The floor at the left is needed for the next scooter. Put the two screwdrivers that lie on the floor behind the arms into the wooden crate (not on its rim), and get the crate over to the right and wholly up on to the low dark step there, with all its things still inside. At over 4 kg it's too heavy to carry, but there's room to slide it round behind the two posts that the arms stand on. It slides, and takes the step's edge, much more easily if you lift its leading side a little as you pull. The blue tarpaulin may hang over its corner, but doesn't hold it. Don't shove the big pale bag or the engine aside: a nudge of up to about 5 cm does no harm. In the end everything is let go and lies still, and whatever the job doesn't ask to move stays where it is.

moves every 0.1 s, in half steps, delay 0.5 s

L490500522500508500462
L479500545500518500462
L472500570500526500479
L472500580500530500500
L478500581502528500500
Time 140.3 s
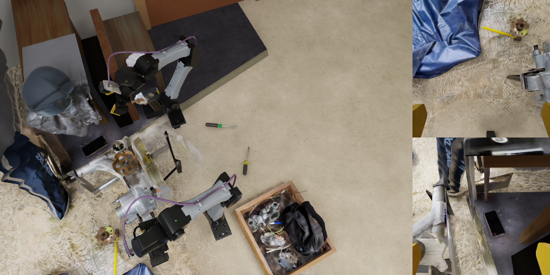C564 R396763413421555471465499594093 L453764268456588482460499592093

L486502583502526500500
L491502586502526498500
L495502591500528498500
L501498559500516500500
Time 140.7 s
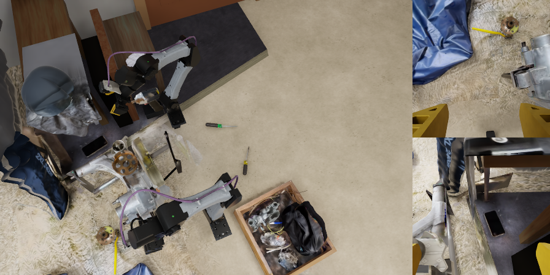C564 R396763413421555471465499594093 L448764278454588489474499597055

L507502558500516500500
L512504563500518498500
L512504584500526498500
L511502559500518498500
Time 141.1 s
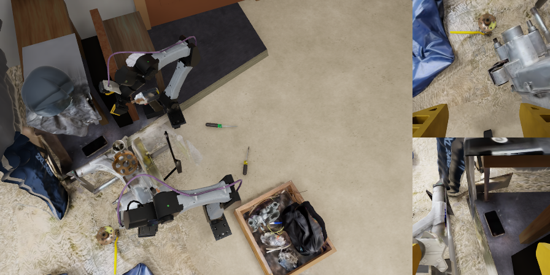C564 R396763413421555471465499594093 L443765293453588498492498600055

L518504556500516498500
L522508563499518496500
L527510583499526496500
L523506558501518496500
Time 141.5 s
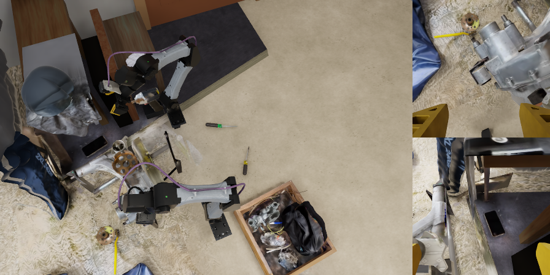C564 R396763413421555471465499594093 L443765304454589505507497600055

L527508550501516496500
L532510555499518496500
L540512575499526494500
L532508553499518496500
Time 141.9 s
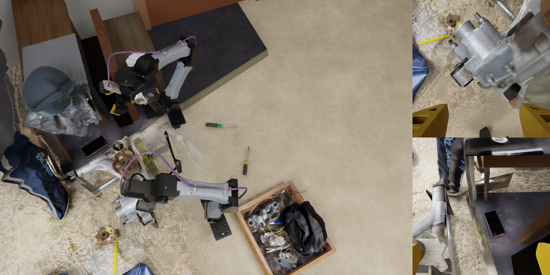C564 R396763413421555471465499594093 L444766316457589512521497598055

L536508548499516496500
L543514551497518493500
L552518567497524493500
L543512543499516496500
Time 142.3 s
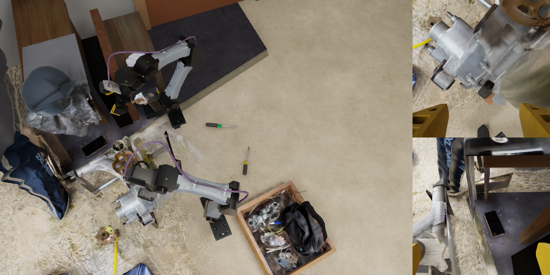C564 R396763413421555471465499594093 L447768328461590518535496594055

L544512537497514495500
L549510542497518495500
L562514557497524495500
L550514538497516495500
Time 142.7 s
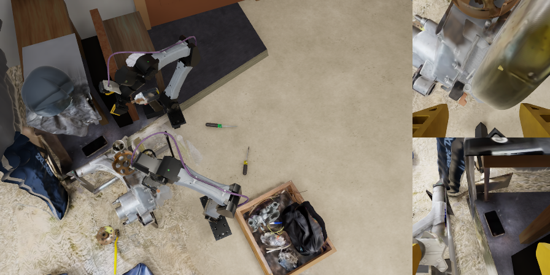C564 R396763413421555471465499594093 L452770338466591523547495588055

L549516530495514495500
L553516533495516495500
L567520546495524495500
L551516530495516495500
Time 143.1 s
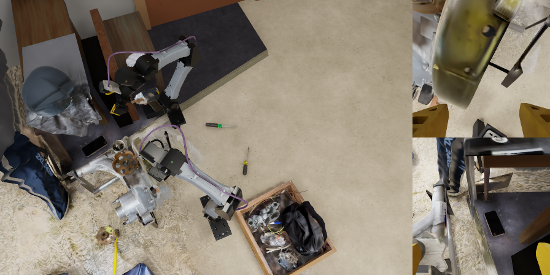C564 R396763413421555471465499594093 L459772348472592526559495581055

L547524530495514495500
L546532534493514495500
L559542544491520494500
L540534534493514497500
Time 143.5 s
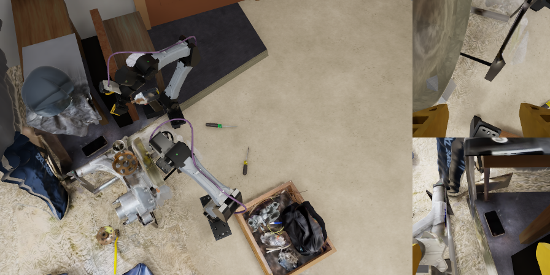C564 R396763413421555471465499594093 L468775356479594528569494572055

L536540534493512497500
L536548536491510496500
L548558544489516494500
L534546533491510496500
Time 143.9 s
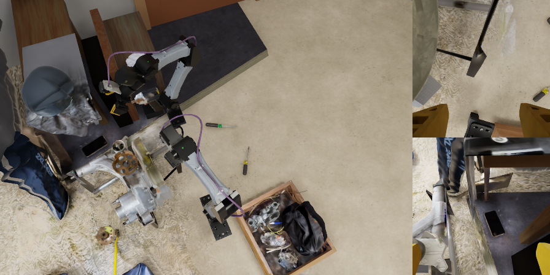C564 R396763413421555471465499594093 L477779362485595528577493563055

L535546531492508498500
L539548532492510498500
L552560537490514498500
L537550528490508498500
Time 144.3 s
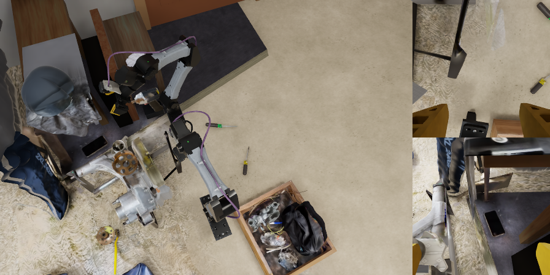C564 R396763413421555471465499594093 L484785369491596526583493555055

L538550526490508498500
L540552526492508500500
L553562529490512500500
L541554520490508500500
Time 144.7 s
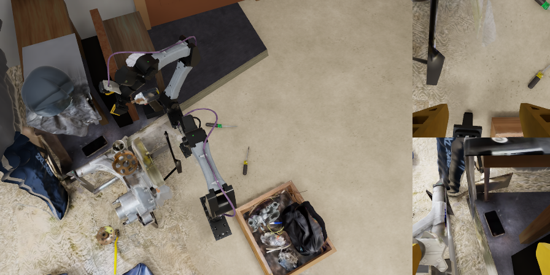C564 R396763413421555471465499594093 L491792375495597523588493547055

L541550520492508500500
L545552519492508500500
L559560520492512500500
L544552513491508502500
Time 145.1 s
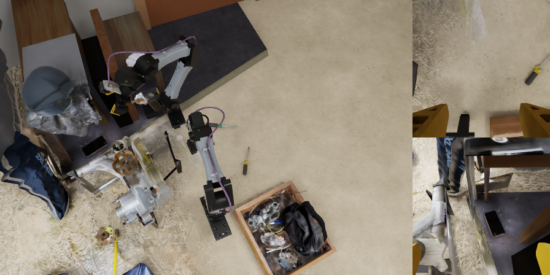C564 R396763413421555471465499594093 L499800380498598520591494540055

L546548513493508503500
L550546516493510503500
L564554519493514503500
L549548510491510502500
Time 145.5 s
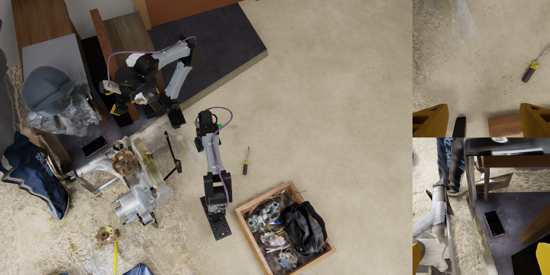C564 R396763413421555471465499594093 L508808384501599517594494533055

L550546506493510503500
L554544504493510503500
L568552505493516503500
L551546500491512502500
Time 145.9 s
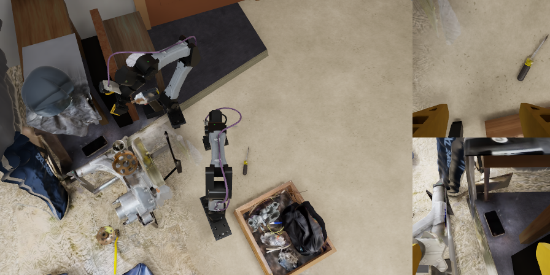C564 R396763413421555471465499594093 L517814388502599516597494524055

L550546495491510504500
L553548490491510504500
L568558487489514504500
L551550488489512504500
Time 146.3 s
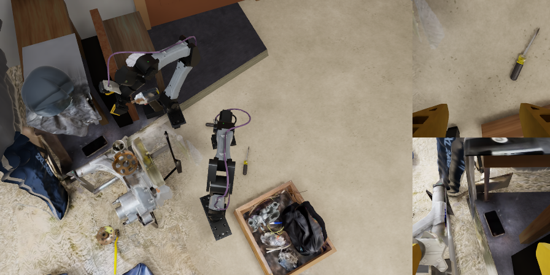C564 R396763413421555471465499594093 L527820390504599514599494516055

L546552483489510506500
L547554481489510506500
L560562477489514506500
L545552478489510506500
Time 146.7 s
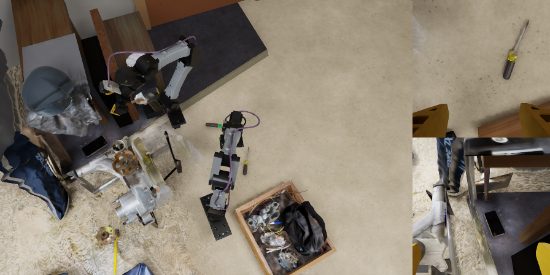C564 R396763413421555471465499594093 L538826391505599512600494507055

L539556479491508506500
L539560479491508506500
L548574475488510508500
L536562474488508508500
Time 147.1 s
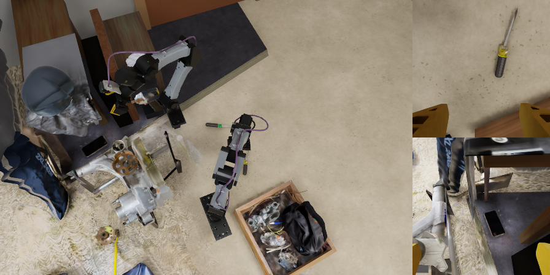C564 R396763413421555471465499594093 L547834389505600508600495498055

L524566480490504508500
L516570491495502507500
L518586491495502507500
L512568490495502507500
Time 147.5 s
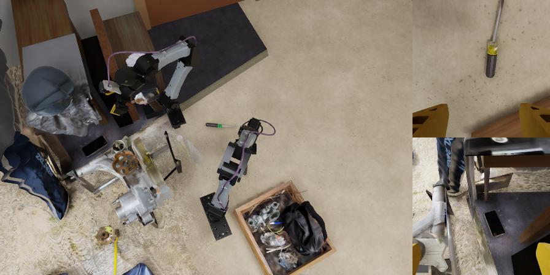C564 R396763413421555471465499594093 L555842388504600505600496491055

L503564493495500505500
L499556496
L495562495
L492552488495498505500
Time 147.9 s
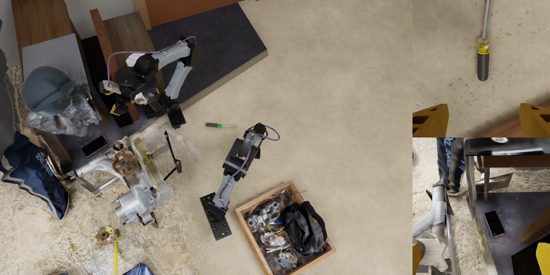C564 R396763413421555471465499594093 L559853386502600501599498488055

L491544486495498505500
L489540486497498506500
L487542481495498507500
L484542477493498507500
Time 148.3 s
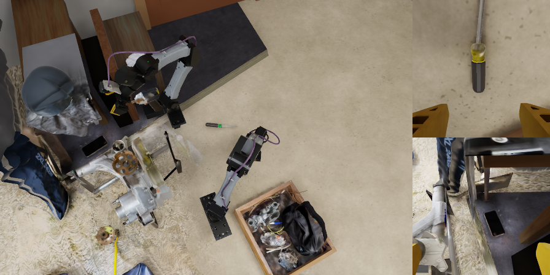C564 R396763413421555471465499594093 L561862386502600501599498487055

L484534477492498509500
L484530477493498507500
L484532477493498507500
L485534475492498509500
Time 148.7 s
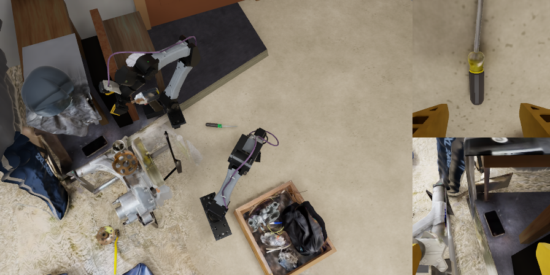C564 R396763413421555471465499594093 L562866388503600503599497487055

L483534474492498509500
L483528474492498509500
L484522477492498509500
L484518477492498509500
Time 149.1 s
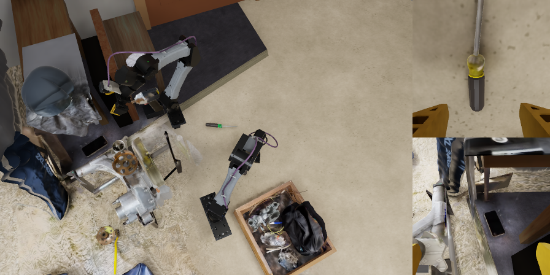C564 R396763413421555471465499594093 L562869388504600503599497487055

L485518475490498508500
L485518475490498508500
L485518475490498508500
L484514477492498509500
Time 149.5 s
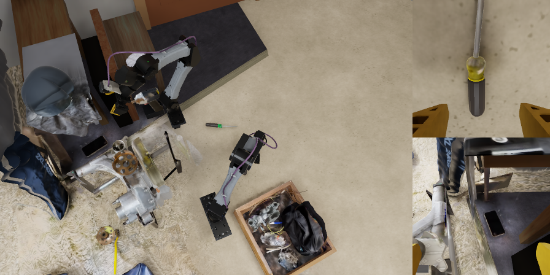C564 R396763413421555471465499594093 L562871387504600503599497487055

L487508481495500507500
L491502486495500505500
L494502491
L495500493
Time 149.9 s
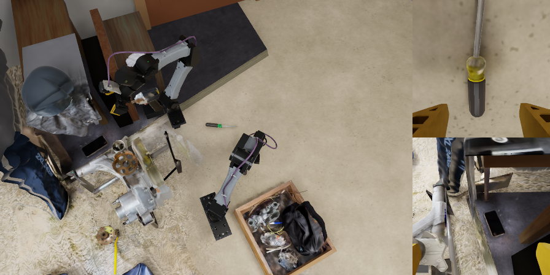C564 R396763413421555471465499594093 L561872387503600502599497487055

L497500495
hold
hold
hold
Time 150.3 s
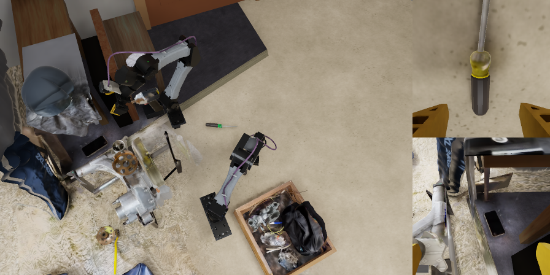C564 R396763413421555471465499594093 L560873385501600501599499488055

hold
L500526498
L499550494
L499568494
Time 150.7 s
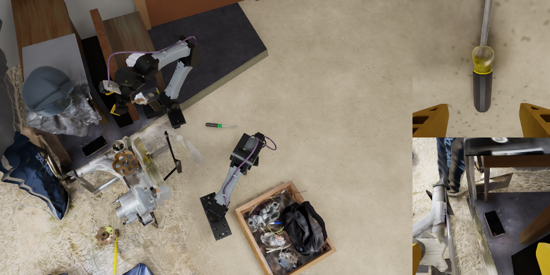C564 R396763413421555471465499594093 L560873384500600499599500488055

L504570499
L510560512507500495500
L515556519511500494500
L515536525512500492500
L519518530512500492500
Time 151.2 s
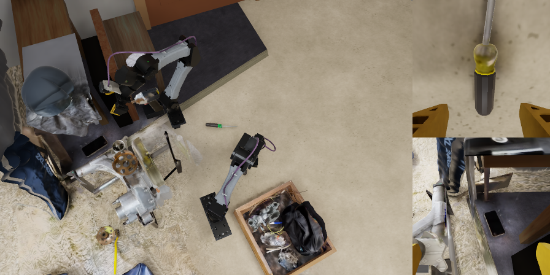C564 R396763413421555471465499594093 L558879382498600496599502487055

L519510528512500492500
L519512528512500492500
L517512528512500492460
L517512528512500492460
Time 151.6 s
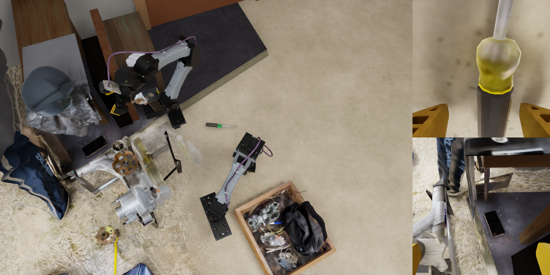C564 R396763413421555471465499594093 L557888379497600494599502487055

L513510527511500496463
L508510522509498498478
L506510520507498497478
L506510520507498497478
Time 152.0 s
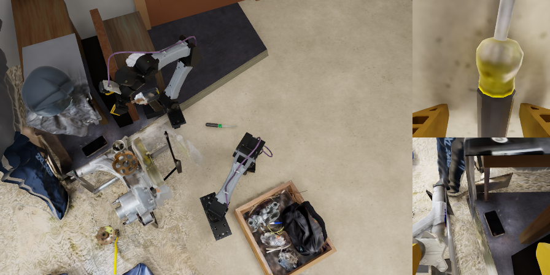C564 R396763413421555471465499594093 L558888380498600495599501487037

L504480519506484499490
L505452517506470499490
L506412522509456498490
L507372526509448498490
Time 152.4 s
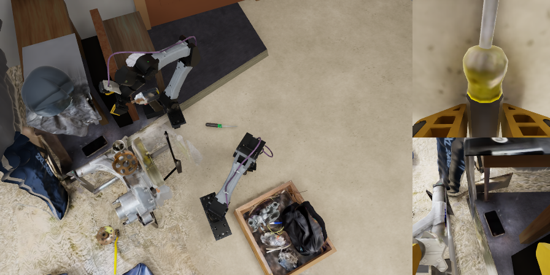C564 R396763413421555471465499594093 L559888380499600496599501487022

L501340535511444494490
L492332541514440492490
L470344531509440494490
L446356524505438497490
L429366517503438496490
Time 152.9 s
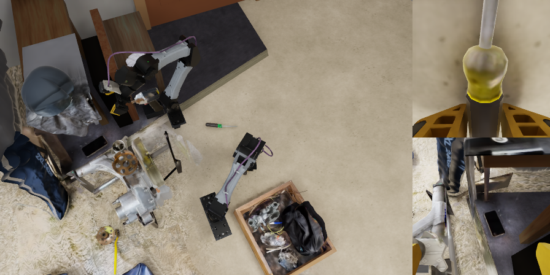C564 R396763413421555471465499594093 L558883380498600496600502503022

L426368514503438496490
L422368513507440495490
L417368510507440495490
L411370505509442494490
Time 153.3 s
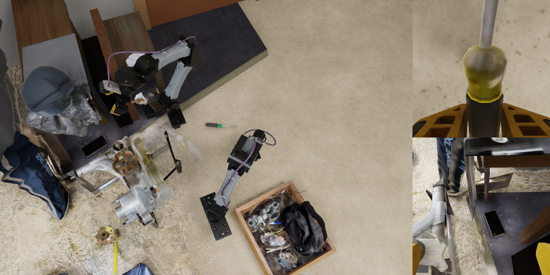C564 R396763413421555471465499594093 L558860387503600504595496530022

L408372500509442496490
L404374491509442496490
L403378485509442496490
L398378478511442496490
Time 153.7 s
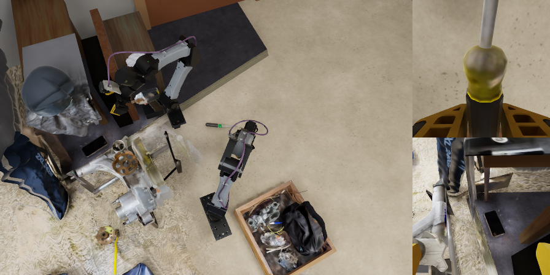C564 R396763413421555471465499594093 L546844389503600506582494557022

L395378473511444496490
L394374469515444497490
L394370467517446497490
L397366464518448500490
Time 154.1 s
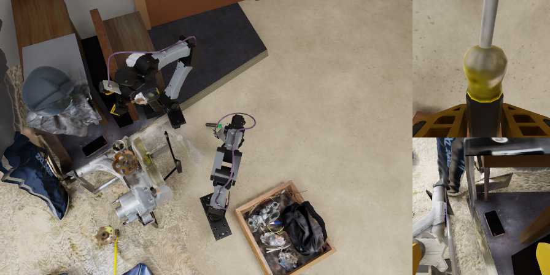C564 R396763413421555471465499594093 L531830388502600508562492578022

L400364460520448500490
L403364453522450500490
L405368443524450503490
L411372434524450505490
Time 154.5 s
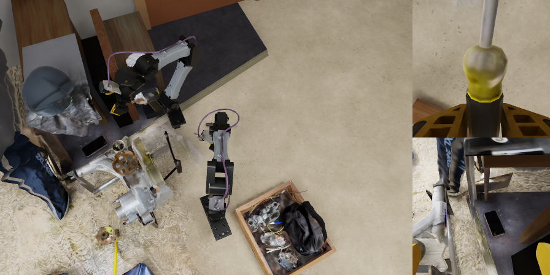C564 R396763413421555471465499594093 L514815385500599512535488593022

L416374429526450505490
L424382422525450507490
L427388416525450509490
L438402419520454510490
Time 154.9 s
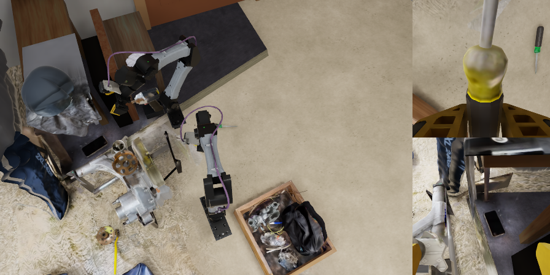C564 R396763413421555471465499594093 L498798379496598520508480598022

L446414422518458510490
L458428435517466509490
L442438421511458514490
L422440397506444522490
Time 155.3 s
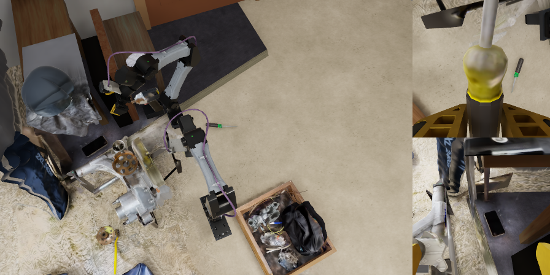C564 R396763413421555471465499594093 L483784369487596526482472594022

L416448390497440526490
L397460368486426530490
L397476372475426534490
L398488376469428535490
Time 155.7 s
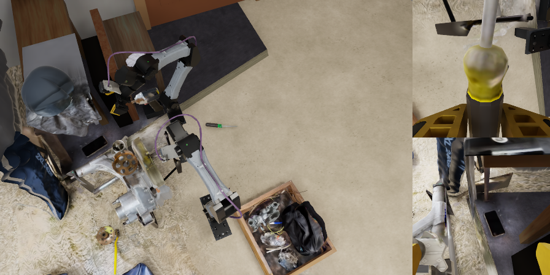C564 R396763413421555471465499594093 L480776366491593535471464589023

L397500378460430537490
L399504382458432537490
L399506382456432536490
L399508382456432536490
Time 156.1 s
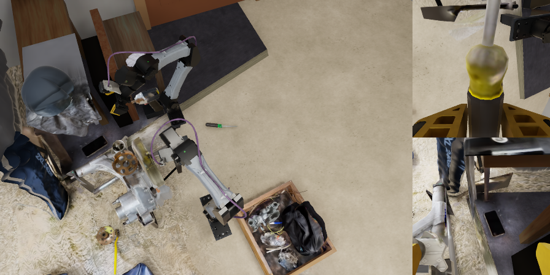C564 R396763413421555471465499594093 L480769364497587549466453582023

L398508384456432536490
L398508384456432536490
L398508384456432536490
L398508384456432536490
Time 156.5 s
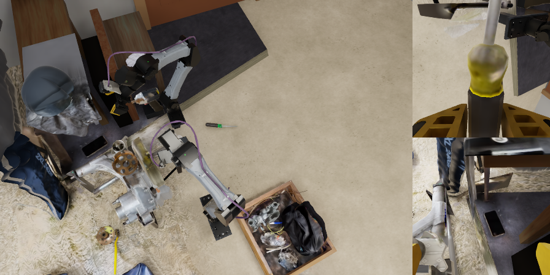C564 R396763413421555471465499594093 L480768364497587550465452581023

L398508384456432536490
L398508384456432536490
L398508384456432536490
L500500500500500500490
hold
L495502495
L493496493
L493492493503496507490
L494490491503496507490
L510476482507488507490
L528460471511478508490
L542446451517464507490
L551436437521454508490
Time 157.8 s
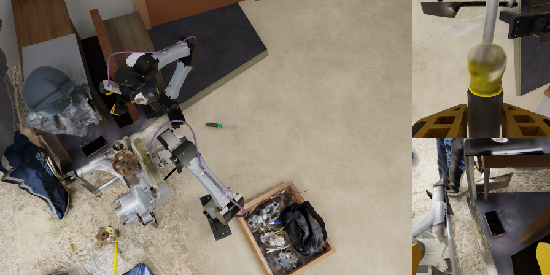C564 R396763413421555471465499594093 L480770364499588548464455582023

L538450432520448504490
L519468436515444499490
L495486442509442496490
L482494448507442495490
L476496446509442498490
L473494442508442500490
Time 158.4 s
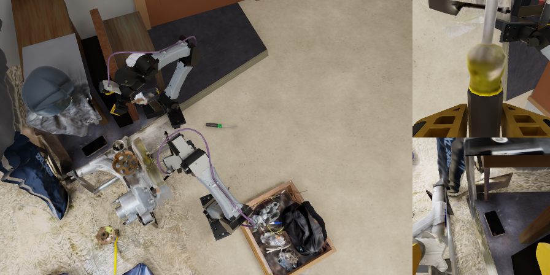C564 R396763413421555471465499594093 L487761355485583554452446569023

L475494442508446502490
L477496449507454503490
L482498458507462503490
L489496473507476503490
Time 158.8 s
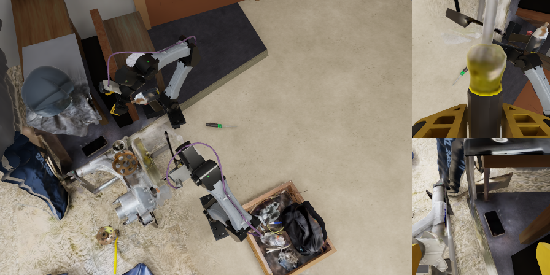C564 R396763413421555471465499594093 L485761347472583549433447552023

L492492480506482503490
L493494482506484503490
L493494482505484505490
L493494482505484505490
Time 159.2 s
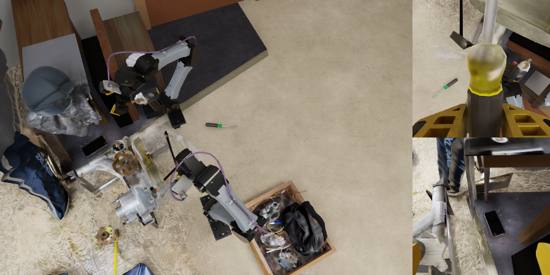C564 R396763413421555471465499594093 L481761338460583540422447532023

L493494482505486505490
L494492480505486505490
L495492483505488505490
L498492489505492505490
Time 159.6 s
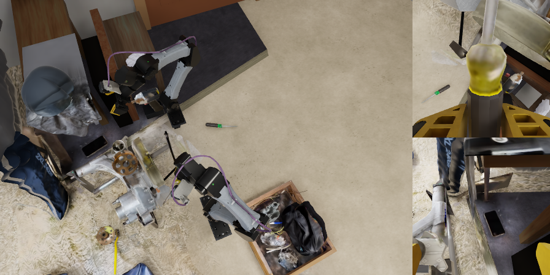C564 R396763413421555471465499594093 L479762335457583536418447523023

L501492496505496505490
L502492498505500505490
L502492498505500505490
L504492499505500505490
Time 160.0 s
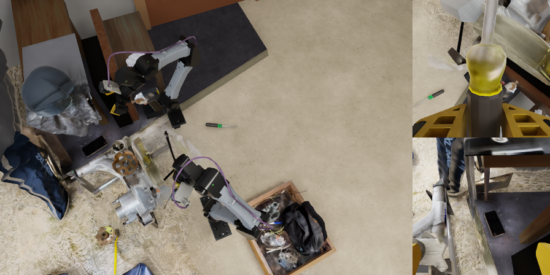C564 R396763413421555471465499594093 L478762332454583532417447517023

L504492501505502505490
L504492501505502505490
L500494502503502505490
L499496506
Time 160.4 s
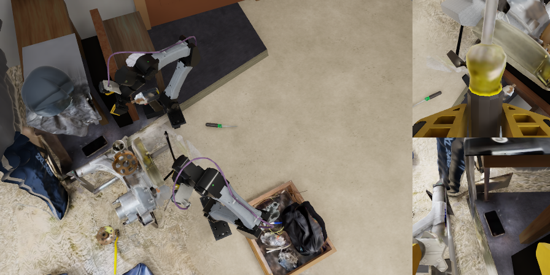C564 R396763413421555471465499594093 L478762332454583531416448515023

L497496506
L497498507
L495496507
L497496507
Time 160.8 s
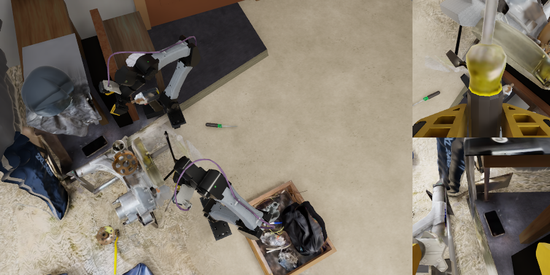C564 R396763413421555471465499594093 L479761330451581532417445514023

L495496505
L497498504
hold
hold
hold
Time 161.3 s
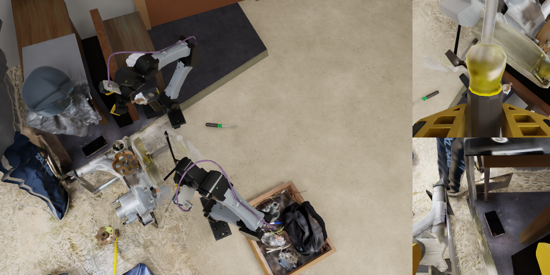C564 R396763413421555471465499594093 L479761331451581532418445513023

hold
L488506479498484498490
L475512459497468495490
L467518439497454493490
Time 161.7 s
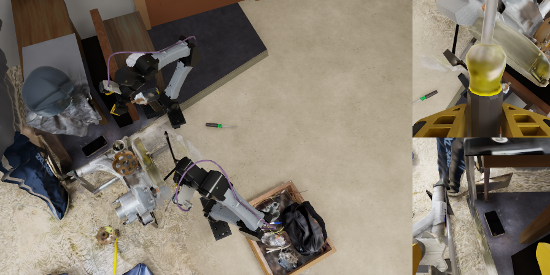C564 R396763413421555471465499594093 L478761331450580533418444513023

L467524430495450493490
L471524429496448491490
L475524428496450491490
L480522423496448491490
L485524420496446491490
L491524419496446491490
L494526415496446489490
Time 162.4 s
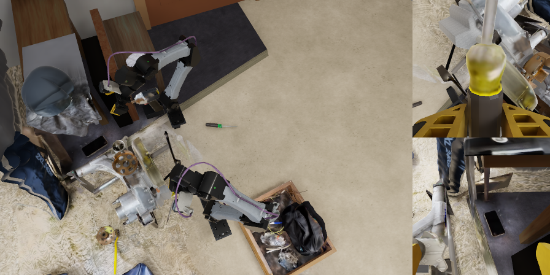C564 R396763413421555471465499594093 L473764321447583518415447492023

L501528413496446489490
L507528412498446487490
L511530412498446487490
L513530413500448488490
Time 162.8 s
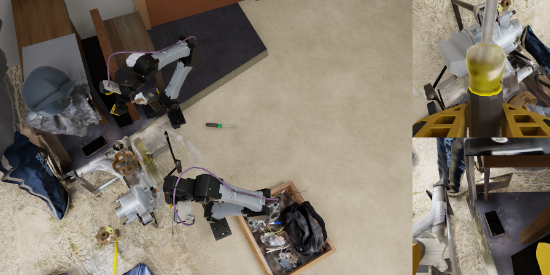C564 R396763413421555471465499594093 L470767310448585503418451470023

L511534412500448488490
L511534411502450488490
L511524435502464492490
L513526435502464492490
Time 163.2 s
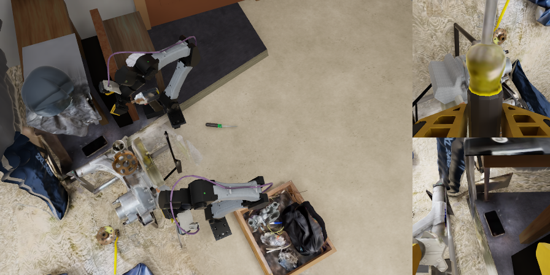C564 R396763413421555471465499594093 L469771296454588489428455447023

L515530432502464492490
L519528436502466492490
L521532433503464493490
L524534429503464493490
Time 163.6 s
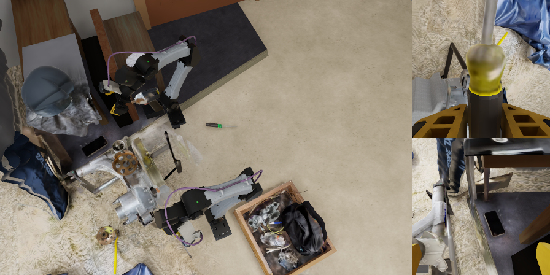C564 R396763413421555471465499594093 L469777283464591480441461429023

L528534430505464493490
L532538431505464493490
L536538432507464493490
L537540434507464495490
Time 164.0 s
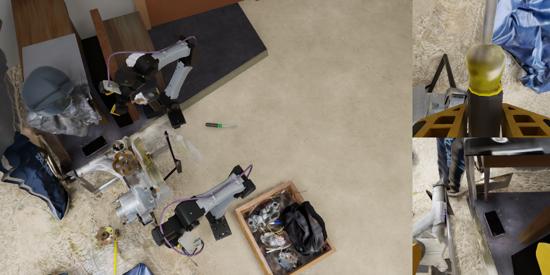C564 R396763413421555471465499594093 L470781273470592476452464420023

L541542435507466495490
L547544438509466496490
L551546437509464496490
R517496485500490498469 L554548441511466496490
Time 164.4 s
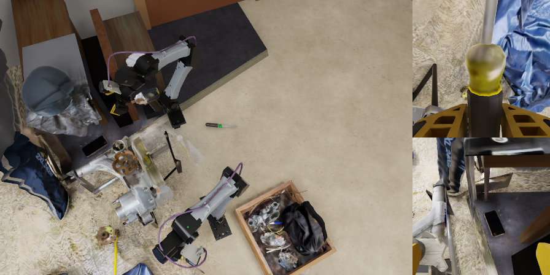C564 R396763413421555471465499594093 L474787261477594474468467411023

R533494468501480496469 L557548448511466498490
R547490456501472496483 L561548451511466498490
R539488465501476496500 L543536468510476500490
R543486470501476496500 L546538472510476500490
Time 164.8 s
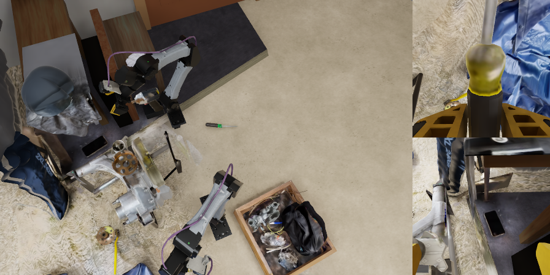C564 R396763413421555471465499594093 L480794250485595473485471406023

R549486469503474494500 L554540474512474502490
R561486461503468494500 L567550470514468501490
R548488471503474494500 L552542482512476500490
R550492475505474495500 L552542486512476502490
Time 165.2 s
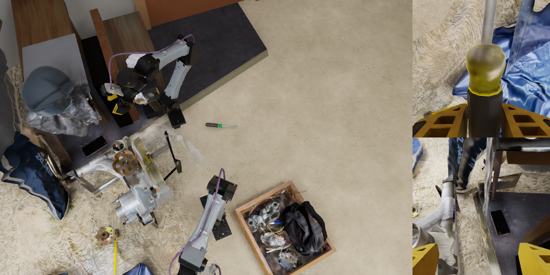C564 R401763408425555463455499589063 L488801240491596474500474403023

R554492476505472493500 L559542489512474502490
R563490469505466495500 L574550484516468503490
R549492477505472495500 L558544493514476503490
R551494479507472495500 L555544499514476503490
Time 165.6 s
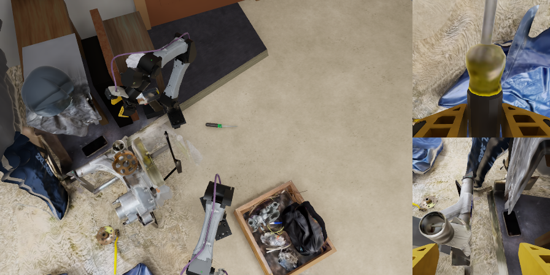C564 R408760402432556454444499583063 L497807234494597476514477404023

R555492480507470497500 L560542504513474505490
R566486476507464497500 L575550502515470505490
R552490484507472497500 L560544508515476505490
R551492488507472497500 L557544513515476505490
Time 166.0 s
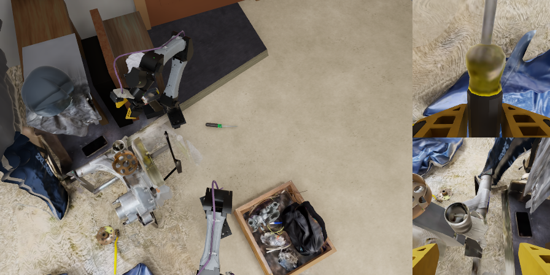C564 R416759398440558445433500574063 L506813230497598479527480406023

R556494486508470500500 L560544518515474507490
R564490484508464500500 L573550520517470507490
R551490488506470499500 L559542524517476507490
R549490489506472499500 L553542529517476507490
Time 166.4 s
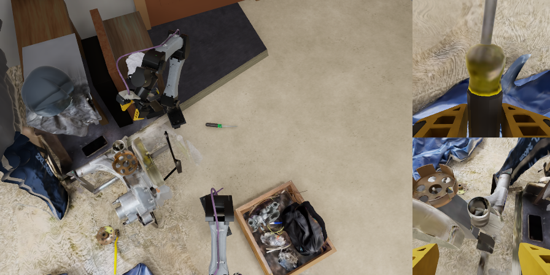C564 R424757395449559437423500564063 L517819227499598482540484410023

R555490490506468499500 L557542533517474509490
R568486487506462501500 L570548538518468510490
R553488492504470501500 L554542537518474510490
R552488494504470501500 L550540538517476509490
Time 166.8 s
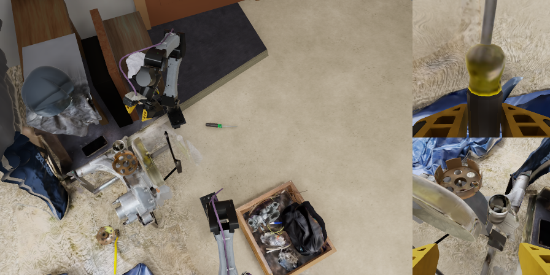C564 R432755392458560432414499552063 L527825227500599485552487415023

R552486494504470501500 L554536539516474511490
R565480490502464502500 L567542544516468513490
R551484492502470502500 L551534541514474511490
R551486492502470502500 L550528536512476511490
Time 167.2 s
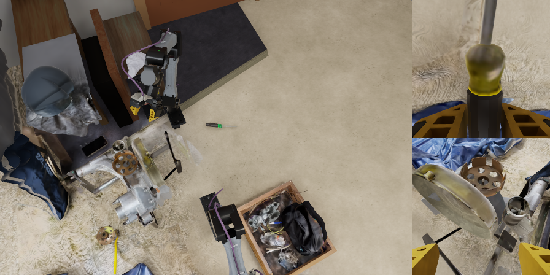C564 R440753390469560427408499538063 L538831229500599489563491423023

R553484492502470502500 L555526533510474510490
R565480488501464504500 L570532538510468512490
R553482492501470504500 L557524531508474512490
R551488490503470505500 L555518529506474511490
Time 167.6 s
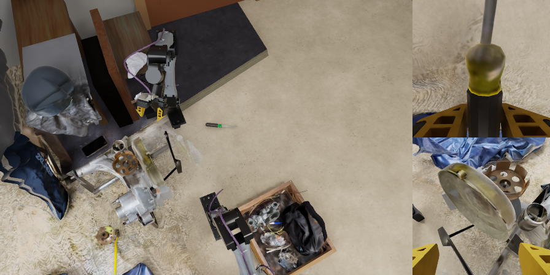C564 R448750388480560422403498524063 L548837233498600493573497432023

R555494488505470505500 L557518530504474511490
R566494484505464507500 L568524536506470511490
R553496488505470505500 L552520535506476511490
R551498488505470507500 L550520536506476511490
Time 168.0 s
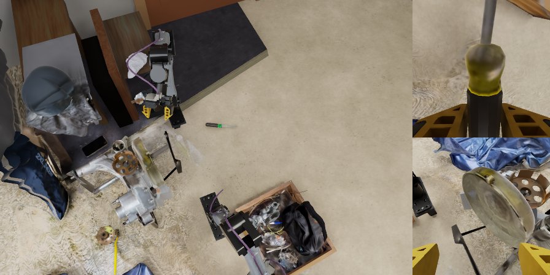C564 R456748386490559420401497510063 L558843237496600496582501443023

R556502484505470507500 L552520539504476511490
R568500485504464509500 L565526545504470513490
R553498488503470507500 L549520540504476511490
R560500483504468509500 L543520541504478513490
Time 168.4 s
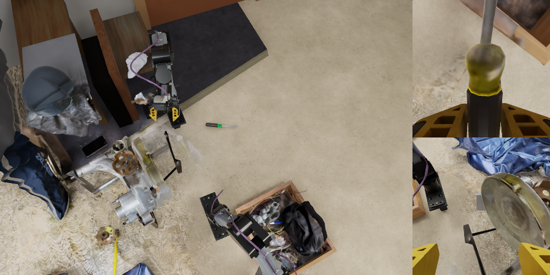C564 R464748383500561421400495496063 L569847241495600495589502454023

R567504480504466509500 L535518539504480513490
R576506478504464511500 L537520540504478513490
R552506486503474507500 L524514535504482513490
R543500488501478506500 L511508527504488513490
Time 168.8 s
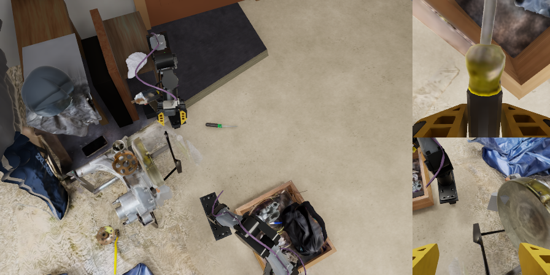C564 R472749380508564424402491482063 L579851246494600495594504466023

R539494489499480504500 L502504519502490513490
R545496488499478504500 L502504521502490513490
R541500490501480504500 L500504522504490513490
R536498491499482504500 L500504522504492513490
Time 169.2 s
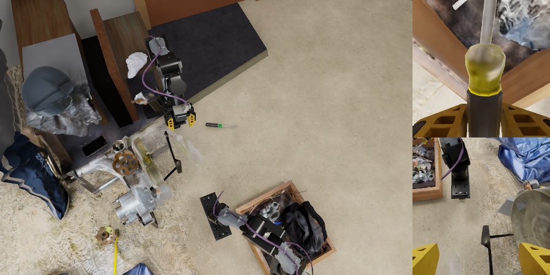C564 R481753377515568429406487468063 L586854251494600495597505475023

R532494492498484502500 L499504518504492513490
R530494494498484502500 L496504520504492513490
R528494491498486502500 L496504522504492513490
R531494490498486502500 L494504521504492513490
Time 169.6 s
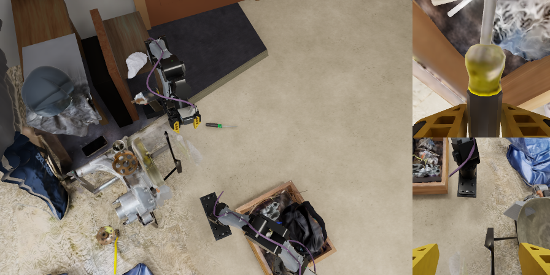C564 R485754376518570431409485461063 L588855252493600494597505477023

R528492491498488500500 L494502519504492513490
R522490494496490499500 L493502515504494511490
R517488495496492497500 L491500515502494511490
R515488495496492497500 L489500514504494511490
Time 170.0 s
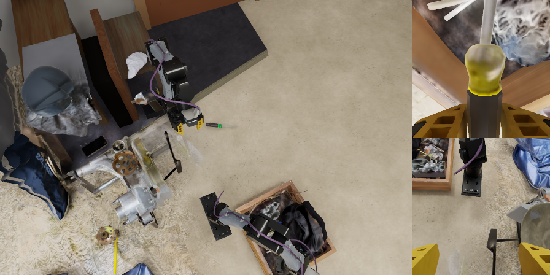C564 R488755375520571433412484456063 L589856253493600494598505479023

R515488495496492497500 L489500514504494513490
R513488494496492497500 L489500514504496511490
R511490496496494497500 L485500513504496511490
R509494498 L481500513504498509490
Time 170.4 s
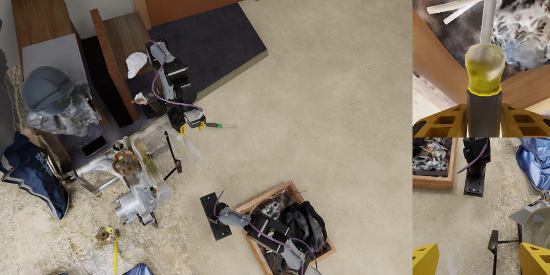C564 R489755375521572434413483454063 L590856253493600494598505480023

R507496497 L484500507503500507490
R504498499 L491500504
L495500503
hold
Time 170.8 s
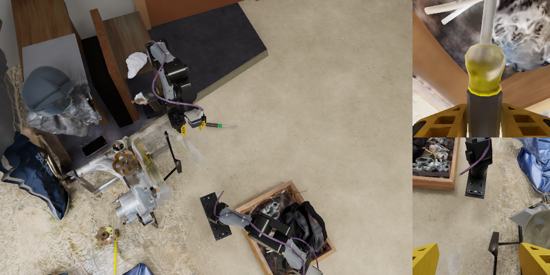C564 R490754375523571434414483452063 L591856254491599493598507481023

hold
hold
R524514492503490507500 L499522496513504498490
R550528485508478514500 L499544494525508499490
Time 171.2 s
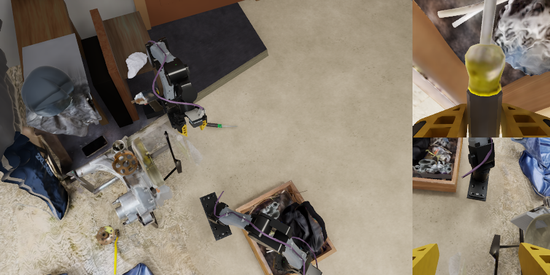C564 R491754374524571433414483451063 L589856255488599494598510482023

R552530484508476514500 L500546492527508497490
R556538484507474516500 L500548492532510494490
R558538487507470516500 L499544496534510492490
R557530489503472515500 L507538497533510490490
R560538483505470515500 L506536503526508493490
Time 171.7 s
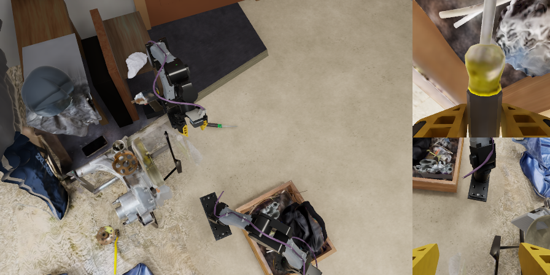C564 R495755373526572435417482447063 L589858255487599497598512482023

R556542484505470517500 L502528509520504494490
R554542484503472517500 L504524509514504492490
R536528491502480513500 L501518506511504494490
R528526493502484511500 L502518502509504494490
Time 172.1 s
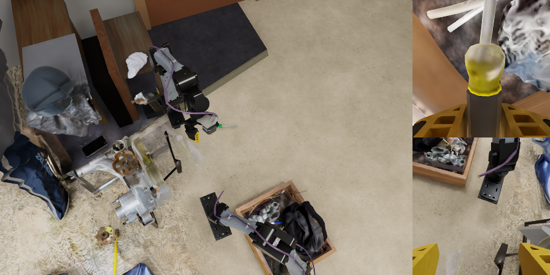C564 R505761371529577443427479435063 L588867252487599510597515479023

R520520490500486508500 L502520500507504495490
R523524488502486509500 L502522498507504495490
R520528490504486509500 L501522496505504495490
R518524493503488507500 L501520496505504495490
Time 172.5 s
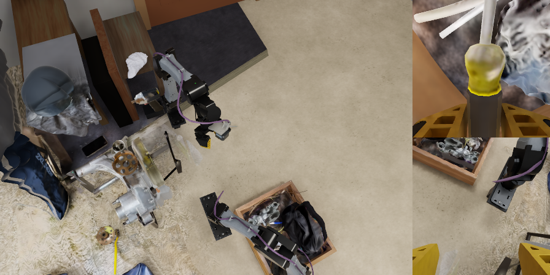C564 R513768368530581449439475425063 L588870253488598515597515480023

R515520497503490507500 L501520494503504494490
R513516496503492505500 L501520494503504494490
R513520496503492507500 L499522494
R511522496503492507500 L499522494
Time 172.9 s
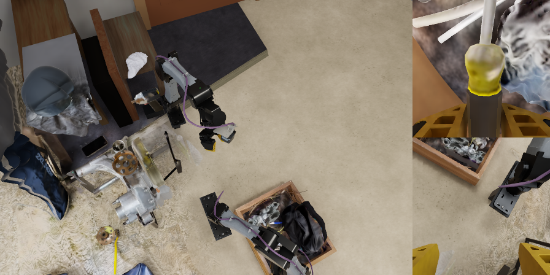C564 R517771366530582451445473421063 L588872254488598517597516480023

R509518498503494505500 L499522494
R506514499503496505500 L500520492
R502512500 L498520491
R502508500 L498520491
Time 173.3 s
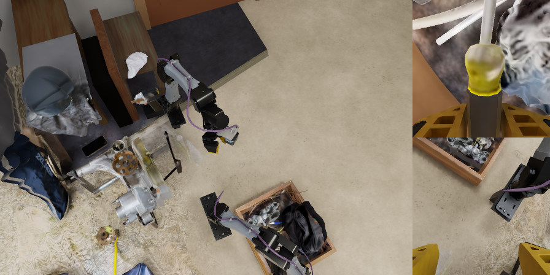C564 R519773365530583453449472418063 L589872254488598518597515480022

R500508502 L498520491
R498508502 L500520492
R497510504 L498518491
R497508504 L498516489
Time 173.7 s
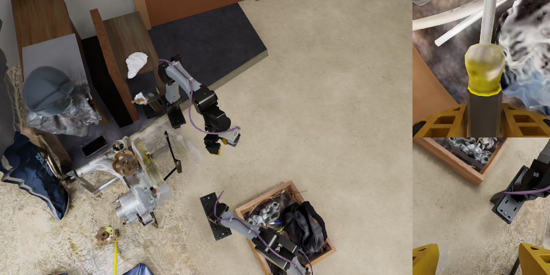C564 R520775365530583453452471417063 L589873254489598518597515480022

R497508504 L498514489
R497506504 L498514487
R497504504 L498514487
R497504504 L498514487
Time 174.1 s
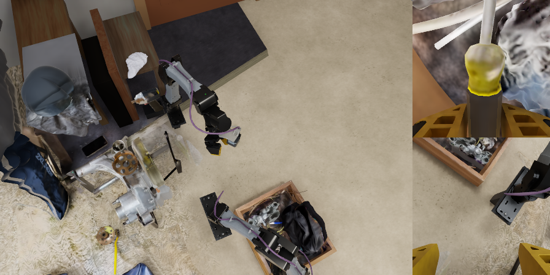C564 R520775365530583453452471417063 L589873255490597521597514479022

R497504504 L498514487
R497504504 L498514487
R497502504 L498514487
R497502504 L498514487
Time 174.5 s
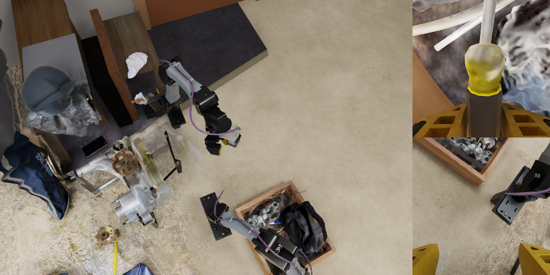C564 R521775364530584454452471417063 L589873255490597521597514479022

L498514487
L498514487
L498514487
L498514487
L498514487496500499514
L498514487496500499512
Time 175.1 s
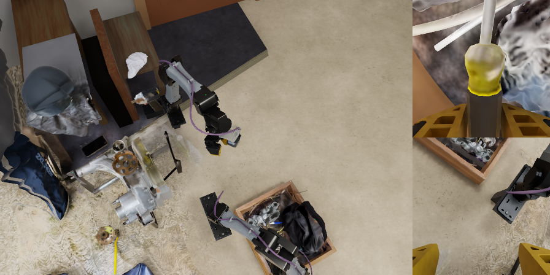C564 R520775365529584455453472417063 L589873255490597521597514479022

L498514487496500499511
L493516482491502502500
L494516480491502502500
L494516480491502502500
L500494482491502502500
L505472483491502502500
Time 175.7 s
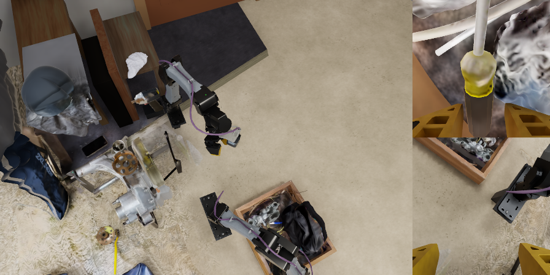C564 R520776365529584455453472417063 L589873256491597523597514480030

R513522486501492504500 L511450486492502500500
R528546473502482511500 L516426489492502500500
R541566459501476516500 L520404492489500502500
R533550466500480512500 L520406492490500500500
R536536460492478509500 L522384494490508498500
R541524455485474503500 L521368498493516495500
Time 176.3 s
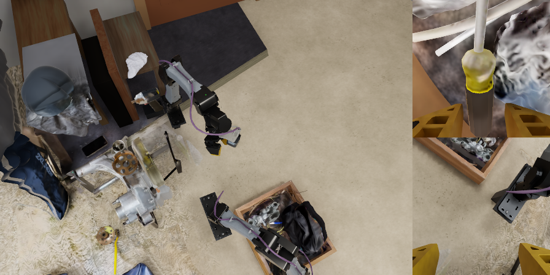C564 R520776365529584455453472416063 L589873256491597523597514480031

R552530443481470504500 L520354504495522495500
R544530453485476503500 L517370505497520495500
R546536450483474503500 L525386507499526494500
R550534444481470502500 L531402510501532494500
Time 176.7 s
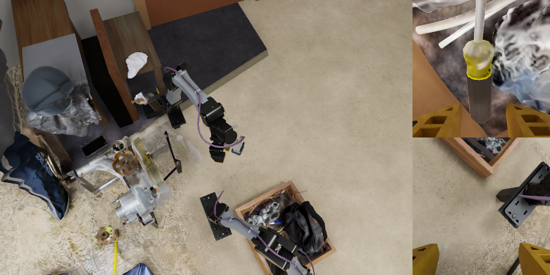C564 R524788361524590463465472411063 L590868254490597520597514479033

R553538439479468502500 L534408515502536492500
R555548435479466504500 L544412515502540488500
R555552437476466506500 L550416514503542486500
R555546437475466503500 L557418513501542484500
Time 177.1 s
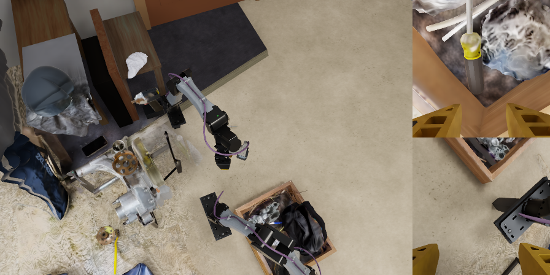C564 R529794356525589463477468408063 L593856252494598517595511471033

R555546437473466503500 L560424514501542484528
R555548437473466503500 L562432516501540484528
R557552438473466503500 L568434515500540482515
R546534452480476500500 L558440515501530482500
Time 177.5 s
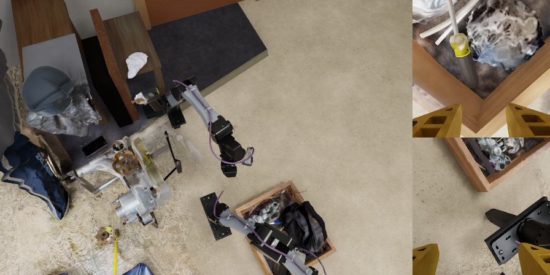C564 R535804348527588462494462408063 L596853250498599517589510456033

R541538455480476500500 L560448514500530482500
R541542455480476500500 L565452511500532482500
R546556450479474502500 L573456510498534479500
R539548459484480501500 L565458513500528480500
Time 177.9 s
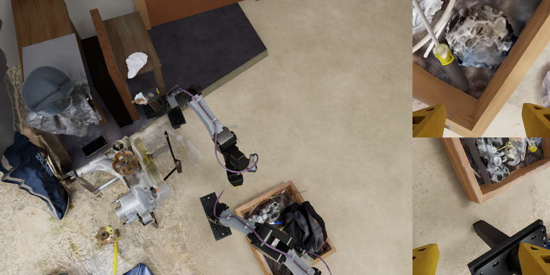C564 R541814341530586459510455411063 L602850249503599515580507440060

R534556464485482501500 L562474514501528482500
R531556467485482501500 L561484512501530482500
R534566462485482501500 L567494511501532482500
R528554471488486500500 L560490514503526484500
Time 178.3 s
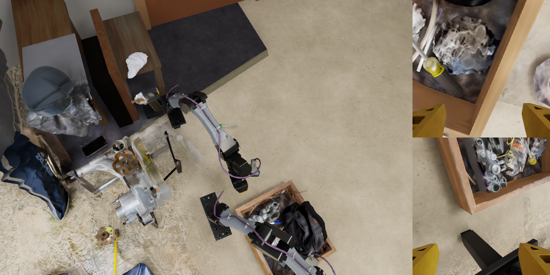C564 R545822336532585457522450416063 L607848248509599513571503429060

R523562476492488500500 L554496515503522484500
R520564480494488501500 L552498514501520484500
R522578480495490503500 L553504512501518484500
R518566483496492501500 L544500517503514486500
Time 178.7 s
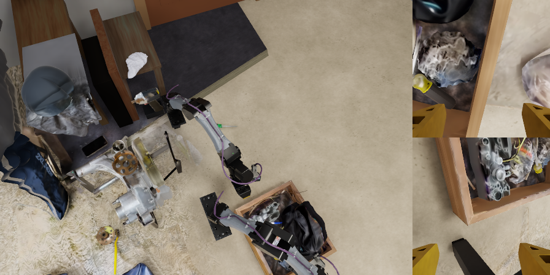C564 R548833332532584457530448420063 L612850247514599509561499420060

R512570488500494502500 L535508521502510488500
R512570488500496502500 L530512522502508488500
R515578485502498502500 L528522524502508488500
R510566490 L524516525504506491500
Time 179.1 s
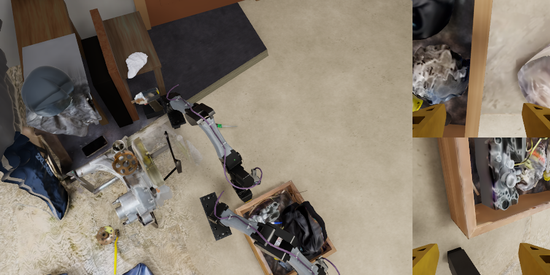C564 R550844330532585458536448423063 L615854246518598507552496415060

R515562485 L522518525503504493500
R521550478498498498500 L524514523504504491500
R526544470494498497500 L524516523504504491500
R518548481 L520516524503504493500
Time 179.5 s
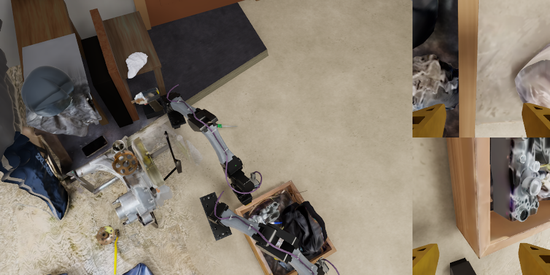C564 R551855329530587461540451422063 L617859246520598505548495413060

R510546490 L520512524503502493500
R507542495 L522508525503502493500
R504536501504500501500 L522504523503502493500
R502534500 L522502525503502493500
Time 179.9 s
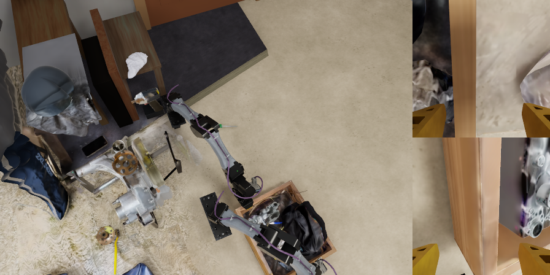C564 R554862325531586459539449423063 L617865246521598505547494412060

R502534502 L520500524503502493500
R502534500 L519500526505502493500
R500536502 L519502526505502495500
R497532506 L517502528505502495500
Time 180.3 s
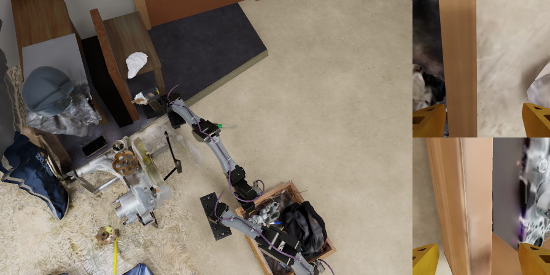C564 R556866322532585458539448424063 L617870246521598505546494411060

R496530509506500503500 L515500527505500495500
R494526511 L515496529507500497500
R494524509 L512496531507500497500
R494524509 L510494531507500497500
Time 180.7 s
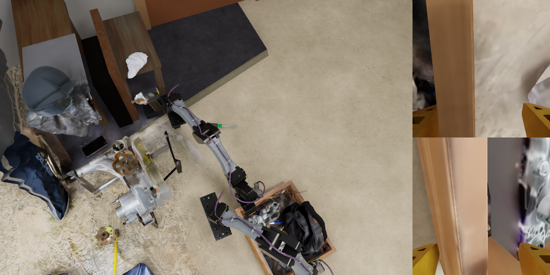C564 R558868321533584457539447425063 L618872246523597504545493411060

R494524509 L512494531507500497500
R496522509 L510494531507500497500
R496520509 L507494526506500499500
R497514506 L502494521506500499500
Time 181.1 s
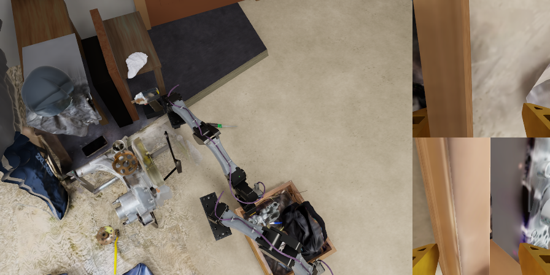C564 R558869321533585458539447424063 L618872245523597503545492411060

R499506504 L499492514
L497492507
L495492503
L494492499
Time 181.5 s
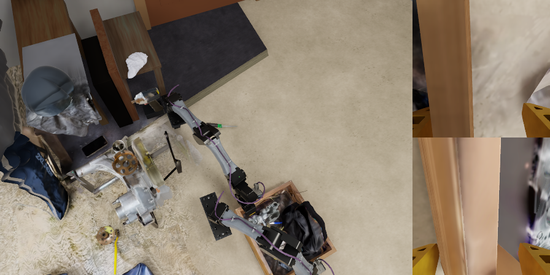C564 R557871321532585459539448424063 L620872247525597503544492411060

L494492497
L496492497
L496492497
L496492497
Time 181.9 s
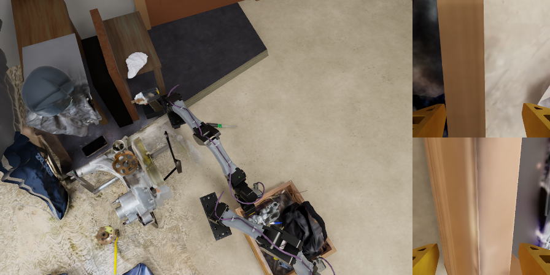C564 R557872322532586459540449424063 L620873249526596506544494410060

L497492495
L499492496
L501494494
L502494492
L503494493
L504494491
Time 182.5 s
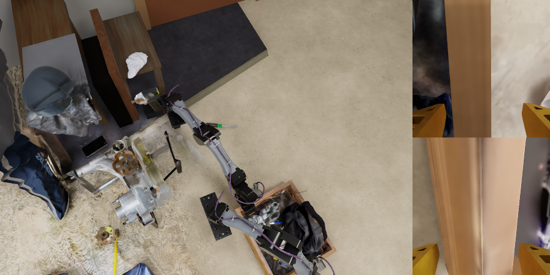C564 R557872322532586460540449424063 L620873250525597507544495410060

L506496491
L506496491
L506496491
R500498500500500500460 L506496491496500497460
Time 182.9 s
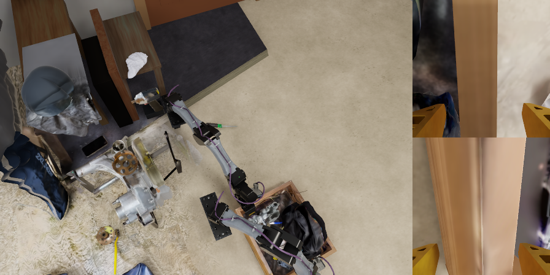C564 R557872322532586460540449424063 L619872250524597507544496410060

R500498500500500500460 L505496493496500497460
R500500500500500500460 L506496491496500497460
R503496494496502497463 L508496489496500497478
R503494493496502497463 L509496487494500497483
R503496494496502497463 L511496488495500495483
R503494493 L511496488495500495483
R514470480491500492490 L519482487495500493490
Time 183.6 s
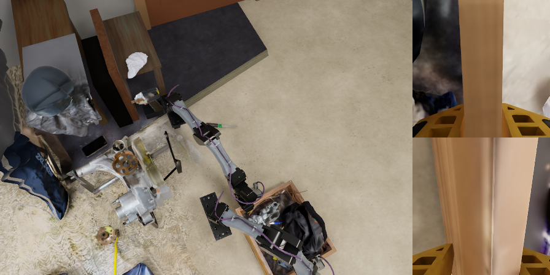C564 R557872323531587461541451423038 L618872251523597508545497411017

R529446467484500489490 L529468489496498489490
R536426462483498484490 L537458487495498485490
R543406459479498482490 L544446484494498480490
R547394456476498479490 L547440481494498480490
R552380453472498476490 L553432480492498478490
R551370459474498477490 L552424486494498476490
R549370459474498477490 L552424486494498476490
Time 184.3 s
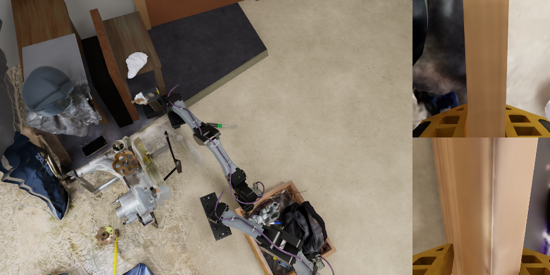C564 R556872323531587462541452423037 L618872251523597508545497411017

R549372459474498477490 L552424486494498478490
R549372459474498477490 L550424485494498478490
R549372459474498477490 L550424485494498478490
R549372459474498477490 L550424485494498478490
R549372459474498477490 L550424485494498478490
R548362464476498477490 L549418491494498476490
R548362464476498477490 L549420491494498476490
R548364462474498477490 L551428492494498476490
R548364461474498477490 L551434490494498476490
R548364461474498479490 L553434488494498476490
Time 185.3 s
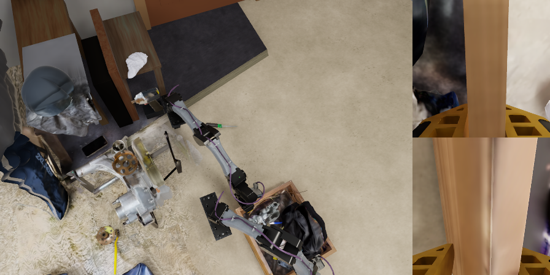C564 R556872323531587462541452422037 L618872251522597509545498411017

R549364459476498479490 L553436488494498476490
R549364459476498479490 L553436488495498475490
R549364459474498479490 L551436488494498476490
R548366461476498479490 L551440488494498476490
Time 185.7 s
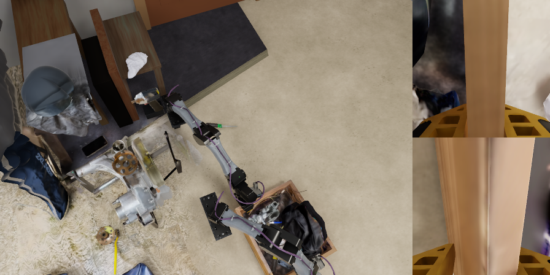C564 R556872324531587462541452422036 L618870251522597508545498411017

R548366461476498479490 L549444487496500477490
R546366460476498479490 L547448487496500477490
R546366460476498479490 L545448486496500477490
R546366460476498479490 L546448484496500477490
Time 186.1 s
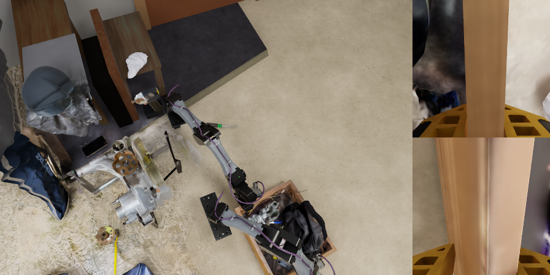C564 R556872324531587462541452422035 L618869252522597508545497411017

R546366460476498479490 L546448484496500477490
R500500500500500500490 L500500500500500500490
hold
R502494498
R502494498
R502494498
R502494498 L500500500
R502494498
R502494498
R502494498
R502494498
R502494498
R502494498
R502494498
R502494498
R502494498
R502494498
R502494498
R502494498
R502494498
R502494498
R502494498
R502496498
R500498500498502500490
R500500500
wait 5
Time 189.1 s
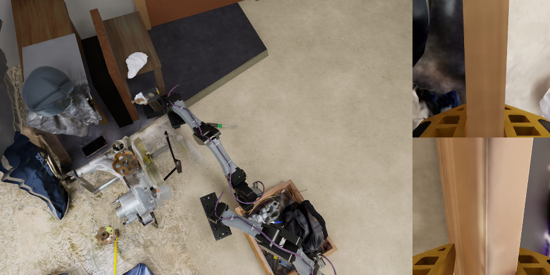C564 R556872324531587462541452423035 L618869252522597507546496411017

R511474494494500497490 L493506513506500503490
R520450490491500492490 L487510524509498506490
R529428487488498489490 L479514535513498509490
R536406483486498487490 L473518544516496511490
R535398486486498487490 L467522553518496514490
R534390492488496488490 L463526562519496516490
R528396503492498490490 L455530573521496518490
R523400507494498491490 L452528578521496518490
R519404508493496493490 L449522582521496518490
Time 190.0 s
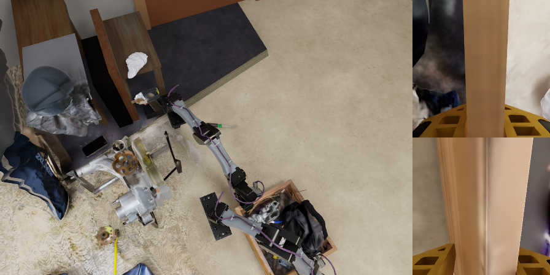C564 R556872324531587462541452422035 L618869252521597507545497411017

R517408509493496493490 L449516582519494516490
R513410509495496495490 L447512581519494516490
R511414508495496495490 L448512579519494516490
R508418510494496497471 L446512579519494516490
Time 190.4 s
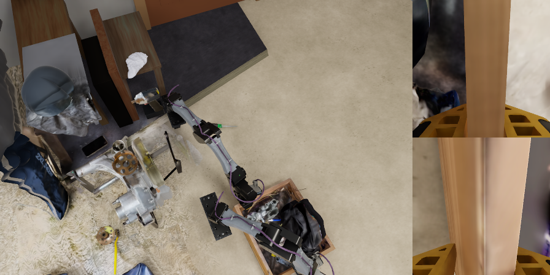C564 R555872329528590467541457419033 L615871255519598509544500410017

R506422511496496499471 L444514581521494518490
R503426515498494500472 L441514582521494518490
R501428516498494502490 L441514582521494518490
R498430520500494502490 L438514586521494518490
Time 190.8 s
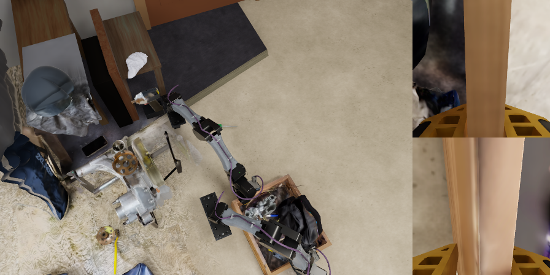C564 R553871335526592472541463416030 L612872261518598509544500410017

R495434524501494504490 L436518587521494518490
R493436525503494507490 L434518587521494518490
R491440527503494507490 L432520587523494519490
R488442528505494507490 L432522587523494519490
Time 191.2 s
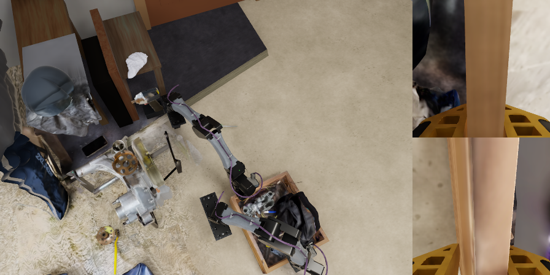C564 R550871340523594477541469414027 L609871265517598509543501410017

R486444530504494509490 L430524588522494521490
R483446533506494509490 L429524590522494521490
R481448535506492511490 L429524590522494521490
R479450537506492511490 L427524590522494521490
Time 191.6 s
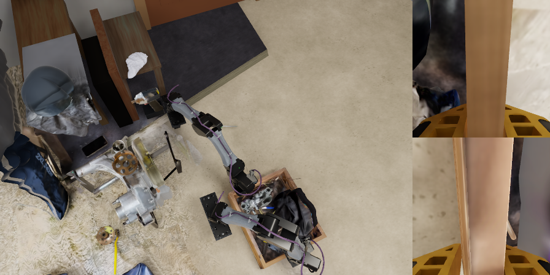C564 R548871346520596482541475412024 L607870270517598508543500410017

R478452539508492512490 L426524589522494521490
R476452540508492514490 L424524589522494523490
R475454542508492514490 L422526589522494523490
R475456544509490514490 L420528588524492523490
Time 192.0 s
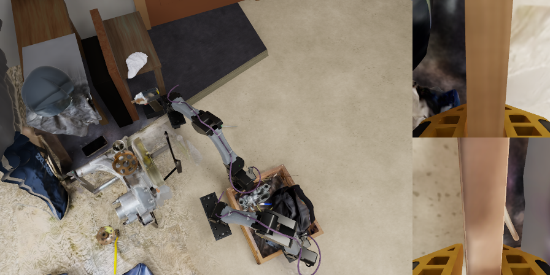C564 R546871351517598488541482411021 L604870275517598507542500409017

R470456547509490514490 L419528590524492523490
R470458547511490514490 L420528588522492523490
R468460551511490516490 L418528588522492525490
R468460551511490516490 L420526588522492525490
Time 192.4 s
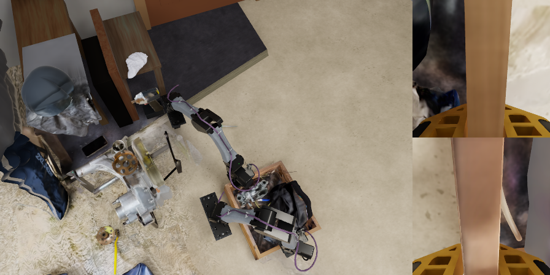C564 R543871356514599492540487409020 L601870280518598507542499409017

R467462553511492516490 L418528586522492525490
R465462554511492516490 L416528587522492525490
R463464554511492516490 L414528585522492525490
R463464554509492516490 L415528583522492525490
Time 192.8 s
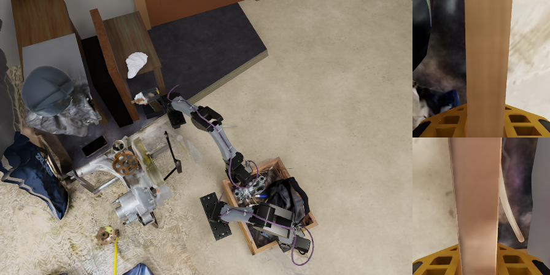C564 R540870362510599497541493409018 L598870285518598507541499409017

R463468556511492514490 L415528581520492524490
R461468556511490514490 L417524582520492524490
R460470557511490514490 L417524582520490524490
R458472561513490515490 L415524581520490524490
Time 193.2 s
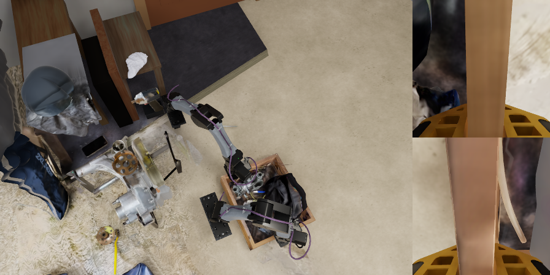C564 R538870368507600500540497409017 L595870291518598507541499409017

R457474563513492515490 L413524581520490524490
R457474565516492513490 L413524579518490524490
R456476567516492513490 L413524579518490524490
R459478565516492513490 L416524575518490524490
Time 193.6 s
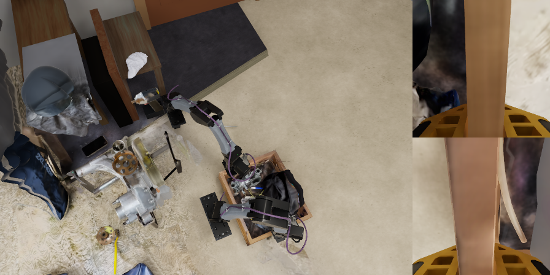C564 R536870373505600500540498408017 L593870296518598506540499408017

R459478563516492511490 L417524571518490524490
R465484542514494511490 L436518555515492519490
R472488527510494510490 L452514539511492514490
R477492516508494510490 L462512527510492512490
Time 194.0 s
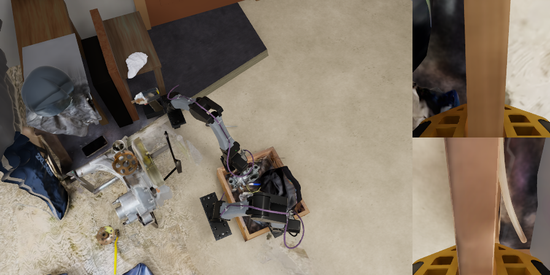C564 R533870379504600500540499409017 L590870301518598506539499408017

R478494510506496509490 L467510524510494512490
R476496508506496509490 L470510521508494510490
R476498506506498509490 L474510519508494510490
R477500504504498509490 L477510516507494507490
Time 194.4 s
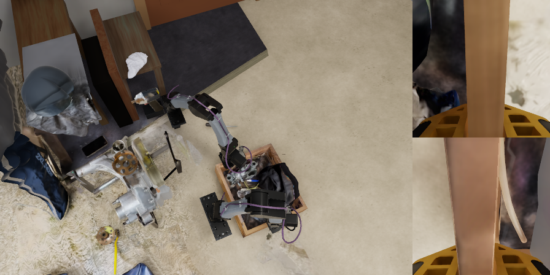C564 R531869382503600500541499409017 L588869305518598506539498408017

R477502502504498509490 L481510515507496507490
R478504498502498509490 L486508511505496505490
R478504498504498509490 L486510511505496505490
R476502499504498509490 L484510511507496505490
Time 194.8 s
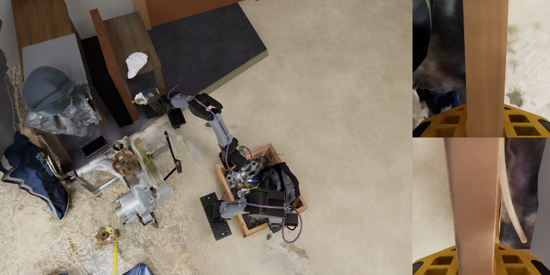C564 R532870382503600499541498409017 L589868305519598505540497408017

R475502501504498509490 L483512513507496507490
R475504501504498509490 L483512513507496507490
R475504501504500509490 L483512513507496507490
R475502503506498509490 L483512513507496507490
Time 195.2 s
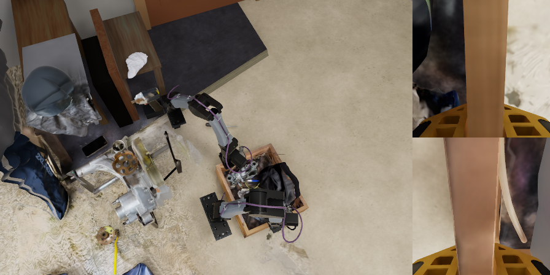C564 R532870381503600498542497409017 L590868304520598505540497408017

R477502502504498509490 L483512513507496507490
R479502502504498509490 L483512513507496507490
R481502504504498509490 L483512513507496507490
R481502504504498509490 L483512513507496507490
R481502504504498509490 L483512513507496507490
R483502505504498509490 L483512513507496507490
R483502505505498507490 L484512511507498507490
R485504505505498507490 L483512513507498507490
R487506506503500507490 L483512513507498507490
R486506508503500505490 L483512513507498507490
R488506508 L483512513507498507490
R490506508 L483512513507498507490
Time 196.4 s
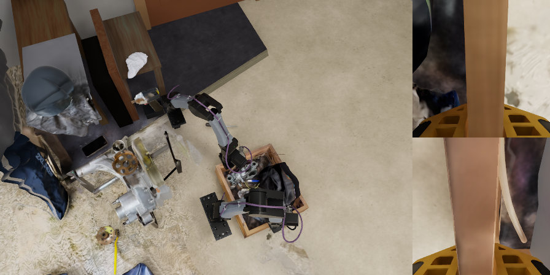C564 R531869381503600498542497409017 L590868304520598505540496408017

R490506508 L483512513507498507490
R490506508 L484510511507498507490
R490506508 L484510511507498507490
R490506508 L484510511507498505490
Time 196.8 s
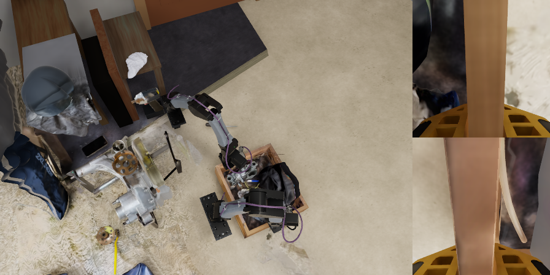C564 R531869381502600498543498410017 L590868304520598505540496409017

R490506508 L484510511507498507490
R490506508 L484510511507498507490
R490506508 L484510511507498507490
R490506508 L484510511507498507490
R490506508 L484510511507498507490
R490506508 L484510511507498507490
R492506509 L484510511507498507490
R492506509 L484510511507498507490
R493506507 L486510511507498507490
R493498513507502505490 L485508513509500508490
R497492518511504506490 L487504516512500511490
R493490525513502507490 L479506522516498513490
R492486533515502507490 L474508528517498516490
R490490543515502505490 L473512535518498514490
R486492550517502505490 L469516543520496514490
R480494561517502505490 L465518552518496514490
R476494571517502505490 L460522561518496514490
R473492578517504505490 L456524567518498514490
R473488578517506507490 L455524565516502511490
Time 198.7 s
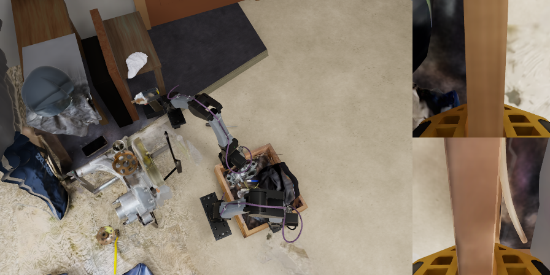C564 R530869381501600499543499410018 L589868305519598505541497409017

R477486575515508505490 L460520559517504509490
R482486572514510503490 L467516555515504507490
R486486571512510500490 L473512554513504505490
R489486569510510500490 L476510552514506503490
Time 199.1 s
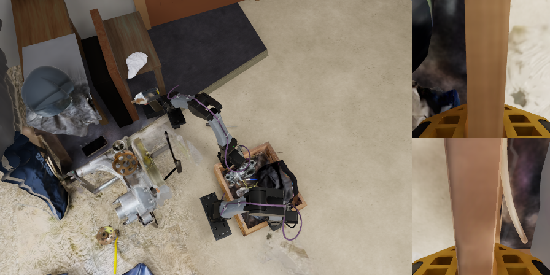C564 R528870384500600501545501411018 L587868309517598506543498410017

R489484569510510500490 L478508551512506500490
R491484569511510498490 L480506549512506500490
R493484568511510498490 L487504548511506498490
R493486566511510498490 L491502547511506498490
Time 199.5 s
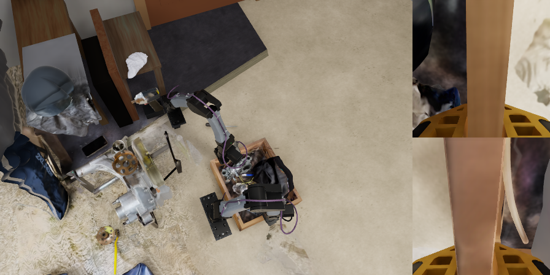C564 R523870391497600503546504411018 L583870315513599508544501410018

R495486566511510496490 L493500546509506496490
R495486566511510496490 L494498544509506494490
R495486566511510496490 L494498544507506493490
R497486567511510496490 L496496542507508493490
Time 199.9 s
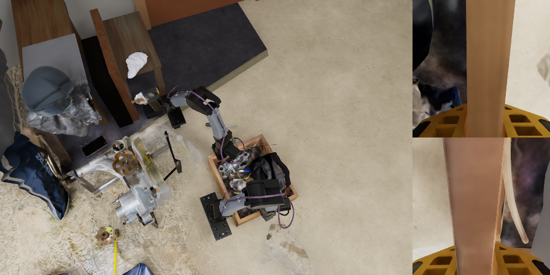C564 R520870397495600503545505411018 L579871321512599508544502410018

R497486567509510494490 L499494547515508495490
R497486567511510494490 L501492549523508496490
R500486565511510494490 L499490549529508499490
R502486564511510494490 L501490549535508501490
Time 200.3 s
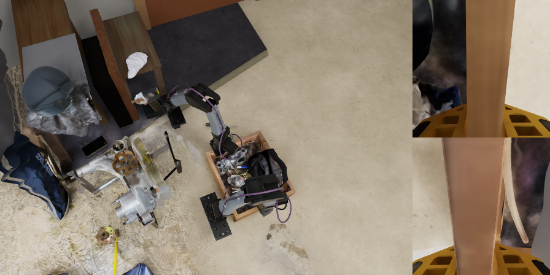C564 R517870402494600503545505411018 L576871326510599509544504410018

R509488547508510491490 L509490536527508497490
R518488532504510491490 L515490525522506494490
R522488523502510490490 L521490516516506491490
R523490517502510490490 L522490512514506491490
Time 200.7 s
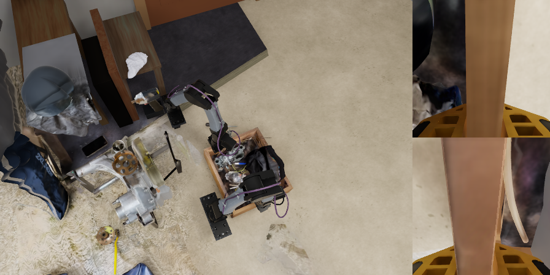C564 R514870407494600503545505411018 L573871331508599512544507410019

R524490513500510490490 L524490511512506488490
R527492507498510487490 L527490507511508488490
R530492502496510487490 L529490506509508487490
R530492502494510487490 L530490504509508487490
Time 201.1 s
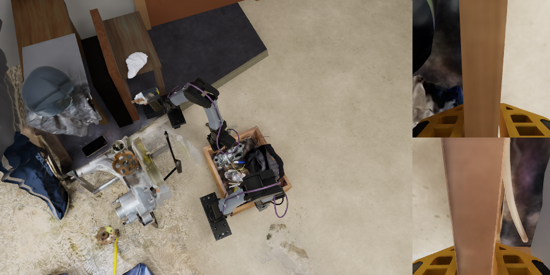C564 R514870408494600502545504411018 L573871332508599515542510410019

R530492502494510487490 L530490504509508487490
R530492502494510487490 L530490504509508487490
R530492502496510487490 L530490504509508487490
R530492502496510487490 L530490504509508487490
R528492501496510487490 L530490504509508487490
R528492501496510489490 L527490505507508487490
R528492501498508489490 L528490503507508487490
R526492501500506490490 L530490504507508487490
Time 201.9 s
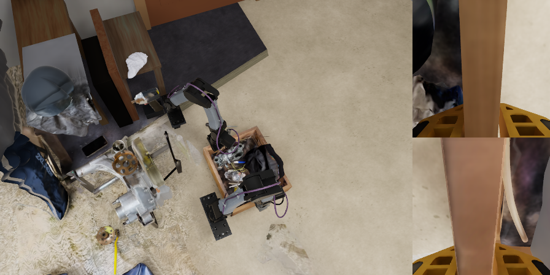C564 R514870408495600502545504411018 L573871332508599515542510410019

R525492499500504490490 L530490504507506487490
R521492498502502490490 L530490504507504487490
R519492496502502490490 L529490506507504487490
R517492495502500492490 L529490506507504487490
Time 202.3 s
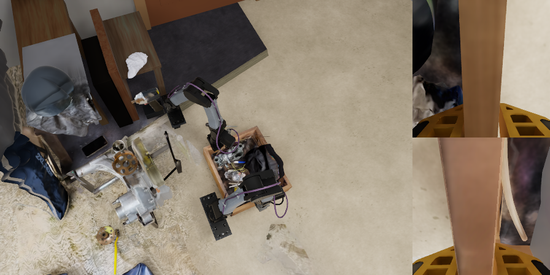C564 R514870409495600499542502409018 L573871332508599515541511410019

R515494497502500492490 L527490505507504487490
R515494497502500492490 L529490506507504487490
R515494497502500492490 L527490505507504487490
R515494497502500492490 L529490508507504487490
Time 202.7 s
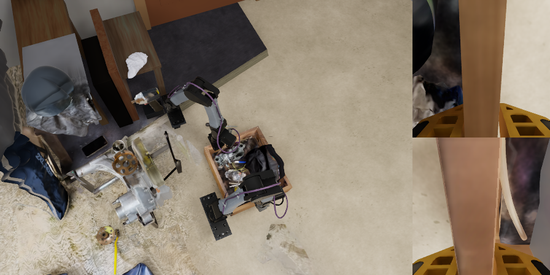C564 R515870409496600499541501409017 L573871332508599515540511409020

R513494496501498494490 L529490508507502487490
R511494498501498494490 L529490508507502487490
R511494498 L527490509507502487490
R511494498 L527490509507502487490
R509494498 L527490509507502487490
R509496498 L527490509507502487490
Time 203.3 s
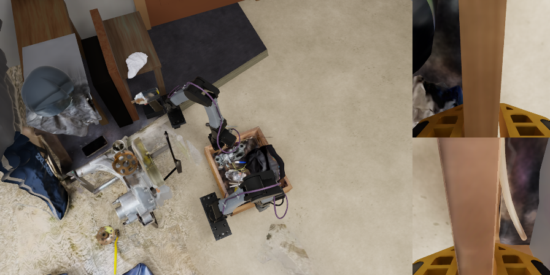C564 R516870409497600499540500408017 L573871332508598515540511409020

R507496497 L527490509507502487490
R505496497 L527490509505500487490
R505498497 L525490509504500489490
R503498496 L523490509504500489490
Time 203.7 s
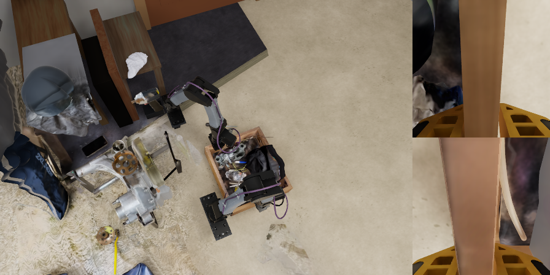C564 R516870409498600500540501408017 L573871332508598515539511409020

L523492509504500489490
L521492508504500491490
L521492508504500491490
L521492508504500491490
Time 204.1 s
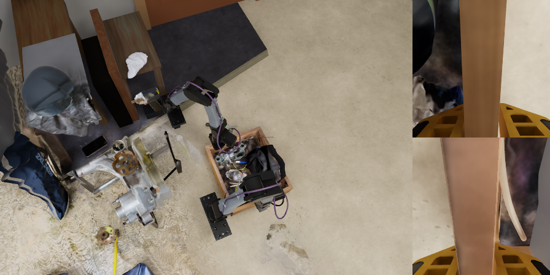C564 R517870409499600500540501408017 L574871332509598516539511409020

L519492508504500491490
L519494508504500491490
L519494508503500493490
L517494507503500493490
L517494507503502493490
L517494507503502493490
L517494507503502493490
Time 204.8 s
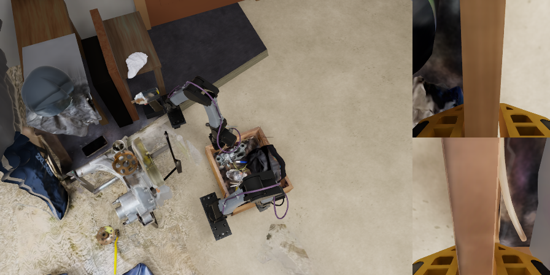C564 R517869409500600500540500408017 L574871332510598516540511409020

L515494505503502494490
L515494505503502494490
L513494505503502494490
R500502498500504502490 L507500503503506494490
R500504500500508502490 L500504500503510496490
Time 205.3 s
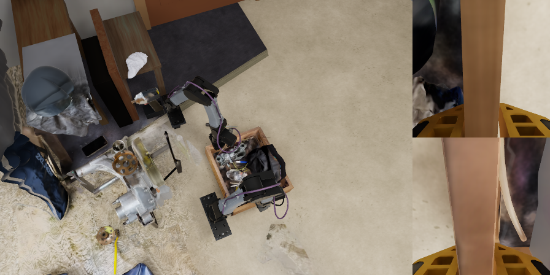C564 R517869409500600500540500409017 L574871332511598516540511409019

R500506500500508502490 L500506500503510496490
R498510500500508502490 L500506500502510498490
R498510498500508502490 L500506500500508500490
R498508498500508502490 L500506500500508500490
R498508498500508502490 L500506500500508500490
R498508498500508502490 L500506500500508500490
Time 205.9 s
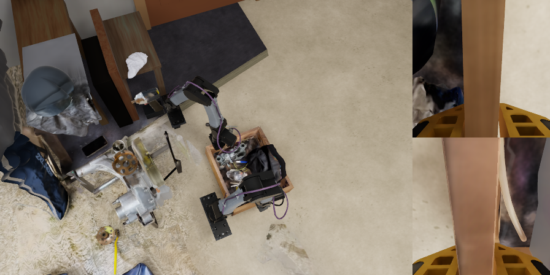C564 R518869409500600500540500409017 L575871332513598517540510409019

R498506498500508502490 L500502500500508500490
R498502498498506502490 L500500498500508500490
R498502498498506502536 L500500498500508502533
R496504497498506502536 L500500498500506502533
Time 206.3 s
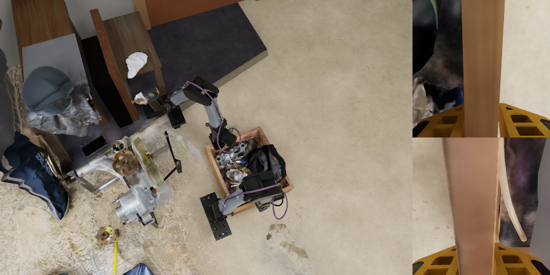C564 R518869409500600500540500408017 L575871332514598517540511409019

R493506495497506504528 L495504493495502503526
R467520500495506513500 L440548452473500525500
R455530503496506520500 L401580432459500541500
R454530505496506520500 L396584425457500545500
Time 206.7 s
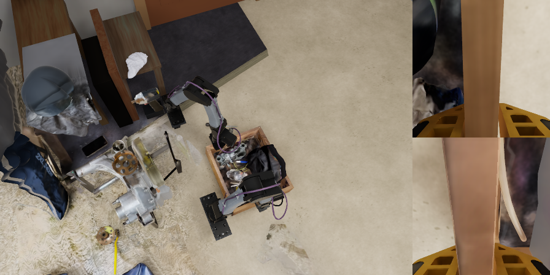C564 R518869410501600502540501408024 L576870333515597519538512408025

R455528503494504519500 L398582425457500543500
R459480502495502517500 L410548427458500539500
R472426499496500511500 L429508437463500532500
R491394525497510506493 L459446451470502521500
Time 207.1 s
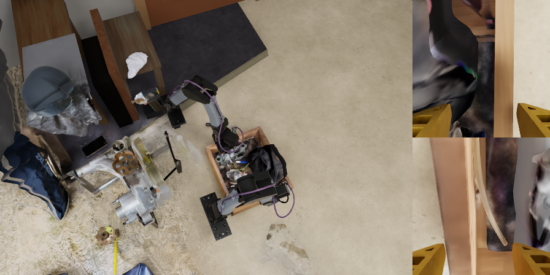C564 R523866409508600502539499408052 L588860342532588535539521411051

R508380553494520501493 L479398461476502510500
R509418577496528501500 L481388464476502510500
R500462594501532506500 L471402462475502513500
R488490591502538509500 L452426454473502521500
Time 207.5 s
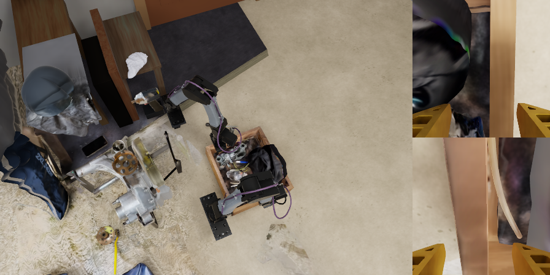C564 R517866410500600503537503407052 L581866338522593529538520410051

R491494566501534504500 L442454450473504525500
R504490562496534499500 L440462441469506533500
R514488566495536495500 L441464436468508539500
R520490577495536495500 L440458429467510543500
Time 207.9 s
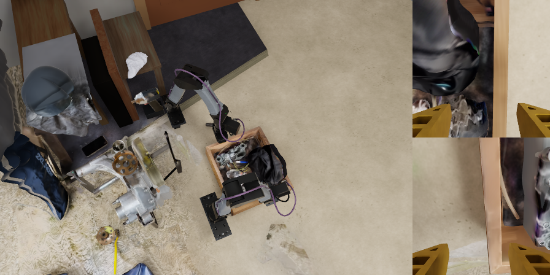C564 R521852420502600500530500405046 L584846339528591530539518410051

R520490557495530493500 L446466432469510535500
R523500551496532491500 L449466417469518535500
R524514554496534489500 L454464399469526535500
R525522558496532489500 L464460393469530533500
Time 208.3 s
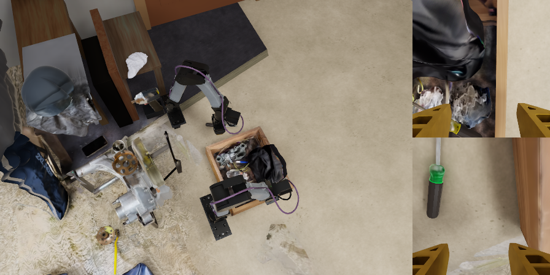C564 R519854433496600502515503401046 L580839337521594528538519409051

R526540546496524489500 L467454390470532531500
R521558527498520491500 L463454389470532529500
R520562514498516491500 L460454390472534529500
R523564509498510489500 L458454390472534527500
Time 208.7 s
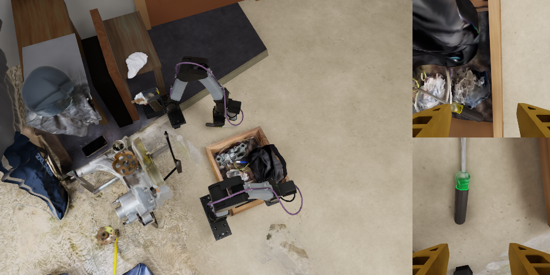C564 R519855444495600502502502400046 L579833331513596524528519406051

R529564506498504487500 L456452392475536526500
R530564502498502487500 L456452394475536526500
R528544501498500487500 L453452397477534524500
R528520501498500487500 L451456409477532522500
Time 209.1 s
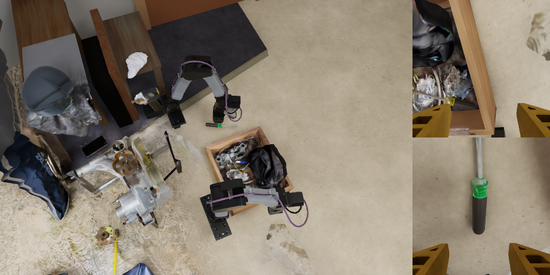C564 R519863450494600501492501400046 L582828318512598517510516402051

R530504502498498487500 L447462418479530522500
R524500501498498489500 L447468439481522523500
R520500502498498491500 L448468445483520523500
R518500501498498491500 L448470451484518521500
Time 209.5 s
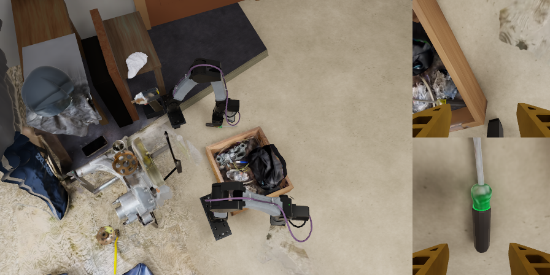C564 R519873451494600501489501401046 L583822305513599512492513401051

R514500501499498494500 L448472451484518521500
R509500498 L447474457483516523500
R505500497 L450476464484512521500
L450476464486512522500
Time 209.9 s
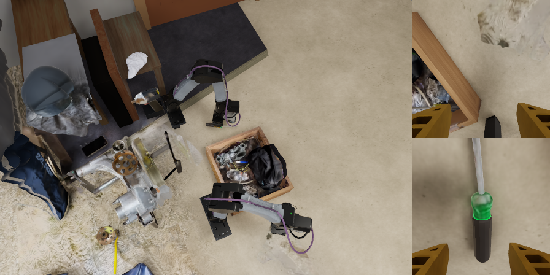C564 R521873451497600501489501401046 L583819297513599508482511402051

L450476464486514522500
L450474462486514522500
L450476464486512522500
L448480472486510522500
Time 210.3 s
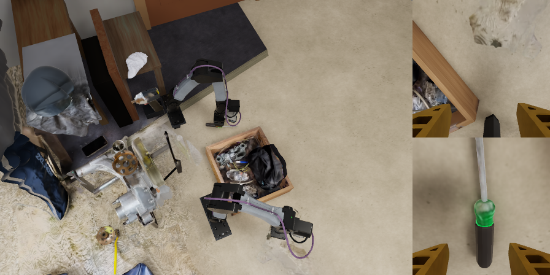C564 R522873451500600501489501401046 L583818293514599506476509403051

L448482476488508522500
L449482480488508522500
L449482480488508522500
L450482482488506522500
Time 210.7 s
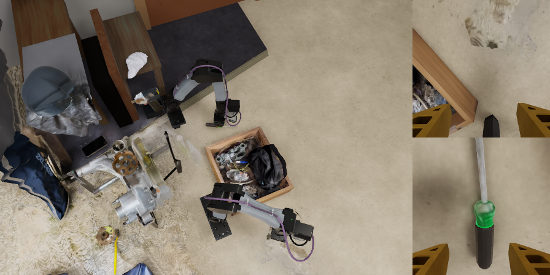C564 R522873451500600501489501401046 L583816290514599505473509404051

L450482482488506522500
L452486485488506520500
L453492489492506521500
L458498494494504519500
L468502498499502516500
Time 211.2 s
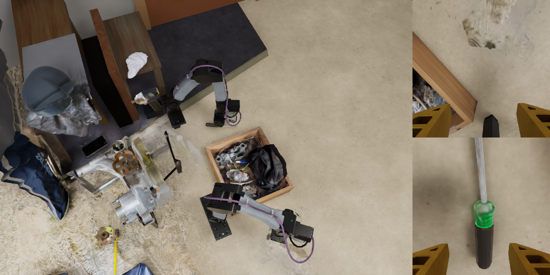C564 R522873451500600501489501401046 L583816289514599504472508404051

L479504502500500510500
L487504504501500506500
L495502503
L499502504
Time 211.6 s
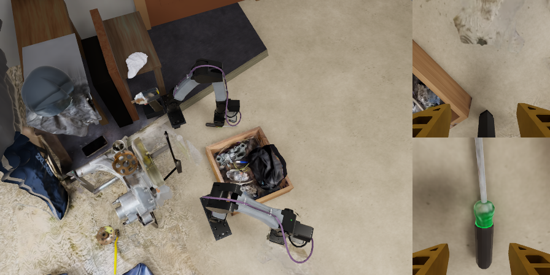C564 R522873451500600501490501401046 L579814287509600499469502405051

hold
L504502503
L504502503
L504502503
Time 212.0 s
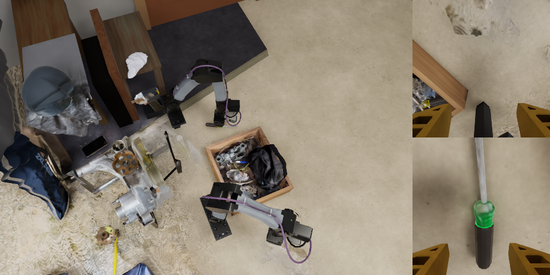C564 R522873451500600501490501401046 L577814286505600498468500405051

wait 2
R521520498500496500500
R542538494500490500500
R554554492500488500500
R554556492498488498500
R538556491499492496500
R524556492499496496500
R513536494
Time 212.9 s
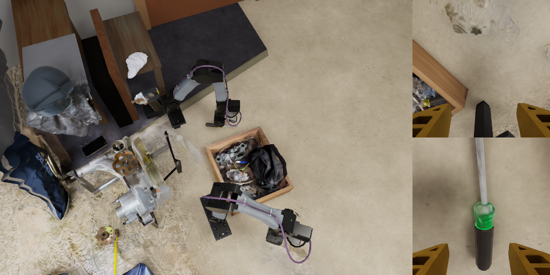C564 R524876451499600501492501400046 L576814286505600498468500405051

R515518495501500494500
R500500500500500500500
hold
hold
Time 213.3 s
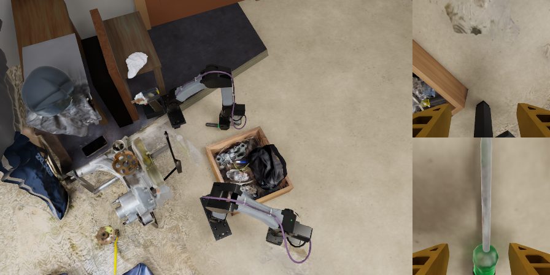C564 R529886451497600500497500400046 L576814286505600498468500405051

hold
R509496496501500496491
R518494491500500492491
R518496491502502492489
R518498493502502492493
R517496495502502492466
R515496497502500492469
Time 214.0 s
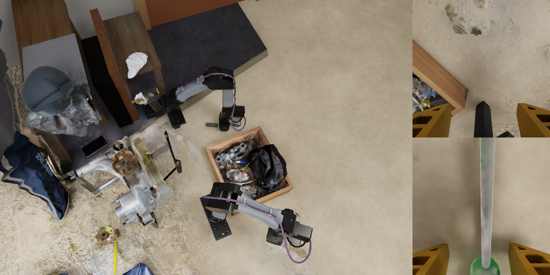C564 R529887451496600500497500400042 L577814286505600498468500405051

R515496499501500494482
R513496498501502494483
R513498498501502494483
R509448494
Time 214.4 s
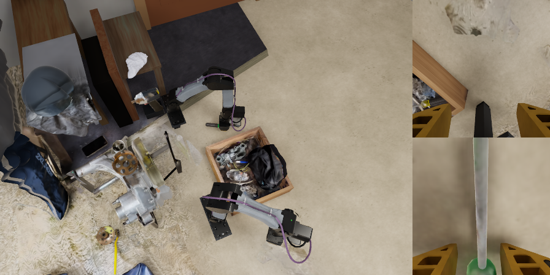C564 R529887450497600500497500400019 L577814286505600498468500405051

R506400489
R505356485
R499334485
R477344473500502508490
R457360461501508516490
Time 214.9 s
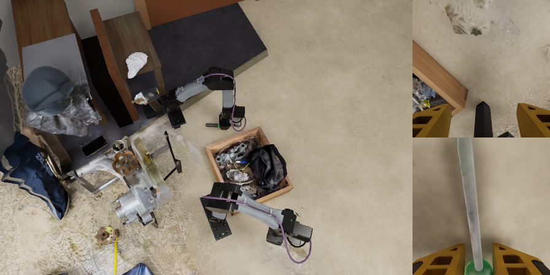C564 R530887449498600500497500400018 L577814286505600498468500405051

R456396443499514518490
R468422433497518514490
R475440428496518511490
R477456449496512509490
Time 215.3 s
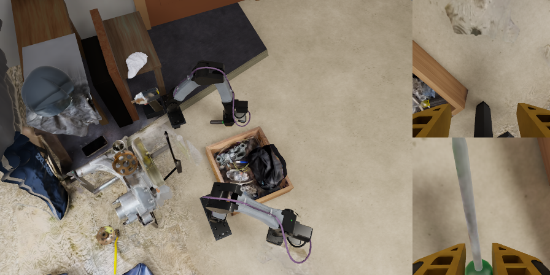C564 R537863446509600499496500400017 L577814286505600498468500405051

R486462444495514505490
R496468436493518503490
R502472417492522500490
R503476431492518500490
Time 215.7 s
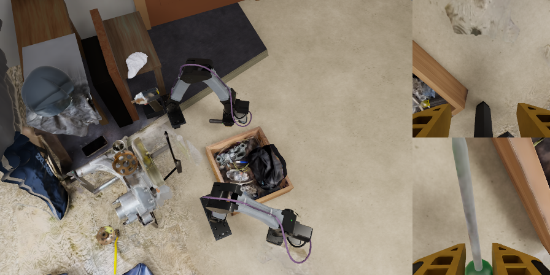C564 R534851434505600498485499401017 L577814286505600498468500405051

R499486433493518503490
R497496434495520505490
R499500422495522505490
R495502434495520505490
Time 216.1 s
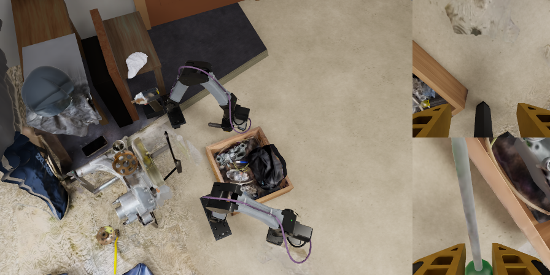C564 R534848424506600495475497403017 L577814286505600498468500405051

R494500436495520505490
R499500433495522503490
R504500419493526503490
R499502433495522503490
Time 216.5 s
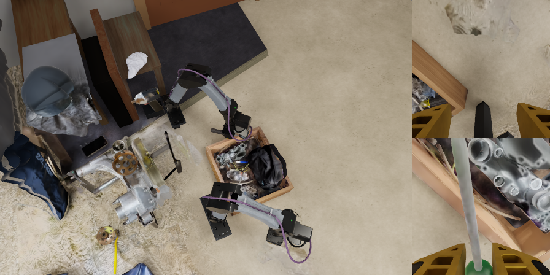C564 R536846411508599491464495407017 L577814286505600498468500405051

R497502434495524503490
R499502433495526503490
R504502419495530503490
R498502435495526503490
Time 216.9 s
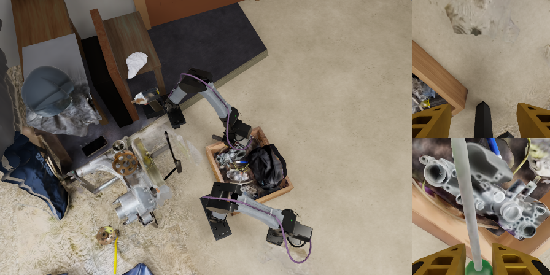C564 R537846399509599487454493412017 L577814286505600498468500405051

R496502436497528504490
R496504436497528504490
R503504421496532501490
R498504436497528504490
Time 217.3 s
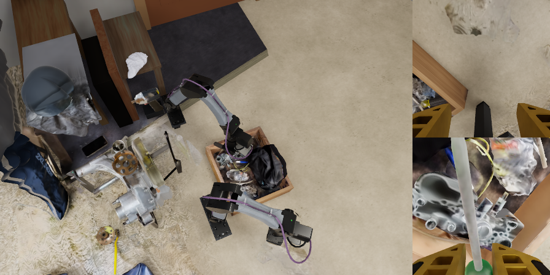C564 R538846386509598483444491417017 L577814286505600498468500405051

R494504438497528504490
R496506436497528504490
R498508424498532502490
R496508438497528504490
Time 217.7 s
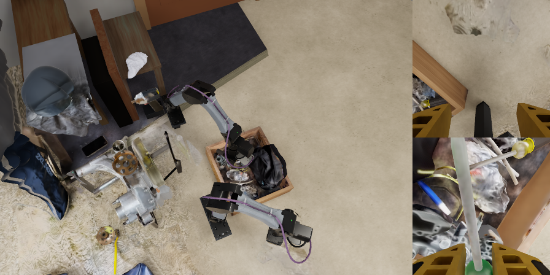C564 R540846374510597479435490425017 L577814286505600498468500405051

R492518446499526504490
R492528456501522504490
R496534456501522504490
R494530466501518504490
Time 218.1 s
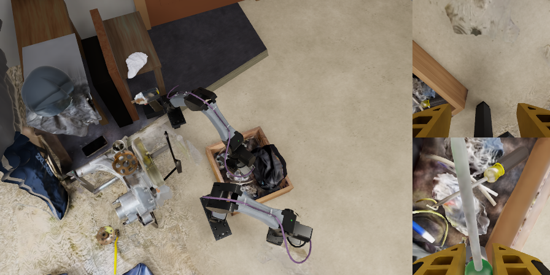C564 R541846362509596475426490433017 L577814286505600498468500405051

R492530480501514506490
R494528489501510504490
R495528493501508504490
R497528493501508504490
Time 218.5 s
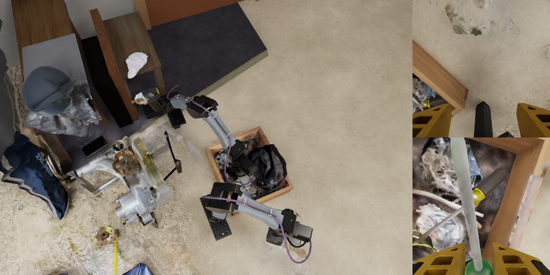C564 R542849352508596472420490441017 L577814286505600498468500405051

R498526491501508504490
R500522490500508502490
R498522489500508502490
R498522489500508502490
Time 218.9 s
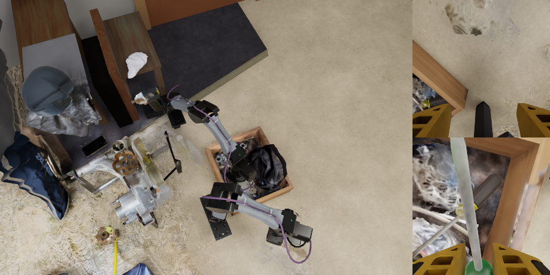C564 R542853350506596473418489443017 L577814286505600498468500405051

R500518490498506502490
R502512490498506502490
R503506493498506502490
R503504493498506500490
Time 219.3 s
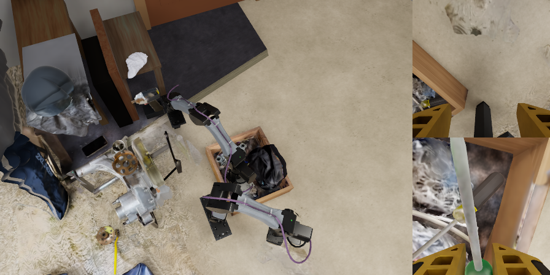C564 R541856349505596474418489443017 L577814286505600498468500405051

R501504494498506502490
R501506494498506502490
R501506494498506502490
R500504498
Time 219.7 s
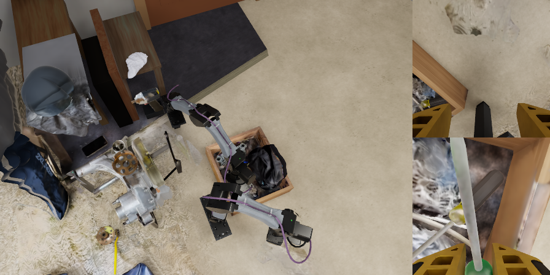C564 R541858349505597474418489444017 L577814286505600498468500405051

hold
hold
hold
hold
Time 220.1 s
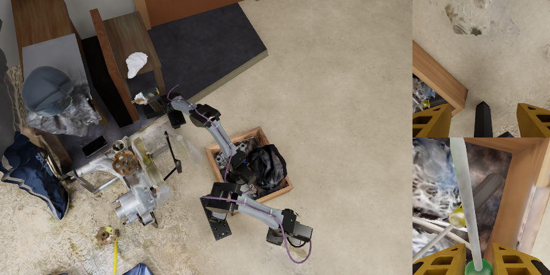C564 R541858348504596473417488445017 L577814286505600498468500405051

hold
R495518503496508501490
R489534504493516503490
R485546503491522502490
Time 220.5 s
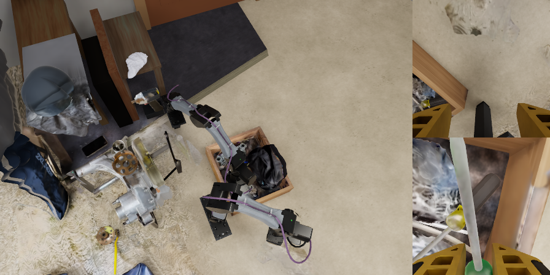C564 R541858347503596473416488447017 L577814286505600498468500405051

R484554507495518503490
R488552508498512502490
R494544509498506502490
R498530508
R498526508
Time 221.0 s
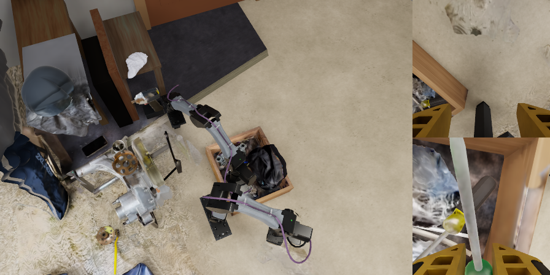C564 R540860346501595470413486452017 L577814286505600498468500405051

R498528510
R496532511
R493538513
R493534513
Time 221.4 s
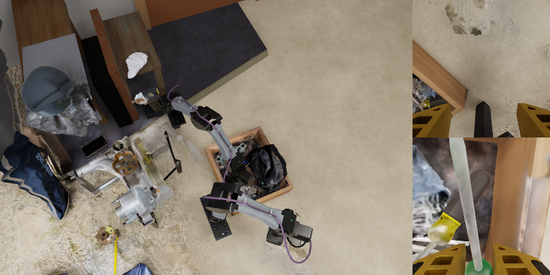C564 R538865346499595469411485457017 L577814286505600498468500405051

R493528513
R491528515
R491526515
R491526515
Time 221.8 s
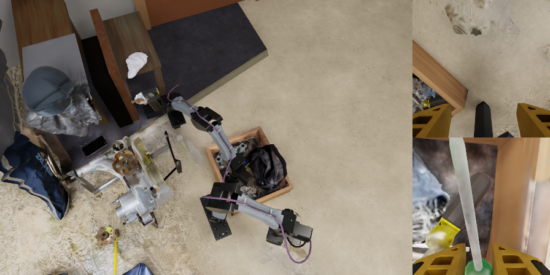C564 R539867346499595468411485458017 L577814286505600498468500405051

R489524514
R489518512
R493506505
R496498501
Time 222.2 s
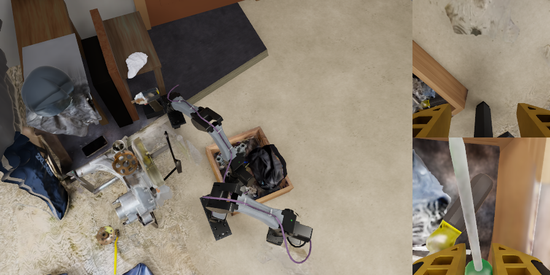C564 R539867346500594467411485458017 L577814286505600498468500405051

R496498501
hold
hold
hold
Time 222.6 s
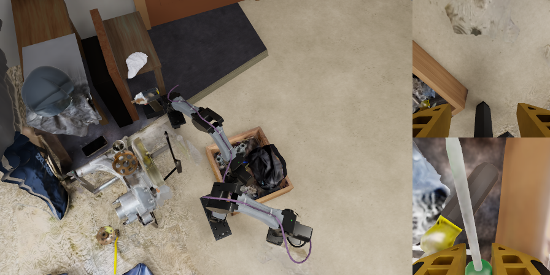C564 R539871347499595468411485457017 L577814286505600498468500405051

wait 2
R500498502500500500514
R500498500500500500514
R500496500500500500512
R493496497
R493496497
R493496497
R496472499
R501448504
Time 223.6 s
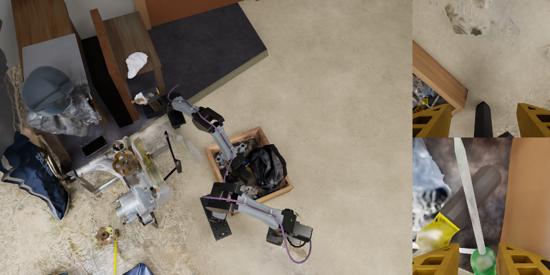C564 R540871348500595468411485457029 L577814286505600498468500405051

R505414517
R507380528
R510352531500486502500
R515342527500470502500
R523366539502456500500
R525398558508448502500
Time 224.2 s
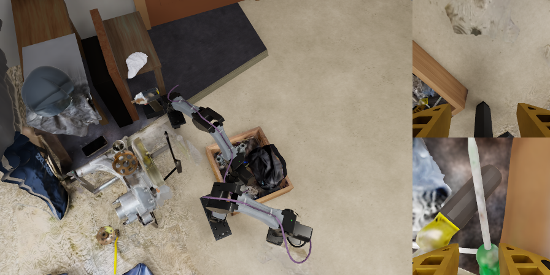C564 R540870349499595469411485456029 L577814286505600498468500405051

R529432583511442504500
R536448599514438503500
R541454606515436499534
R545454605513438494534
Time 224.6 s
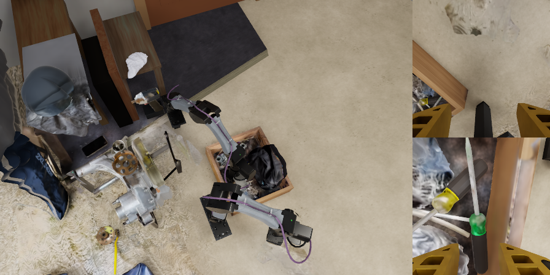C564 R537851352498595470415482450029 L577814286505600498468500405051

R548454601512440492518
R548458601510440490500
R546462576509454487500
R546464576509456487500
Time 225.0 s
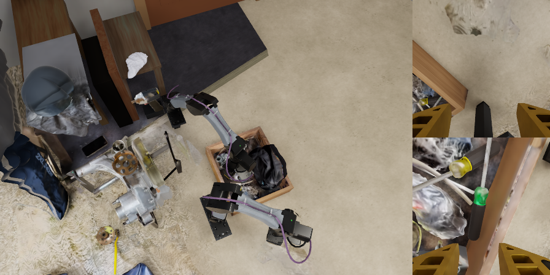C564 R536847364496597475433479429045 L577814286505600498468500405051

R548464579509454487500
R544466568509462487500
R548464579509458485500
R545466584511454488500
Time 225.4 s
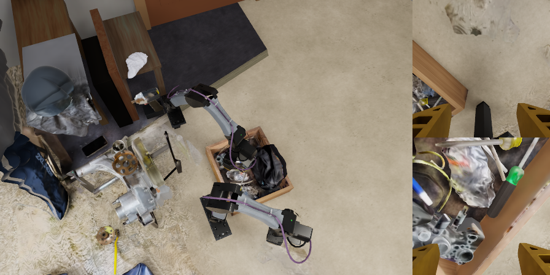C564 R537845379497598481454482413062 L577814286505600498468500405051

R539468573511462488500
R544468580512458488500
R540470589514454489500
R534470578512462490500
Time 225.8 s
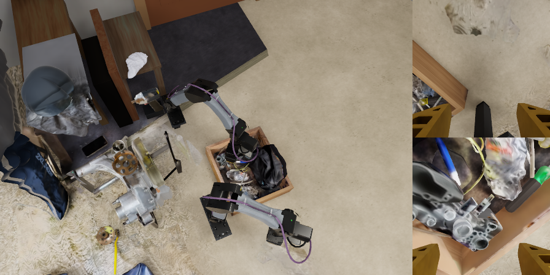C564 R538845387498599484470484406062 L577814286505600498468500405051

R536476588514458491500
R535482592516456491500
R530482577514464491500
R532492578516462491500
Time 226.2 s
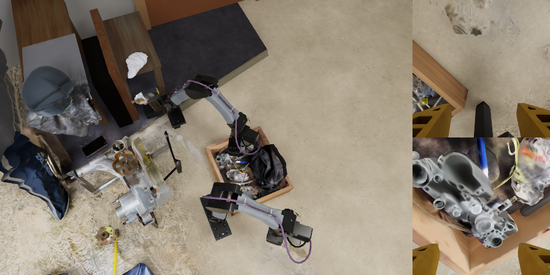C564 R539845397498599487488487402062 L577814286505600498468500405051

R534502578516460491500
R532520576516460491500
R533536572516462491500
R535552552514470489500
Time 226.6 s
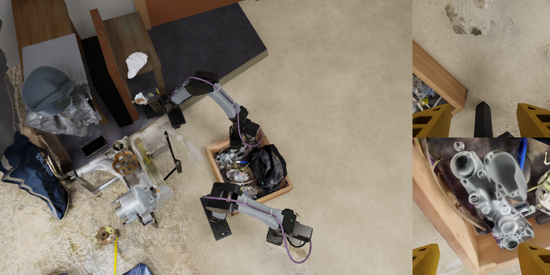C564 R540846408497600491507491401062 L577814286505600498468500405051

R536566536512476488500
R533572529512482490500
R534564525512484488500
R538550524511486486500
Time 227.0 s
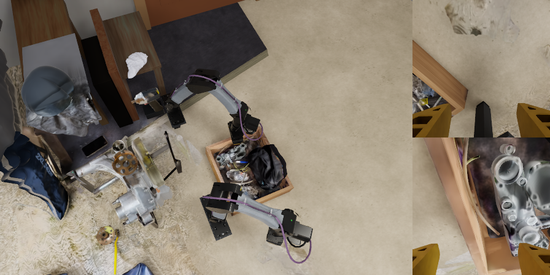C564 R540849416495600494524495403062 L577814286505600498468500405051

R538532524511490486500
R536526523511490486500
R534526525511492488500
R532528525511492488500
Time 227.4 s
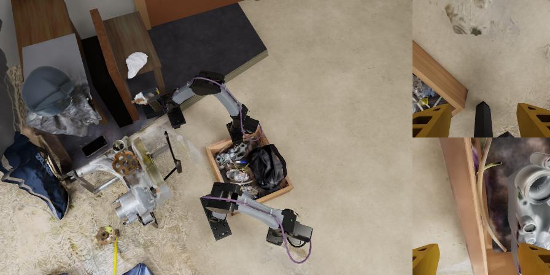C564 R540859417494600495531497405062 L577814286505600498468500405051

R528528526510492490500
R528526526512492490500
R528524526512492490500
R528524526512492490500
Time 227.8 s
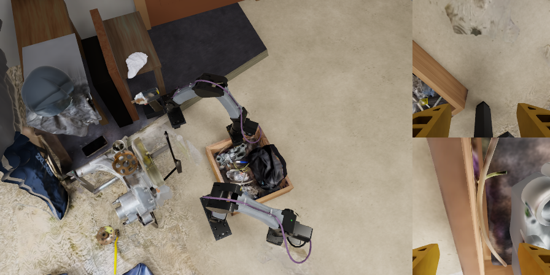C564 R541864417495600495534497406062 L577814286505600498468500405051

R530518524511494488500
R530512524511494488500
R530510524511494488500
R528510524511494488500
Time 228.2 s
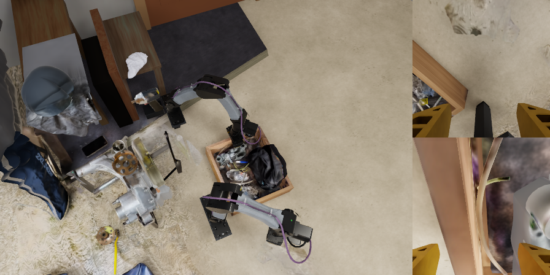C564 R541867417495600495535497406062 L577814286505600498468500405051

R530510524511494488500
R528510524511494488500
R524508523510496490500
R521508518507496493500
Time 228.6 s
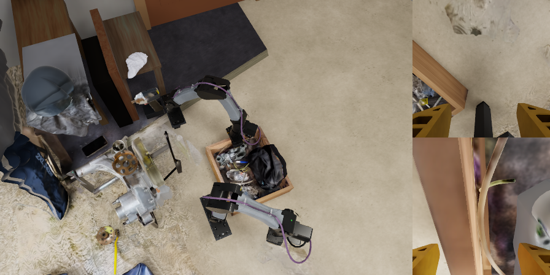C564 R541868417495600495535498406062 L577814286505600498468500405051

R516506513505498495500
R512504511505498497500
R509500504
R506496499
R507496497
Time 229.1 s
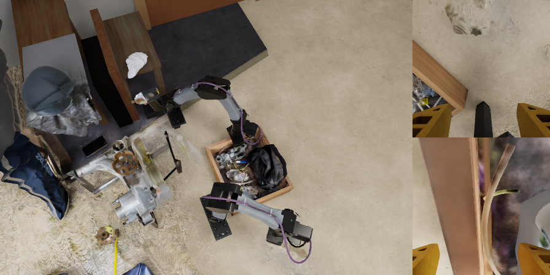C564 R543869419498600498537499407062 L577814286505600498468500405051

R505496495
R505496495
R505496495
R503496496
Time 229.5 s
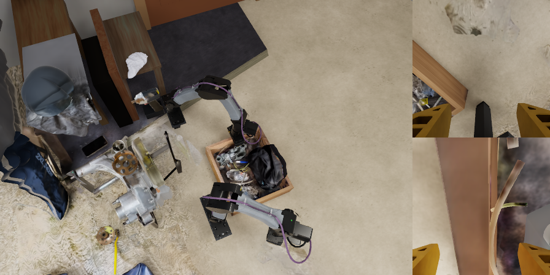C564 R544870421499600501538501407062 L577814286505600498468500405051

R501496496
hold
hold
R498498500498500500460
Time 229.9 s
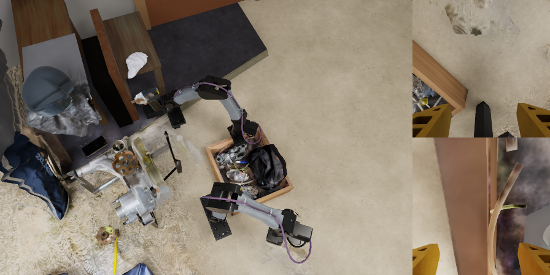C564 R544870420500600501538501407062 L577814286505600498468500405051

R498498500498500500460
R498498500498500500460
R498498498498500500477
R499498494498502500484
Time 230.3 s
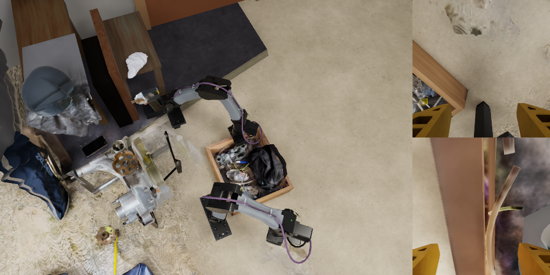C564 R545870420500600500538501407062 L577814286505600498468500405051

R501498496498504498484
R501498496498504498484
R515476497497504493490
R525454499496504487490
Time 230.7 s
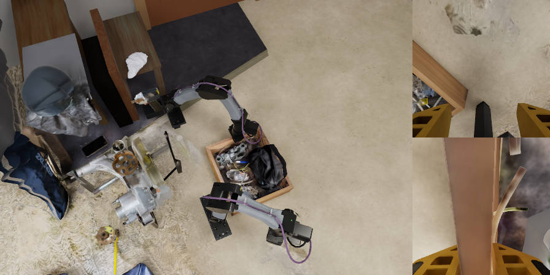C564 R544870421499600501540501408017 L577814286505600498468500405051

R538436495493504482490
R551418490492504476490
R551420488492504476490
R551420488492504476490
R551420488492504476490
R551420488494504476490
R551420488494504476490
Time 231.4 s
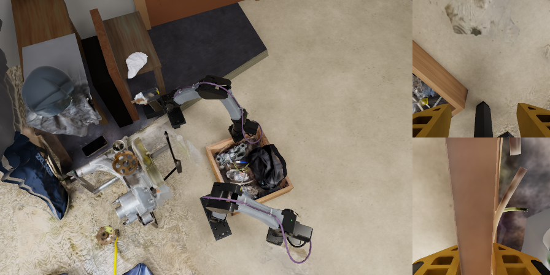C564 R544870421499600500540500408017 L577814286505600498468500405051

R551420488494504476490
R551420488494504476490
R549422487494504478490
R543434490494504480490
R536442491495504483490
R532448492495504485490
R530452492497504485490
R526458493496504487490
R524462494496504489490
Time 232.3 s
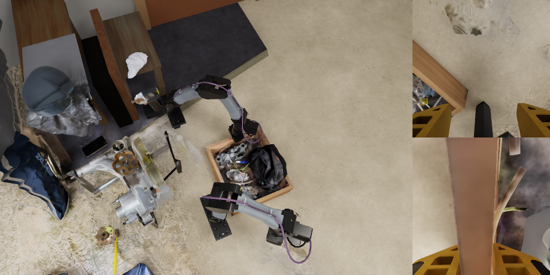C564 R545869421500600500540500408017 L577814286505600498468500405051

R519466496498504489490
R517470495498504491490
R517470495498504491490
R519470496498504491490
R519468496498504491490
R519468496498504491490
R519470496498504491490
R519470496498504491490
R517470497498504491490
R517470495498504491490
R517472497498504491490
R517472497498504491490
R517474497498504491490
R517474497498504491490
R517474497498504491490
R517474497498504491490
R515474497498504491490
R517474497498504491490
R517474497498504491490
R517474497498504491490
R517474497498504491490
R517476497498504491490
R503488507502504498490
R491498517507502505490
R487498526511502508490
R483496533515500509490
R478496541516500511490
R474496550520500512490
R473496554520500514490
R471496555522500514490
R468496561522500514490
R465496566524500515490
R460498572523498517490
R457498575523498517490
R453498576525498517490
R448500578525496519490
R446500577525496519490
R444502579527496519490
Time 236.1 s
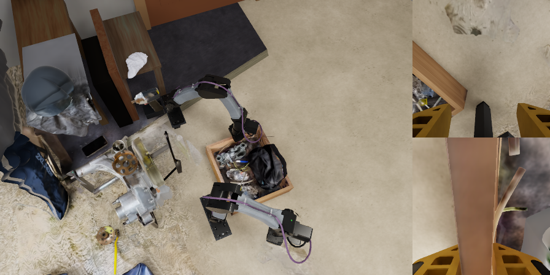C564 R545869422500600501539501408017 L577814286505600498468500405051

R442502578526496521490
R442504580526496521490
R441504582526496521490
R437506583526496521490
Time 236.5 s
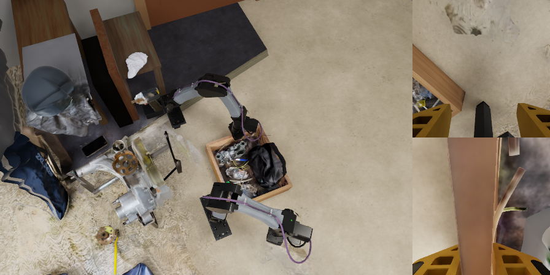C564 R544868425501600501538501408017 L577814286505600498468500405051

R436506585526496523490
R435506583526496523490
R435506583526496523490
R431506582526496523490
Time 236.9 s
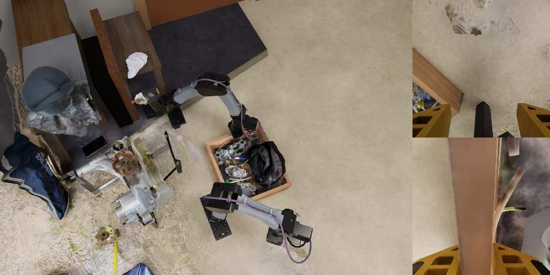C564 R544868427501600502538501408017 L577814286505600498468500405051

R500500500500500500490
R500500500500500500490
R508498491
R513498486
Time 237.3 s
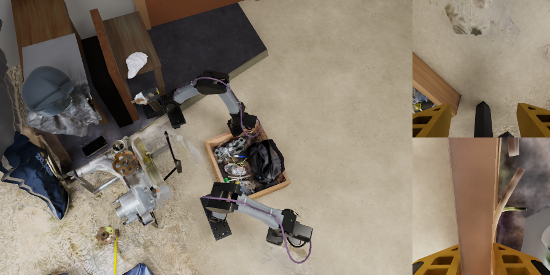C564 R543868430501600502538501407017 L577814286505600498468500405051

R510498490
R504500499497502504490
R500500502497502506490
R500500502497502506490
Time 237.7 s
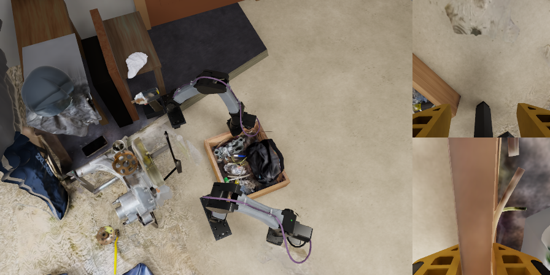C564 R542868430501600502538501407017 L577814286505600498468500405051

R498500498497504506490
R498500498497504506490
R498500498497504506490
R498500498497504506490
R495502507501502506490
R490502518504502509490
R483502525508500510490
R478504530510498512490
R470504537511498514490
R467504544515498515490
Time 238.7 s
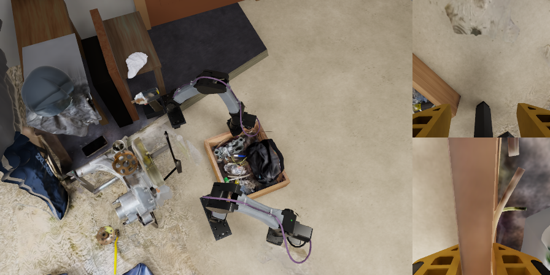C564 R543868430501600502538501407017 L577814286505600498468500405051

R465504546515498515490
R462504548517496518490
R457504551517496518490
R454504556519496518490
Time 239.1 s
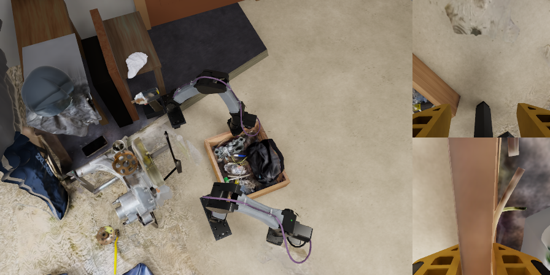C564 R543867430501600502537501407017 L577814286505600498468500405051

R452506560519496518490
R447506563520494520490
R442506566520494520490
R438506567522494521490
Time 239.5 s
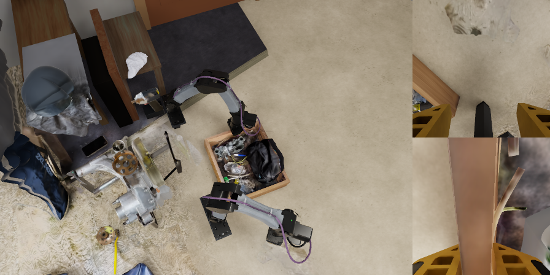C564 R543867431501600502537501407017 L577814286505600498468500405051

R434506569522492521490
R431506570524492523490
R429508572524492523490
R429508574524492523490
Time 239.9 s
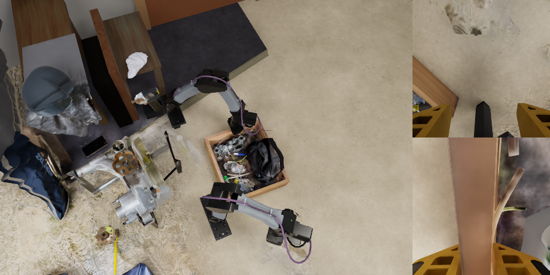C564 R543867433501600502536502407017 L577814286505600498468500405051

R424508575524492523490
R424508575524492523490
R424508575524492523490
R424508575524492523490
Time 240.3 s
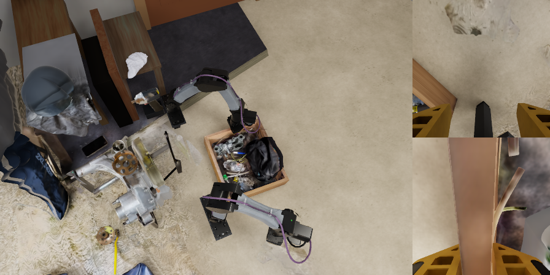C564 R543867435501600502536502407017 L577814286505600498468500405051

R422510575524492523490
R422510575524492523490
R423510573524492523490
R423510573524494523490
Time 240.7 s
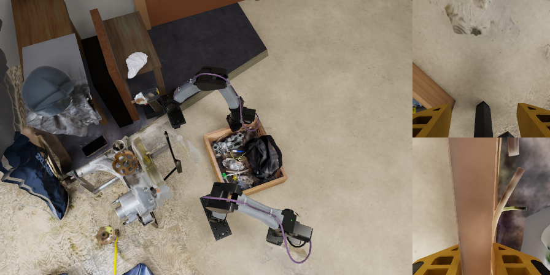C564 R541867438500600502536502407017 L577814286505600498468500405051

R423510571524494523490
R423510571524494523490
R423510571522494523490
R421510570522494523490
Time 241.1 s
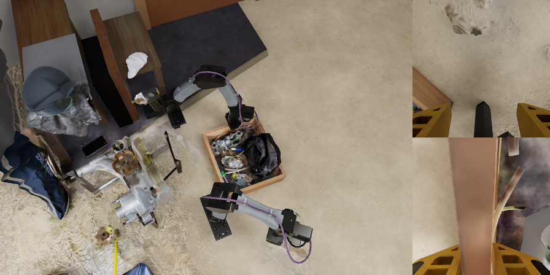C564 R540867441500600502536502407017 L577814286505600498468500405051

R421512570522494525490
R422512568522494525490
R422512564522494525490
R418512564522494525490
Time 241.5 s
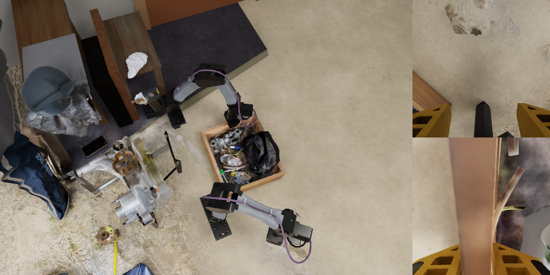C564 R538867444500600502536502407017 L577814286505600498468500405051

R416512563522492525490
R416512563522492525490
R418514564522494525490
R418514564522494525490
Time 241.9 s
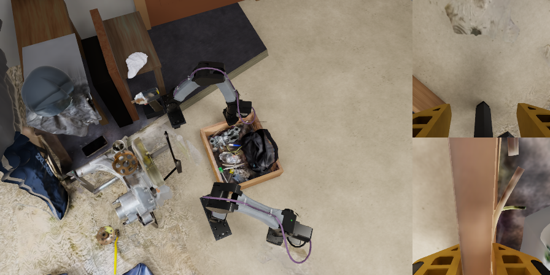C564 R537867447500600502536502407017 L577814286505600498468500405051

R419514562522494525490
R417514561522494525490
R417514561522494525490
R417514561522494525490
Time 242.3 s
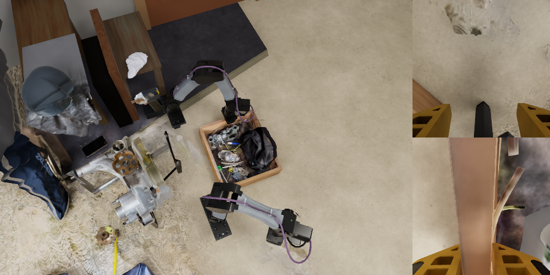C564 R534867450500600502537502407017 L577814286505600498468500405051

R417514561520494524490
R415514559520494524490
R415514559520494524490
R418514557520494524490
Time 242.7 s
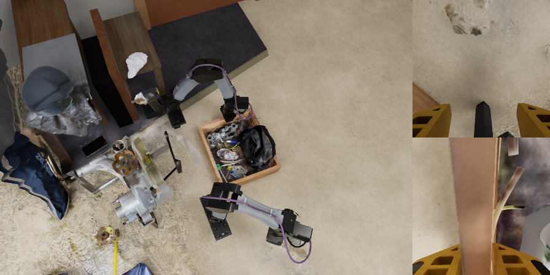C564 R533867452500600502537502407017 L577814286505600498468500405051

R435512540514496521490
R448510525511498516490
R458510514508498514490
R464508509506498511490
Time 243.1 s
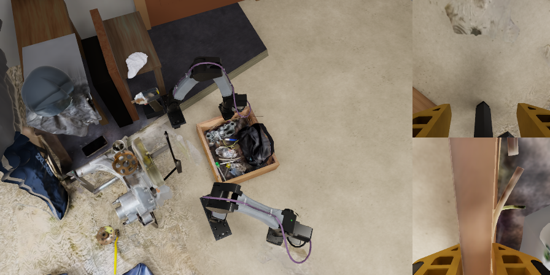C564 R530866456500600502538502407017 L577814286505600498468500405051

R468508506504498511490
R471508501502500509490
R476506497501500506490
R481506494499500506490
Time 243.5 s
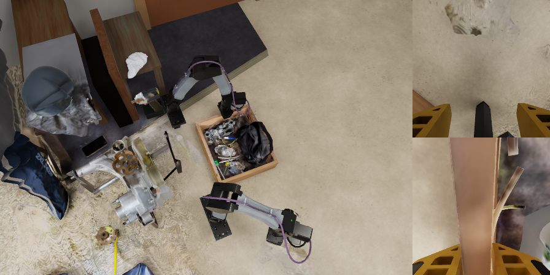C564 R529866457500600502538502407017 L577814286505600498468500405051

R485504491497500504490
R486504489
R485504491
R485504491
R485504493
R485504493
R485504493
R485504493
R485504491
R485504491
R485504493
R485506493
R485504493
R485504491
R485504493
R485504493
R487504504499500504490
R489504512501500506490
R482504517505500507490
R478506520508500510490
R473508525510500512490
R467508532511498514490
R465508534511498514490
R463508535513498515490
R457508541513498515490
R455508542515498517490
R450510545515498517490
R446510549515496517490
R442510548517496520490
R437510549517496520490
R436510547519494520490
R432510548518494522490
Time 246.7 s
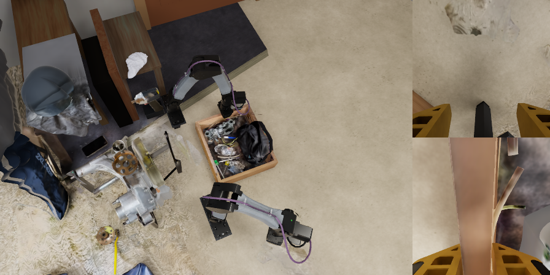C564 R529866459500600502537502407017 L577814286505600498468500405051

R432512548518494522490
R429512549518494522490
R425514551518494522490
R425512551518494522490
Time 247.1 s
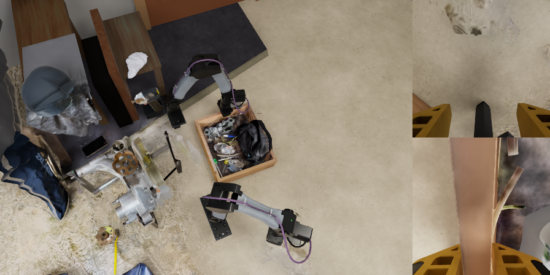C564 R529866461500600502537502407017 L577814286505600498468500405051

R423514550516494523490
R425514549516494523490
R424514546516494523490
R422514544516494523490
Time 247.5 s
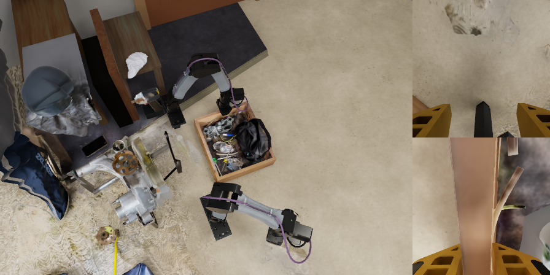C564 R527866463499600503538503407017 L577814286505600498468500405051

R422514544516494523490
R423514542516494523490
R423514542516494523490
R421514542514494523490
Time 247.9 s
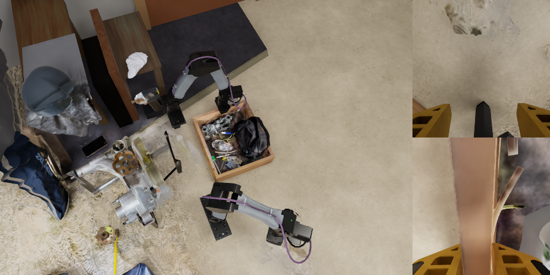C564 R525866466499600503538503408017 L577814286505600498468500405051

R421516542514494523490
R421516540514494523490
R421516538514494523490
R422516536514494523490
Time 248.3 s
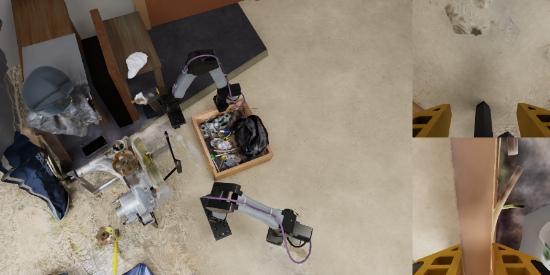C564 R522865468499600503539503408017 L577814286505600498468500405051

R422516536516494523490
R422516536515496525490
R422514536519496526490
R422514536523496527490
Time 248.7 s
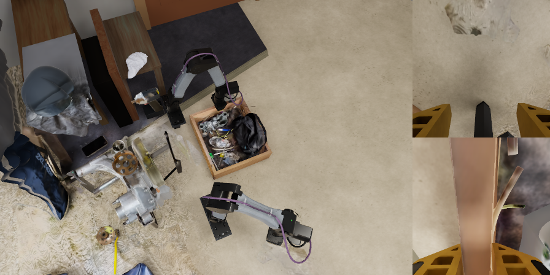C564 R520865471499600502540503409017 L577814286505600498468500405051

R419514537527496530490
R419514541529496530490
R416514545532496533490
R411514548536496534490
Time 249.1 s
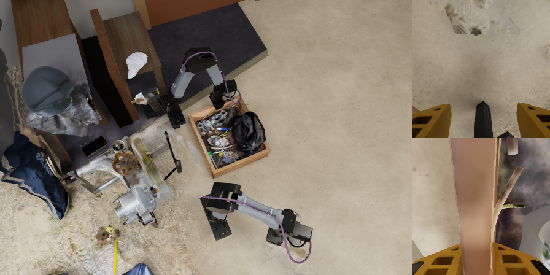C564 R517865473499600502541503409017 L577814286505600498468500405051

R408512551538496534490
R404512555542498537490
R403514559546498537490
R402514564547498540490
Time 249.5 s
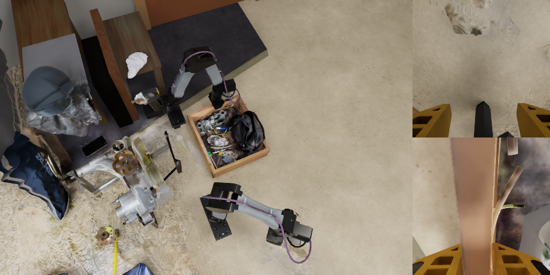C564 R516865473499600503542503410017 L577814286505600498468500405051

R404514563547498540490
R406514563547500540490
R418514555542500535490
R429514551539500530490
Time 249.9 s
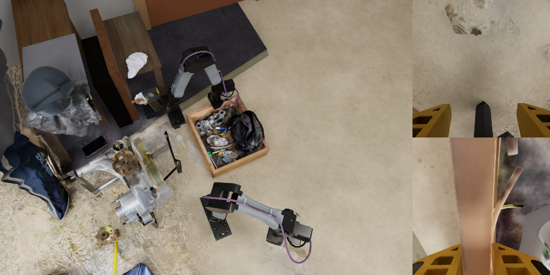C564 R515865473499600504544504410017 L577814286505600498468500405051

R436514547535500527490
R443514544534502525490
R447514541532502523490
R452514538531502520490
R459514535529502518490
R463514534528502516490
R465514532526502515490
R465514532526502515490
R465514534526502515490
R465514534526500515490
R465514534526500515490
R465514532526502515490
R465514532526502515490
R465514534526500515490
R465512534526500515490
R467512532526500515490
R467510532525500517490
R467508532523500517490
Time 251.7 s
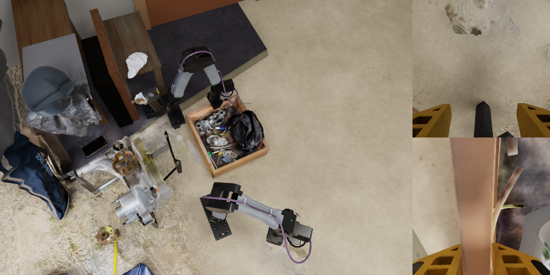C564 R514865473499600504544504410017 L577814286505600498468500405051

R467508532523500517490
R468508530523500517490
R470506531523500517490
R470504531521500516490
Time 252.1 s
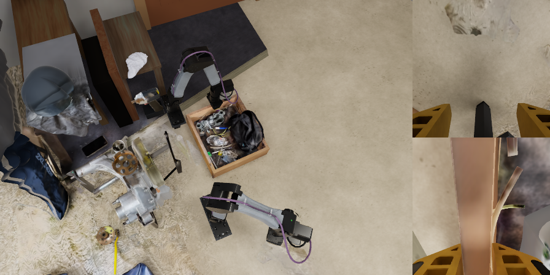C564 R514865473500600505544504410017 L577814286505600498468500405051

R470502529519500516490
R472500529519500516490
R472498529519500516490
R472496529519500516490
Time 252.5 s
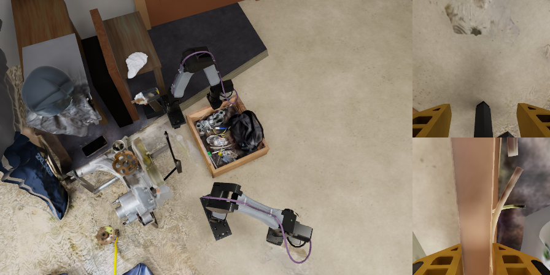C564 R514866473500600506544505410018 L577814286505600498468500405051

R472496527520500514490
R472496527520500514490
R472496527520500514490
R474496528520500514490
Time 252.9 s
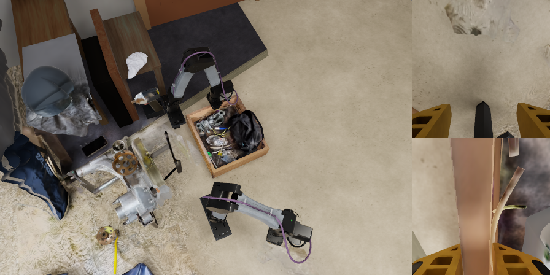C564 R514867473500600507544506410018 L577814286505600498468500405051

R474496528520500514490
R474496528520500514490
R474496528518500514490
R474496528518502514490
R476496528518502514490
R476496528518502514490
R476496528518502514490
R480510510506502509490
R483526491495502507490
R474536487492502511490
R467544481491502513490
R469536480492502511490
R469536480492502511490
R469536480492502511490
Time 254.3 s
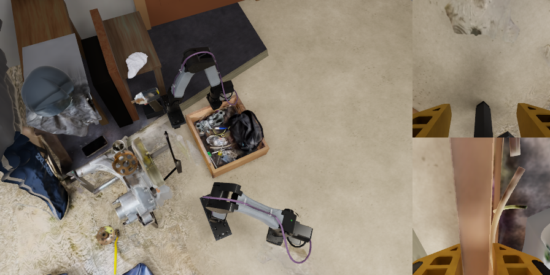C564 R514867473499600507544507411019 L577814286505600498468500405051

R469536480492502511490
R486522489495502505490
R504508499500502500490
R504510499500502500535
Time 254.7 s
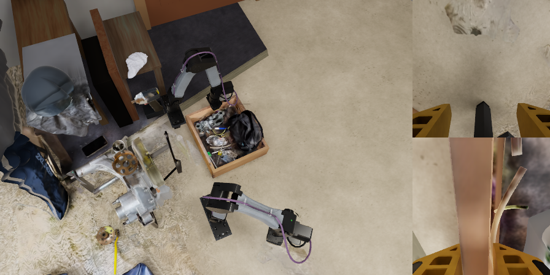C564 R513868473498600507545507411019 L577814286505600498468500405051

R504510499500502500535
R505510497496498497527
R534516480483490480500
R535516478481486480500
R535516476481484480500
R535516476481484480500
R538470471482484478500
R543420466483486474500
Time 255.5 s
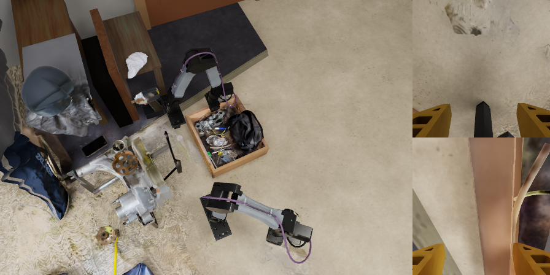C564 R509867476490598516535518408053 L577814286505600498468500405051

R550378453483490472500
R559356440486492469500
R563378406483494472500
R565402376481496474500
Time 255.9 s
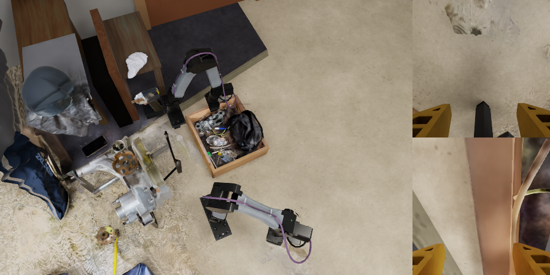C564 R509868476488598515536518409053 L577814286505600498468500405051

R561436367480494478510
R559458373480490478510
R562468380478486475506
R559476408478486475500
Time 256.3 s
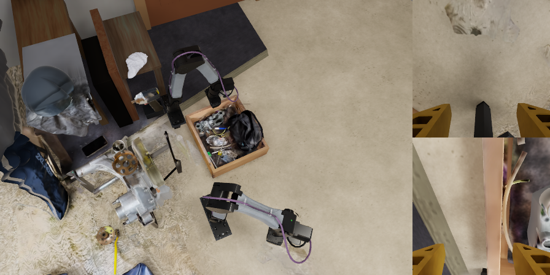C564 R512849472496598517540517410053 L577814286505600498468500405051

R561482406478486475500
R563488398478488477500
R566490380478492477500
R559492397478492479500
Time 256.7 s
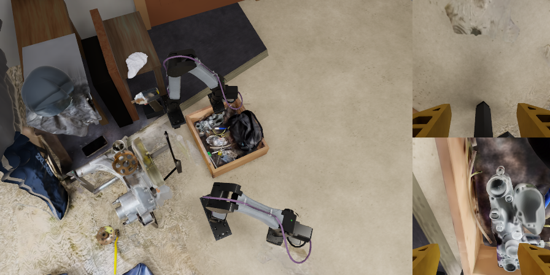C564 R516843456498598518537517409062 L577814286505600498468500405051

R556490399476490479500
R558492393476490479500
R563492378476492479500
R554492390475494481500
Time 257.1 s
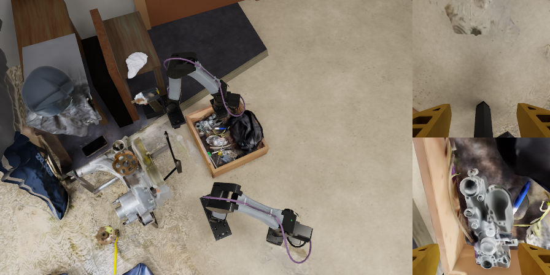C564 R521841446502598518538516409062 L577814286505600498468500405051

R552490392475492483500
R550490388475492483500
R555492372475494483500
R544492388474494485500
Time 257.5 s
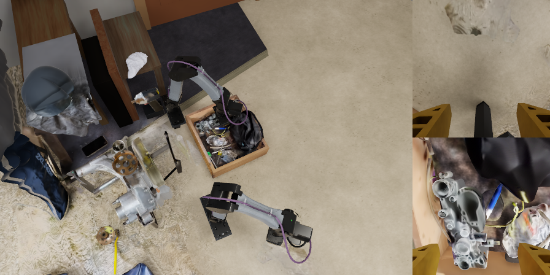C564 R525841436506598519539515409062 L577814286505600498468500405051

R542492390474494487500
R542492388476492489500
R547494373476494487500
R536494387474496489500
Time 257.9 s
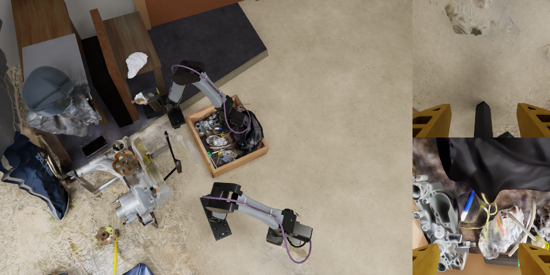C564 R530841426511597519540514409062 L577814286505600498468500405051

R532498390475496491500
R532502388475494491500
R541506372476496489500
R528502387475498491500
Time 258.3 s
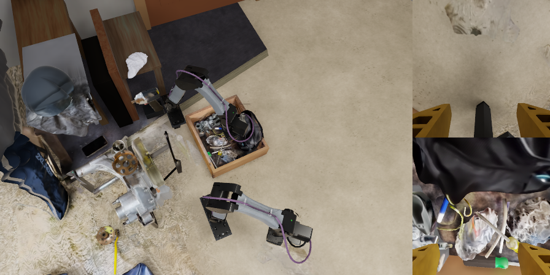C564 R536841415515597520541512410062 L577814286505600498468500405051

R525512391475496493500
R527524393475494493500
R525526401475496493500
R516538407474498495500
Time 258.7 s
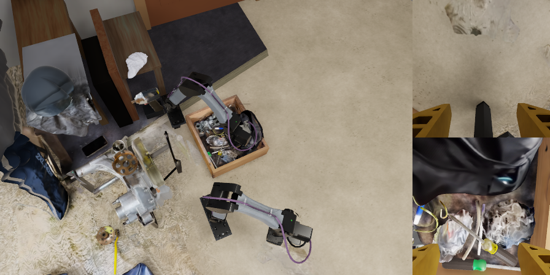C564 R540843405518596520542511410062 L577814286505600498468500405051

R517542414473498493500
R522554419471496490500
R524562421469498490500
R523562425467498490500
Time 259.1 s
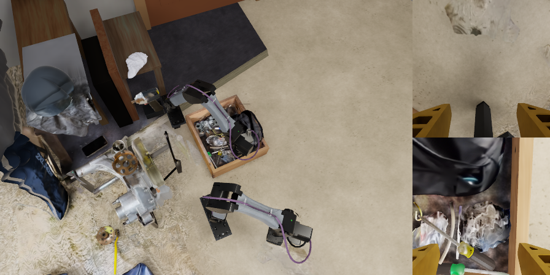C564 R543847396520596521542511410062 L577814286505600498468500405051

R520556429467498490500
R517548432467498490500
R513534435469500492500
R510532437469500494500
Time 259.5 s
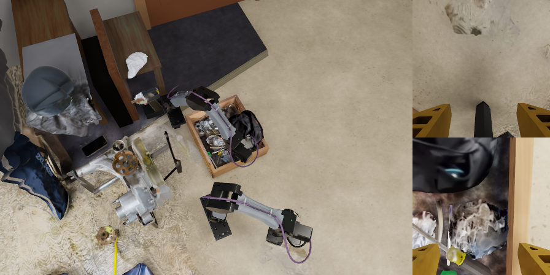C564 R542855394519595524542514410062 L577814286505600498468500405051

R508540438471500494500
R508546438469500494500
R508552438469500494500
R508558438468498496500
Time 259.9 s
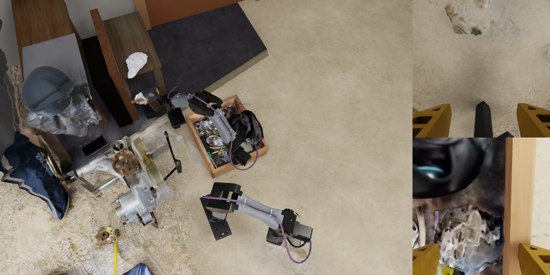C564 R544861393521595523543512410062 L577814286505600498468500405051

R506564438466498497500
R506570438466498497500
R506570438466498497500
R506568438466498497500
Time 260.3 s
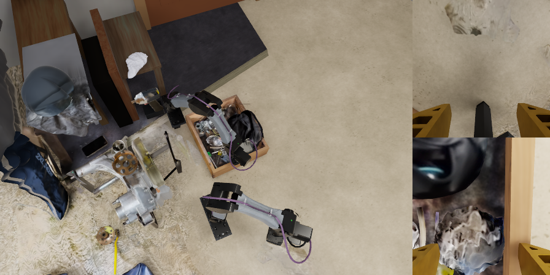C564 R544861393523594524542513410062 L577814286505600498468500405051

R504568436466500497500
R504570436465500499500
R504570436464498499500
R504570436464498499500
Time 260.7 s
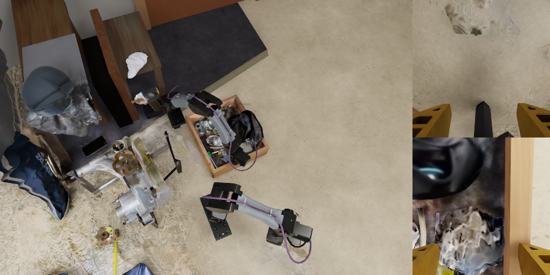C564 R544861393523594525542513410062 L577814286505600498468500405051

R504570436464498499500
R504570436464498499500
R504570436464498499500
R504570436464498499500
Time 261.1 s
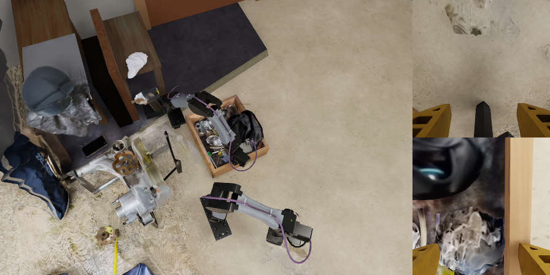C564 R544860393524594525542513410062 L577814286505600498468500405051

R504570436464498499500
R504570436464498499500
R504568436464498499500
R504570436464498499500
R500500500500500500500
hold
R501502496
R500508482489500502500
R499510473483500503500
R498512469481500502500
R498512467481500502500
R498512467481500502500
R500510467481500502500
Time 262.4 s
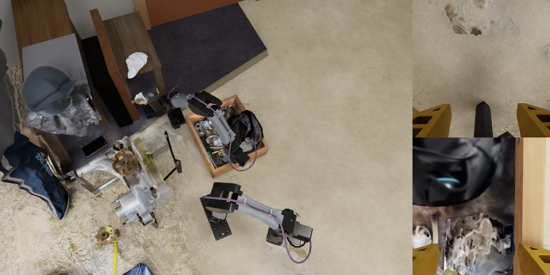C564 R544859397526591532542519411062 L577814286505600498468500405051

R500510469483500503500
R496508477487500504500
R497506483491500502500
R496504491
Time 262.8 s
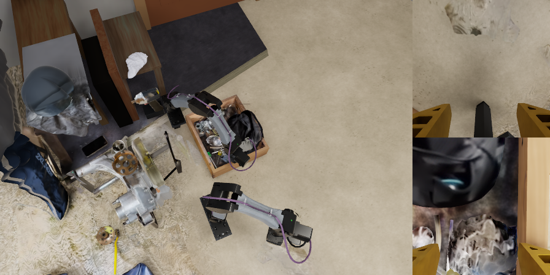C564 R544860397526591532542519411062 L577814286505600498468500405051

R497504493
R497504493
R498500481487498502500
R497496455471498502500
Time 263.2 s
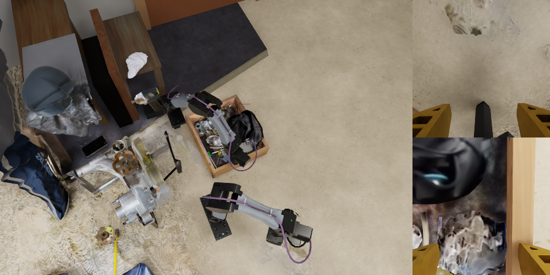C564 R545860394525593526542514410062 L577814286505600498468500405051

R495492440463498503500
R497492442465498501500
R498492449472500499500
R499490461480500498500
R500488467484500497500
R501488472486500497500
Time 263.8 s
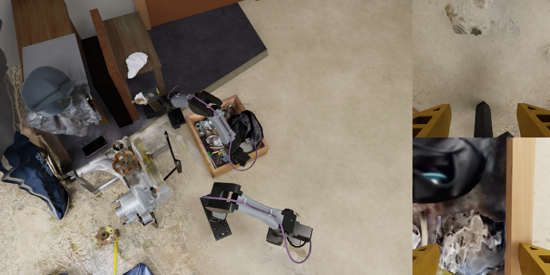C564 R544861393524594523543511411062 L577814286505600498468500405051

R504484480493500497500
R503482493
R504482499
R506482501
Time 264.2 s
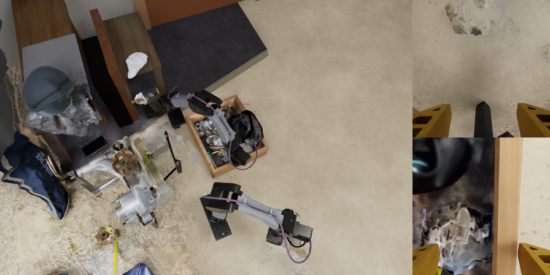C564 R544862389522597514544503410062 L577814286505600498468500405051

R506484501
R506484501
R506486503
R506488503
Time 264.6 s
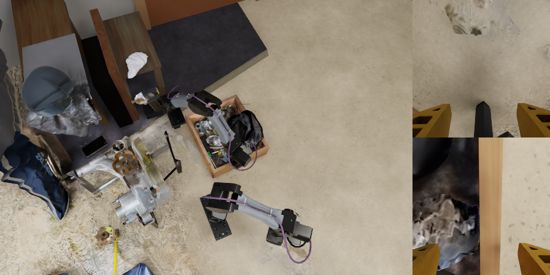C564 R543862386522597510543499410062 L577814286505600498468500405051

R503494505
R501498506
R501500506
R501500504
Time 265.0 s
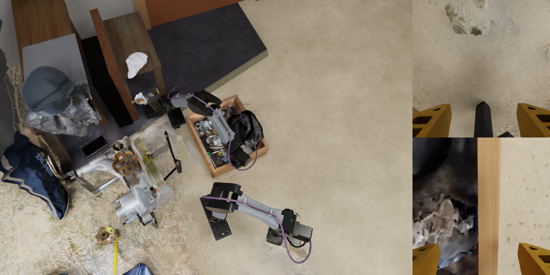C564 R544861386523597509544498410062 L577814286505600498468500405051

hold
hold
hold
hold
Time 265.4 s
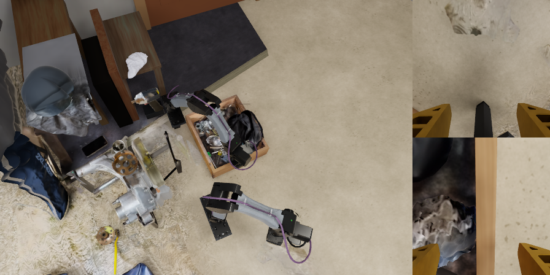C564 R544860386524597510544498410062 L577814286505600498468500405051

R502516498
R502528498
R502538498
R502538498
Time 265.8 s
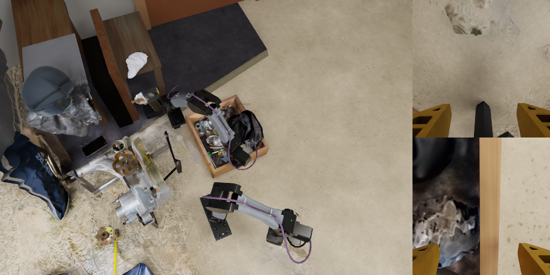C564 R544860387523597511544499410062 L577814286505600498468500405051

R500546500
R500554502
R497560504
R495562505
R495560505
R495558503
R495554505
R495548505
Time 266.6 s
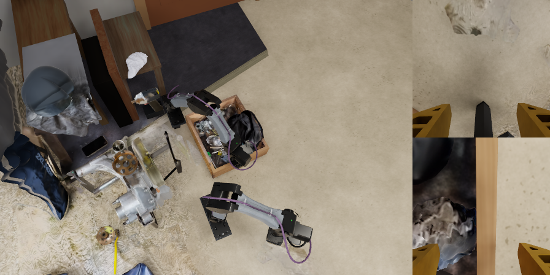C564 R545861386524596510544498410062 L577814286505600498468500405051

R495542505
R493540505
R493540507
R493540507
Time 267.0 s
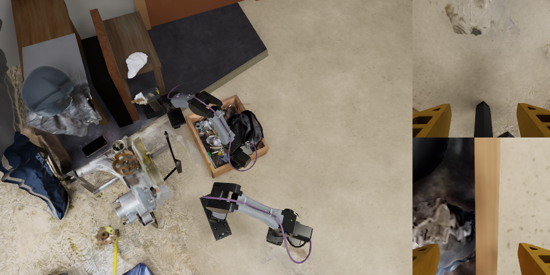C564 R545864386524597510544499410062 L577814286505600498468500405051

R493536507
R493524507
R495510503
R497504504
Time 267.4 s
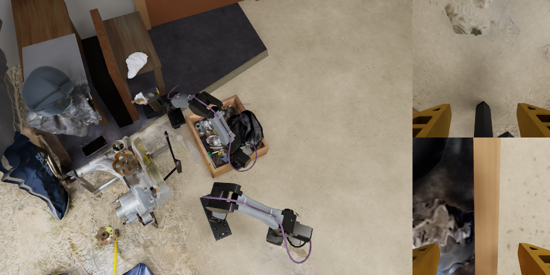C564 R545865386525596510544498410062 L577814286505600498468500405051

hold
R497502504
R497502504
hold
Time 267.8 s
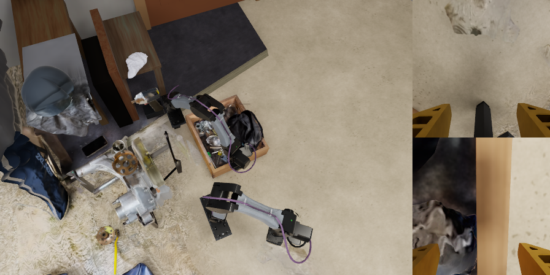C564 R544869386524597511544499410062 L577814286505600498468500405051

hold
R498500500500500500460
R500500500500500500460
R500500500500500500460
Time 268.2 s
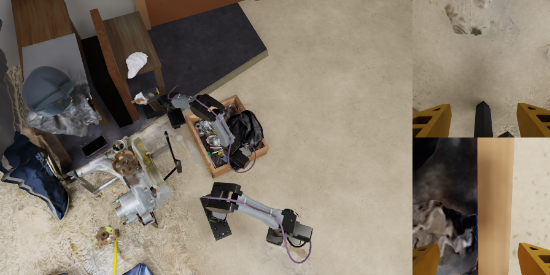C564 R544870386524597511544499410062 L577814286505600498468500405051

R494500509504500503477
R489500512505500505483
R489500512505500505483
R489500512505500505483
R507476497502500498490
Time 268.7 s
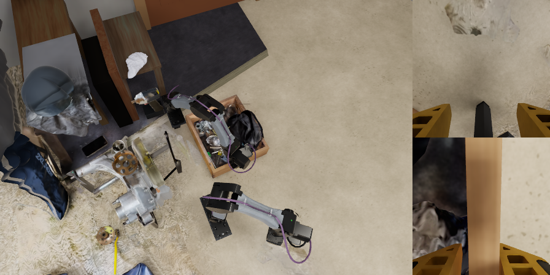C564 R545870384526596508543496410018 L577814286505600498468500405051

R522454482500500492490
R533436476497500485490
R546416472496498481490
R546418474496498481490
R546418474496498481490
R546418474494498480490
R546418474494498480490
R546418474494498480490
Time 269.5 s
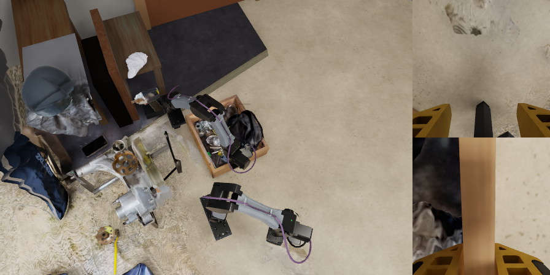C564 R545870384526596508543496410018 L577814286505600498468500405051

R546422474494498480490
R544426474492500480490
R544430474492500480490
R539442475491500482490
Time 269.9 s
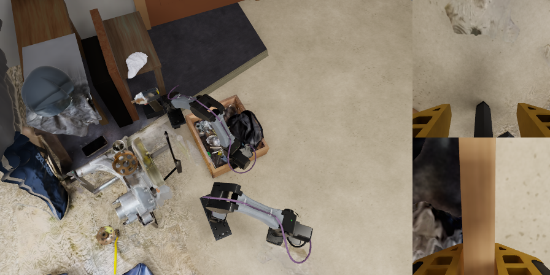C564 R545869384526596508543496410018 L577814286505600498468500405051

R535450478493500484490
R530456481492500486490
R528462483494502487490
R523466484494502489490
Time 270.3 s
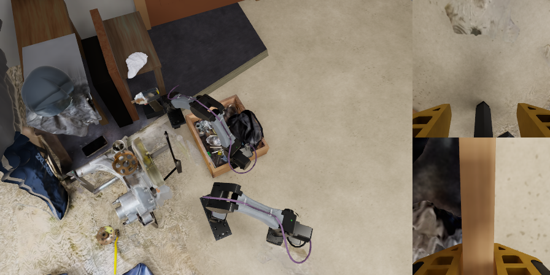C564 R545868385524596510544498410017 L577814286505600498468500405051

R521472486496502489490
R519476487496502491490
R517478487496502491490
R516478489496502491490
R517478487496502491490
R517478487496502491490
R516478489496502491490
R517478487496502491490
R517478487496502491490
R516480489496502491490
R516480489496502491490
R516480489497502493490
R514480491497502493490
R514482491497502493490
R514482491497502493490
R514482492497502493490
R514482492497502493490
R512482492497502493490
R512482492497500493490
R512482492497500493490
R512482492497502493490
R512482492497500493490
R512484492497500493490
R512484492497502493490
R509490506502500498490
R506496520508498502490
R509494528510496500490
R511492537512496500490
R514490542515494499490
R515486550519494498490
R516486554519492498490
R520488557521492498490
R522488563521490498490
R525488572523488496490
R525490578525488497490
R524492584525486497490
R527494591527486497490
R526496595529484498490
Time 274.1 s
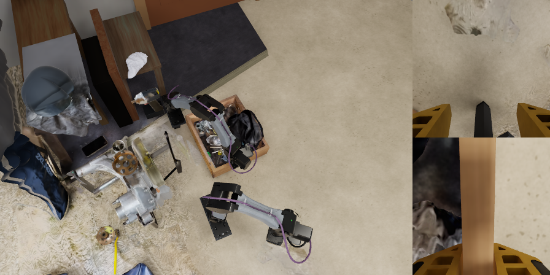C564 R546868385525596510545498411017 L577814286505600498468500405051

R526498599529484498490
R523500600531484500490
R522502604531484500490
R521502604531482500490
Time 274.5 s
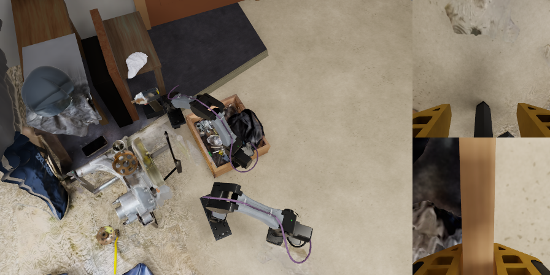C564 R547867386525596510546497411017 L577814286505600498468500405051

R520504606532482502490
R518506607532482502490
R517506609532482502490
R513508609532482504490
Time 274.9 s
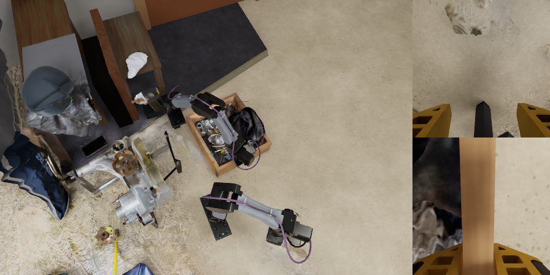C564 R551866388526596510549496413017 L577814286505600498468500405051

R511510610532482504490
R511512610532482504490
R509512612531482506490
R509512612531482506490
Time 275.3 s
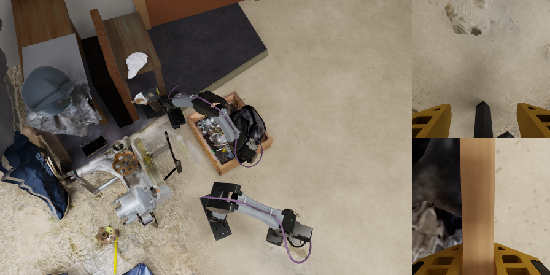C564 R554865391526596511553495415017 L577814286505600498468500405051

R506514613531482506490
R506514613531482506490
R503516613531482508490
R503516613531480508490
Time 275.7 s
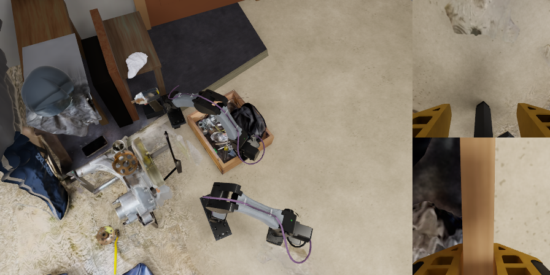C564 R556865395527596512556495417017 L577814286505600498468500405051

R500518614531480508490
R500518614531480510490
R498520614531480510490
R496520613531480510490
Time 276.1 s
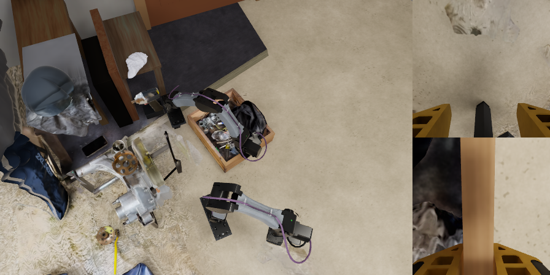C564 R559864398527596513559494419017 L577814286505600498468500405051

R494522613530480512490
R492524613530480512490
R490524612530480512490
R490526614530480512490
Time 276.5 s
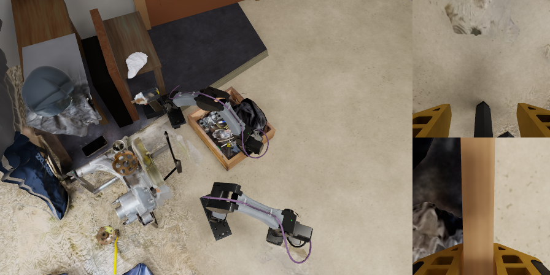C564 R562864402527595514562494422017 L577814286505600498468500405051

R488526614530480514490
R486526613530480514490
R486528615530480514490
R484530615530480514490
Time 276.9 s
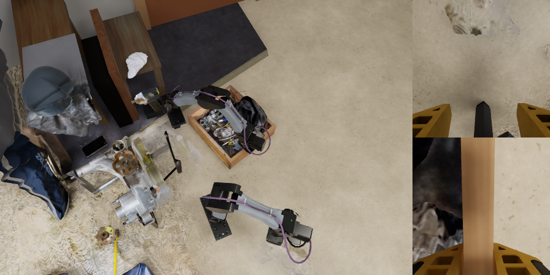C564 R564863406527595515565493424017 L577814286505600498468500405051

R482530615529480516490
R480530614529480516490
R480532614528480516490
R477532616527480518490
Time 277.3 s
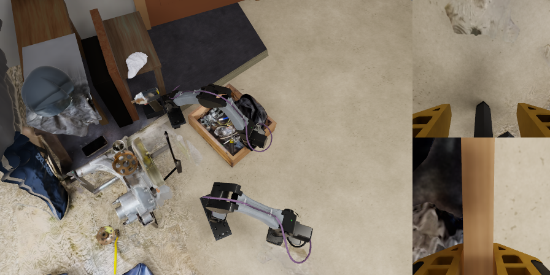C564 R566863410527595516568493427017 L577814286505600498468500405051

R475534589521484516490
R473534566517490518490
R470536547513494517490
R470536537511494516490
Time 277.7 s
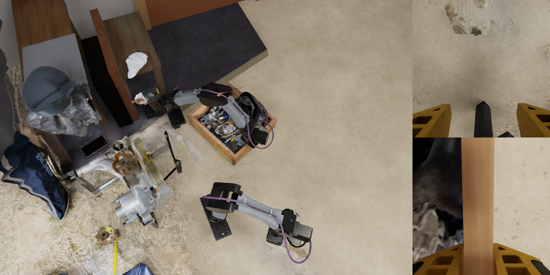C564 R568862413527595517571493430017 L577814286505600498468500405051

R470536531509496516490
R471536525507496516490
R472536519505498515490
R471536513503498515490
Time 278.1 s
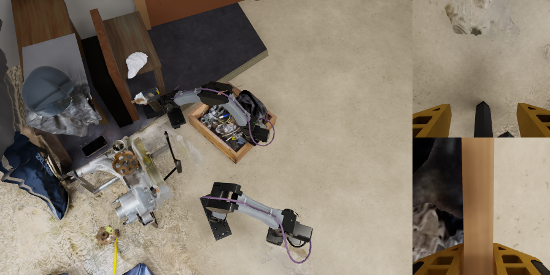C564 R569862415527595517572492431017 L577814286505600498468500405051

R472536507501500516490
R473536503499500516490
R473536505499500516490
R474536507499500516490
R474536507501500516490
R474536507499500516490
R474536507499500516490
R474536507499500516490
R475536505499500514490
R475536503499500514490
R475534503499500514490
R475534503499500514490
R475532503499500514490
R475530503500500512490
R475526503500500512490
R475524503500500510490
R475524503500500510490
R477522504500500510490
R478520506500500508490
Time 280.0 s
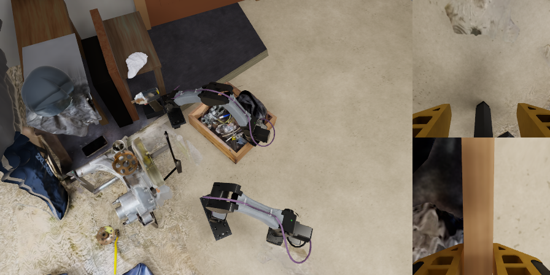C564 R569863415526595518572493431017 L577814286505600498468500405051

R480516506500498508490
R484514509501498506490
R486512509501496506490
R486512509501496504490
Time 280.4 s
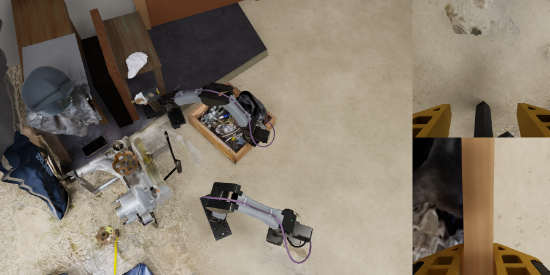C564 R568864415525595517571494430017 L577814286505600498468500405051

R486510509
R486510509
R486510509
R488510510
R488510510
R488510510
R488510510
R486510509
R488510510
R493504515504498503490
R498498520506500503490
R498498530509498504490
R496498540513496505490
R496496550516494503490
R494494560520492504490
R496496564520492504490
R495496568520490504490
R496496575522490504490
R498496583522488504490
R498496591524486505490
R499496598524484505490
R499496602526484505490
R498496604527482505490
R497494601527484505490
R495494599529484506490
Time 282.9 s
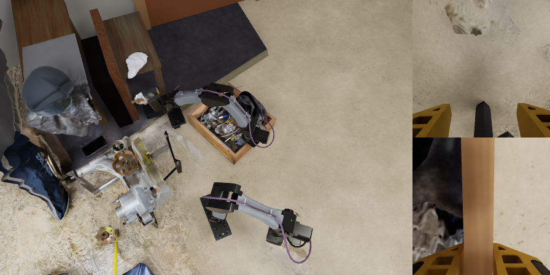C564 R568864415523596517571495430017 L577814286505600498468500405051

R495494599529484506490
R495494599529482506490
R495494601530482504490
R496494603530482504490
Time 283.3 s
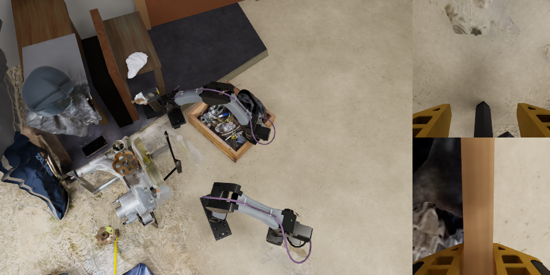C564 R569865419522596517574495433017 L577814286505600498468500405051

R493494597530482504490
R493494590530484504490
R494494564524488503490
R495492546518492501490
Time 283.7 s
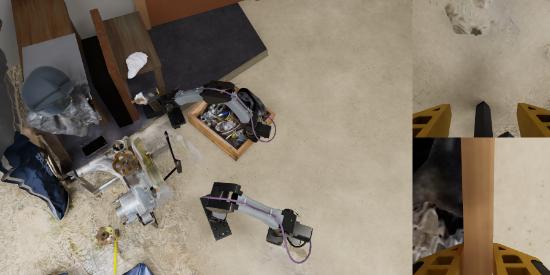C564 R570865422521596518575495434017 L577814286505600498468500405051

R497492534516494501490
R499492526512496500490
R500492518510496500490
R501492515508498500490
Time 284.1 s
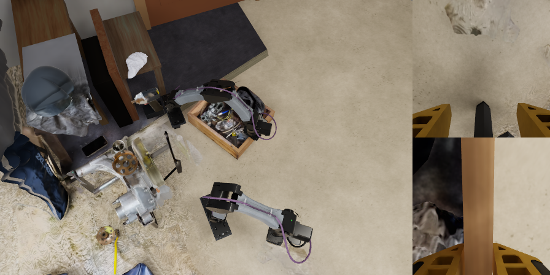C564 R570865424521596518577495436017 L577814286505600498468500405051

R502490509506498499490
R504490503
R505490497502500498490
R506490491
R506490491
R506490491
R505488493
R507486493
R509486494
R509486496
R509484498
R510484500
R510484500
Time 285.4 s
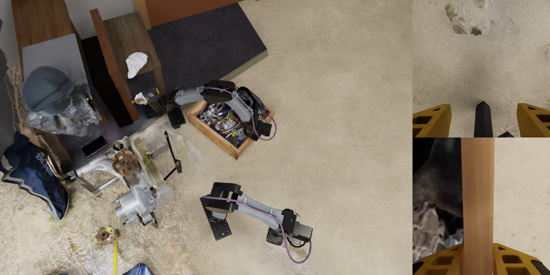C564 R570865424520596518576496435017 L577814286505600498468500405051

R510486500
R510486500
R510486500
R510486500
R510486500
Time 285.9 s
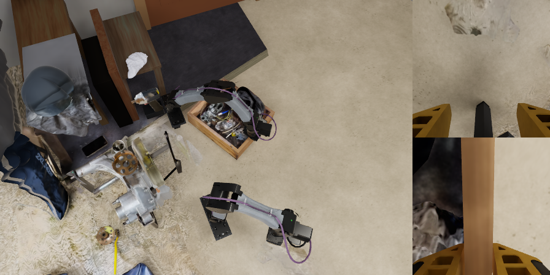C564 R570865424520596518576497435017 L577814286505600498468500405051

R496494499500502500490
R482502499501504504490
R472500499500506508490
R462500499502506513490
R458502496501506515490
R454502497501506515490
R446504496501508516490
R438504494502510519490
R432506493502510521490
R428504494502510521490
R427502498504510521490
R428498502504510519490
R429494507504510519490
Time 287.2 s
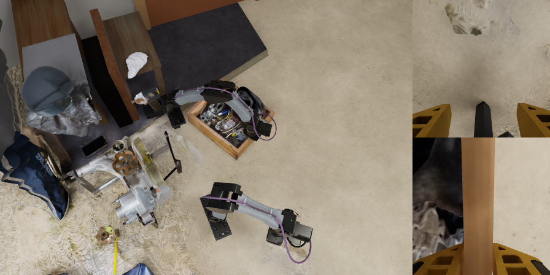C564 R569866424519597518576497435017 L577814286505600498468500405051

R429492509504508519490
R425490510504510519490
R421492509506510520490
R417492510506510520490
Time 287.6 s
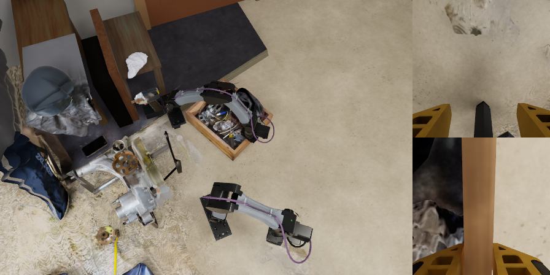C564 R565868421516597517574500432017 L577814286505600498468500405051

R414492512506510520490
R412492513508510520490
R411494515508510522490
R413494518508510522490
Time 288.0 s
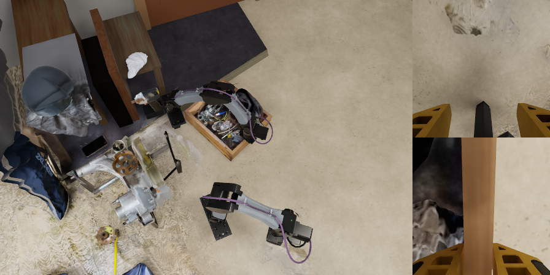C564 R563868421515597517572500431017 L577814286505600498468500405051

R413494520510510522490
R410494521510510522490
R408494521510510522490
R408494523510510520490
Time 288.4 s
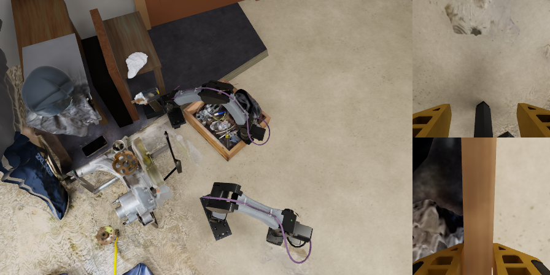C564 R559868419515598516570501428017 L577814286505600498468500405051

R408496525510510520490
R407496527512510521490
R409496529512510521490
R410496531512510521490
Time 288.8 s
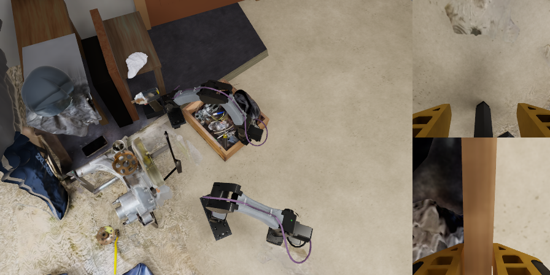C564 R556868418515598515568501426018 L577814286505600498468500405051

R410496533512510521490
R418496535512508521490
R426496536513506519490
R448490535512502512490
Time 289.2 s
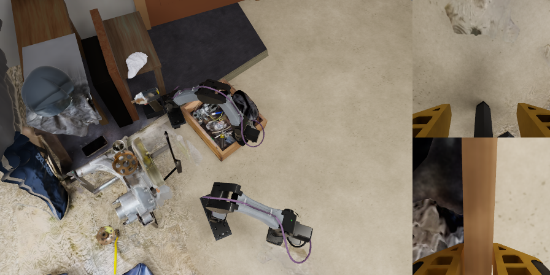C564 R552868417515598514565501424018 L577814286505600498468500405051

R463484532511502506490
R474480528510502502490
R481476525510502500490
R487474524509502498490
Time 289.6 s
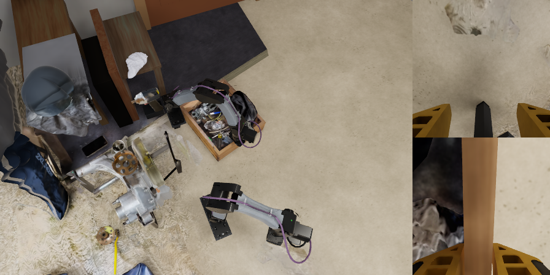C564 R548868416514598513562501422018 L577814286505600498468500405051

R491472523509502496490
R498470520507502493490
R502468519508502491490
R507466516506500489490
R511464516507500487490
R511464516507502487490
R511464516507502487490
R511464516507502487490
R511464516507500487490
R511464516507500487490
R511464516507502487490
R511466516506502489490
R511472514506500489490
R512480512508500491490
R512484512508500491490
R514484511508500491490
R514484511508500491490
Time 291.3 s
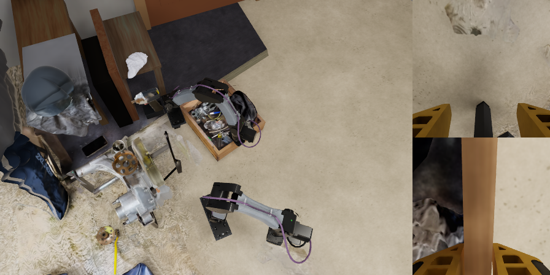C564 R548866417516598512562500422018 L577814286505600498468500405051

R512484511508500491490
R512486511508500491490
R514486511508500491490
R514486511507500493490
R514486511507500493490
R514486511507500493490
R512486511507500493490
R512488511507500493490
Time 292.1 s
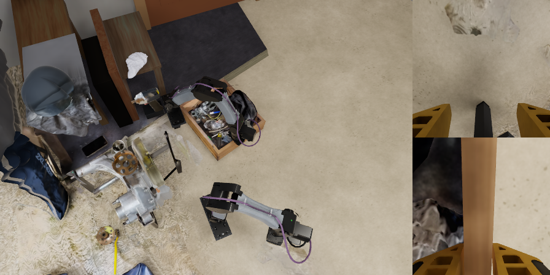C564 R548865417516598512562500421018 L577814286505600498468500405051

R512486511507500493490
R512488511507500493490
R494512509507502497490
R476536508507506503490
R472540507507506503490
R459556512508504512490
R443572520506502520490
R443570520508502522490
R445568520508502522490
R443566520508502522490
R445566520508502522490
R475540511506502511490
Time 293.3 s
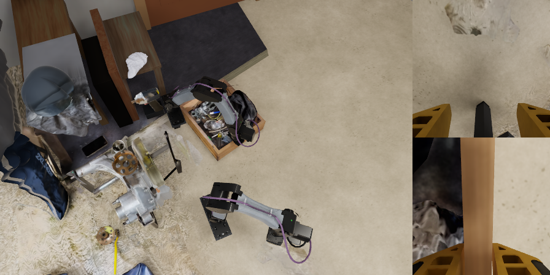C564 R548866417519597513561498421017 L577814286505600498468500405051

R505516505506500499490
R505516505506500499536
R503518505506500501536
R500522502502500502529
R479560482489504514500
R458592477485506526500
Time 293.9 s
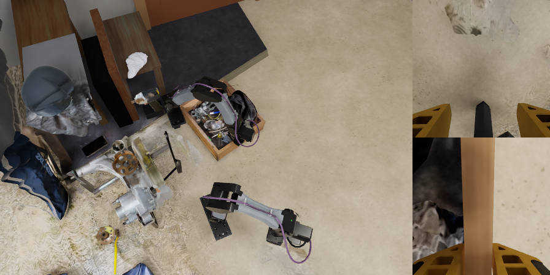C564 R548866417520597512561498421017 L577814286505600498468500405051

R452600472482506527500
R454600473481506527500
R454556475481506527508
R454506475482504527508
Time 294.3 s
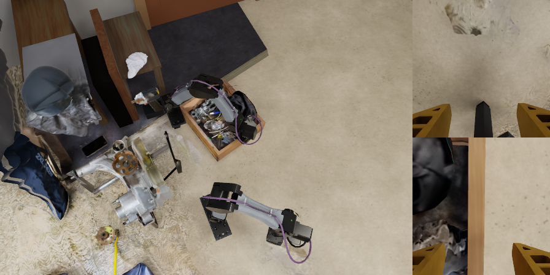C564 R555855420532592523562499422052 L577814286505600498468500405051

R454448465481508523505
R456400455482512519500
R455376438479516516500
R446378422479524516500
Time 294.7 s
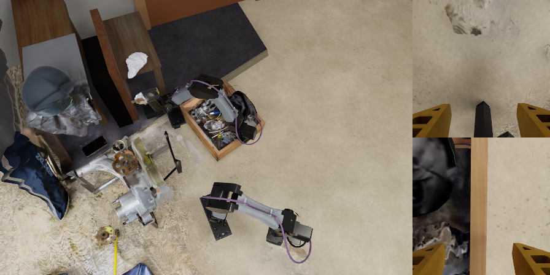C564 R553858420529593523562500421056 L577814286505600498468500405051

R422398418481530523500
R406410418482532527500
R398414419484534528500
R395412421483536525500
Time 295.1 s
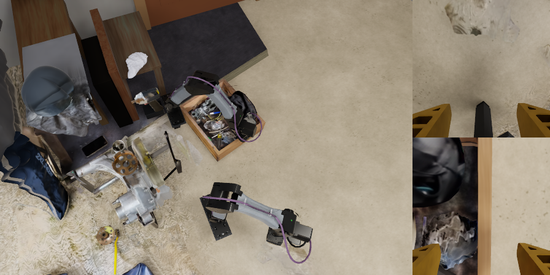C564 R552842419530593520560498420060 L577814286505600498468500405051

R391412424481538523500
R384414426481538525500
R379418430481540525500
R375420433483542523500
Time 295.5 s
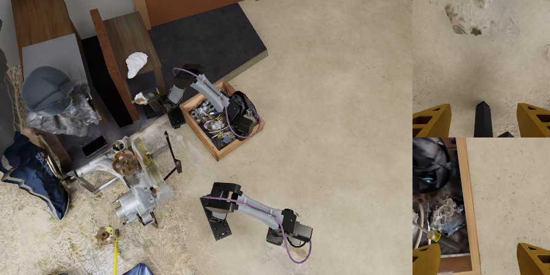C564 R544821408534593513548495412060 L577814286505600498468500405051

R367424439483544523500
R362424445483544523500
R359426450481546523500
R356428454479546522500
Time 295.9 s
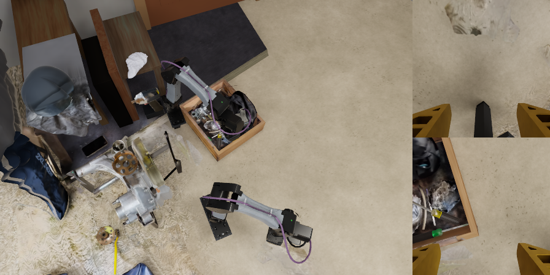C564 R531802399536593502531490405060 L577814286505600498468500405051

R353430459477548522500
R353432461477550522500
R350434467477552522500
R349436471477554522500
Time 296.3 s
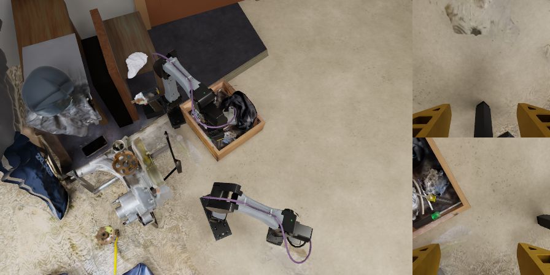C564 R514786392537592489510484402060 L577814286505600498468500405051

R361450479481550523500
R376460486483546523500
R386470488487544524500
R388474488489544524500
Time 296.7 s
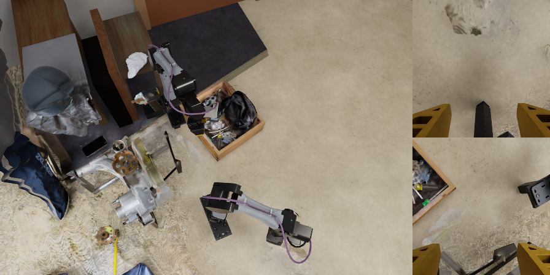C564 R495772390533590472487474404060 L577814286505600498468500405051

R386474490489548524500
R392476491491544523500
R389480495493548523500
R385482496493550523500
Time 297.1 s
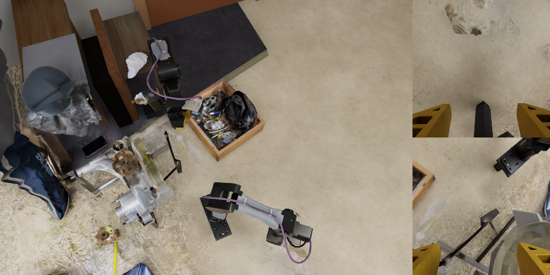C564 R479762390526586457467466412060 L577814286505600498468500405051

R395488496497546524500
R391492497500548522500
R385496496502552521500
R395502494504546519500
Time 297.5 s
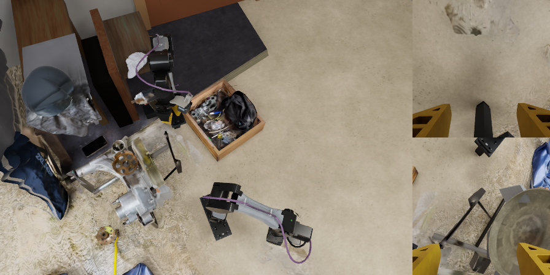C564 R466757392516584448451461422060 L577814286505600498468500405051

R394502500506546520500
R389502507506550520500
R397502506506544520500
R398502513509544518500
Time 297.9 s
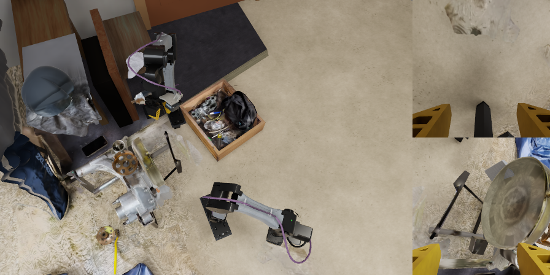C564 R454754394504582443437458435060 L577814286505600498468500405051

R401502517509544518500
R400502519509544518500
R420504513509532518500
R428504513511530516500
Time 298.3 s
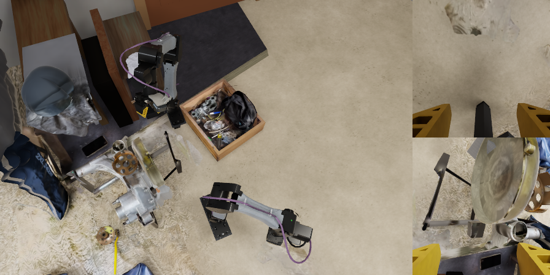C564 R443754396492583444425458449060 L577814286505600498468500405051

R430504515511528516500
R430504515511530516500
R432504515511528516500
R438504514511524516500
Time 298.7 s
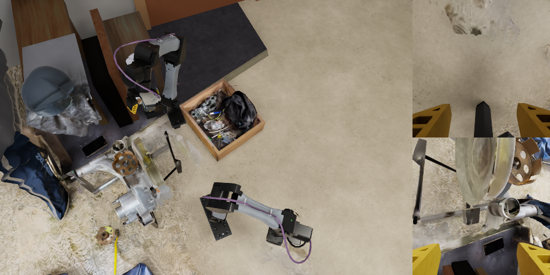C564 R434754399483583446418458461060 L577814286505600498468500405051

R438504514513524515500
R440504513513524515500
R440506513513522515500
R440504513513522515500
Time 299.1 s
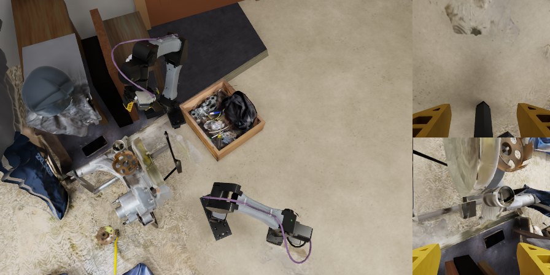C564 R430754401479582447415458468060 L577814286505600498468500405051

R445504510513520515500
R452506507513516515500
R454504505513514515500
R454504505513514515500
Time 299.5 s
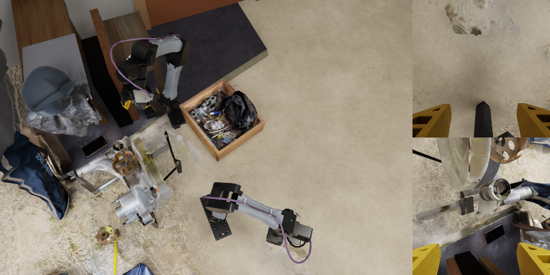C564 R428754402476582448414458472060 L577814286505600498468500405051

R454504505513514515500
R454506505513514515500
R456504504513514515500
R463504503512512512500
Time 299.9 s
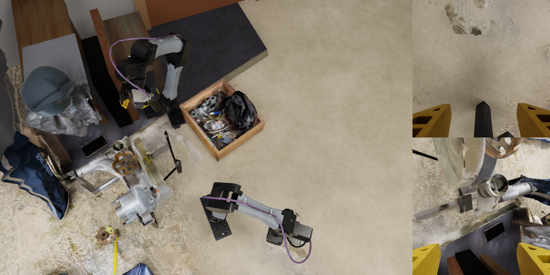C564 R427754403475582449413458475060 L577814286505600498468500405051

R471500502508508512500
R481496504502506509500
R489494502501504506500
R492494498
R496496497
R499498496
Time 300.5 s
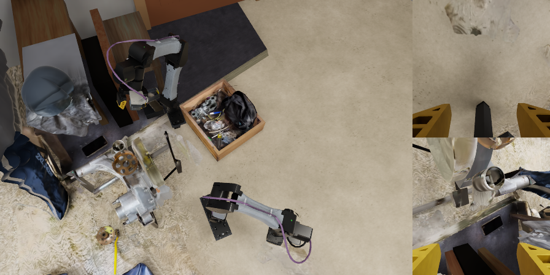C564 R423755403470584455413457476060 L577814286505600498468500405051

R501500496
R501502496
R503502496
R503502496
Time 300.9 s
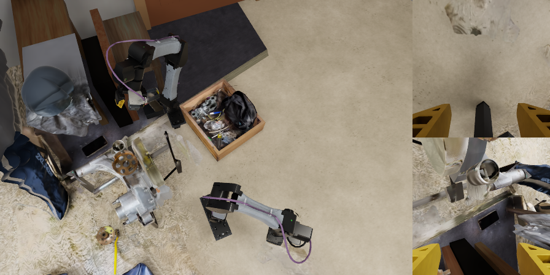C564 R421755404467584456414454477060 L577814286505600498468500405051

hold
hold
R478502520500514500500
R454502540500530500500
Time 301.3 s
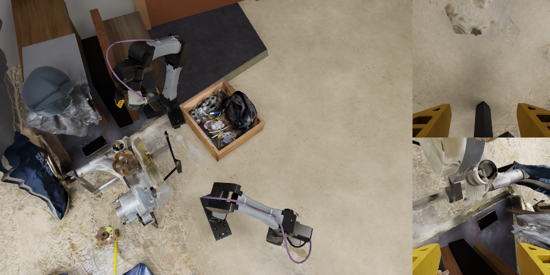C564 R421754404467583456414454477060 L577814286505600498468500405051

R453502544500530500500
R454502550500532500500
R452504556500534500500
R462504550500530500500
R465504554500532500500
R465504563500534498500
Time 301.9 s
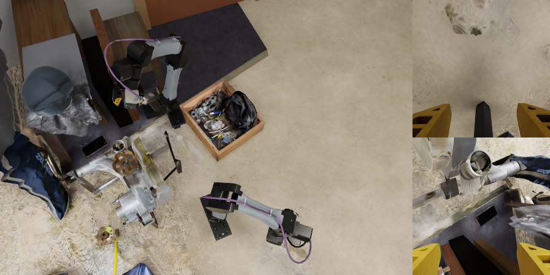C564 R415754408461583460412454488060 L577814286505600498468500405051

R469504557500532498500
R472504562500532498500
R475504566500534498500
R478504561500530498500
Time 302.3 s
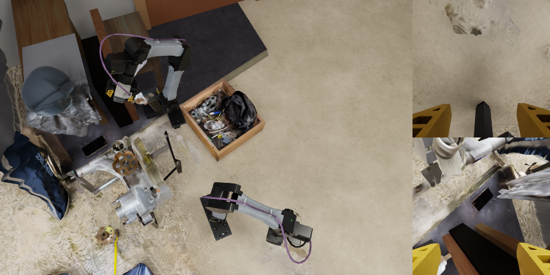C564 R408754416455583467412453504060 L577814286505600498468500405051

R484504562500530498500
R487504559500528498500
R488504561500530498500
R495504538500518498500
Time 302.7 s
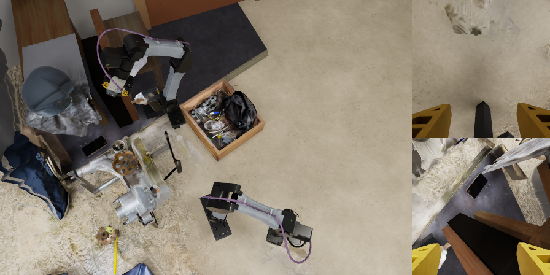C564 R402754427449583478414453522060 L577814286505600498468500405051

R498504532500514498500
R500504531500514498500
R500504533500516498500
R501504527500512498500
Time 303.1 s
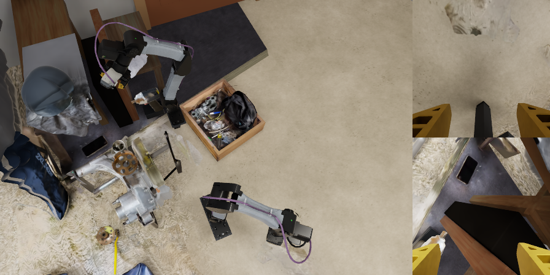C564 R399754437446583488420453538060 L577814286505600498468500405051

R502504523500510498500
R502504523500510498500
R502504521500510498500
R502504521500510498500
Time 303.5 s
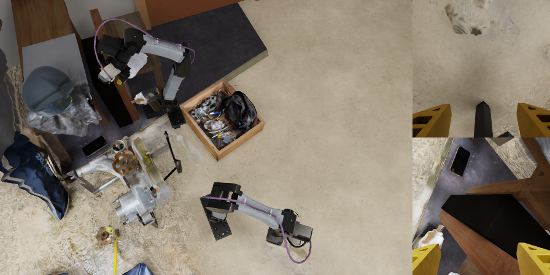C564 R398754442445583492424453544060 L577814286505600498468500405051

R502504519500508498500
R504504513474544497500
R505504507448580496500
R504504503425608496500
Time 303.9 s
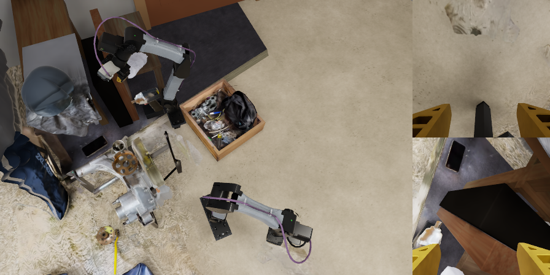C564 R397754446444583495426453549060 L577814286505600498468500405051

R504504503416626494500
R504504503409634495500
R504504501407636494500
R504504501432600495500
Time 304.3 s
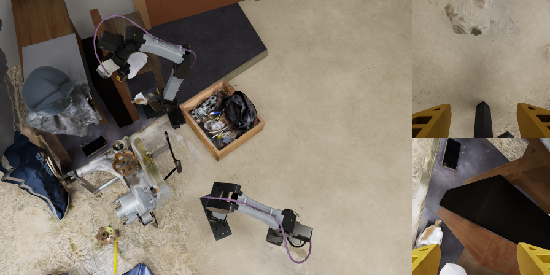C564 R397754448444583497435458563060 L577814286505600498468500405051

R504504501456564496500
R504504501476534497500
R504504501488518498500
R504504501492510498500
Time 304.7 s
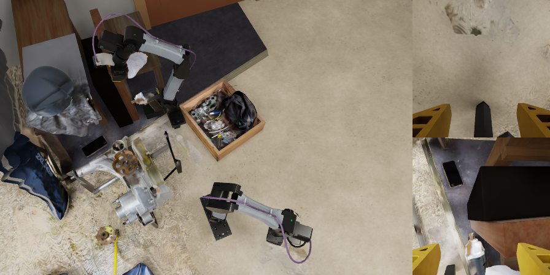C564 R397754448444583498485493599060 L577814286505600498468500405051

R504504501496506497500
R504504501
R504504501
R504504501
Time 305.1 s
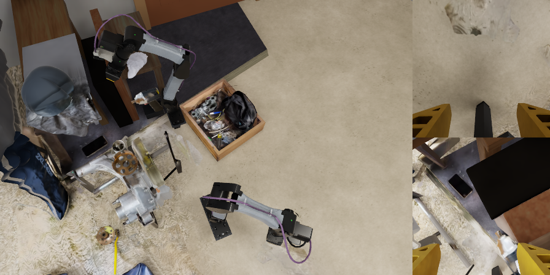C564 R397754447444583498511510599060 L577814286505600498468500405051

R504504501
R504504501
R504504501
R504504501
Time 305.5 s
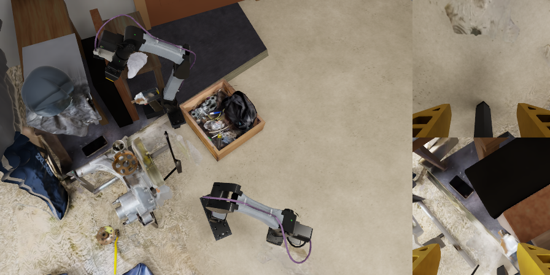C564 R397754447444583498514512598060 L577814286505600498468500405051

R504504531500512498500
R504504562500528498500
R505502560500528500500
R511502561500528500500
R514502566500530500500
R513498560500528500500
R519498559500528500500
R523498561500530500500
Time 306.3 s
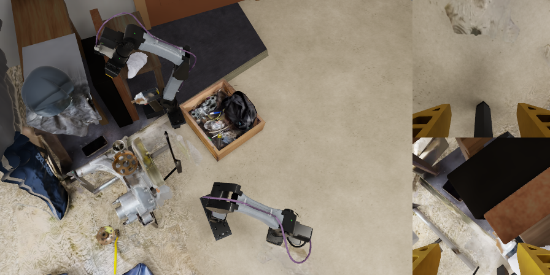C564 R397754456445583505527512595060 L577814286505600498468500405051

R522498555500528500500
R528498554500528500500
R533498559500530500500
R530498553500528500500
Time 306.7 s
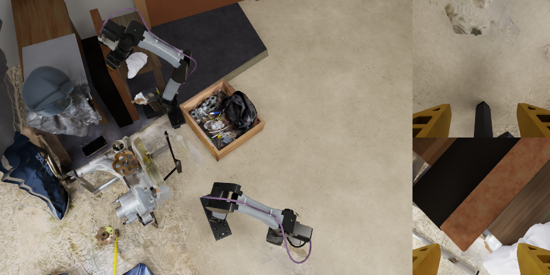C564 R399755466447584515544512589060 L577814286505600498468500405051

R535498550500528500500
R539498550500530500500
R538498546500526500500
R544498547500528500500
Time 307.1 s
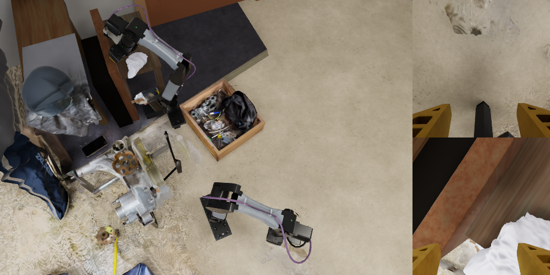C564 R404755478452584526561512578060 L577814286505600498468500405051

R548498548500530500500
R541498539500526500500
R546498535500526500500
R554498539500530500500
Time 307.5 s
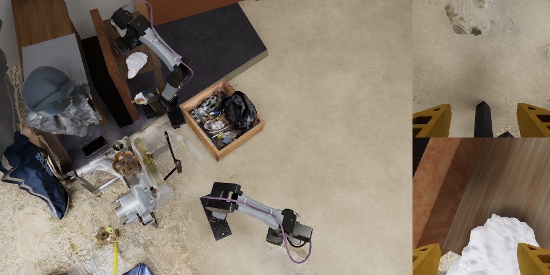C564 R410755488457584535576512564060 L577814286505600498468500405051

R550498534500528500500
R553498531500528500500
R559498530500530500500
R552498526500526500500
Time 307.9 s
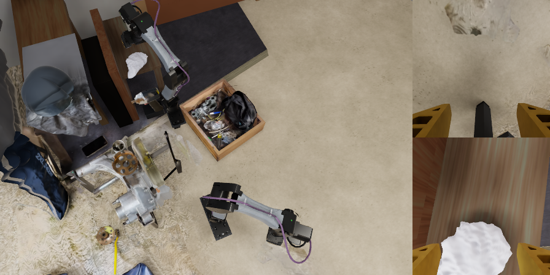C564 R417755495464584542586512550060 L577814286505600498468500405051

R552508528498526500500
R553518533494526497500
R550522534494526497500
R545532539493524497500
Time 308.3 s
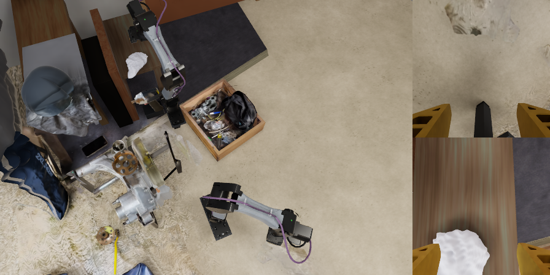C564 R427755502474584548594512531060 L577814286505600498468500405051

R542542545491522496500
R549548554489524494500
R548552556489524494500
R549552554491522494500
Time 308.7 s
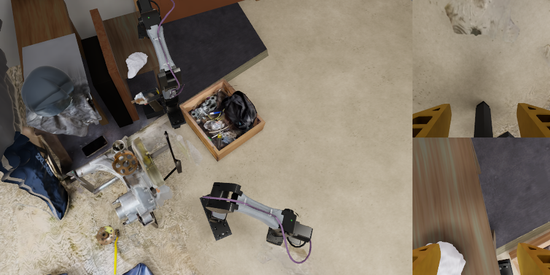C564 R438757507484585550599511512060 L577814286505600498468500405051

R552556549491522494500
R541540541495516495500
R542544537495516495500
R546550534493516495500
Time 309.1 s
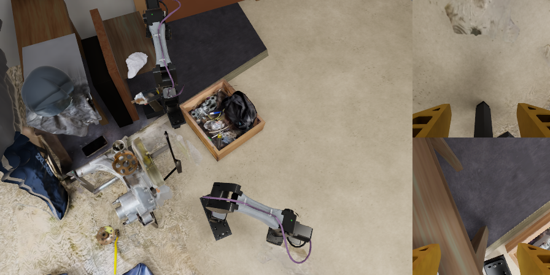C564 R446765513493590543599509496060 L577814286505600498468500405051

R557562533489520494500
R545550529491514494500
R546550525493514495500
R549554520493514495500
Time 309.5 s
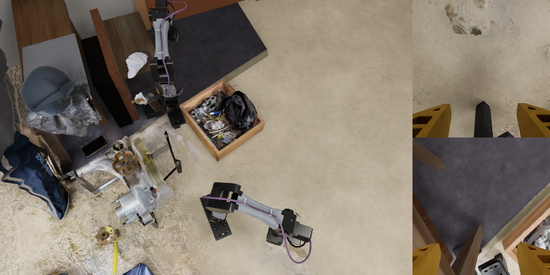C564 R453774518499593537598508484060 L577814286505600498468500405051

R560566518489518494500
R548554517489514492500
R547554511491514492500
R550556504491514494500
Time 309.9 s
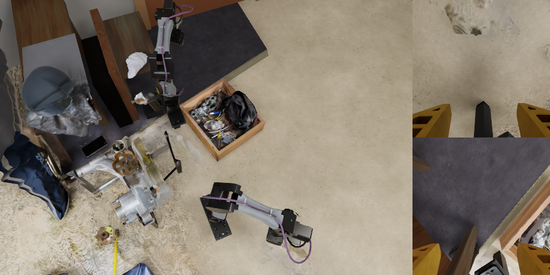C564 R460783520502595530596506473060 L577814286505600498468500405051

R562568496489520494500
R551556500491516494500
R546556495491514494500
R545558486491516494500
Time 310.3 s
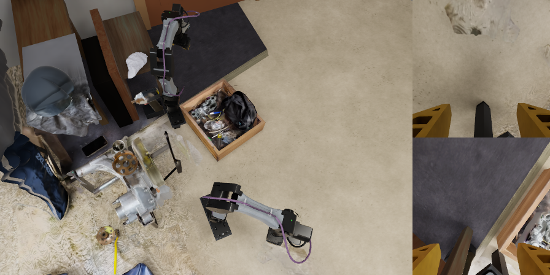C564 R467792521506597523593503464060 L577814286505600498468500405051

R551568477489520496500
R542558482489516496500
R539556479491516496500
R538560475491518496500
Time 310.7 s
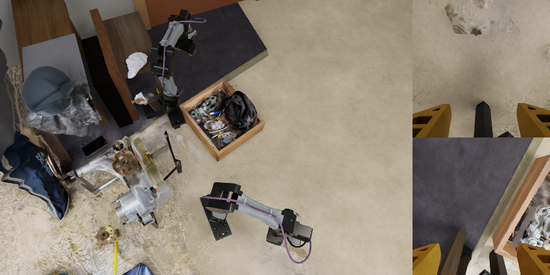C564 R475801519508598517589501454060 L577814286505600498468500405051

R542570461487522495500
R534556470489518496500
R530556469491518496500
R529560465491520496500
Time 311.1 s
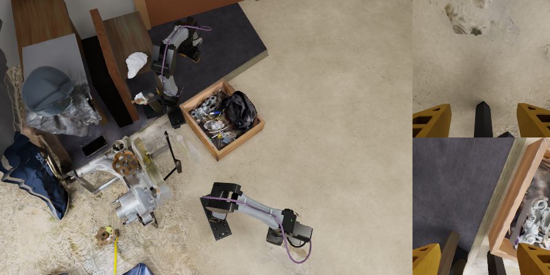C564 R481811515509599511584498446060 L577814286505600498468500405051

R530570451488524498500
R524558462489518496500
R522556461491518496500
R518560461491518496500
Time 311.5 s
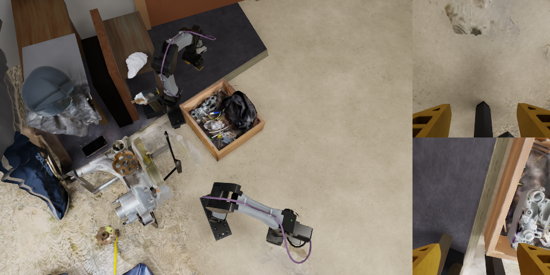C564 R486820509509600505579496438060 L577814286505600498468500405051

R518572449489522496500
R514558458491516496500
R513560466493514495500
R514566472497514493500
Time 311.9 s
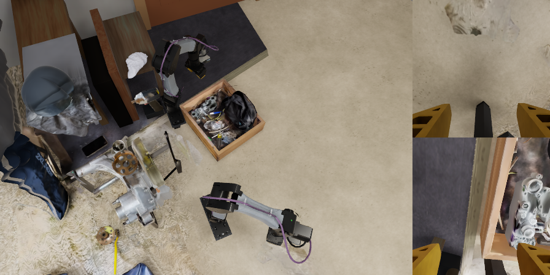C564 R488830503508600499572493431060 L577814286505600498468500405051

R510576467497514493500
R509578475497510493500
R513574494500506492500
R517564507502502492500
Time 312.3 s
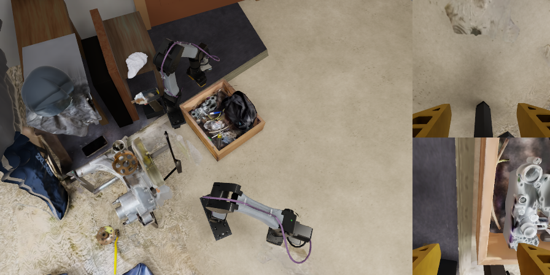C564 R490839496507600495565491425060 L577814286505600498468500405051

R517556507502502492500
R515546505502502492500
R514544501499502494500
R511542494497502493500
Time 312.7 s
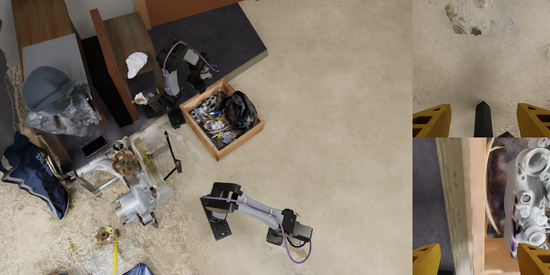C564 R489852490506599492562490422060 L577814286505600498468500405051

R510538492
R508534491
R508524491
R508520491
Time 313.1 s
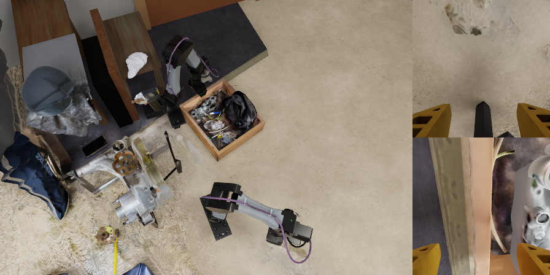C564 R490860492508600494561490421060 L577814286505600498468500405051

R506520489
R505524487494500499500
R503524484494498499500
R501522484494498499500
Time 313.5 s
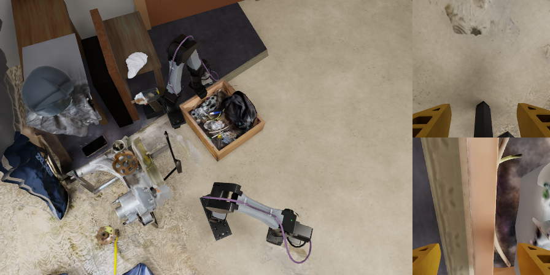C564 R491865492509599495561490421060 L577814286505600498468500405051

R499516485494498499500
R498512487492496498500
R498508487492496500500
R499508485492496500500
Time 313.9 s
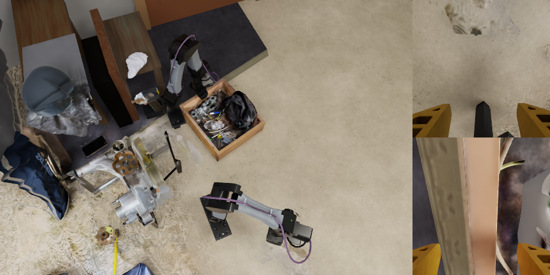C564 R492867492509599495559491420060 L577814286505600498468500405051

R499506485492496500500
R498506487492496500500
R498504487494498501500
R500502492
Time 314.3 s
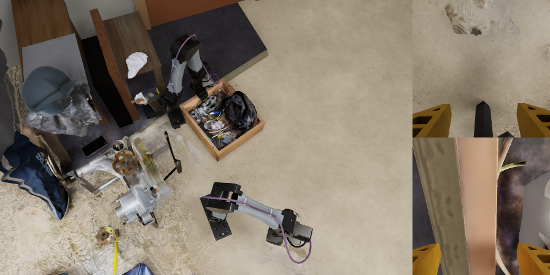C564 R492868492510599496559491420060 L577814286505600498468500405051

R499500494
R499500496
hold
hold
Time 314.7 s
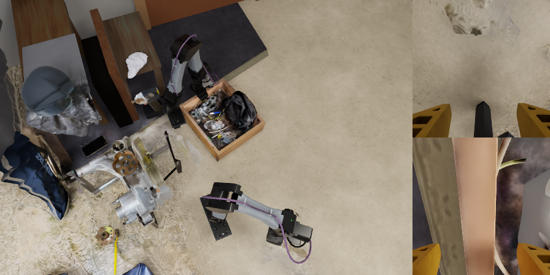C564 R492869491510599494560489421060 L577814286505600498468500405051

hold
R498500498498500500460
R498500498498500500460
R498500498498500500460
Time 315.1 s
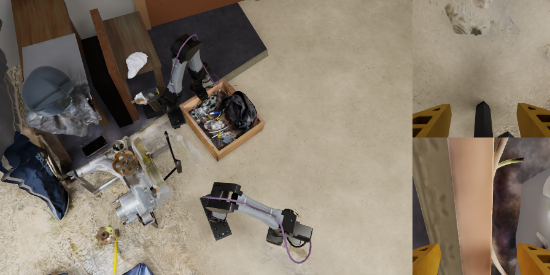C564 R492869491510599493560489421060 L577814286505600498468500405051

R498500498498500500478
R501500496496500499482
R501500496496500499482
R501500496496502499482
R514482513503502494490
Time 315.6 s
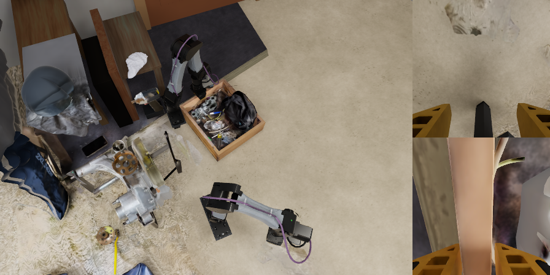C564 R492869491509599494561490421019 L577814286505600498468500405051

R527464530508502489490
R539450540511502484490
R551438551516502479490
R551438551516502479490
R550440548514500478490
R550442548514500478490
R550444548514500478490
R550444548515502476490
R550444548515502476490
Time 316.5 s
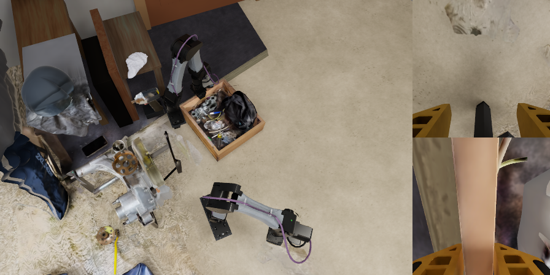C564 R492869491509599494560490421019 L577814286505600498468500405051

R548446544514502478490
R547450542513500476490
R540456536510500480490
R535462531510500482490
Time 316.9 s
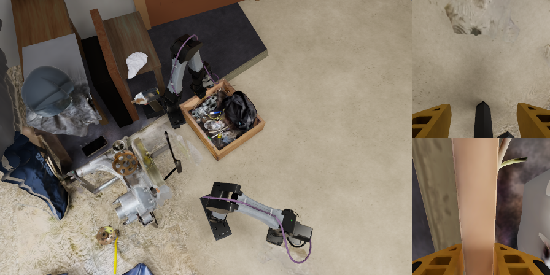C564 R493868492508600495560491421019 L577814286505600498468500405051

R531468528509500483490
R528470526507500485490
R524474523507500487490
R521478518507500487490
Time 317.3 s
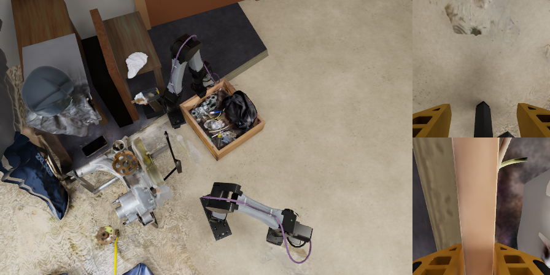C564 R493868492508600495560491420019 L577814286505600498468500405051

R517482516504500489490
R515484515504500491490
R515484515504500491490
R515484515504500491490
R517484516504500491490
R517484516504500491490
R517484516504500491490
R515484515504500491490
R516484513504500491490
R516484513504500491490
R516484513504500491490
R516484513504500491490
R516484513504500491490
R516484513504500491490
R516484513504500491490
R508484512501500494490
R502484509498500500490
R504476513500500498490
R505466515502498498490
R505460517504498499490
R504452519505498497490
R506448524507496497490
R510448524507496495490
R511446527507496493490
R514444531510496492490
R518442534510496492490
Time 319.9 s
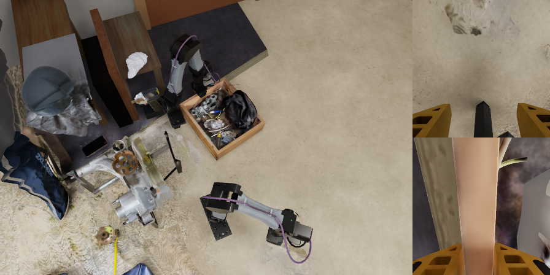C564 R493866493507600496559492420020 L577814286505600498468500405051

R519442536510496490490
R521448539510496490490
R521456541512496490490
R521460547514496492490
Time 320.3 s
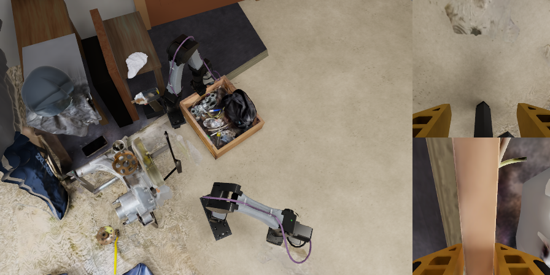C564 R492862493505600497560495420020 L577814286505600498468500405051

R520460553518496493490
R517460558519496496490
R514460562521496496490
R513458568525496499490
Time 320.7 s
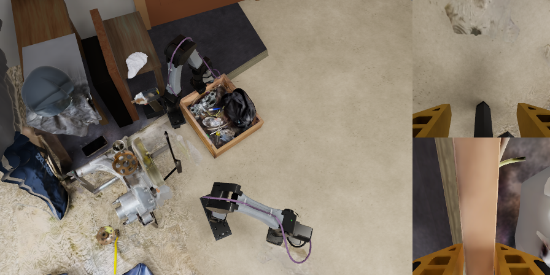C564 R491859494504600498559496420020 L577814286505600498468500405051

R511458571526496501490
R508458575530496502490
R505458580532496504490
R502458584533494507490
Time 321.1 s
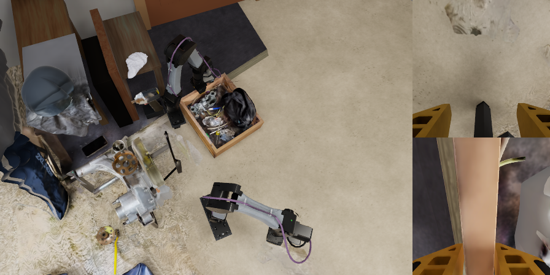C564 R492858495504600499559497419021 L577814286505600498468500405051

R501456588535494507490
R498456591537494507490
R494458595537494509490
R493458598537496509490
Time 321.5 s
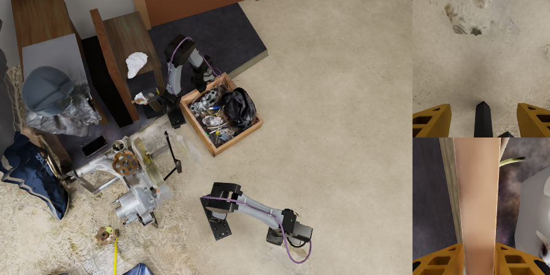C564 R492858496503600499558497419021 L577814286505600498468500405051

R492458604537496507490
R490460606537496507490
R492460606535496507490
R494462605536498505490
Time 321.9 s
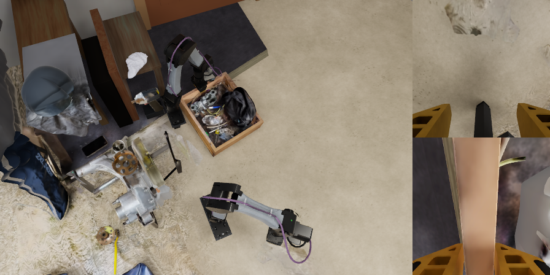C564 R492857497503600500557498418020 L577814286505600498468500405051

R496462605536498505490
R498464606534498505490
R500464606534500505490
R500464606534500503490
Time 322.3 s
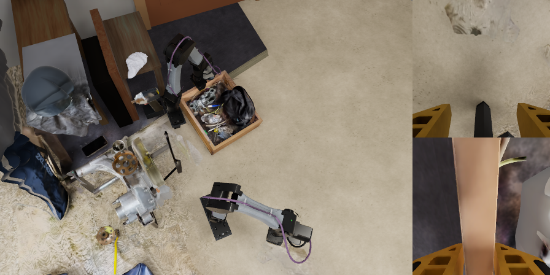C564 R491856500501600501557501418020 L577814286505600498468500405051

R498466604532500502490
R498466604532500502490
R500466606532500502490
R500466606532500502490
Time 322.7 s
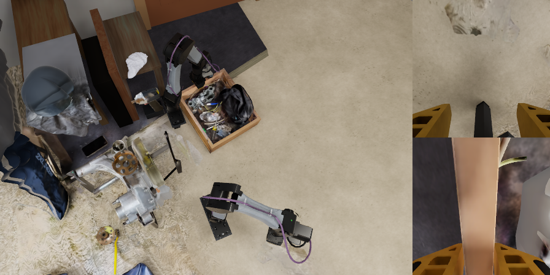C564 R489855503500600503556502417020 L577814286505600498468500405051

R500464606532500502490
R500464606532500502490
R498462606532500502490
R498462606534500503490
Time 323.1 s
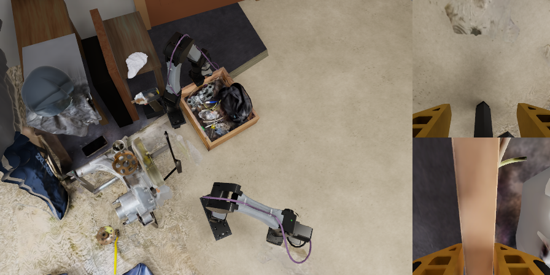C564 R488855507500600503555503417020 L577814286505600498468500405051

R496462605534500505490
R496462605532500504490
R495460607532502504490
R495470587526500503490
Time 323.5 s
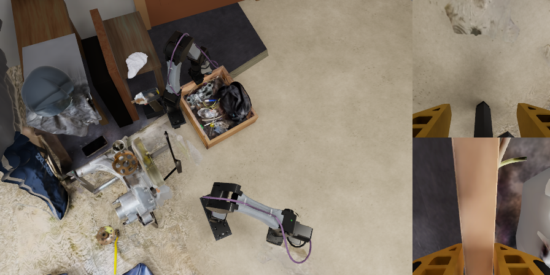C564 R487855510500600504554503416020 L577814286505600498468500405051

R495476566520500504490
R498482553516500503490
R497486544514500503490
R499488538511500504490
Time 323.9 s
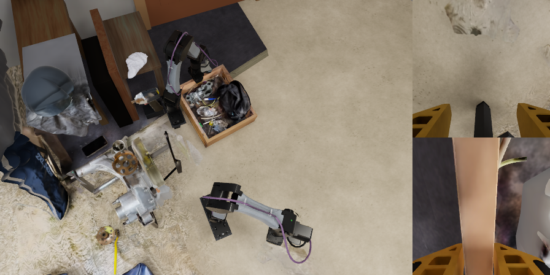C564 R487855513500600504553504415020 L577814286505600498468500405051

R498490532509500504490
R497492526507502503490
R498494522506502503490
R499498516504502503490
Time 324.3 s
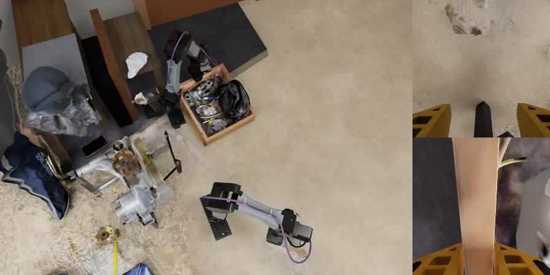C564 R486855514500600504552503415020 L577814286505600498468500405051

R498498512
R498498512
R498496512
R498496512
R498496512
R498496512
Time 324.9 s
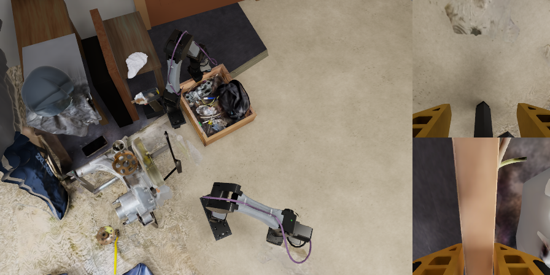C564 R486856514500600504552503415020 L577814286505600498468500405051

R498496512
R498496512
R498496512
R498496512
R498496512
R498496512
R500496512
R498496510
R498494510
R500494510
R500494508
R500496512500500502490
R501498515498500502490
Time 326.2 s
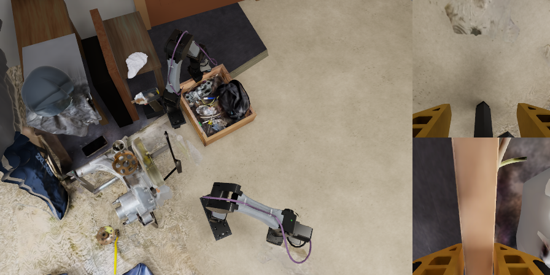C564 R486856514500600503552503415020 L577814286505600498468500405051

R500494522502500502490
R495490524506498501490
R493488527510496502490
R493486533514494503490
R493484537514496503490
R492484541514496503490
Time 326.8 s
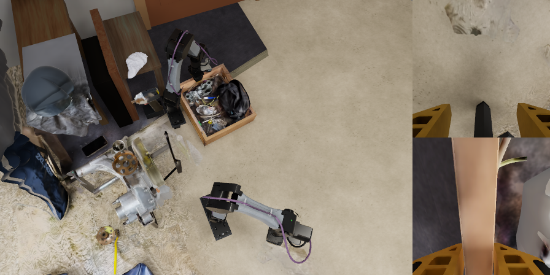C564 R487856516500600503551503414020 L577814286505600498468500405051

R491482547516496503490
R488482551516496501490
R485480554518496501490
R485480558518496501490
R488478561520496502490
R490476563520496502490
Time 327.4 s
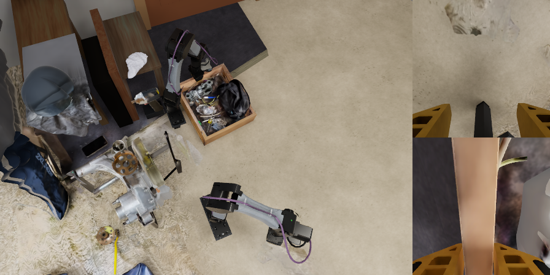C564 R487856516500600503550503414020 L577814286505600498468500405051

R490476563520496502490
R489476565522496502490
R489474567522496502490
R489474567522494502490
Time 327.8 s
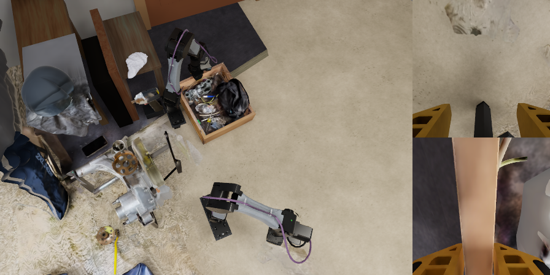C564 R486856519500600504550503413019 L577814286505600498468500405051

R488472571522496502490
R486472573522496502490
R484472572522496502490
R484472572522496502490
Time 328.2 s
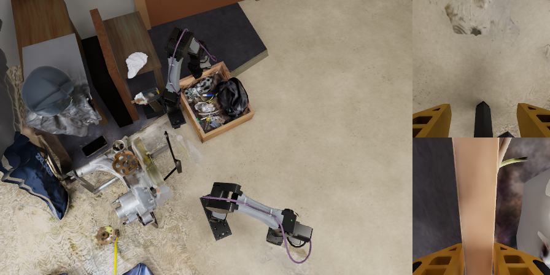C564 R486856521500600504549504413019 L577814286505600498468500405051

R484472572522496500490
R486472573522496500490
R486472573522496500490
R488470573522496500490
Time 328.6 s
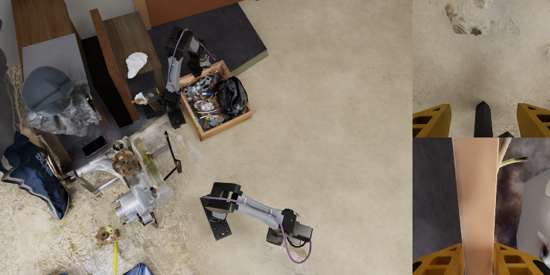C564 R485855524499600505548505412019 L577814286505600498468500405051

R488468573522496500490
R486468573522498500490
R485468575522498500490
R485466575522498500490
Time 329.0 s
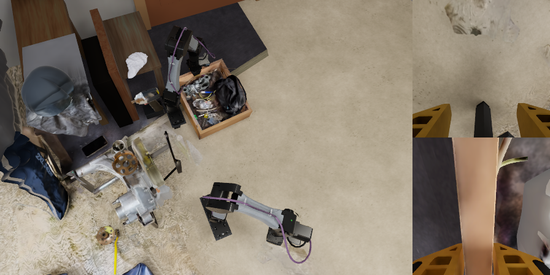C564 R483855527499600505547505412019 L577814286505600498468500405051

R485464575522498500490
R486462573522498500490
R486462573522496502490
R484462572522498502490
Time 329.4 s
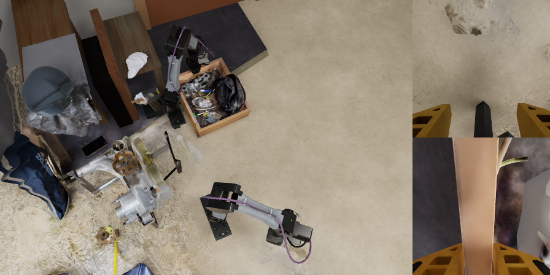C564 R482855530499600505546505412019 L577814286505600498468500405051

R484460572522496502490
R482460572522496500490
R482458572522496500490
R482458572522496500490
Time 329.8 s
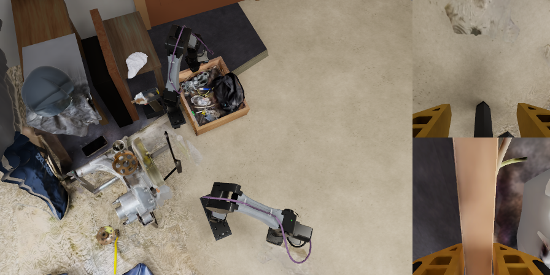C564 R481855533499600506545506411019 L577814286505600498468500405051

R484456574524498503490
R484456574524498503490
R484454574524498501490
R482454574524498501490
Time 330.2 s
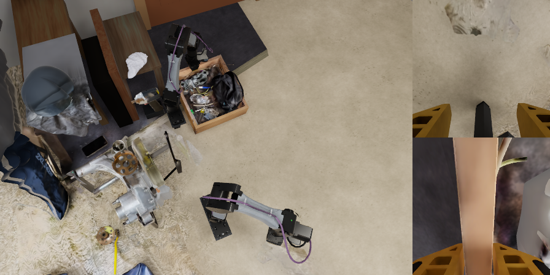C564 R480854536499600506544506410019 L577814286505600498468500405051

R479452575524498501490
R481452578524498503490
R483450578524498503490
R483450578524498503490
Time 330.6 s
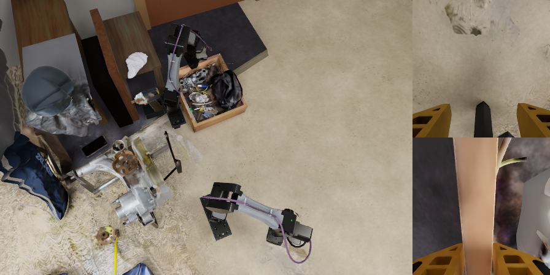C564 R480854538499600506543506410019 L577814286505600498468500405051

R485462554518498501490
R487472536512498500490
R488478522508498500490
R491482515506498501490
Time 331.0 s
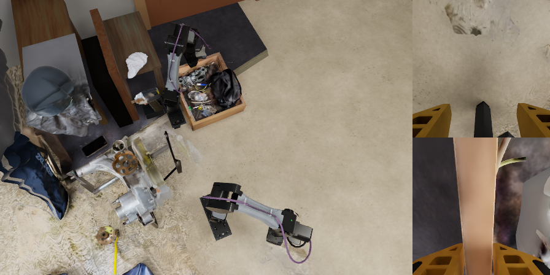C564 R478853541499600506542506410019 L577814286505600498468500405051

R492486509504498501490
R491490504502498500490
R492492500500498500490
R493496495498500502490
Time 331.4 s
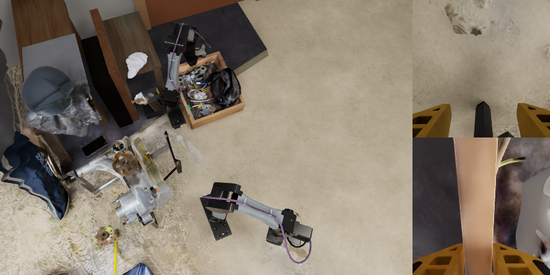C564 R478853543499600506542505409019 L577814286505600498468500405051

R492498490496500501490
R493502484494500501490
R493500484
R493500484
R493498484
R493498484
R493498484
R493498484
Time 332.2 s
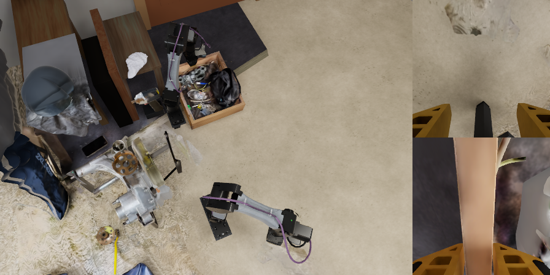C564 R478854543500600505542505409019 L577814286505600498468500405051

R493498484
R493498484
R495498485
R495498485
R495498485
R495498485
R495498485
R496496501
R497494518
R495488527498498502490
R493482533504498503490
R492470539511498504490
R493462547518496503490
R492460551518498503490
R489460555520498504490
R488458561520498504490
R485456566522498504490
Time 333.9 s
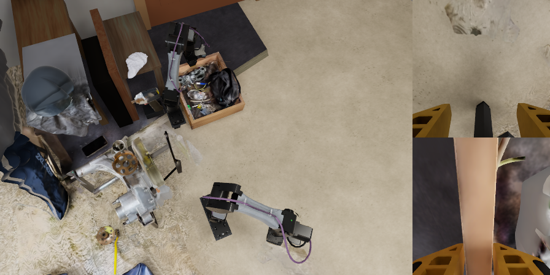C564 R478856544500600502542502409019 L577814286505600498468500405051

R484454572524498505490
R485454577526498505490
R484454580527498505490
R486452585527498505490
R485452589529498506490
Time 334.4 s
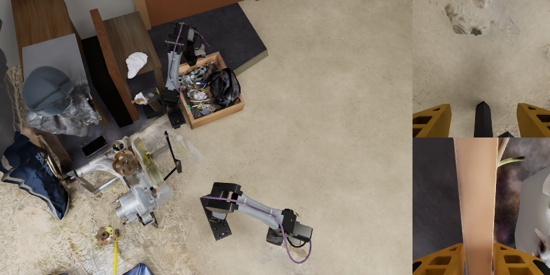C564 R477855544500600501542501409020 L577814286505600498468500405051

R484450591531498506490
R482450592532498504490
R484448595534498505490
R482448601534498505490
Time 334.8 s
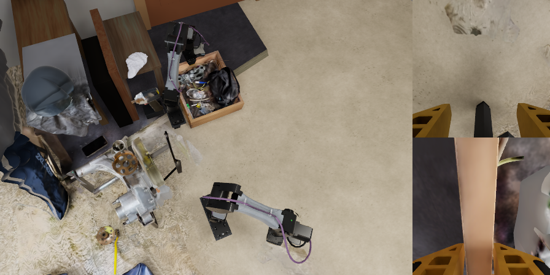C564 R476854545500600501542501409020 L577814286505600498468500405051

R482448602534500505490
R484448605536500505490
R482446604536500505490
R482444604536500505490
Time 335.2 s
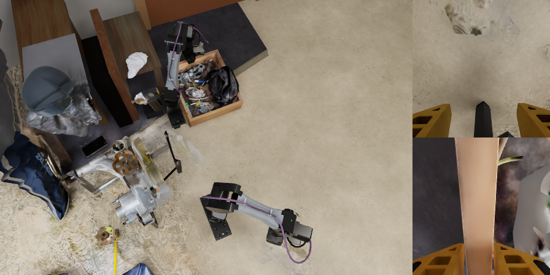C564 R475853547500600501542501409020 L577814286505600498468500405051

R483442607536500505490
R481442606538500505490
R481442610538500505490
R478442612540500506490
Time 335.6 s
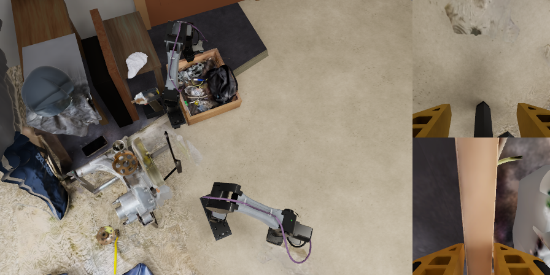C564 R474852550499600500541501409020 L577814286505600498468500405051

R476442613540500506490
R475440615542500506490
R475440619542500506490
R474438621544502506490
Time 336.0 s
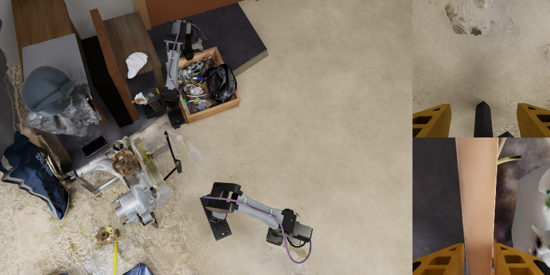C564 R473851552500600500540500408020 L577814286505600498468500405051

R474436623546502507490
R472434625548502505490
R471434627547502507490
R472432631549504508490
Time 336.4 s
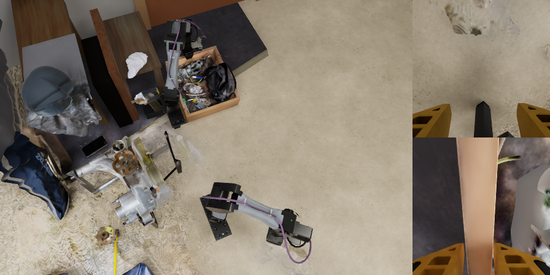C564 R472851554500600498540499408020 L577814286505600498468500405051

R476434626549504508490
R475432628551504508490
R474432632551504508490
R475432630551504508490
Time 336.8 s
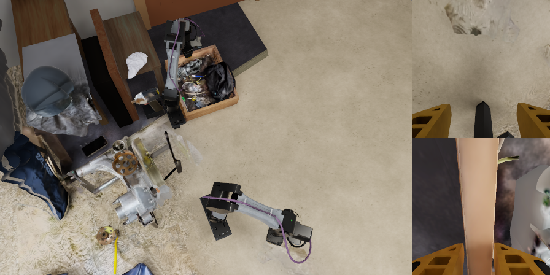C564 R471850556500600498540498408021 L577814286505600498468500405051

R475432628553504508490
R473430629554504506490
R475430630553504508490
R475430630555504509490
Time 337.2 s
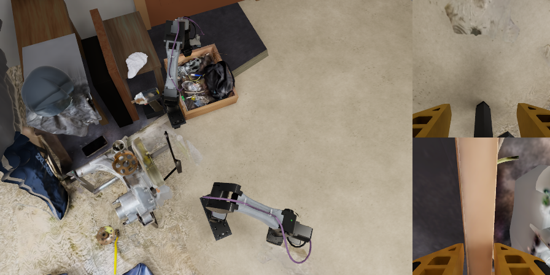C564 R470850557500600497540497408021 L577814286505600498468500405051

R477430626555504509490
R478430624555504509490
R475428630555504509490
R475428630555504509490
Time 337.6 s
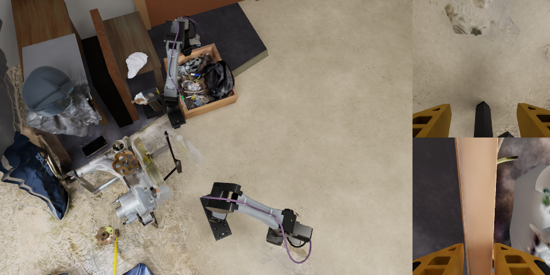C564 R469850558501600497540497408021 L577814286505600498468500405051

R475428630555504509490
R475428630555504509490
R475430628555504509490
R477430626555504509490
R477430626555504509490
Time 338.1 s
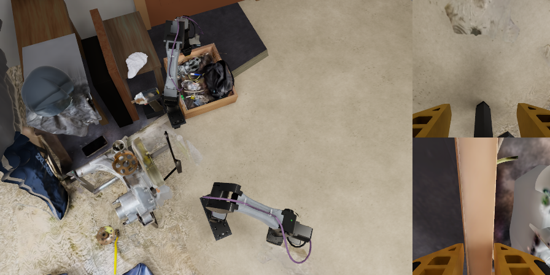C564 R469850559501600497540497408021 L577814286505600498468500405051

R477430626553504508490
R477430626553504508490
R477430626555504509490
R477430626555504509490
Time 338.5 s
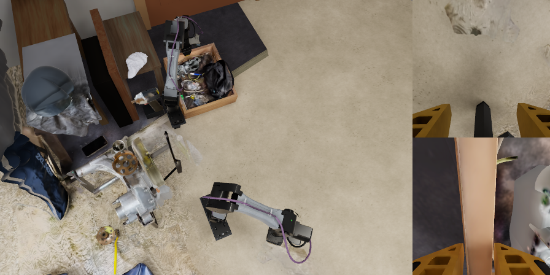C564 R469850559501600497540497408021 L577814286505600498468500405051

R477430626555504509490
R474428632555504509490
R474428632555504509490
R475428630555504509490
R475428628557504509490
R475428628557504509490
R475428628557504509490
R475428628557504509490
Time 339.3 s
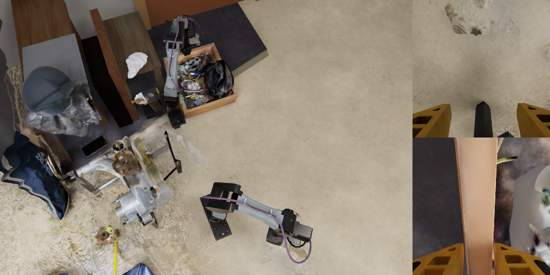C564 R469850559501600496540496408021 L577814286505600498468500405051

R475428628557504509490
R475428628557504509490
R475428628557504509490
R475428628557504509490
R475428628557504509490
R475428628557504509490
R475428628557504509490
R500500500500500500490
hold
R502500498
hold
R500504500506502501490
R500512500507504503490
R500514500509506504490
R500508498507506503490
R501500494506506503490
R502496490503506505490
R502494490501506504490
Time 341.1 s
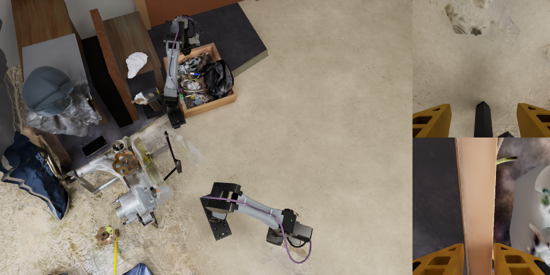C564 R469851560501600498540497408020 L577814286505600498468500405051

R502492488501506504490
R504492489499506504490
R504492489499506504490
R502492488497504504490
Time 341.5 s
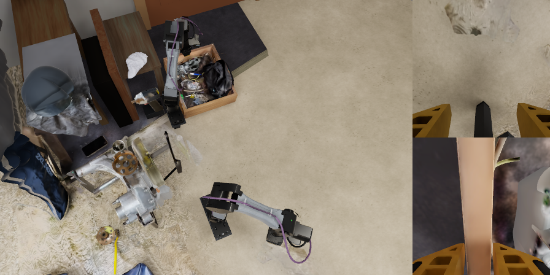C564 R468853561501600501540500408019 L577814286505600498468500405051

R498492489
R500492490
R500492492
R500492490
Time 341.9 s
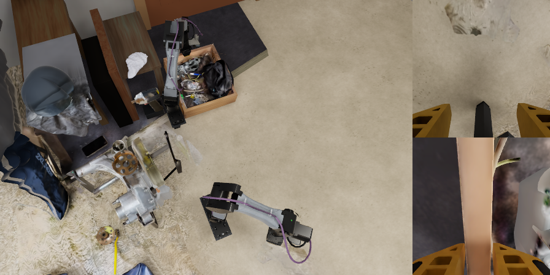C564 R468853561501600502540501408019 L577814286505600498468500405051

R500492492
R500492492
R500494492
R500494492
R500494492
R500494492
R500494492
R497492504500502500490
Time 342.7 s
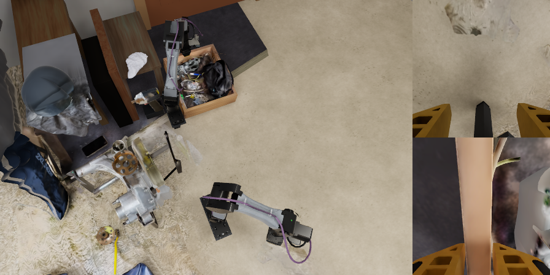C564 R468853561501600502539502408019 L577814286505600498468500405051

R497490516504502501490
R494484521508500502490
R492478529510500502490
R491472535514500503490
R490468543518500503490
R486462550520500504490
R485456558524498505490
R483450564526498505490
R480444570529498506490
R479438577533498507490
R478432583535498507490
R479430588538498505490
R478430590538498505490
R477428595540498506490
R474424601542498506490
R473422607544498506490
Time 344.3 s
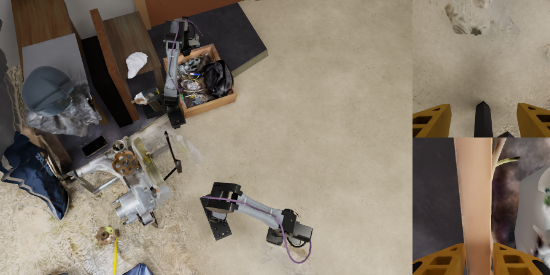C564 R468853561500600502539502408019 L577814286505600498468500405051

R470420612544498506490
R469418616546498507490
R469420618547496507490
R468424620549496508490
R468426620549496508490
R468426620549496508490
R468426620549496508490
R468426620550496506490
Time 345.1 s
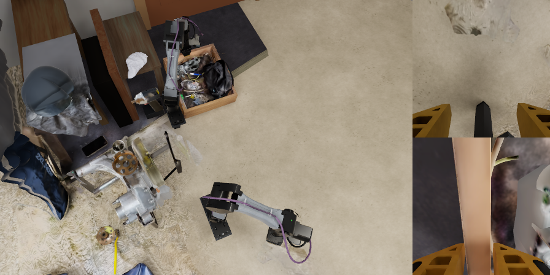C564 R468851560500600501538501407019 L577814286505600498468500405051

R468426620550496506490
R468426620549496508490
R468426620549496508490
R468426620549496508490
R468426620550494506490
R468428620549494508490
R468426620549496508490
R500500500500500500490
hold
R501502494
R496502497
R496504497
R496508499
R496508499
R496508499
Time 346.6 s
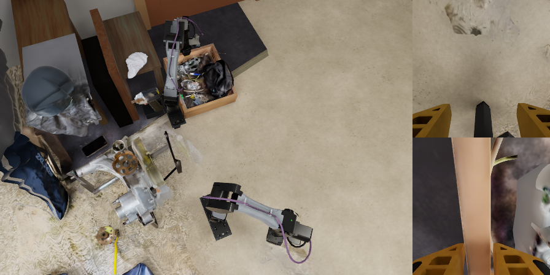C564 R468851560500600501538501407019 L577814286505600498468500405051

R498510502
R500510502498500498490
R500510502
R500510502
R500510502
R500510502
R500510502
R502510502
R502510502
R504510501
R504508503
R504508501
R504508503
R504508503
R502508502
R502508502
R505500507502500498490
R508492514505502497490
R511488518509502496490
R513484525511502494490
R518480532514502492490
R521476539516502491490
R524472543520502490490
R529468550523504488490
R530466553523504488490
R532466557525504489490
R537464562525506487490
R540462567527506487490
R545458572529508485490
R548456577531508486490
R552452579534510484490
R553452584534510484490
R555450584536510485490
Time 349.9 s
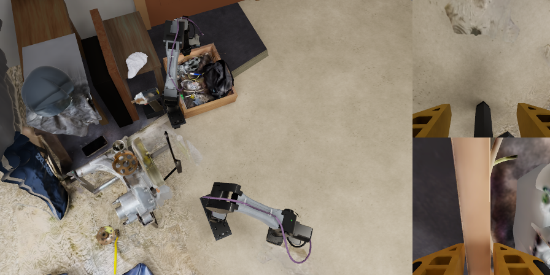C564 R468851560499600501537501407019 L577814286505600498468500405051

R554450588536510483490
R556448588538510483490
R558448591540510481490
R559448593540510481490
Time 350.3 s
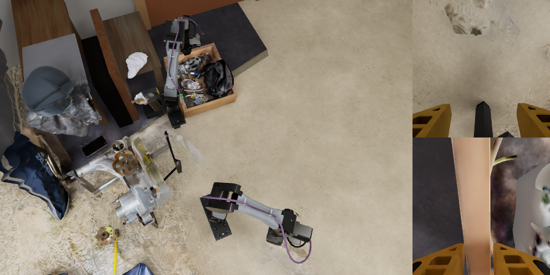C564 R470850561500600501536501407020 L577814286505600498468500405051

R563448596540512481490
R566448600542514482490
R568448603544514482490
R568448603545514480490
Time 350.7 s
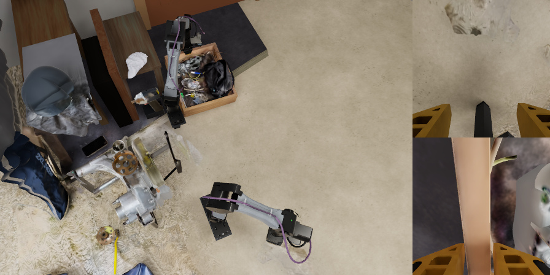C564 R471850562500600502534502406020 L577814286505600498468500405051

R569448605545514480490
R571448606547514481490
R573446608547514481490
R577444609549514479490
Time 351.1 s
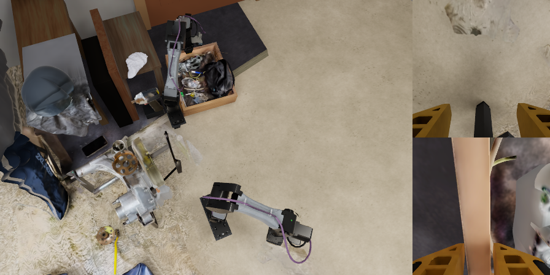C564 R473849564500600502532502405020 L577814286505600498468500405051

R578444611551516479490
R578444611551516479490
R580444613551516479490
R576446611551514479490
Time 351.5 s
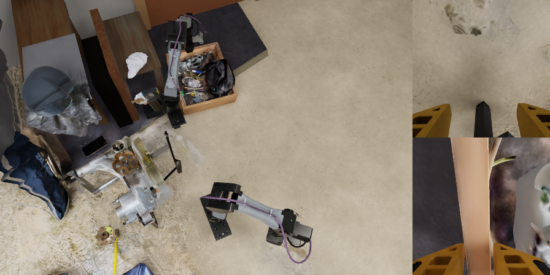C564 R474849565501600503530502404020 L577814286505600498468500405051

R579442609551514479490
R580440611551514477490
R580440611551514477490
R579440609551514477490
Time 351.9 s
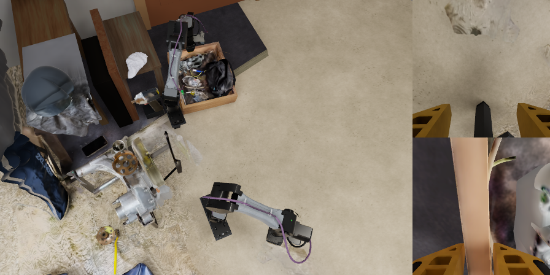C564 R476849567501600504527503404019 L577814286505600498468500405051

R579438609553514478490
R577438607551512477490
R577438607551512477490
R577438607551512477490
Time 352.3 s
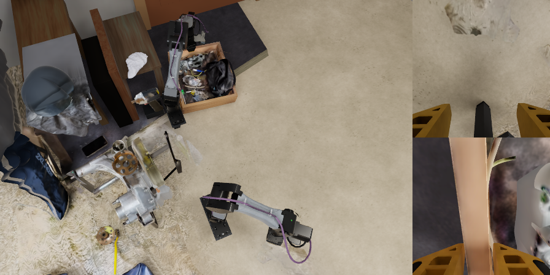C564 R477850568501600504525504403019 L577814286505600498468500405051

R582438612553514478490
R581438609553512478490
R580440611553512478490
R574444610551510477490
R570446609551510477490
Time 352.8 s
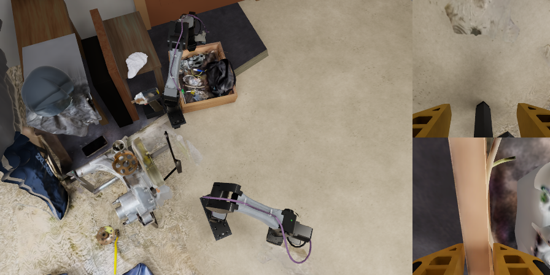C564 R478850569501600505524504403019 L577814286505600498468500405051

R572446612552510475490
R574444612554510476490
R577442615556510476490
R576440613554510476490
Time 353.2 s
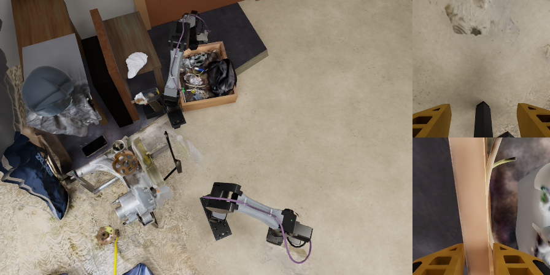C564 R481848571502600508519507402019 L577814286505600498468500405051

R572440612554508476490
R574440614556508474490
R575438615556510474490
R574438614556508474490
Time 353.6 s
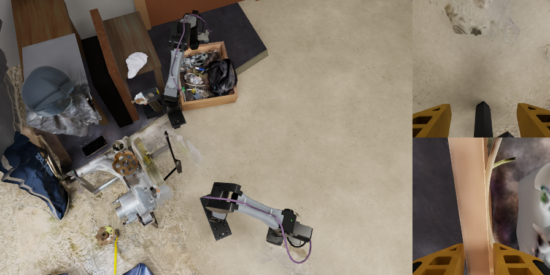C564 R482849572502600508517508402019 L577814286505600498468500405051

R574438614556508474490
R572438614554508474490
R572438614554508474490
R570438611554506474490
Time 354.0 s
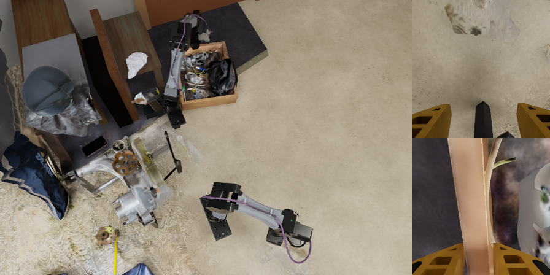C564 R484849573503600509515509402019 L577814286505600498468500405051

R570436611554506476490
R566440611554506476490
R542458596547502481490
R521476581538496485490
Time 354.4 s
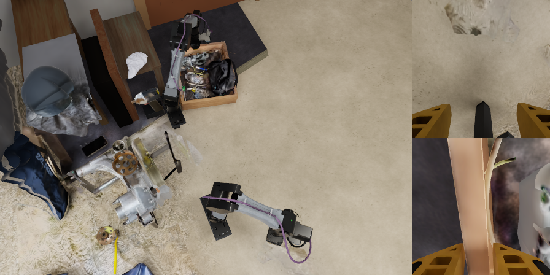C564 R485849573503599510514510401019 L577814286505600498468500405051

R506488573533494490490
R499494567530492492490
R496500562528492493490
R492504560525492495490
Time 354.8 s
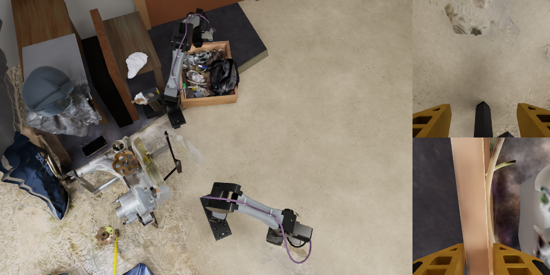C564 R491847576507599514509514401018 L577814286505600498468500405051

R491508555524490494490
R488512553521490496490
R484516550521490498490
R481520547519490498490
R481518545519490498490
R481516545519490498490
R481516543519490498490
R481516543519490498490
R481516543519490498490
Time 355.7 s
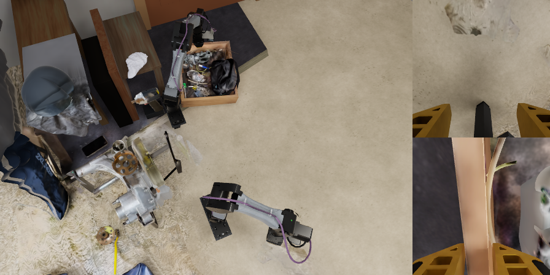C564 R491847576507599515509514401018 L577814286505600498468500405051

R481516543519490498490
R481516543519490498490
R488512542516492499490
R490508539516492499490
R491504535515494499490
R492496533514494501490
R492494531514496501490
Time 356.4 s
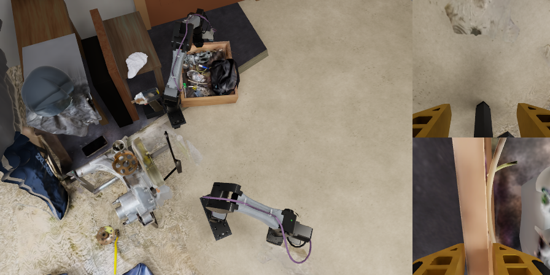C564 R491848576508598516510515402018 L577814286505600498468500405051

R492492529514496501490
R493490527512496500490
R493488527512496502490
R495488526512496502490
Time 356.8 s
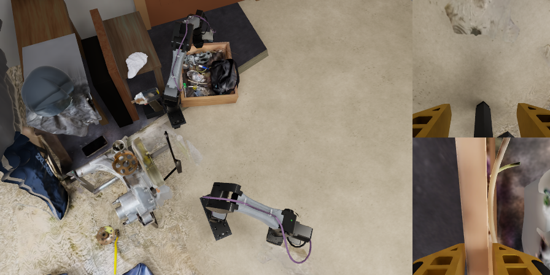C564 R490850577509598517511516402018 L577814286505600498468500405051

R495488526510496500490
R495488524510496500490
R495486524510496500490
R495486524510498500490
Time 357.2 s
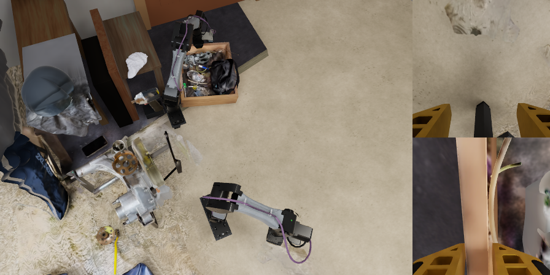C564 R490851578509598517511516402018 L577814286505600498468500405051

R495486524510498500490
R496486522510498500490
R496488522510498500490
R498488522510498500490
R498488522510498500490
R498488522510498500490
R498488522510498500490
R498488522510498500490
R498488522510498500490
R498488522510498500490
R498488520510498500490
R498488520510498500490
R497514504501496506490
R494540487492492511490
R494538487492492511490
R494554480488494510490
R494570470484496509490
R491588464482496511490
R490606457479496512490
R488622447475498511490
R488636438473498511490
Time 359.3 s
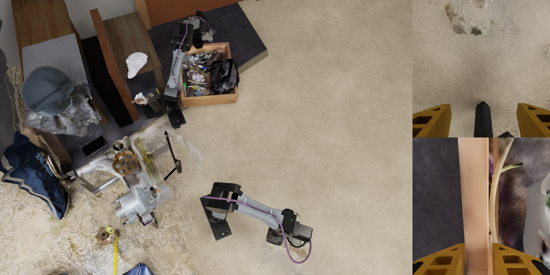C564 R490852578508598518513517402018 L577814286505600498468500405051

R490628435471500511490
R493618431471500513490
R496610428471500513490
R496604426469500512490
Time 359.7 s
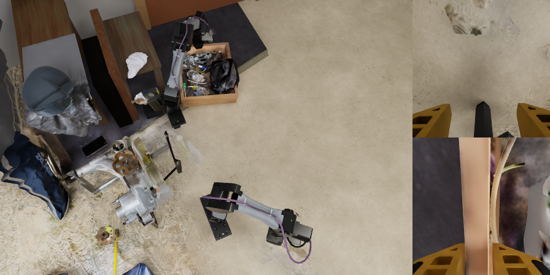C564 R489854579507598518514517403018 L577814286505600498468500405051

R498602424469500512490
R505570454482500509490
R513532484495500505490
R514524480493500503535
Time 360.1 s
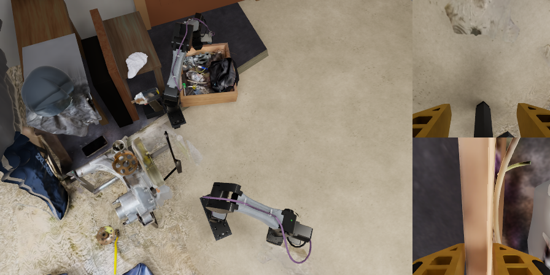C564 R488857580507598519515518403019 L577814286505600498468500405051

R514524478491500502535
R515526474490502500527
R518536449478502498500
R519536447476502497500
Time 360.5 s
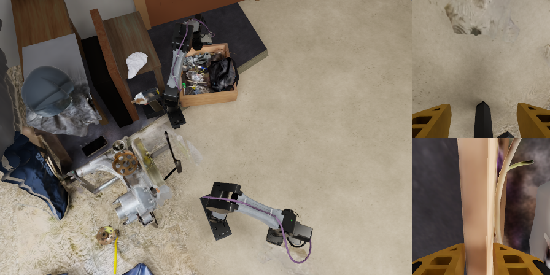C564 R488859581506598520515519403019 L577814286505600498468500405051

R519536447476502497500
R518536449476502495500
R520492441475502493500
R519446432473504491500
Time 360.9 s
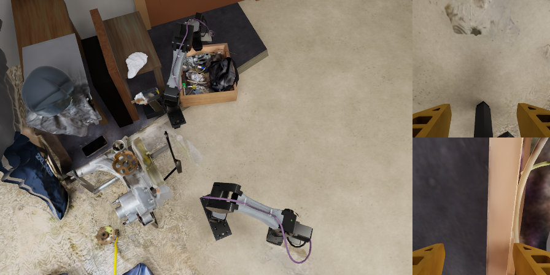C564 R487858585503596527515526405053 L577814286505600498468500405051

R519408412470504488500
R519382392467504483500
R518416357458504484500
R515498342443504487500
R509580337430504493500
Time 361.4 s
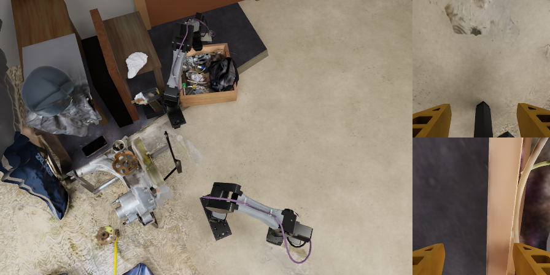C564 R488856585503596527515526405053 L577814286505600498468500405051

R508620353425504496500
R507620359427504498500
R508612367431504497500
R507610369431504497500
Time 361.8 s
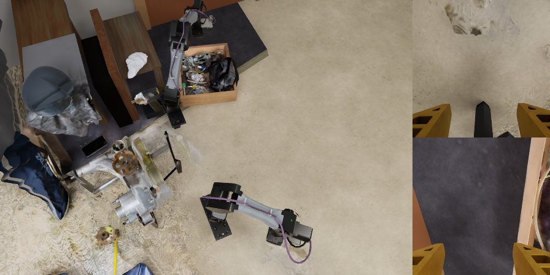C564 R489824587509590544516542411053 L577814286505600498468500405051

R504602376435502498500
R504572364440502496500
R504532354450502494500
R505502350459502492509
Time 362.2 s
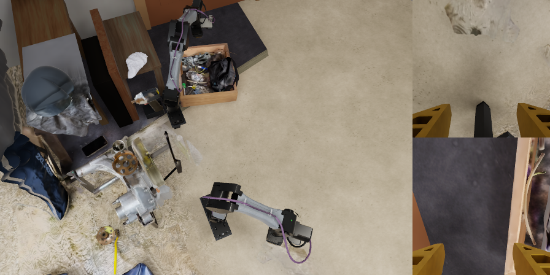C564 R489826584510591540516538409053 L577814286505600498468500405051

R509466361471502490509
R511438380484502489506
R510440416490502490500
R510454416490502490500
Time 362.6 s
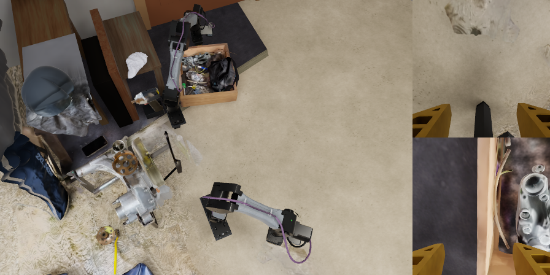C564 R489841572512597520517518403053 L577814286505600498468500405051

R509468410488502489500
R508472385483502491500
R509466414487502491500
R510462418490502490500
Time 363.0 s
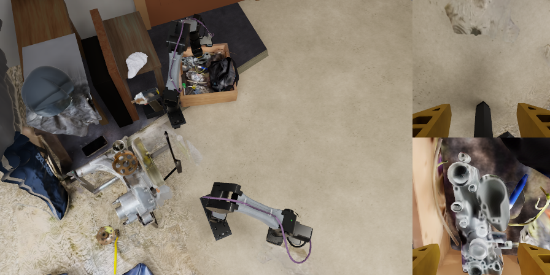C564 R490840554516598510517507402062 L577814286505600498468500405051

R509466414490502490500
R507470389486502489500
R509470412485502491500
R509472414487502491500
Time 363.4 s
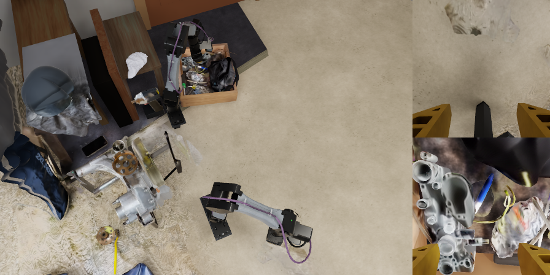C564 R491840542519598505516502401062 L577814286505600498468500405051

R507474410487502491500
R506476387483502491500
R505474409485502491500
R507476414485502491500
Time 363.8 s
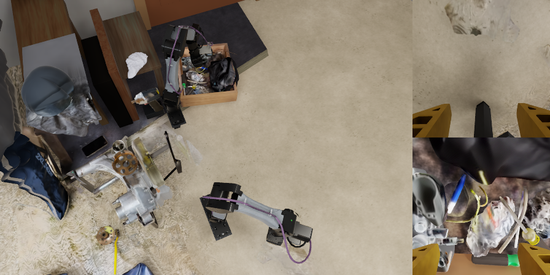C564 R492839531524597503516499401062 L577814286505600498468500405051

R504482405485500491500
R504486387482502490500
R503484409483502493500
R504492415485500491500
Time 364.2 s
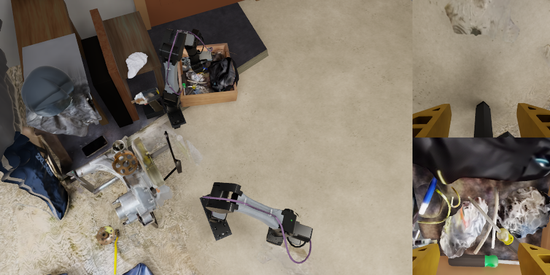C564 R493838520528596501516496401062 L577814286505600498468500405051

R503504409483500491500
R501504413483502493500
R502510425485502493500
R506518438487500493500
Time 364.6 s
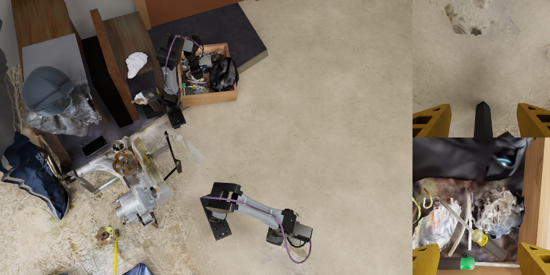C564 R493838509532595498515493401062 L577814286505600498468500405051

R503530444489500494500
R503532456489502496500
R502530470491502496500
R503520476491502496500
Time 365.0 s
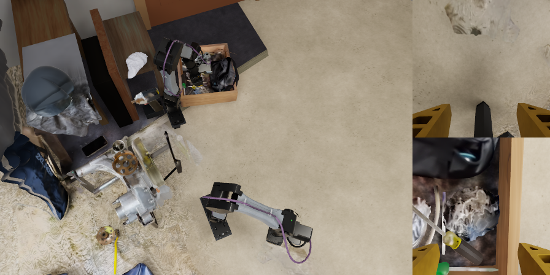C564 R494842500535594495515489402062 L577814286505600498468500405051

R499516471490502498500
R499514471488502498500
R496516467486502499500
R495518464485502501500
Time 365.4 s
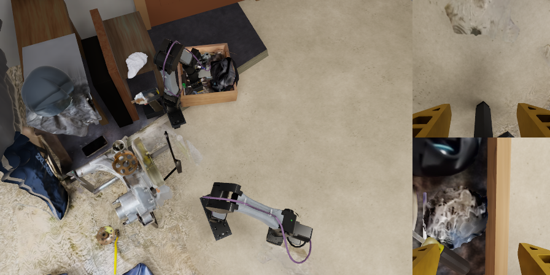C564 R494848496537593494515488402062 L577814286505600498468500405051

R495516464485502501500
R494514466485502501500
R496514467485502501500
R494508466485502501500
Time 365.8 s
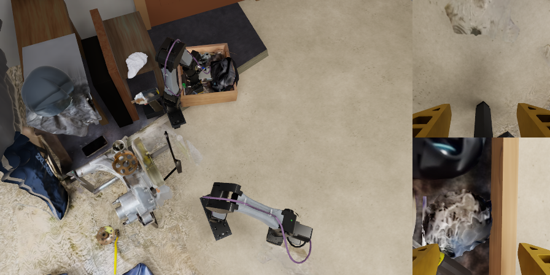C564 R495851496539592495515489402062 L577814286505600498468500405051

R494504466485502501500
R494500466485504501500
R492500466485504503500
R493500464483504503500
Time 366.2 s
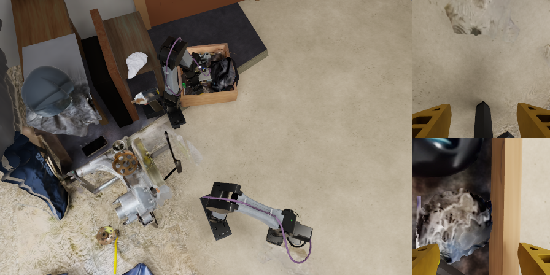C564 R495854495539592495515488402062 L577814286505600498468500405051

R493498464483504503500
R492498466485504503500
R492500468487502504500
R489500471487502506500
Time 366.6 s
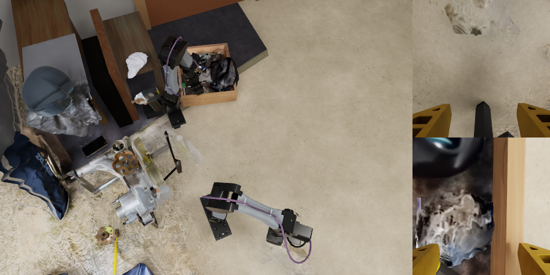C564 R495855496540592496515489402062 L577814286505600498468500405051

R490500478491502504500
R493500484493500503500
R495498493
hold
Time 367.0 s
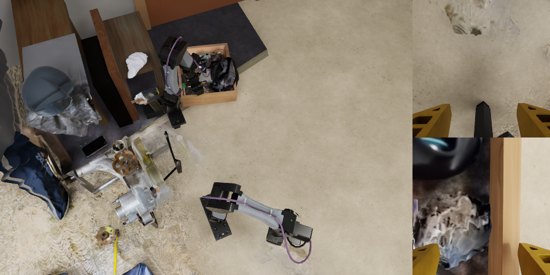C564 R496855494540591494515487402062 L577814286505600498468500405051

hold
R499498504
R501498504
R501498504
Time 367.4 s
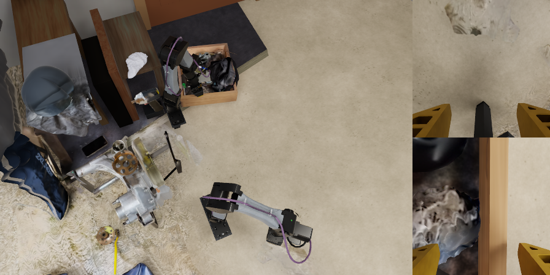C564 R495855491539592489515482403062 L577814286505600498468500405051

R501498504
R501498506
R501498506
R501498504
R503498505
R503510493500500498500
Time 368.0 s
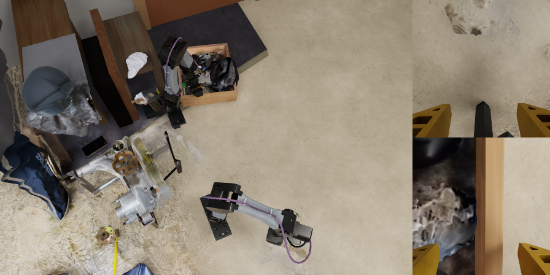C564 R494855491538592489515482403062 L577814286505600498468500405051

R503522482499500496500
R504532478
R510536482497500495500
R516538491
R518536500
R520536502
R520534502
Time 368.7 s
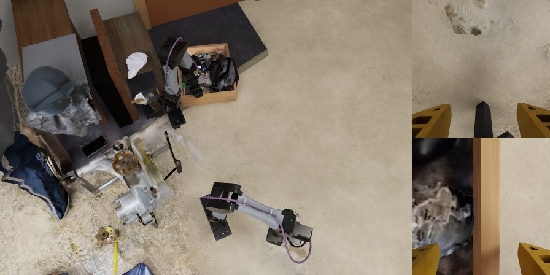C564 R494856488539591488514482403062 L577814286505600498468500405051

R516526503
R511518504500494498500
R507512503500494500460
R506510501500494500460
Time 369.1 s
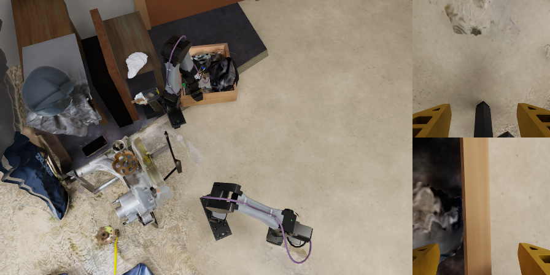C564 R495861486540591487511481403062 L577814286505600498468500405051

R502510498498496500460
R500510498498496502477
R499510496496496501479
R498510498496496501479
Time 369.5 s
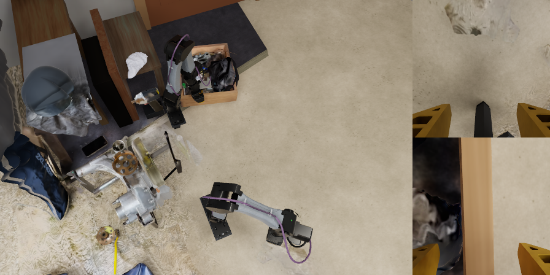C564 R497863487541591487512481403044 L577814286505600498468500405051

R499510496496496501479
R517490505498496491490
R536470515500498482490
R549456522501500472490
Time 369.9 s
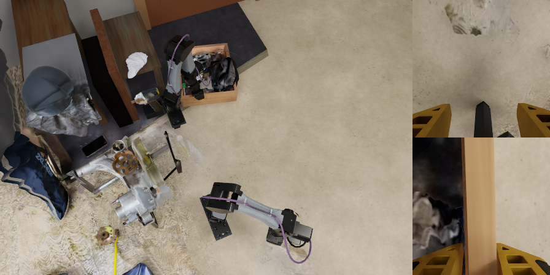C564 R497863487541590488512482402022 L577814286505600498468500405051

R565440531505500462490
R565440531505500462490
R563442531505500464490
R564442529505500464490
R562444528503500464490
R562444528503500464490
R562444528503500464490
R562446526503500464490
R560452526501500465490
R551466520500500469490
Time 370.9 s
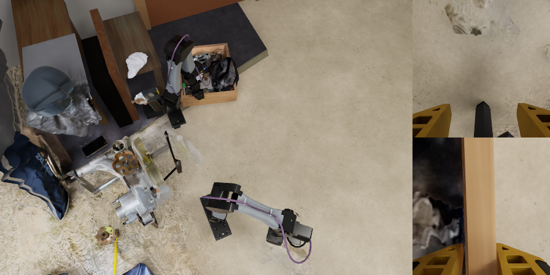C564 R497863487541590488511482402022 L577814286505600498468500405051

R544476515499500473490
R537484511498502477490
R533488508498502479490
R529492508497500483490
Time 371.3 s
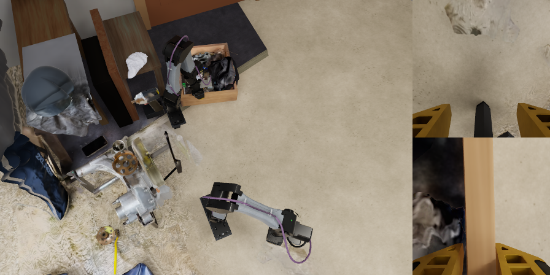C564 R498861487542590489512483402021 L577814286505600498468500405051

R526496505497500485490
R522500504496500487490
R520502502496500489490
R520502504496500487490
R520502502496500487490
R520502504496500487490
R520502502496500487490
R520502502496500487490
R520502502496500487490
R520502502498500489490
R520502502498500489490
R520502504496500487490
R518502503496500489490
R518500503496500489490
R518496501496500489490
R518496501496500489490
R504496509498498500490
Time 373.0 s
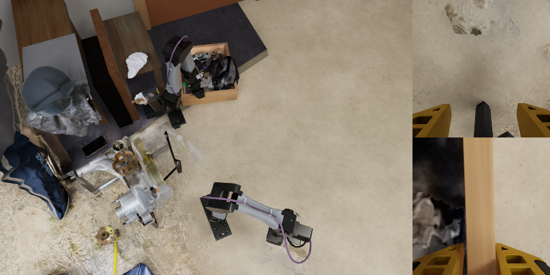C564 R498861488542590489512483402021 L577814286505600498468500405051

R493494517500496510490
R489492524504494513490
R484490531508492514490
R477492532511492514490
R475494534513492517490
R468494539516494521490
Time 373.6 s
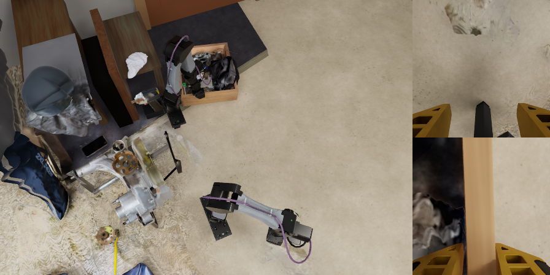C564 R499861488542590489512482402021 L577814286505600498468500405051

R461494545520494524490
R456496550523496527490
R451498554527496530490
R446500559530498534490
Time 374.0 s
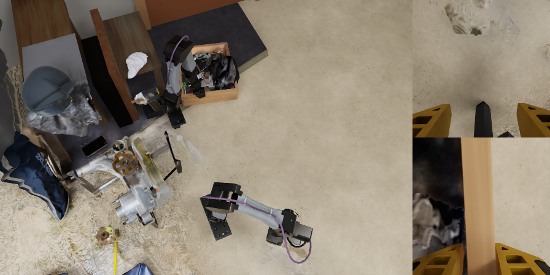C564 R499860488541590488511482402021 L577814286505600498468500405051

R441500564534496535490
R440498568535496537490
R437498571535496537490
R434496575537498540490
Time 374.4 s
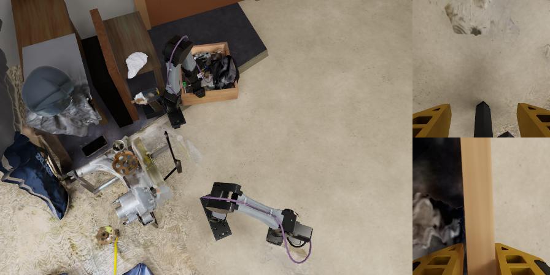C564 R499860488540591488511482402021 L577814286505600498468500405051

R434496577539498540490
R433494581541498543490
R433492583543500543490
R431490584543500543490
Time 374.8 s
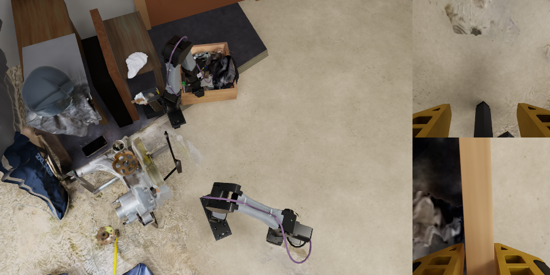C564 R496860489535593490510486401020 L577814286505600498468500405051

R430488588545500543490
R429486590545502543490
R429486592545502543490
R429486592543504539490
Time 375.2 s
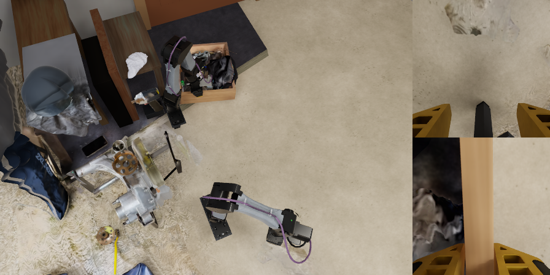C564 R493860491529595493509490401019 L577814286505600498468500405051

R431484594540504536490
R430482596540504534490
R432482599538504534490
R434482597537506532490
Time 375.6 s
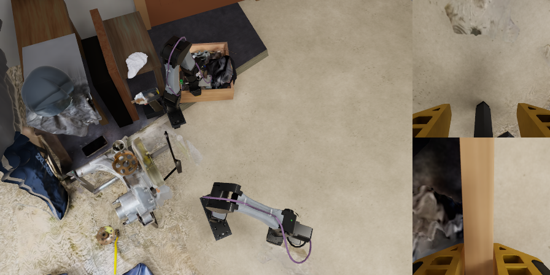C564 R490860492525597496507494400018 L577814286505600498468500405051

R436482598537504530490
R443484595535502529490
R452484590535500529490
R463488574530502524490
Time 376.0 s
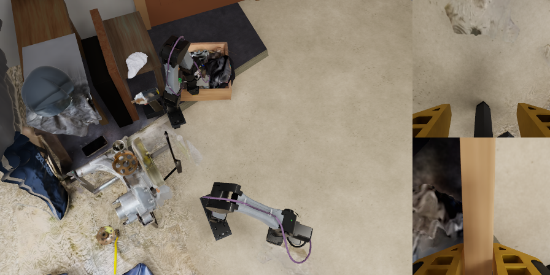C564 R486860494522598497504496400017 L577814286505600498468500405051

R469490563526502521490
R473492556523502519490
R476492550521504516490
R477494544520504514490
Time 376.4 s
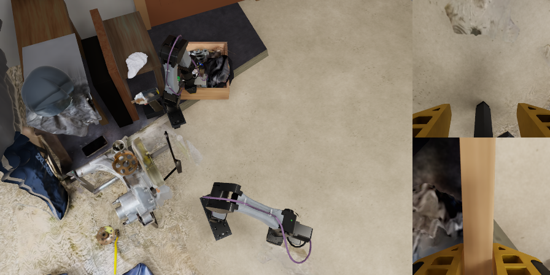C564 R484859496521598497502496400017 L577814286505600498468500405051

R480494539518504514490
R483494533514506511490
R486496528513506509490
R487496526511506508490
R487496526513506509490
R487496526513506509490
R487496526513506509490
R487496526513506509490
R487496526513506509490
R487496526511506508490
R487496524511506508490
R487496524511506508490
R489496524511506508490
R489496524511504508490
R490498522511504508490
R490498522511504508490
R492498521511504508490
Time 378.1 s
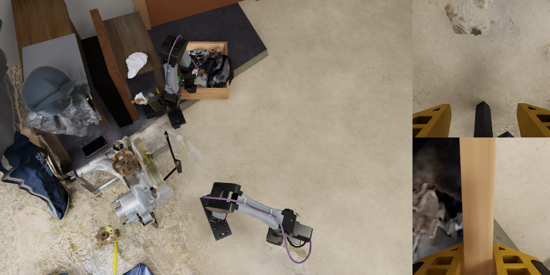C564 R484859496521598497501496400017 L577814286505600498468500405051

R492498521511504508490
R492498521511504508490
R492498521511504508490
R492498521511504508490
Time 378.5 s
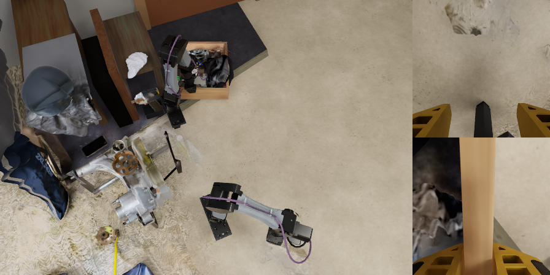C564 R483859496521598496501496400017 L577814286505600498468500405051

R492498521511504508490
R492498521511504508490
R492498521511504508490
R492498521511504508490
R500494520512504502490
R511492518511502498490
R515488527515502497490
R519484536518502493490
R524478545522502492490
R530474555525502489490
R534474557525502489490
R537472562527500489490
R544470568527500487490
R551468573529498485490
R556466578531496486490
R559466583532496484490
R560466587534496482490
R562466591536496483490
R565466596538496481490
R570464599540494481490
R572466604540494481490
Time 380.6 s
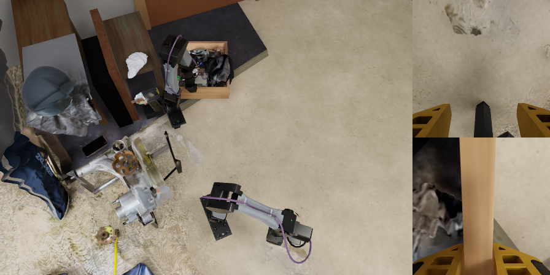C564 R485858497520598496503496400017 L577814286505600498468500405051

R575466606540492481490
R575466608540492481490
R576468611542492482490
R576466613542490482490
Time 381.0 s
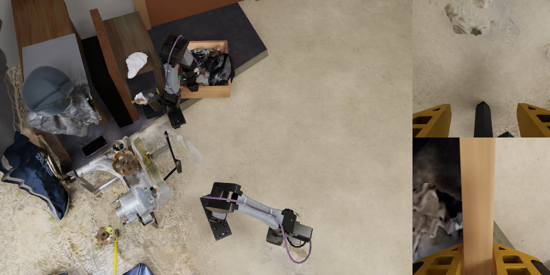C564 R487858498521598497505496400017 L577814286505600498468500405051

R576466613542490482490
R575466615542490482490
R577464617543490480490
R577464619541490477490
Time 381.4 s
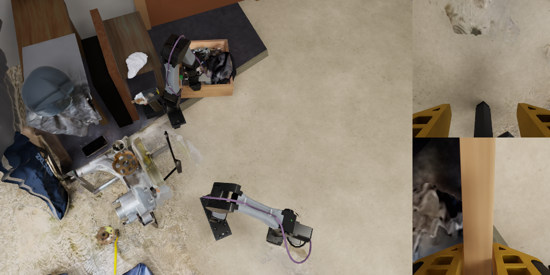C564 R491857499521598497508495400017 L577814286505600498468500405051

R577464619541490477490
R579462617539490475490
R577464617539490475490
R577464617538490475490
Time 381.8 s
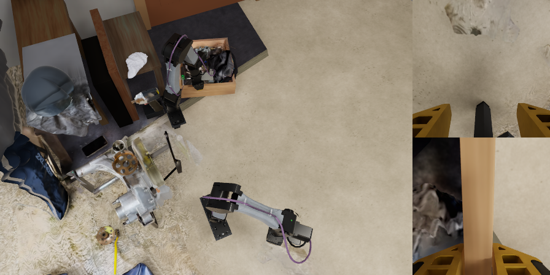C564 R495857501522598497512494401017 L577814286505600498468500405051

R577464615538490475490
R578464613536488474490
R576464611534488474490
R575464608534488474490
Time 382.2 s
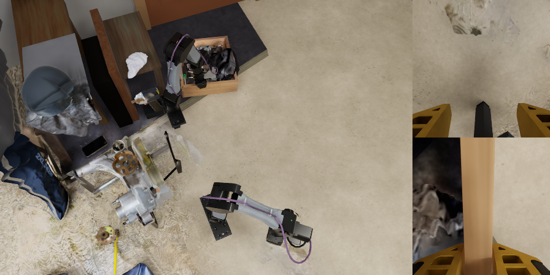C564 R499856504523597497516493401017 L577814286505600498468500405051

R573466606534488474490
R572466604532488474490
R572466604532488474490
R572466604530488473490
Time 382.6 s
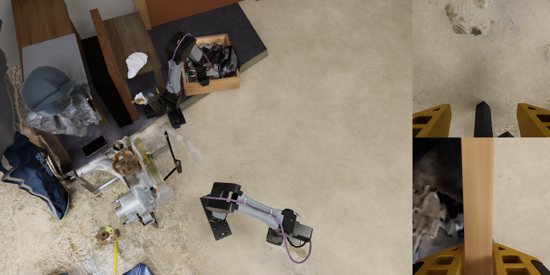C564 R503856508526597498520493402017 L577814286505600498468500405051

R570466601530488473490
R570466599527488475490
R569468597527488475490
R569468597525486474490
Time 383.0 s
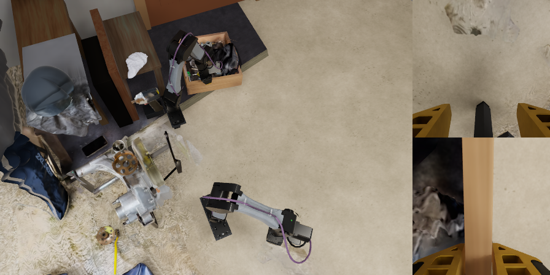C564 R507855511528596499523492403017 L577814286505600498468500405051

R565468594525486474490
R565468594523486474490
R564468592523486476490
R564468592523486476490
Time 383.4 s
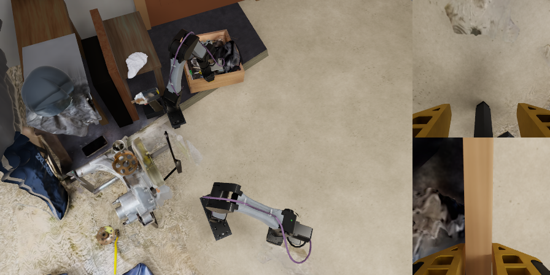C564 R511854515530595501527492404017 L577814286505600498468500405051

R562468591523486476490
R546480568516490481490
R533488549513492484490
R522496535511494488490
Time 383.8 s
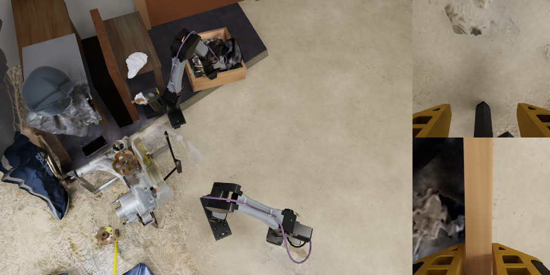C564 R515854519532595501531491405017 L577814286505600498468500405051

R517502526508494489490
R514506521506494491490
R513508517503494493490
R510512512501494494490
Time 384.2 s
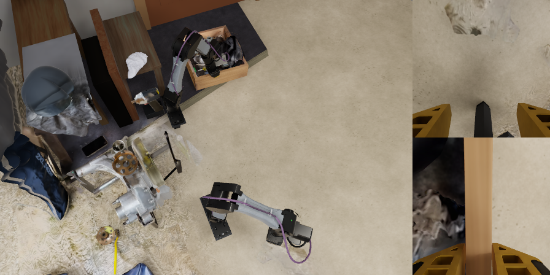C564 R518854522534594502534490406017 L577814286505600498468500405051

R509514508499496494490
R506518503499496496490
R504520499496496497490
R504520499496496497490
R504520501497496495490
R504518501497496495490
R504518501497494495490
R504516501497494495490
R504516501497494495490
R504516501497494495490
R504516501497496495490
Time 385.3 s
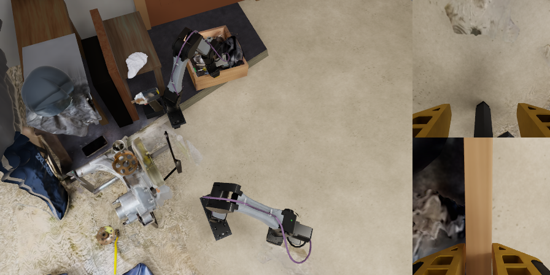C564 R518854522533594502534490406017 L577814286505600498468500405051

R504516501497494495490
R504516501497494495490
R504516501497494495490
R504516501497494495490
R504516501497494495490
R496528491491498506490
R485538481482500517490
R479556473480498519490
R472566466482498519490
R465572461484498519490
R460576454484496519490
R461562458484496517490
R461558458484496517490
R461558458484496517490
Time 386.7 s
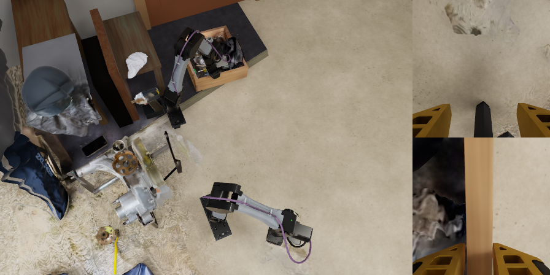C564 R517859521530595498534487407019 L577814286505600498468500405051

R461558458484496517490
R483534480493496507490
R507508503501496496490
R506510503499496496518
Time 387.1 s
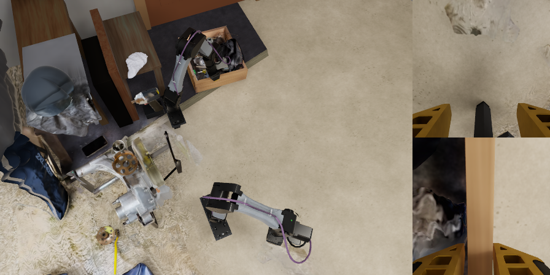C564 R517860520528596497533487407019 L577814286505600498468500405051

R506510501498496498518
R504512501498496498516
R473534470492496511500
R460542464491494517500
R451550450484494521500
R442560434477494526500
R442568432475496526500
R451568439476496520500
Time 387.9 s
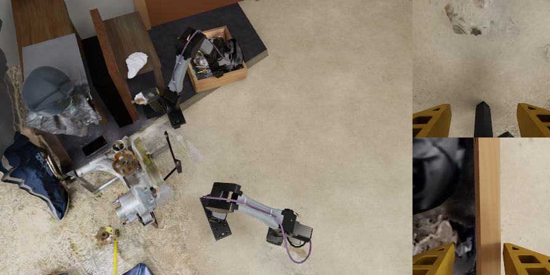C564 R524856527539592503531490406036 L577814286505600498468500405051

R461566450477496514500
R461574450475496513500
R461574448475498515500
R461574448477498516500
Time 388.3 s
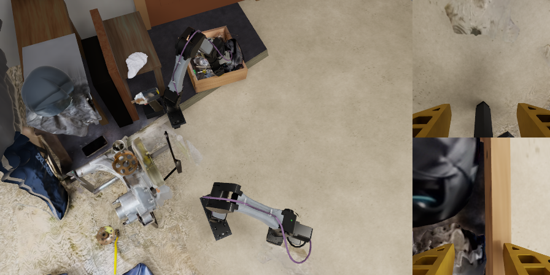C564 R524856527538592506532493406036 L577814286505600498468500405051

R461574448478498518464
R461574448478498518464
R457574459483496523484
R448574463485496526500
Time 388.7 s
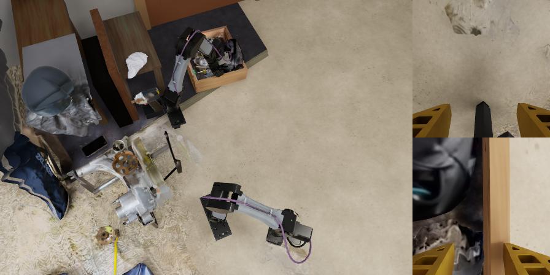C564 R524856527540591505532491406036 L577814286505600498468500405051

R452570462485498524500
R455570461483498523500
R467546471489498516500
R479520484492498511500
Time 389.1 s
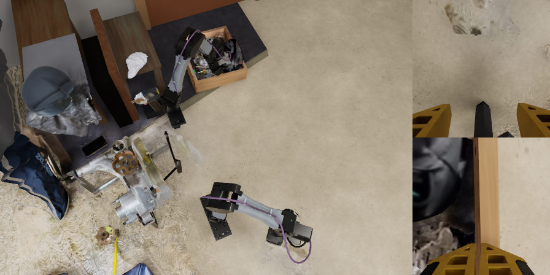C564 R524856526542591502531487406000 L577814286505600498468500405051

R489504492495498505500
R500486502498500500500
R500488502
R500488502
R498490498
R497492495
R497492495
R497494495
R499494496
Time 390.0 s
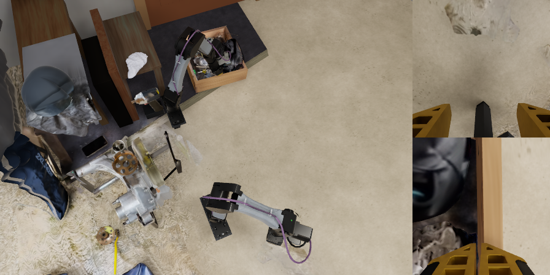C564 R524856527543590503532488406000 L577814286505600498468500405051

R497496495
R492508488495500503500
R489518486495500505500
R487522485495500507500
R483526484495498507500
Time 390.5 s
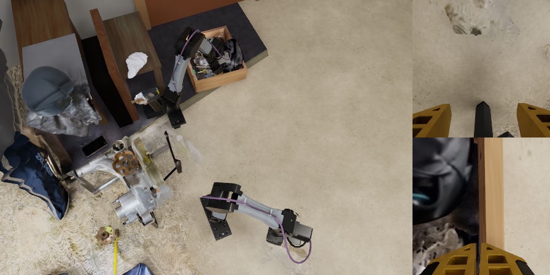C564 R525855527543590503532488406000 L577814286505600498468500405051

R481532482494498509500
R480536480492498509500
R478540475492498511500
R479542473490500510500
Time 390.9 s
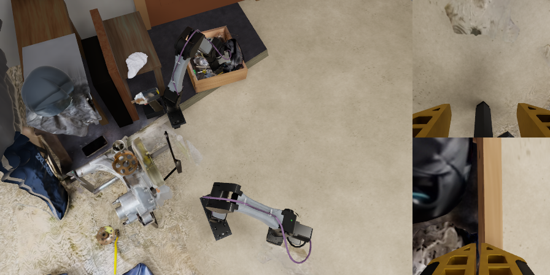C564 R524854527542591503532488406000 L577814286505600498468500405051

R479540473490500510500
R479540473490500510500
R481540474490500508500
R481540474490500508500
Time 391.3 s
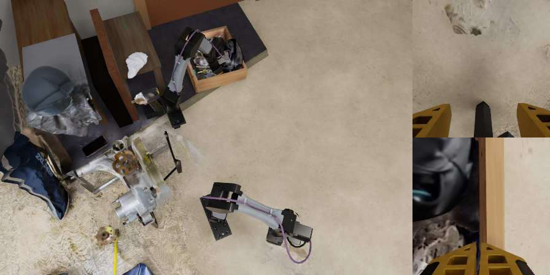C564 R524855527541591503532489406000 L577814286505600498468500405051

R481540474490500508500
R484536477491500506500
R489528484493500505500
R491524482493500505500
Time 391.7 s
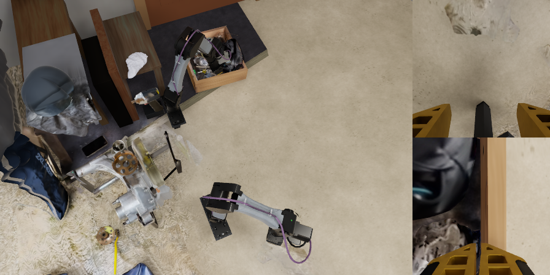C564 R523855527540591503533489406000 L577814286505600498468500405051

R491522482493500505500
R491522482493500505500
R491520482493500505500
R491518482493500505500
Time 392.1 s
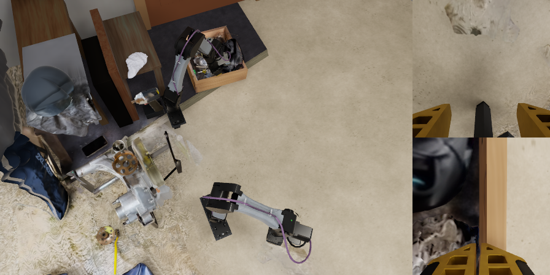C564 R522857526539592502533488406000 L577814286505600498468500405051

R492516480493500505500
R492516480493500505500
R492514480493500505500
R494514480493502505500
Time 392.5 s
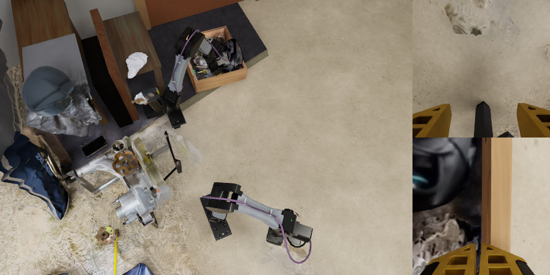C564 R522857527539592503534488407000 L577814286505600498468500405051

R494514480493502505500
R494514480493502505500
R494514480493500505500
R494514480493500505500
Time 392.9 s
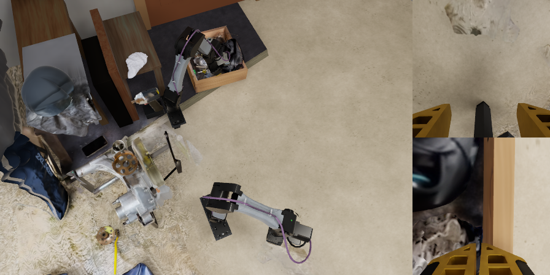C564 R522858527539592503534489407000 L577814286505600498468500405051

R494514480493502505500
R493492484493502505540
R492472490493502505540
R487468473484504507540
R490466445474510509524
R473472430474510507517
R458478412473512503506
R461482417475510501500
R479484451486508499500
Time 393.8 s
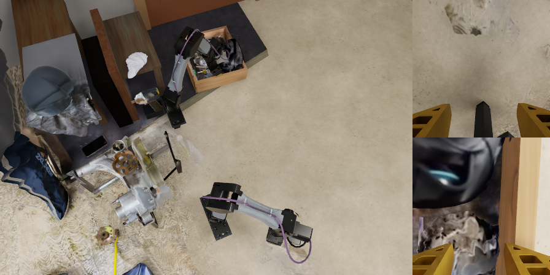C564 R519857532536593509537495407045 L577814286505600498468500405051

R508474491497506493500
R532472525509504485500
R537482530511504484500
R541492530511504484500
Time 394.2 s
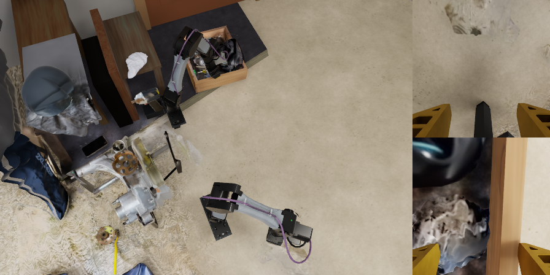C564 R513858521530595498536486408062 L577814286505600498468500405051

R544494533514504482500
R548490538516502481500
R549478542516502481500
R547478542516502481500
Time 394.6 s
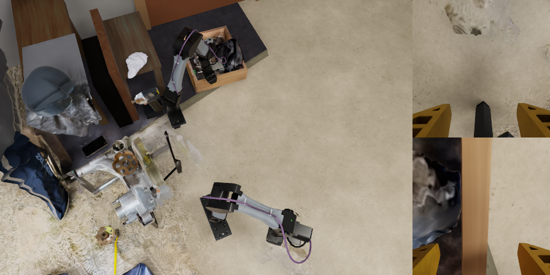C564 R510861516526596491536482408062 L577814286505600498468500405051

R547478540516502481500
R549480540516500481500
R549484540514500480500
R550486538514500482500
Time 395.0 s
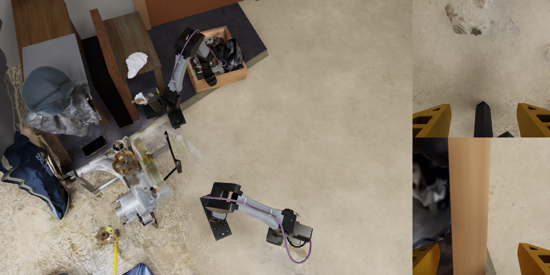C564 R511865515526596490535481408062 L577814286505600498468500405051

R548482538514500482500
R547480540514500482500
R547476540514500480500
R547476542516500481500
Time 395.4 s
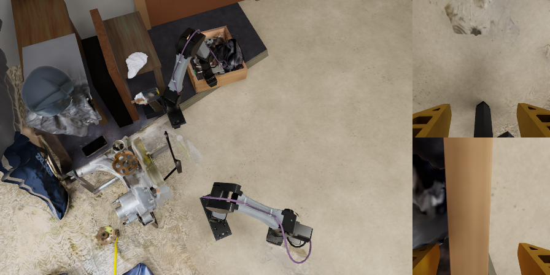C564 R511866515526596490535481408062 L577814286505600498468500405051

R547476542516500481500
R547476542516500481500
R545476539516502483500
R543476539516502483500
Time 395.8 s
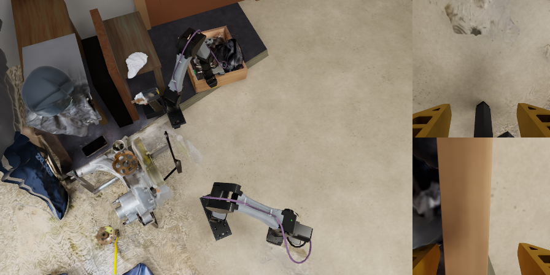C564 R511867515525596490535481408062 L577814286505600498468500405051

R541476541516502483500
R539478540516504483500
R535480539515502485500
R529482538515502487500
R517486536514502492500
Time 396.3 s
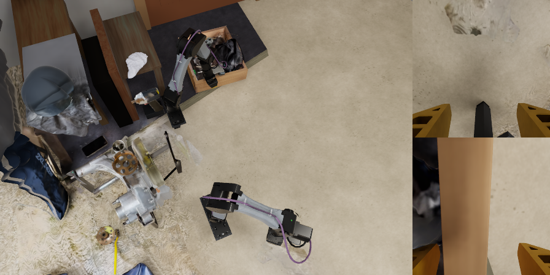C564 R512867515526596490536481409062 L577814286505600498468500405051

R510488533513500496500
R503492527513500498500
R496496522510500502500
R493498515507500503500
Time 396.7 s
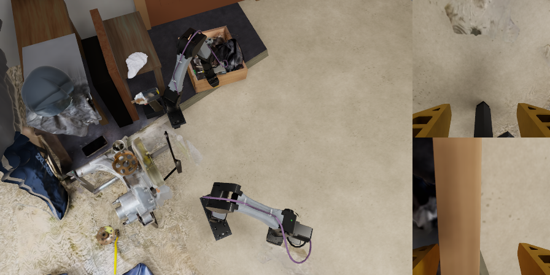C564 R516866516531594490534479408062 L577814286505600498468500405051

R490498510505500505500
R489500504503500505500
R488500500
R489500496499500506500
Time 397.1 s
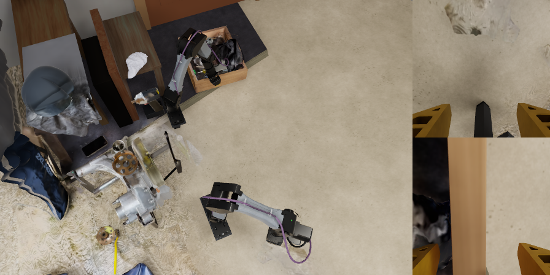C564 R518865518535593493533481408062 L577814286505600498468500405051

R487500493497498506500
R485502491497498506500
R486502489495498505500
R488502489495498505500
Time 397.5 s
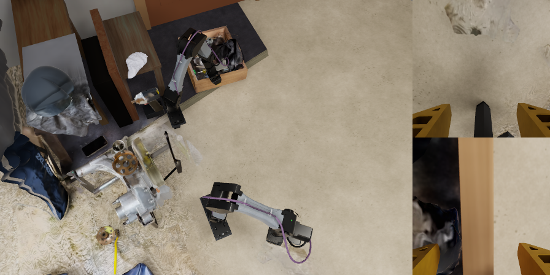C564 R519864520536593495531483407062 L577814286505600498468500405051

R488502488495498505500
R489508486493498507487
R489514484490496508487
R491516482488496508484
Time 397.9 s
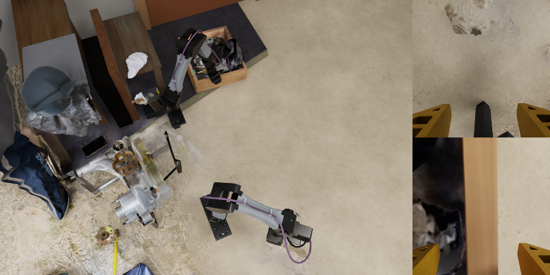C564 R519864521536593496531484406062 L577814286505600498468500405051

R496514479487498504491
R496514477485498503460
R498516471484498501460
R491516482489496504478
R491516486487494502481
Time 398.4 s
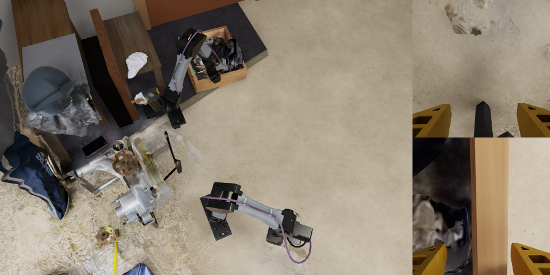C564 R518864522533594499532488406045 L577814286505600498468500405051

R491516486487494502481
R492514488489494502481
R506490501495494495490
R518464514498496489490
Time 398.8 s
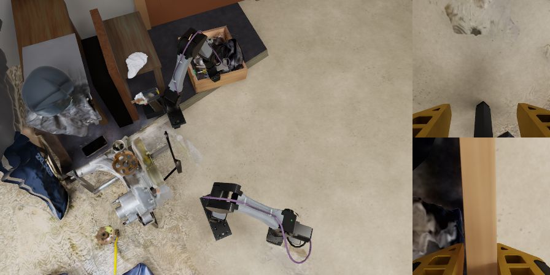C564 R519864521533594497530487406020 L577814286505600498468500405051

R528448522501496484490
R541430530504496478490
R539432530504496478490
R539432530504496478490
R539432530504496478490
R539432530504496478490
R539432530504496478490
R539434530504496478490
R539434530504496478490
R537438528506496479490
R532448525504496480490
R527458518503496482490
R524468513503496484490
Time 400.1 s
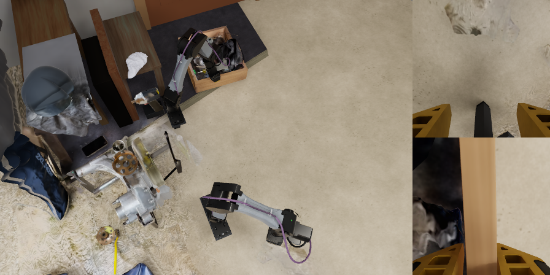C564 R519864521532595496530486406021 L577814286505600498468500405051

R520476510501496486490
R519480508500496488490
R515484505500496488490
R512488502500496490490
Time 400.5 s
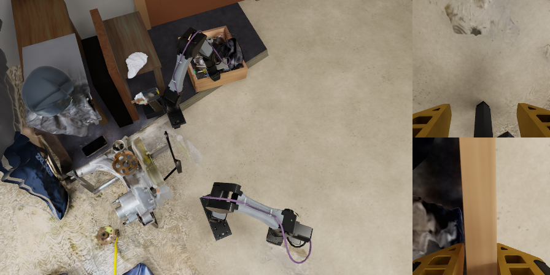C564 R519862521531595495530485406020 L577814286505600498468500405051

R512492502498496491490
R512492502498496491490
R512492502498496491490
R512492502498496491490
R512490502498496491490
R512490502498496491490
R510492502500496492490
R510492502500496492490
R510492502500496492490
R510492502500496492490
R510492502500496492490
R510492502500496492490
R510492502500496492490
R510492502500496492490
R510494502500496492490
R508496500499498494490
R508498500
R508500500
R507500497
R507500497
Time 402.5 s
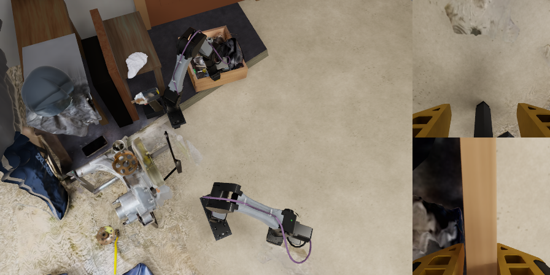C564 R519862521532595496531485406020 L577814286505600498468500405051

R507500497
R507500497
R507500497
R507500497
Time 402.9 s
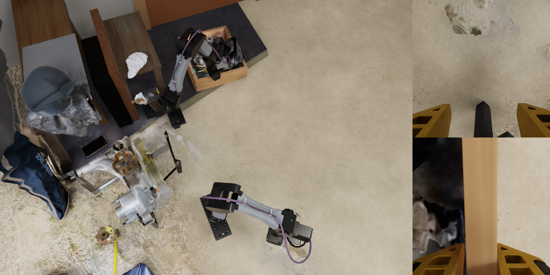C564 R519861521533594496532485407020 L577814286505600498468500405051

R507500497
R507500497
R507500497
R500498502500500502490
R495498507499500506490
R499494516503500505490
R501492525507498503490
R506490534510498502490
R508486542514498501490
R511486547515496499490
R514484552515496499490
R519482559515494497490
R524480566517492497490
R525480570517492497490
R525484572519494498490
R522486574520496500490
R520490575522498500490
R522492576520498502490
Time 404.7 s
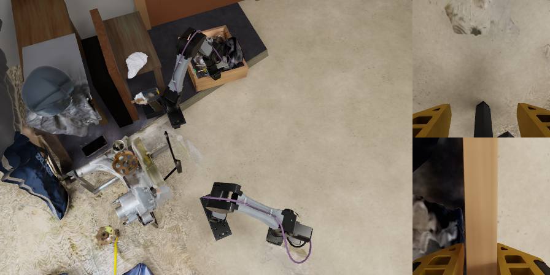C564 R520860523535594497535484408020 L577814286505600498468500405051

R522496578520498502490
R523500580520498504490
R523506580522496504490
R521510580521496506490
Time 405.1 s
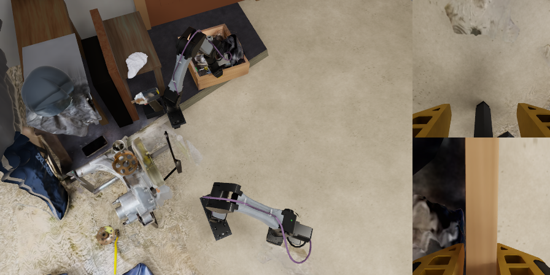C564 R523858526537593499539483409020 L577814286505600498468500405051

R519512579521496506490
R517514579521496506490
R517514579521494508490
R515516580521494508490
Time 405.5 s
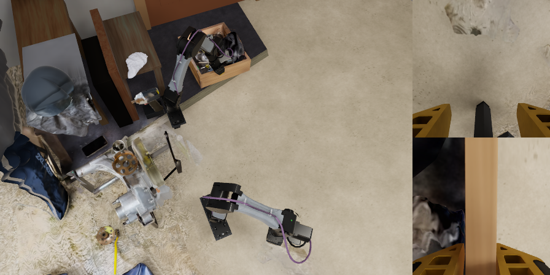C564 R526856529540592500542482411020 L577814286505600498468500405051

R513516580521494508490
R513516582521492508490
R511516582523492509490
R508516583523490509490
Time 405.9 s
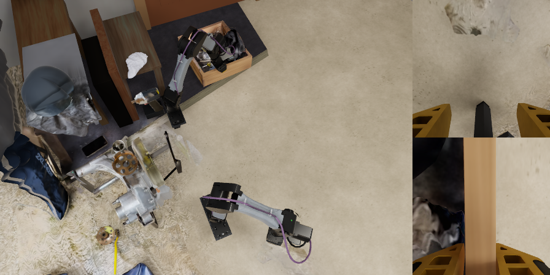C564 R529855533541591502545481413019 L577814286505600498468500405051

R508516583523490509490
R508516585525490509490
R507516587525488509490
R505514589527488509490
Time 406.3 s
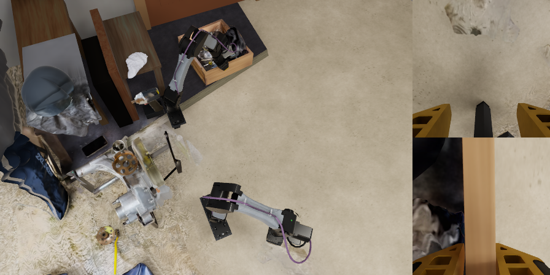C564 R532854537542591503548481414019 L577814286505600498468500405051

R505514591529488510490
R504512593529486510490
R504512596531486508490
R503510598533484508490
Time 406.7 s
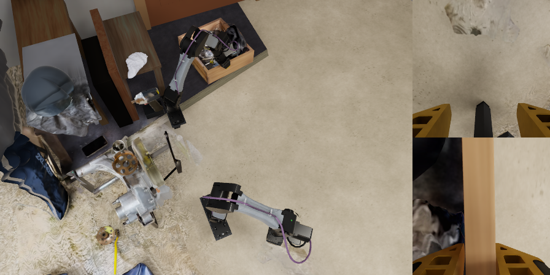C564 R535854540543590505551480416019 L577814286505600498468500405051

R502510602535484509490
R504508607535482507490
R505506611537480507490
R502504615539480508490
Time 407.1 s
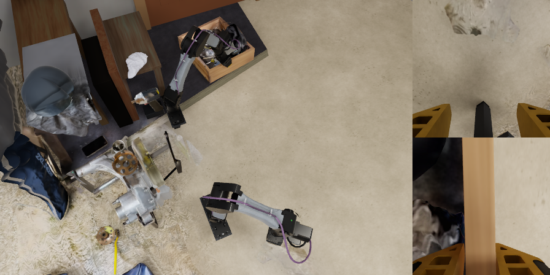C564 R537854543544590507554480418020 L577814286505600498468500405051

R502502616542480506490
R501500620544478506490
R500498624544478506490
R501494629546476505490
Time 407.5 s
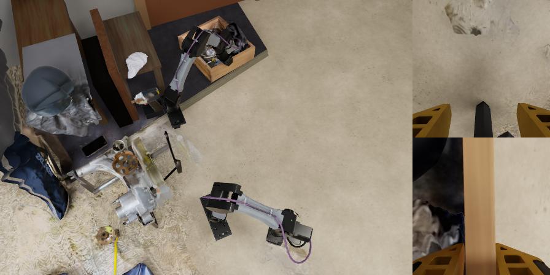C564 R538854545544589509556480420020 L577814286505600498468500405051

R501490633548476505490
R498488634550474506490
R498486638550474504490
R495498617544478506490
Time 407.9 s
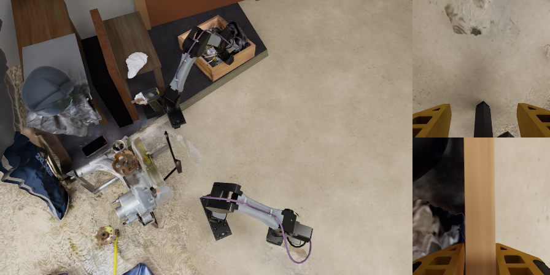C564 R540854547544589511559481421020 L577814286505600498468500405051

R491506598537482507490
R489514586533486510490
R487518577531488510490
R488522571528488512490
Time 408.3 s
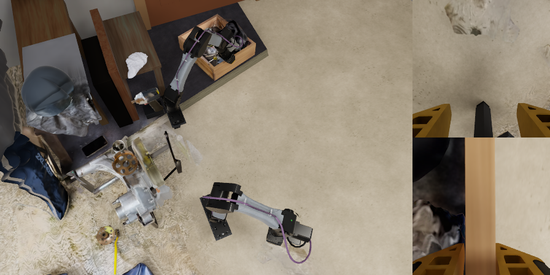C564 R542855550544588514562481424020 L577814286505600498468500405051

R487526567526490511490
R488528563524490511490
R487532557522490512490
R488534553520492512490
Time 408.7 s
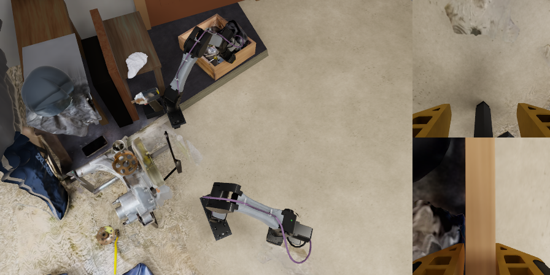C564 R542855551544588515563482424020 L577814286505600498468500405051

R487538548518492512490
R487538546518492512490
R487536548518492512490
R487536548518492512490
R487534548518492512490
R487534548518492512490
R487534548518492512490
R487534548518492512490
R487534548518492512490
R487534548518492512490
R487534548518492512490
R487534548518492512490
R487534548518492512490
R487534548518492512490
R487534548518492512490
R500500500500500500490
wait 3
R500506502500500502490
R500514500501500506490
R500516500500500508490
R500516500500500508490
R500516500500500508490
R500516502500500508490
R500516500500500508490
R500516502500500508490
R500514502500500508490
R500514502500500508490
R498512502501500506490
R495508503
R493502503
R493500503
R495500503
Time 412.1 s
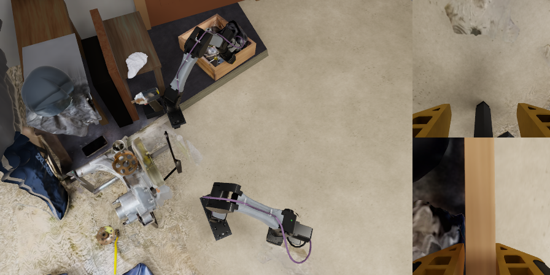C564 R543857550543589515562483424020 L577814286505600498468500405051

R495500503
R493500503
R495500503
R495500503
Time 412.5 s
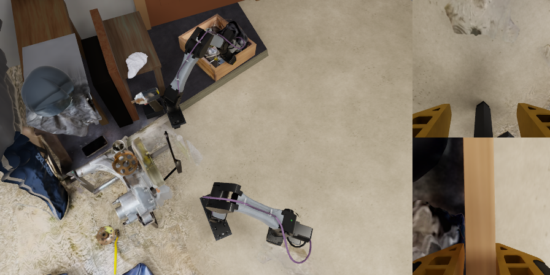C564 R543857550542590514562483423020 L577814286505600498468500405051

R495500503
R495500503
R495500503
R491508502500496502490
R487514502497496504490
R481520504497494506490
R475526505497492507490
R468532506496492509490
R462538507496490509490
R456542508496488511490
R449546510495486513490
R443552511495486515490
R437556512495484517490
R433554511497484518490
R428550513496484520490
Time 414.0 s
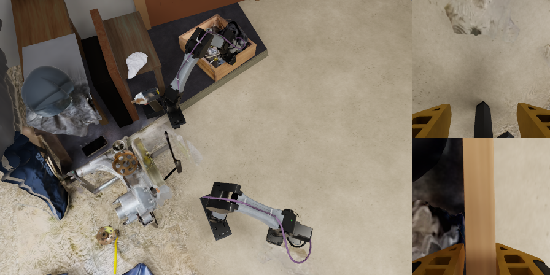C564 R543858550542590514562484423020 L577814286505600498468500405051

R420548513496484522490
R412550513497484524490
R404550514499486528490
R396552512498486532490
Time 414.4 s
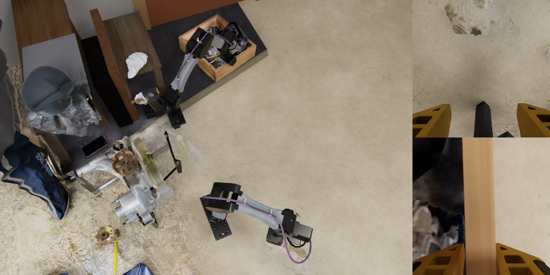C564 R544860550541590514561485423020 L577814286505600498468500405051

R389554513499486535490
R384554512499486536490
R377554513500486541490
R371554514500486541490
R367552515502486543490
R364552516503486545490
R360548518505486548490
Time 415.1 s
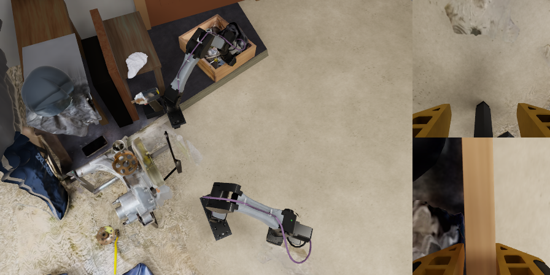C564 R543860549540591514561486422020 L577814286505600498468500405051

R358544517507486548490
R356540519508486551490
R355536521508488551490
R355530525510488551490
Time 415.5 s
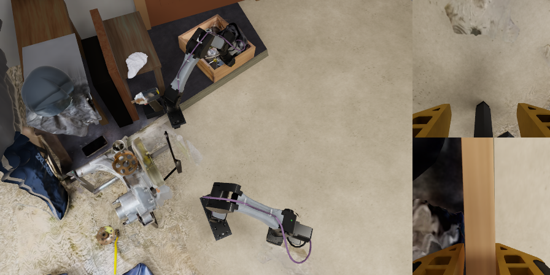C564 R541862549536592513560488421020 L577814286505600498468500405051

R357528525509486549490
R359528523509486549490
R359528523509488549490
R359528523509488549490
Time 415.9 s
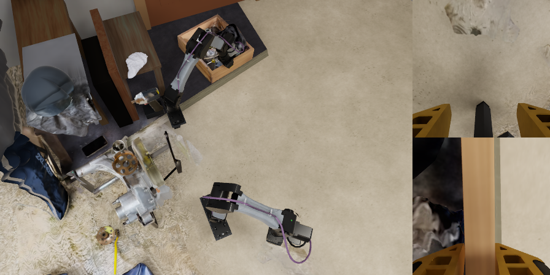C564 R538863548532594513559492419019 L577814286505600498468500405051

R359528523509486549490
R359528523509486549490
R359528523509486549490
R359528523509486549490
R359528523509486549490
R359528523509486549490
R359528523509486549490
R359528523509486549490
R359528523509486549490
R500500500500500500490
hold
R493500505
R491502504
R493500505500498500490
R498500502499498494490
R500500500498498489490
R500500500498498489490
R500500498498498489490
R500500500498498489490
R500500500498498489490
R500500500500498490490
R497492504500496490490
R494484509502496490490
R493476513503494493490
R490468518505494493490
R488460522505492493490
R484452528507492493490
R482444531509490494490
R479436535509490494490
R475436536511490496490
R472436537511490496490
R466436538512492500490
R460436539516492503490
R455436540517492505490
R449436541518492510490
R443438542520494512490
R439440543521494516490
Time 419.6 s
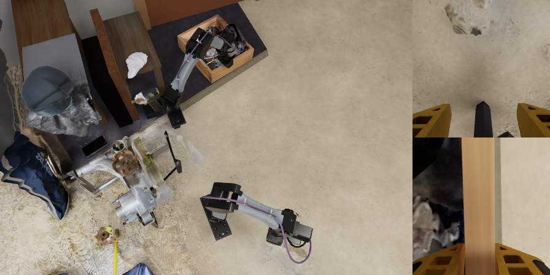C564 R538863548532594513559491420019 L577814286505600498468500405051

R432440546523494519490
R430440547522494523490
R423442548524496525490
R419442547525496527490
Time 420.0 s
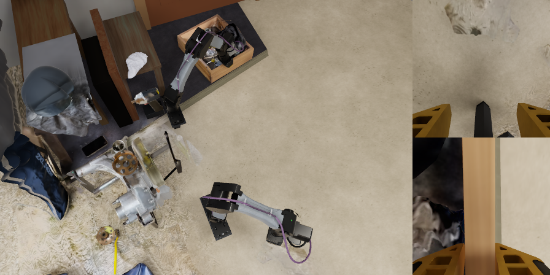C564 R538862548533594513559490420019 L577814286505600498468500405051

R416442547527496530490
R411444548528496534490
R409444549528496536490
R409444549529496538490
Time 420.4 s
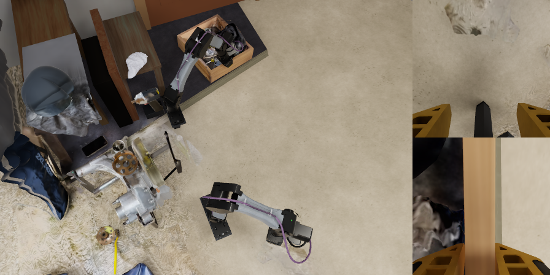C564 R537861548533594513559491420019 L577814286505600498468500405051

R405444549529498538490
R401444550529498540490
R399444550527498538490
R399444550527498538490
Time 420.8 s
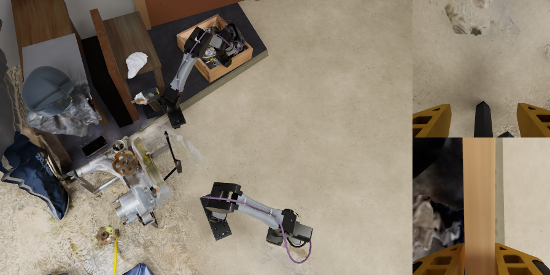C564 R535861548531594513558492419019 L577814286505600498468500405051

R397446549526498536490
R397446549526498536490
R397448549524500535490
R399448550524500533490
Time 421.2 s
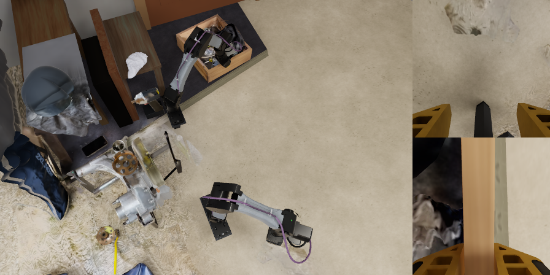C564 R533861548528595512556494417018 L577814286505600498468500405051

R399450548524500533490
R397452547524500533490
R405452549524498531490
R413452548524498531490
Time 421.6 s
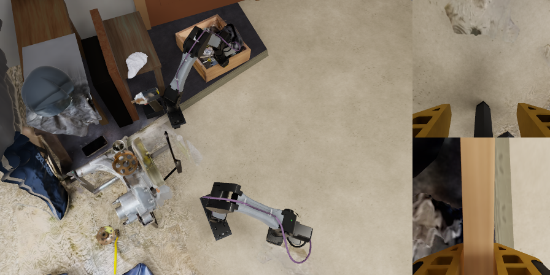C564 R530861547526596512554495416017 L577814286505600498468500405051

R429460539521498527490
R441464531518500522490
R448468525517502520490
R453472519515504519490
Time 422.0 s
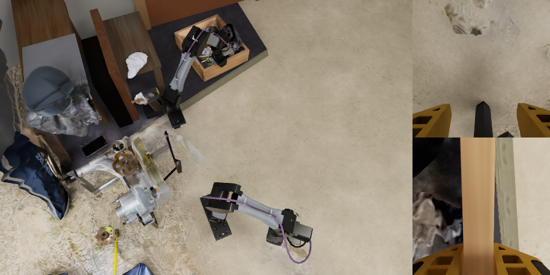C564 R526861547525596511552496415017 L577814286505600498468500405051

R458474516515506519490
R460476515513506517490
R465478512513508517490
R468480508511508514490
R473484505509510514490
R475484503510510512490
R475484503510510512490
R475484503510510512490
R475484503510510512490
R475484503510510512490
R473484503510510512490
R475484503510510512490
R475484503510510512490
R475484503510510512490
R475484503510510512490
R475484503510510512490
R475484503510510512490
R475484503510510512490
R475484503510510512490
R488486510514506511490
R503488515517502509490
R506482524519500508490
R506476532523500507490
R507470538526500505490
R510464545528500503490
R512458551532498502490
R513452558535498501490
R514450562535498501490
R516450564535498501490
R519446569537496499490
R522444574539496499490
R523440580541494498490
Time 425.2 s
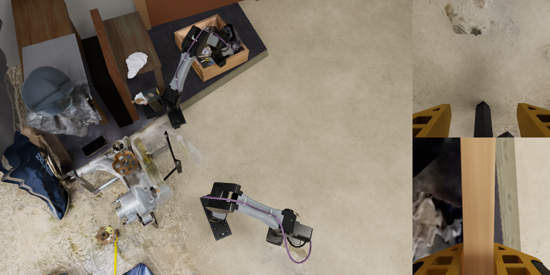C564 R526861547525596511552496415017 L577814286505600498468500405051

R526438585542494496490
R528436589544492496490
R531432594546492495490
R531430600546492495490
R533428602548490493490
R534424607550490493490
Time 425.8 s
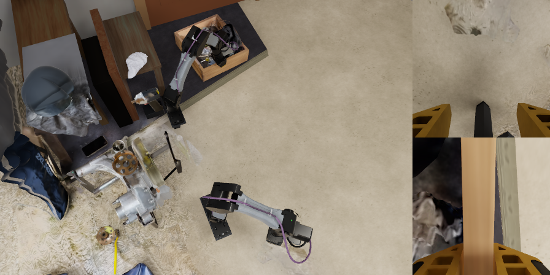C564 R526861548525596511553496415017 L577814286505600498468500405051

R533424610550490493490
R535422615553488492490
R538420619554488492490
R537420621555488490490
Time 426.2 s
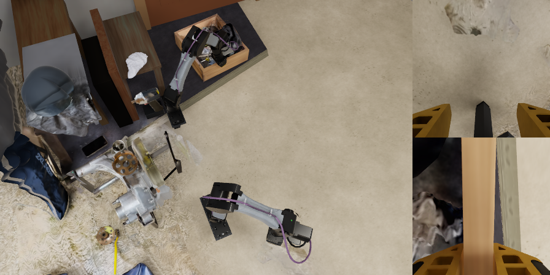C564 R527860548525596512554497416017 L577814286505600498468500405051

R536420619554488492490
R536420621556488493490
R534422619556490493490
R536420621556488493490
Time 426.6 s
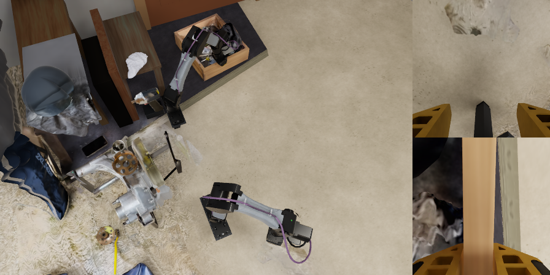C564 R527860549526596513555497417017 L577814286505600498468500405051

R534420619556490493490
R534420617556490493490
R534420621556490493490
R534420619556490493490
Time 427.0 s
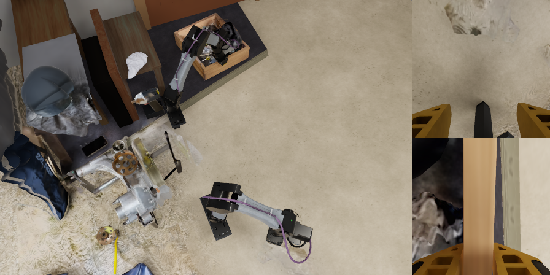C564 R528859551527595515557496418017 L577814286505600498468500405051

R532420618556490495490
R534418621558490493490
R532418620558490493490
R532418618556490495490
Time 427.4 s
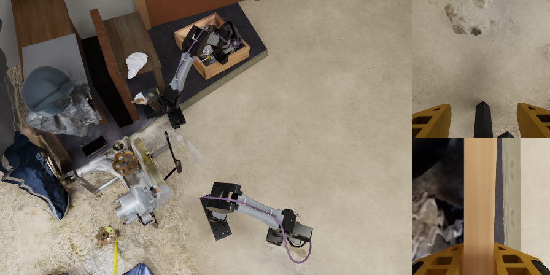C564 R529859552528595516558496419018 L577814286505600498468500405051

R532418618556492495490
R530418618556492495490
R532418620558490495490
R530418618558492495490
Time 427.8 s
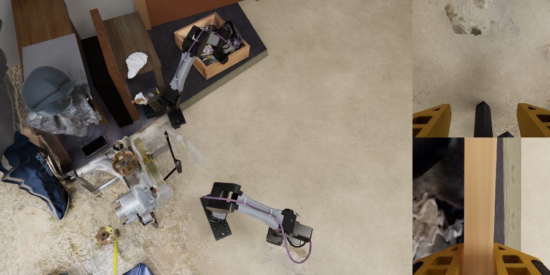C564 R530859552529594516559496419018 L577814286505600498468500405051

R529418622558490493490
R528418618558492495490
R529418622560490493490
R529418622560490493490
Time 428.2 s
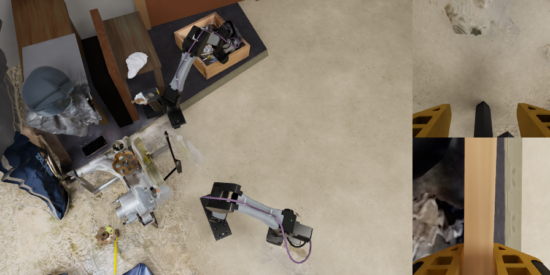C564 R530859553529594517560496420018 L577814286505600498468500405051

R528418619560490495490
R526418617558492495490
R527416621560490495490
R528416619560490495490
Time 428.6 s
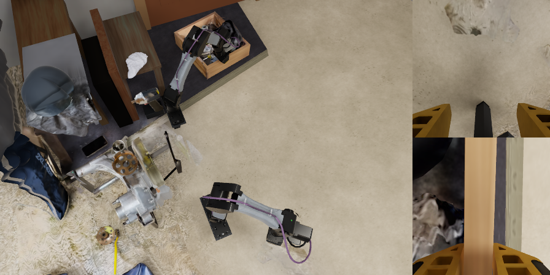C564 R531859554530594518561496421018 L577814286505600498468500405051

R528418619560492495490
R526418617560492495490
R527416621560490495490
R527416621560490495490
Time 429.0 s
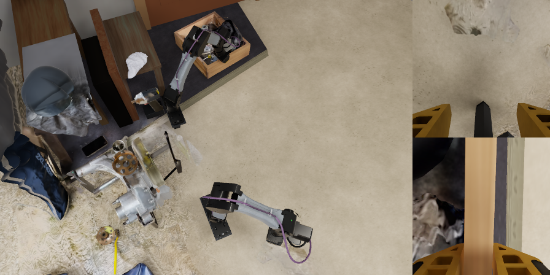C564 R531859555530593519561496421018 L577814286505600498468500405051

R527416621560490495490
R524416619560492495490
R524416617560492495490
R523416614560492497490
R521430602553494498490
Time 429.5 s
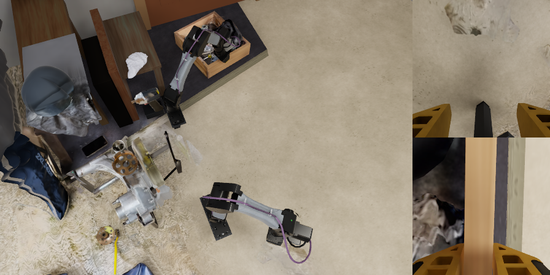C564 R532859556531593520562496422018 L577814286505600498468500405051

R518442587549496501490
R516454576544498503490
R513460568540498504490
R512466562538500505490
R511470557538500505490
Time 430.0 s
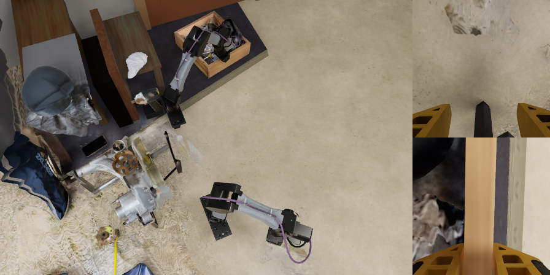C564 R532858557531593520563496422018 L577814286505600498468500405051

R510474553535500507490
R509478549533502507490
R510482545531502508490
R508486540529502508490
R508488540529502508490
R508486540529502508490
R508486540529502508490
R508486540529502508490
R508486540529502508490
R508486540529502508490
R508486540529502508490
R506484540529502508490
R505480540527502507490
R503478539527502505490
R503478539526502505490
R503478539526502505490
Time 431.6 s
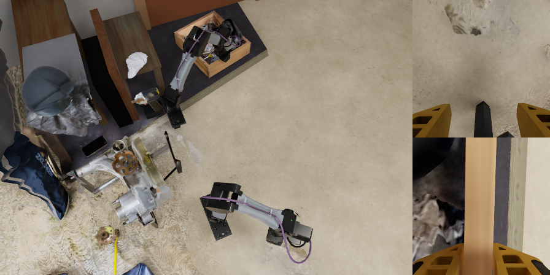C564 R533859557530593521563497423018 L577814286505600498468500405051

R503478539526502505490
R503478539526502505490
R500500500500500500490
hold
R500492508
R503486517
R504478523
R504472529
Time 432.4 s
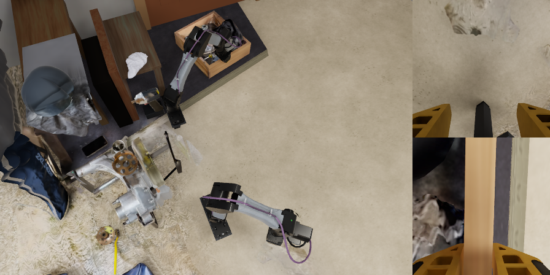C564 R533859557530593522563498423018 L577814286505600498468500405051

R505466536
R506462542
R507458548507502497490
R506456552509502496490
R505454556511502496490
R503450560511502496490
R502448562513502496490
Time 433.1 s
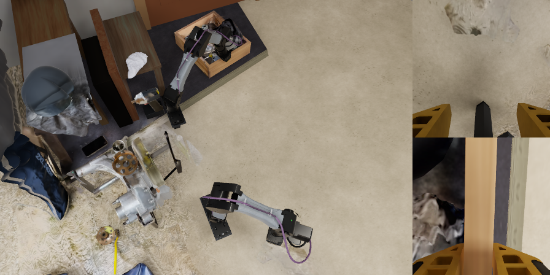C564 R534858557528594519564496423018 L577814286505600498468500405051

R500446565513504496490
R497452558515504497490
R496458554517506497490
R492462549519506498490
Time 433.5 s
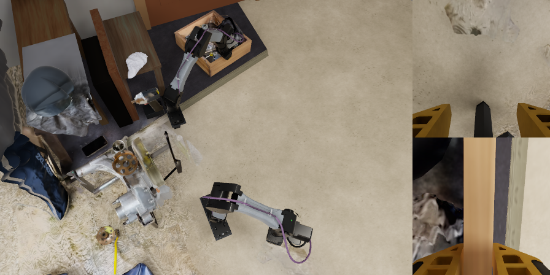C564 R535856559527595517565495424018 L577814286505600498468500405051

R493468546521506498490
R497482538523506498490
R497496524527506499490
R496512509531506500490
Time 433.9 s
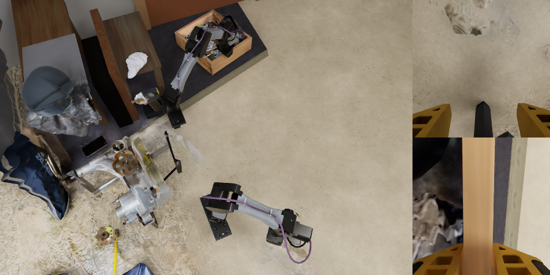C564 R536854561528595515565493425018 L577814286505600498468500405051

R494514501533504498490
R489490504529502499490
R492460511521502496490
R492458511515502499490
R492460511515502499490
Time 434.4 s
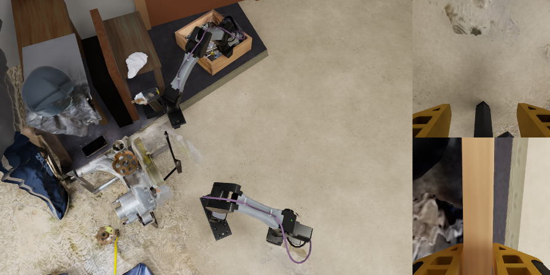C564 R537859560527594518565496424017 L577814286505600498468500405051

R490460510512502500490
R490460510512502500490
R490460510512502500490
R492460511512502500490
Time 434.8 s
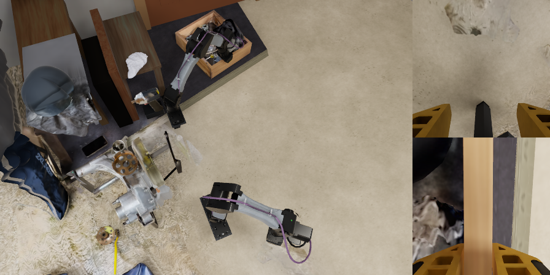C564 R536862559528593524564501423017 L577814286505600498468500405051

R492460511510502502490
R494462511510502502490
R495462513508500502490
R495462513508500502490
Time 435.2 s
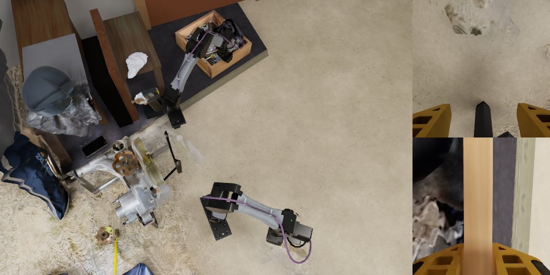C564 R536862559529592525564501423018 L577814286505600498468500405051

R497462514508500502490
R497462514508500502490
R497462514508500502490
R497462514508500502490
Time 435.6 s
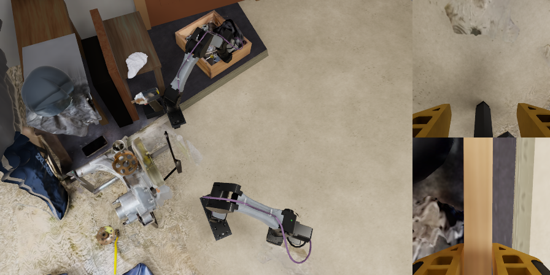C564 R536862559529592526564502423018 L577814286505600498468500405051

R500500500500500500490
hold
hold
hold
hold
R500500500504500501490
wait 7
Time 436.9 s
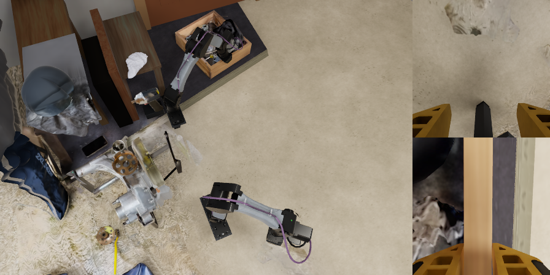C564 R536862559529592526564502423018 L577814286505600498468500405051

hold
hold
hold
hold
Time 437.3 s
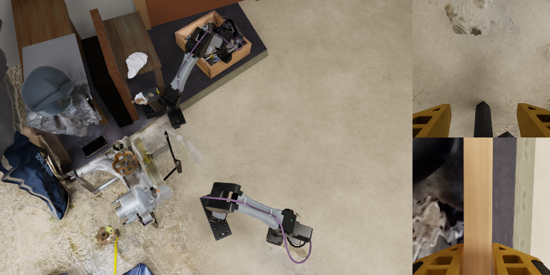C564 R535862559529592526563502423018 L577814286505600498468500405051

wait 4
R492524490497500506490
R480550476492502511490
R470572464487502514490
R462594452482500517490
R462594452482500517490
R462592452480500517490
R462592452480500517490
R462592452478500518490
R482556476488500510490
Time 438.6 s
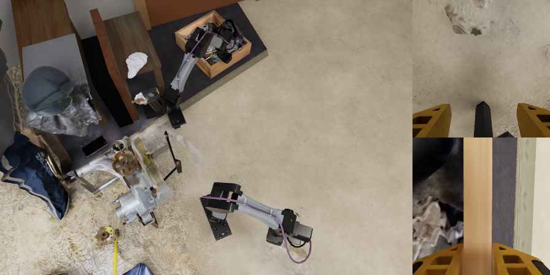C564 R535862559529592528563504423018 L577814286505600498468500405051

R502520502498502502490
R502520502498502502535
R502522500498502502535
R501528494492500498527
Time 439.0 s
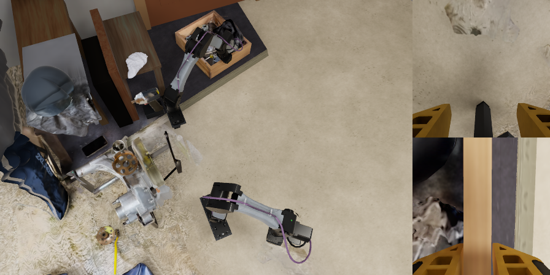C564 R535862559529591529563505423018 L577814286505600498468500405051

R488596447463502501500
R473692389433508509500
R467756355413514518500
R468762349411514519500
R471750354413514518500
R474728362418514515500
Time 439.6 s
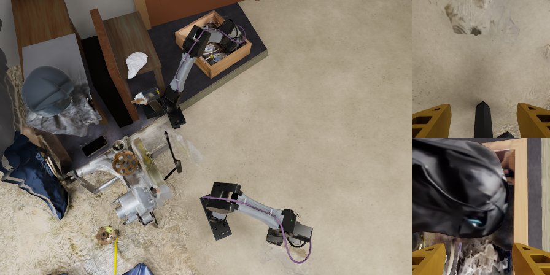C564 R540832578532571562568528432052 L577814286505600498468500405051

R480692374426514512500
R486652393439514509500
R489618410450512507500
R497564430460512505500
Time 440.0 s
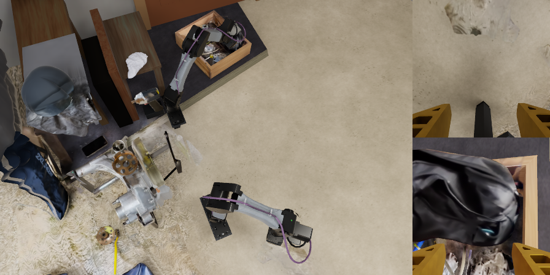C564 R538840576530576558568526432052 L577814286505600498468500405051

R500500500500500500500
R500500500
hold
R503504493
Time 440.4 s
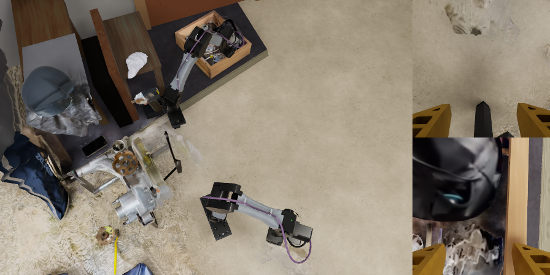C564 R536854568528585545566517427052 L577814286505600498468500405051

R504506491496504499500
R502506488494504501500
R502506488494504501500
R501482484496504499500
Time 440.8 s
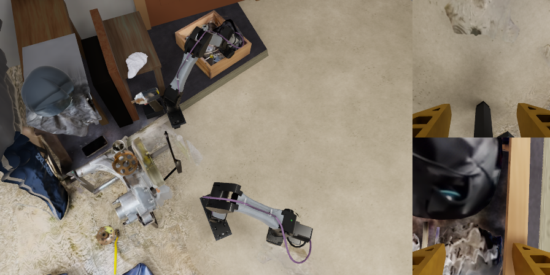C564 R536854569527584547567518428052 L577814286505600498468500405051

R500460482
R488422467
R479384459
R462368442496502501500
R451368429491500502500
R440408421484500507500
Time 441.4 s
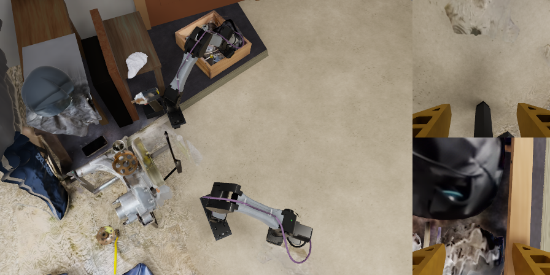C564 R535854569527584547568518429052 L577814286505600498468500405051

R434444418478498510500
R434470418475498511500
R448490435478498510500
R443488436478496508500
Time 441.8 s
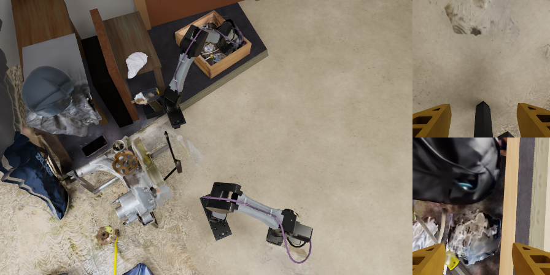C564 R531835563527583548568519429052 L577814286505600498468500405051

R439482435478496508500
R429478423476494508500
R446478441478496506500
R448484435476496506500
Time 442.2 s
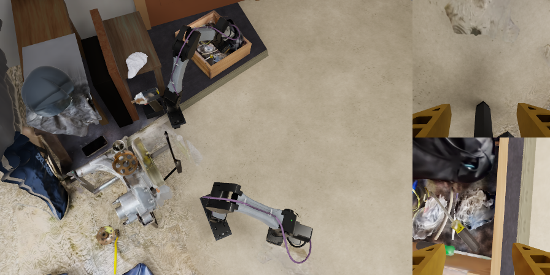C564 R523826552523587543567517428052 L577814286505600498468500405051

R445492428474496507500
R431494413470494508500
R445492428476494506500
R447492428475494505500
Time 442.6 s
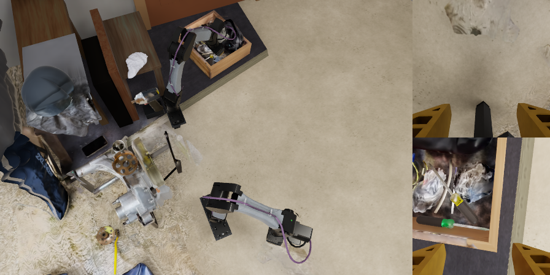C564 R515823545519591537569515429052 L577814286505600498468500405051

R446496422472494507500
R436498410468494508500
R449496427475494505500
R455496428475496505500
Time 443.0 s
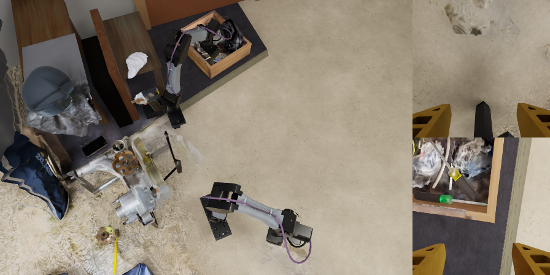C564 R507822537514594531570512430052 L577814286505600498468500405051

R460500431475496505500
R460500431475496505500
R467500441479496504500
R470498447479496502500
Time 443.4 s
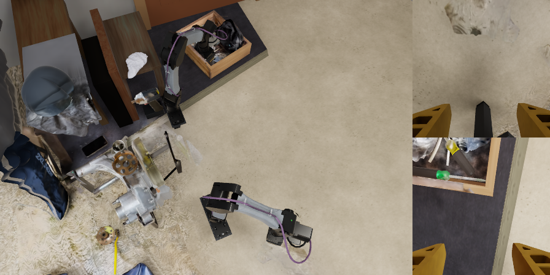C564 R499821529510597524572509431052 L577814286505600498468500405051

R473500450481496502500
R475500452481496502500
R477500453481496502500
R481498460484498501500
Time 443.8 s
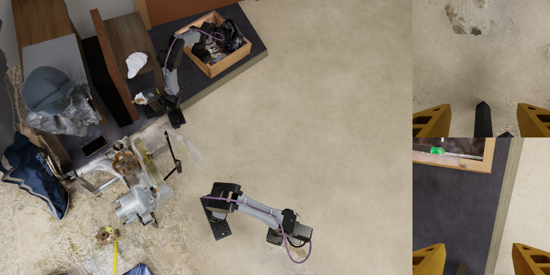C564 R495821523507598519573507432052 L577814286505600498468500405051

R481498460484498501500
R482498458484498501500
R480498455482498500500
R482498458484498501500
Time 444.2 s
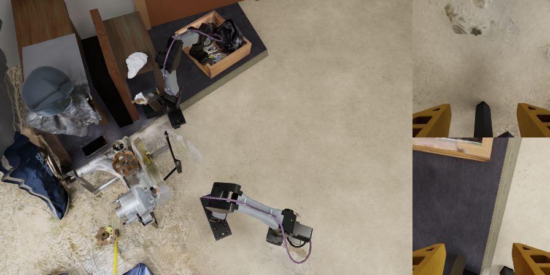C564 R492821520506599516574506433052 L577814286505600498468500405051

R485498462484498501500
R488498467485498501500
R490498469486498499500
R491498472486498499500
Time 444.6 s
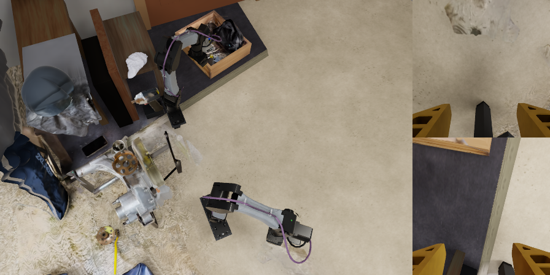C564 R491820518505599514574505433052 L577814286505600498468500405051

R491498472488498500500
R492498476490498500500
R495498483492500500500
R496500489
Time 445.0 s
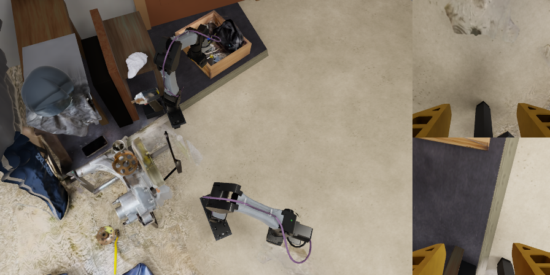C564 R490820517504599512575505434052 L577814286505600498468500405051

R499502494
hold
hold
hold
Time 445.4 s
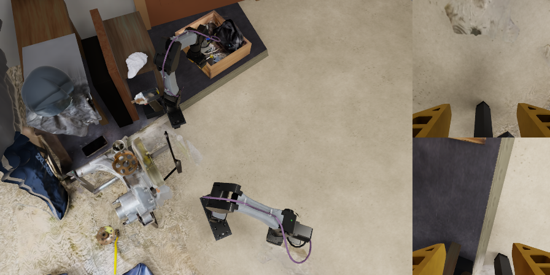C564 R489820514505600508575502434052 L577814286505600498468500405051

hold
hold
hold
hold
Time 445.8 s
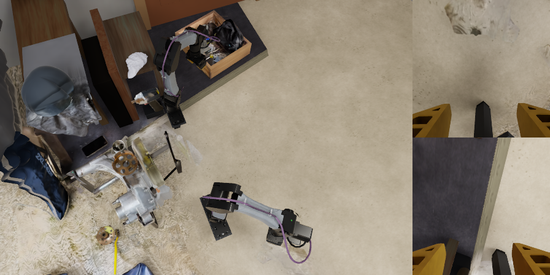C564 R489820513504600506575501434052 L577814286505600498468500405051

hold
hold
hold
hold
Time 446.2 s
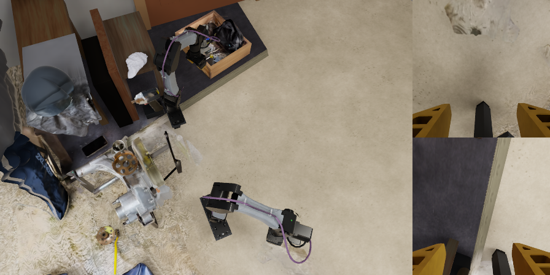C564 R489820513504600506575501434052 L577814286505600498468500405051

hold
hold
hold
hold
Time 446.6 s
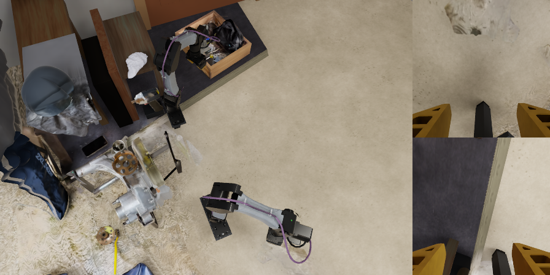C564 R489820513504600506575501434052 L577814286505600498468500405051

hold
hold
hold
hold
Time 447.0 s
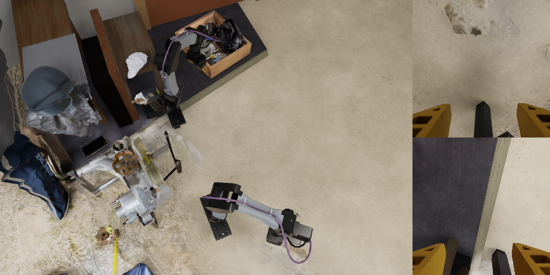C564 R489820513504600506575501434052 L577814286505600498468500405051

done
